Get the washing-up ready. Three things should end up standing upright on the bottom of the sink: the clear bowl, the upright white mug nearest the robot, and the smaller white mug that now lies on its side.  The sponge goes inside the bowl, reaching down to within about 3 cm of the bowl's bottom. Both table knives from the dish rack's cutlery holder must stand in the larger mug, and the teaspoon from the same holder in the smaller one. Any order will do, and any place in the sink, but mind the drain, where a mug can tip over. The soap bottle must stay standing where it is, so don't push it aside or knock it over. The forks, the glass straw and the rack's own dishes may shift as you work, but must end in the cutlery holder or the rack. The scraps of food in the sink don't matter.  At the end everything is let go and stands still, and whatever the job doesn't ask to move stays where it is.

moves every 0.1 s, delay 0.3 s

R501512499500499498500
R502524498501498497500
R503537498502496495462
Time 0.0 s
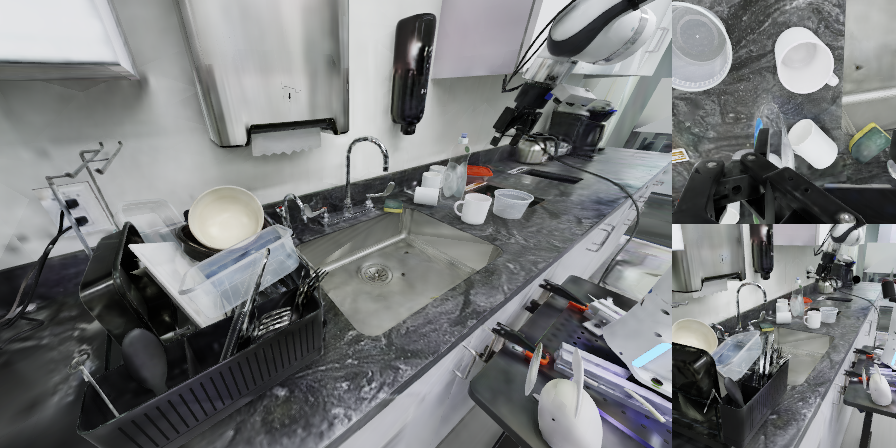C530 R626545433480596517410489457083e667457308

R505546499503494493462
R505549503502493492465
R505548507501493492475
R504534508501495494484
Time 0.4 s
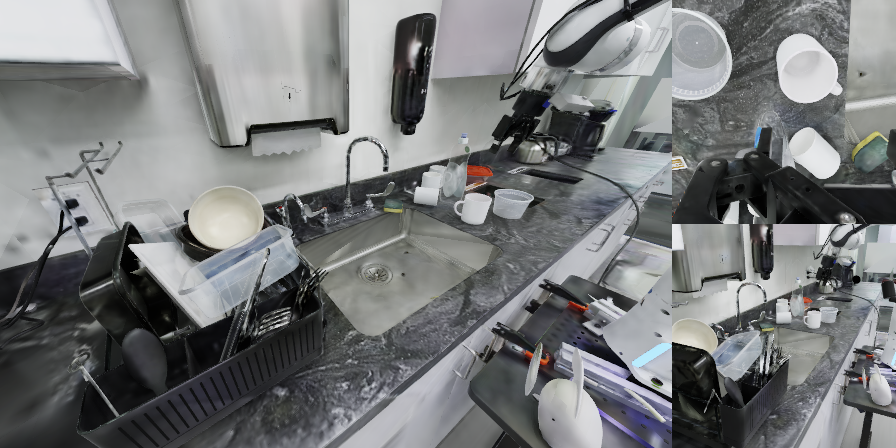C530 R627555432483597517411492455065e666457311

R504529512500495495494
R504525514500496495500
R504523515499496496500
R503518515500496496500
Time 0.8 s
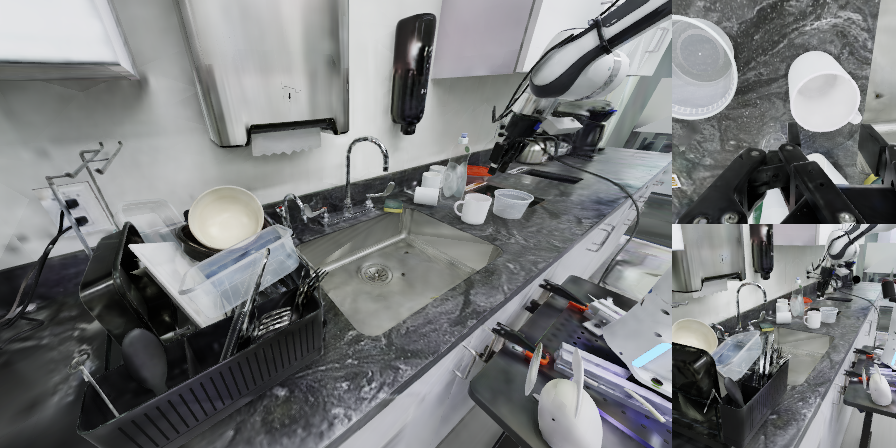C530 R628566433487598515413496451045e662456317

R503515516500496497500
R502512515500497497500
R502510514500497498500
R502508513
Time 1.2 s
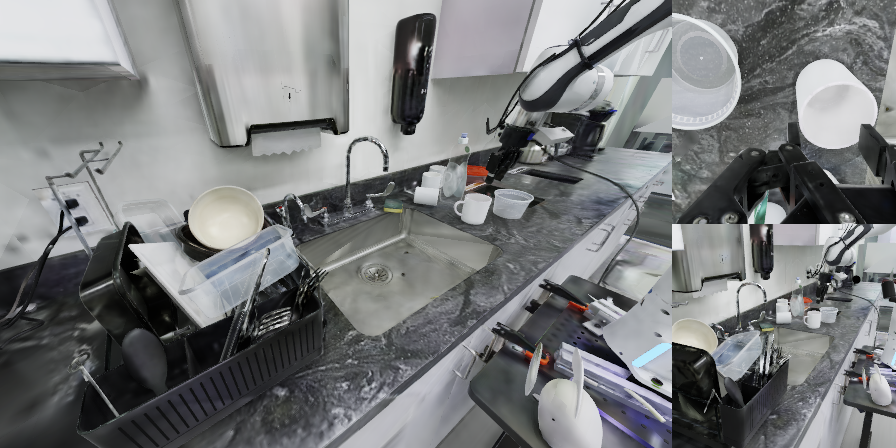C530 R629573435490599513414498449045e659456323

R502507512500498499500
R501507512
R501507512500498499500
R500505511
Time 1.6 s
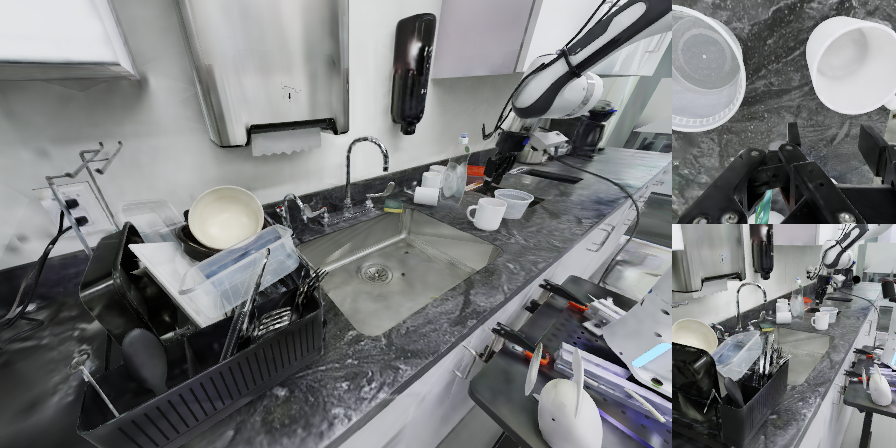C530 R629575436492599512415499448045e657456326

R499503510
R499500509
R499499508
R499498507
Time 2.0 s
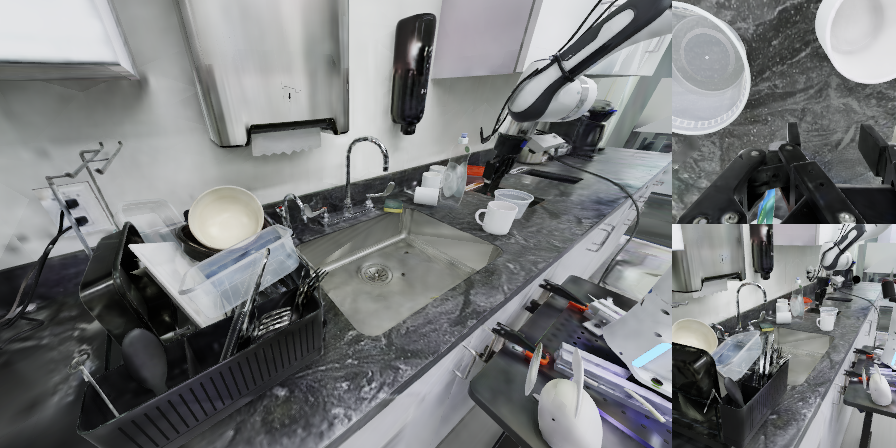C530 R630578437493599510415500447045e656456329

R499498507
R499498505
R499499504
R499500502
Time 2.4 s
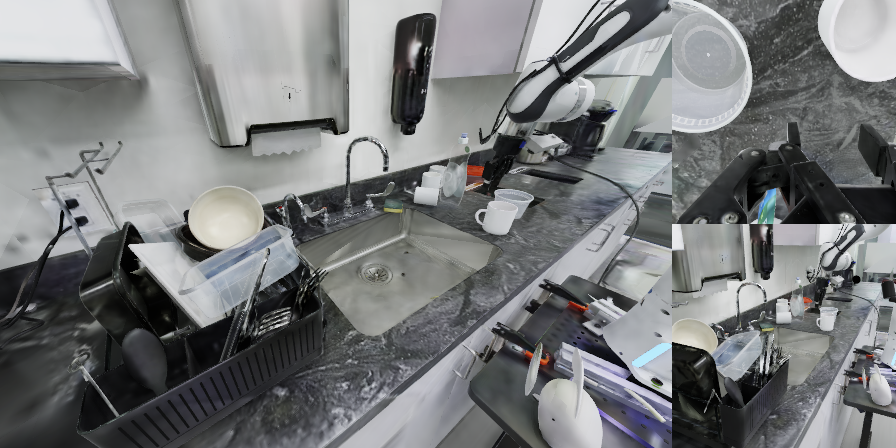C530 R630577438493599511415500447045e656456329

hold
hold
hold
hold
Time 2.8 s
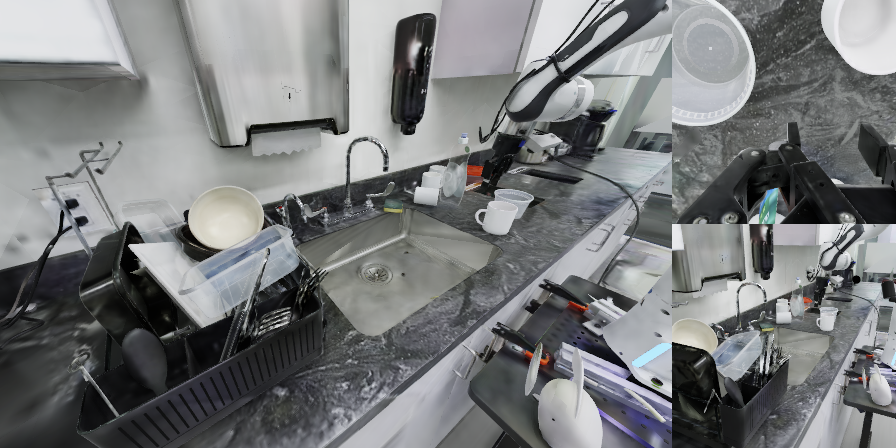C530 R630577439493599511416500446045e656456329

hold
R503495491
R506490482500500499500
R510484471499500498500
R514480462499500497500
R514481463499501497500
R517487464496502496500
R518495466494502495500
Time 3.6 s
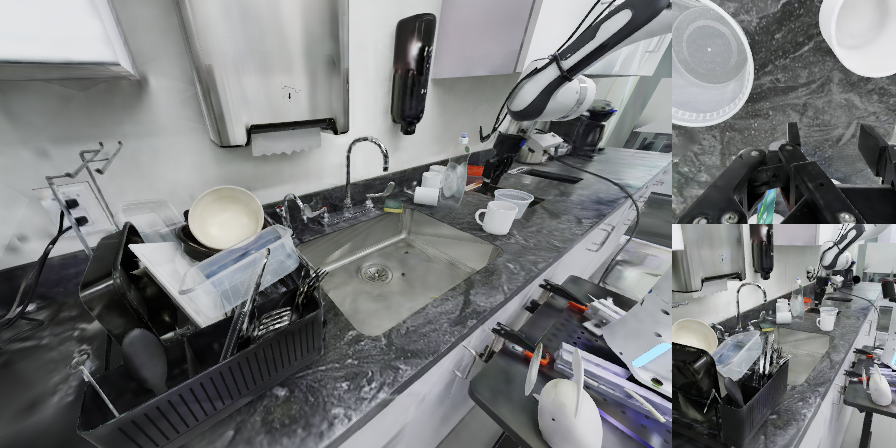C530 R630575436493599511416500445045e658456326

R519501470493501494500
R517505475494501494500
R515505479495501495500
R514505482496501495500
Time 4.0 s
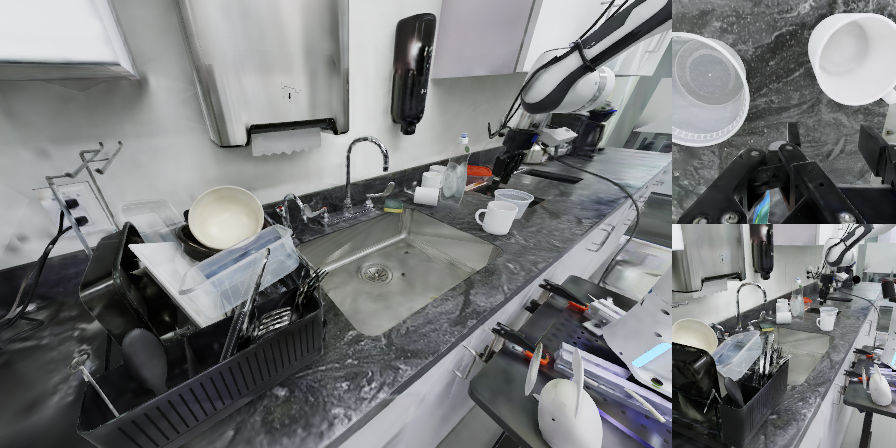C530 R633574429495600506416499445045e661456321

R514505484497501495500
R514505485497501495500
R515505485497501495500
R514504486497501495500
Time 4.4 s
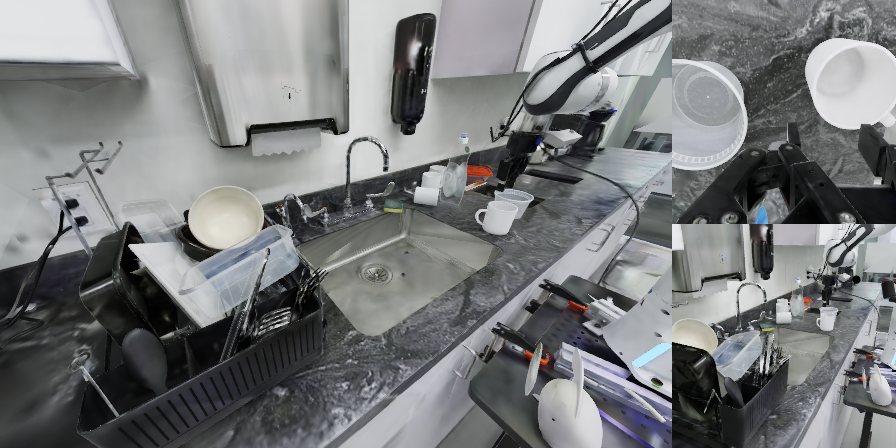C530 R635575426496600503416498445045e661456321

R512503488498501496500
R511501490499501496500
R510500491499501496500
R510500492499501496500
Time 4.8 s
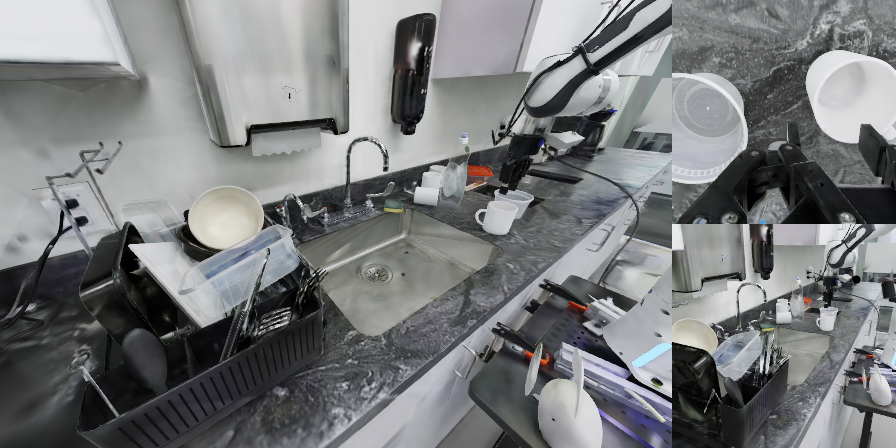C530 R636577424497600501416498446045e661456321

R509499492499501496500
R507499493500501497500
R504498494
R501497495
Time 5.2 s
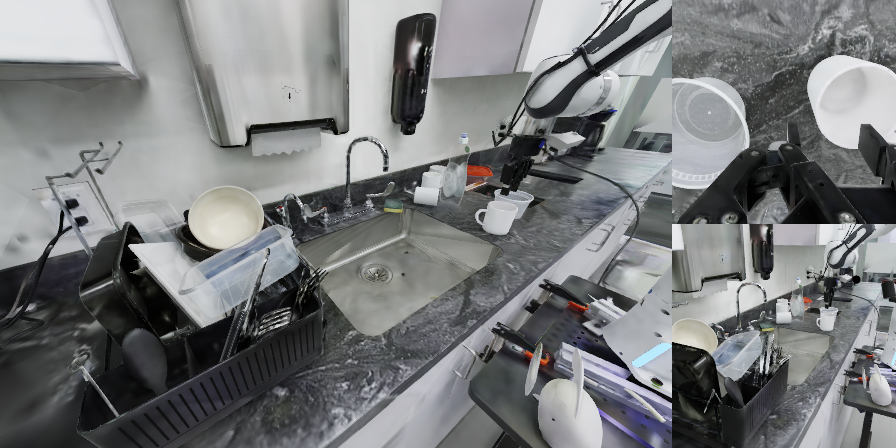C530 R638577423499600500416499446045e661456320

R500497497
R499498498
hold
hold
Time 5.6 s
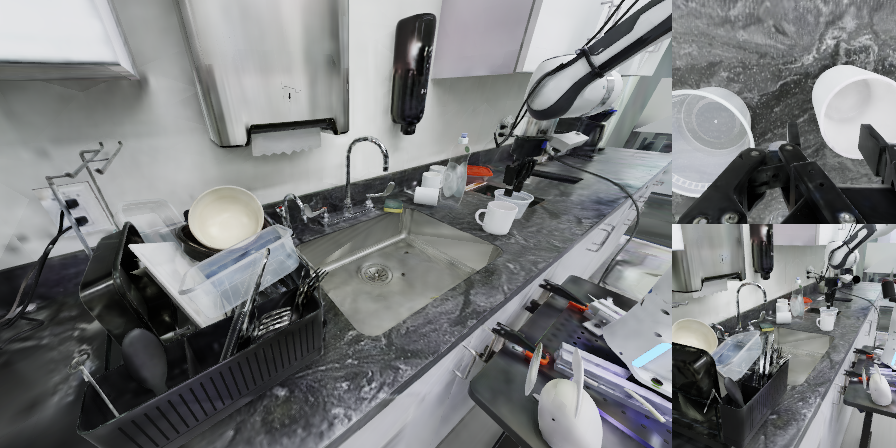C530 R639577422500600500416500446045e661456319

hold
hold
hold
hold
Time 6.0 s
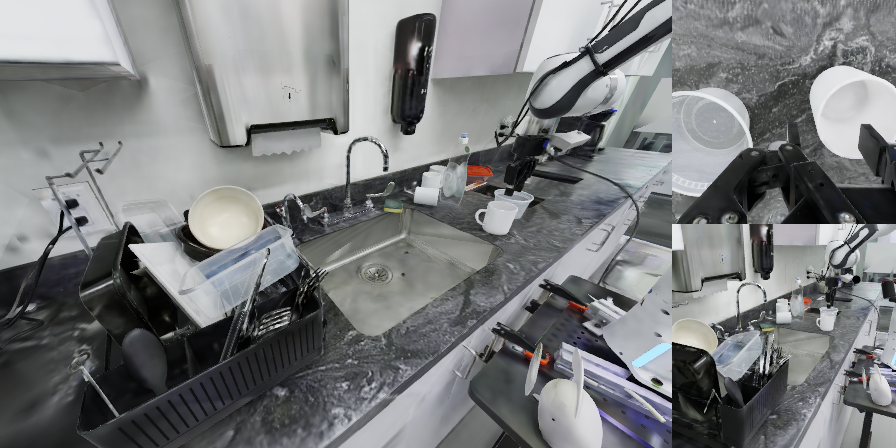C530 R639577421500600500416500446045e661456319

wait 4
R500510502
R500520502
R500530502
R500537503
R500538504
R500536505
R499525505
R499516505
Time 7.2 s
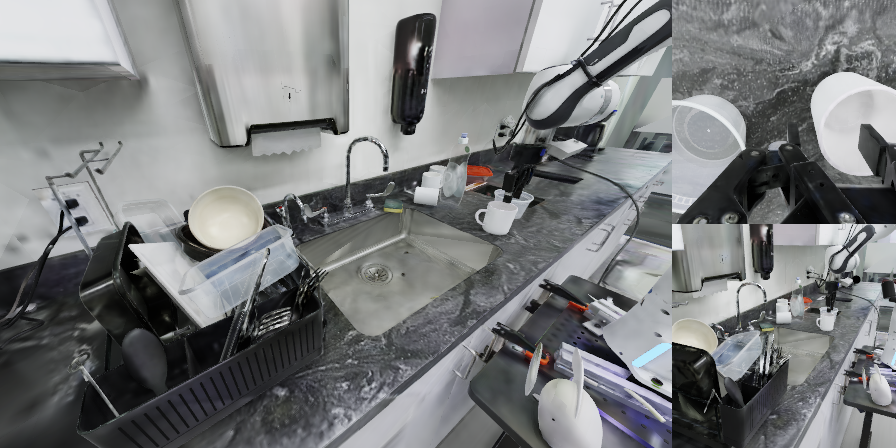C530 R639586421502600500416501446045e659456324

R498507505500501503460
R497503505501501503460
R497501505501501503460
R497501505501500503467
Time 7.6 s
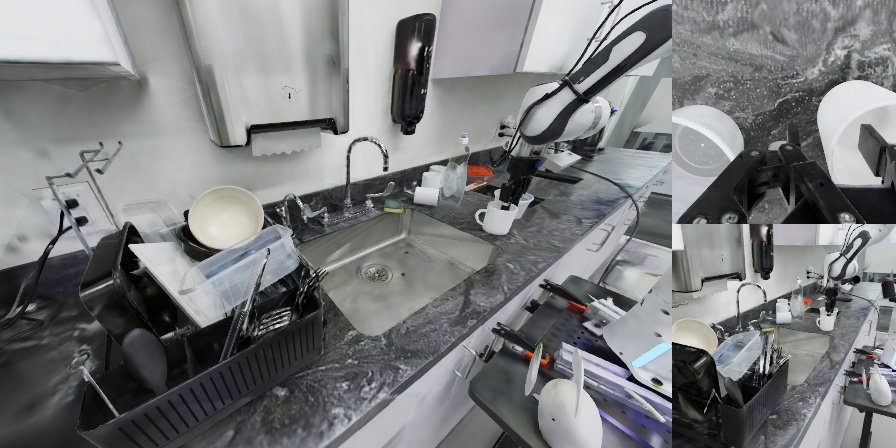C530 R640591421503600499416502446042e657456327

R497502504500500502477
R498502503500499502486
R499502501500499501494
R499502501500499500494
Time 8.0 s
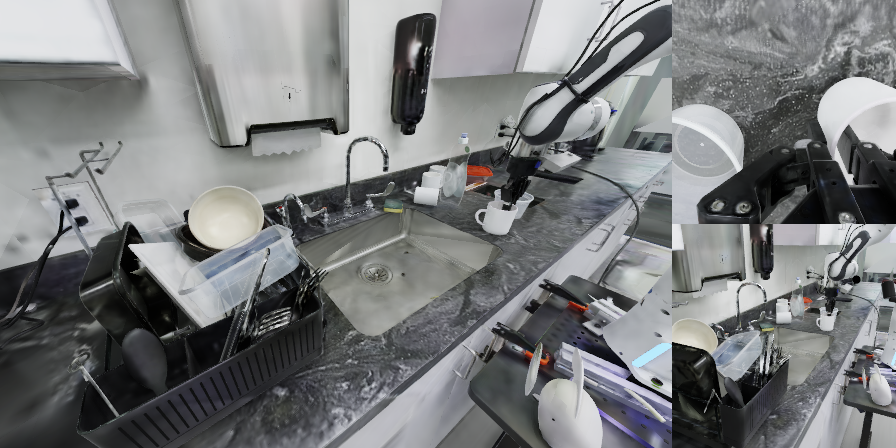C530 R639591422501600500415501447006e657456328

R499502501500500499494
R499502501
R499502501
R500502500
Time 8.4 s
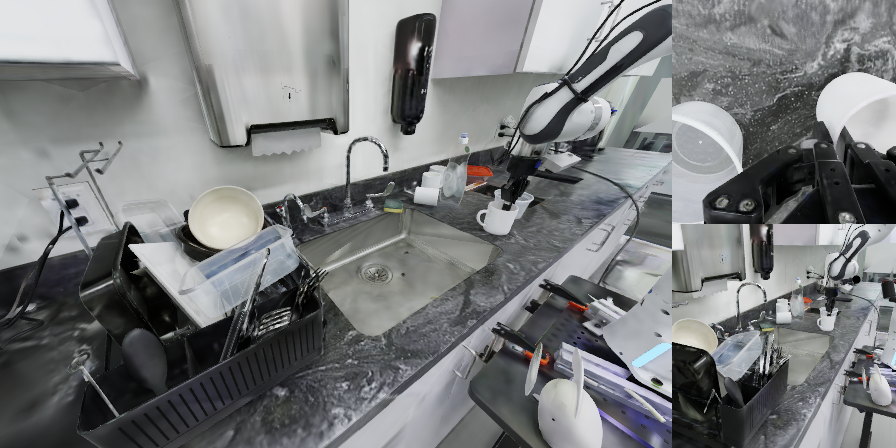C530 R639591422500600500416500446006e657456328

R500502500
R498494498
R495485497
R492476495
R491468494
R494468495
R498471495
R502476495
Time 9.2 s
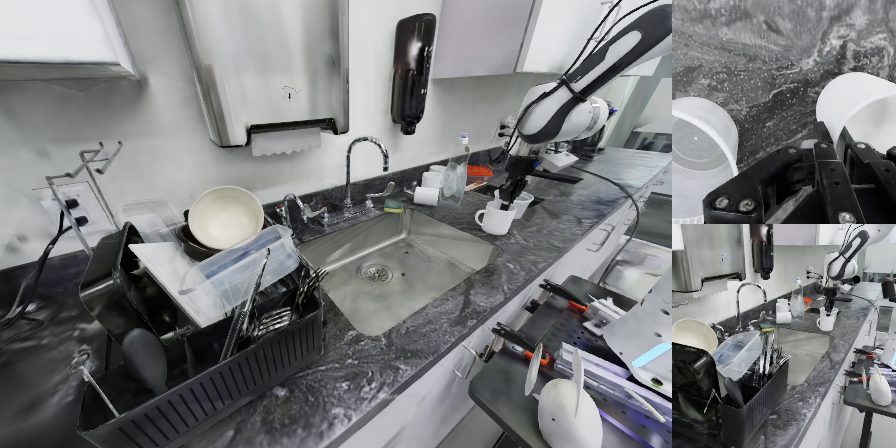C530 R637590422500600500416500446006e657456328

R504481495
R505483495
R505483495
R504484496
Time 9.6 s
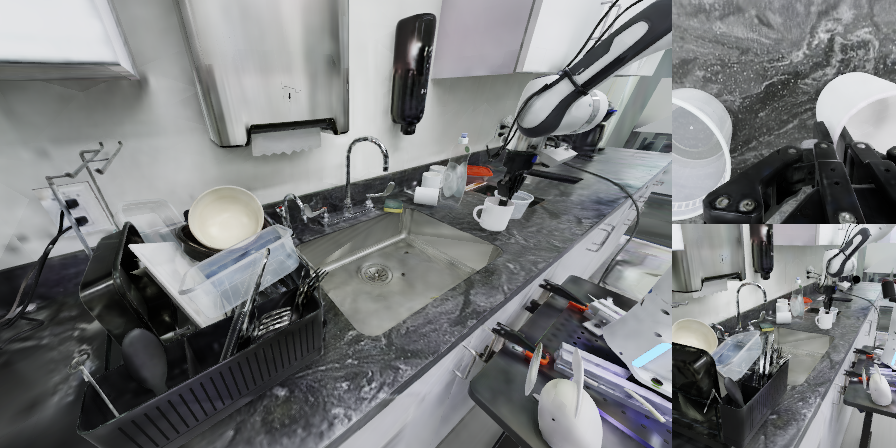C530 R635587422499600500416499446006e658456325

R503487498
R502492499
R502498499
R501502499
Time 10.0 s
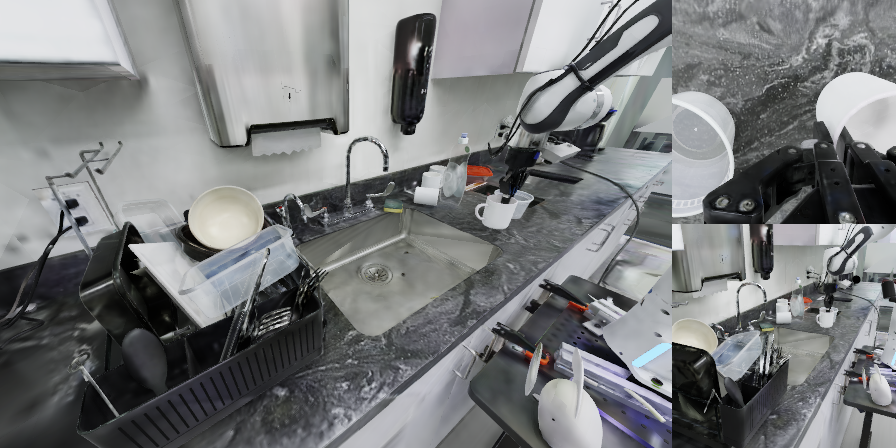C530 R636583421500600500415500447006e659456323

R500505499
R500505499
R500504500
R500503501
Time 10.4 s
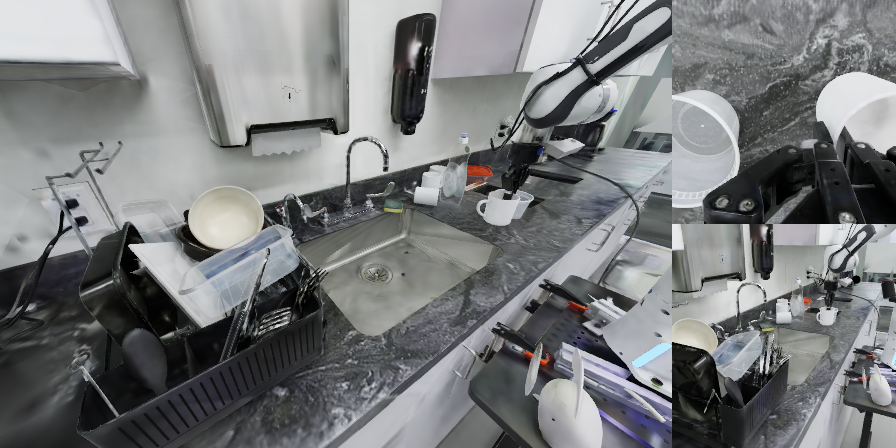C530 R636581421500600500415500447006e660456321

R500503502
R500502502
R500502503
R500501503
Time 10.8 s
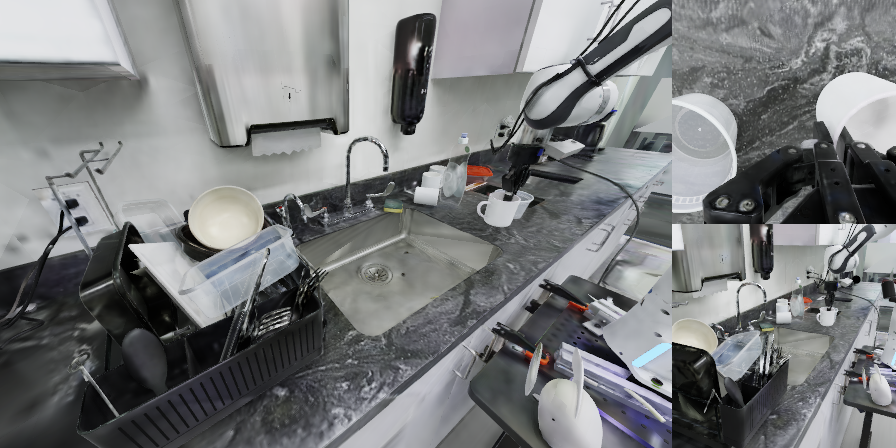C530 R636582420501600500415500447006e660456321

R499501503
R499500503
R499500502
hold
hold
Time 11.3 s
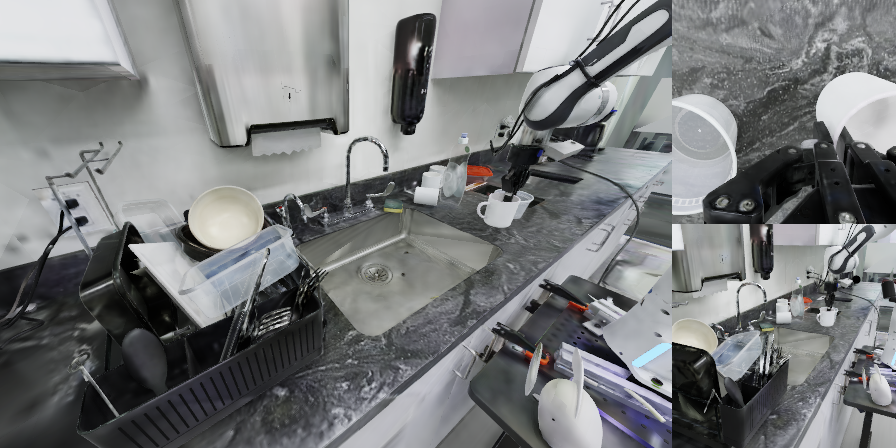C530 R636583420501600500415500447006e660456321

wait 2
R489498495
R479497490499500501494
R467496483
R459496477
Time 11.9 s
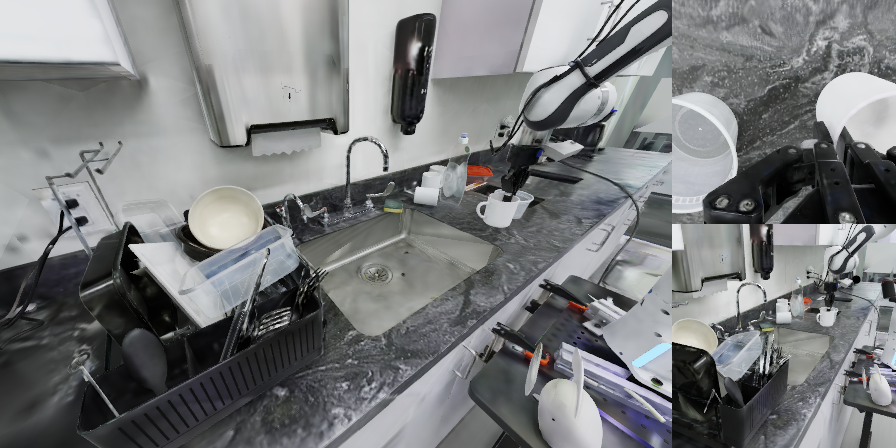C530 R635583420501600500415501447006e659456322

R455496472498500502494
R454496468498500503494
R455496466497501504494
R456496465497501504494
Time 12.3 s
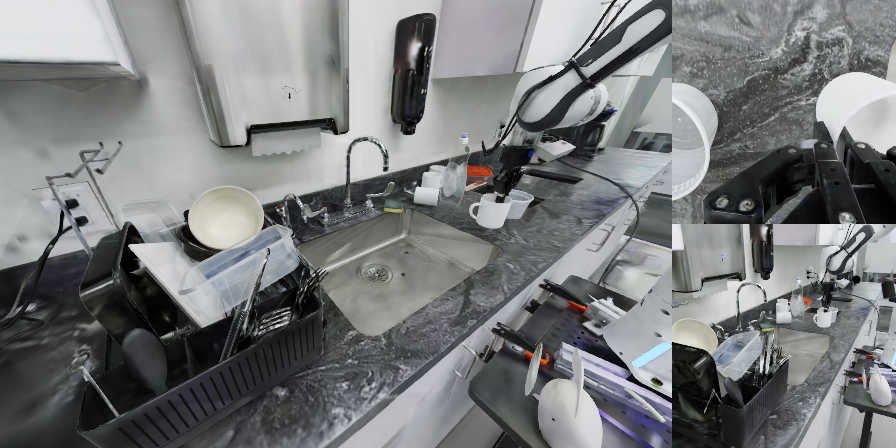C530 R626583418502600501416502446006e658456321

R457497466497502503494
R458498466498502503494
R458500466498501503494
R458502466498501503494
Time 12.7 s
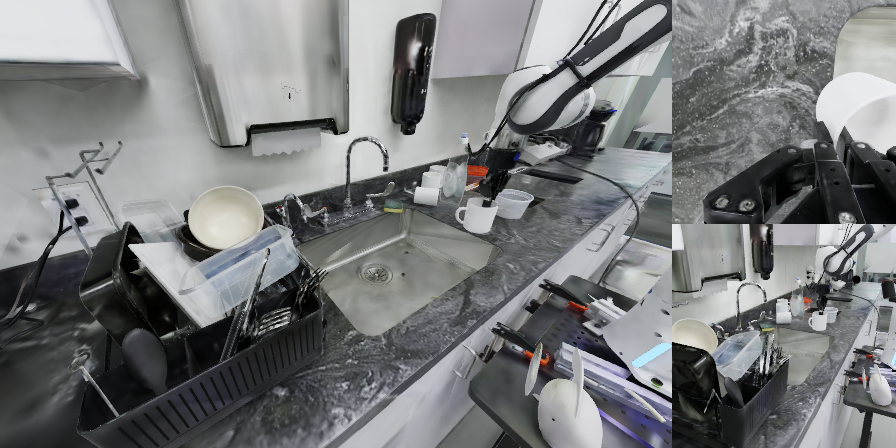C530 R611583410501600500416501445006e657456320

R458504468498501503494
R458506469498502503494
R458509471498502502494
R458512472498502502494
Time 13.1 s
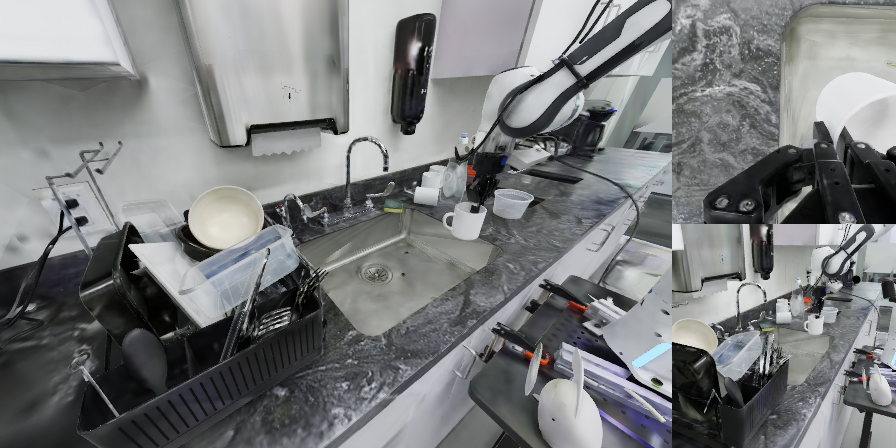C530 R600584403500600499416500445006e655455320

R457514473
R457515475
R457516476
R456515477
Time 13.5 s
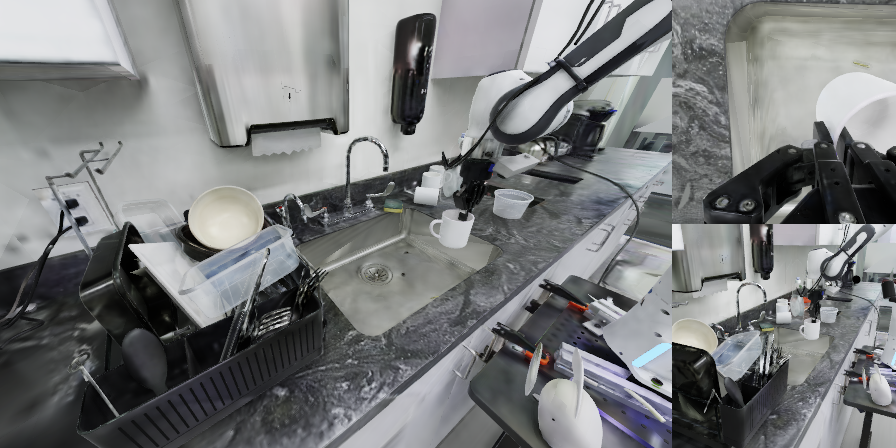C530 R588586396500600499416499445006e653456321

R455515477
R455515478
R455515478
R455516478
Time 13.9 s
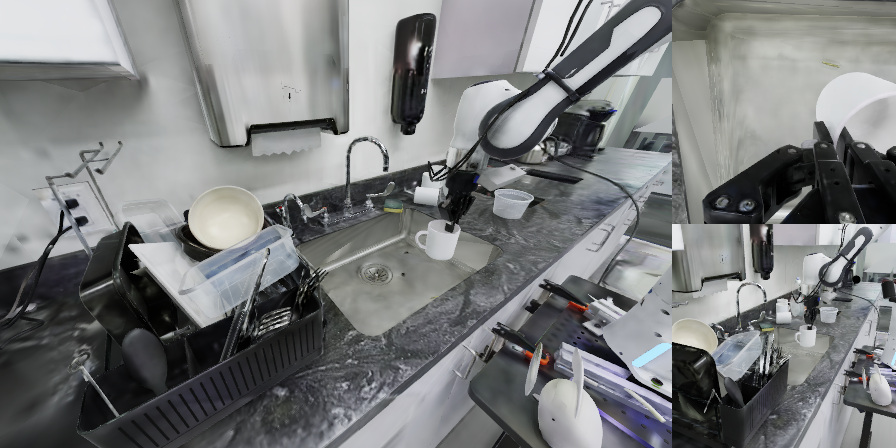C530 R575591388499600499416499445006e646456324

R455516477
R455516477
R455517477
R456518478
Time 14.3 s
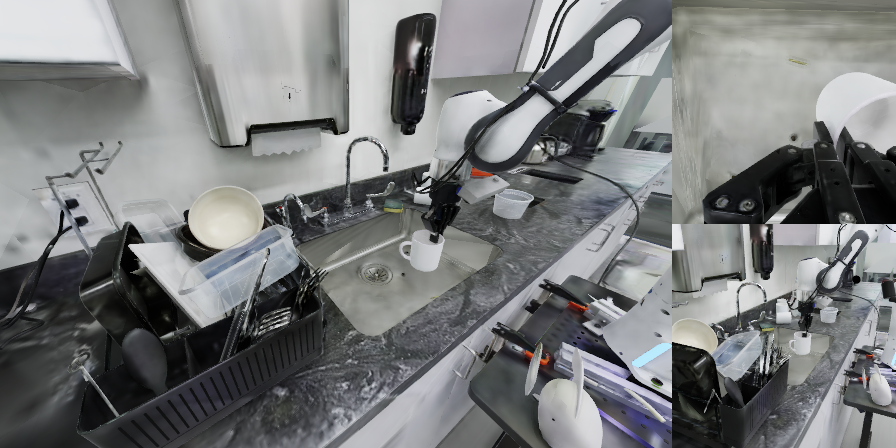C530 R563595381499600499416498445006e639458328

R458520480
R459523481
R461527483500501499494
R463530484
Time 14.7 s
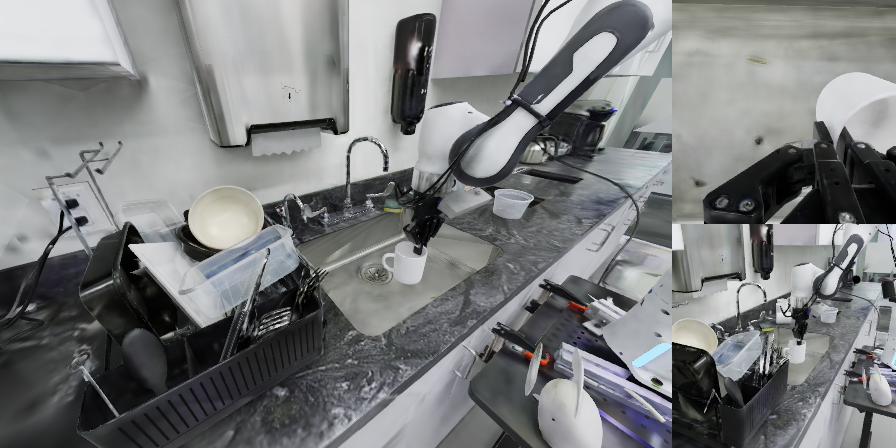C530 R552599375498600498416497446006e632460332

R465534485
R468536486
R477527491
R482527494
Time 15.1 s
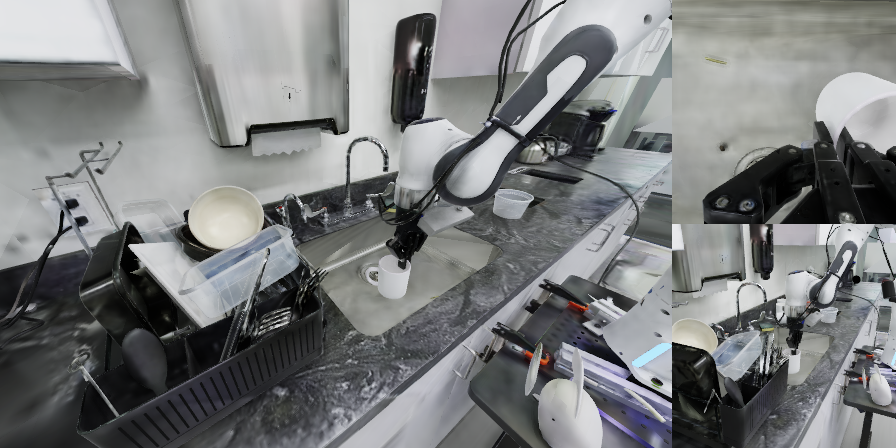C530 R541607369498600498416497446006e623464336

R487525497
R489524498
R492520499
R495518500
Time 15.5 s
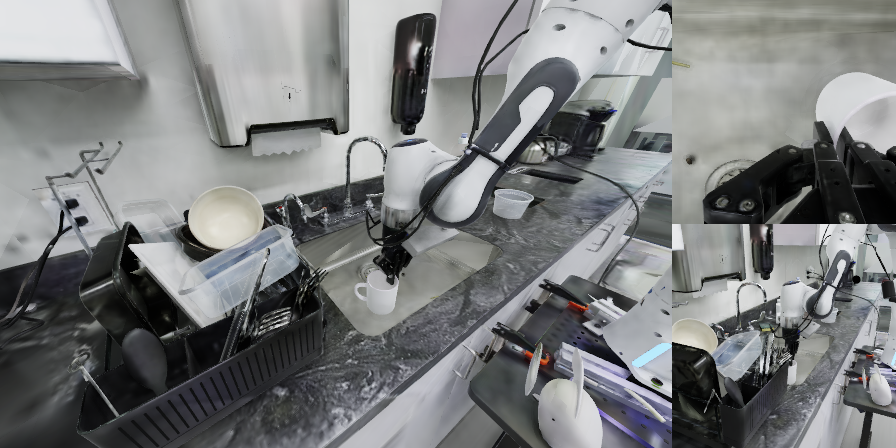C530 R534616366498600497416497446006e615469340

R497515502
R499513503
R499512503
R500511503
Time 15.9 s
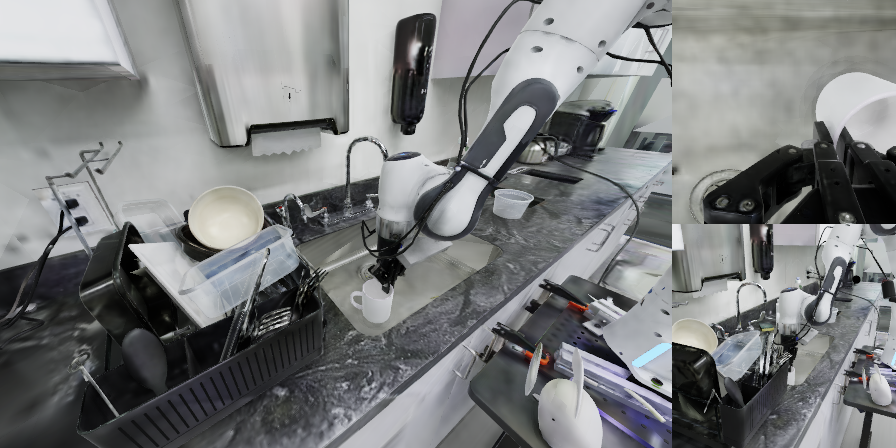C530 R533621365498600497416497446006e611472342

R500511502
R500510502
R500508502
R501505502
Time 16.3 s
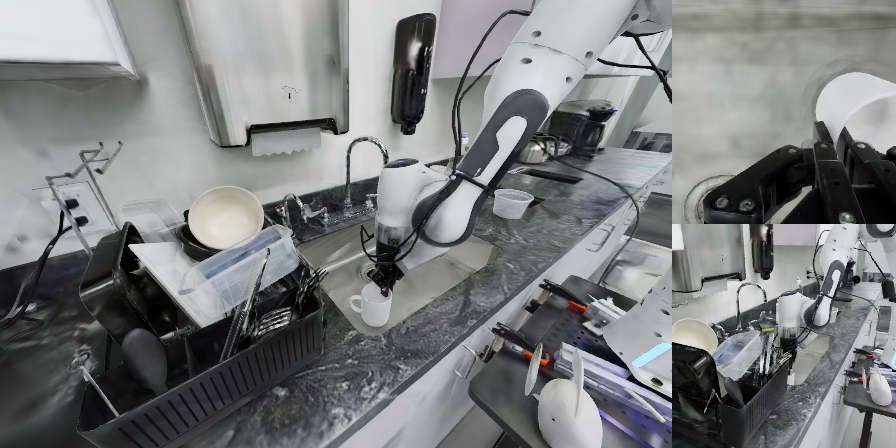C530 R532624365498600497416496447006e609474343

R501503503502500499534
R502502503502500499534
R502501503502500499532
R504502502501500498523
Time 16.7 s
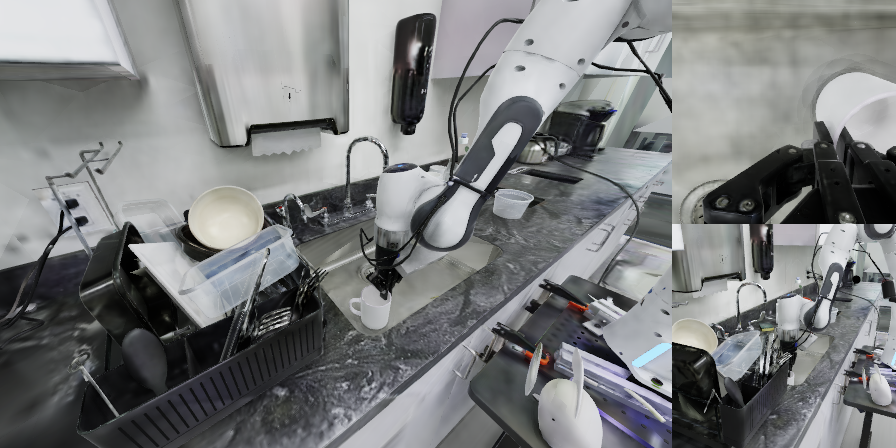C530 R532626365498600497416496446012e608475343

R505503500501500498514
R504502500501500498505
R504502499
R504502499
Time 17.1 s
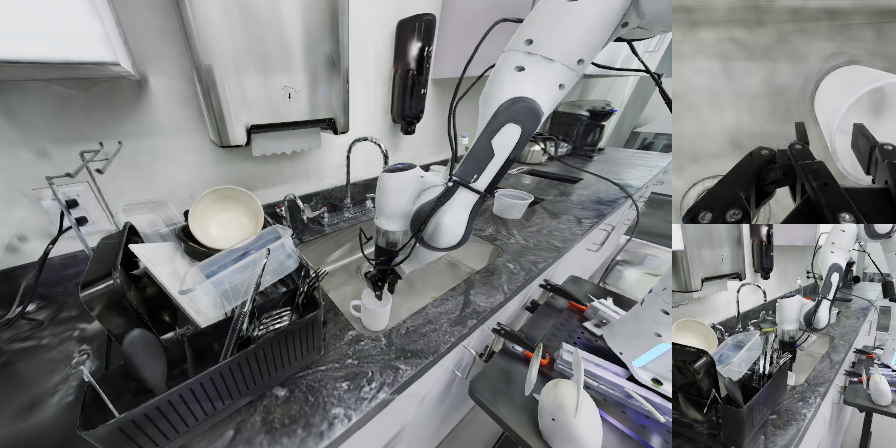C530 R531626366498600498416497446040e607475343

R503501499
R503501499
R502500500
hold
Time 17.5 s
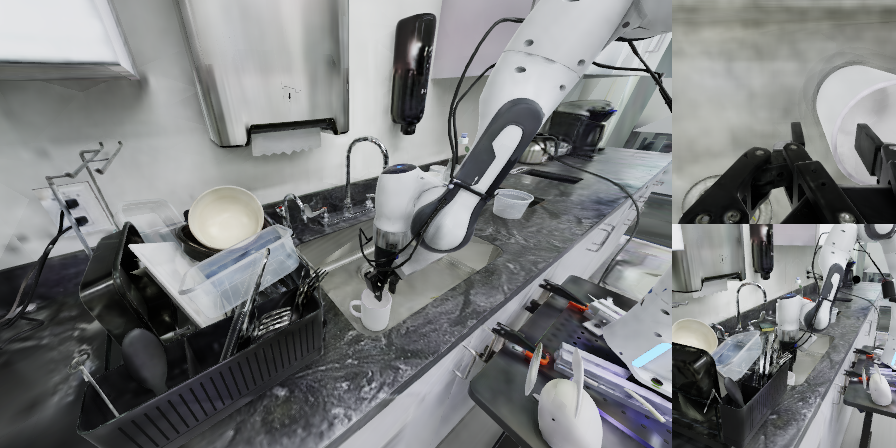C530 R532626366499600499416498446040e607475342

hold
hold
hold
hold
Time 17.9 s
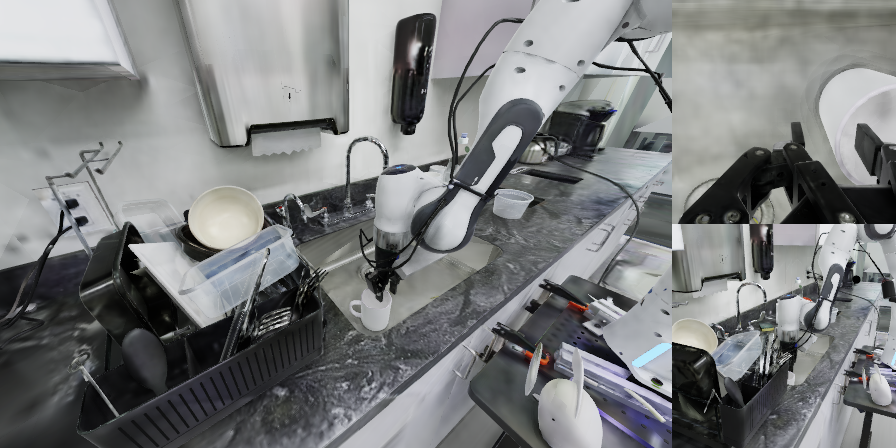C530 R532626366500600499416499446040e608474342

hold
R500487500
R500474500
R504452503
R507433505
R518433510
R529441512499500500500
R540459514
R545473515499499500500
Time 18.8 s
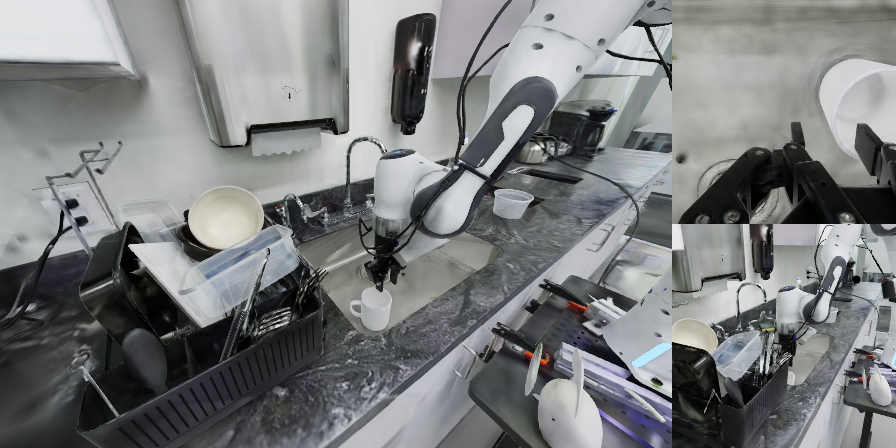C530 R533611370501600501415501447040e615469339

R546482516
R546485516499499500500
R545484517499499499500
R544483517
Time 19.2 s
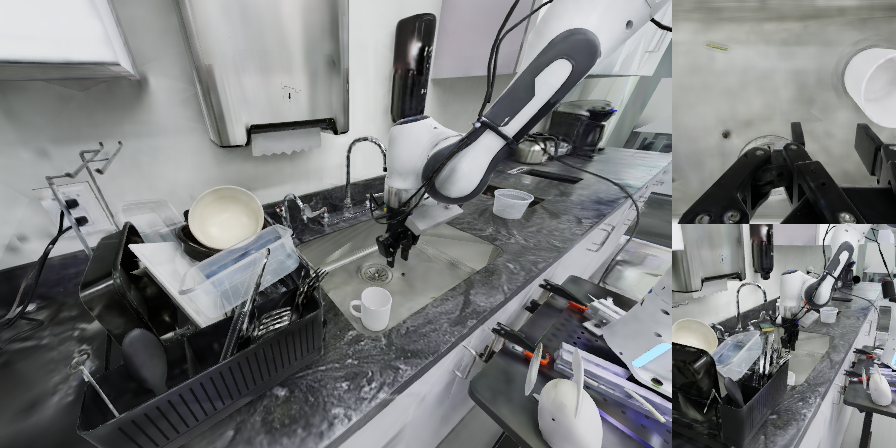C530 R543603376502600501415503448040e624463336

R542482518500498500500
R542481518
R543482518500498500500
R543482519
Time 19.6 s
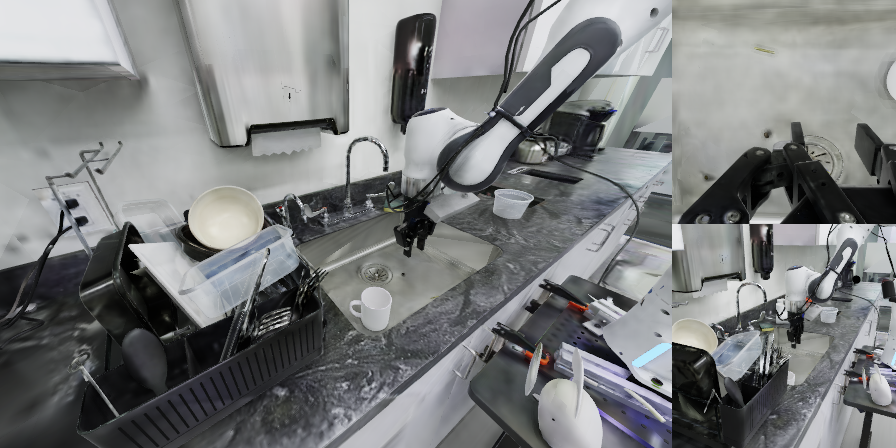C530 R557599384505600502415505448040e632460334

R543482519501498499500
R543482520501497499500
R543482520502497499500
R543483520502497500500
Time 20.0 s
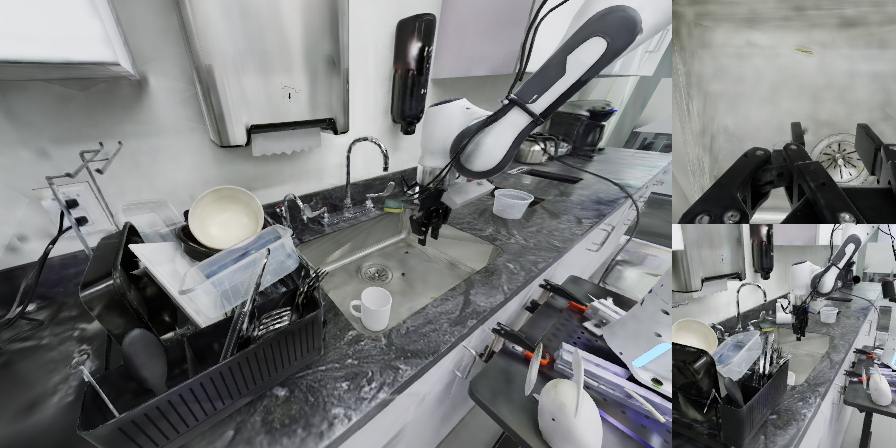C530 R567596390506600502414506449040e637458332

R543483520502497500500
R543483520501497500500
R542483520501497499505
R541483520501497499505
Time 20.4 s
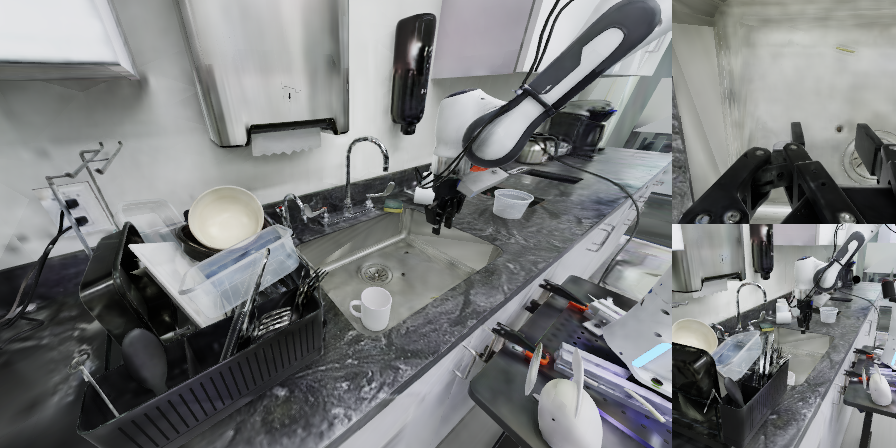C530 R581592398509600504415509449040e644457329

R541484521502497499505
R541484520502497500500
R541485520501497500500
R541486520501497500500
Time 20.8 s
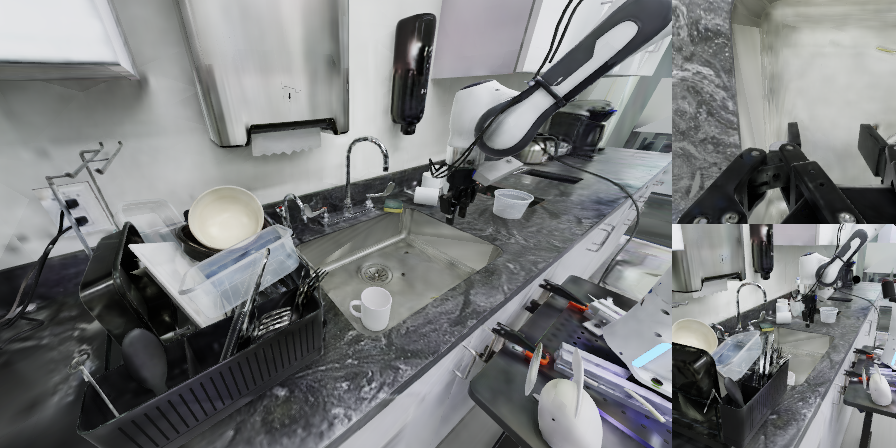C530 R591588405511599505415512449045e648456327

R541487521501497500500
R540488521502497499500
R540489521502497499500
R539489521501497499500
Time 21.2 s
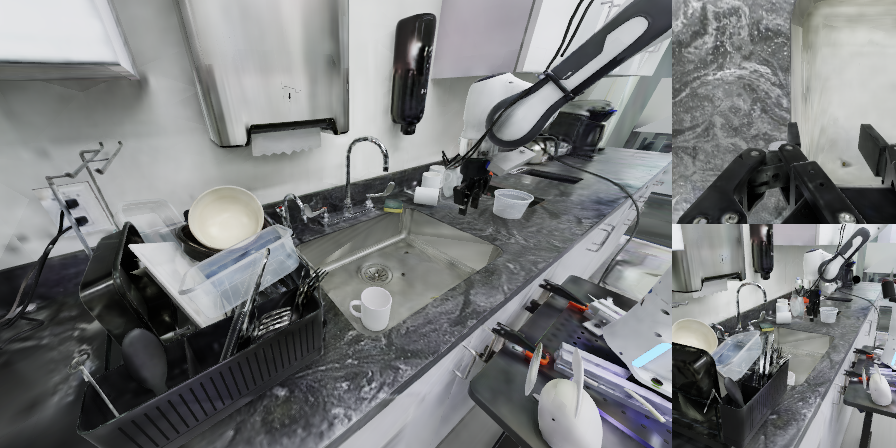C530 R604585412512599506415514449045e652456325

R539490522501497500500
R539490523501497500500
R539490525501497499500
R539490526502497499500
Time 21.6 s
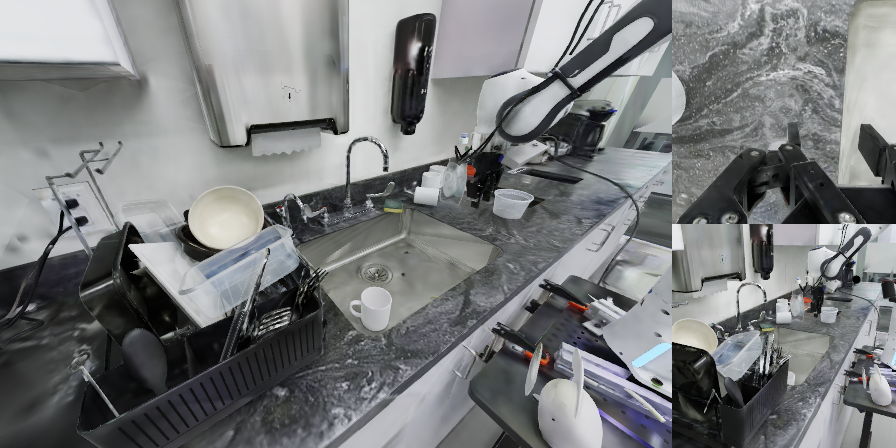C530 R618582420515599507415516449045e655456325

R538491527502497499500
R537493527502497499500
R525495521501497500500
R522498521501497500500
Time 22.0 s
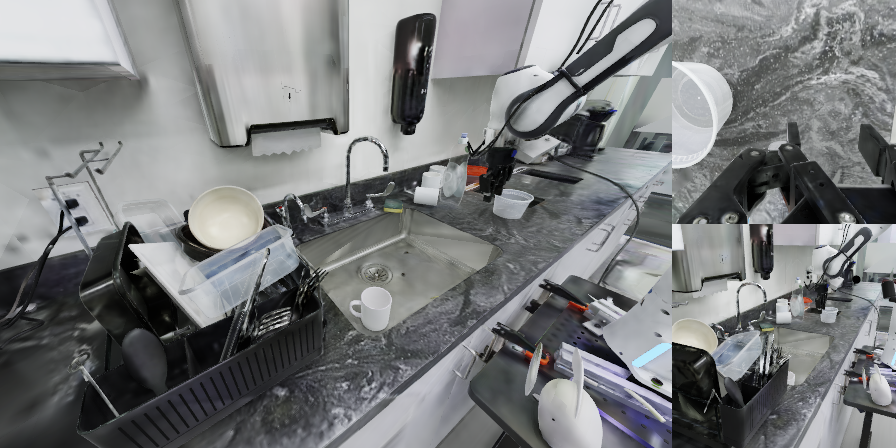C530 R630580426516598509416518450045e656456325

R519500520501496500500
R518501521501496499500
R515501519501496500500
R513501519501497500500
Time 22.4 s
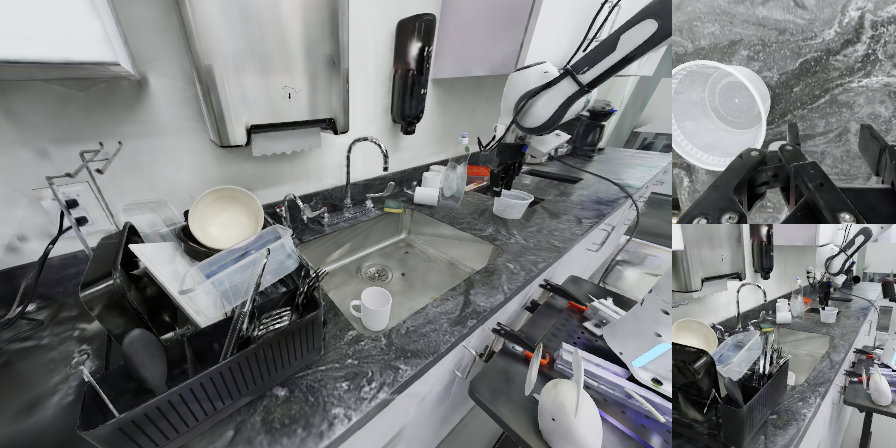C530 R638579430517598509416519450045e657456326

R510501517502497500500
R509501516502497500500
R508501515502497500500
R507501515502496501500
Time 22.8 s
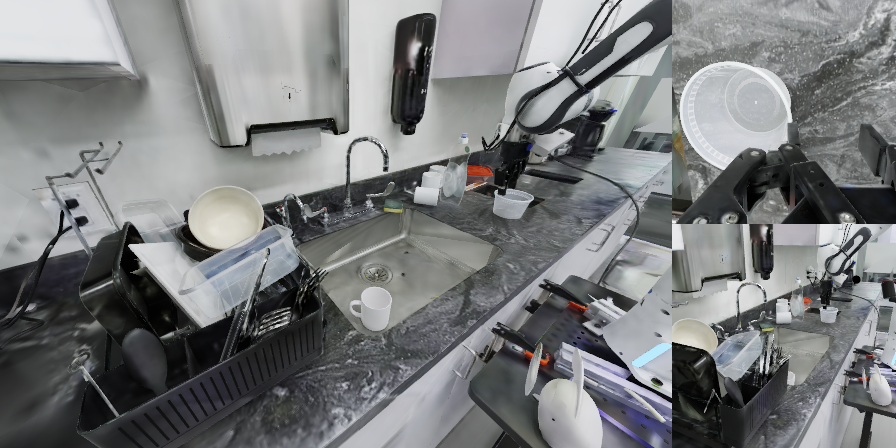C530 R643579433518598509416520450045e657456327

R507501516502496501500
R507501515502497501500
R505501514502497501500
R502501512502497501500
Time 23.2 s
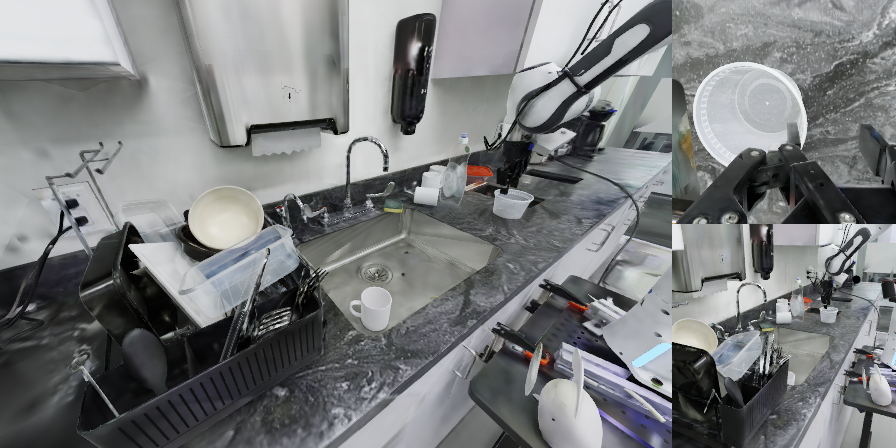C530 R645579435519598509416520450045e657456328

R500501511502497501500
R499501510502497501500
R498501510502497501500
R498501509502497501500
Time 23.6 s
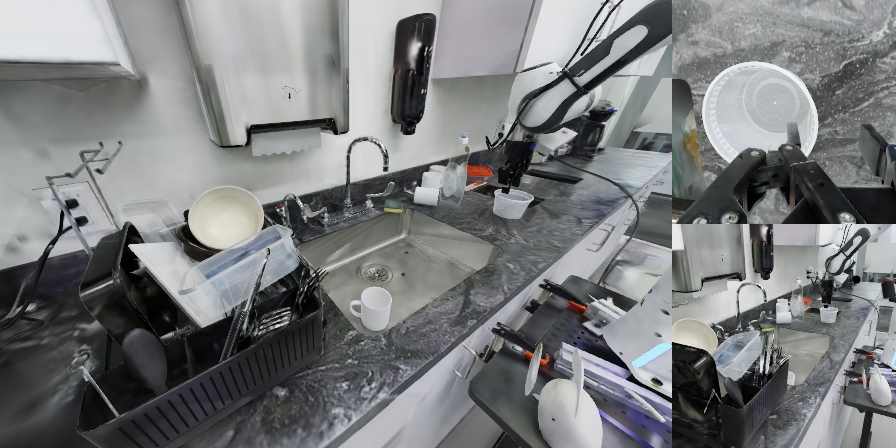C530 R646579436519598509416521450045e657456329

R499501508501497501500
R500501505
R499501503
hold
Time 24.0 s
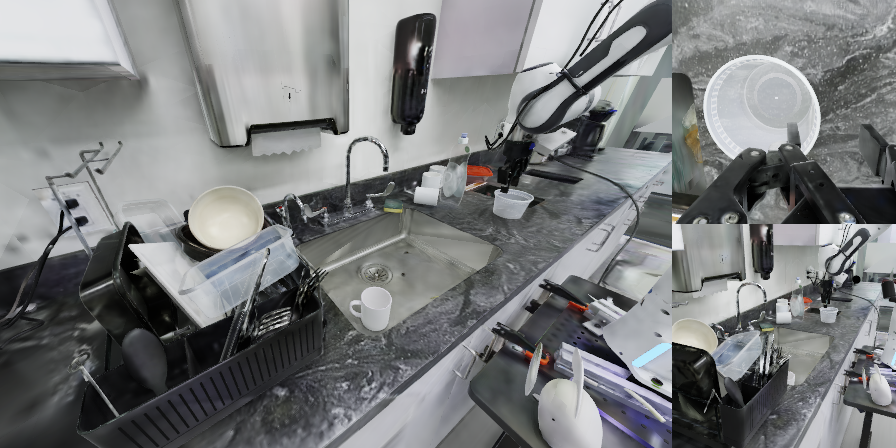C530 R646579437518598511417521448045e656456329

R497500499
R497500498
R497500498
R497500498
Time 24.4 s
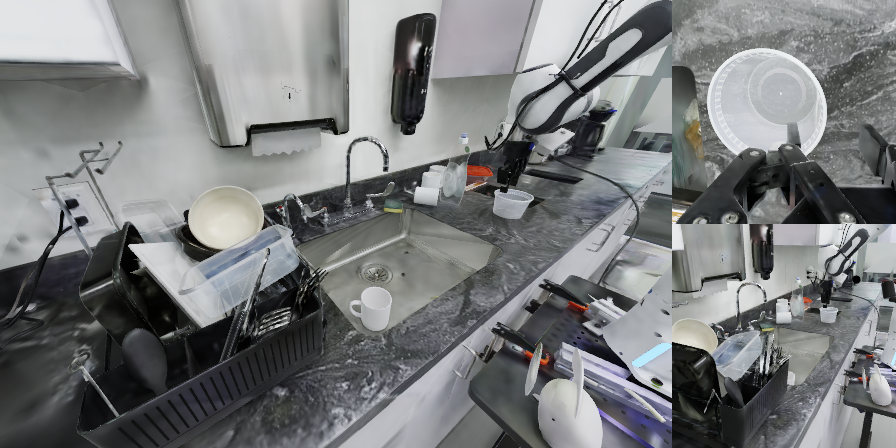C530 R647579438518598511418521447045e656456330

R498499498
hold
hold
hold
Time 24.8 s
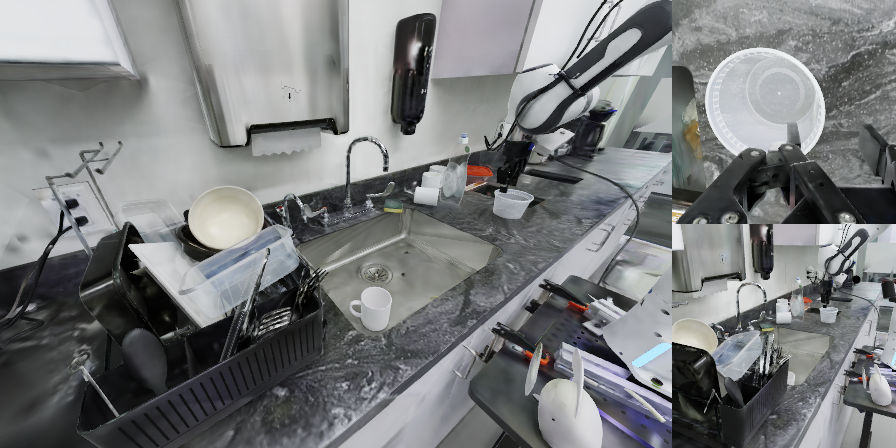C530 R646579438517598511417521448045e656456331

hold
R502509500
R504518501
R506528502
R507537503
R508538503
R508537503
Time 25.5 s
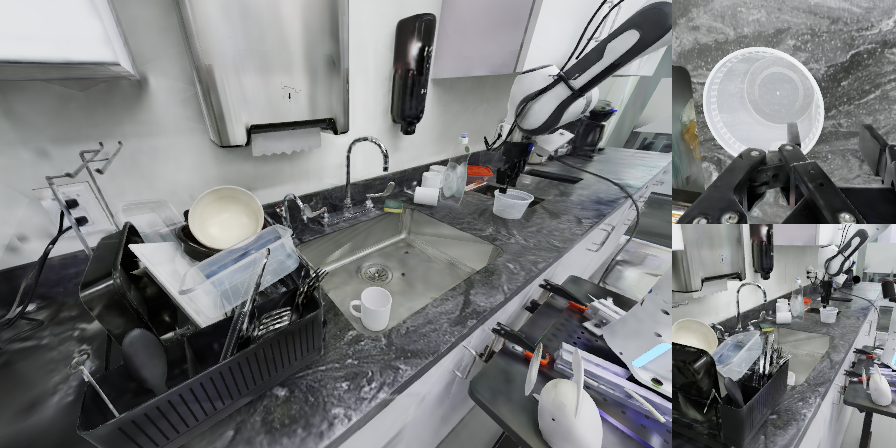C530 R647583439517598511417521448045e655457333

R506526503
R504516502
R503508501500500500460
R502503501501500500460
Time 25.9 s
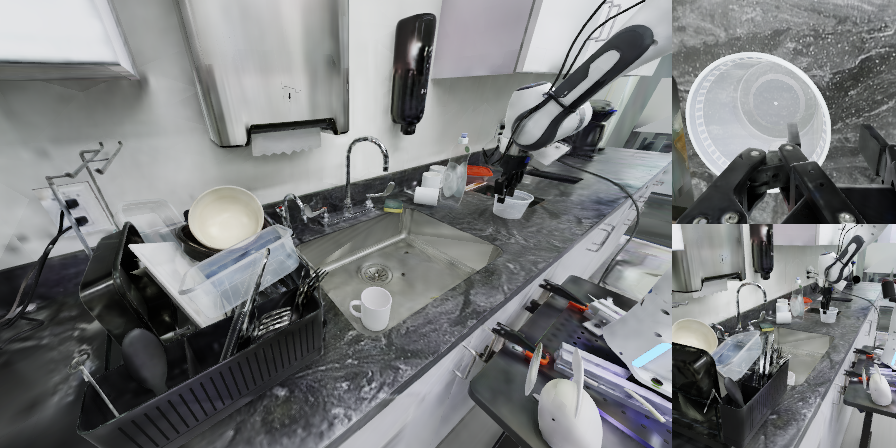C530 R648591439517598511417520447045e652458338

R502501501501500500460
R502501501500500500468
R501502500500500500477
R500502499500500500487
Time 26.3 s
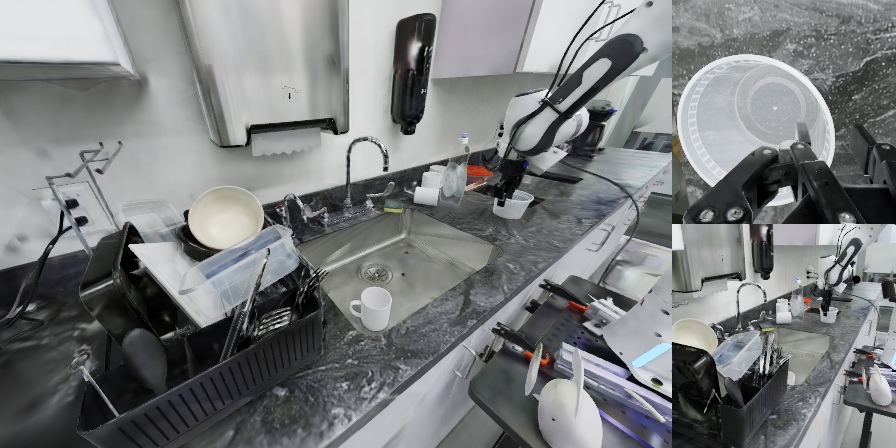C530 R648593440517598511417520448023e652458340

R499502499500500500495
R499502499500500500495
R499502499500500500495
R499502499
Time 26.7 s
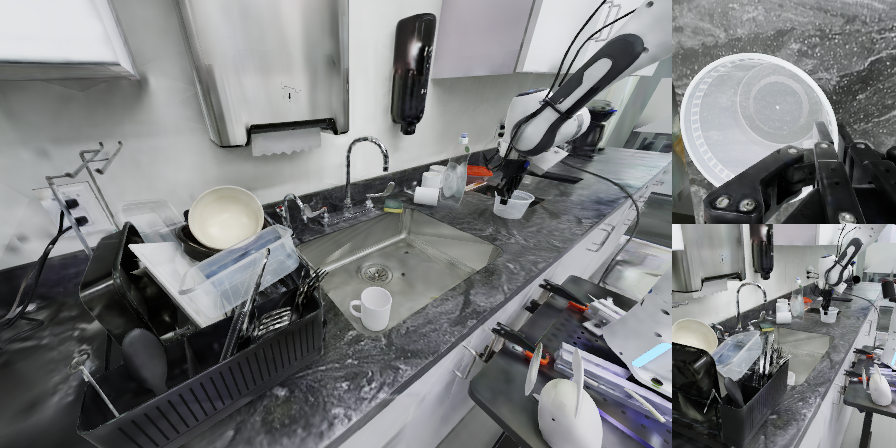C530 R649593440517598511417521448005e652458340

R499502499
R499502499
R499502499
R496493497
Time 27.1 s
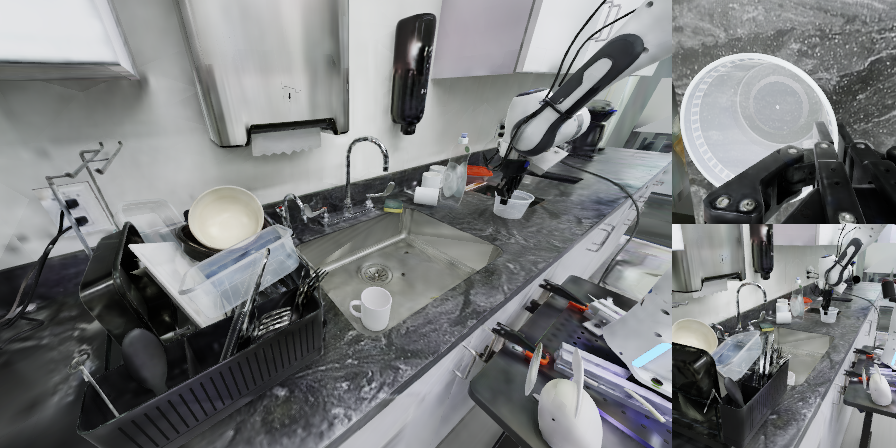C530 R649593440517598511417521448005e652458339

R494484495
R492475494
R491467492
R495470492
R498474494
R501481495
R502486495
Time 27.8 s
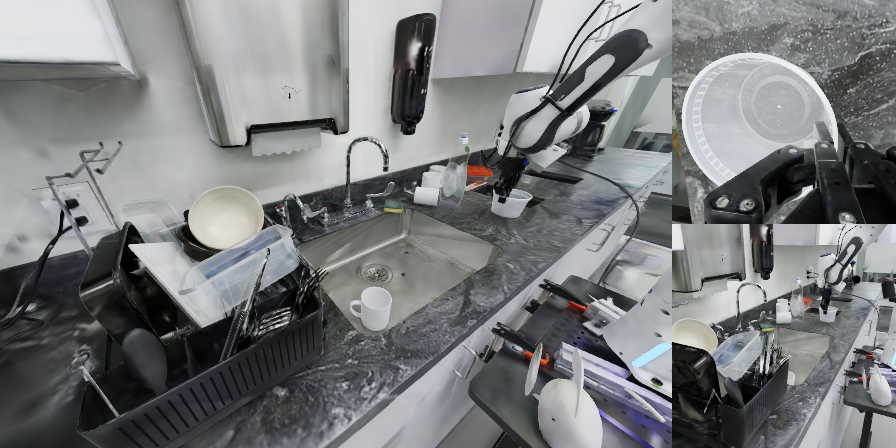C530 R646589439517598512418520446005e652458338

R502488495
R502488495
R502488497
R502490498
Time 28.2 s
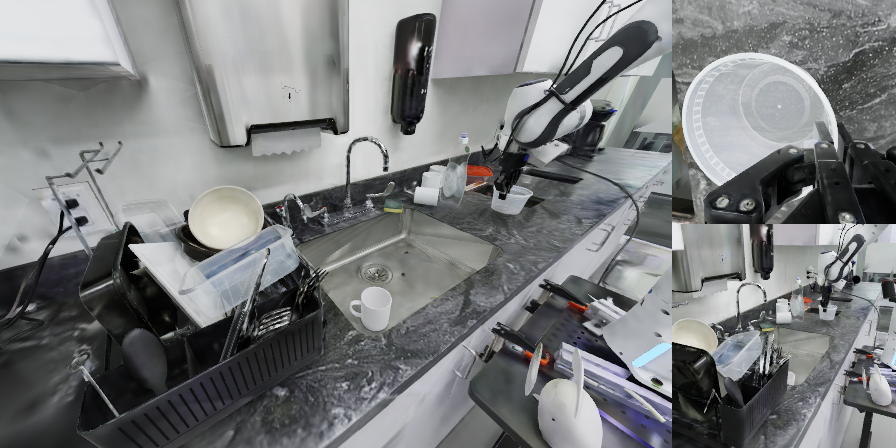C530 R646587439516598511418520447005e654457335

R503494500
R503498501
R503501501
R502503501
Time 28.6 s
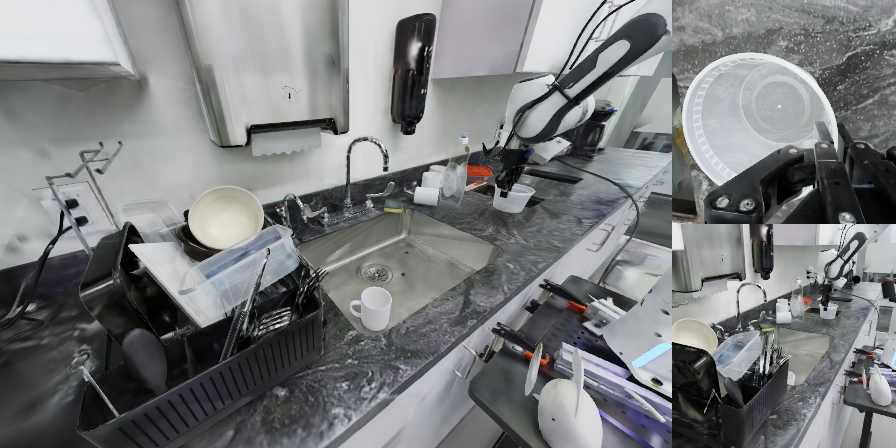C530 R646584438517598511417520448005e654457333

R501503501
R500503501
R500503501
R500503501
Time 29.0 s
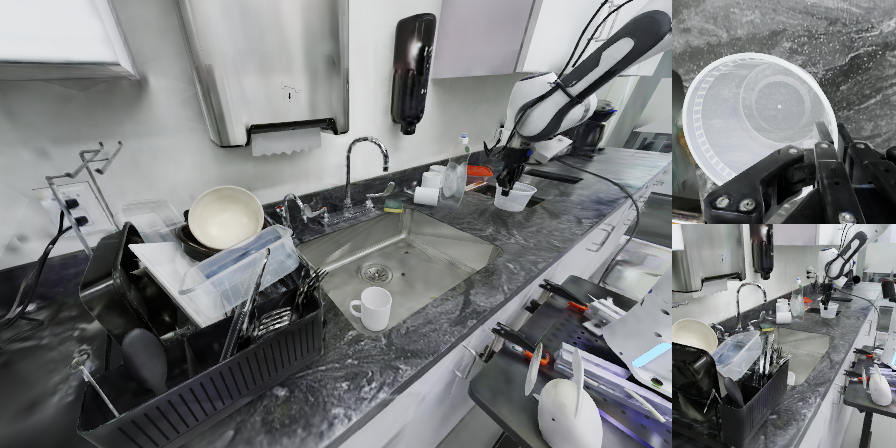C530 R646584438517598511417520448005e655457333

R500503501
R500502501
R500502502
R500501502
R500500502
R499499502
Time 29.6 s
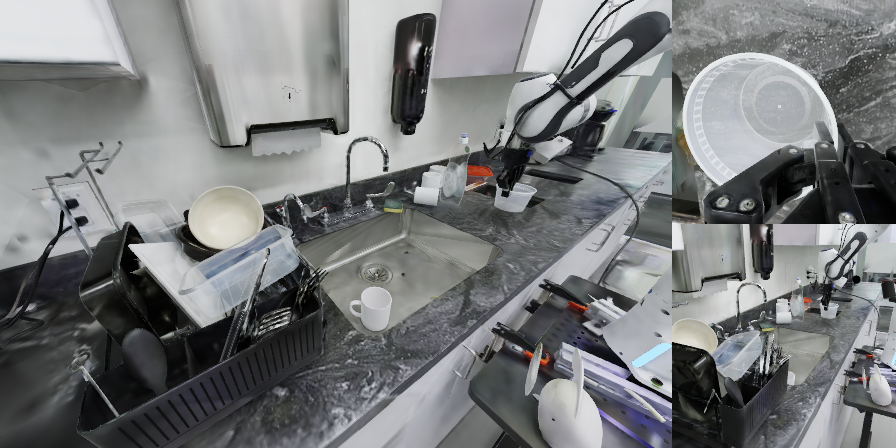C530 R646585437517598511417520448005e655457333

R499499503
R490498497
R480496491501500499495
R469495483
R462494476
R460492469500500499495
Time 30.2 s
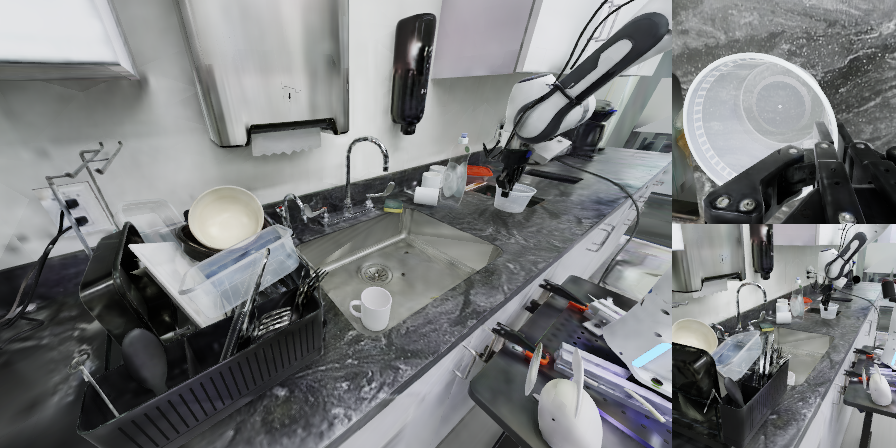C530 R645585437518598511417521448005e654457333

R461490466
R462488465500500498495
R463488464
R464488465
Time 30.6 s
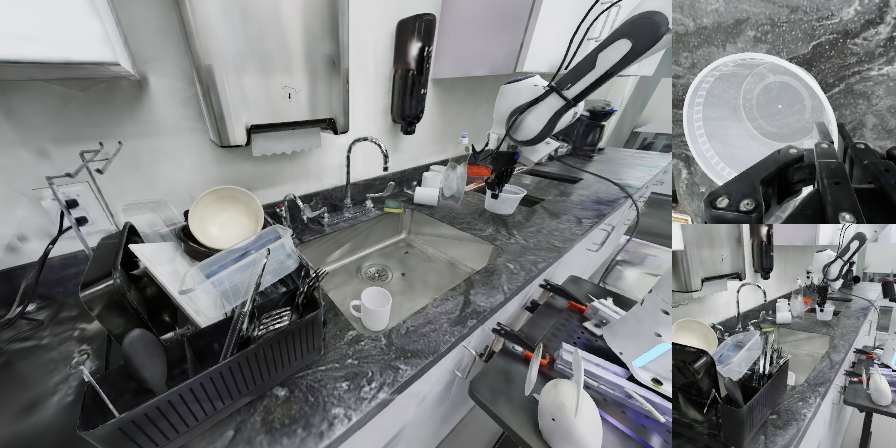C530 R631584432519597513418523448005e653456330

R465489465500501498495
R465491465
R465492465
R465494466499500498495
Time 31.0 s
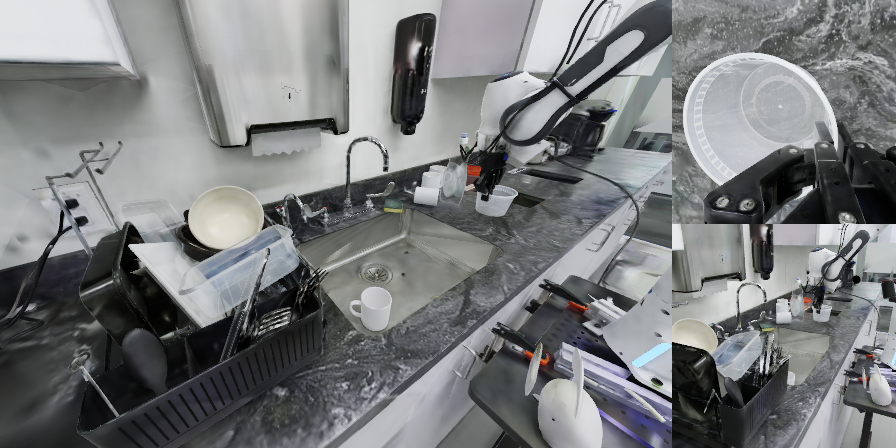C530 R620582425520597513418524448005e653456327

R465495466
R465497466499501498495
R464499466
R463501467
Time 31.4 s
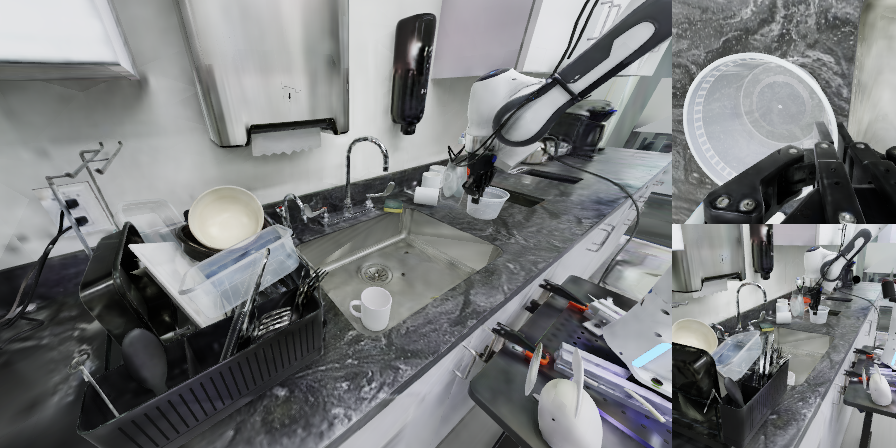C530 R608582418522596515419527448005e651456325

R463503468
R463507469497502499495
R462510470497502499495
R462516471497502499495
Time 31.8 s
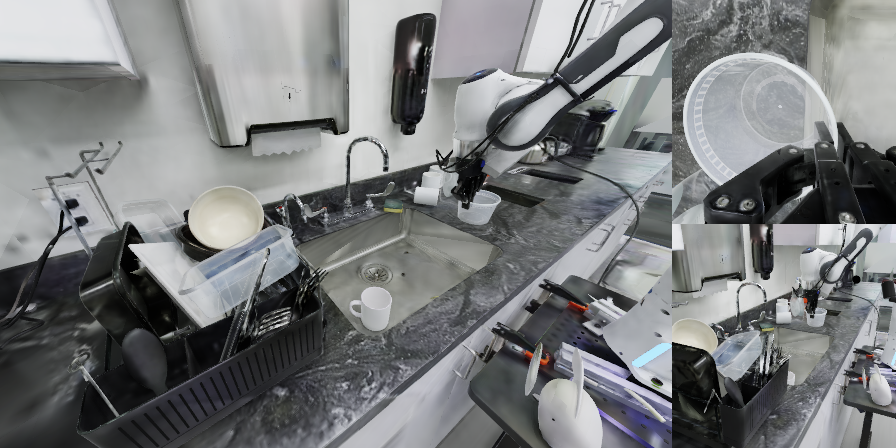C530 R597582410523596517419528449005e649456324

R463521473496502499495
R467528476496502499495
R470534480496502500495
R475541485497501501495
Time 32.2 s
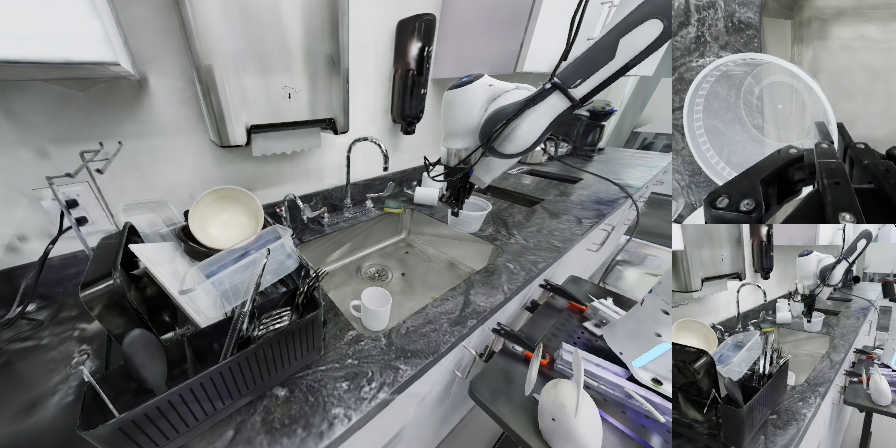C530 R585586401524596517419529449005e644457327

R480545489497501501495
R487548494
R491549497499500501495
R493549499
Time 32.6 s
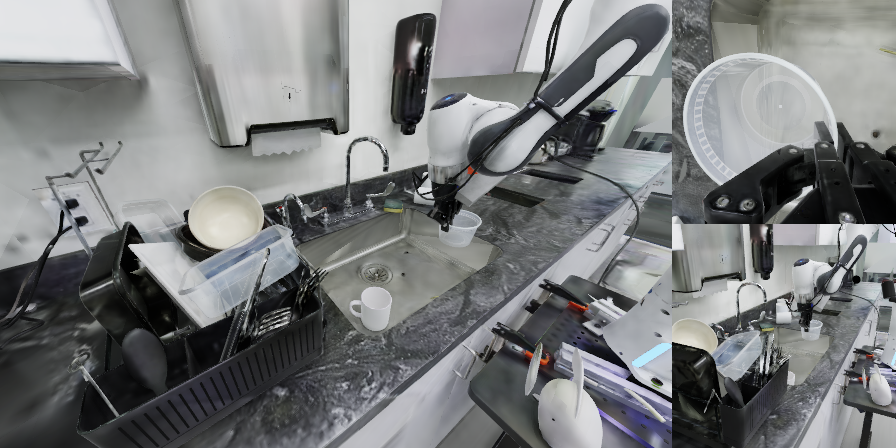C530 R579598396523596515419528449005e637459333

R494548500
R497535502
R497531503499500500495
R497526504
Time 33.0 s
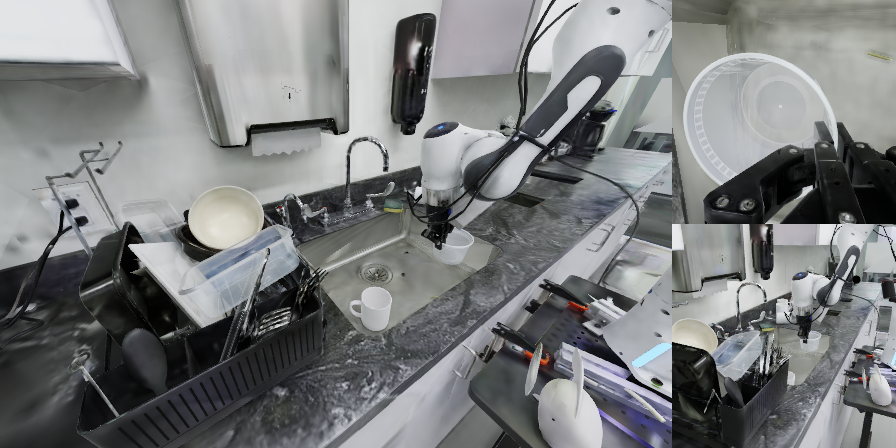C530 R577610395522596514419526448005e631462339

R498525504
R498521504
R499519504
R498516504
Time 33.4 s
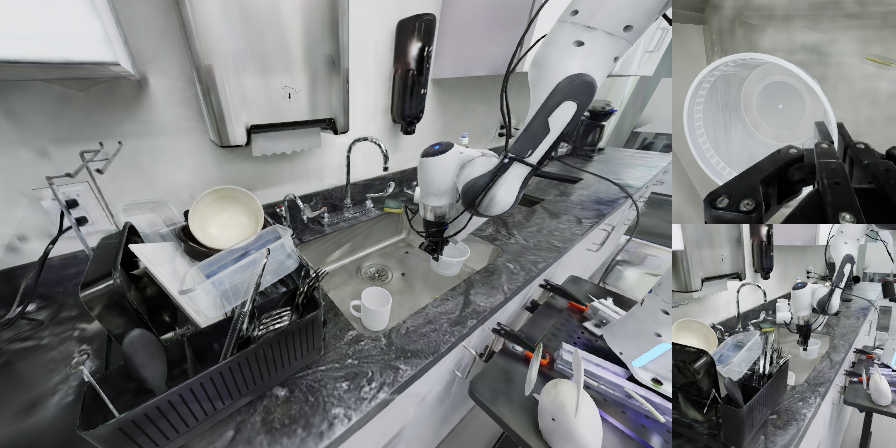C530 R577620394522597513418525448005e625466346

R499513503
R499512503
R499511503
R499510503
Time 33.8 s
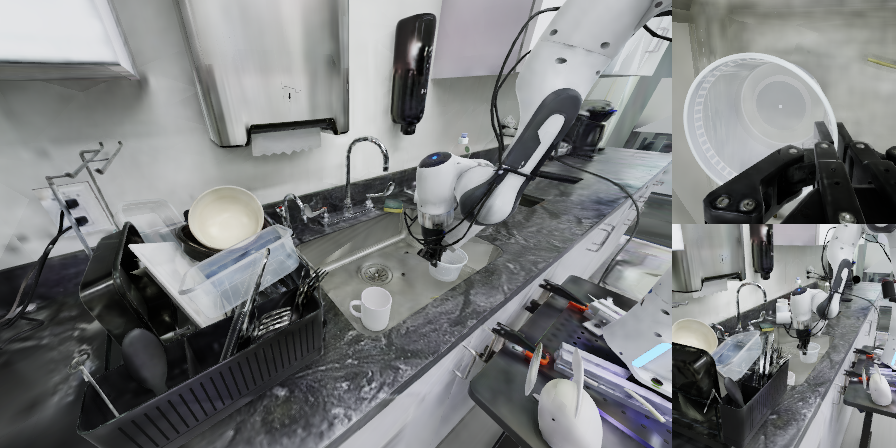C530 R577624395522597513418525448005e622468348

R500509503
R500507504
R500505504
R500503504501500500535
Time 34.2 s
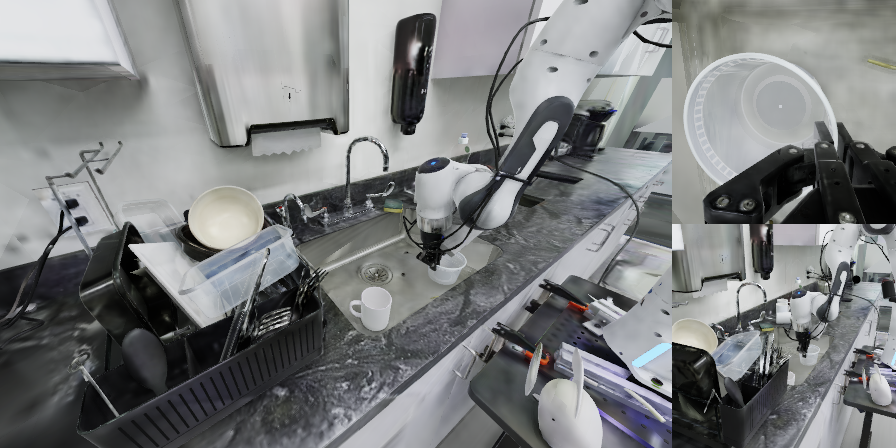C530 R576627394522597512418525448005e620470350

R500501503501500500535
R501500503501500500533
R501500503501500500524
R501500503501500500515
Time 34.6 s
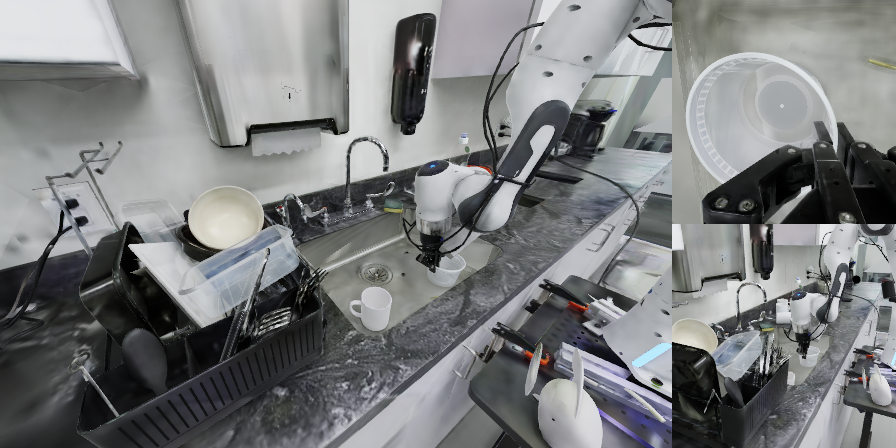C530 R576628395521597512418525448016e620471351

R501500502501500499506
hold
hold
hold
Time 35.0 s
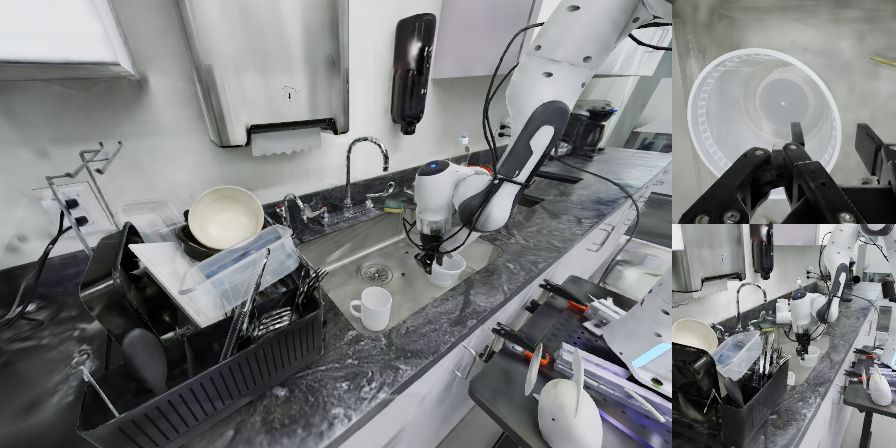C530 R576628395521597513418525448040e619471350

hold
hold
hold
hold
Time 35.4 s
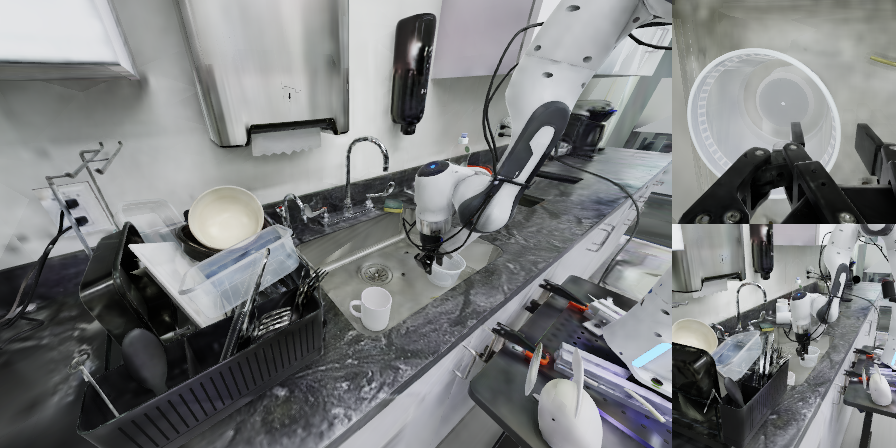C530 R576628395522597513418526448040e619471350

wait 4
R498488498
R495476496
R490455495501500501500
R485435493502501502500
R483434503507505504540
R484441513513508506540
R487458522517511508540
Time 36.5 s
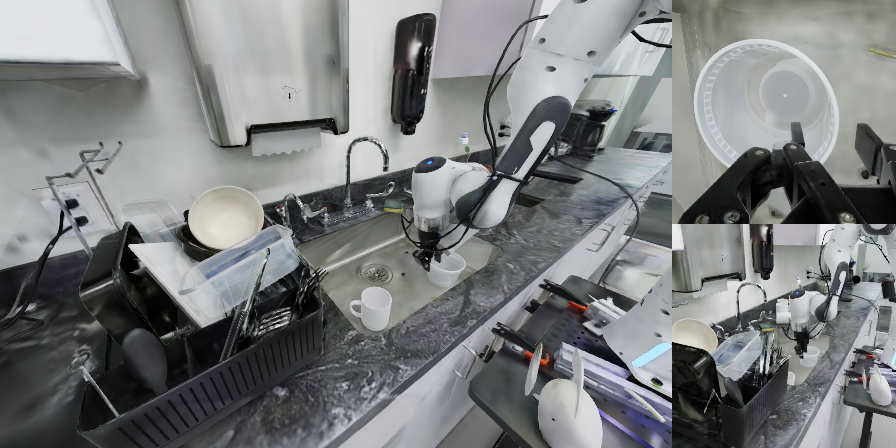C530 R572619397522596516418527450041e622468346

R490473528519513508531
R490483531520513508522
R487487533520513509513
R483488534520513510500
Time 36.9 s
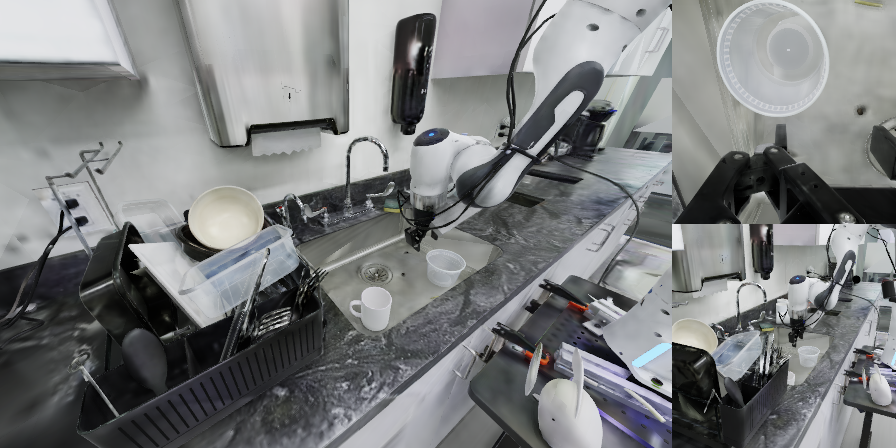C530 R568607403519594529412529462070e627464341

R481490535519513511500
R481492536519513511500
R481493536520513510500
R482494536520513509500
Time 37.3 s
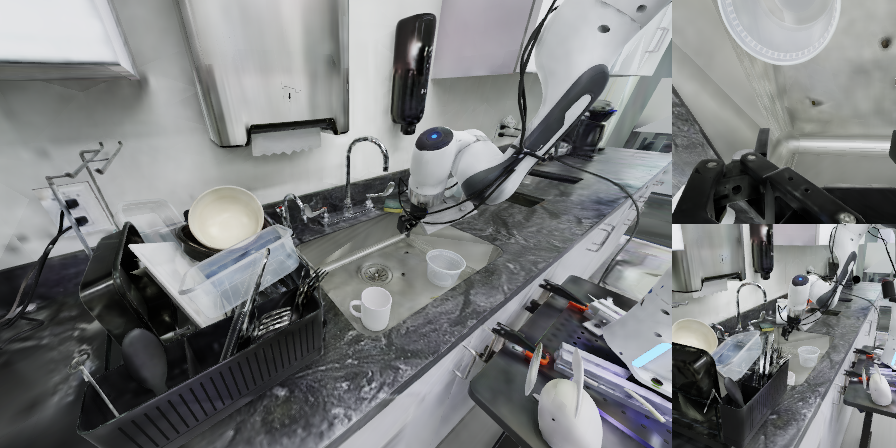C530 R565601414517586547406528481083e626464340

R481494536520513508500
R481494536520513508500
R481494537520513508500
R481495538520513508500
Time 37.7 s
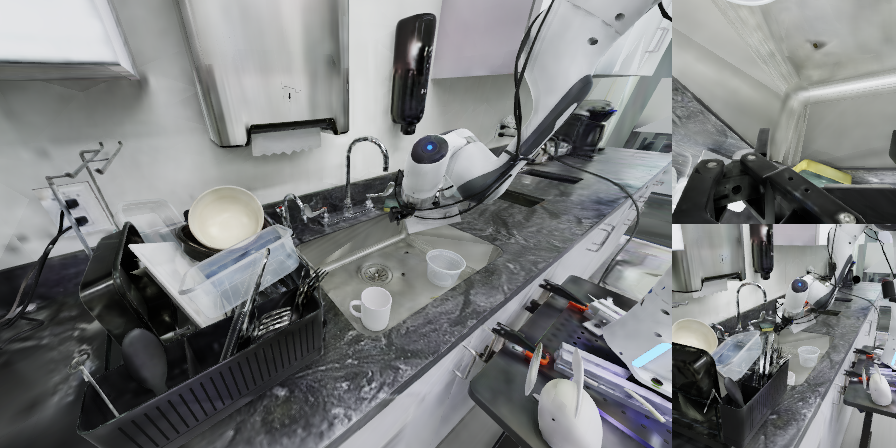C530 R560597427516574565402520502083e621467342

R482496537520512508500
R486500526514509506500
R489503524511507504500
R492505523509506504500
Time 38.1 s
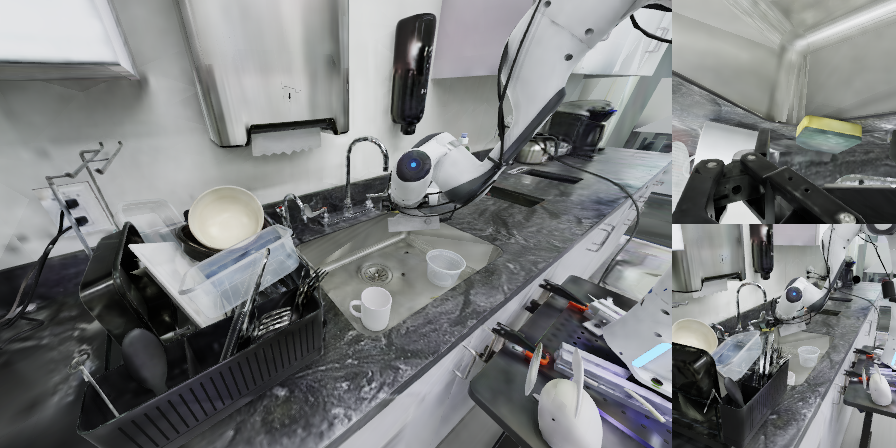C530 R556594437520562576402510517083e615470343

R494504523508505503500
R495505517506504502500
R497508513503502501500
R499509510
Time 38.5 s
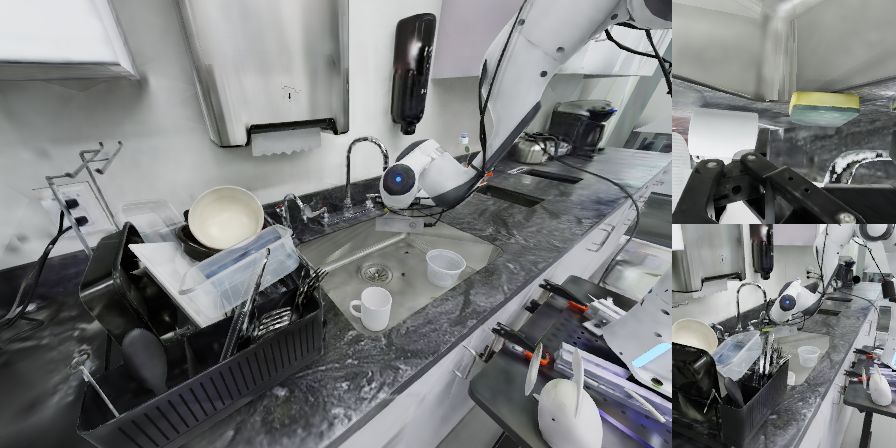C530 R554593446523552582403502526083e609475346

R501509509
R502509508500500499500
R501510507
R501511507
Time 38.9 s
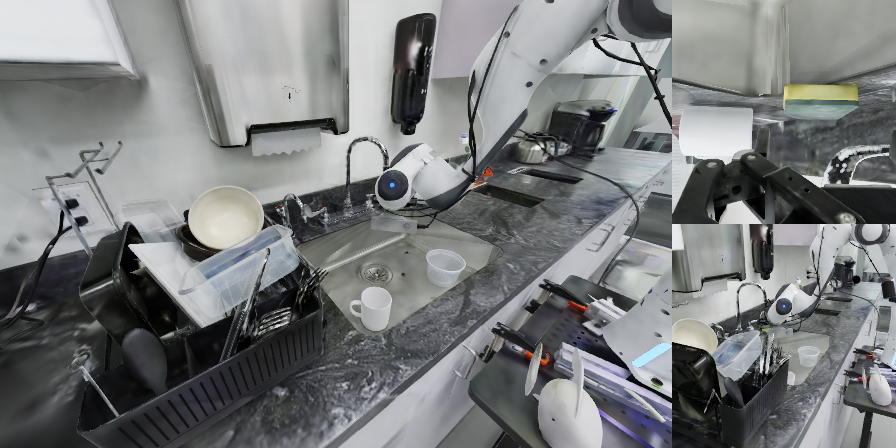C530 R553594449524550583404500528083e606478347

R501511506
R501510504
R500509502
R500508500
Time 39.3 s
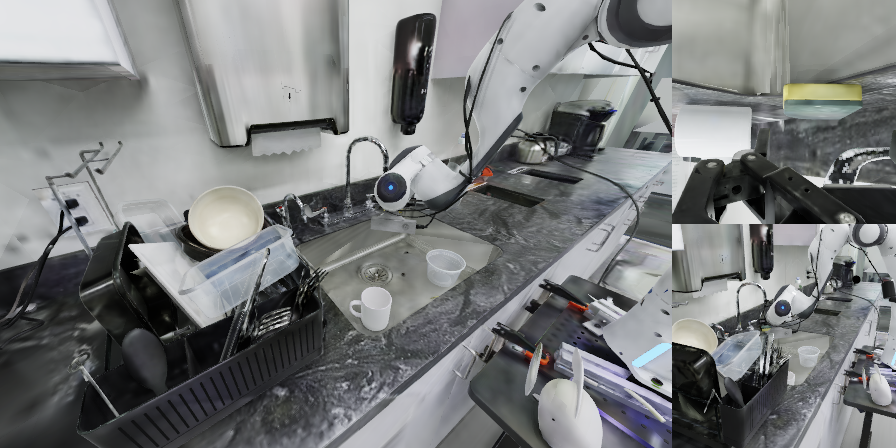C530 R554595452525549584404500528083e605479348

R500507499
R501507499
R501507498
R501506498
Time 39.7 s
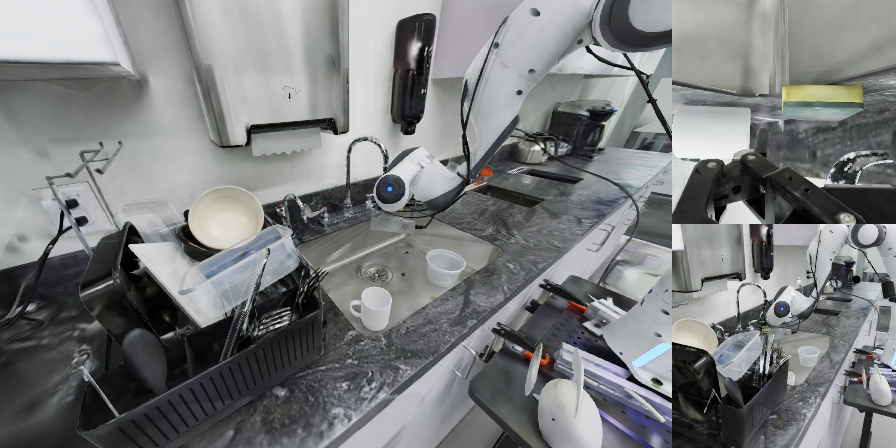C530 R554596452525548584404500528083e605480348

R500505498
R500503499
R500502499
hold
hold
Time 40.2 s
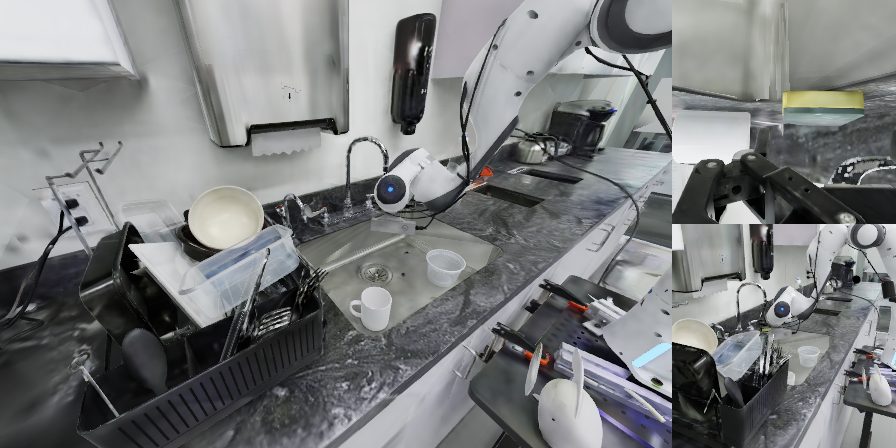C530 R554597452524550583404500528083e605480349

hold
hold
hold
hold
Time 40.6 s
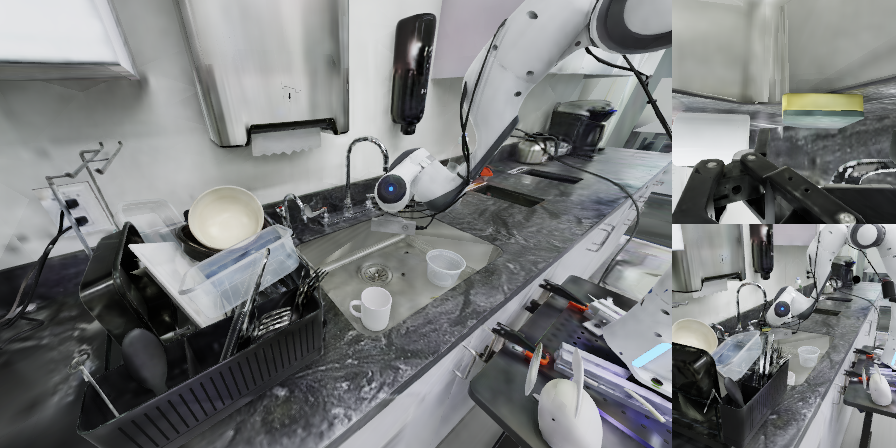C530 R554597452524550583404501527083e605480349

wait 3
R503504507
R505509514
R507514522
R506518528
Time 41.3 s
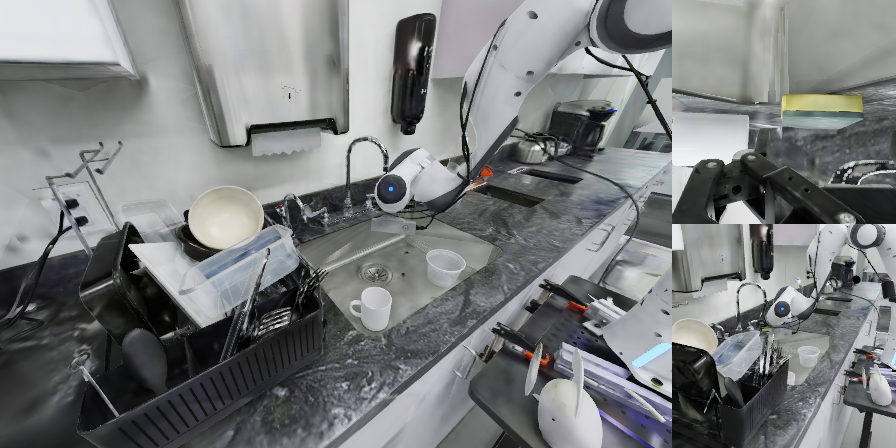C530 R554598453524550583404501527083e605481350

R503519531
R501518531
R498513524
R496508517
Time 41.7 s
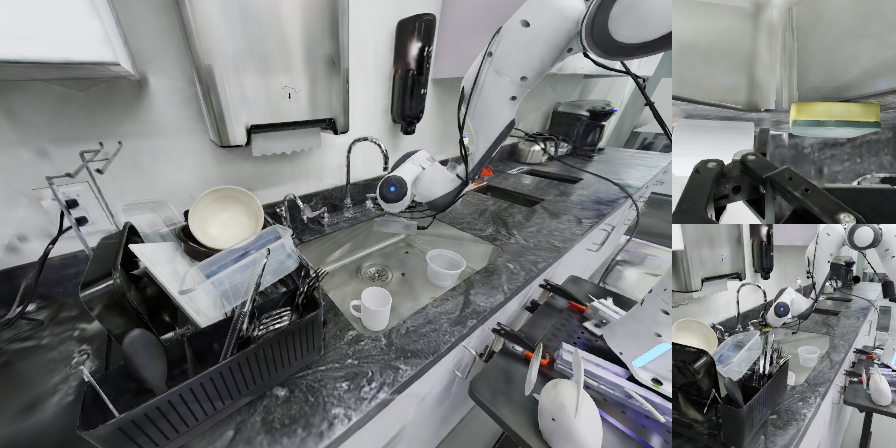C530 R558602458525552582404502528083e604483353

R494504511
R494501508
R495500506502499501460
R495499506502499501460
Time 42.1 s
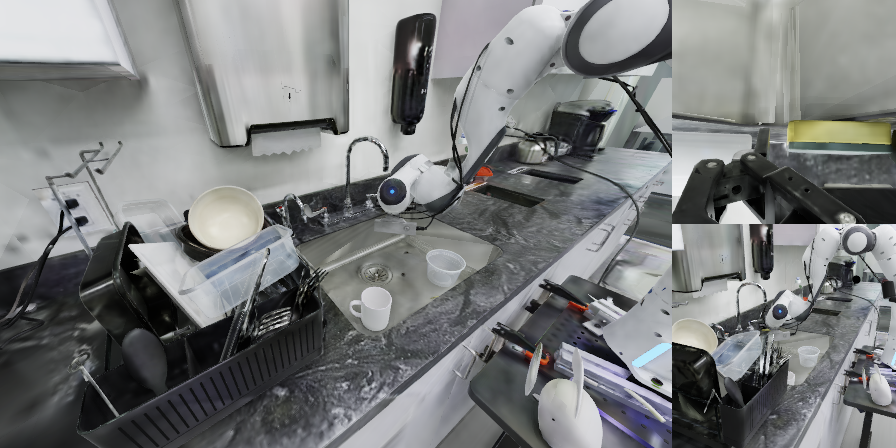C530 R558605462525552582404502529083e603486355

R496500505502499501460
R497500505502499501460
R498501503502500501460
R498501501502500501460
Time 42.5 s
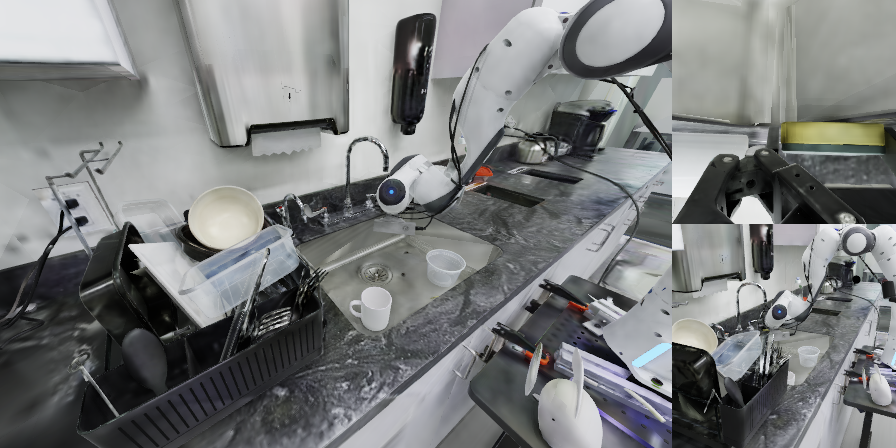C530 R558605463525551582404502528062e602486356

R498500499501500501460
R498500499
hold
hold
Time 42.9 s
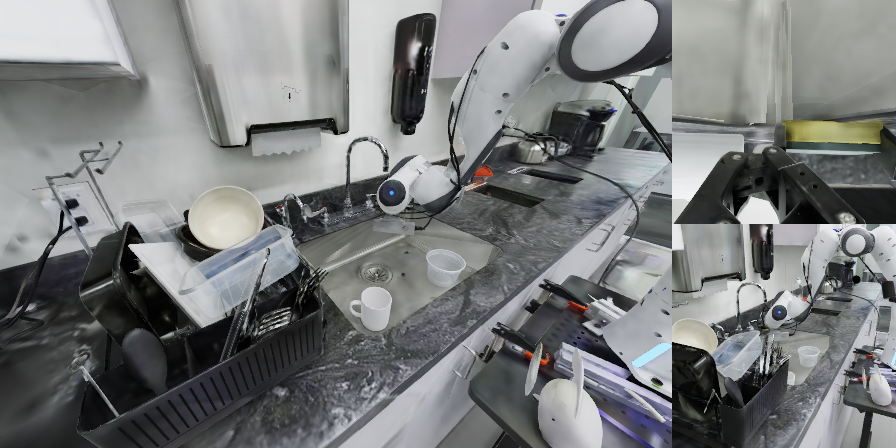C530 R557605464524550583404501527062e602487356

hold
R501493494
R502486488
R502484481
R504483475
R507484473
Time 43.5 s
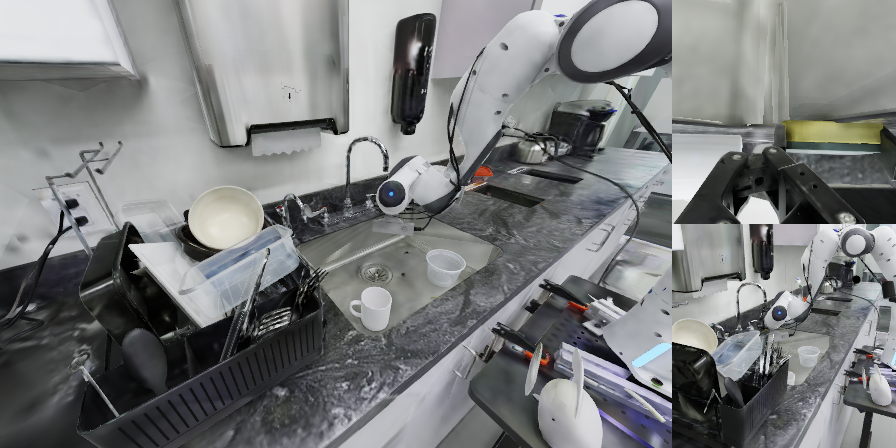C530 R556605463523550583404500527062e602486355

R510486474
R512487477
R513488480500503499490
R513488481500503499490
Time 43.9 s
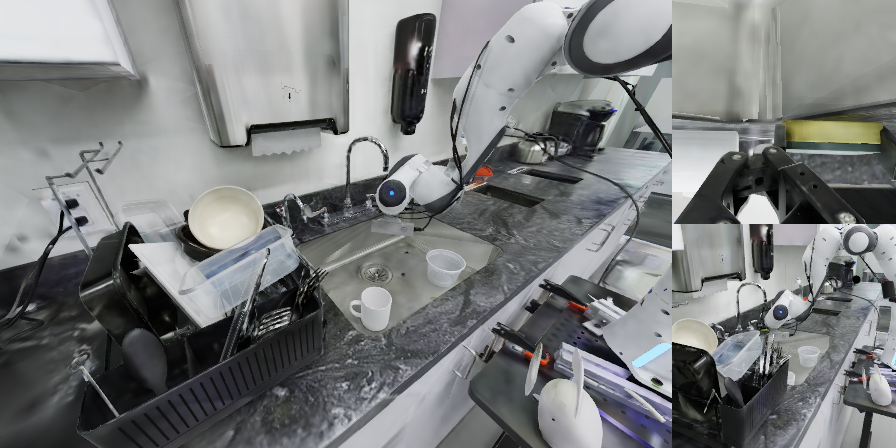C530 R554603459522551584403499525062e602485353

R512488481500503499490
R512488481500503499490
R511489482500503499490
R511490485500503499490
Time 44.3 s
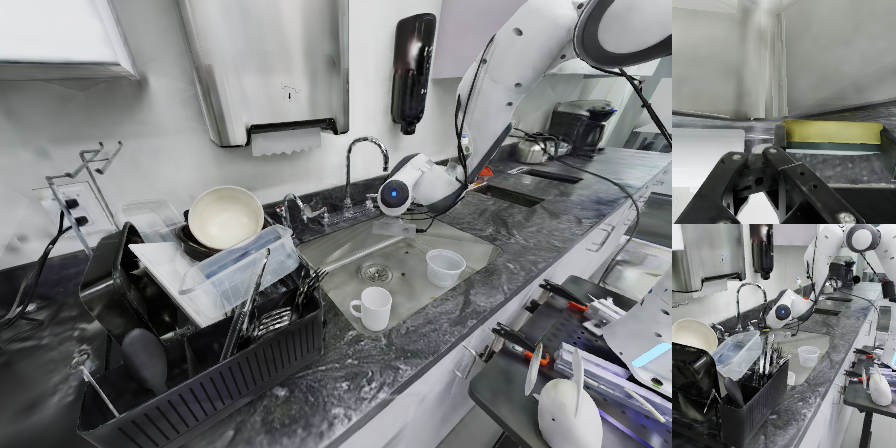C530 R555602455522551584403499526062e603483351

R511490488500503499490
R511491489500503499490
R510491490500503499490
R510491490500503499490
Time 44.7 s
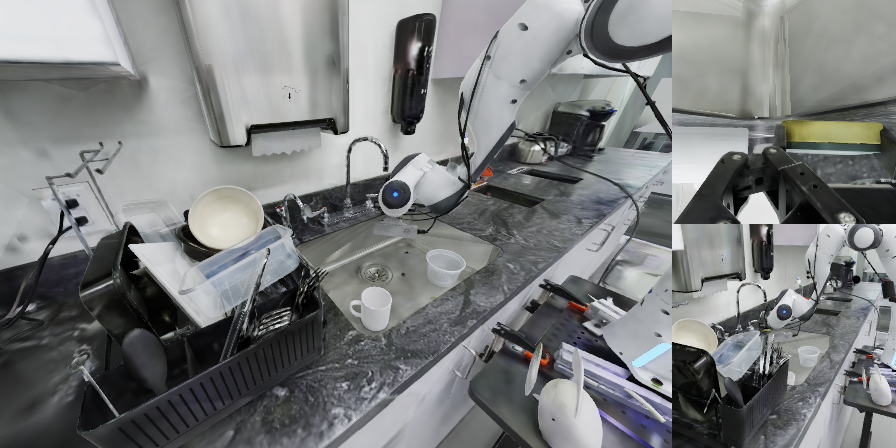C530 R555602454522550584403499526062e603482350

R508492491
R506495493
R504497496
R502500499
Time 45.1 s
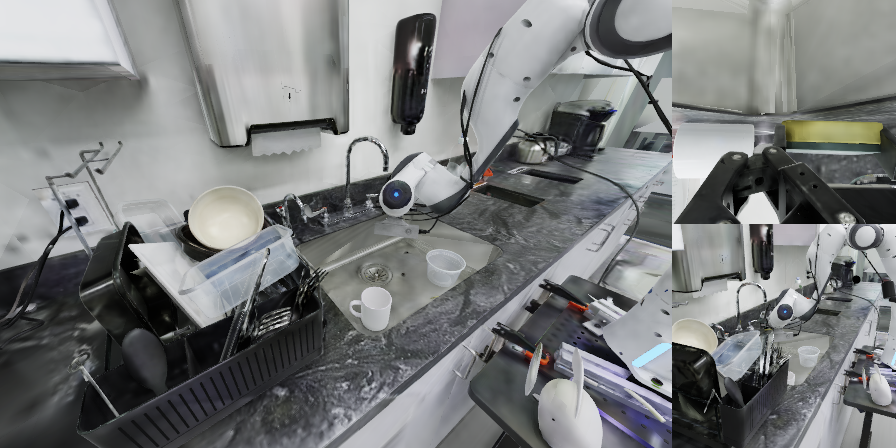C530 R557600452523550584404499527062e604481349

hold
R499502502
R499502502
R499502502
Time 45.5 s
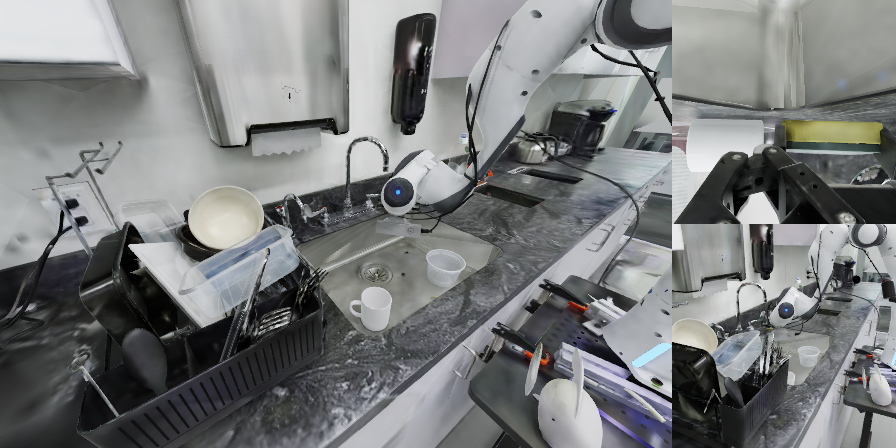C530 R558599451524550583404499528062e606479348

R499502503
R499502503
R498502502
R498502502
R497502502
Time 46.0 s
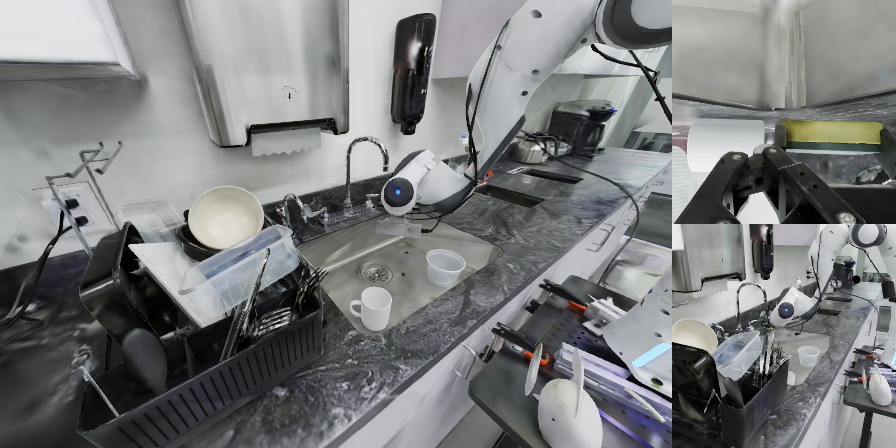C530 R558599451524550583404500528062e606479348

R497502502
R502502495496498500490
R506502487492496500490
R514501474485493500490
R522499463479491500490
R529494454476489501490
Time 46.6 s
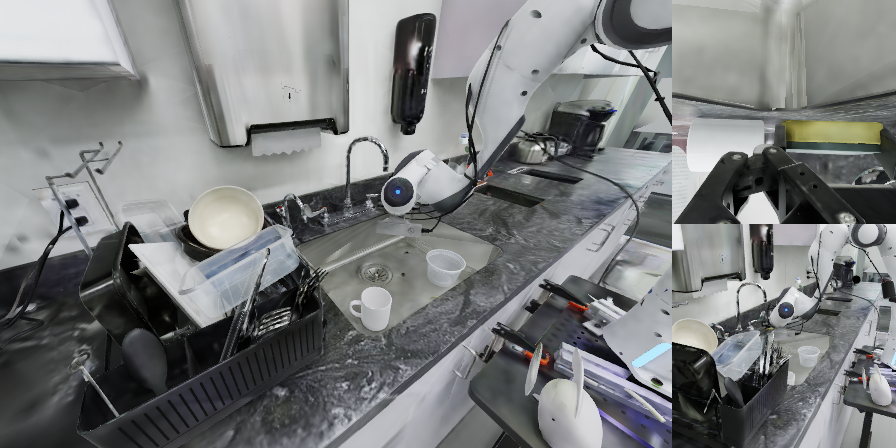C530 R558600450524553582404502526062e608477349

R532490449475488502490
R534489446475488502490
R535491443474488501490
R534492442475488501490
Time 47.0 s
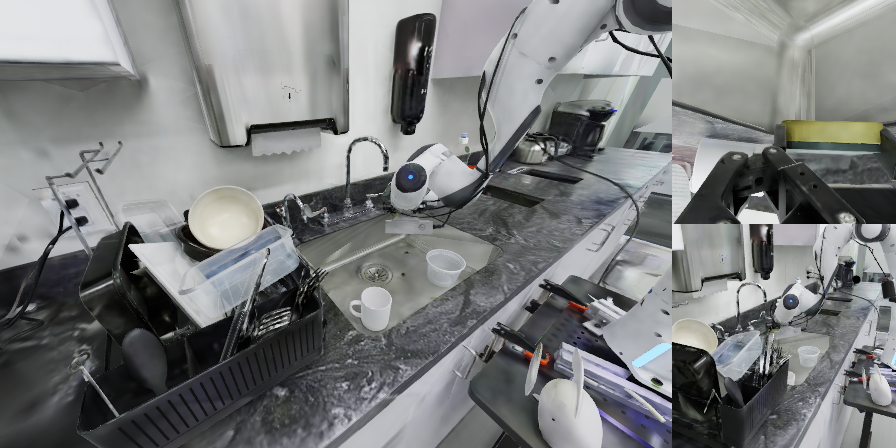C530 R562602442518568572402507517062e614473348

R532493442475488501490
R532493443475488502490
R531493443475488502490
R531492444476488502490
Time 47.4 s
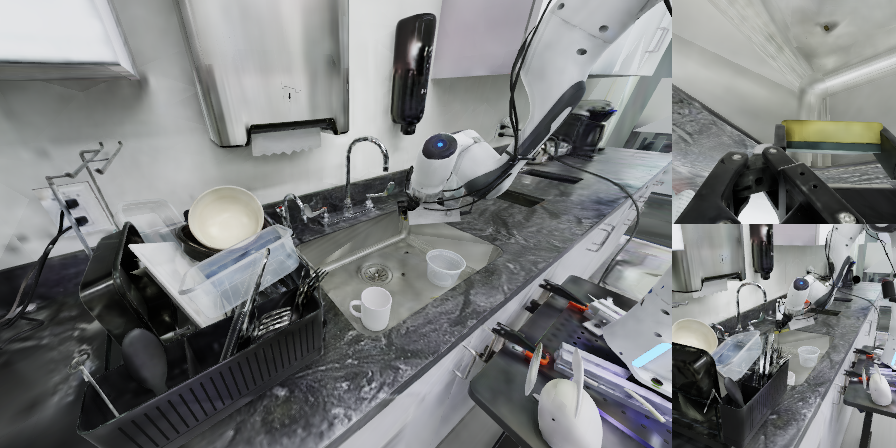C530 R572601427510586550401511503062e628464343

R531492445477488502490
R531492445477488502490
R532493446477488502490
R529505454478488501490
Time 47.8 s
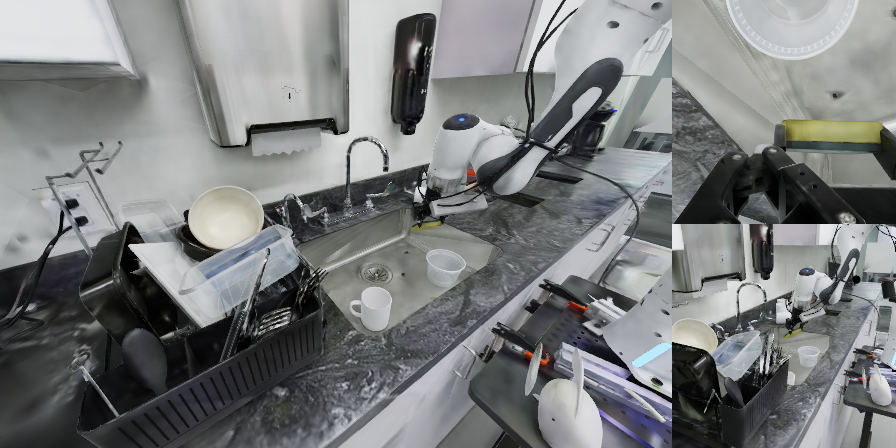C530 R579601413506596526401509489062e637460338

R524517462478489501490
R516531474482491500490
R511539486486493500490
R507535494491496499490
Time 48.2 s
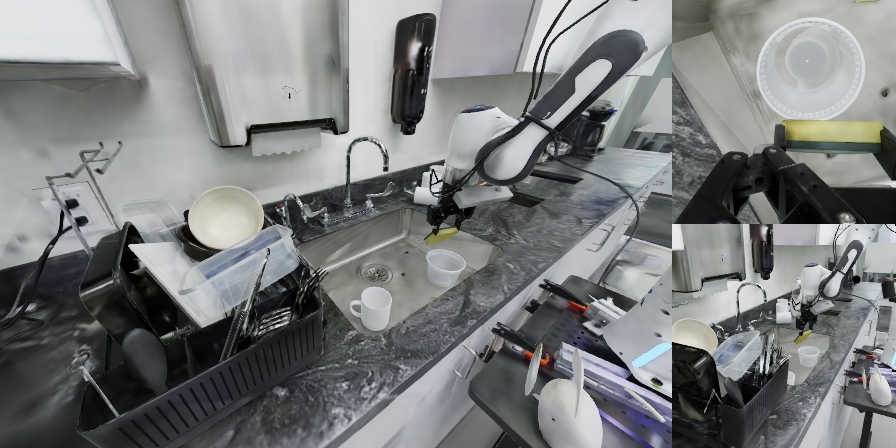C530 R585602402502600506403504477062e640459335

R504534500494498498490
R501531504497499499490
R500528506
R500524505
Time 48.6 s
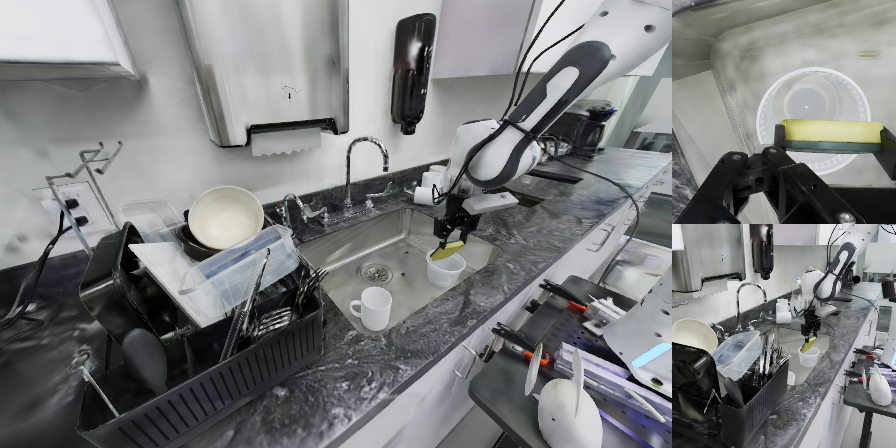C530 R588611397502600493405500470062e636460339

R500521504
R500517504
R500514504
R500513504
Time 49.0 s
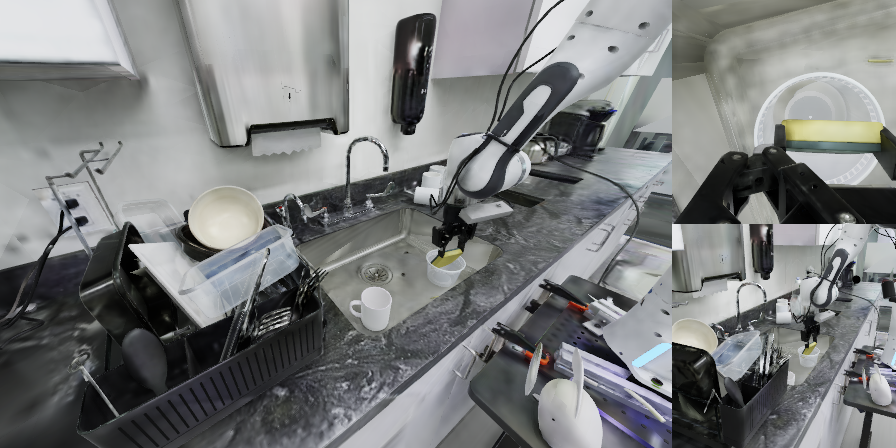C530 R588619397503600491405500469062e630464344

R500512504
R500512504
R500510503
R500508503
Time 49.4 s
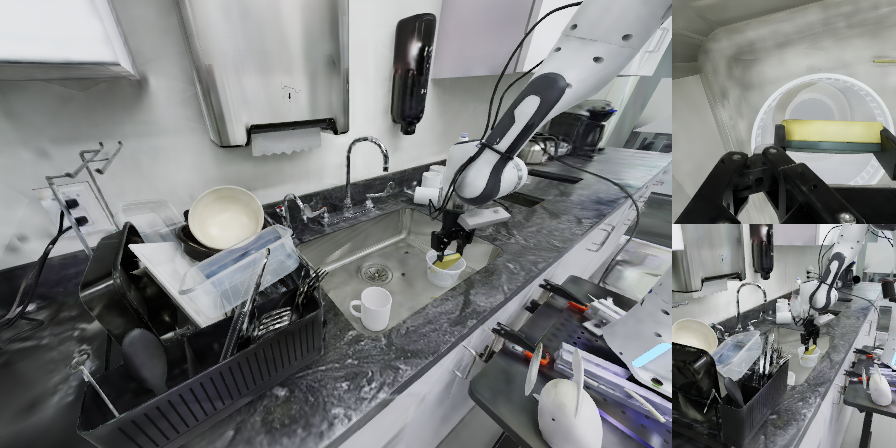C530 R588622397503600491405500469062e628465346

R500506503
R500504503501502500515
R501503504501502500515
R501502504501502500515
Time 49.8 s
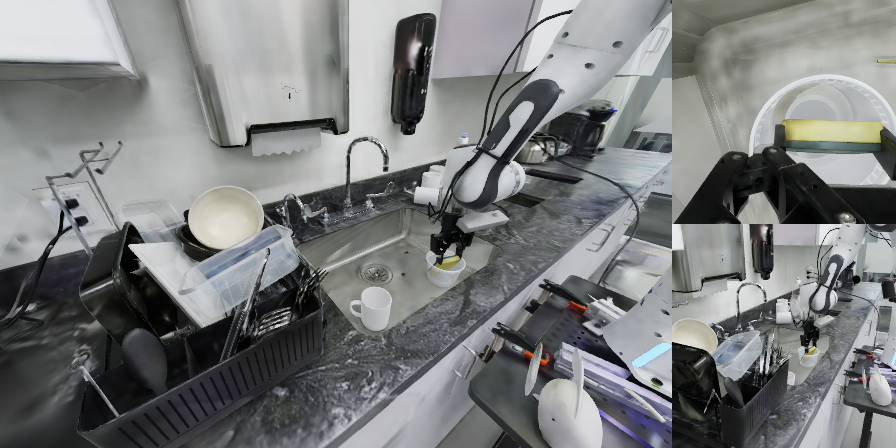C530 R588624397503600491405500469062e627466347

R501502503501501500509
R501502502
R501502501
hold
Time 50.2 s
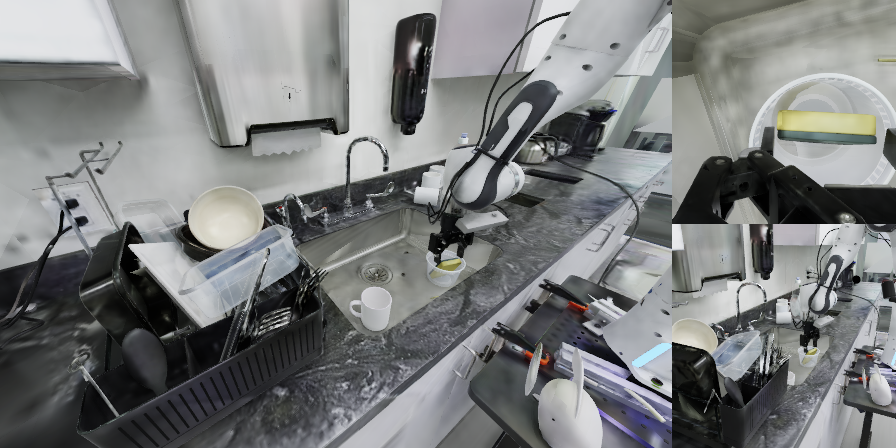C530 R588624398503600491405500469077e626466348

hold
hold
hold
hold
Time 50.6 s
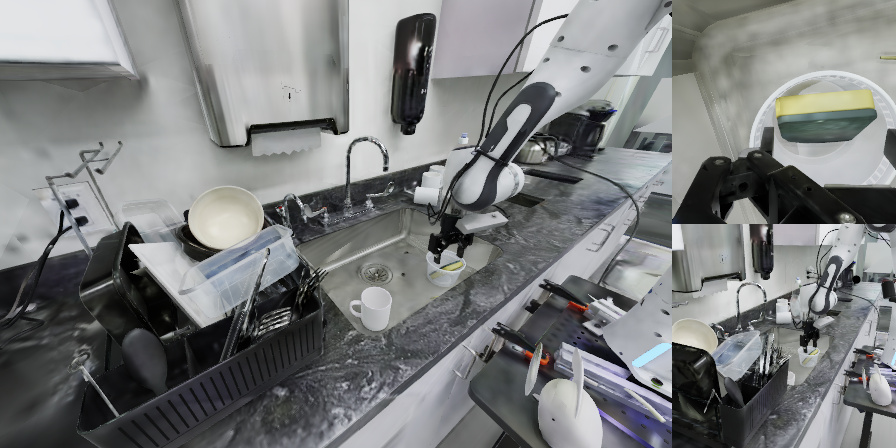C530 R588625398503600492405500469077e626467348

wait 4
R500486500
R500473500
R500451503500499499500
R501431505500497498500
R502427516503492496506
R503431525505488494506
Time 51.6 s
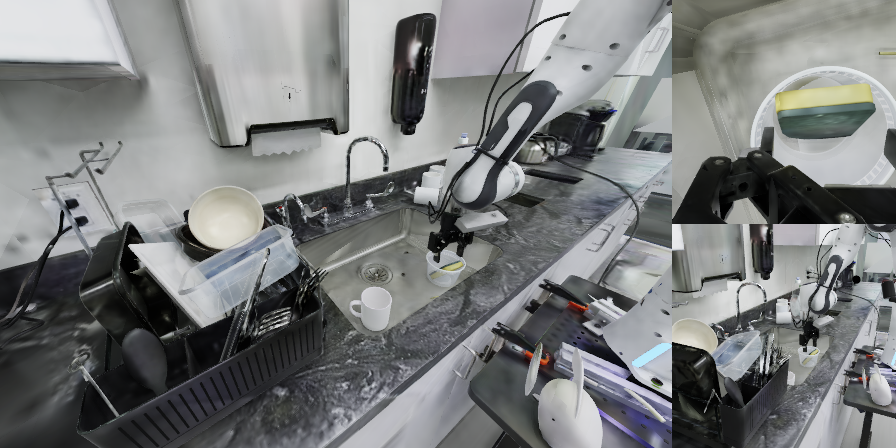C530 R587619400503600492405500470077e630464345

R505445531506486492506
R505459534506485490500
R504472538506484489500
R504479541505484489500
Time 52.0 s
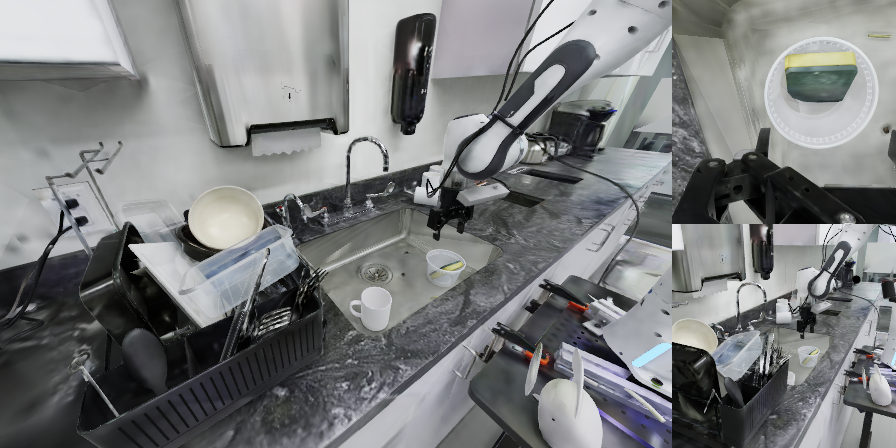C530 R587602407506600497408504462083e636460339

R503484545505483488500
R503489548505482488500
R503493551505481488500
R503496551504481487500
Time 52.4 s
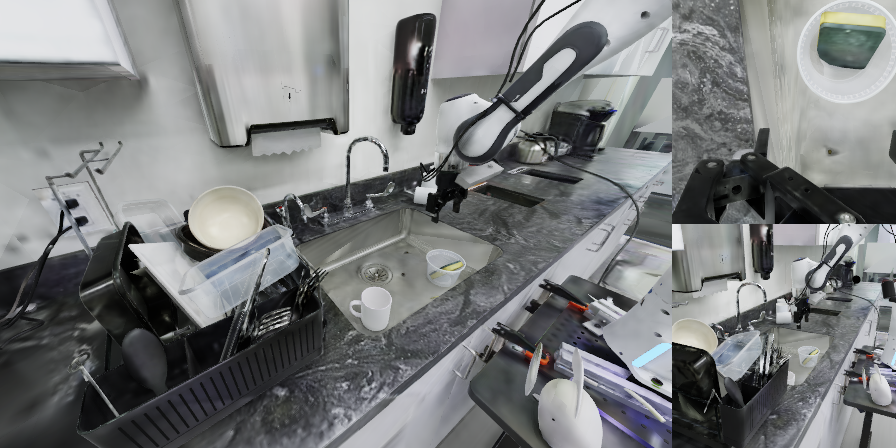C530 R587594418513599506414514451083e637460339

R504496552504481487500
R503496553504481487500
R503495554505481487500
R503494554505482487500
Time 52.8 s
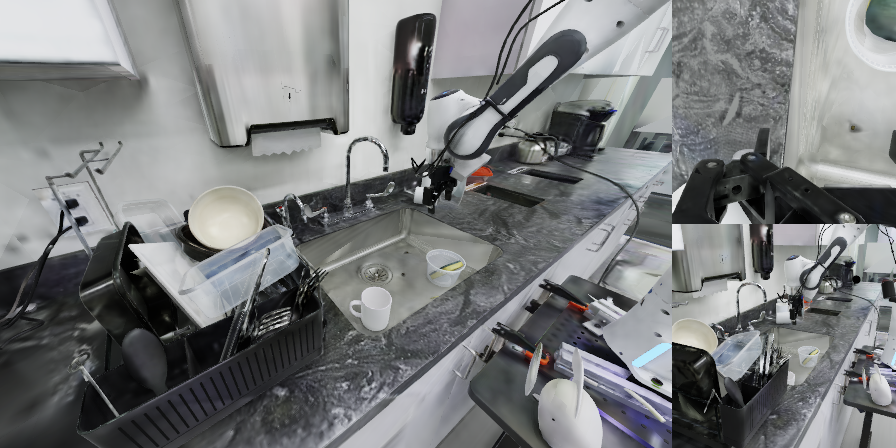C530 R587591434521596516427526437083e633463344

R503494554505482487500
R503494553504482488500
R503496540503486490500
R503496537503488491500
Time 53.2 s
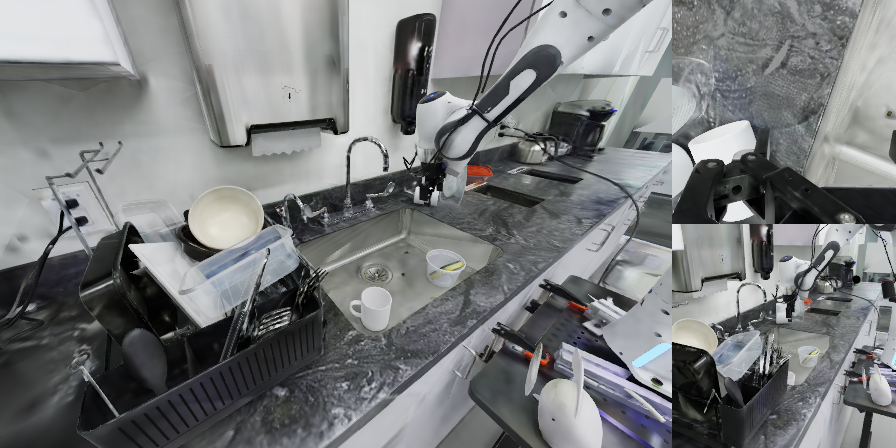C530 R587590448526593526441536428083e628466349

R502496533503488492500
R502496532503489492500
R501496528503490493500
R501497525502491494500
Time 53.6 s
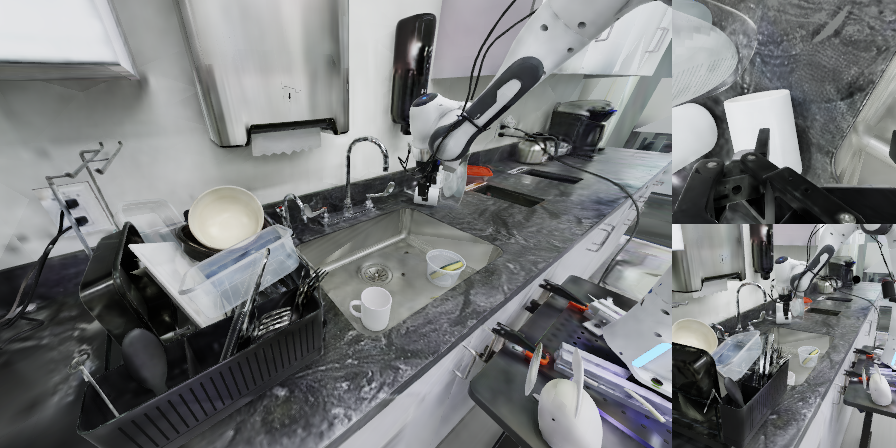C530 R587589457529591531450542424083e626469353

R501498522502491495500
R501498520502492495500
R501498519502493495500
R501498518502493496500
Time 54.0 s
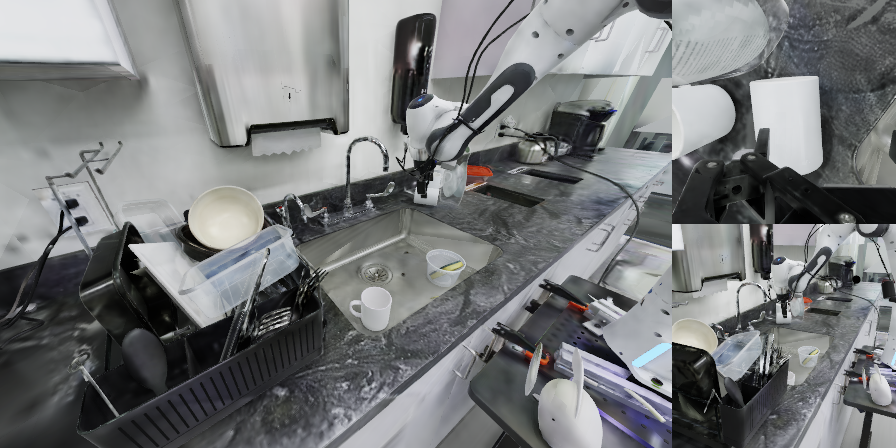C530 R588588463531589534457545422083e624471355

R500498518502493496500
R500498517502493496500
R501498513501495497500
R500499510501496497500
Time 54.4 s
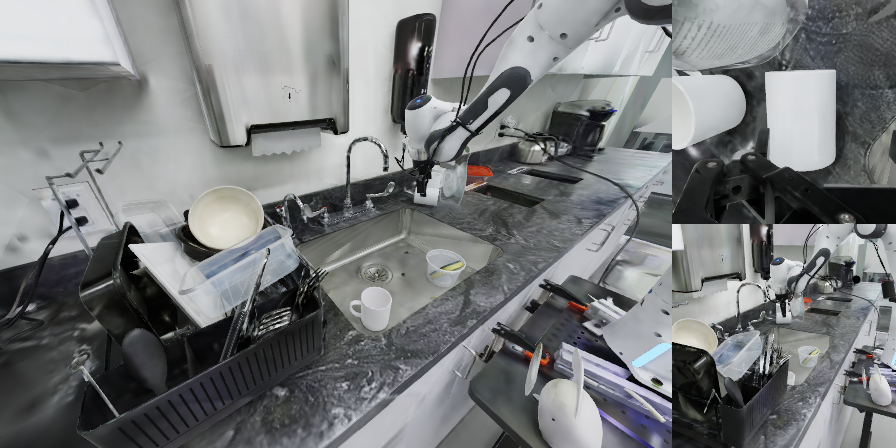C530 R588587467531587537461547421083e623472356

R501499508501496497500
R501499507501496498500
R501499507501496498500
R501499506500497498500
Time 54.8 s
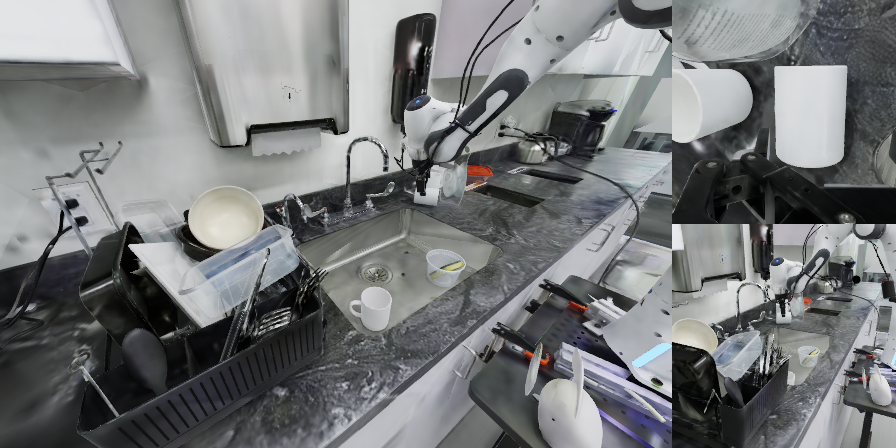C530 R588587468532587538463548421083e623472357

R500499504
R500500503
hold
hold
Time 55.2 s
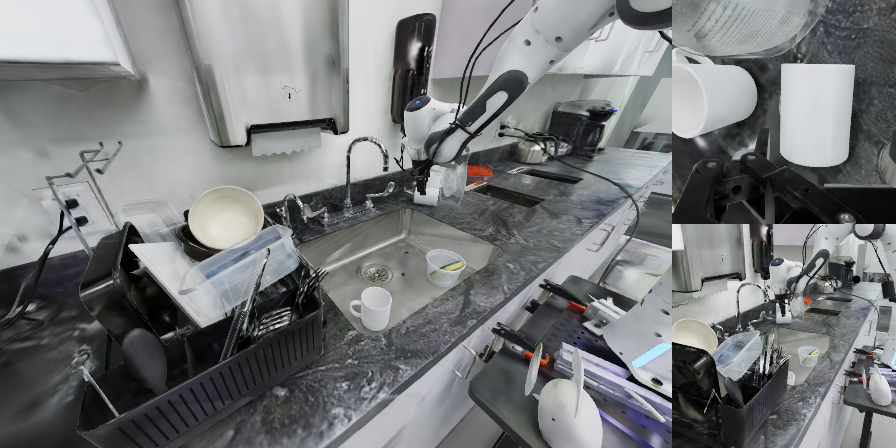C530 R588587470532586539466549420083e623473357

hold
hold
hold
hold
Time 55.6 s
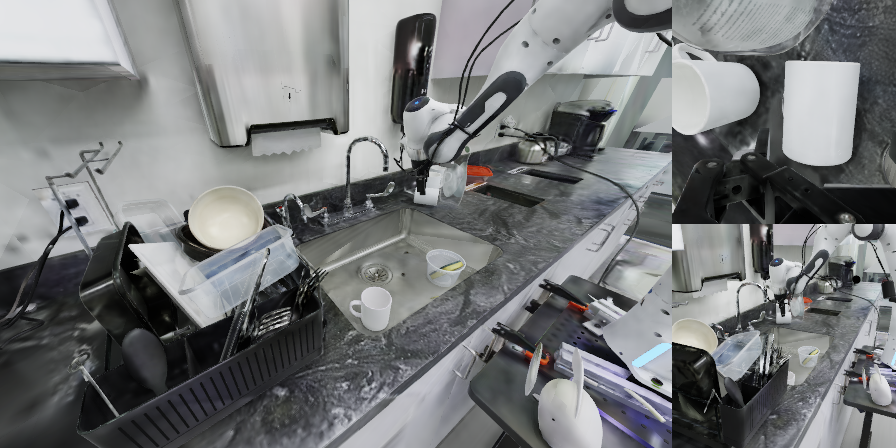C530 R588587470532586539467549420083e622474358

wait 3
R504510503
R508520508500502500500
R511529512
R511534516
R508532517
R506528516
R502519513
R499511510
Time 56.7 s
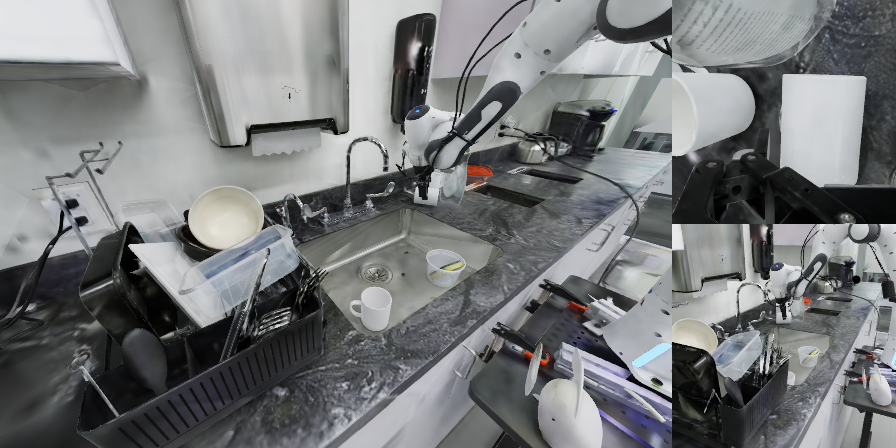C530 R592596472534586537466548419083e621476361

R498505508
R497503506502500502500
R498502505
R498502504
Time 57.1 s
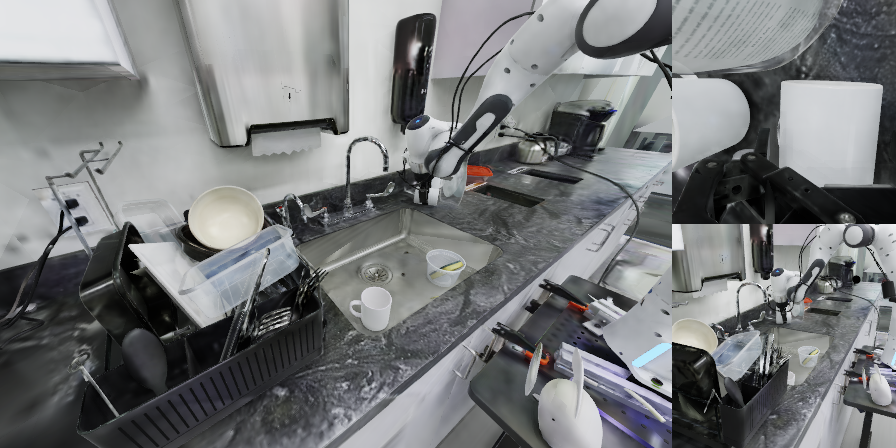C530 R594601475534586537466548419083e620479364

R498502504502500502460
R498502504502500502460
R499502503502500501460
R500502501501501501460
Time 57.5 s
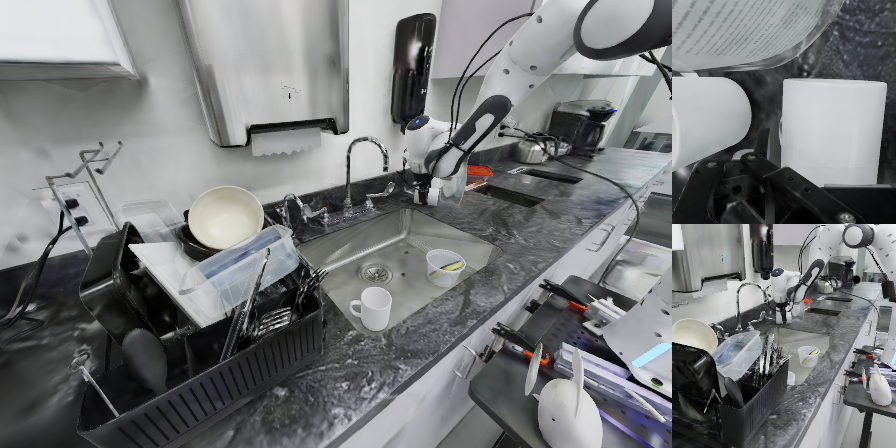C530 R593601475533586538466548419080e619480365

R500502500501501500460
R500502499501501500460
R500502499500500500460
R499502499
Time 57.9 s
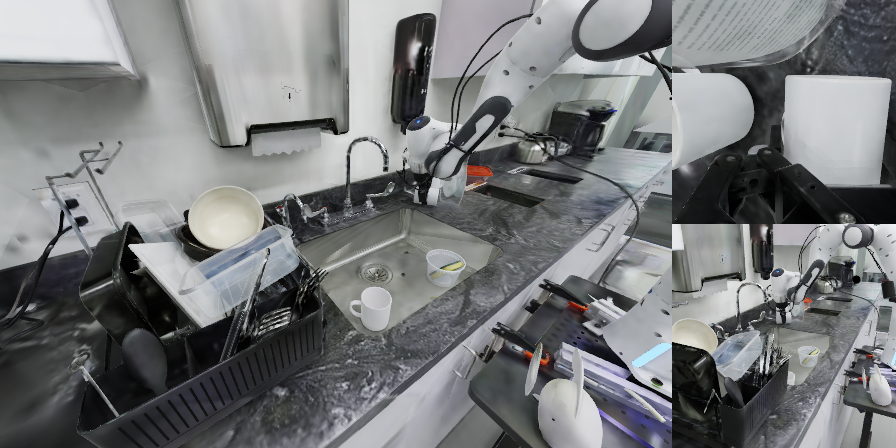C530 R593601476532586539466549420067e619480365

R500502499
R500502499
R500502499
R497495493
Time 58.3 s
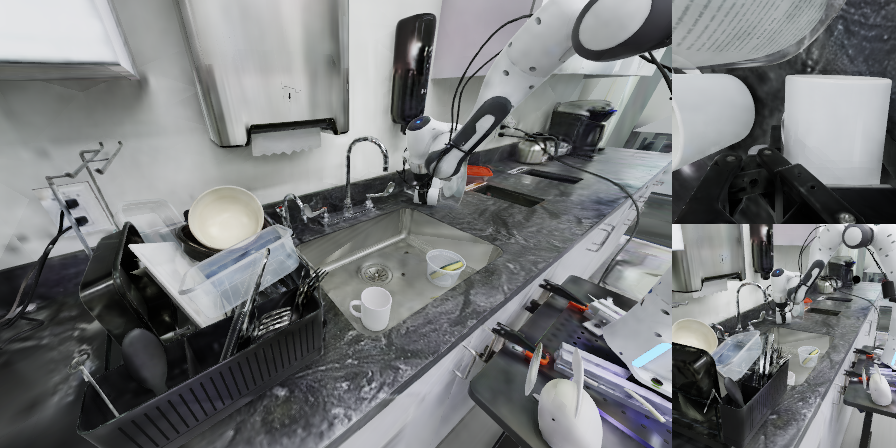C530 R593601476532586539466549420067e619480365

R495487488
R494486484
R494485482
R497485481
R499484481
R501483482
R501482482
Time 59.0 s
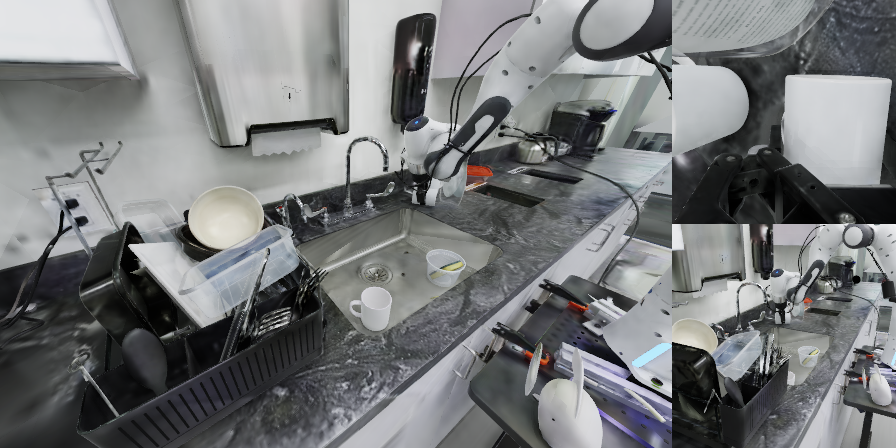C530 R590601474532586540466549420067e619480364

R502482484
R504482487
R505482489
R506482491
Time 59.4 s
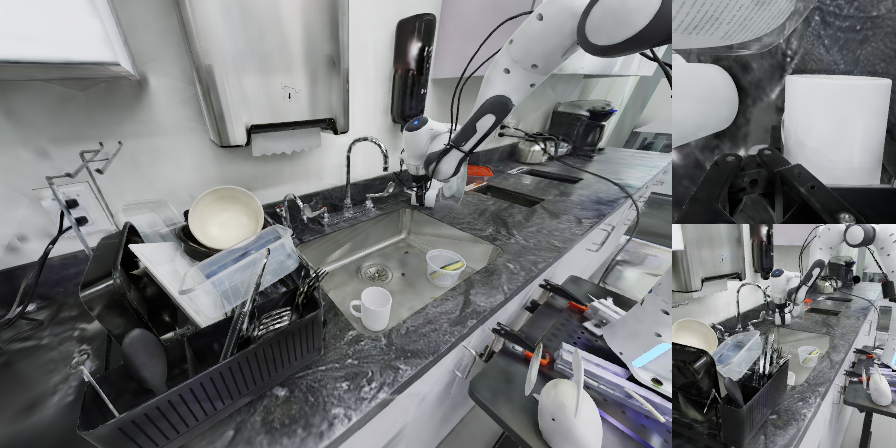C530 R589601472531586539466549420067e618479363

R506482492
R505482492
R505483493
R503487494
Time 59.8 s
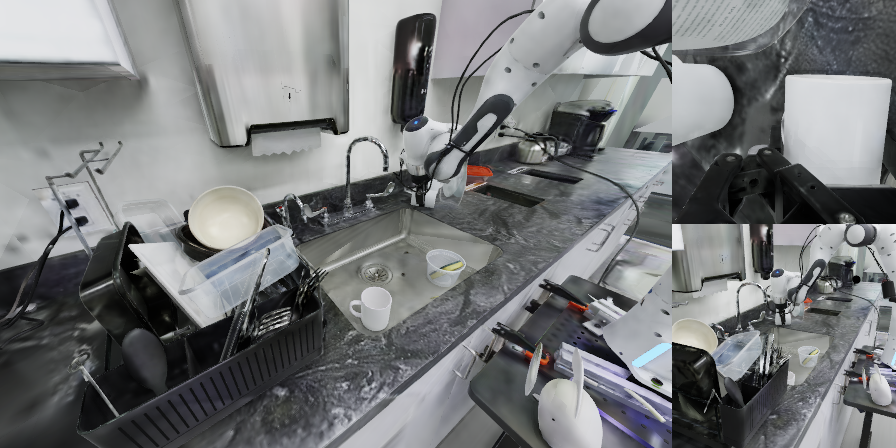C530 R589600471531587539466549419067e619478362

R501493496
R500499498
R499503500
R499504501
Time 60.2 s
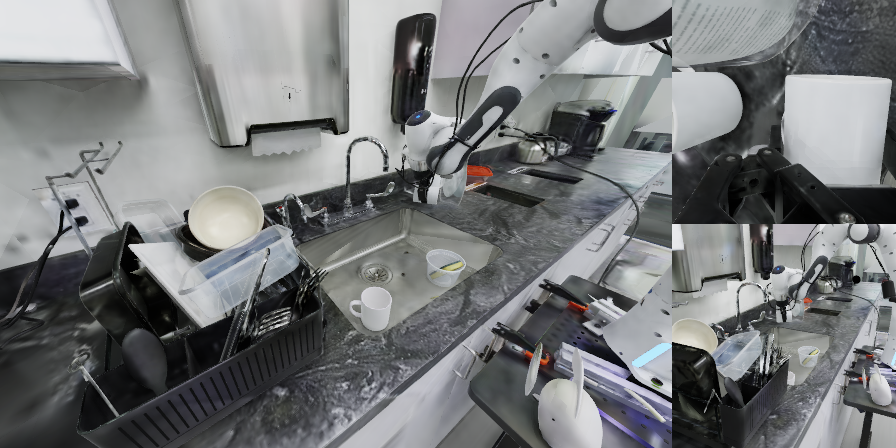C530 R590595469532586539465549420067e621475360

R498503502
R498502503
R498502504
R499502504
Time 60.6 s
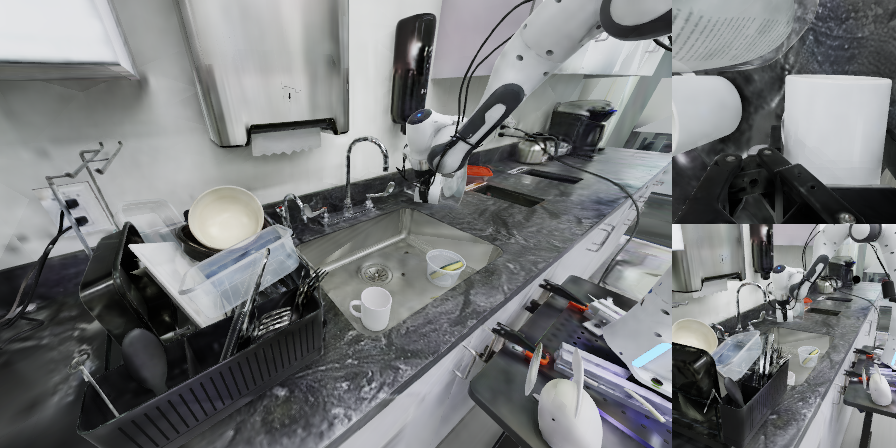C530 R591596468532586539466549420067e621475359

R499502504
R499502504
R499502504
R499501504
R499501504
R499500503
hold
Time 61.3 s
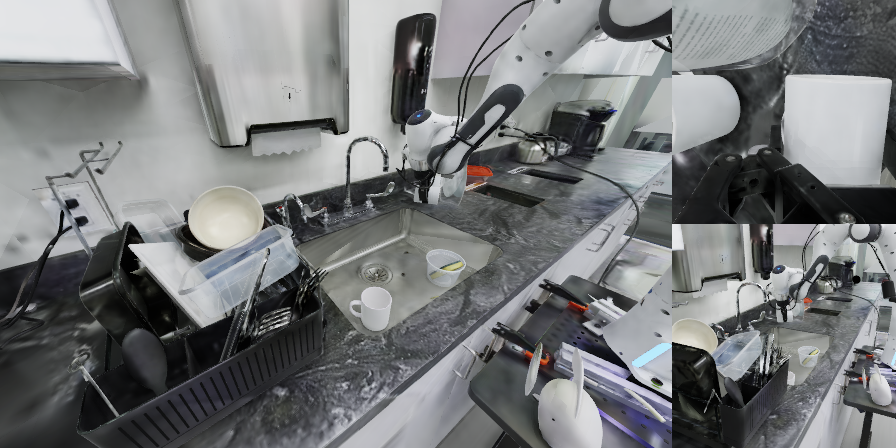C530 R590596469533586539466549420067e621475359

hold
hold
hold
hold
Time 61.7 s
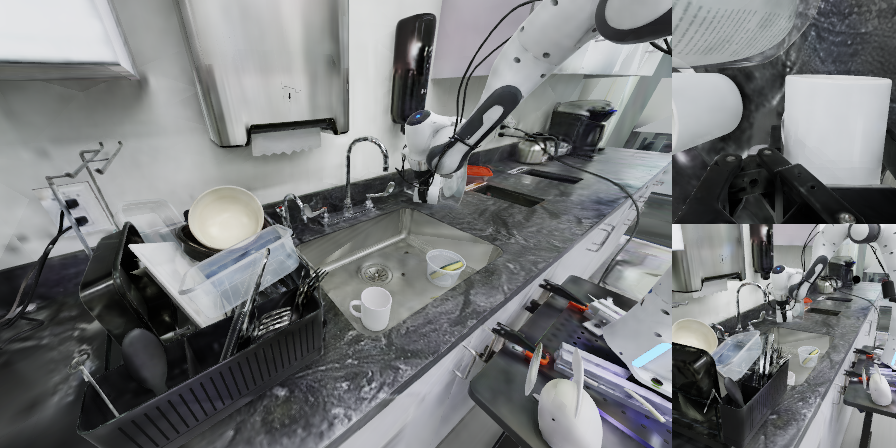C530 R590596469532586539466549420067e621476360

R502500493500504500490
R505500488500508500490
R508499477500515500490
R511498469500520500490
R511497461500524500490
R512495455499526501490
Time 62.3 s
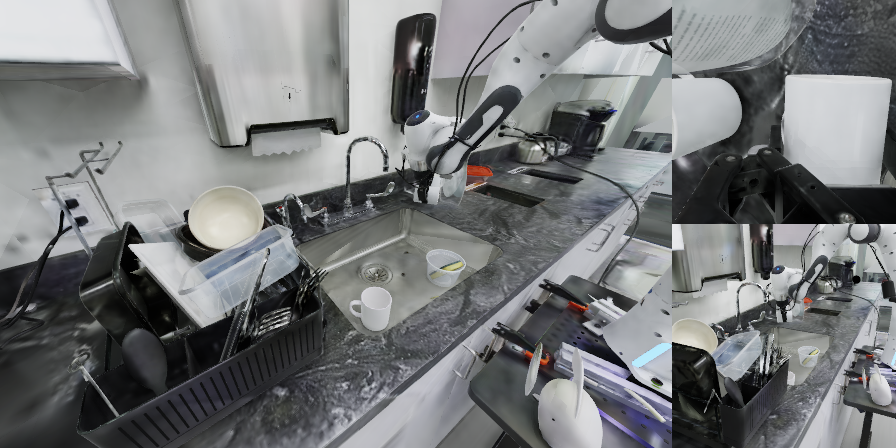C530 R591597468535586537461550422067e620476359

R514494453499527501490
R516493453499527502490
R520493456499527502490
R523494460499527502490
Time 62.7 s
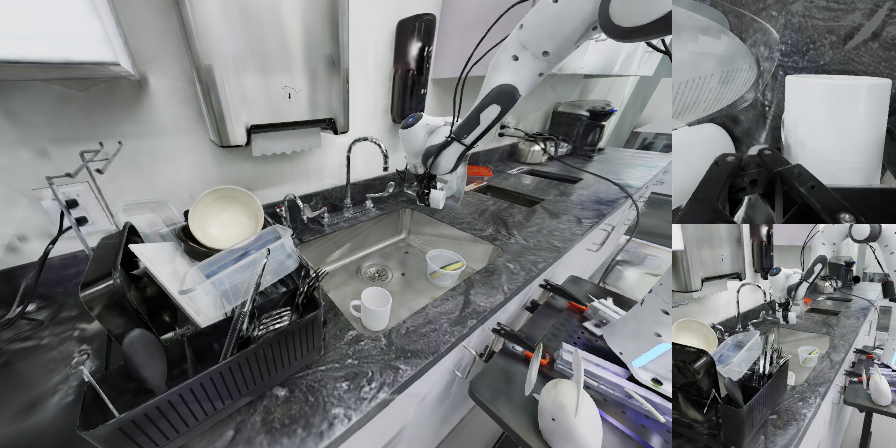C530 R594597460544585529444551435067e619475358

R527495464498527502490
R528497467498527502490
R529497469499527502490
R528498470499527502490
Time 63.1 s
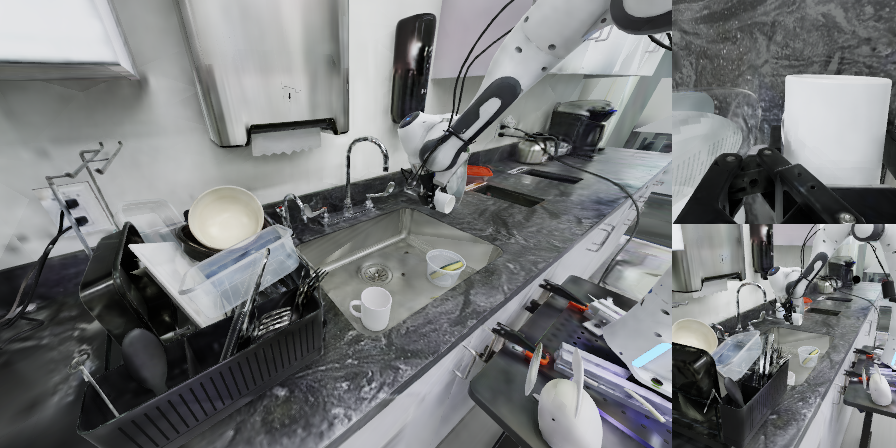C530 R600597450550585515427551454067e620474356

R528498470499528502490
R527498470499528502490
R525499472499527502490
R523501473499526502490
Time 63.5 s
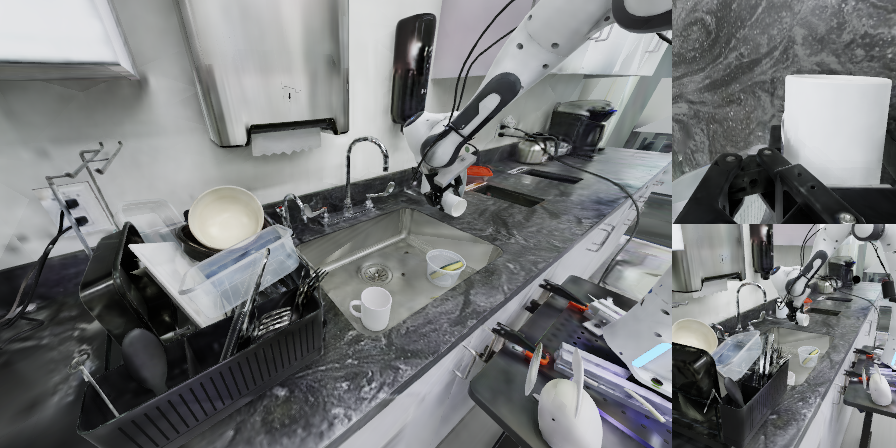C530 R608597445552585502418551475067e621473356

R516505477498522503490
R509510481498519503490
R504509485498513502490
R501508488499508501490
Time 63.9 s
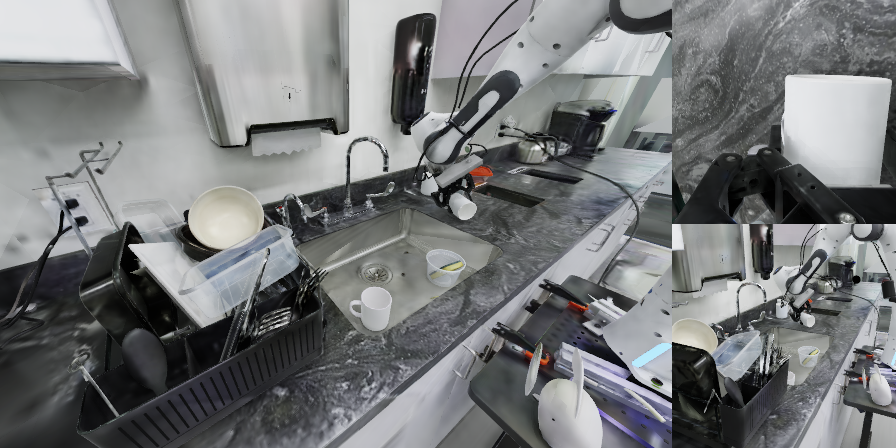C530 R615598440551585490414551495067e622473357

R500505490499505501490
R499504491498503501490
R498502492498503502515
R498502492498502502515
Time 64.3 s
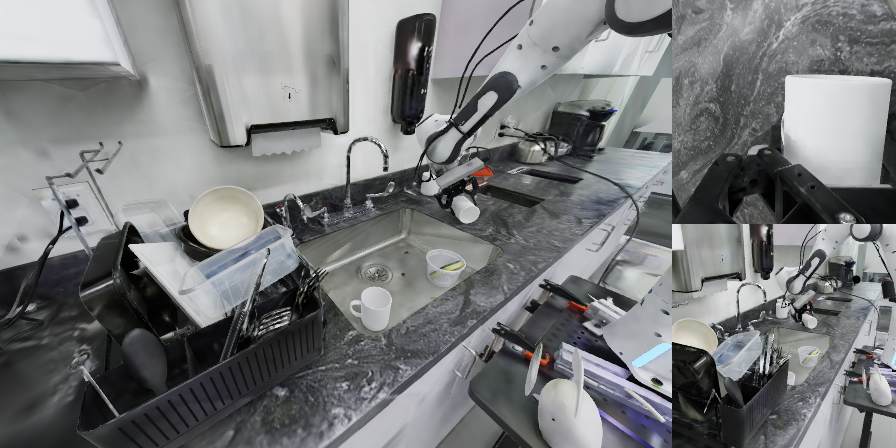C530 R616600439550586487414551501067e622474358

R499501493498502502515
R499501493499502502510
R499501493
R500500494
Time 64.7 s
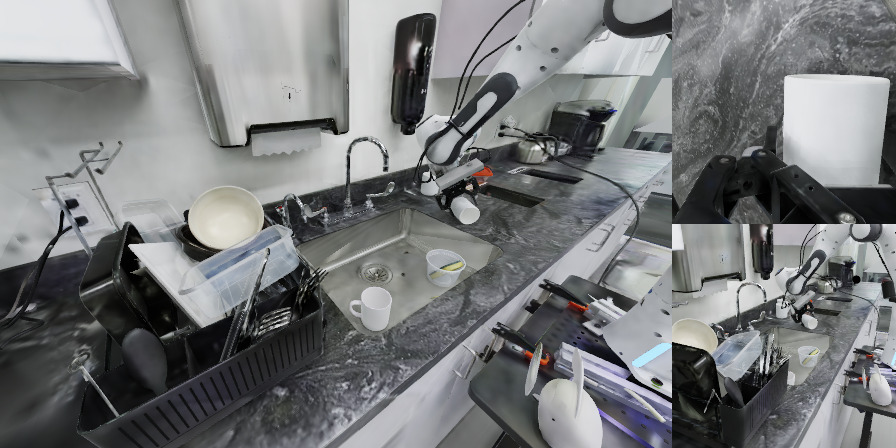C530 R615601439550586486414550502082e622474358

R500500495
R501500496
R501500497
R501499498
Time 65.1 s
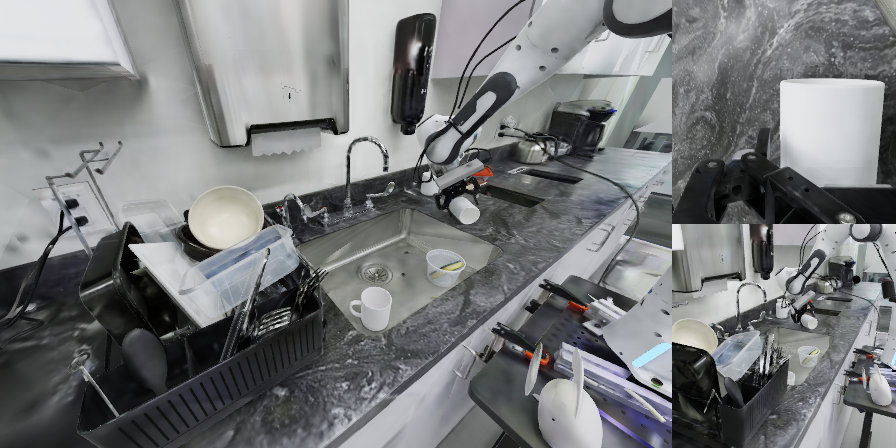C530 R615601438548586485413549503083e622474358

hold
R499498500504498501500
R499497500508496502500
R498496500515493503500
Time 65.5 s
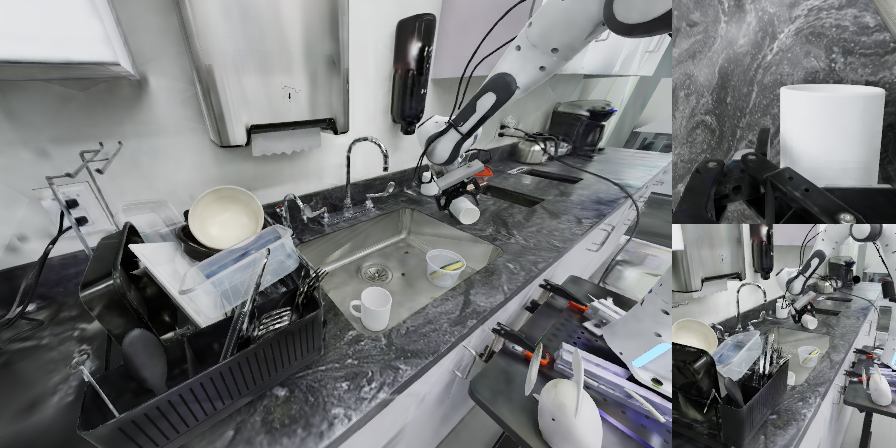C530 R615601437549586484413550503083e622473357

R499495499521491503500
R500494497525490504500
R500494494526489505500
R500495492526489506500
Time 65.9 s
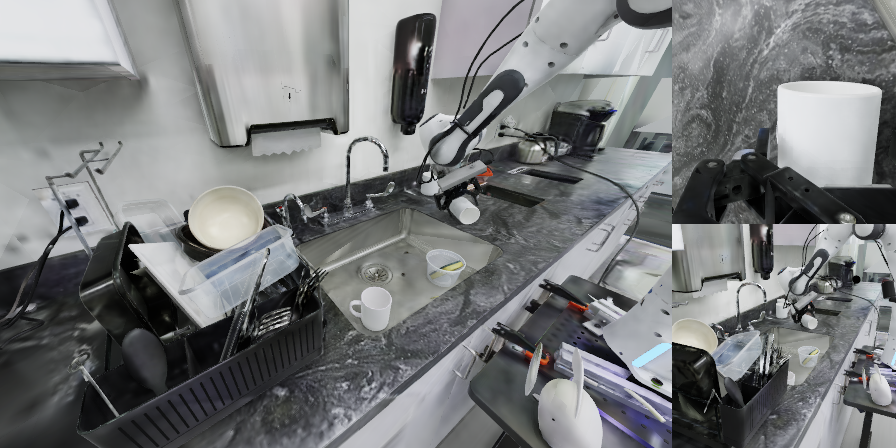C530 R615601438547588496412547503083e624470354

R499496491526489507500
R498498491526489508500
R498499492526489508500
R498500493525490508500
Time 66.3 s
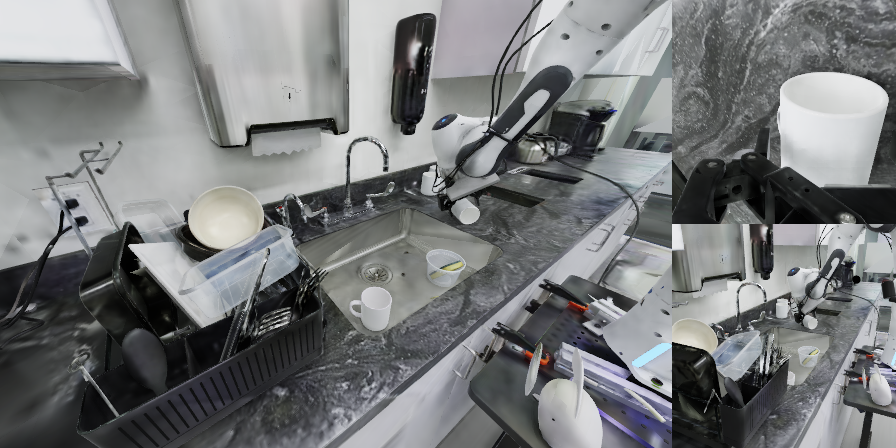C530 R615600438543587524410543504083e631464346

R497500494524490508500
R496500497521491507500
R496499499518492507500
R495498501512495505500
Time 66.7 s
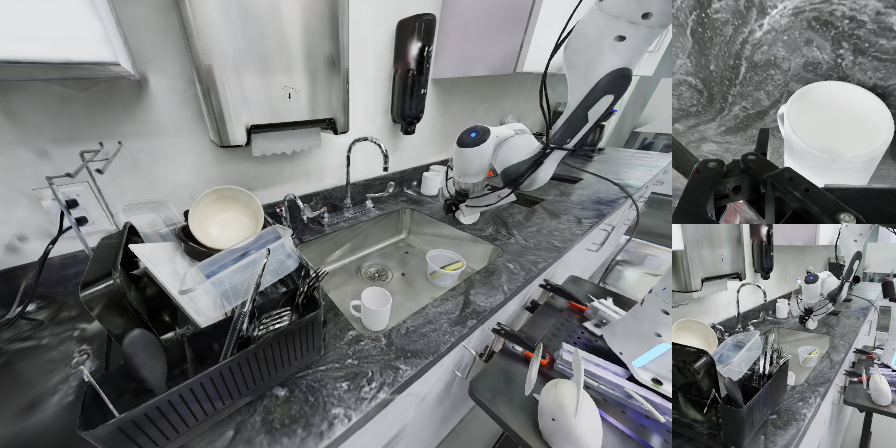C530 R616601435533578553407536504083e636461342

R495497503507497504500
R496496505504498502500
R497495506503498501500
R498495506503498501500
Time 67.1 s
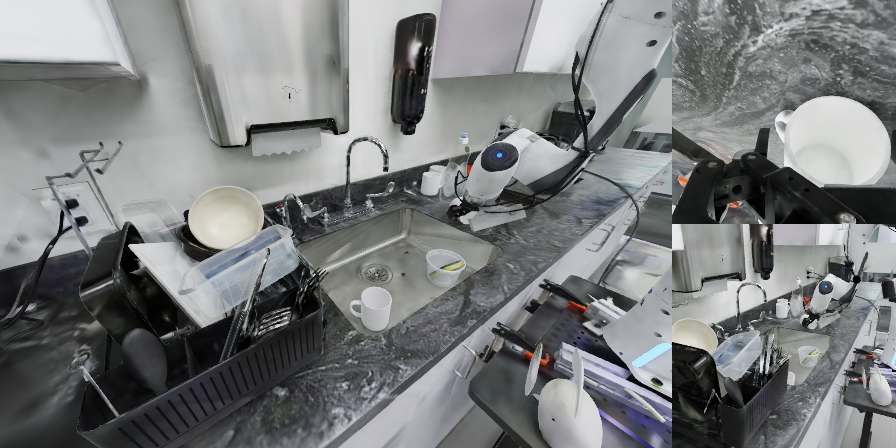C530 R615602434527573562405532503083e637461341

R498496506503499501500
R498496506502499501460
R499498504501499500460
R499498504501500500460
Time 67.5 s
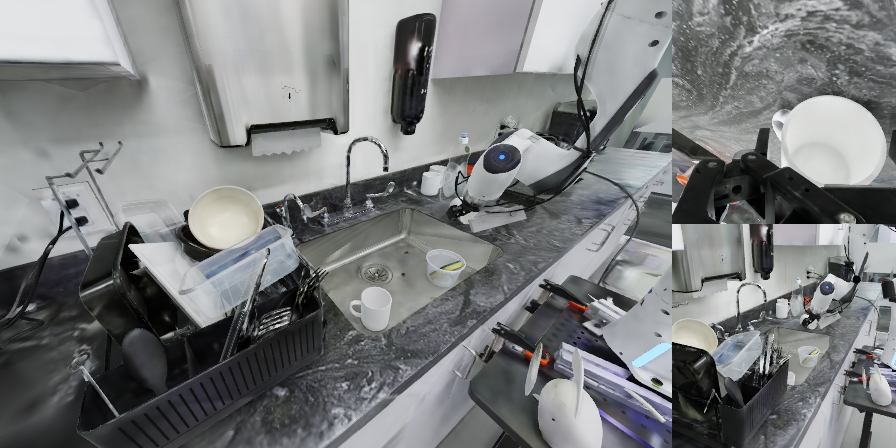C530 R615601434526573564405531503083e637461341

R499499503501500500460
R499500503500500500460
R499500503500500500460
R499500503500500500460
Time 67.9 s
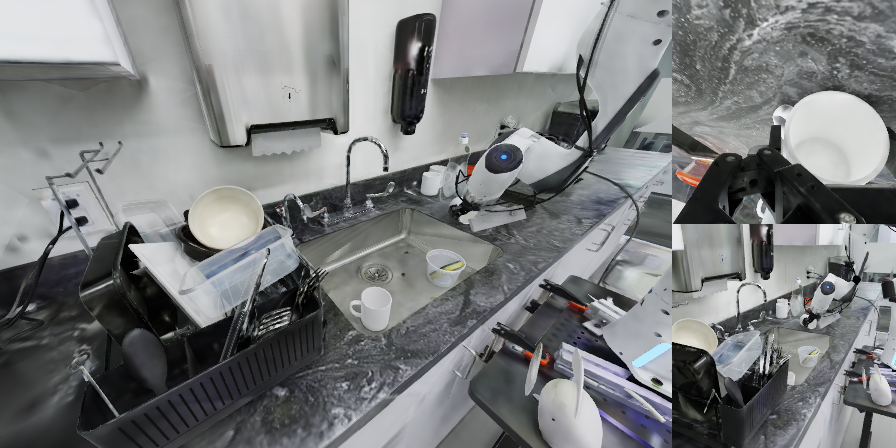C530 R615600435525572565405531503068e638460341

R499500502
R500500502
hold
hold
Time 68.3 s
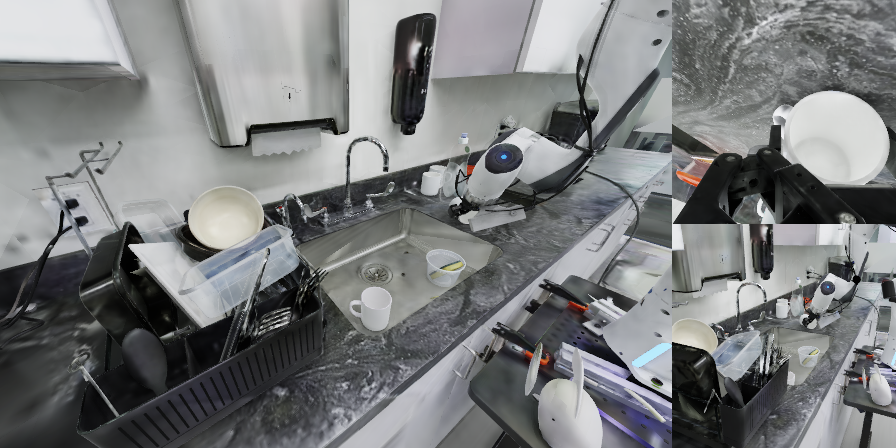C530 R614600435525572565405531503068e638460341

R498493498
R496484494
R494476491
R493468488
R495473487
R499481486
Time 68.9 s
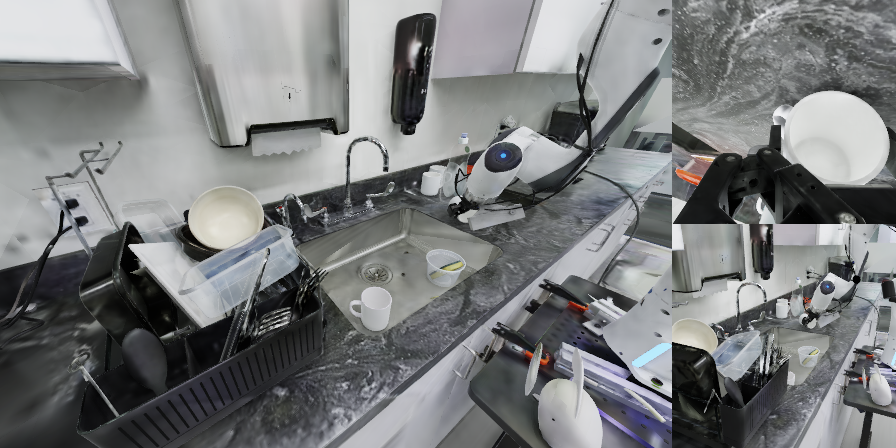C530 R613597436525572565405530503068e640460339

R503490486
R504495487
R504497488
R503498490
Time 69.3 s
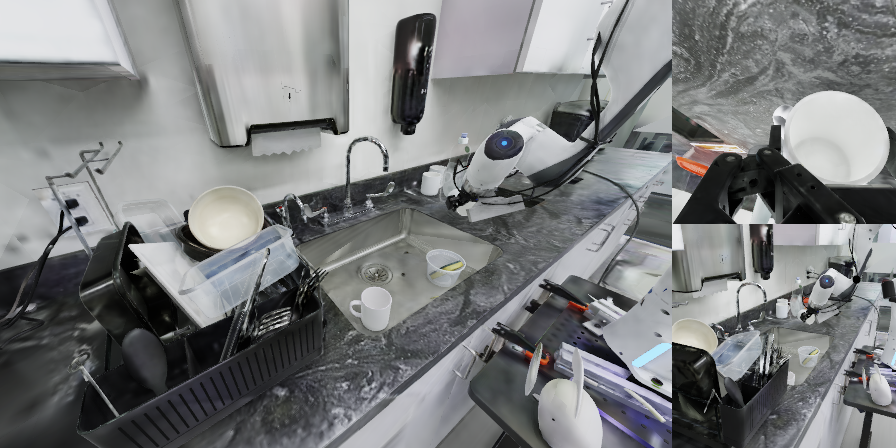C530 R611592435524572566404529502068e644458337

R502497492
R501497494
R500498497
hold
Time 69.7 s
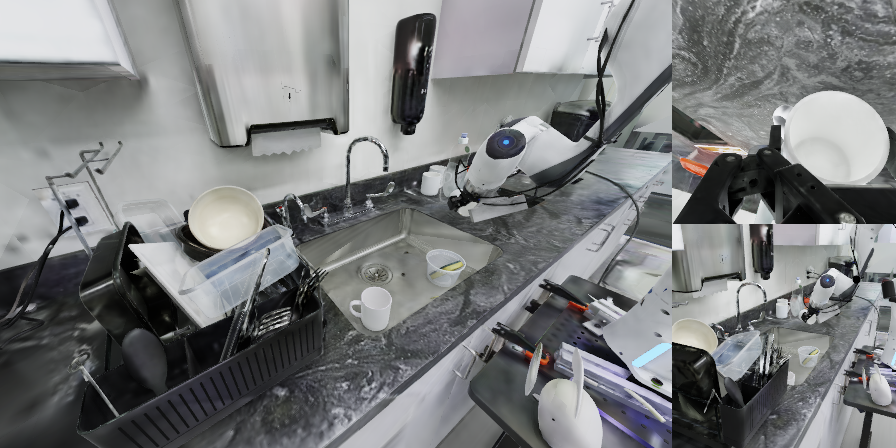C530 R612592433525572565405531503068e646458335

hold
hold
hold
hold
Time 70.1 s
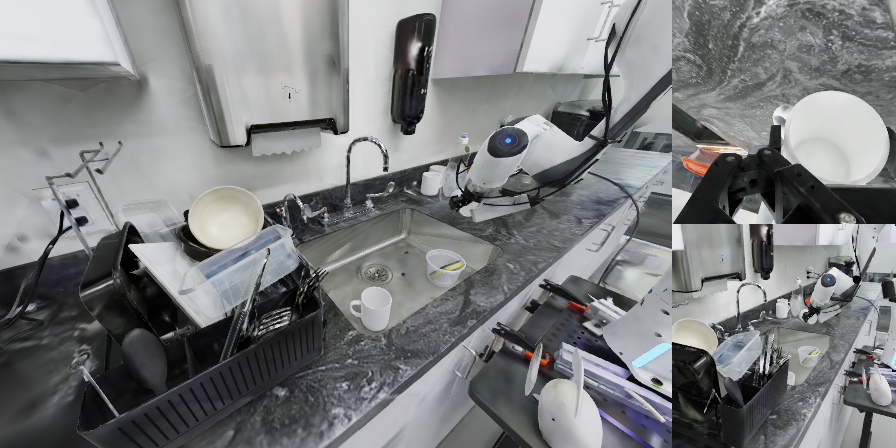C530 R612591432525572565405531503068e647457335

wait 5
R491496495497501501490
R483490488493502502490
R472483482489503504490
R466476479488503506490
R464472477487504506490
R465471476487504507490
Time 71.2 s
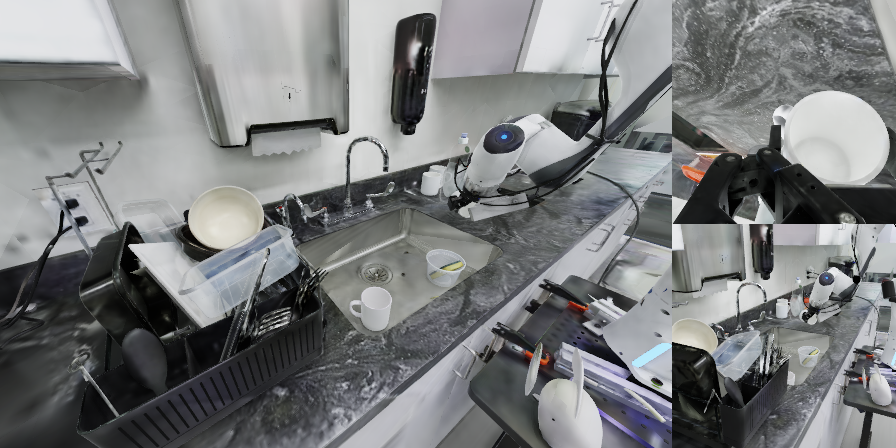C530 R609591429526577559405530504068e648457333

R466472475486504507490
R466474474485504507490
R466477474484505507490
R464479474484505507490
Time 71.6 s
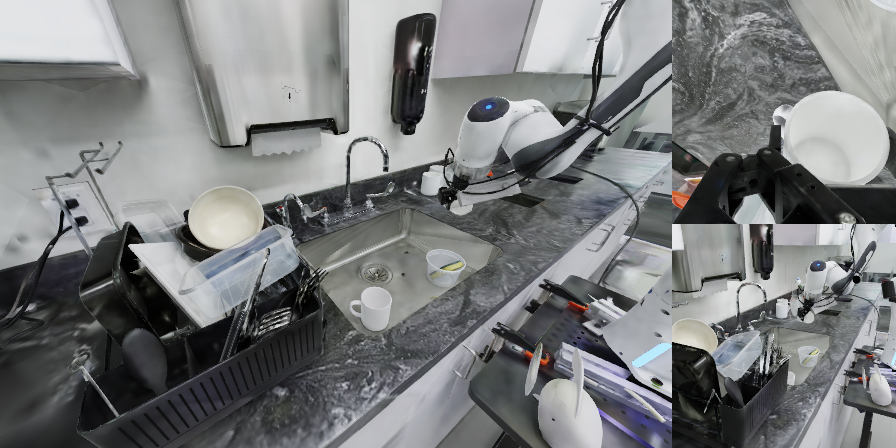C530 R596584420523587543403523505068e652456330

R463483474483505507490
R463486474482506508490
R463492474480507508490
R463497476479508508490
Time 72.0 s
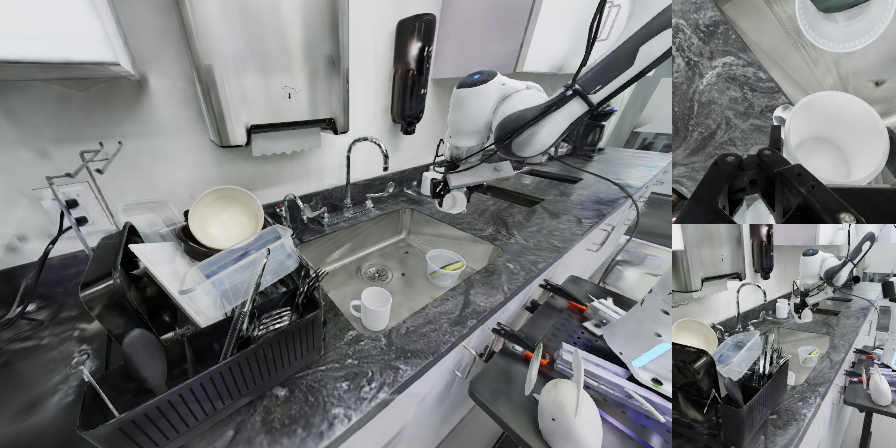C530 R586580411518595527402517506068e653456329

R465506478478508507490
R466513481478508507490
R469522484478508507490
R472528487478509506490
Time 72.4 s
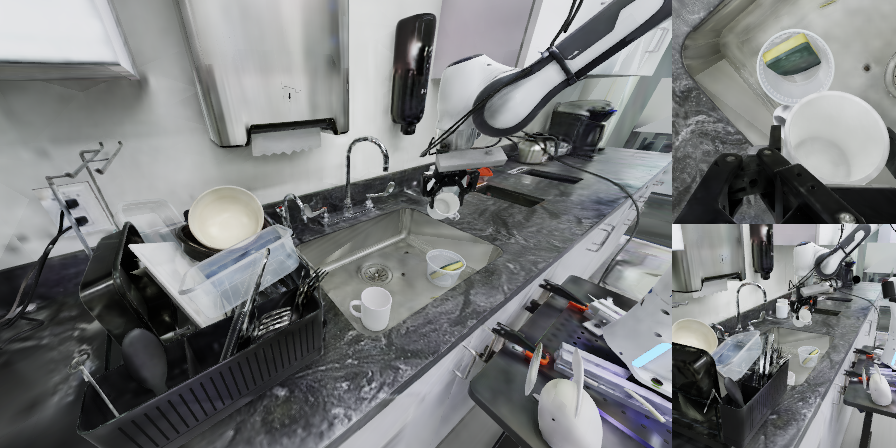C530 R575578399509600502401509510068e650456329

R476535489479509506490
R479539492480508505490
R482542494480508505490
R485544495481508504490
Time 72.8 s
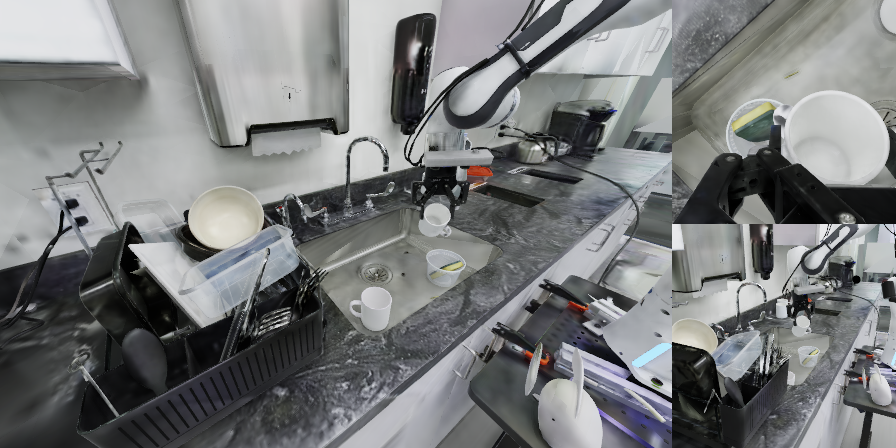C530 R565586387497596473401502516068e638459333

R487545497481508504490
R487546496481508504490
R486547495480508505490
R486548495480508505490
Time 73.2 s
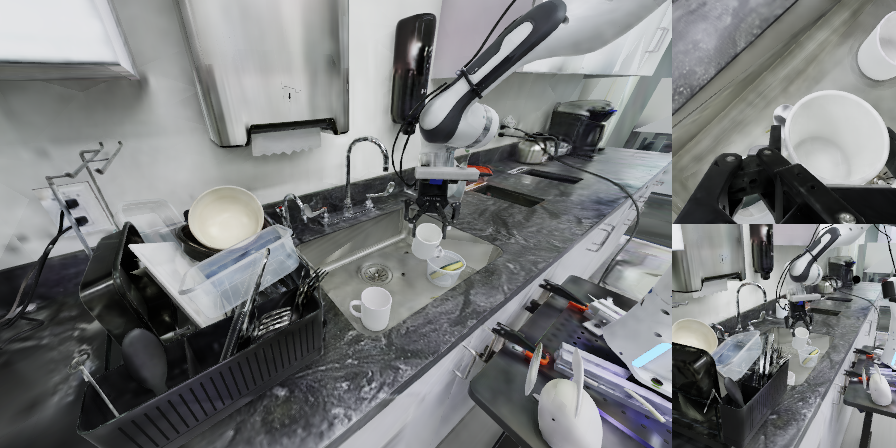C530 R560597381488588453403499523068e625464338

R491546493480508504490
R496543492481507504490
R500532497486505502490
R504528501491504500490
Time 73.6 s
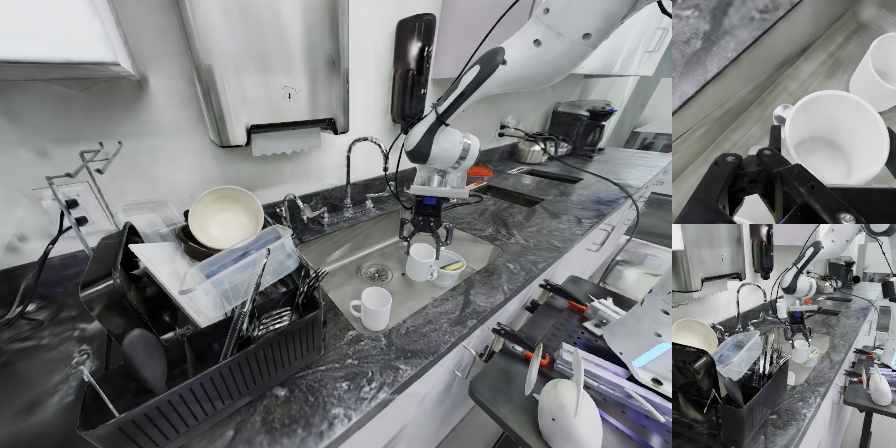C530 R556609374479574437404497529068e614472345

R506525503494504499490
R507522503496503499490
R507518504497503498490
R507517506498503498490
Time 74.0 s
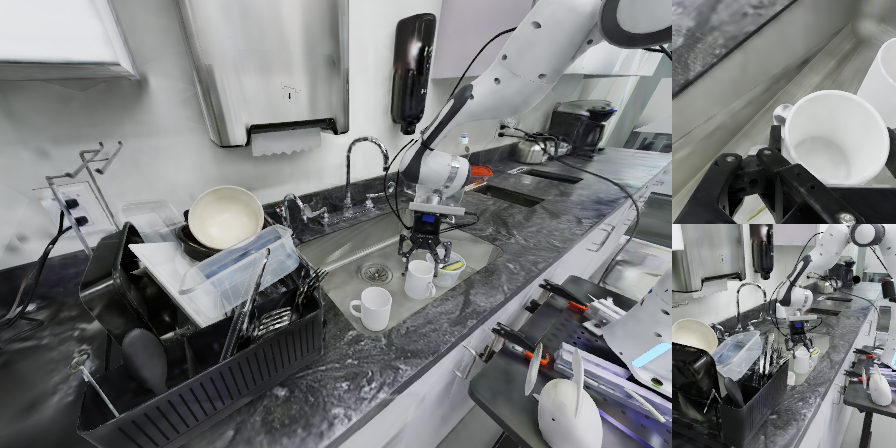C530 R556616371475567430405498531068e608478351

R505516508498503498490
R505516508499503498490
R505516509499502497490
R505517509499502497490
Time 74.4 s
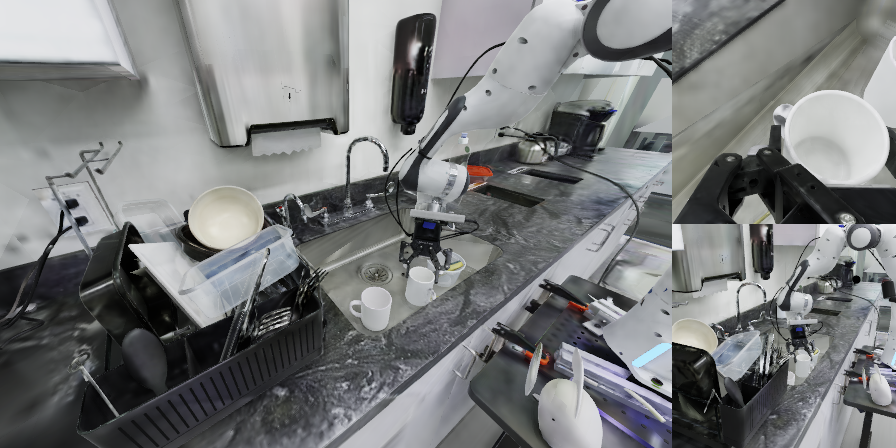C530 R557620370475566429405498532068e606481353

R505517509499502497490
R505515509499503497490
R505513509500503497490
R506510509500503498490
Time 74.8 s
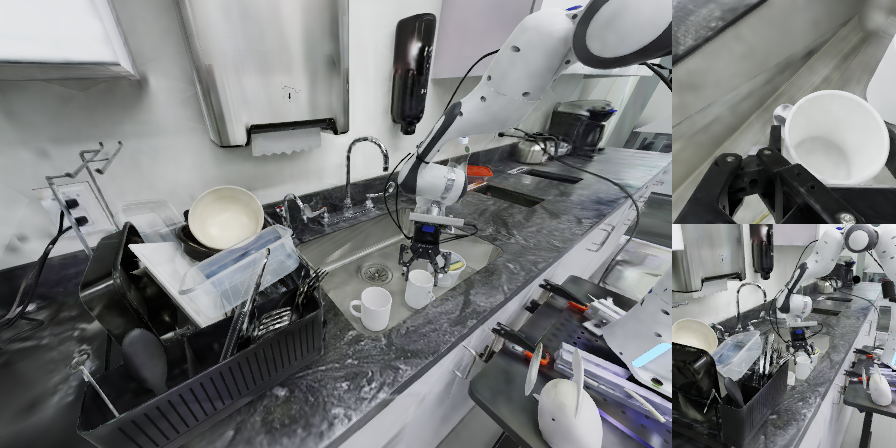C530 R557623370475565428405498531068e605483354

R506508509500503498515
R506507509500503497515
R506507509500503497515
R505507507500502497509
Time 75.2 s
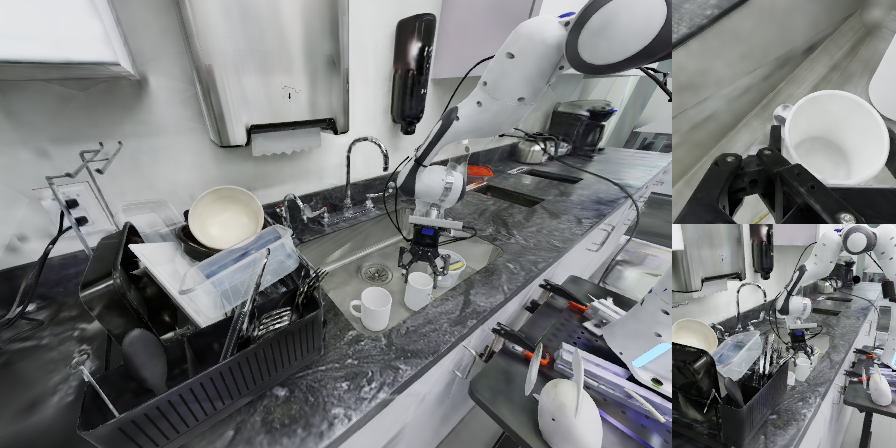C530 R557624370475565428405498531068e604484355

R504507505500502497500
R503506502500501497500
R501504500
R500502500
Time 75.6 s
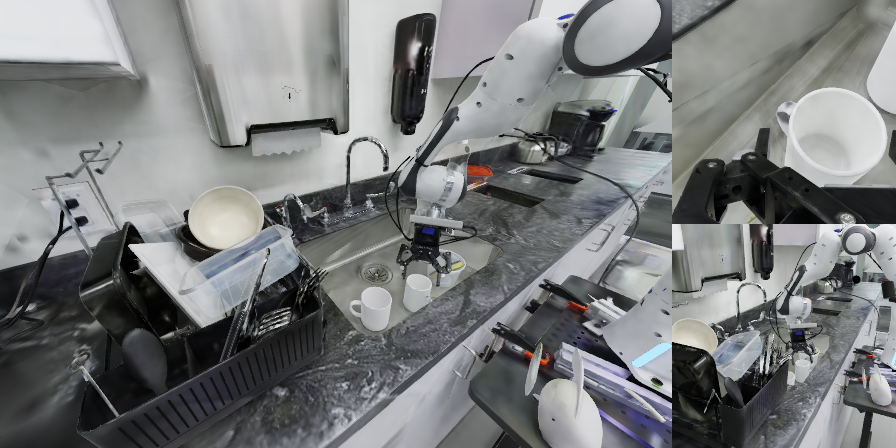C530 R558625372473565429406498534083e604485356

hold
hold
R503500501
R503500500
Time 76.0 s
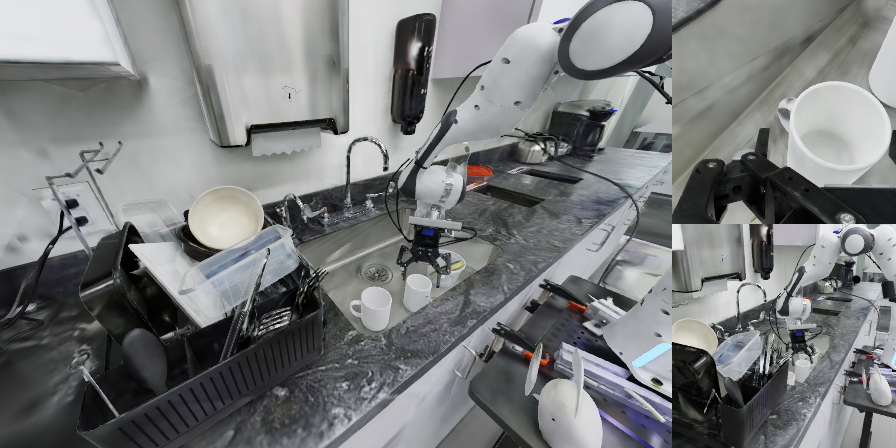C530 R557626372474565428406500534083e604485356

R503500499
R502500499
R502499499
hold
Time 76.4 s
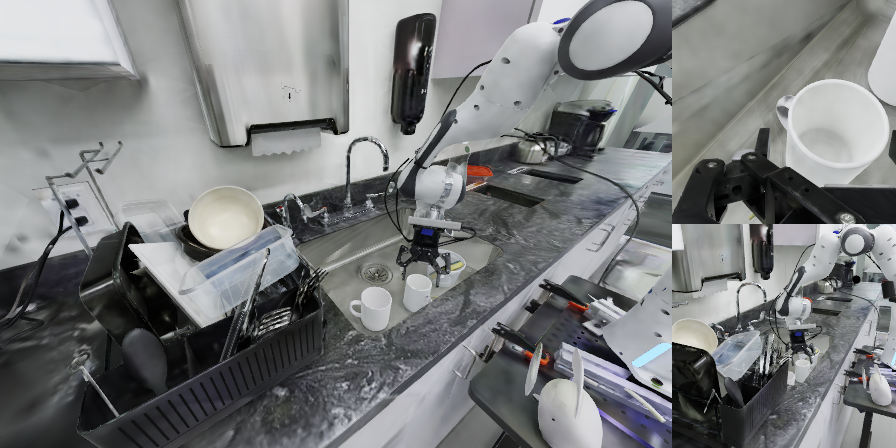C530 R558626373474565429406500534083e604485356

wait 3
R502486502
R503474505
R504450510501499501500
R504430512
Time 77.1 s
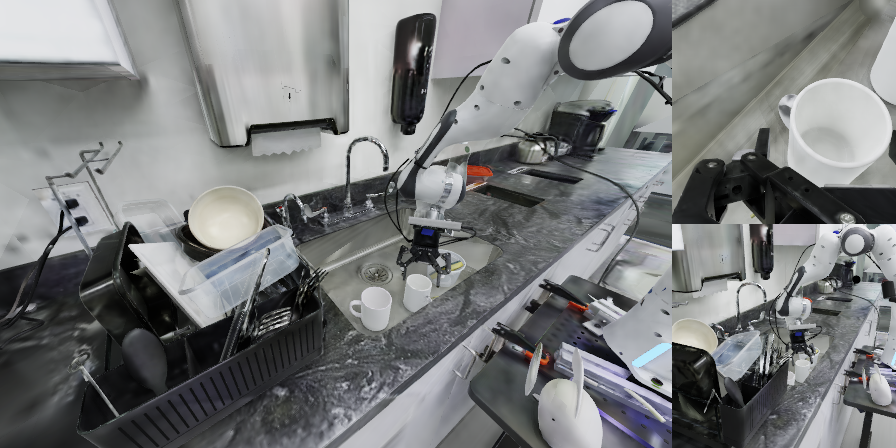C530 R558626373475566429406500533083e605484356

R500428504503493507500
R497435495505488512500
R495449485507483514500
R495461479508480516500
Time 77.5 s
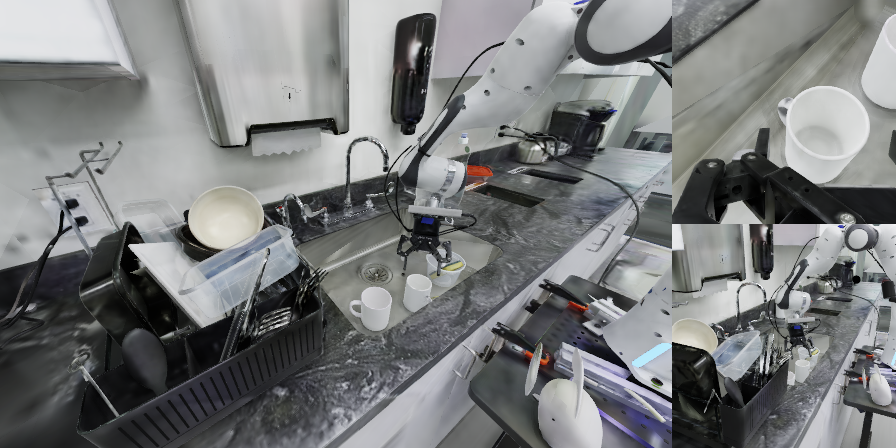C530 R558611378477568430404497529083e610478352

R494469478508479517500
R494472479509478517500
R493473482510478518500
R493473483511478518500
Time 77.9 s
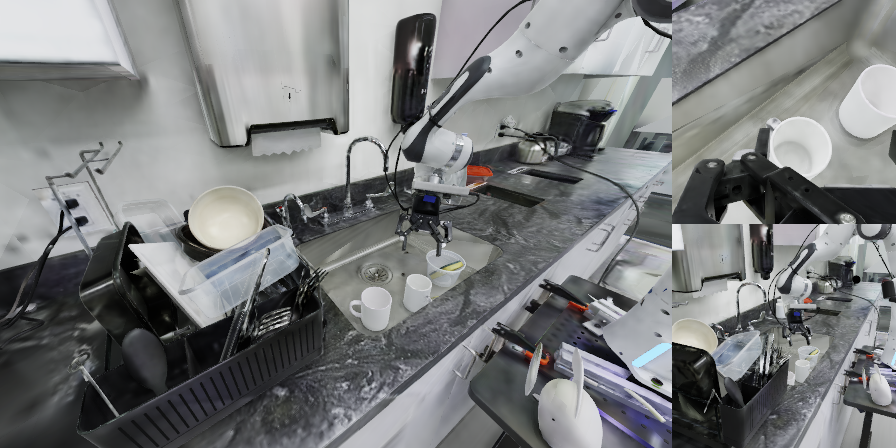C530 R555599374480571432402482510083e617470347

R492471484511478518460
R493471484511479518460
R491471483511479518460
R490472482511478518460
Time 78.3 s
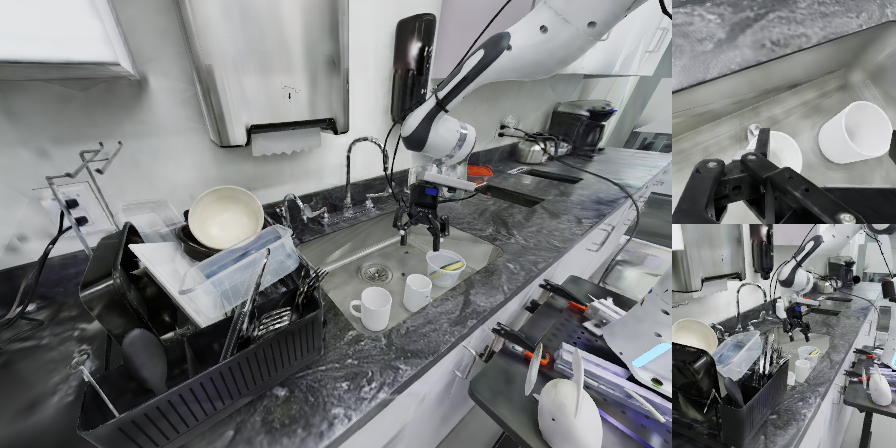C530 R552593371483574435405469490080e621467342

R487475479511478518467
R484477477512478518477
R480480475512478518486
R478482474512478518500
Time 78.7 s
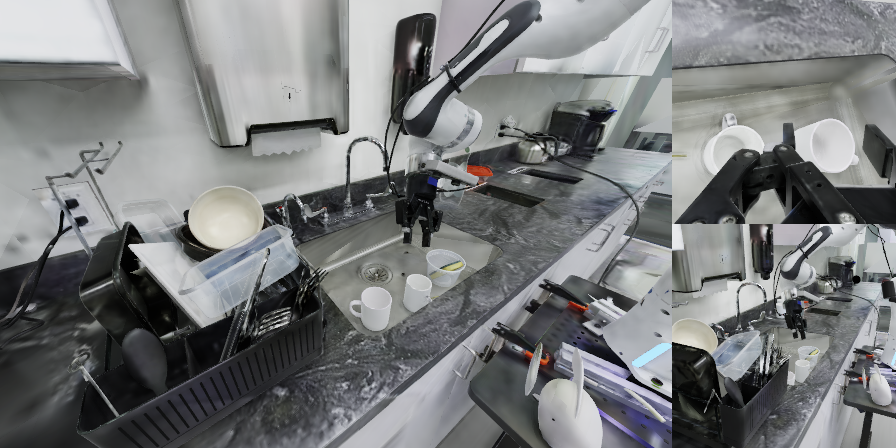C530 R547584366484579441418456464037e627462337

R477483473511477517500
R477484474511477517500
R476484475511477517500
R476484476512478517500
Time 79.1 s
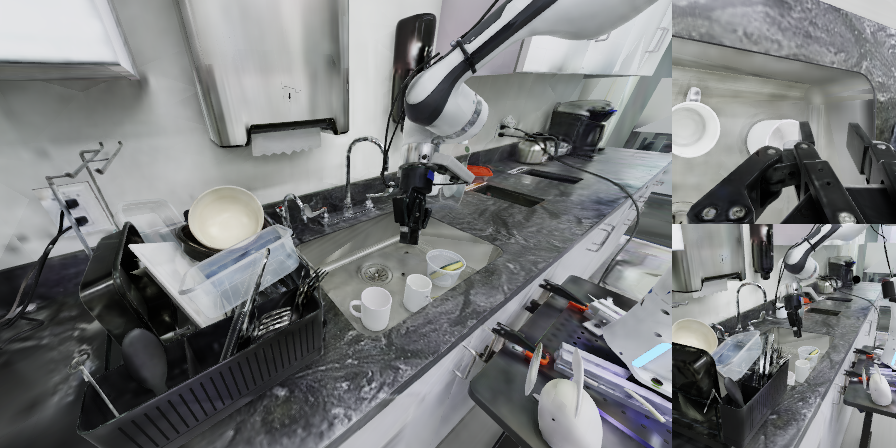C530 R538579358482583447435450443028e631460332

R476484476512478517500
R476483476512478517500
R476484476512477517500
R476484476512477516500
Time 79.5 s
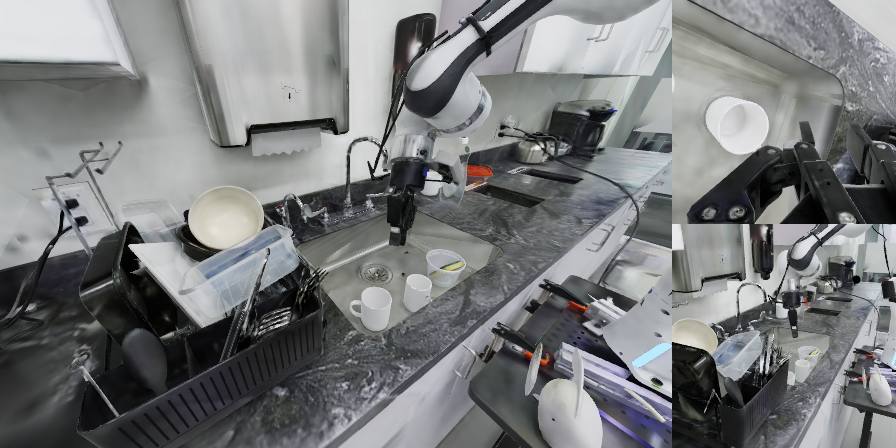C530 R530575352480586452455449427028e632459329

R475484477512477516500
R474484477511477516500
R473484478511477516500
R472483479512477516500
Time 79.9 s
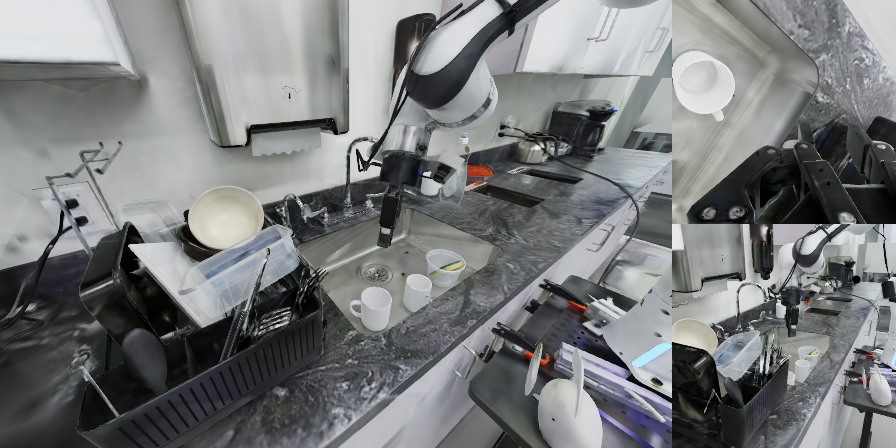C530 R522570344476588458479454414028e634459326

R471483479512477516500
R470483478512477516500
R470484478512477516500
R469484478512477516500
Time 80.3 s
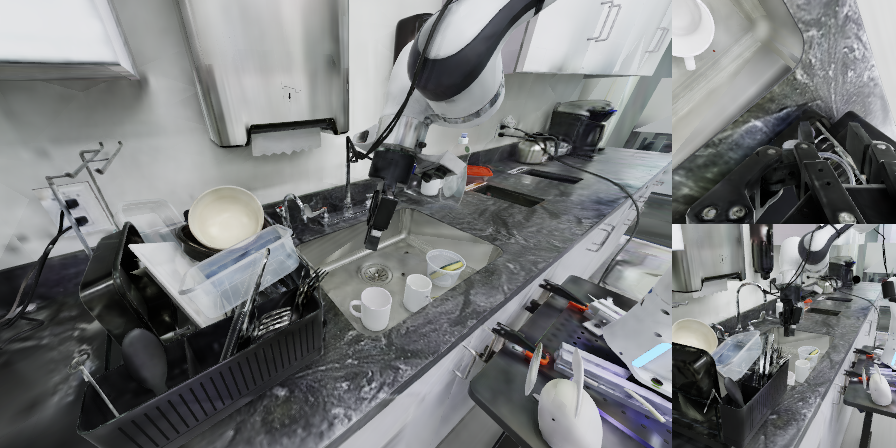C530 R512564336470588464508464407028e634458324

R469485479512477516500
R470486481511478515500
R477491487508483511500
R479494489507485509500
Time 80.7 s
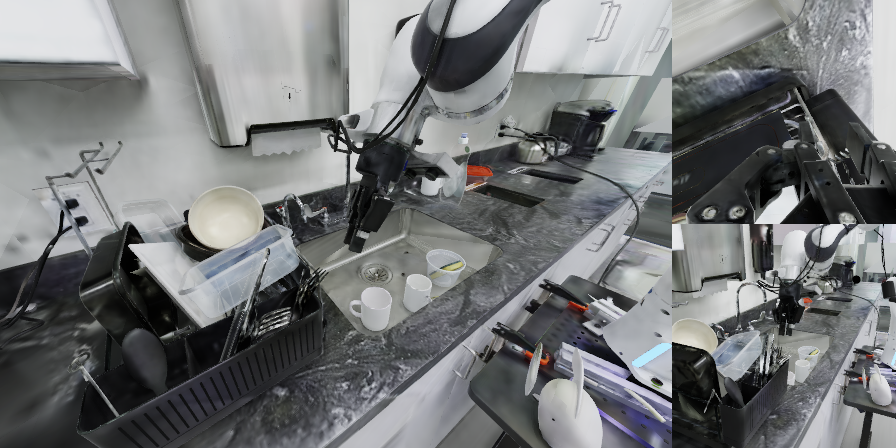C530 R505560329464587467529477407028e634458322

R480496491506486508500
R479497492506487508500
R480499492505489507500
R483500494504491506500
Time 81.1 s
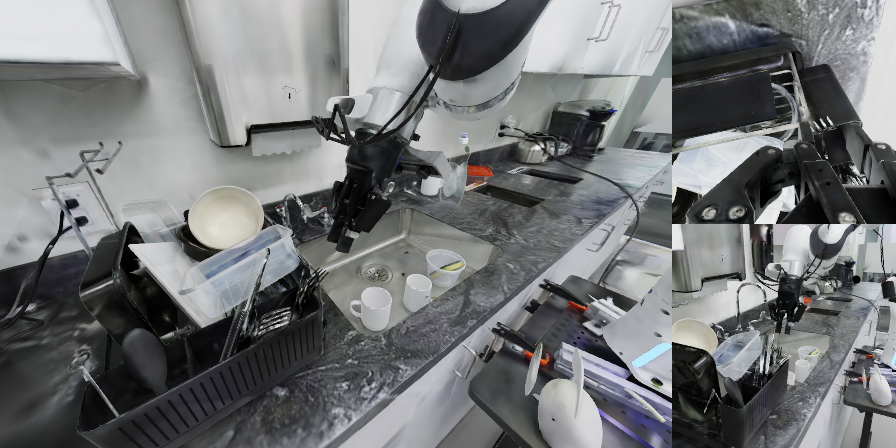C530 R500555325460586468545488411028e633458321

R485501495503492505500
R485501496503492505500
R485501496503492505500
R485501495503493505500
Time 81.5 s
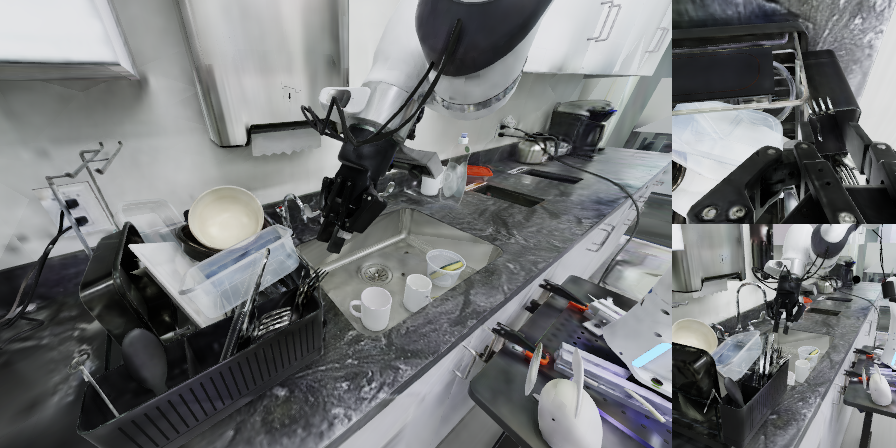C530 R496554322458585469552495415028e632458321

R486501495502494504500
R488502496501495503500
R490503498501496502500
R491504500500497502500
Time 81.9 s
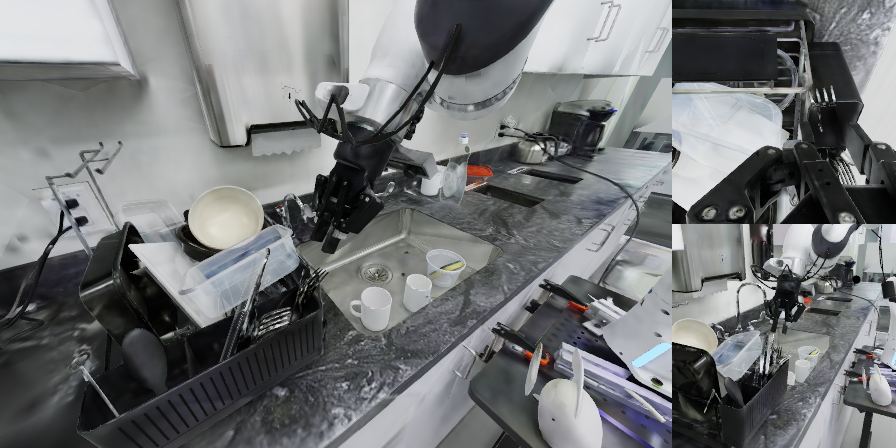C530 R494553321456585470557500418028e632459321

R492504501500497501500
R493504501
R493504500
R494504500
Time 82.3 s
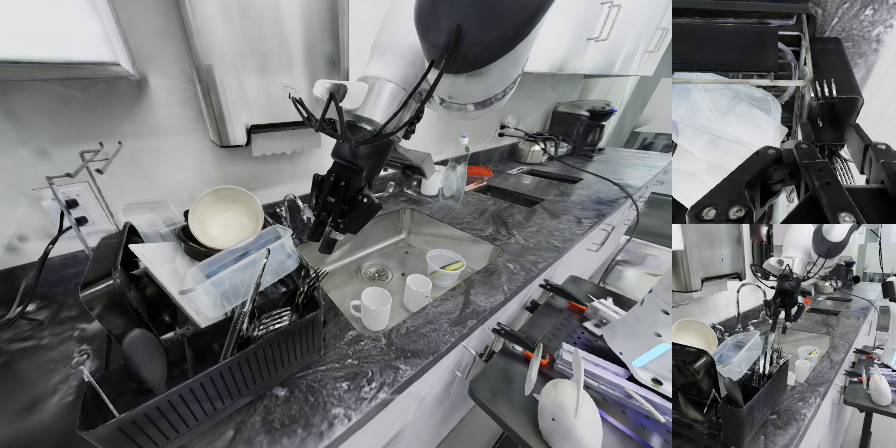C530 R494553320456584470558501418028e631459321

R495503500
R497501500
hold
R501498500
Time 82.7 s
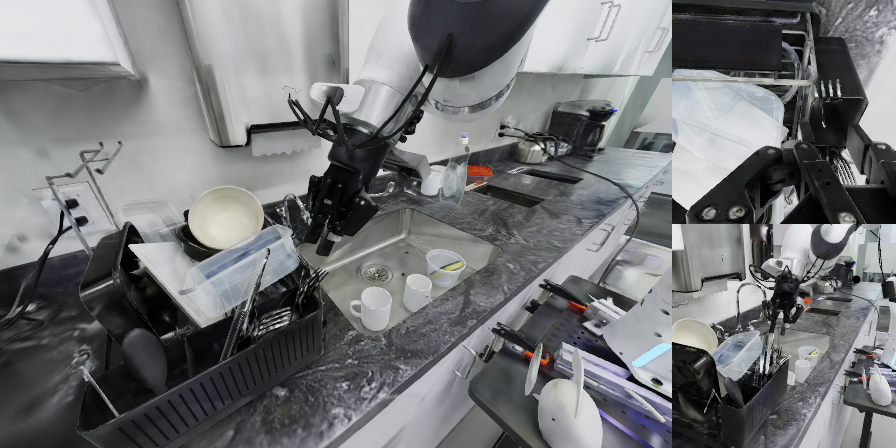C530 R492554320456584469560502420028e630459321

R502498500
R503499500
R503499499
R503499499
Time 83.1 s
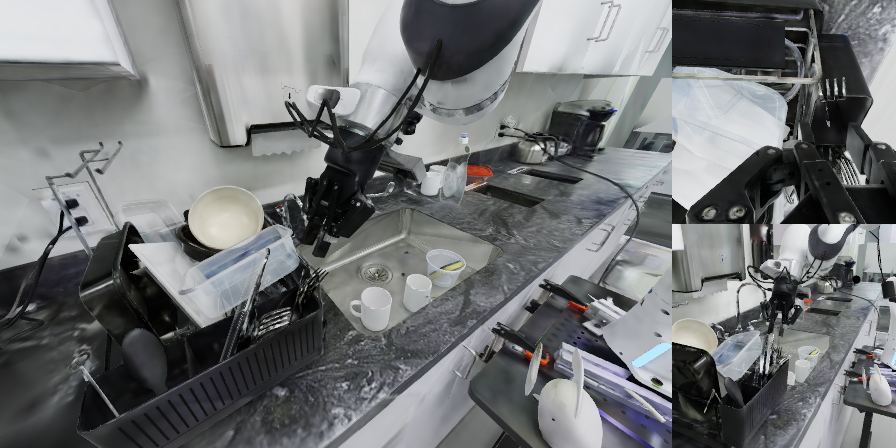C530 R491554320456584469559501420028e629460321

R503499499
R503499499
R503499499
R502499499
R502499499
R502499500
R502499500
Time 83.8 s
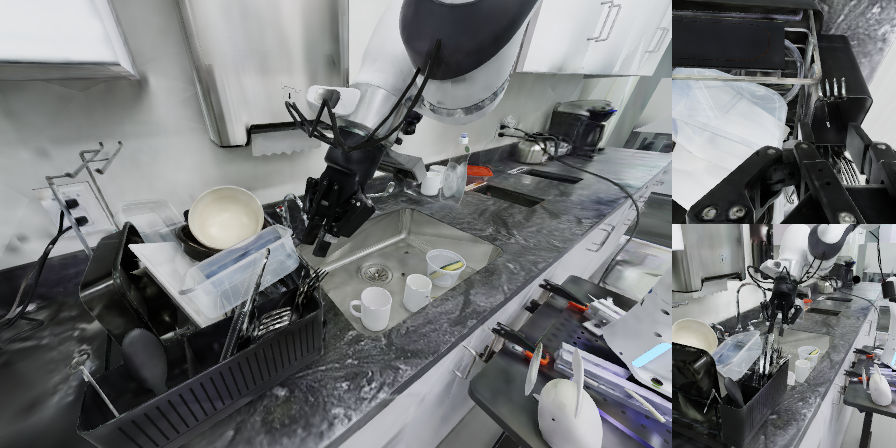C530 R491554320456584468560501420028e629460321

hold
hold
hold
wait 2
R498506495
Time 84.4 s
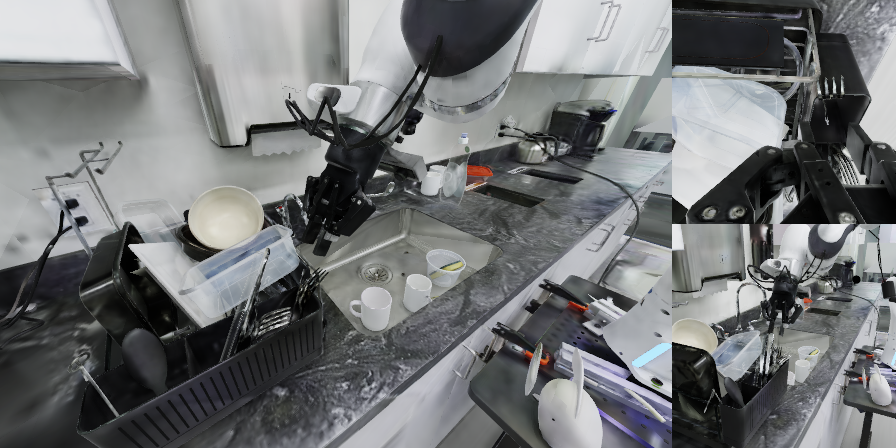C530 R492554320456584468560501420028e629460321

R494511489
R490516487
R485521488
R482523492
R481522495
R482517497
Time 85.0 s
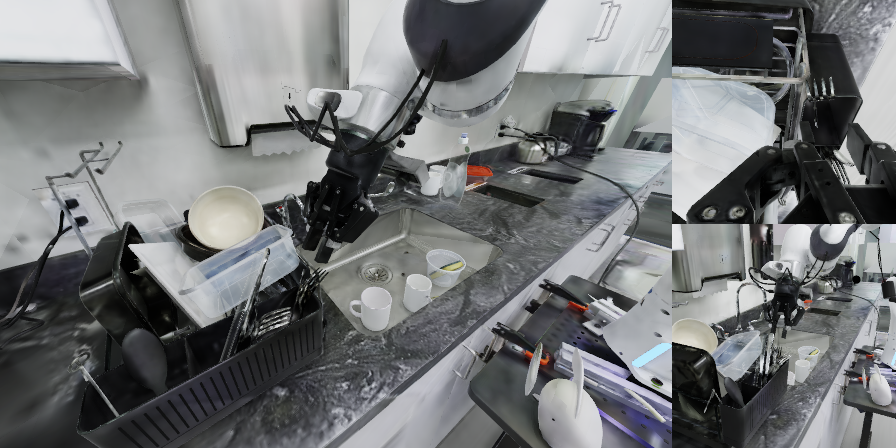C530 R492556317457584467561500421028e628460321

R483512498
R483507499
R484505499
R484504499
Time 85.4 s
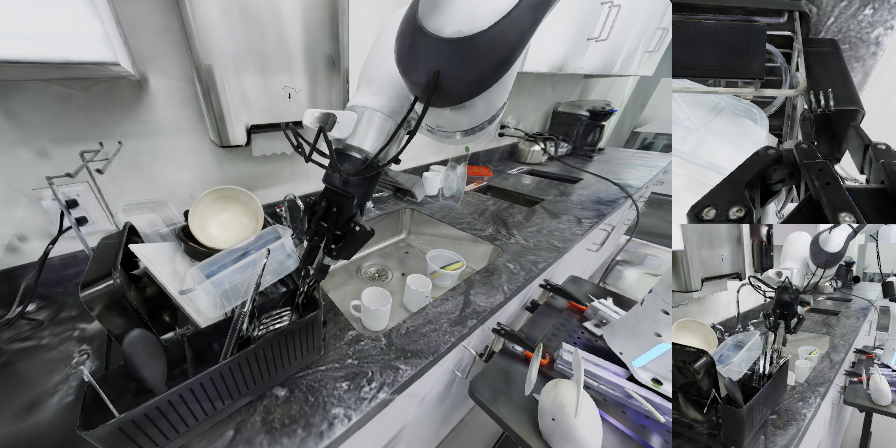C530 R491561315458585467560499420028e625461321

R484504499
R485504499501501502472
R485504500501501502472
R485504500501501502475
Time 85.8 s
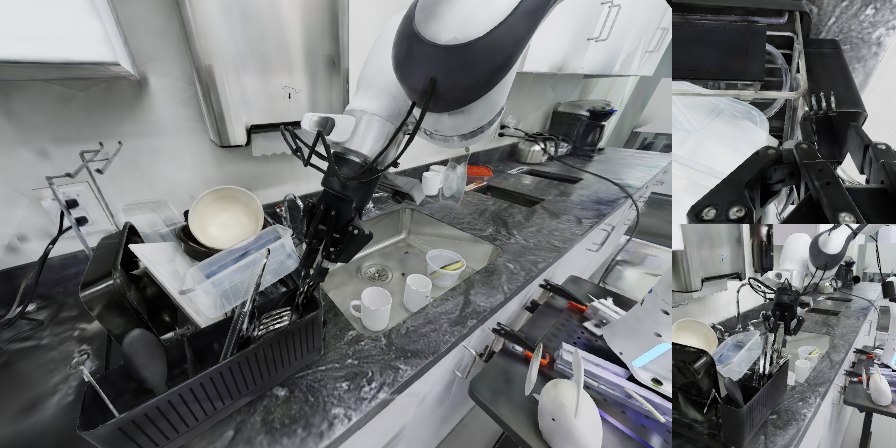C530 R490561315458585467560499420026e625461321

R485504500501501502485
R487504499501501502494
R491504500
R495503501
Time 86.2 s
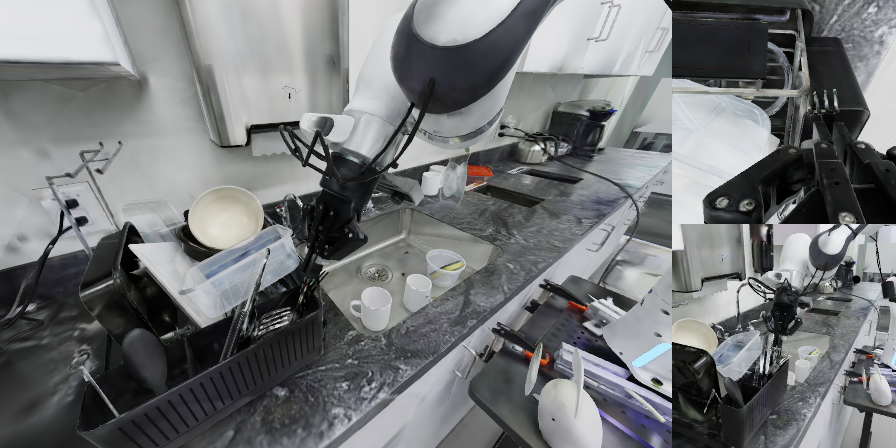C530 R488562315456584468560500420002e623462321

R499502502
R501501502
R503501502
R503501501
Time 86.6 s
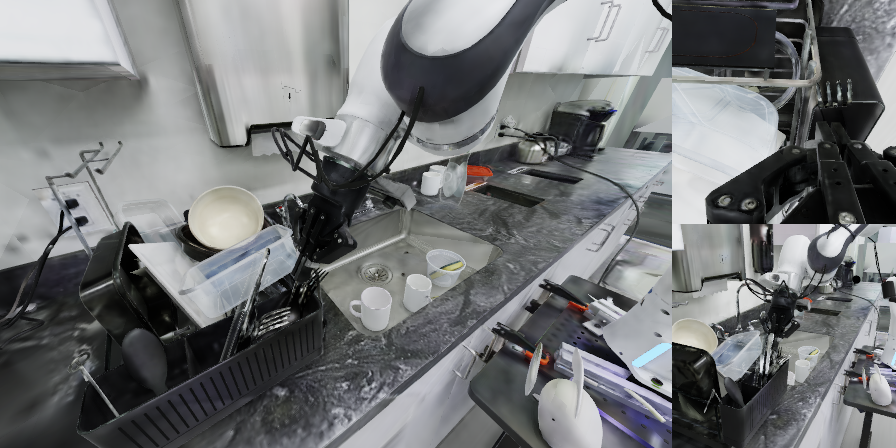C530 R486562315455584469559501419002e622462321

R503500500
R505493501
R507485501
R510471503
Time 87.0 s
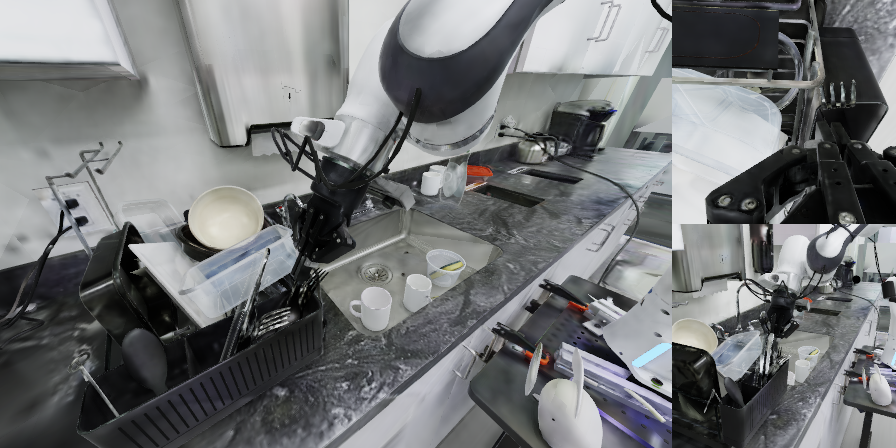C530 R486562315455584469559501419002e622462321

R514458503
R516454502
R517456502
R516469501
R513482501
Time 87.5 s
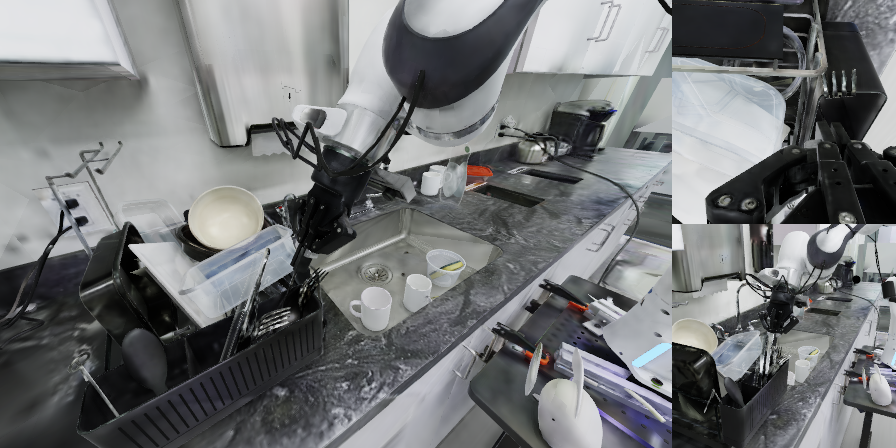C530 R487554316454583468559502420002e625461320

R511492501500500497498
R510497501500500497498
R510497501501500497498
R510497501501501497498
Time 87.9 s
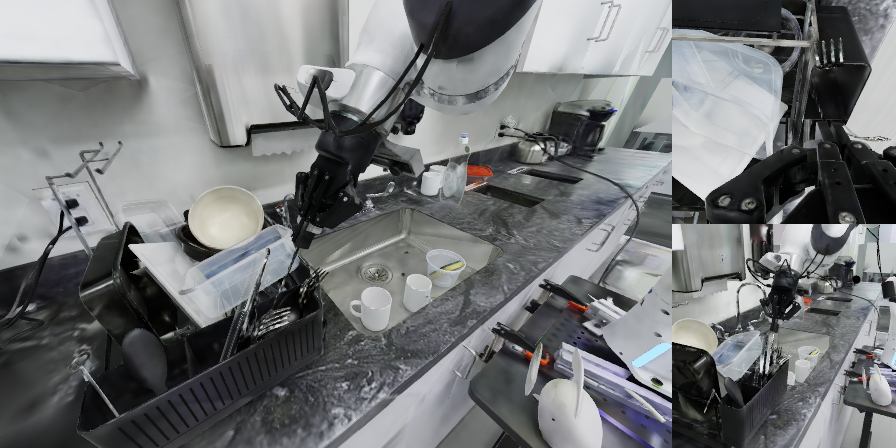C530 R488549316453582468560502420002e629460320

R509496502
R507496501
R506497501
R504498500
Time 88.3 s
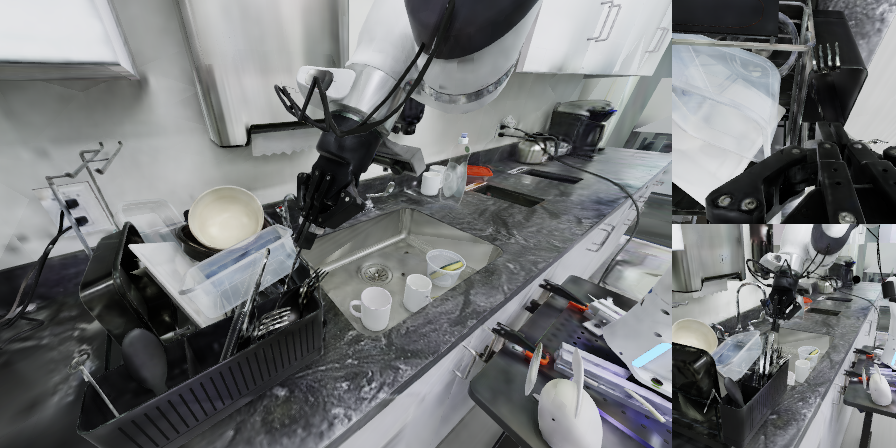C530 R489549316455584468560502420002e630459320

R502500499
R500501498
R499501498
hold
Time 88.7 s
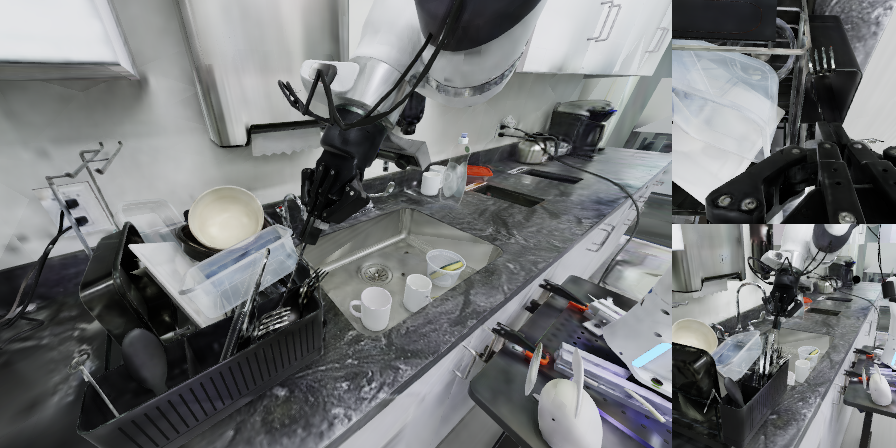C530 R491548317456584469559501419002e631459320

R498500501
R498500501
R498500501
R498500501
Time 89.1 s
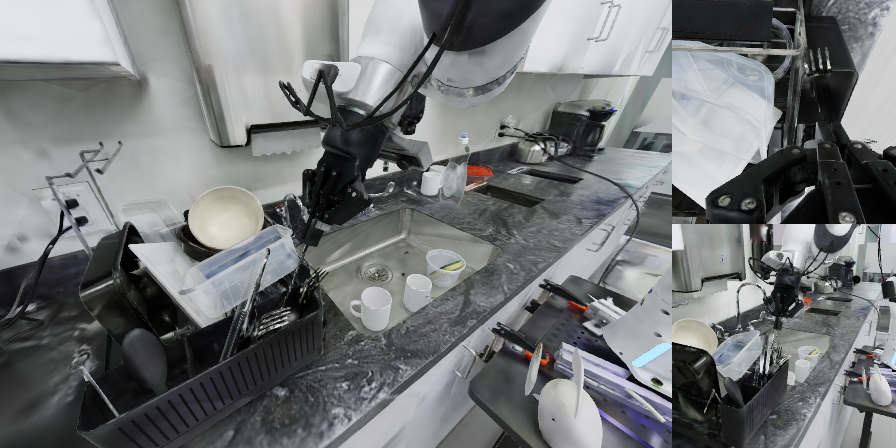C530 R491548316456584469559501419002e632459320

R498500500
R498500500
R501488501
R504477503
R510455505
R515438505
R523434510
R530438515499499499498
R535457522500499497498
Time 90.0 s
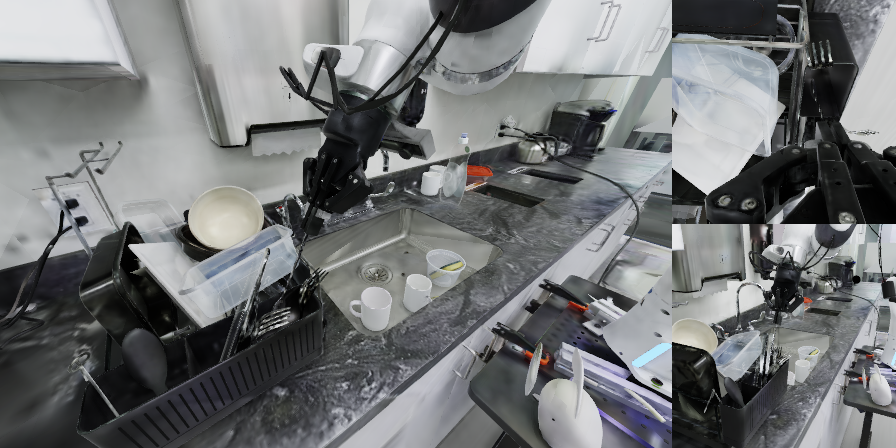C530 R492540318455584470559502419002e636458320

R537474526500500497498
R537490528501500496498
R538500529501500496498
R539508528501499496498
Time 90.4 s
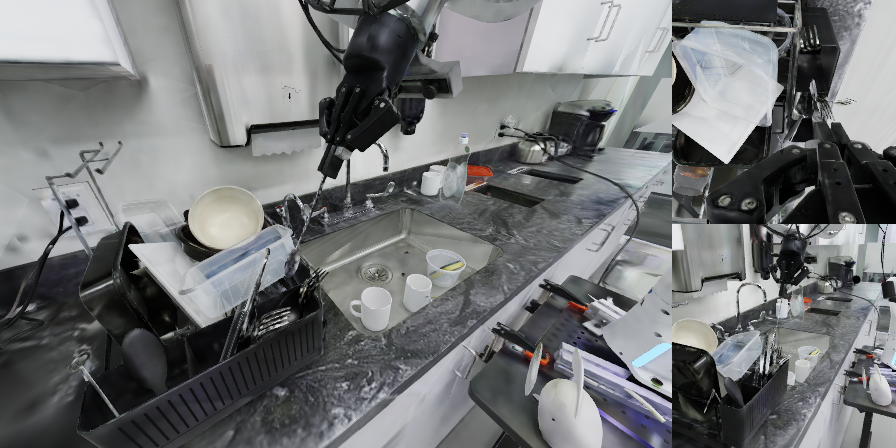C530 R502523324456585470559502419002e646456319

R540512528502498497498
R539516527502498497498
R538520526502498497498
R536524524502497497498
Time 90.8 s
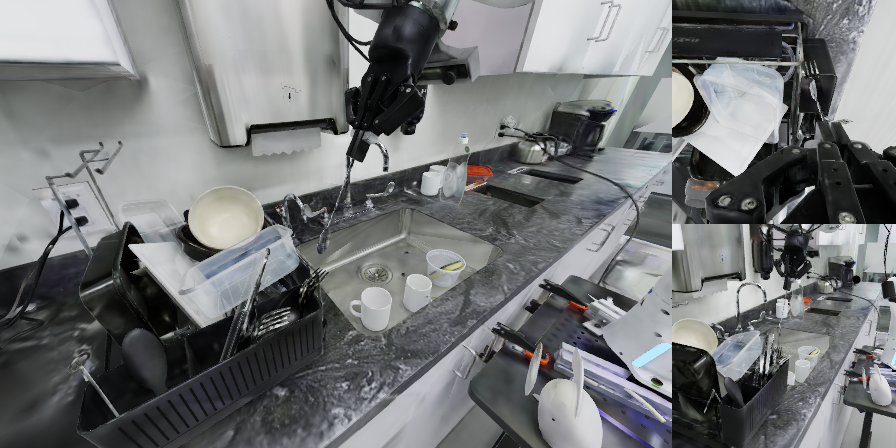C530 R510524333459587472558501418002e652456319

R535527522502497497498
R533528522502497498498
R532529522502498498498
R530529522502498499498
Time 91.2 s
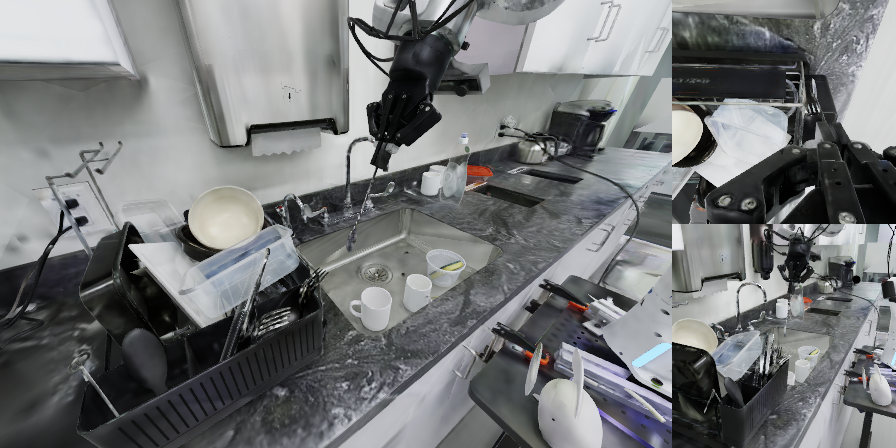C530 R521532342463589475557501418002e657455318

R529528523503498499498
R528528524503498499498
R527528524503498500498
R527528524503498500498
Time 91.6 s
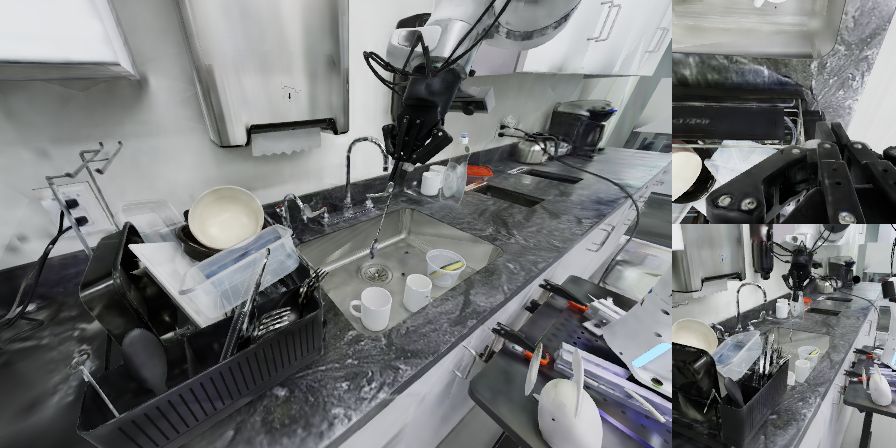C530 R529540348466591476558500418002e659456318

R527529524503498500498
R527529524503499500498
R526529524504499500498
R526529524504499499498
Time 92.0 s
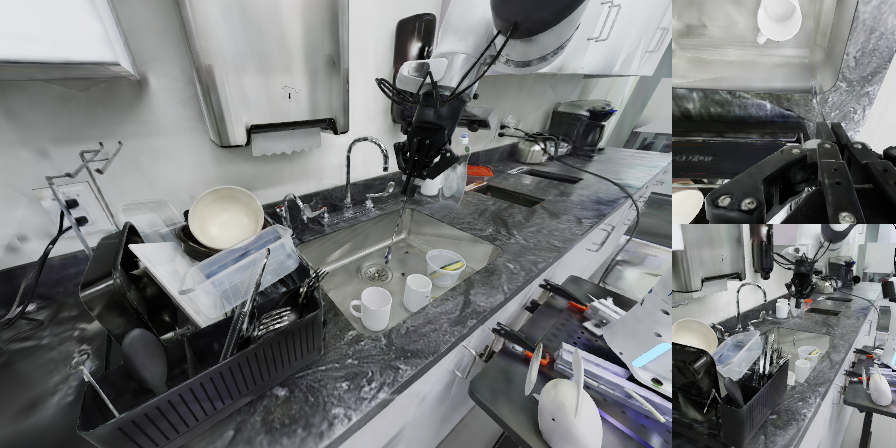C530 R537550355469593479558500418002e660456318

R526529523503498499498
R525529524503498499498
R525530525503498500498
R524531526503498499498
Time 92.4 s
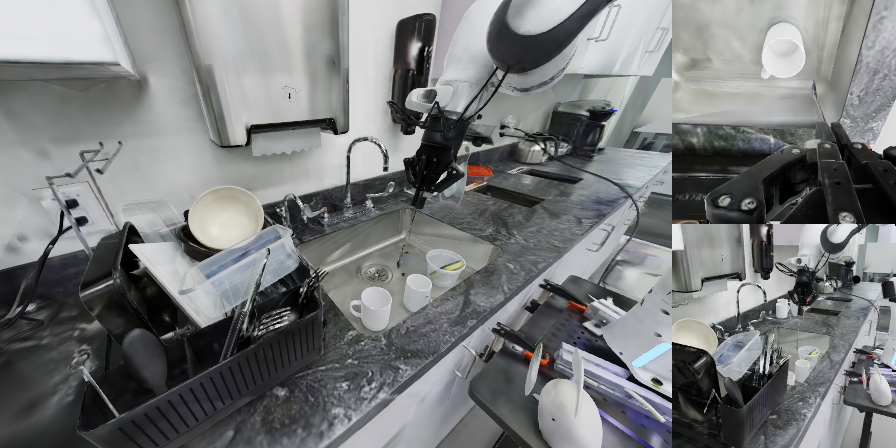C530 R545559362472594482557501418002e660456319

R523532525503498499498
R515524519503498499498
R512522518503499500498
R510519516502499500498
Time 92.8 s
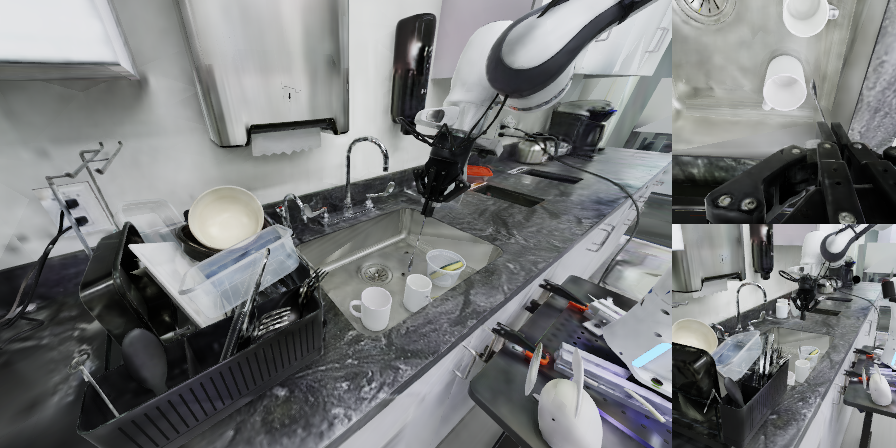C530 R554569370475595484557502418002e660456320

R511518516502498500498
R510516515
R508514514502498500498
R506512513
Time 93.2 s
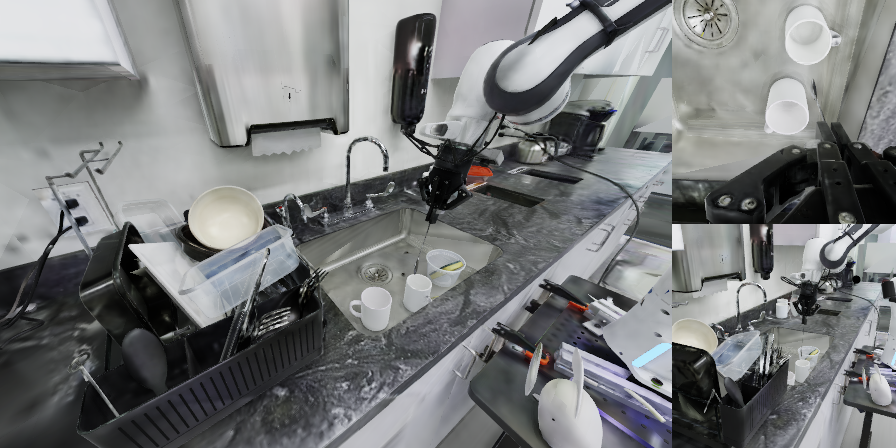C530 R558574373476596486557502418002e658456321

R505511512
R504510511
R504510511502499500498
R504510510
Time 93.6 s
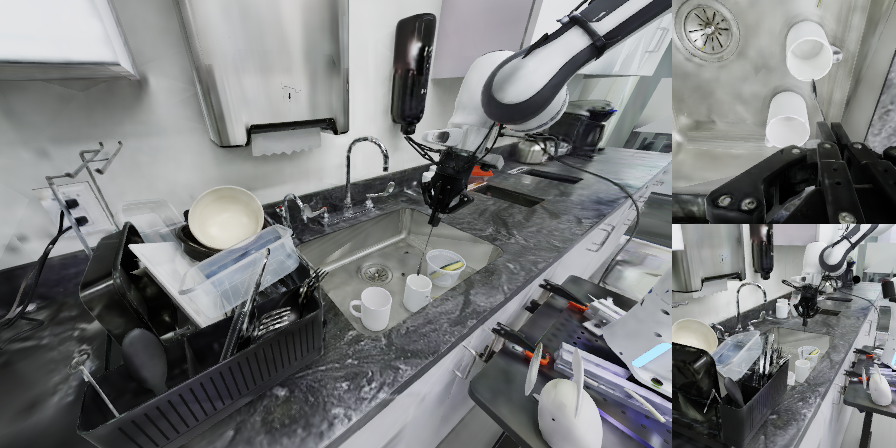C530 R560576375477596487558503418002e657456321

R504509510
R503507508
R502505507
R500504506
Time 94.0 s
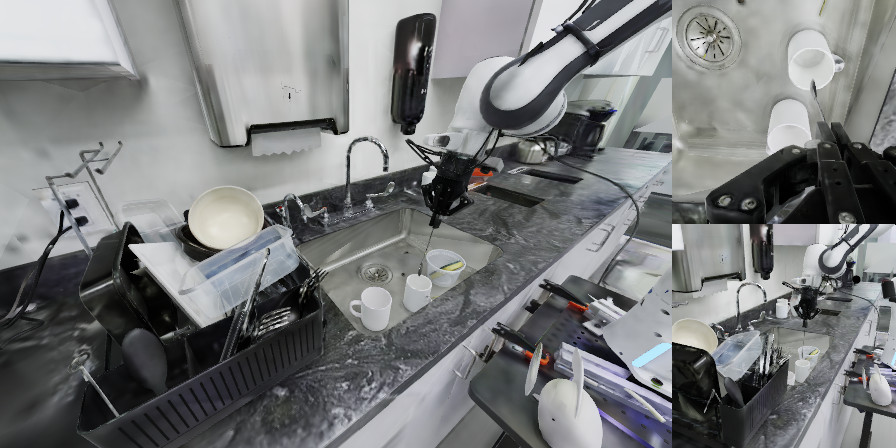C530 R561579377477597488557503418002e656456322

R500503506
R500503506
R500503505
R499502503
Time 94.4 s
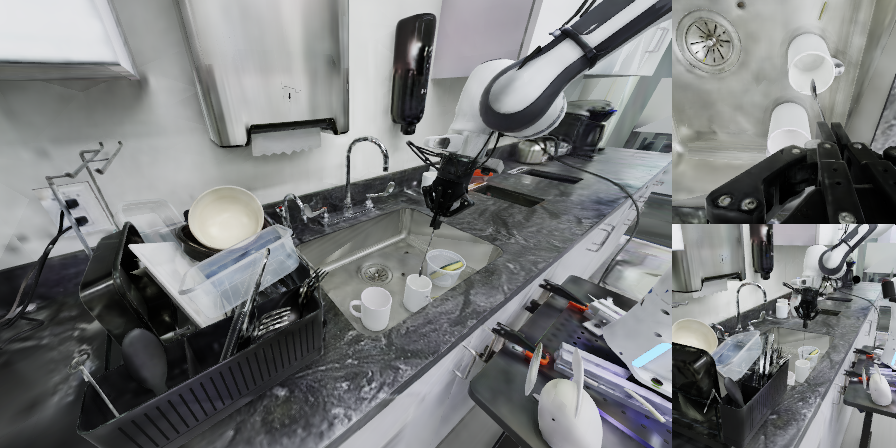C530 R562579378477597488558503418002e656456322

R498501500
R497500498
R497499498
R497499498
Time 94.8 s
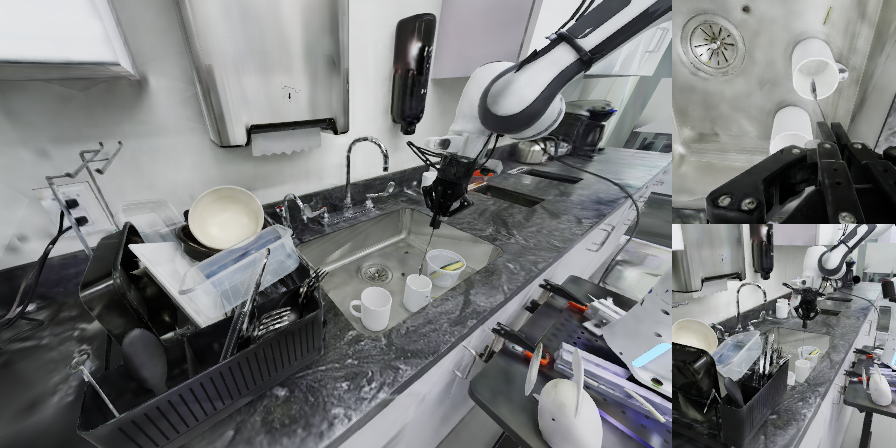C530 R562580379477597489558504419002e656456323

R498499499
hold
hold
hold
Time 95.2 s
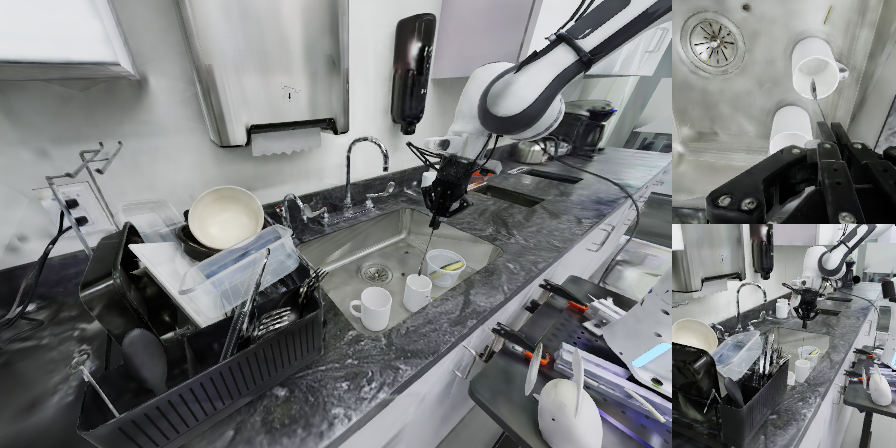C530 R562580379477597489559504419002e655456323

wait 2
R501510498499501502498
R503521496499501503498
R505535494500500504498
R507544493500499503498
R507536494
R505533496
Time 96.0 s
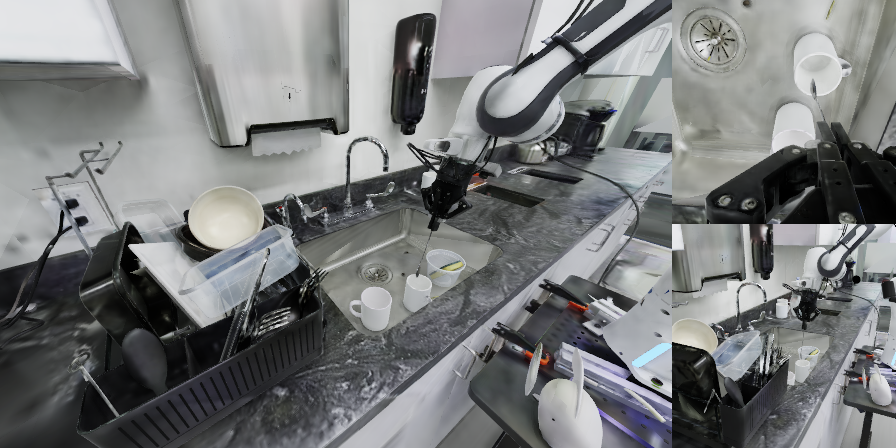C530 R561583378474596488557505418002e653456324

R502528498501499501498
R501526498
R501523499
R502520499
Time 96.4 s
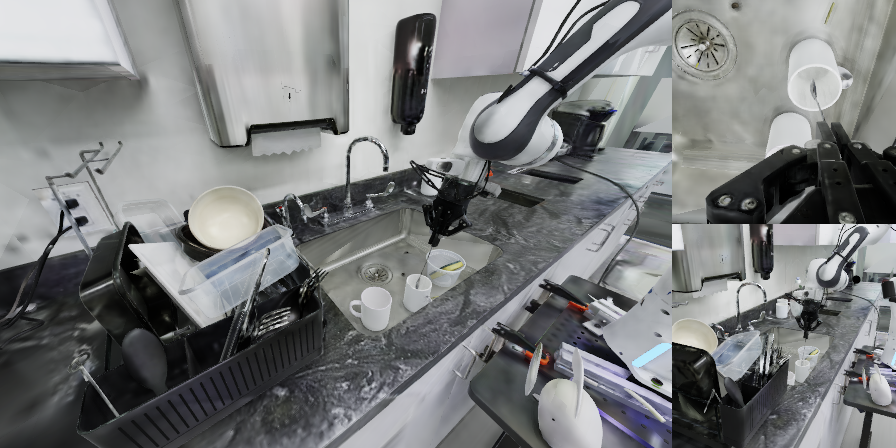C530 R562594377472595488557506418002e647456327

R501517499
R500514500
R499512500
R499511501
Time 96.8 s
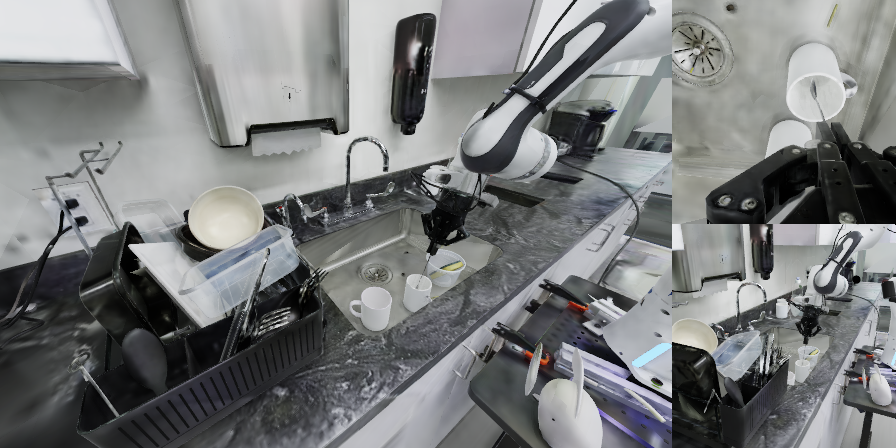C530 R563600376472595488557507418002e641457329

R498511501
R498509501
R498507501
R498505501
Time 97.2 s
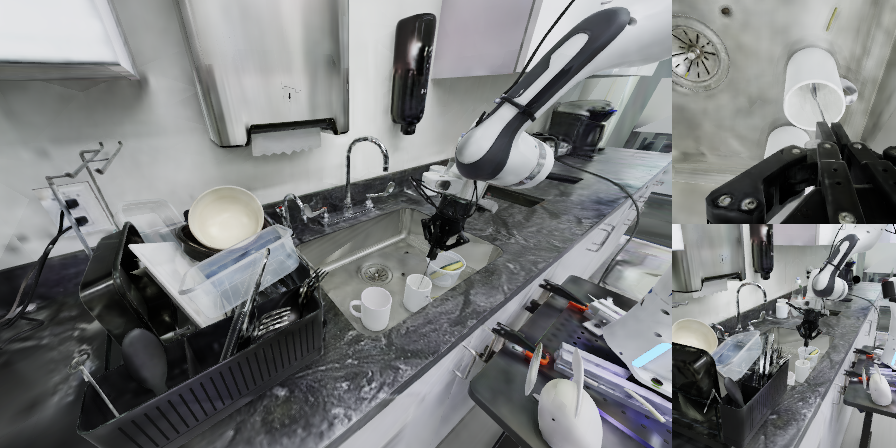C530 R563603376472595488557507418002e638458329

R497503500501499500528
R498501500501499500528
R498501500500499500526
R498501500500499500516
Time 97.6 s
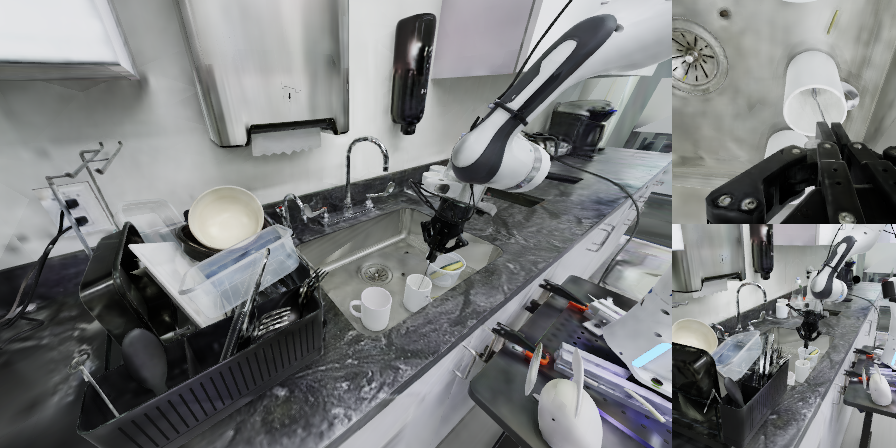C530 R563605376472595488557507418004e637458330

R498501500500499500507
hold
hold
hold
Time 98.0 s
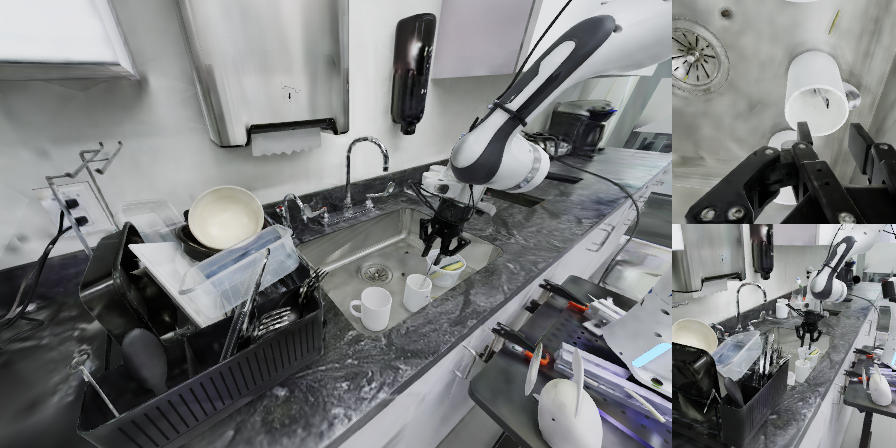C530 R563605376472595489557507418030e636458330

hold
hold
hold
hold
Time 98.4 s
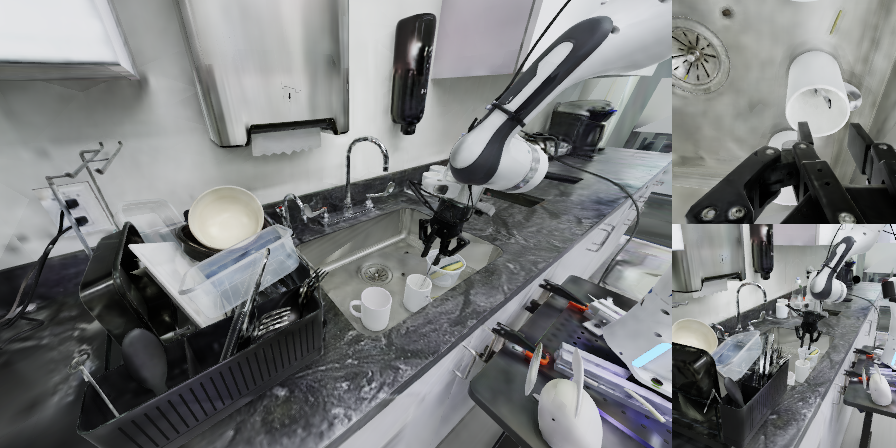C530 R562605376472595489557507418029e636459330

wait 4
R504488501
R508476502
R506457498498504499500
R505441493496508499500
R495441482493514498500
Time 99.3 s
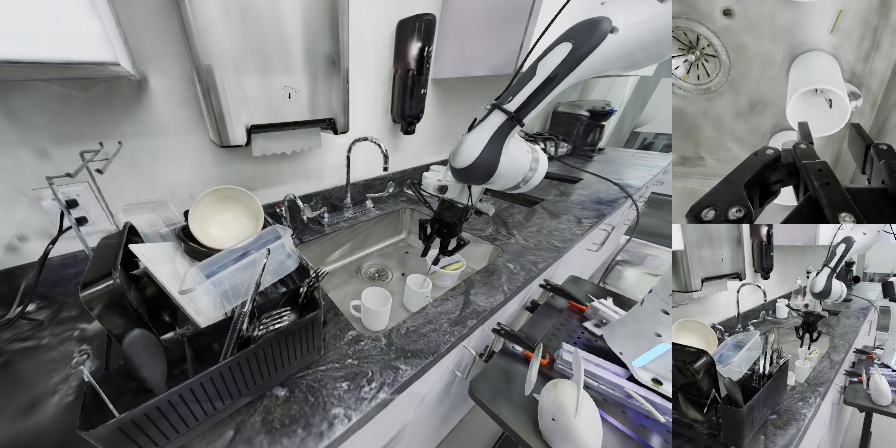C530 R563603378473596489558507419029e639458329

R488448474492519497500
R482459469491521496500
R479467468491522494500
R478472470491523492500
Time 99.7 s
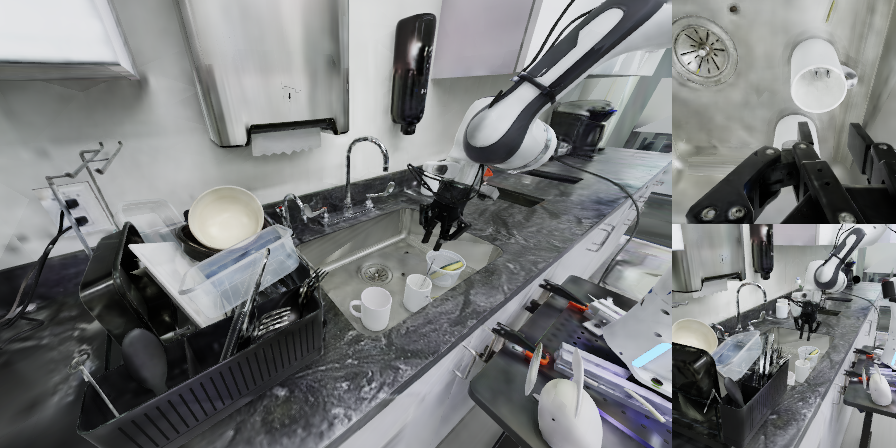C530 R559588374472595486547501412029e648456326

R477473473491523492500
R477472475491523492500
R478472476491523492500
R478472477492523492500
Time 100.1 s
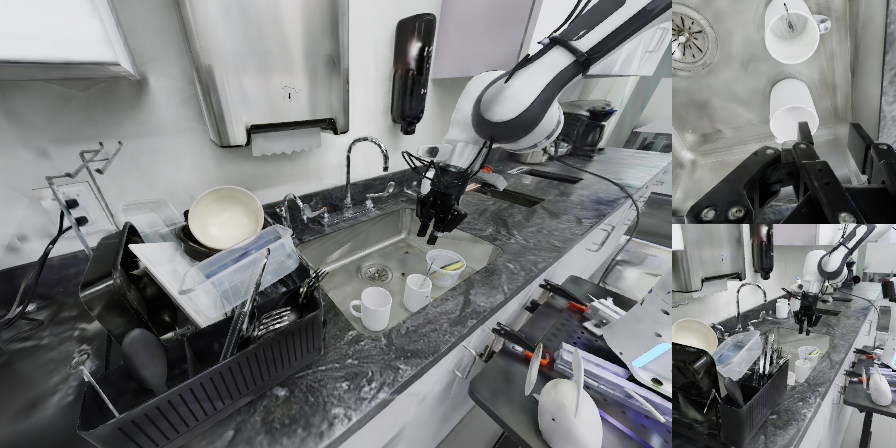C530 R551581366473595483529491405029e652456323

R478472476492523491500
R478472476492523491500
R478473476492523491500
R477474477492523491500
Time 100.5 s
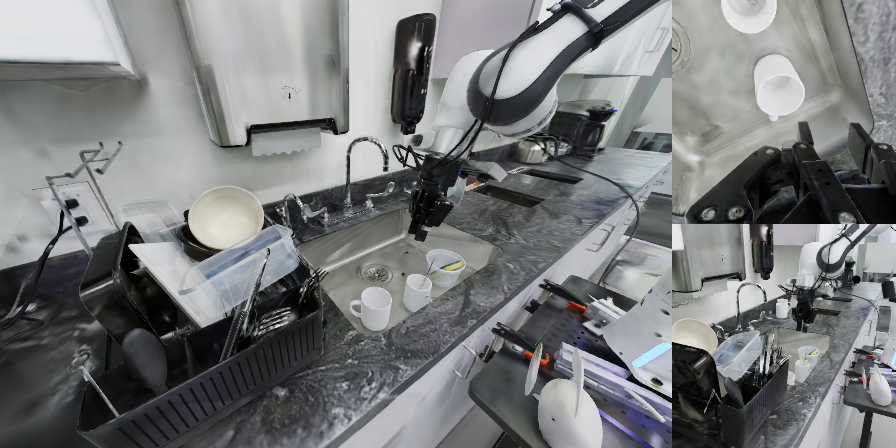C530 R541572357473594479503479402029e651456321

R476476477492523491500
R474479476492523491500
R472481475492523491500
R470484474491523491500
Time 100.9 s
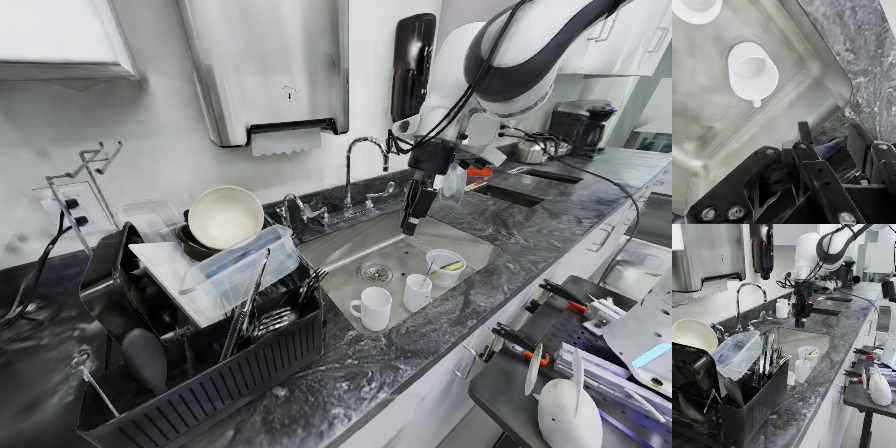C530 R534564350474594477484472405029e650456320

R468485473491522492500
R467485472491522492500
R466485471490523492500
R466485471490523492500
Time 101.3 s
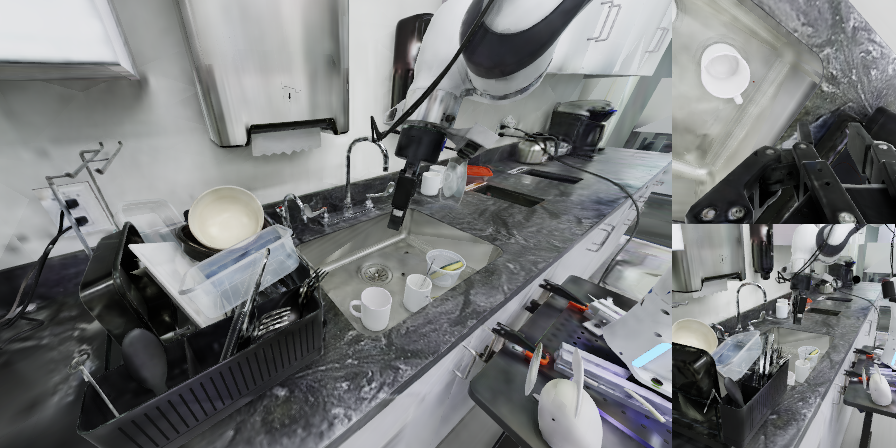C530 R524557342474593475460466415029e647456320

R466485471490523492500
R466486471490523491500
R466486471490523491500
R465485470490522492500
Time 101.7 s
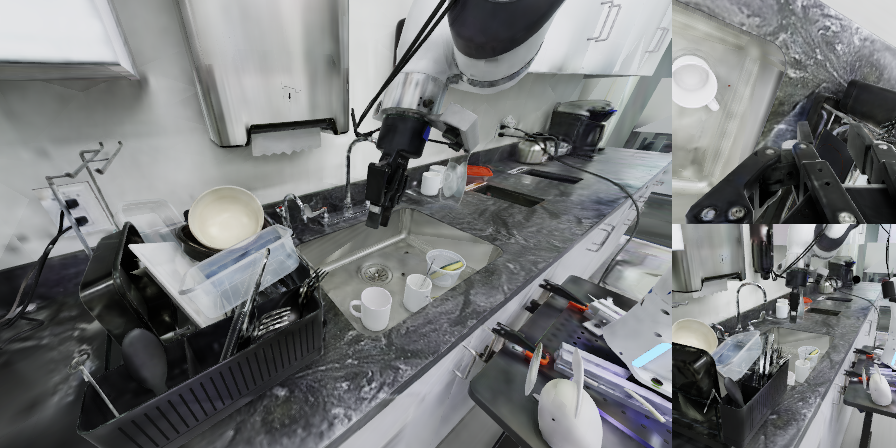C530 R515553334473592472444461427029e642456320

R465485470490522492500
R466485471490522492500
R466486471490523491500
R466486471490523491500
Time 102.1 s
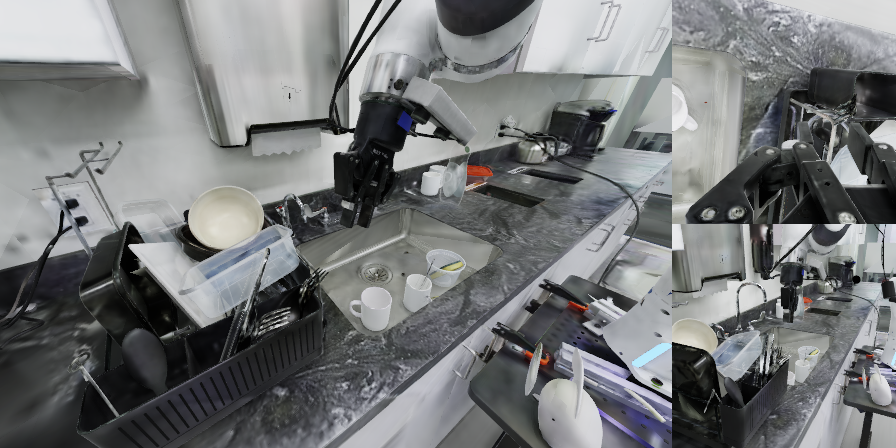C530 R505547326471591470428459444029e637457321

R467487472491522491500
R475491480494516493500
R479493483495514493500
R482495487496513493500
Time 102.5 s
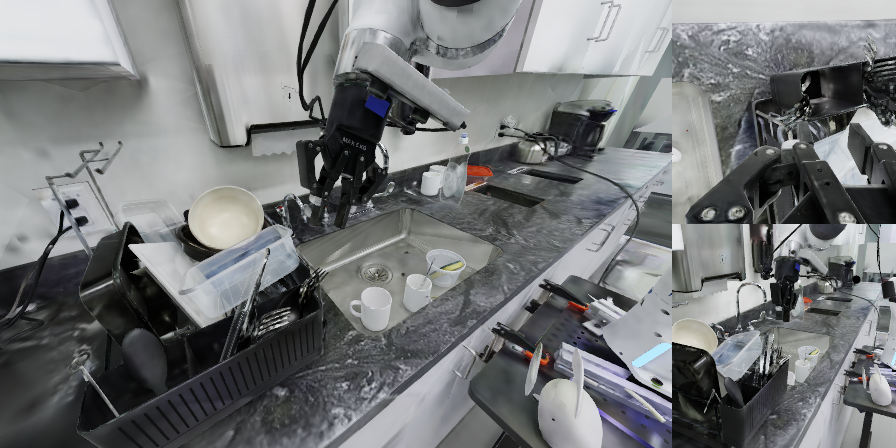C530 R494541316469589467415458467029e631459321

R484495488496513493500
R486496489497511494500
R491499492499508494500
R493500494500507495500
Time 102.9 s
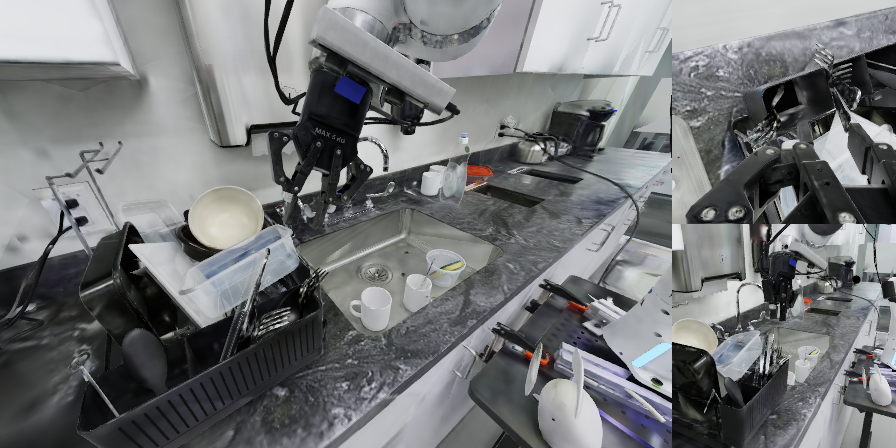C530 R488539312468588465411459479029e627460322

R494501495500507495500
R495501495500507495500
R495501495500507495500
R494501495501506495500
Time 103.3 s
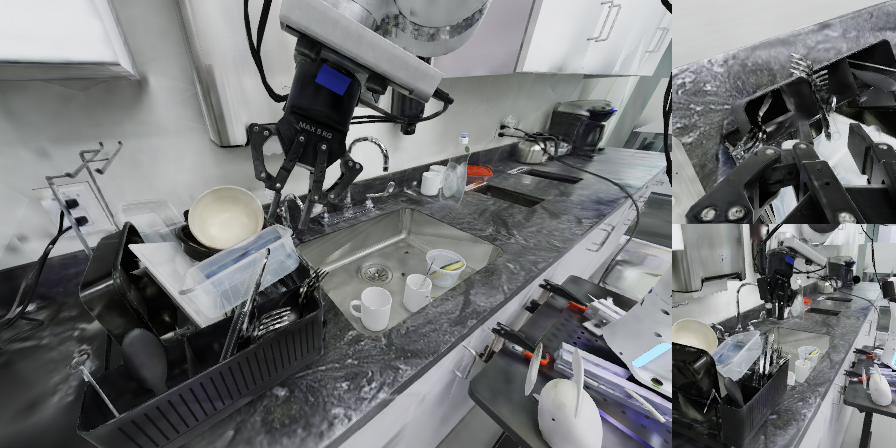C530 R485537309467587464409460486029e625461322

R495501496501506495500
R497502497501505495500
R499503499502504496500
R501504500502503496500
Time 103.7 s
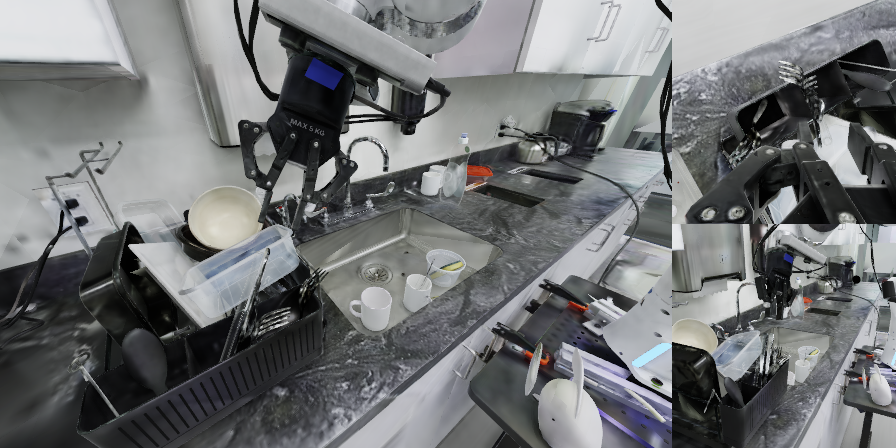C530 R483536307466587464408461491029e623462322

R502504501502502496500
R502504501502502496500
R502504501502502496500
R502504500502502497500
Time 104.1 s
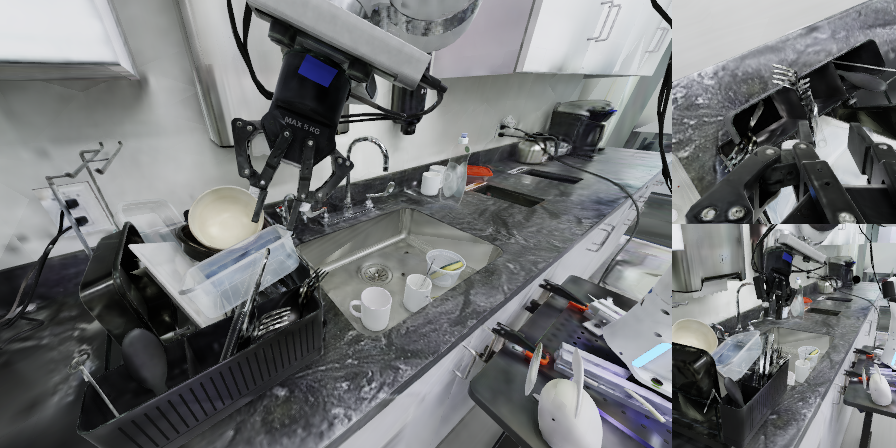C530 R482536307466587464408461492029e623462322

R501503500502501498500
hold
hold
R500500502
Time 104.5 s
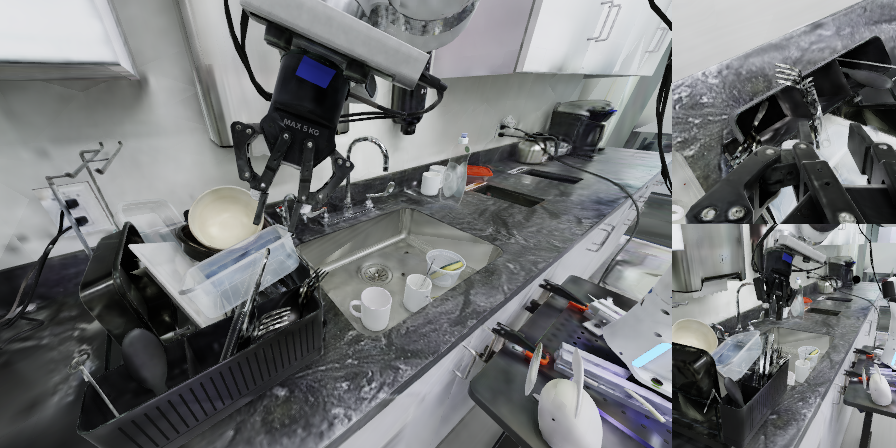C530 R483537307468589466407464493029e622462322

hold
hold
hold
hold
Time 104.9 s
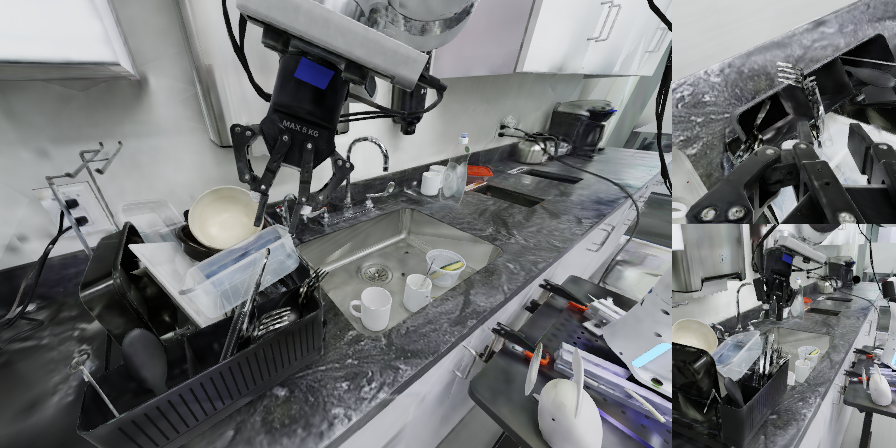C530 R483537307469589466407464493029e622462322

R498506495
R496513490499501500500
R493519488
R491522487
R489523489
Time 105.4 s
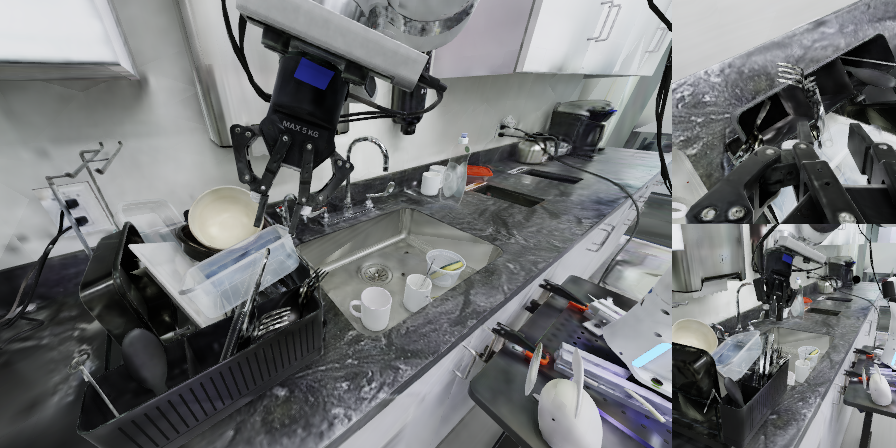C530 R483538306469589466407465492029e621463322

R489523490
R490520492
R492517494
R494511496
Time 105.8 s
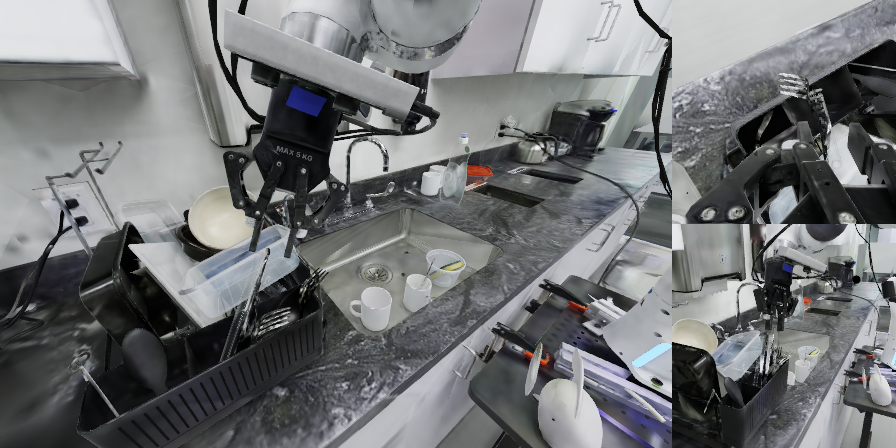C530 R481545303470589466406466493029e618464322

R495507497
R496503497
R497502498
R497501498
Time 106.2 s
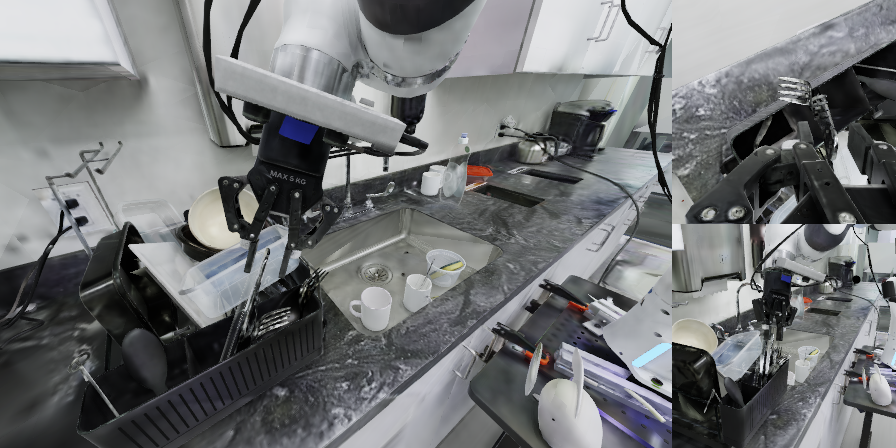C530 R479549301471589466406466493029e616465322

R497502498
R497502498500501502470
R497501498500501502470
R497501499500501502473
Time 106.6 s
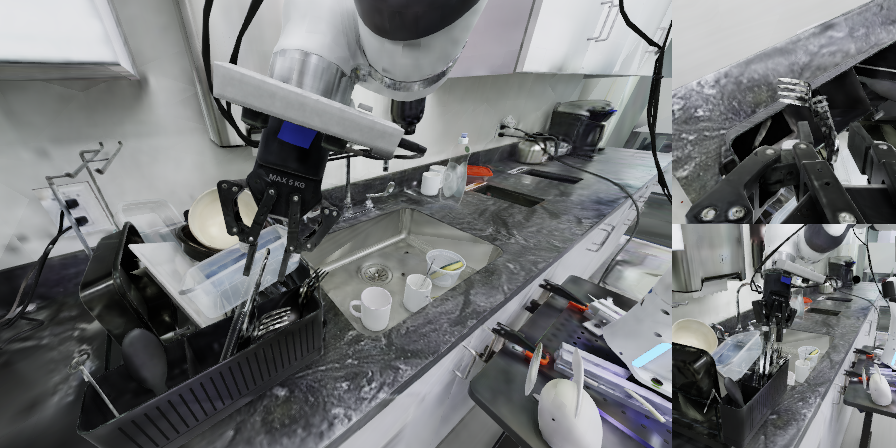C530 R479549301470589466406466493029e615465321

R497500499500502502483
R497500499500502502493
hold
hold
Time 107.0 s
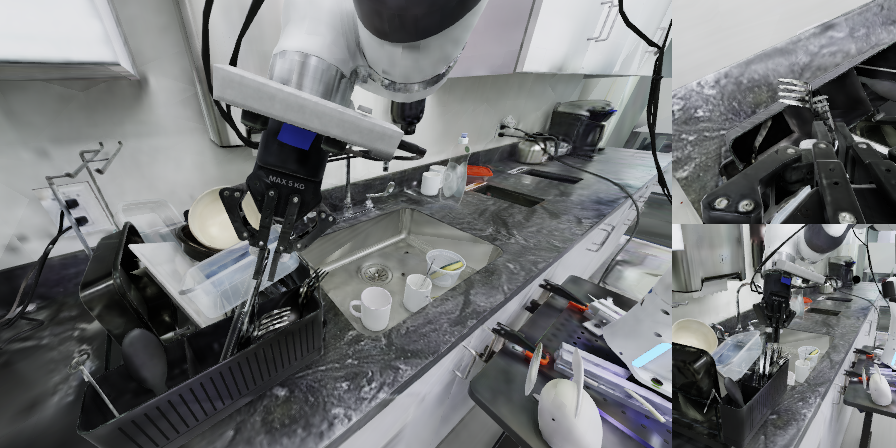C530 R479549301470589466406465493004e615466321

R500502500
R501502500
R501502500
R501502500
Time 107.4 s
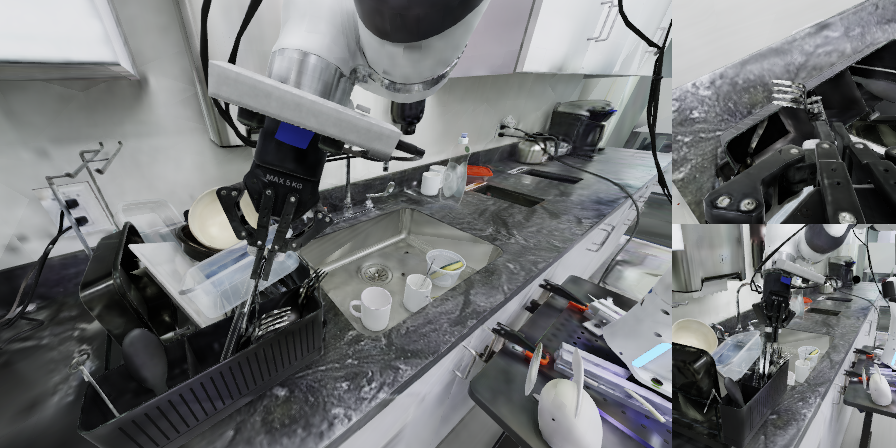C530 R478549301469589466407465494004e615466321

R502502500
R504495502
R507488504
R511475508
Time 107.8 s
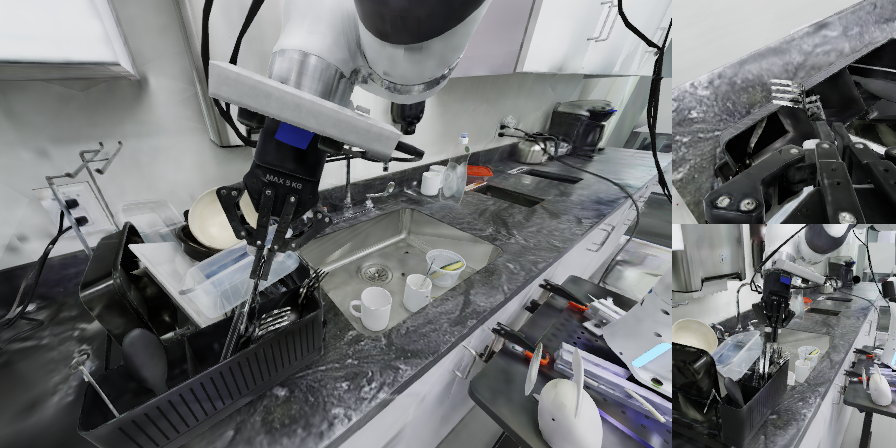C530 R478549301468589466407464494004e615465322

R515462512
R518457513
R520457513
R517467509
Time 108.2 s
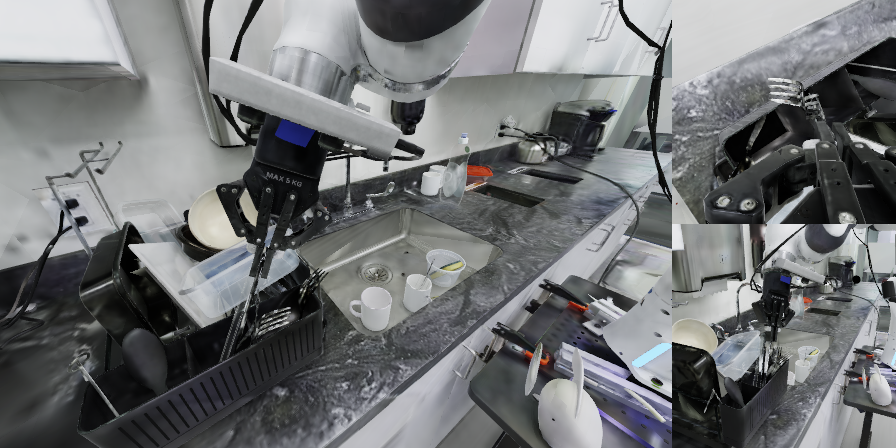C530 R478546302467588466407464495004e617464322

R513479505
R511488503
R510494502500498497496
R509494502500498497496
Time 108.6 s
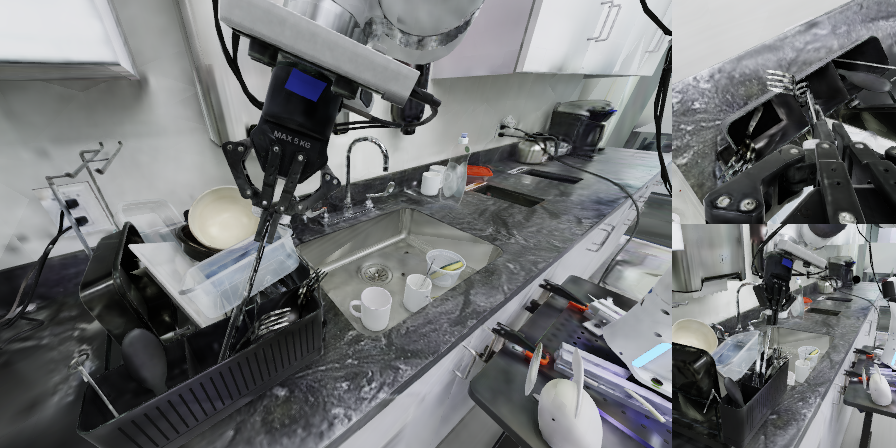C530 R481538305466588467407462495004e621463321

R509494502500499497496
R507493503
R505492503
R502494502
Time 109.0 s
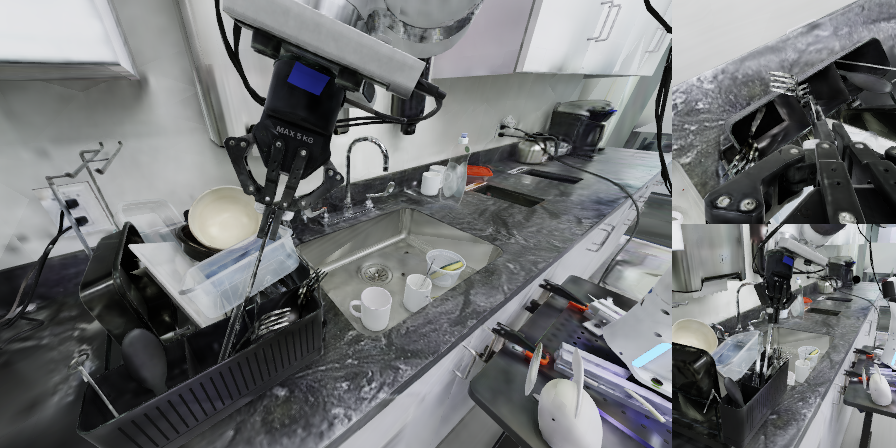C530 R482538304468588466407464494004e622462321

R500497501
hold
R498502499
R498502499
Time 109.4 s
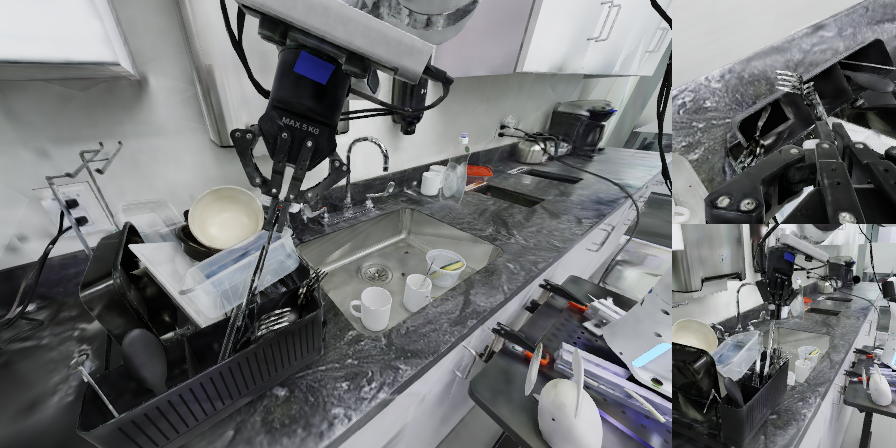C530 R483536305469589466407465494004e623462321

R498502499
R498502499
R498502499
R498502499
R498502499
R498501499
R498501500
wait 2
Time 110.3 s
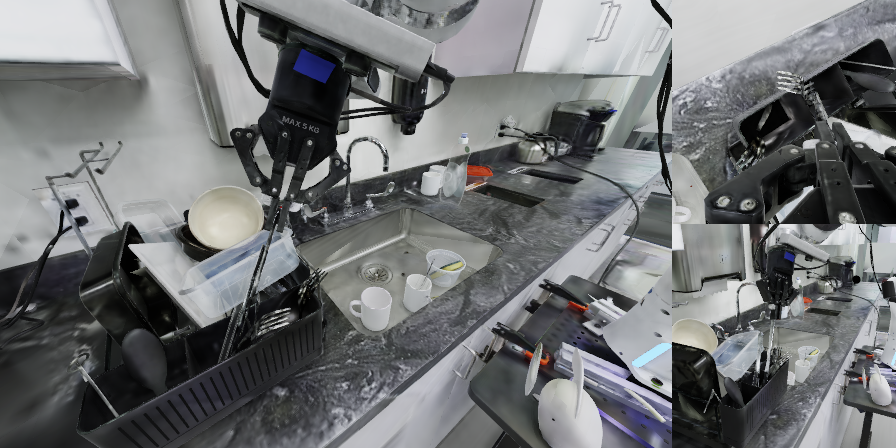C530 R483536305469589466406465494004e623462321

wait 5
R503488503
R507476507
R515456514
R525439519
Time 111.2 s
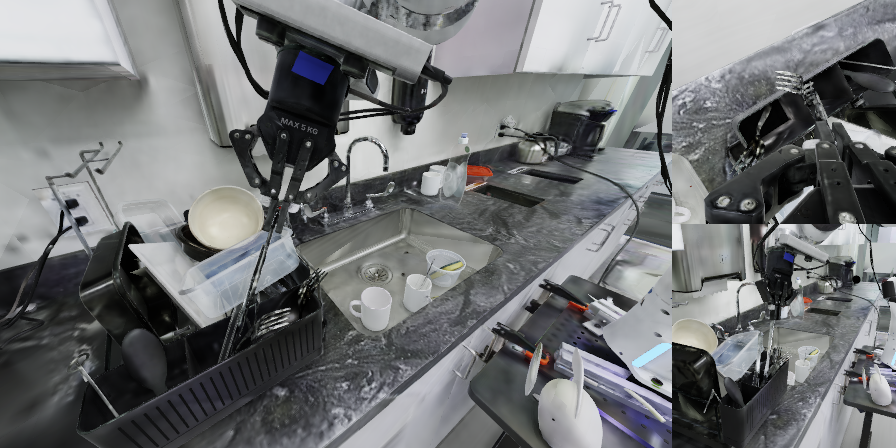C530 R483536305469589466406465494004e623462321

R533430524500499500496
R537429527
R540446529501497500496
R541463529501494500496
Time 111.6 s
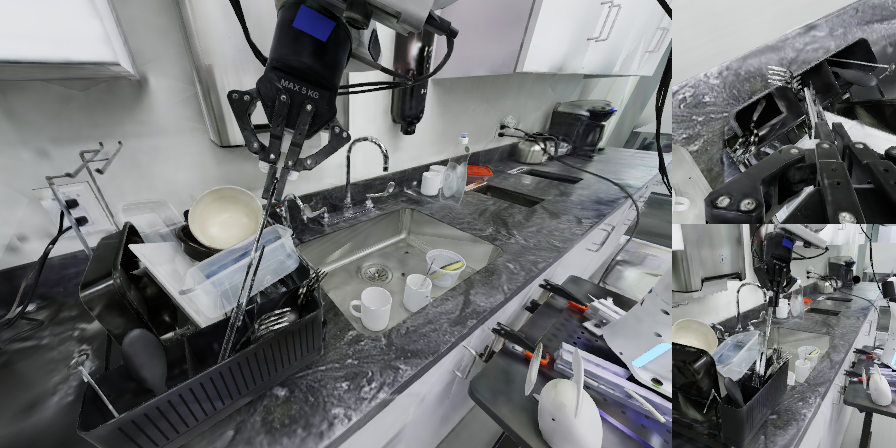C530 R485522310468589466407464494004e626461321

R542483530502492500496
R542495530502490501496
R543503530502489501496
R546506529501489502496
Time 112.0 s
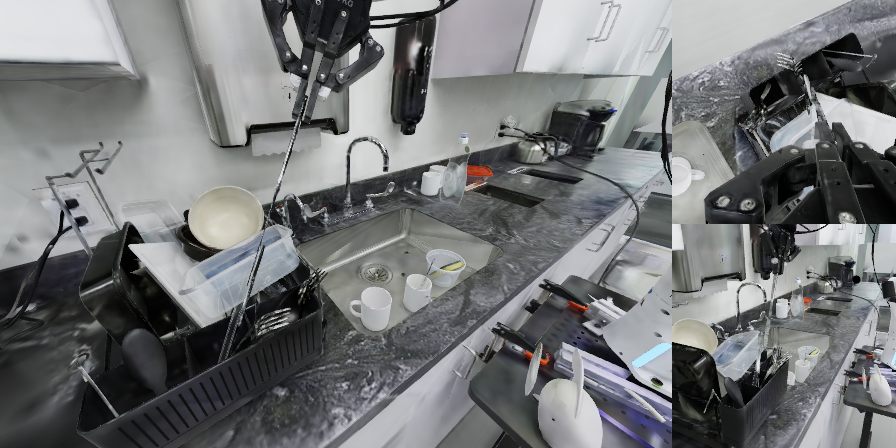C530 R496507321468589468407464491004e635458321

R547507528501489503496
R548508526501488503496
R547511524500488503496
R546515523500488504496
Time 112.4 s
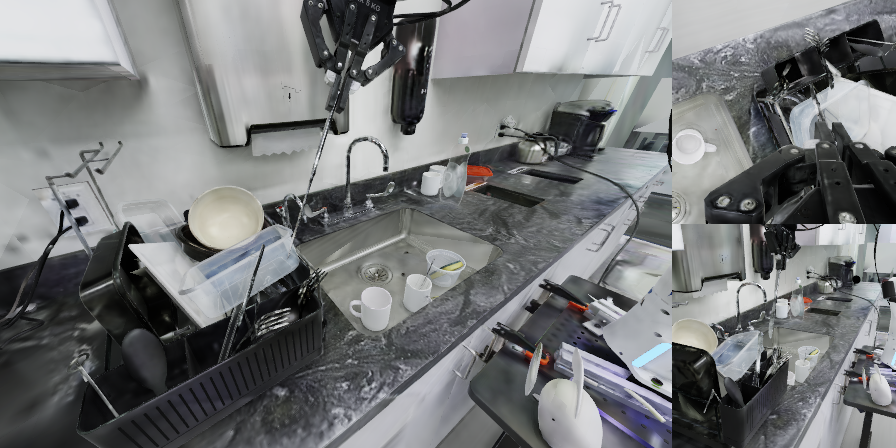C530 R505508333471590469409464481004e640457321

R543520521500488504496
R541524520500488504496
R537529518500489505496
R534532517500489505496
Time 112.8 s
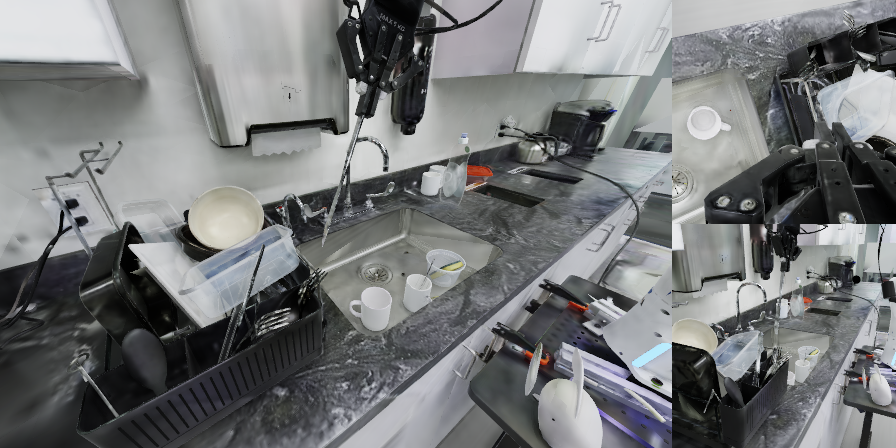C530 R515513343472591470412463471004e646456321

R529536516501490506496
R525538515501490507496
R523539513501491507496
R522540513501491507496
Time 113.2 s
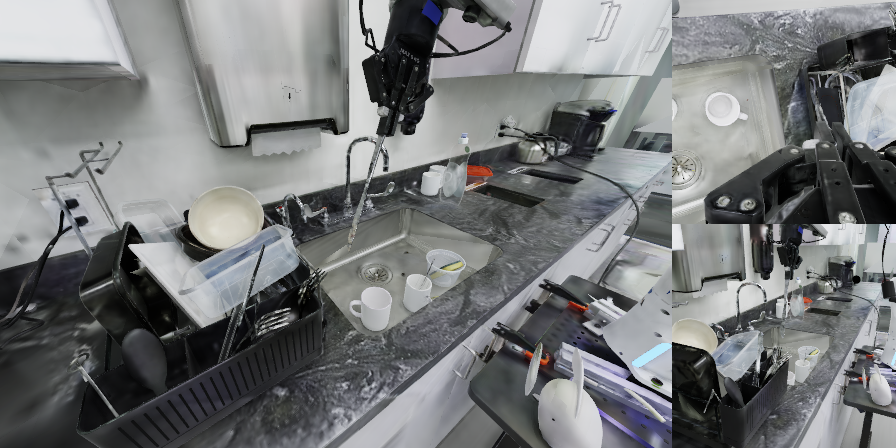C530 R524522351474592469415463461004e649456321

R522540513501491507496
R521539514501491507496
R521539514501491507496
R520539515501492507496
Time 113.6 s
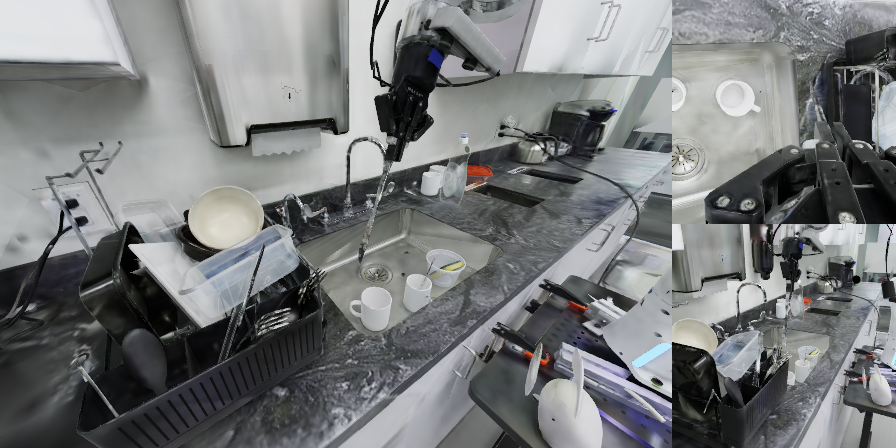C530 R528533356474592469419462454004e650456321

R519540516501492507496
R518541516502492507496
R517542517502491507496
R516542516502491506496
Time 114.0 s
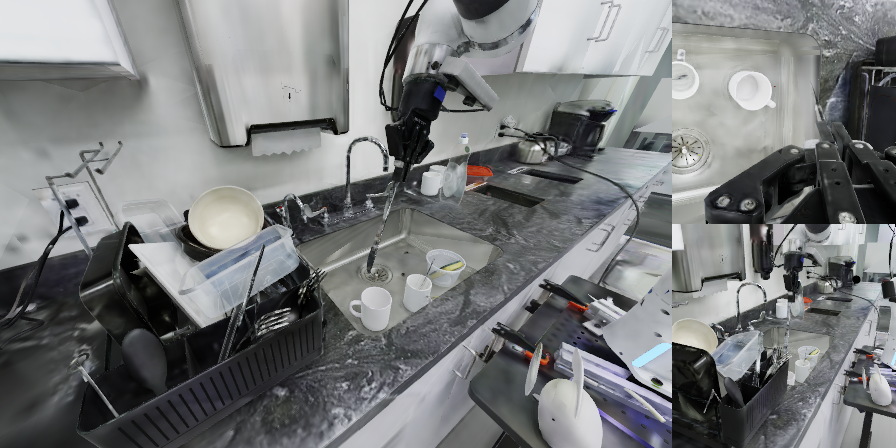C530 R534547363474592470425461446004e650456322

R511530511501494505496
R510527509500495505496
R508523508500495506496
R509522508501495506496
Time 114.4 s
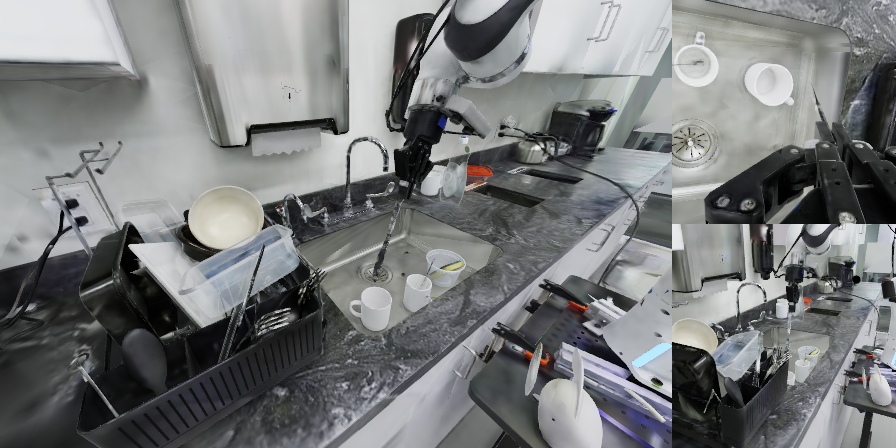C530 R538557368474592470430461440004e649456324

R508519507501496505496
R507517505500497505496
R506514504500497504496
R506512503500497504496
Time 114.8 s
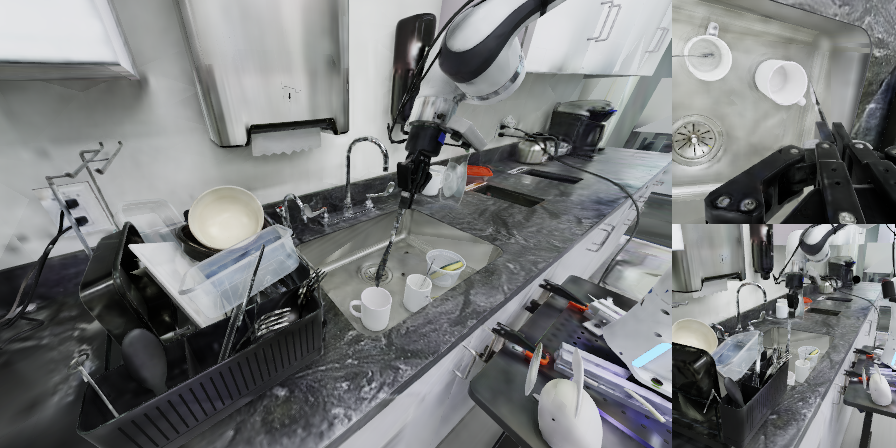C530 R540563371473592471433460437004e646456325

R505511503500498504496
R505510503500498504496
R505510503500498504496
R505510503500498504496
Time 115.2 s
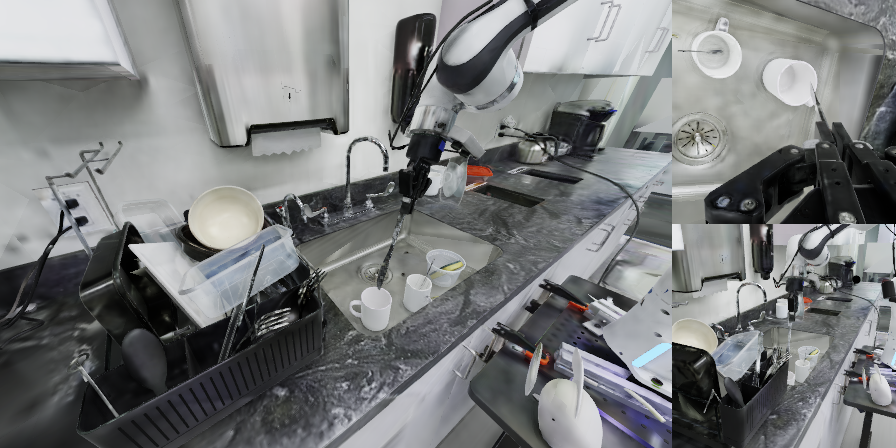C530 R541567373473592471435460435004e645456327

R504508501499498504496
R504505500499499504496
R503503499499499504496
R503502498499500504496
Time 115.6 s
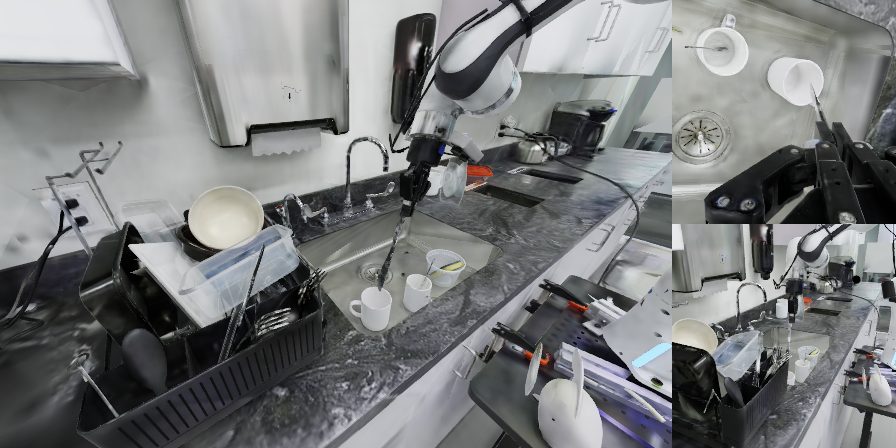C530 R542569374473592471437460434004e644457327

R502502498499500504496
R502502498500500504496
R503501498
R503500498
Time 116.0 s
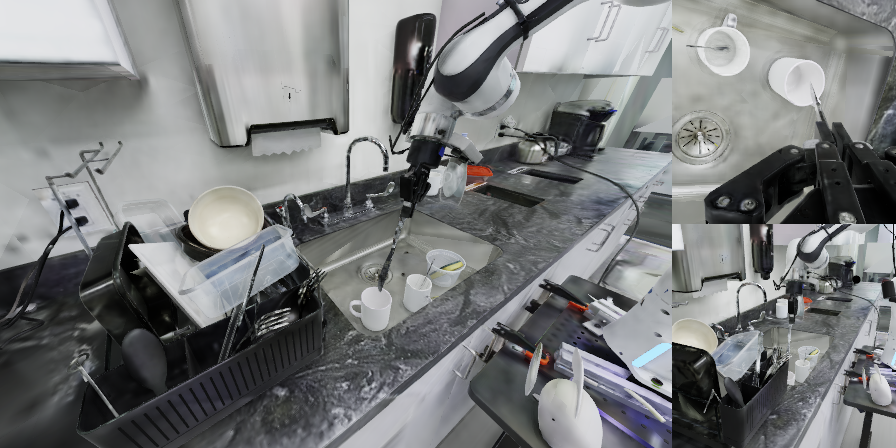C530 R542570375473591470437459434004e644457327

R502498497
R501496497
R500496497
R500497498
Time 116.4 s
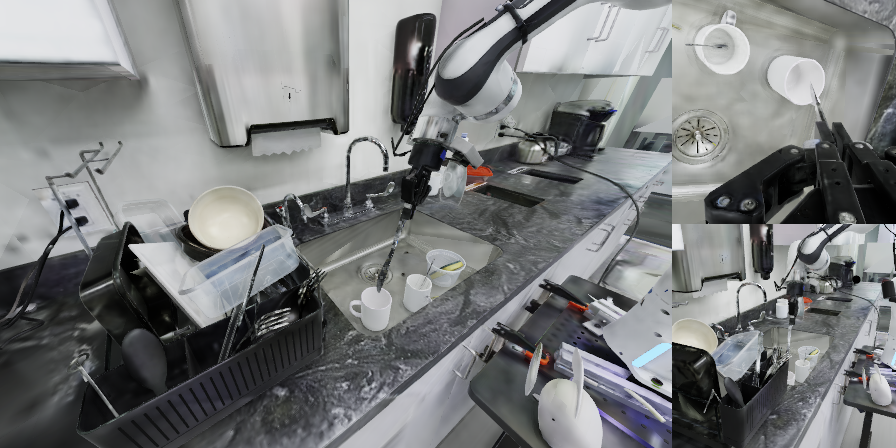C530 R543571375470591470438458434004e644457327

hold
hold
hold
hold
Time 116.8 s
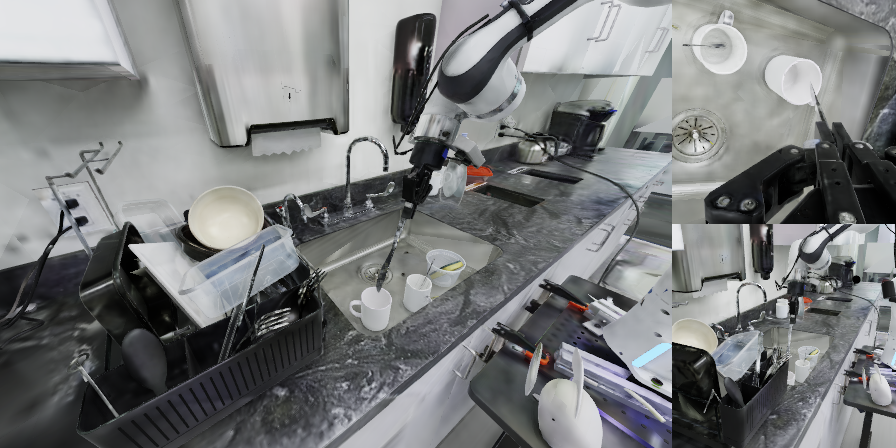C530 R543570374470591470439458433004e645456327

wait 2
R497511498500500498496
R494522496501500497496
R491534494502500497496
R488542493502500496496
R490535494501500497496
R490533495
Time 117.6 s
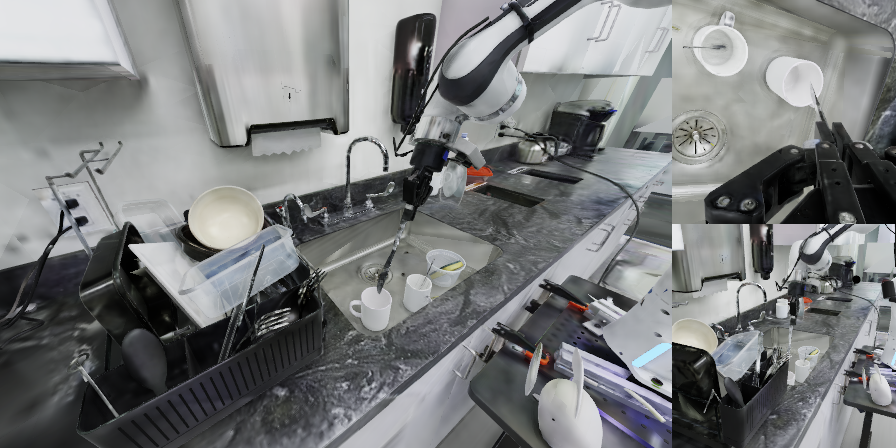C530 R542573373471591471438459433004e643457327

R491529496
R491526497
R493523497
R493520498
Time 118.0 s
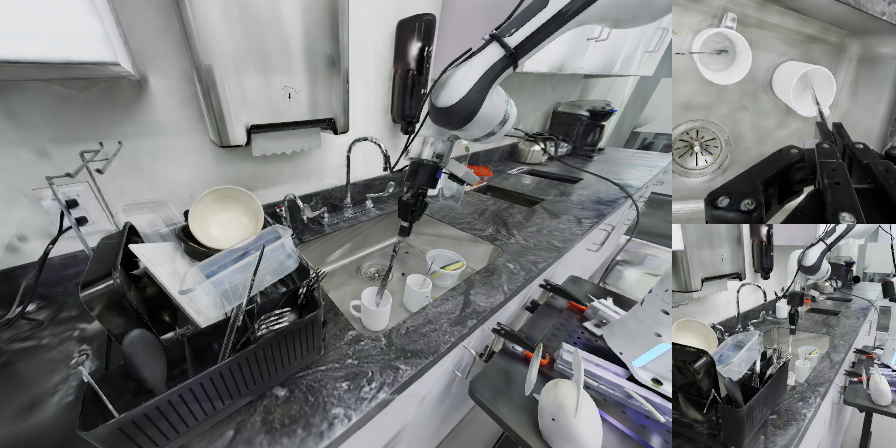C530 R540584371473592472437461433004e637458329

R494517498
R494515498
R494514498
R494514498
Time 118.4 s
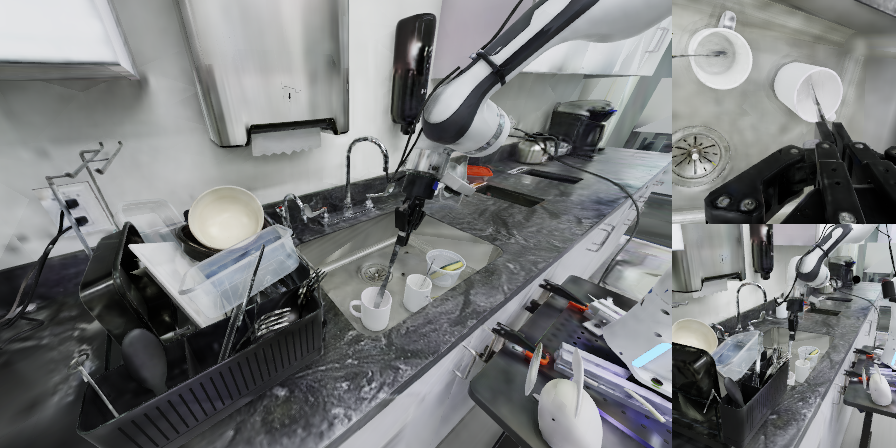C530 R540588370473592472436461433004e634459331

R494514498
R494513498
R495510499
R495508499
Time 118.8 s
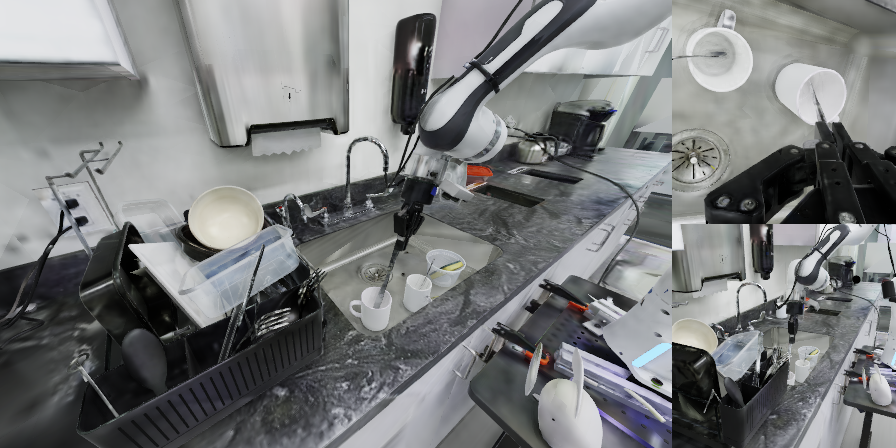C530 R539591370473592472436461433004e632460331

R495506499501498500526
R495504499501498500526
R495504499501498500524
R496504499500498500515
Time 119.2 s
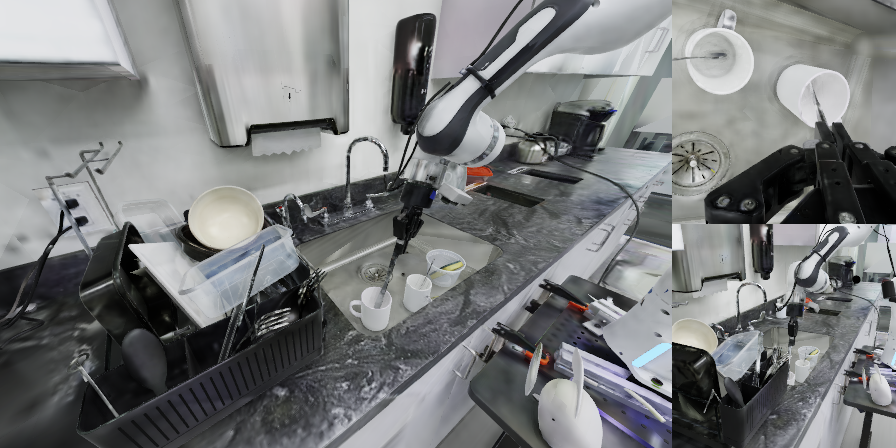C530 R539593370473592472436461433010e631460332

R497504500500499500506
R497504501
R497502502
R498501503
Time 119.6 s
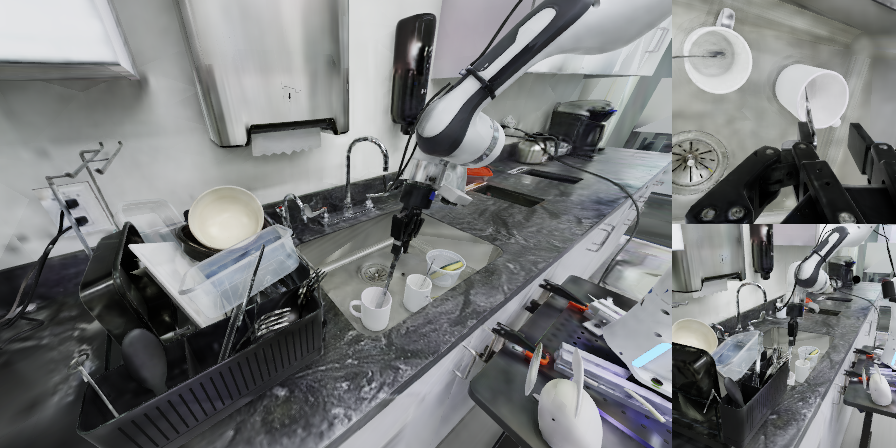C530 R538593369473592473437462432030e630460332

R498499502
hold
hold
hold
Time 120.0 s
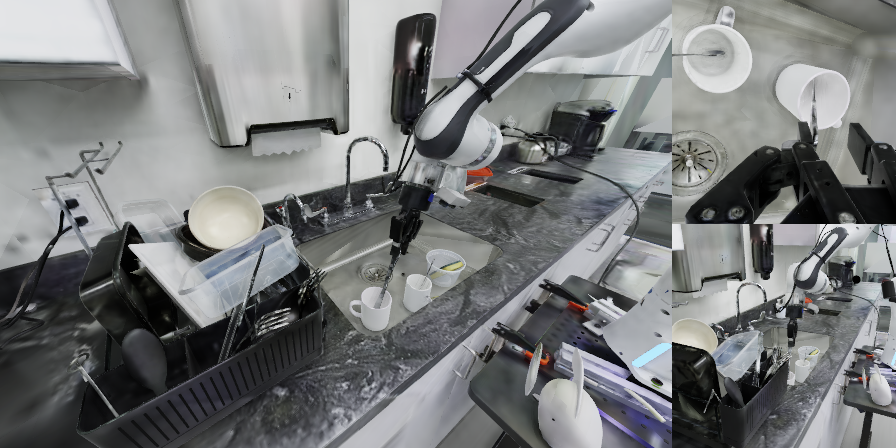C530 R538594370473592473437462432030e629461332

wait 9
R505488503
R508476507
R504455505499501499500
R501438502499503498500
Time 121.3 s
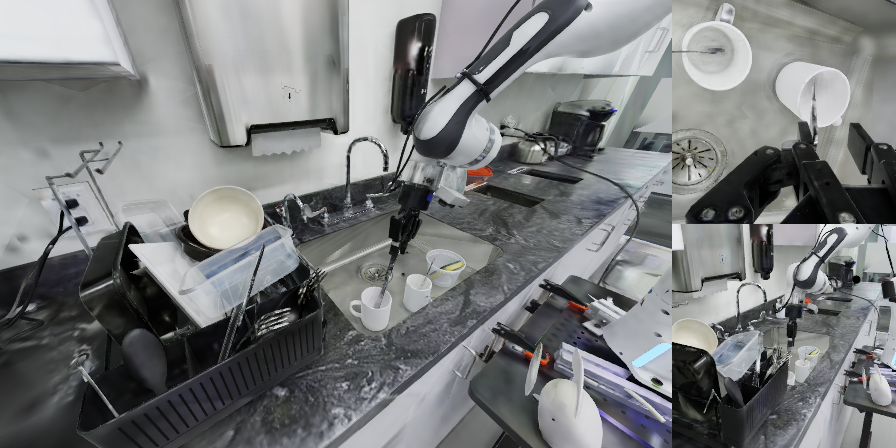C530 R538594370473592472437461432030e630460332

R487433488497506497500
R475435476496508495500
R466442467495510494500
R460449462494511493500
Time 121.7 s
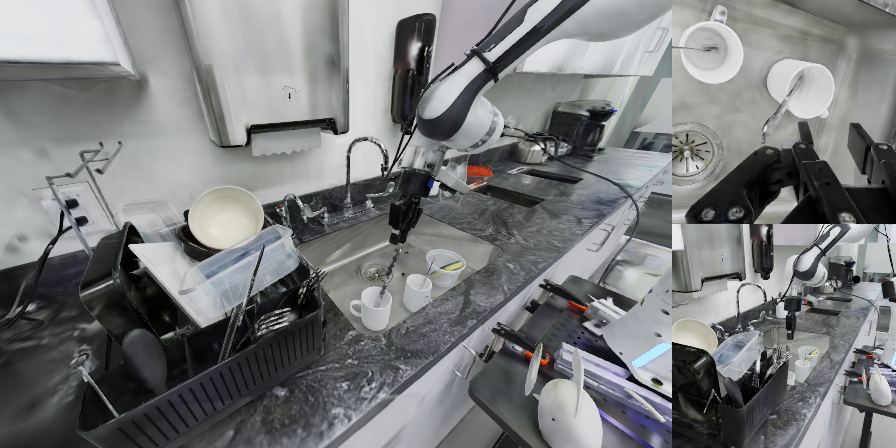C530 R536580370472591470436459435030e635459330

R461456465495511493500
R463461469495510492500
R467469475496509493500
R468476478497508493500
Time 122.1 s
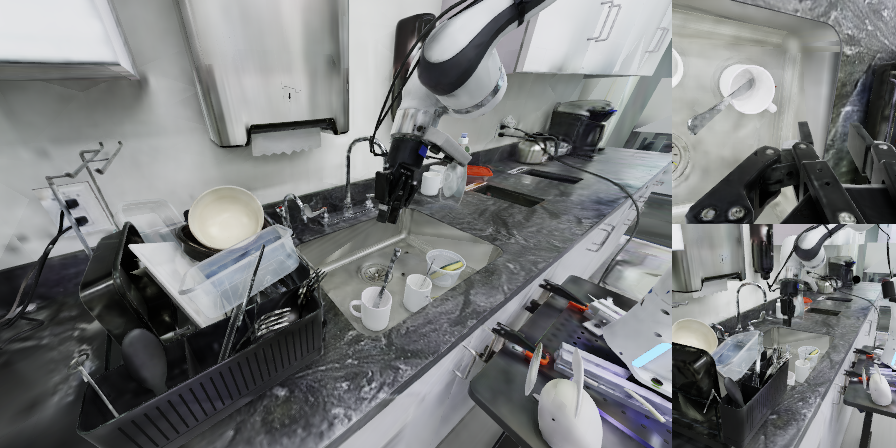C530 R524562358471589465429456445030e639457326

R468485479498508493500
R466490478498508493500
R465493477498507493500
R464494476498507494500
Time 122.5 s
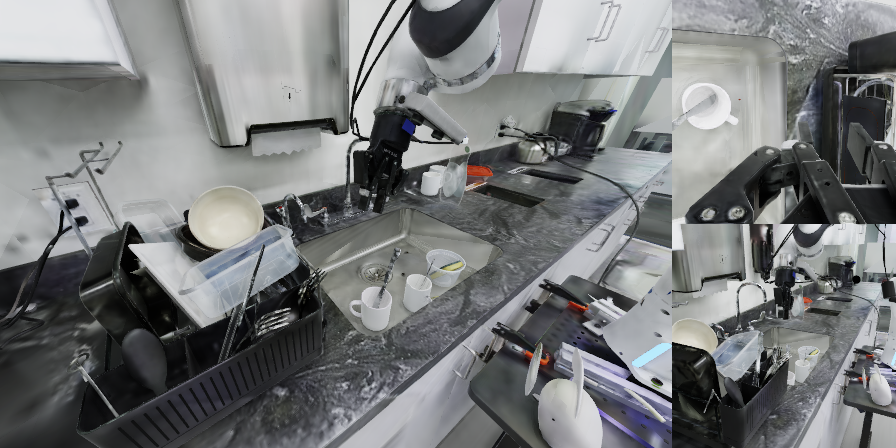C530 R513551347472588462423455455030e636458325

R463494476498507494500
R463494476498507494500
R463493475497507494500
R462493475497507494500
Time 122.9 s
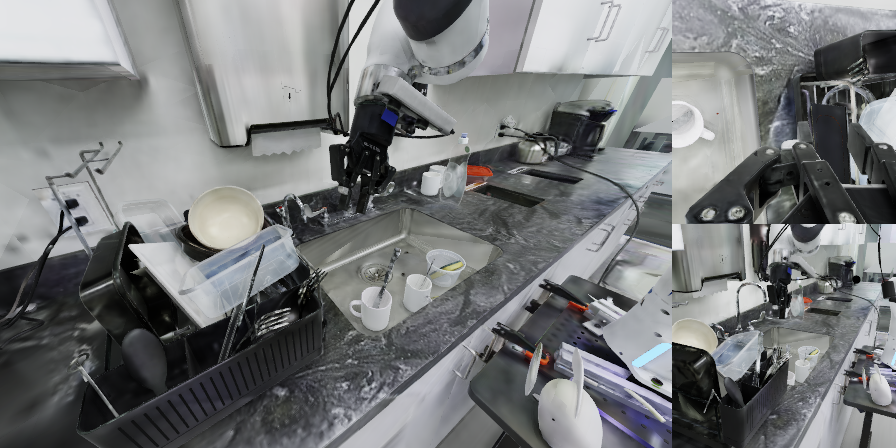C530 R503547338472587460419456461030e631459326

R462492475497507495500
R462493476498507495500
R471496484499505496500
R474497486499505496500
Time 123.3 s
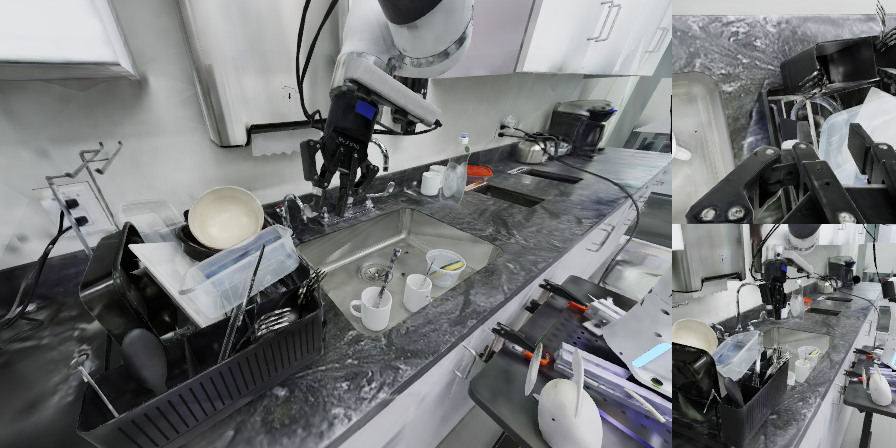C530 R493544328473586458416457468030e625461326

R477498489499505495500
R478498490499505495500
R481499492500504496500
R483500494501503496500
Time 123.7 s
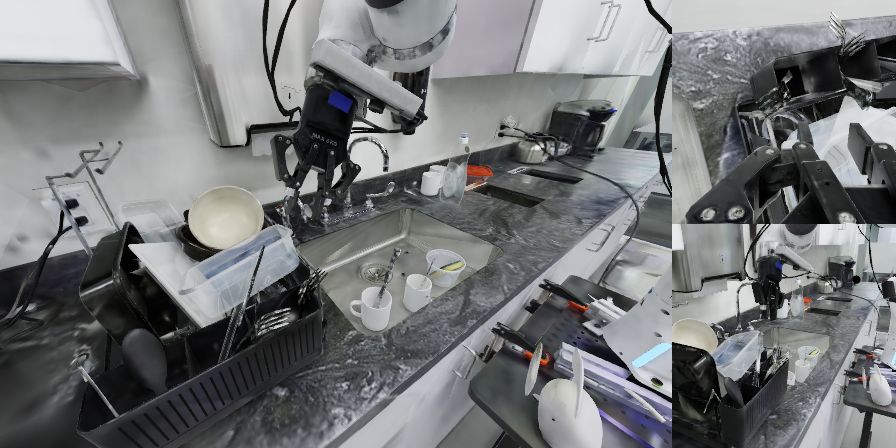C530 R486541322473585456414458472030e620463326

R486501496501503497500
R487502497501503497500
R489502498501503497500
R489502498501503497500
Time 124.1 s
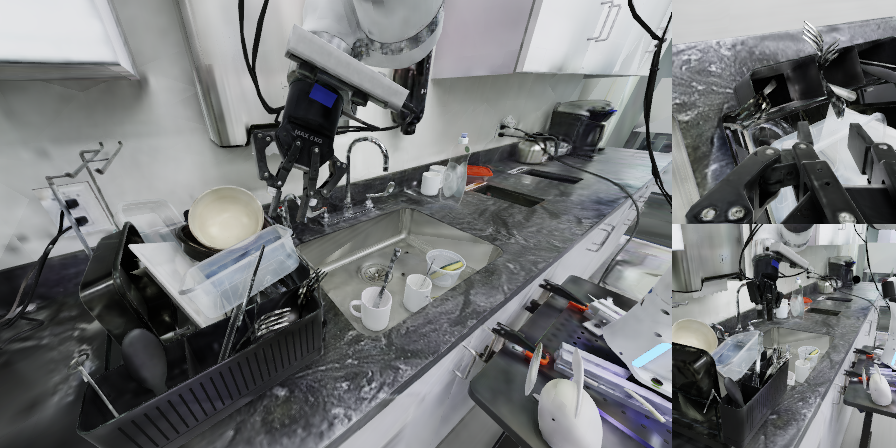C530 R482540319473585455413458475030e617465326

R490502498501503497500
R490502498501503497500
R492503500502502497500
R494504501502502497500
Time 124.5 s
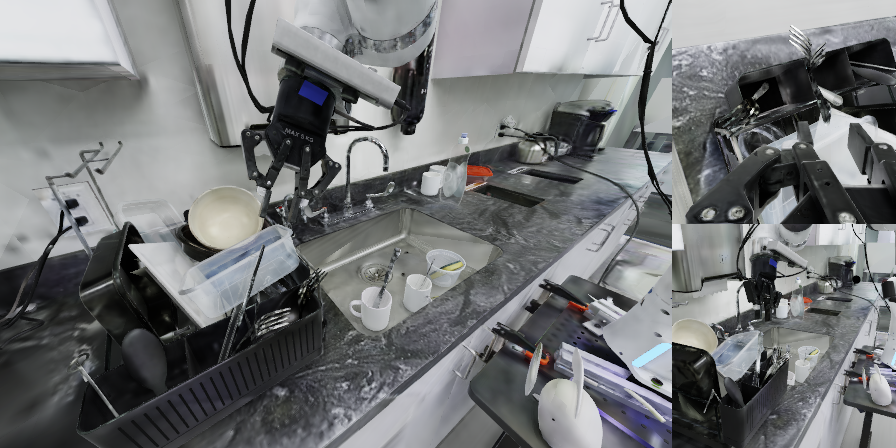C530 R480539317472585454412458476030e615466326

R496504503502502497500
R497504504502502497500
R498504504502502497500
R498505505502501497500
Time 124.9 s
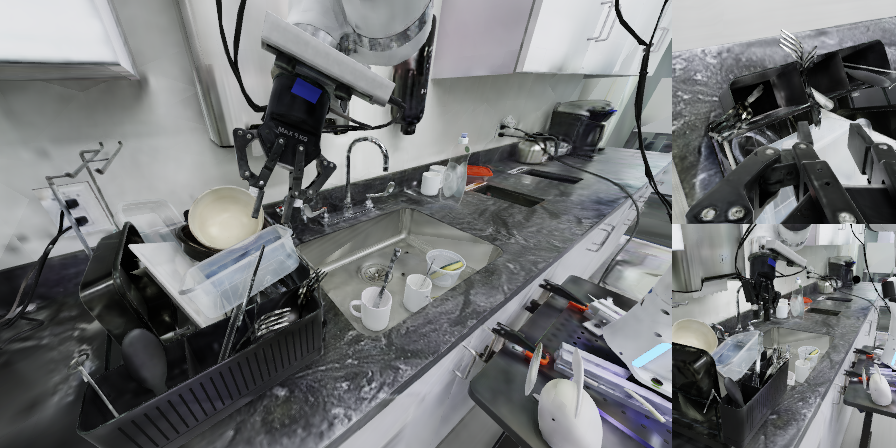C530 R479539316472584454412459477030e614466326

R498504504502501498500
R498503503
R499501502
hold
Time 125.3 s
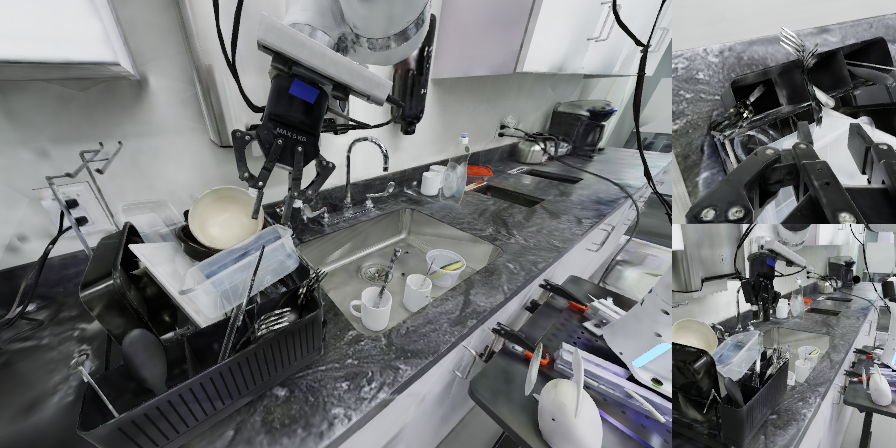C530 R478540316474586456411461477030e614467326

hold
hold
hold
hold
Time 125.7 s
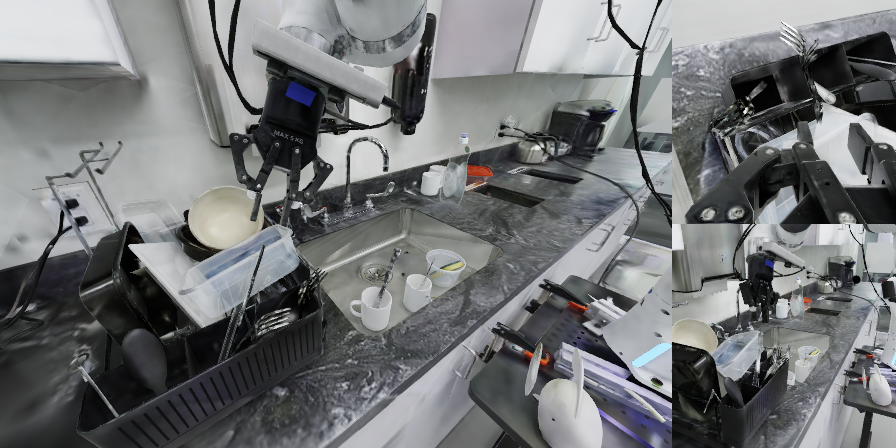C530 R478540317474586456411461477030e613467326

hold
R498507498
R495514496500501499500
R493520494
R491524493
R489524492
R488523491
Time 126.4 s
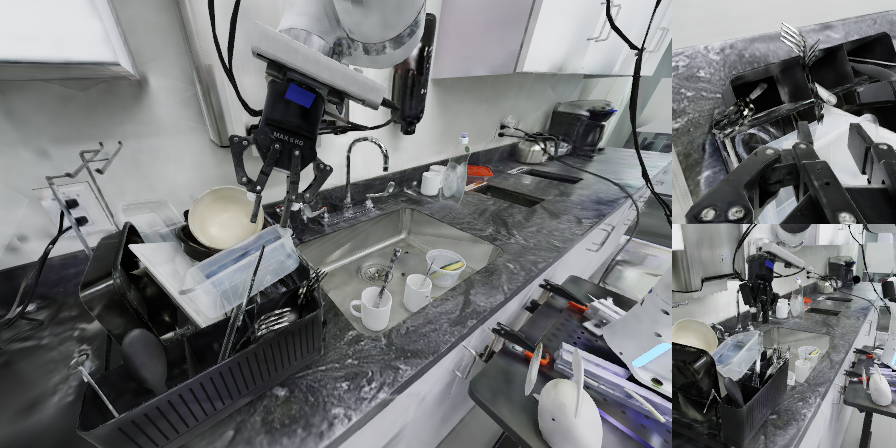C530 R478543316475586456410463477030e612468326

R489519491
R490516492
R492512494
R493508496
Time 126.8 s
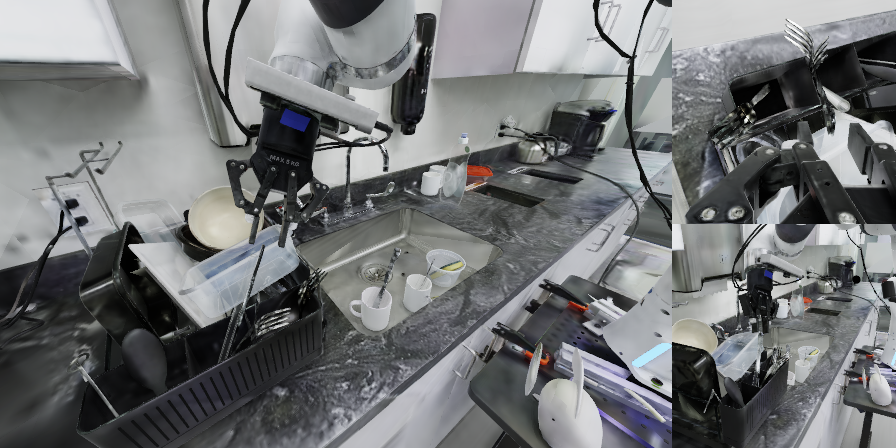C530 R476549313476586455410463477030e609470326

R494506498
R494505498
R495504498
R495504498
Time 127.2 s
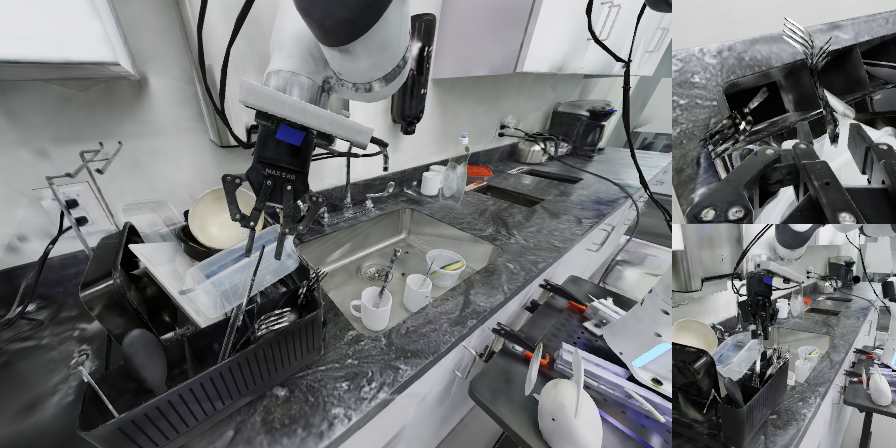C530 R475551312476586455410463477030e608471326

R495504498500502502470
R495504499500502502470
R495503499500502502473
R497503498500502502483
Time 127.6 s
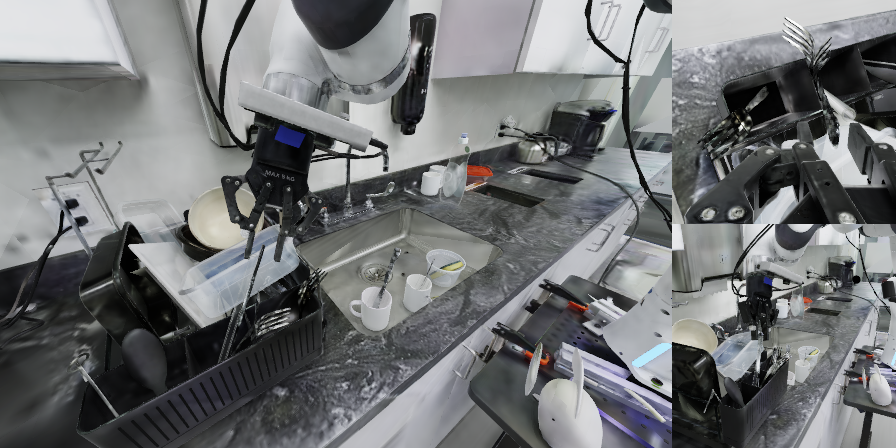C530 R475551312476586455410463477027e608471326

R499502498500501501493
R501502498
R503503499
R503503499
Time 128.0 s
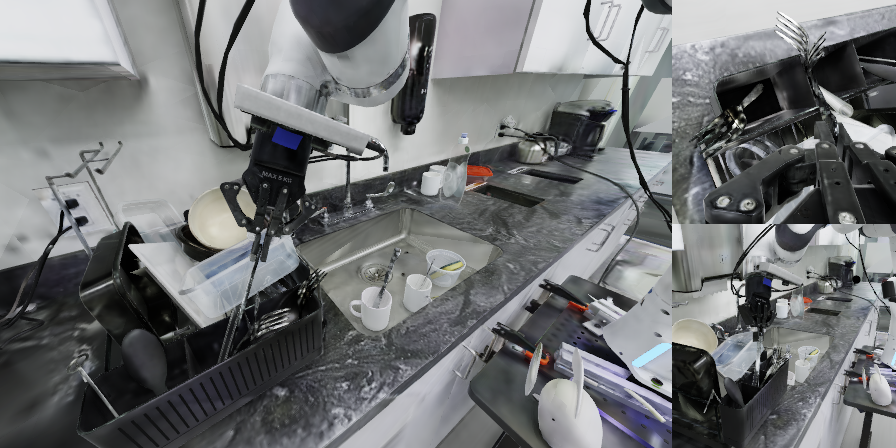C530 R473552312474586456410462478004e607471326

R503503499
R503502499
R502502499
R502502499
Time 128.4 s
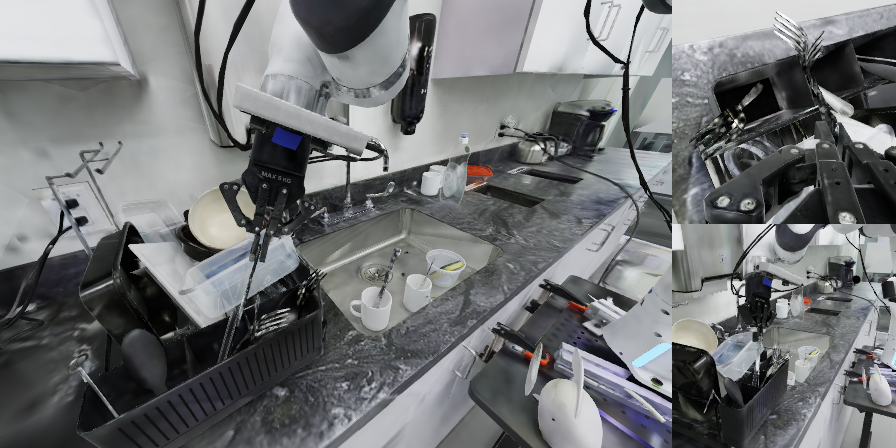C530 R473552312474586456410462479004e607471326

R505496500
R507490501
R511477505
R515465510
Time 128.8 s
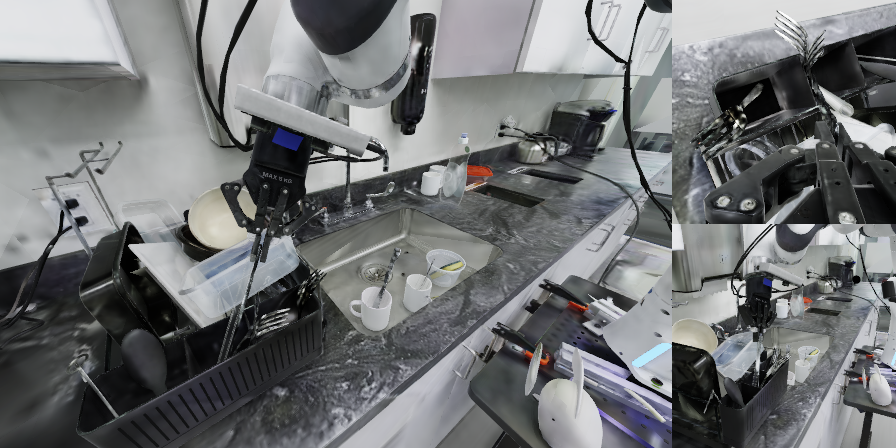C530 R474552312474586456410462479004e608470326

R517457513
R518454515
R515463512
R512475509
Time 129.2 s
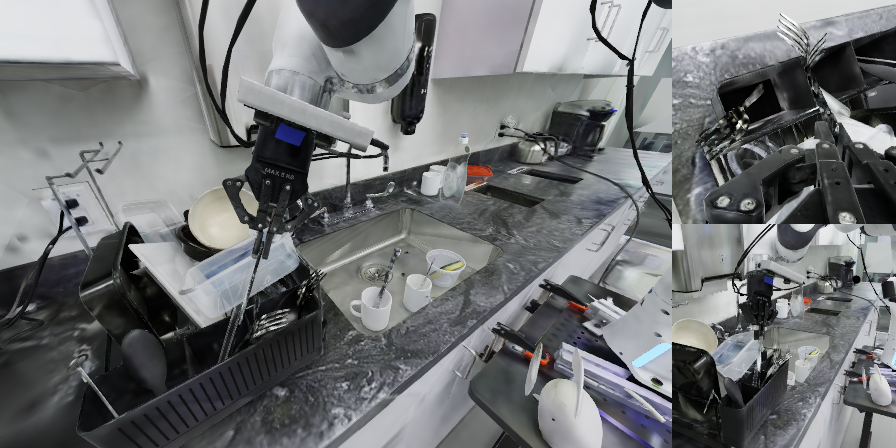C530 R476547313473586456410461479004e610469325

R508484507
R506489505
R505490505
R505488505
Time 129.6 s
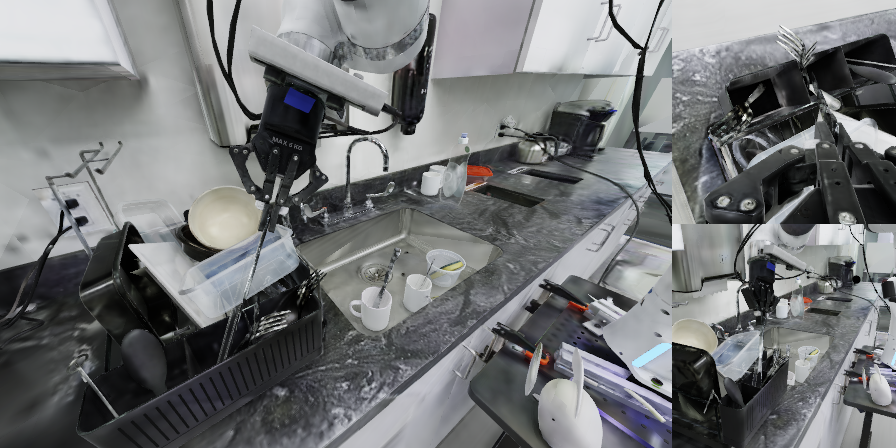C530 R478542315473586456410461479004e613467325

R504488505
R503490504
R500494502
R498498500
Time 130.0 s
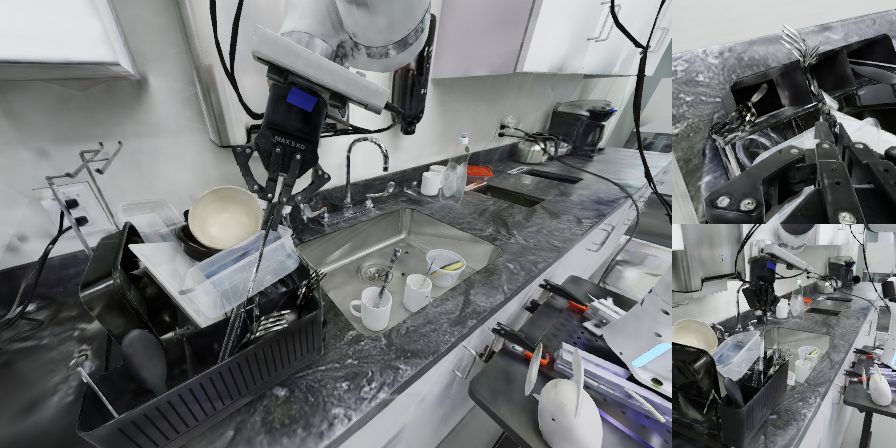C530 R479540316474586456410462479004e614467325

R497501499
R497502500
R497502500
R497502501
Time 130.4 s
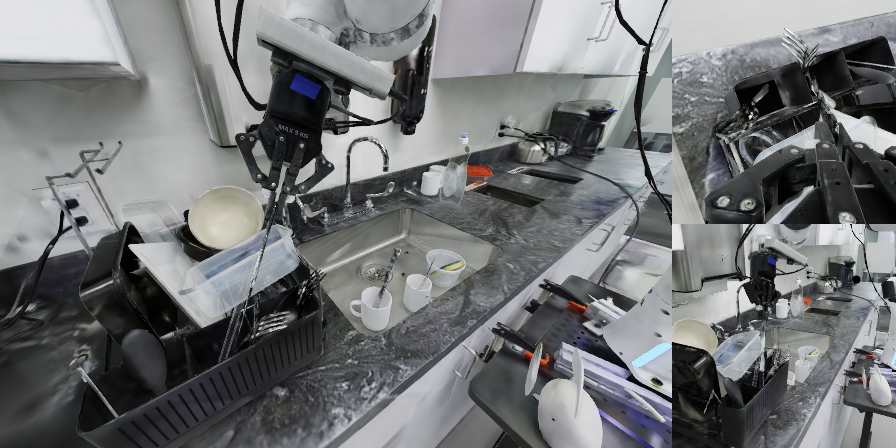C530 R480538316474586456410462479004e615466326

R497503502
R497503502
R497503501
R498502501
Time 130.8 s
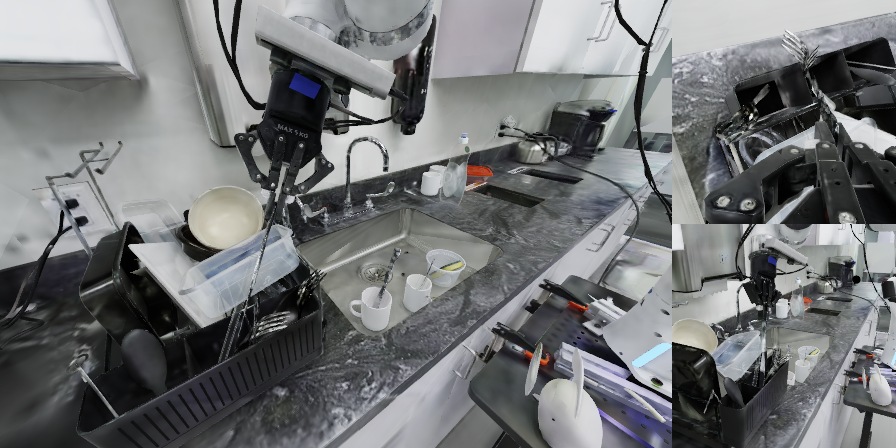C530 R480538316474586456410462479004e615466326

hold
hold
hold
hold
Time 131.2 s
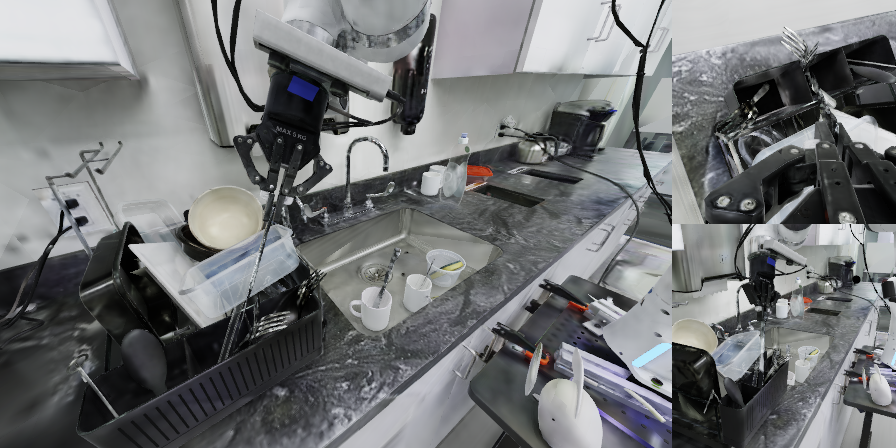C530 R479539316474586456410462479004e614467326

R503488504
R507477509
R514457517
R521441524
R527431529
R531429531
R535444530501498501496
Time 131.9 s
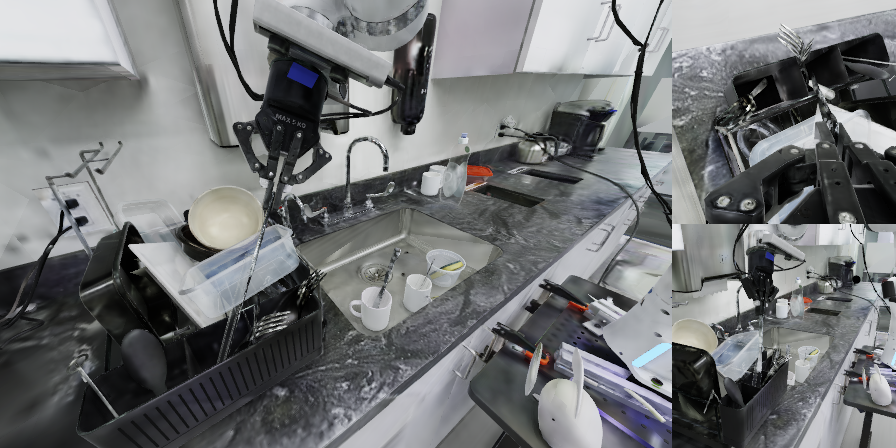C530 R480532320474586456410462478004e616466327

R536459528502496501496
R538478527503493502496
R540489526504491502496
R542497527505490503496
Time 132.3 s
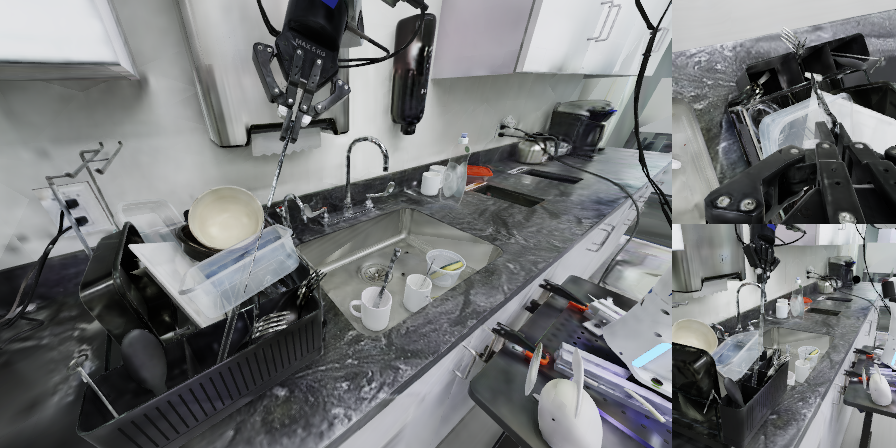C530 R488513330473586457410461478004e622463328

R546501526505490503496
R548504525505490504496
R550507525505489505496
R549512524505489505496
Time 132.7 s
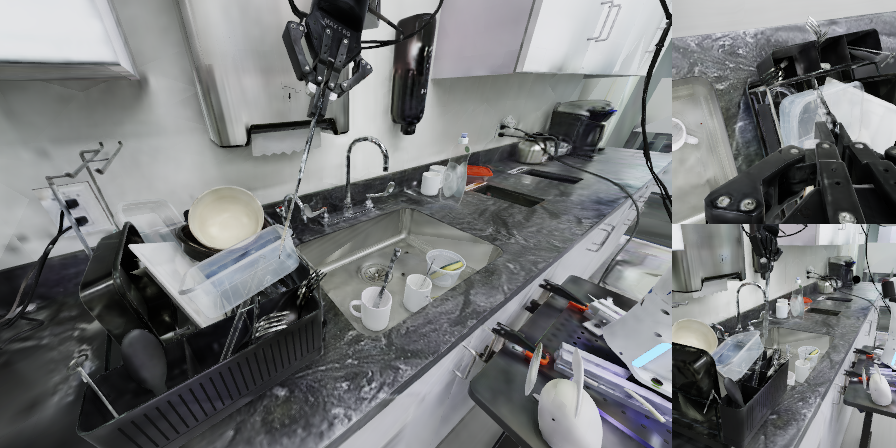C530 R498510341475588460413461468004e628460328

R548517523505489505496
R544524521506490506496
R540529519506490506496
R535535517507491507496
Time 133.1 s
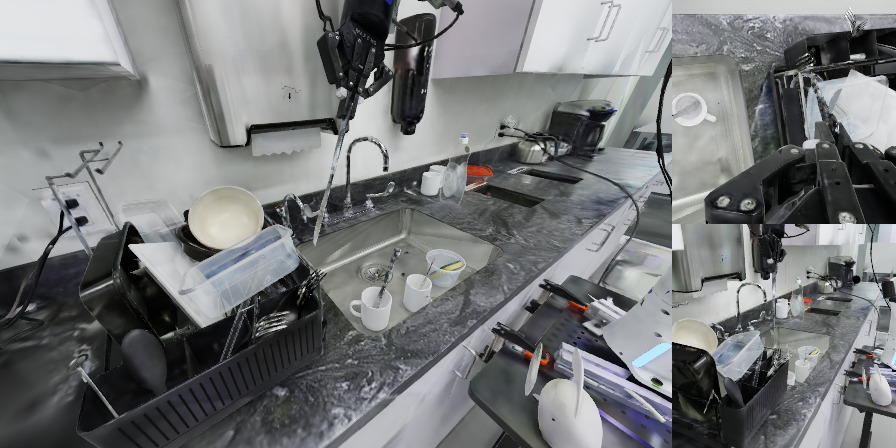C530 R508513349476589462418461459004e634459327

R532538516507491508496
R529540515507492508496
R528541515507492508496
R528541514507492508496
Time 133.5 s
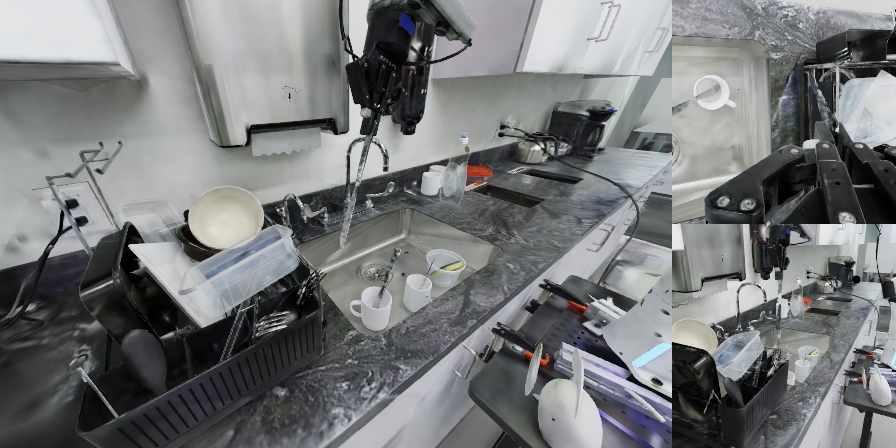C530 R517522356476591465423461450004e640457325

R528541514507492508496
R528540515507492508496
R528539515507492508496
R527539515507492508496
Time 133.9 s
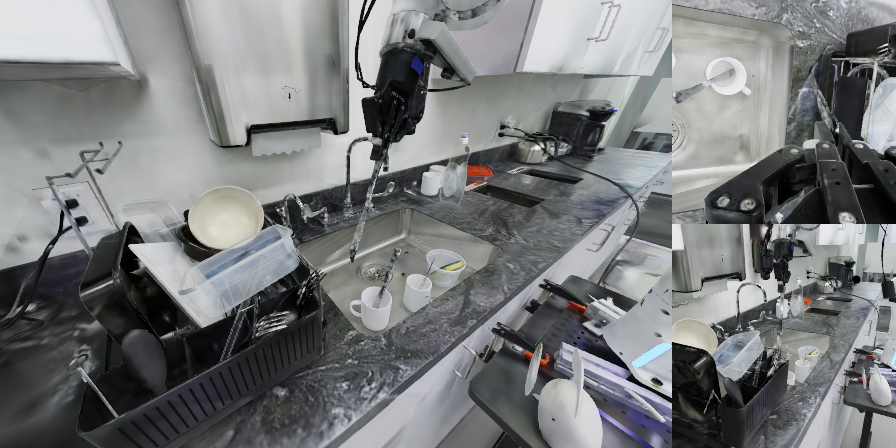C530 R523536362474592470430460441004e643456324

R527539514507493508496
R526538514507493508496
R525537513507493508496
R520525508504495507496
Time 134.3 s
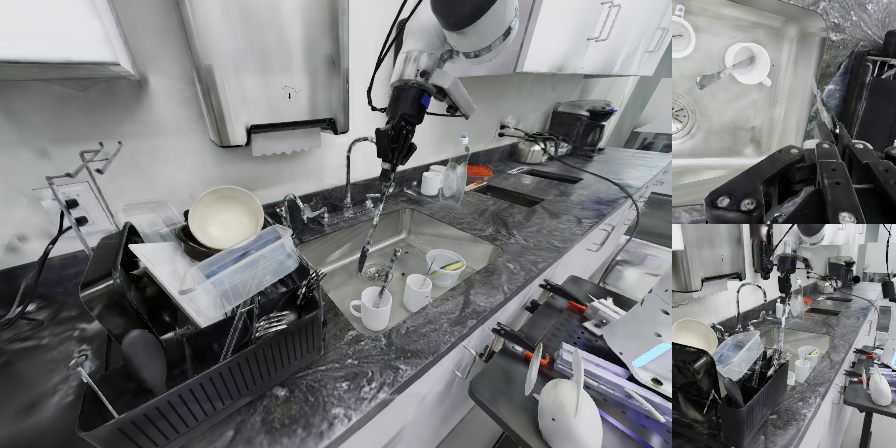C530 R528549368472593474436462433004e645456324

R518521506503495507496
R515517505503496507496
R514517505503496508496
R512514504502497507496
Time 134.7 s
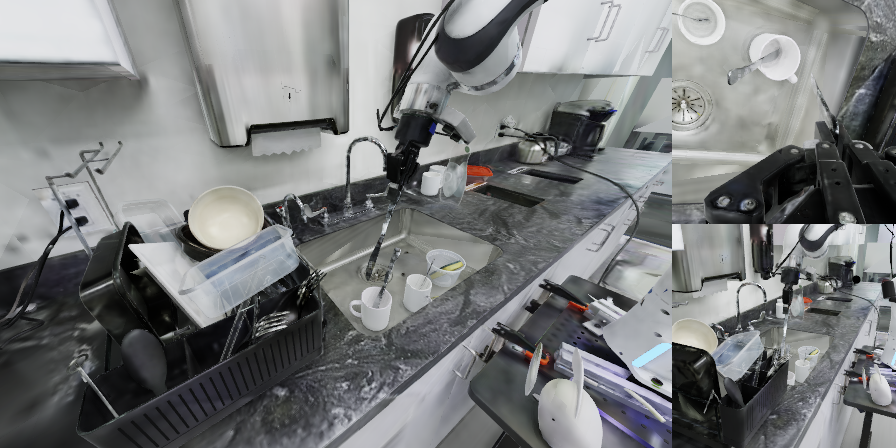C530 R533558372471593478440464428004e645456324

R511512503502497506496
R510510502502498506496
R508508502501498506496
R508508502501499505496
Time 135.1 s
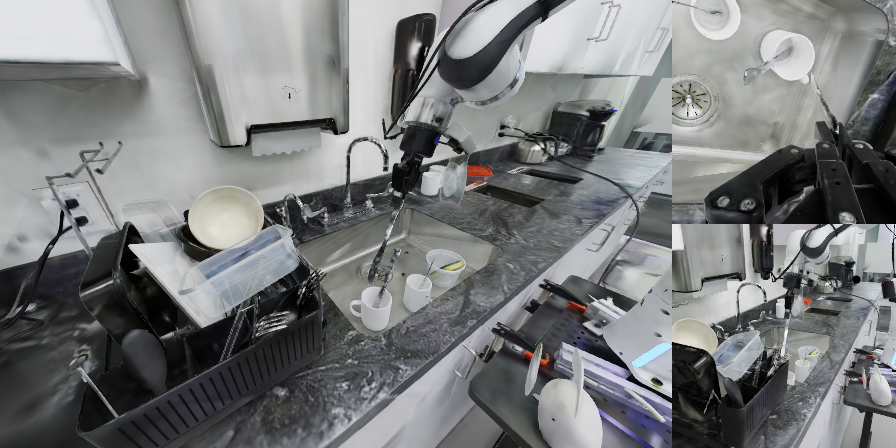C530 R536564374469593480445465424004e646456325

R508508502501499505496
R507508503501499505496
R507508502501499505496
R506506502500499505496
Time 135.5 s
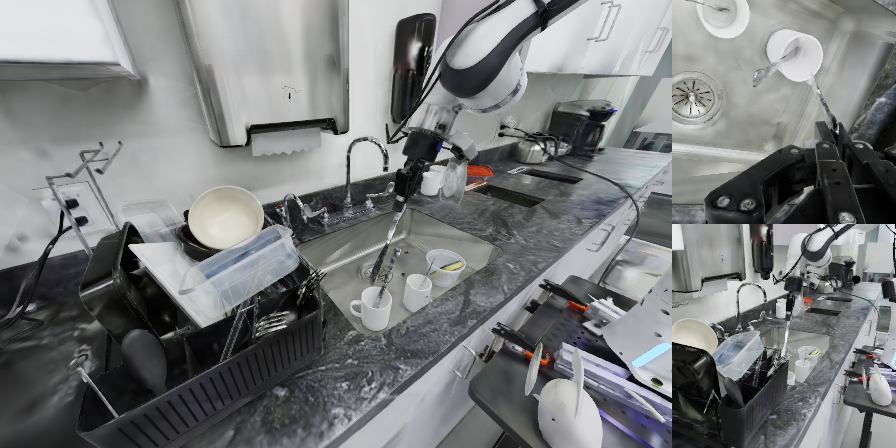C530 R537566375468593480446465423004e646456325

R505504501500499504496
R504502500500500504496
R503501500500500504496
R502501500500500504496
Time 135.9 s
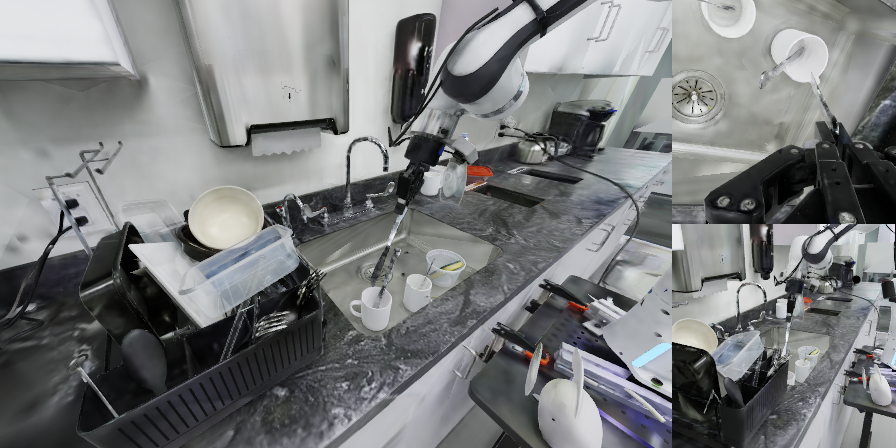C530 R538568376467593481448465422004e646456325

R502501500500500504496
R503501499
R503499499
R502498498
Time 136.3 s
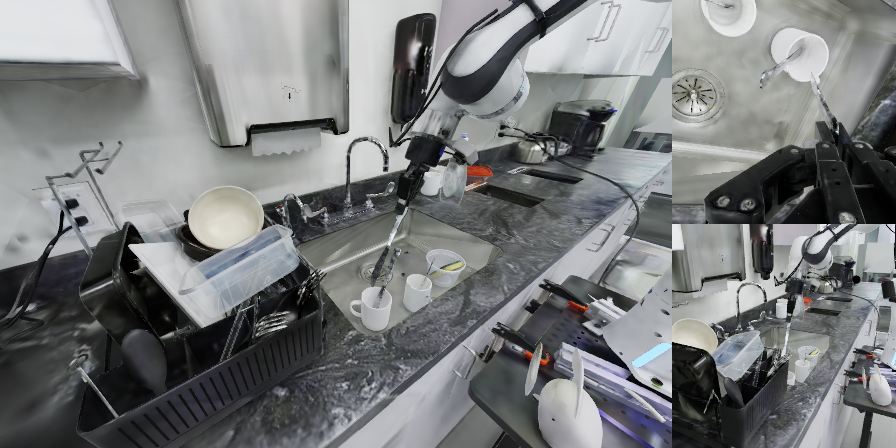C530 R538568376466592481448464422004e646456325

R501496497
R500496497
R500497497
hold
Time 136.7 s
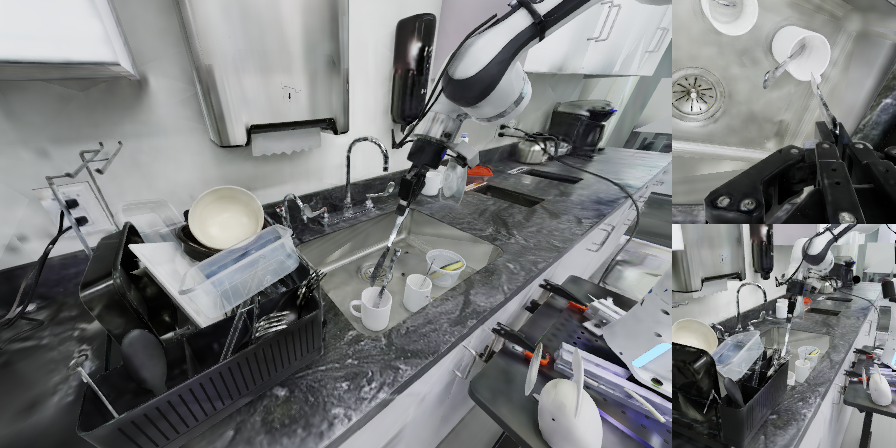C530 R539568376464591481449464422004e647456325

hold
hold
hold
hold
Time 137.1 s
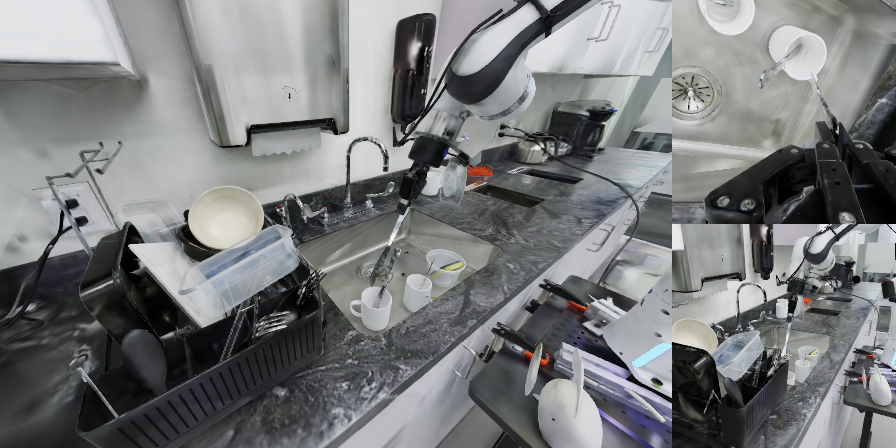C530 R539568376464591481449463422004e647456324

R500511495502502500496
R502521489505503500496
R502534484506503500496
R501540480506503499496
R500531485504502499496
R497529490503502499496
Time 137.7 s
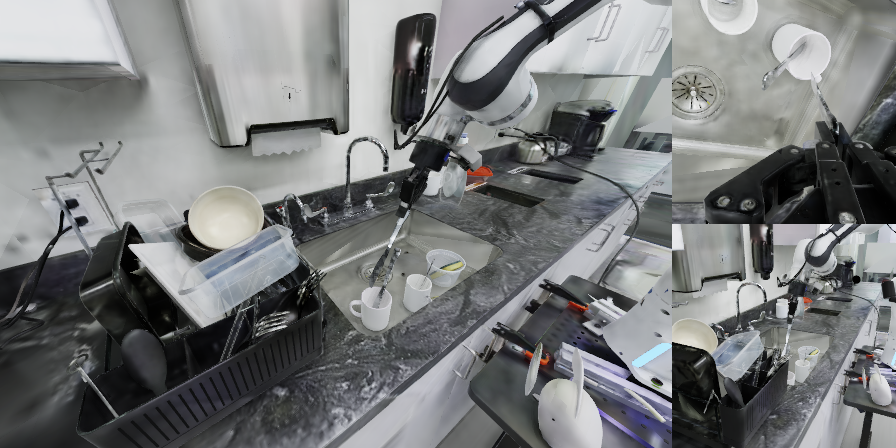C530 R540573373463592486448467421004e647456324

R494527495
R493527497
R493524498
R493522499
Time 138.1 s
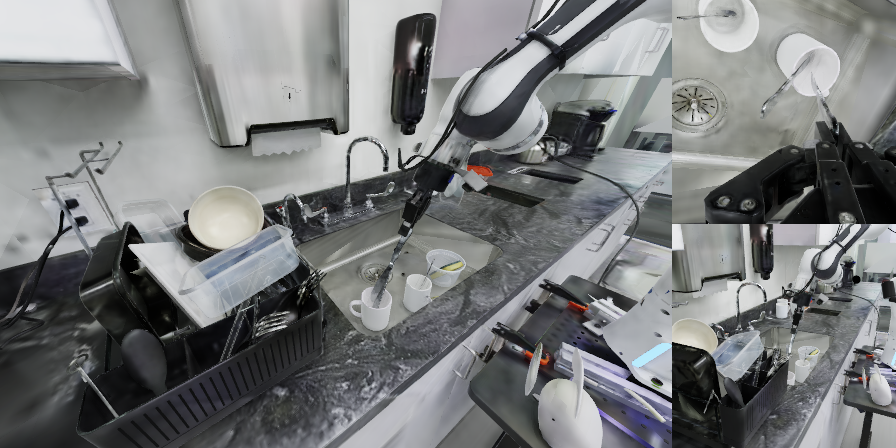C530 R540581370463592489446469422004e645456324

R492519499
R492517499
R492515500
R492515500
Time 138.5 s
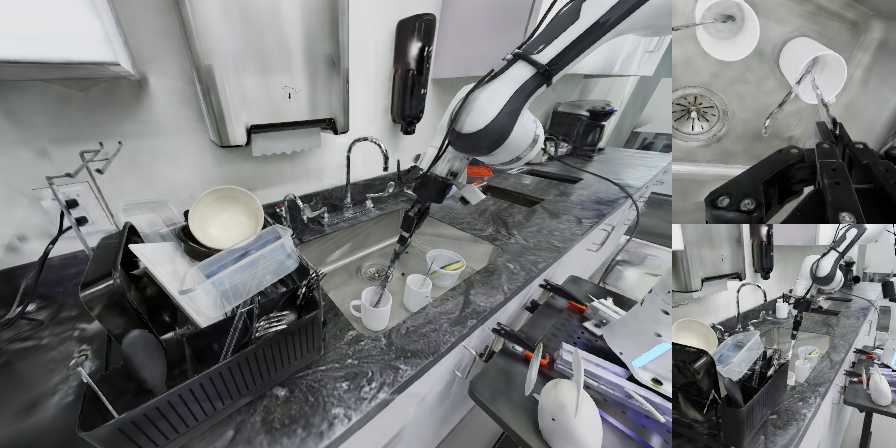C530 R540586369463592490445469422004e641457325

R491515501
R491513501
R491511501
R491509501
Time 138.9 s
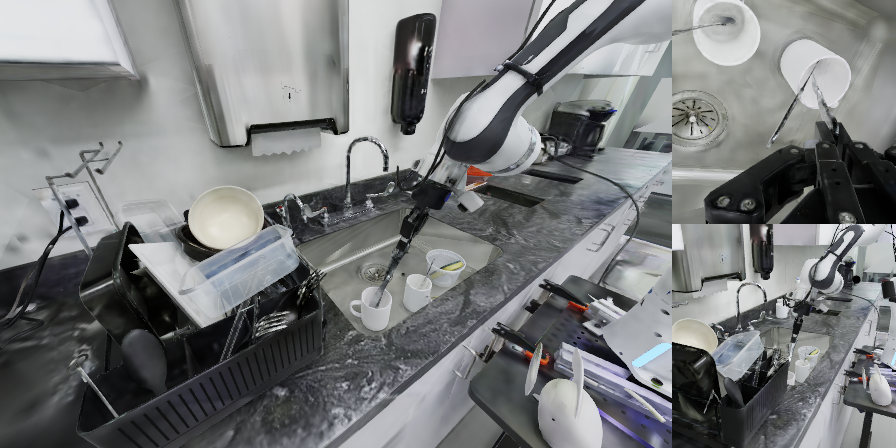C530 R540590368463592490445469422004e638457326

R491507501501498500536
R492506501501498500536
R492505501500498500535
R492505501500499500525
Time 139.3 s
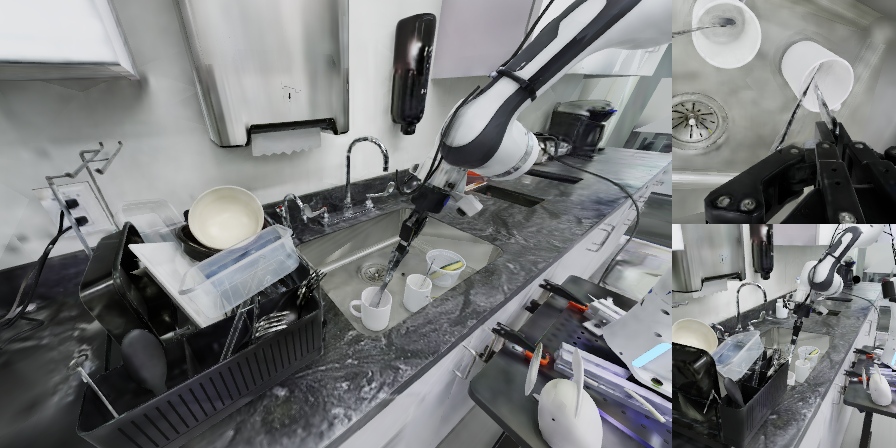C530 R539591368463592490445470422005e637458326

R492505501500499500516
R493504501500499500507
R495504501
R497502502
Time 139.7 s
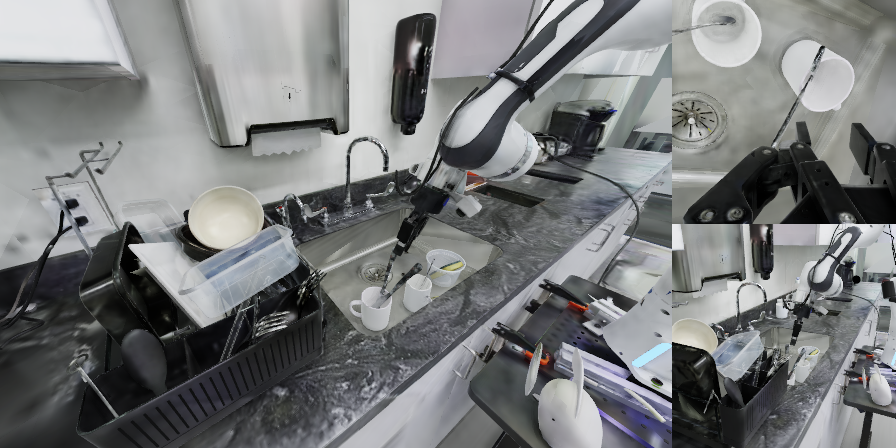C530 R539591368463592490446470422040e636458327

R499501502
R501499502
R502498501
R502498500
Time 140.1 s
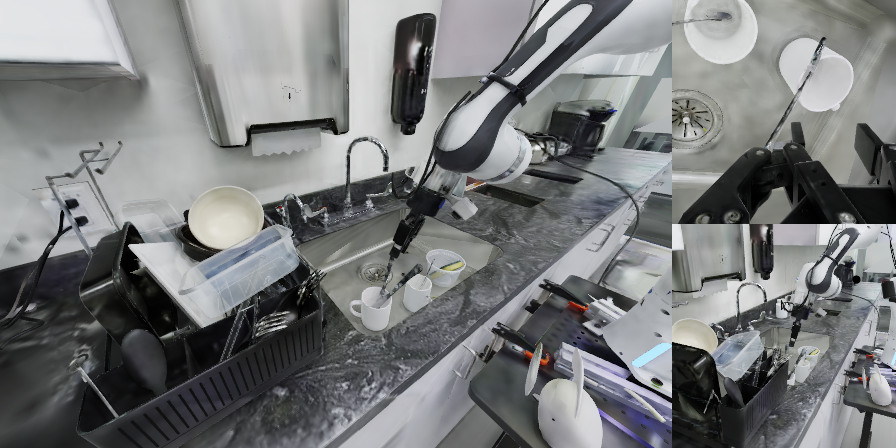C530 R537593368463592490446470421040e634459327

R501498499
R501498498
R501498498
R501498499
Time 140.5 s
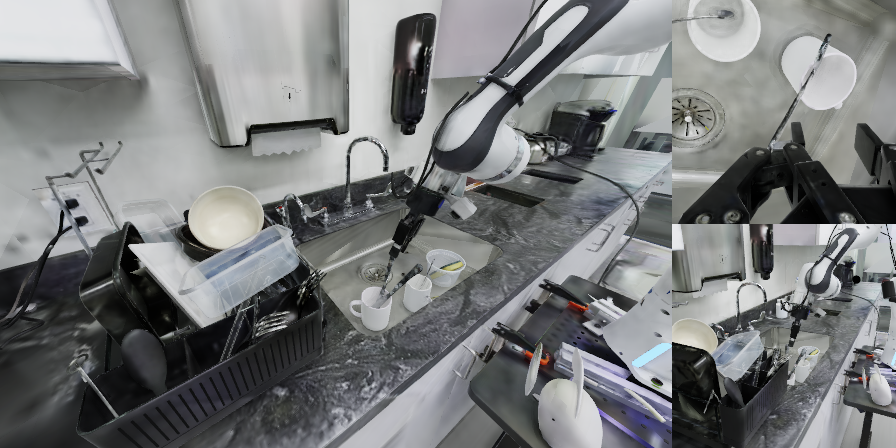C530 R537593369463592490446470421040e634459328

R501498499
R501498499
R501498499
R501498499
R502499499
R502499499
R502500499
R502501499
R502501499
R502501499
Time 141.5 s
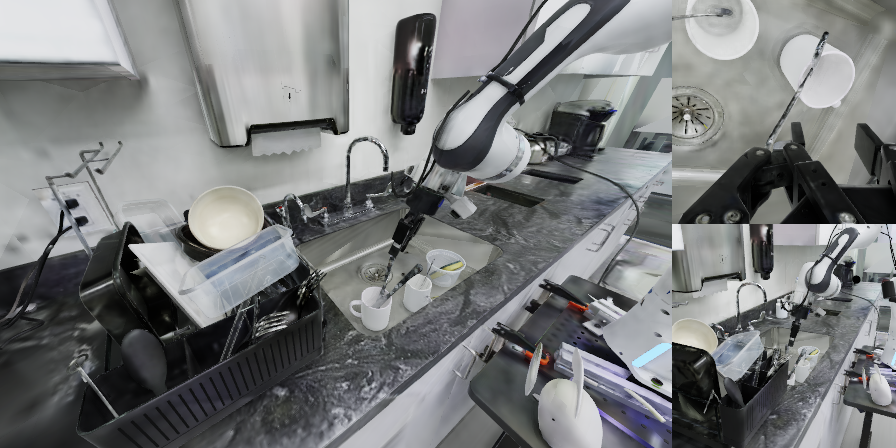C530 R537592369463592490446470421040e634459327

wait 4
R505487501
R510476502
R515454504500500499540
R520437505500500499540
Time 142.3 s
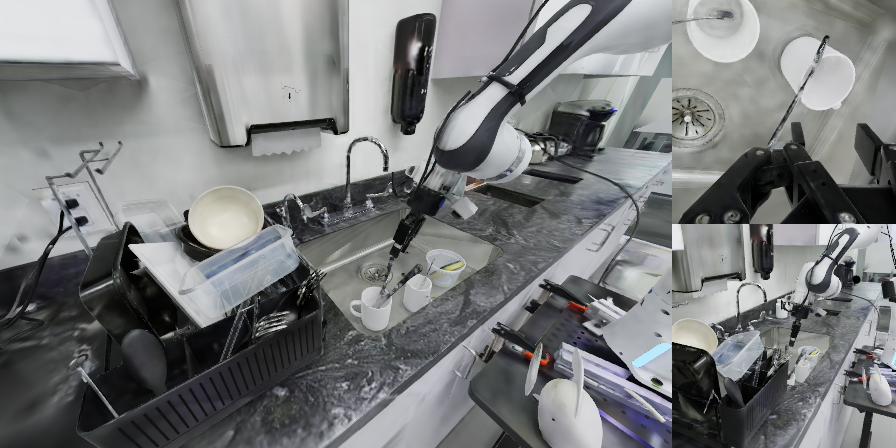C530 R537591369463592490446470421040e637458326

R518435503500500499540
R516440501500500500531
R513463499500501499522
R509483500501501498513
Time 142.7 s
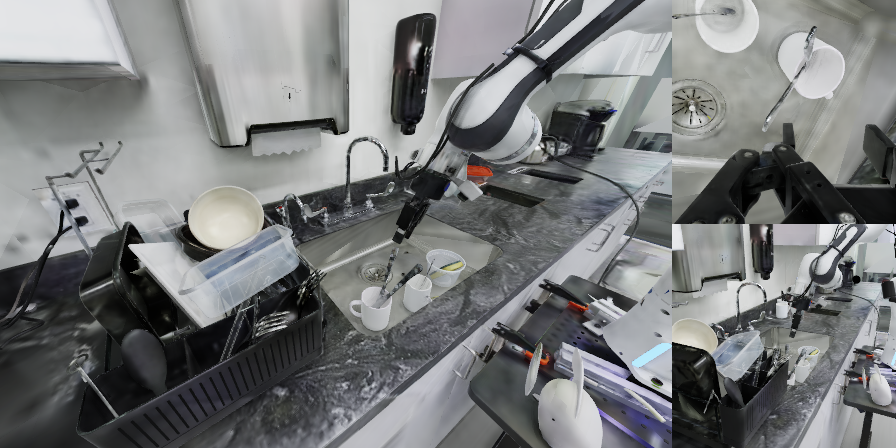C530 R540578370462592489447469421060e645456323

R507498501501501497505
R504505502501500497500
R503506502501500497500
R501504503
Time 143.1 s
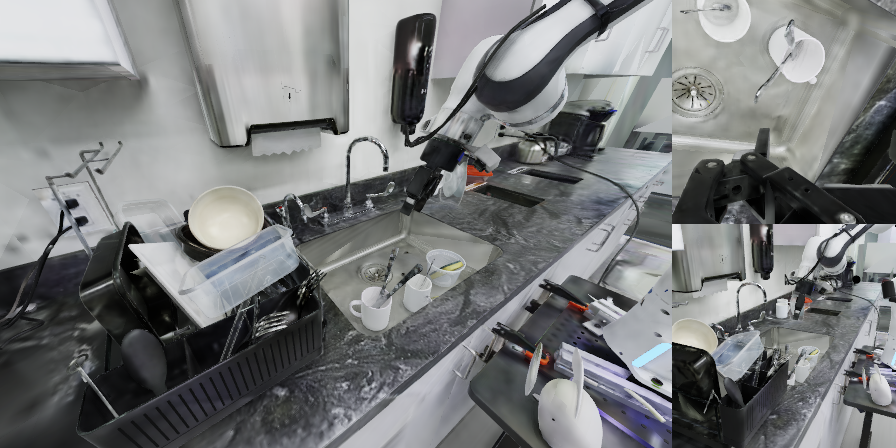C530 R542567369461591489447468421083e655455319

R500503503
R499502503
R499502502
R498501502
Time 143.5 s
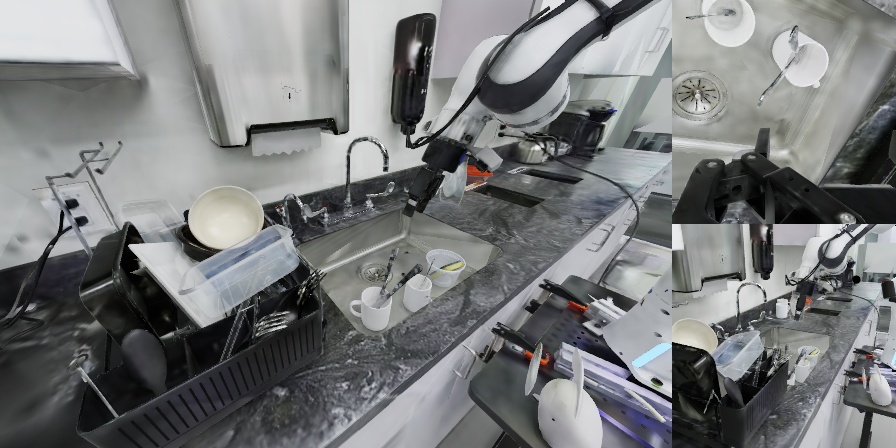C530 R543568370462592490447470421083e655455319

R498501502
R498500502
R497499502
R498499501
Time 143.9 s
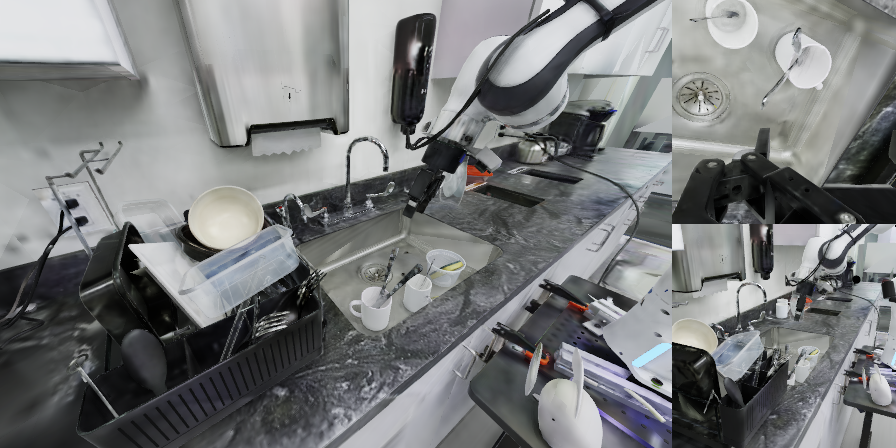C530 R543569370463593490446470421083e655455319

R498499500
hold
hold
hold
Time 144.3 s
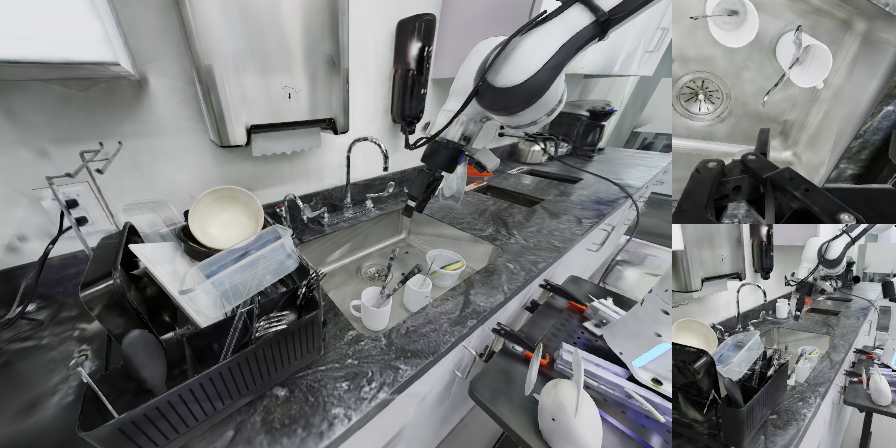C530 R543568370463592490446470421083e654455319

hold
hold
hold
hold
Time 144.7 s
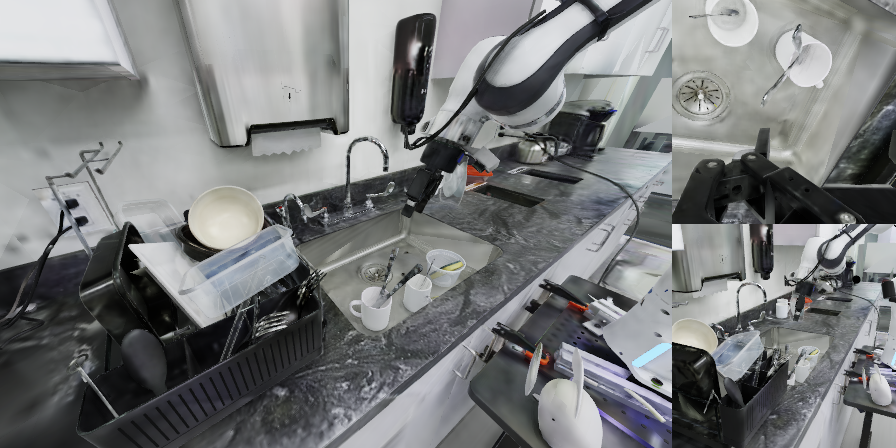C530 R543568370463592490446470421083e654455319

hold
hold
hold
hold
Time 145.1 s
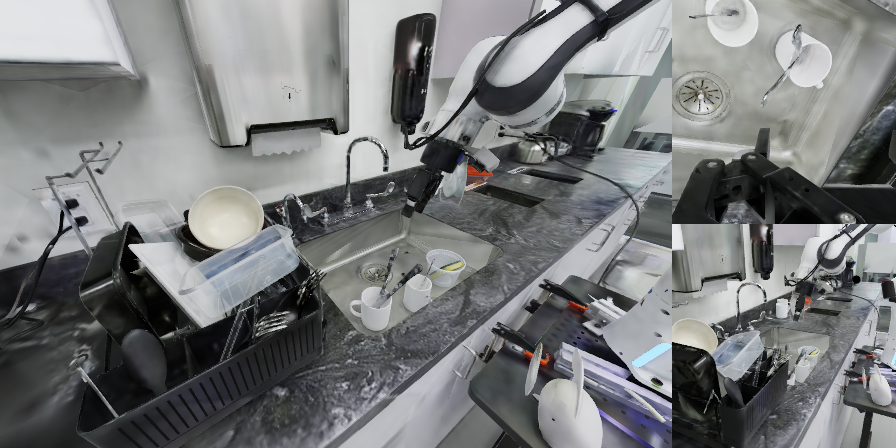C530 R543568370463592490446470421083e654455319

hold
hold
hold
hold
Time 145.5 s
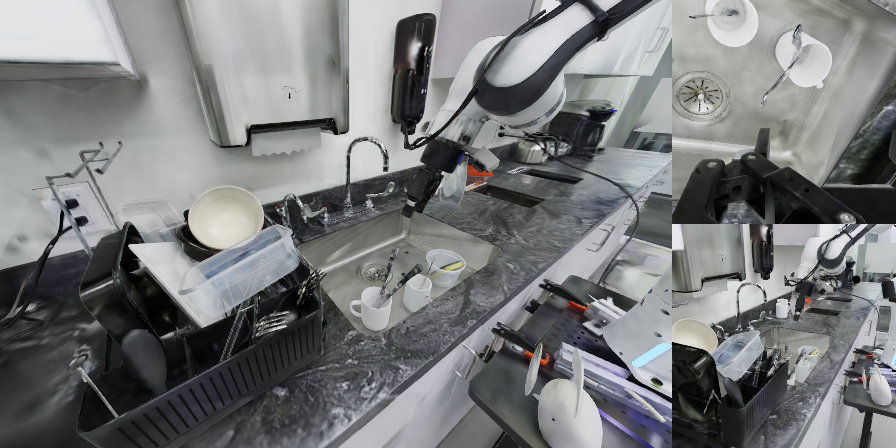C530 R543568370463592490446470421083e654455319

done
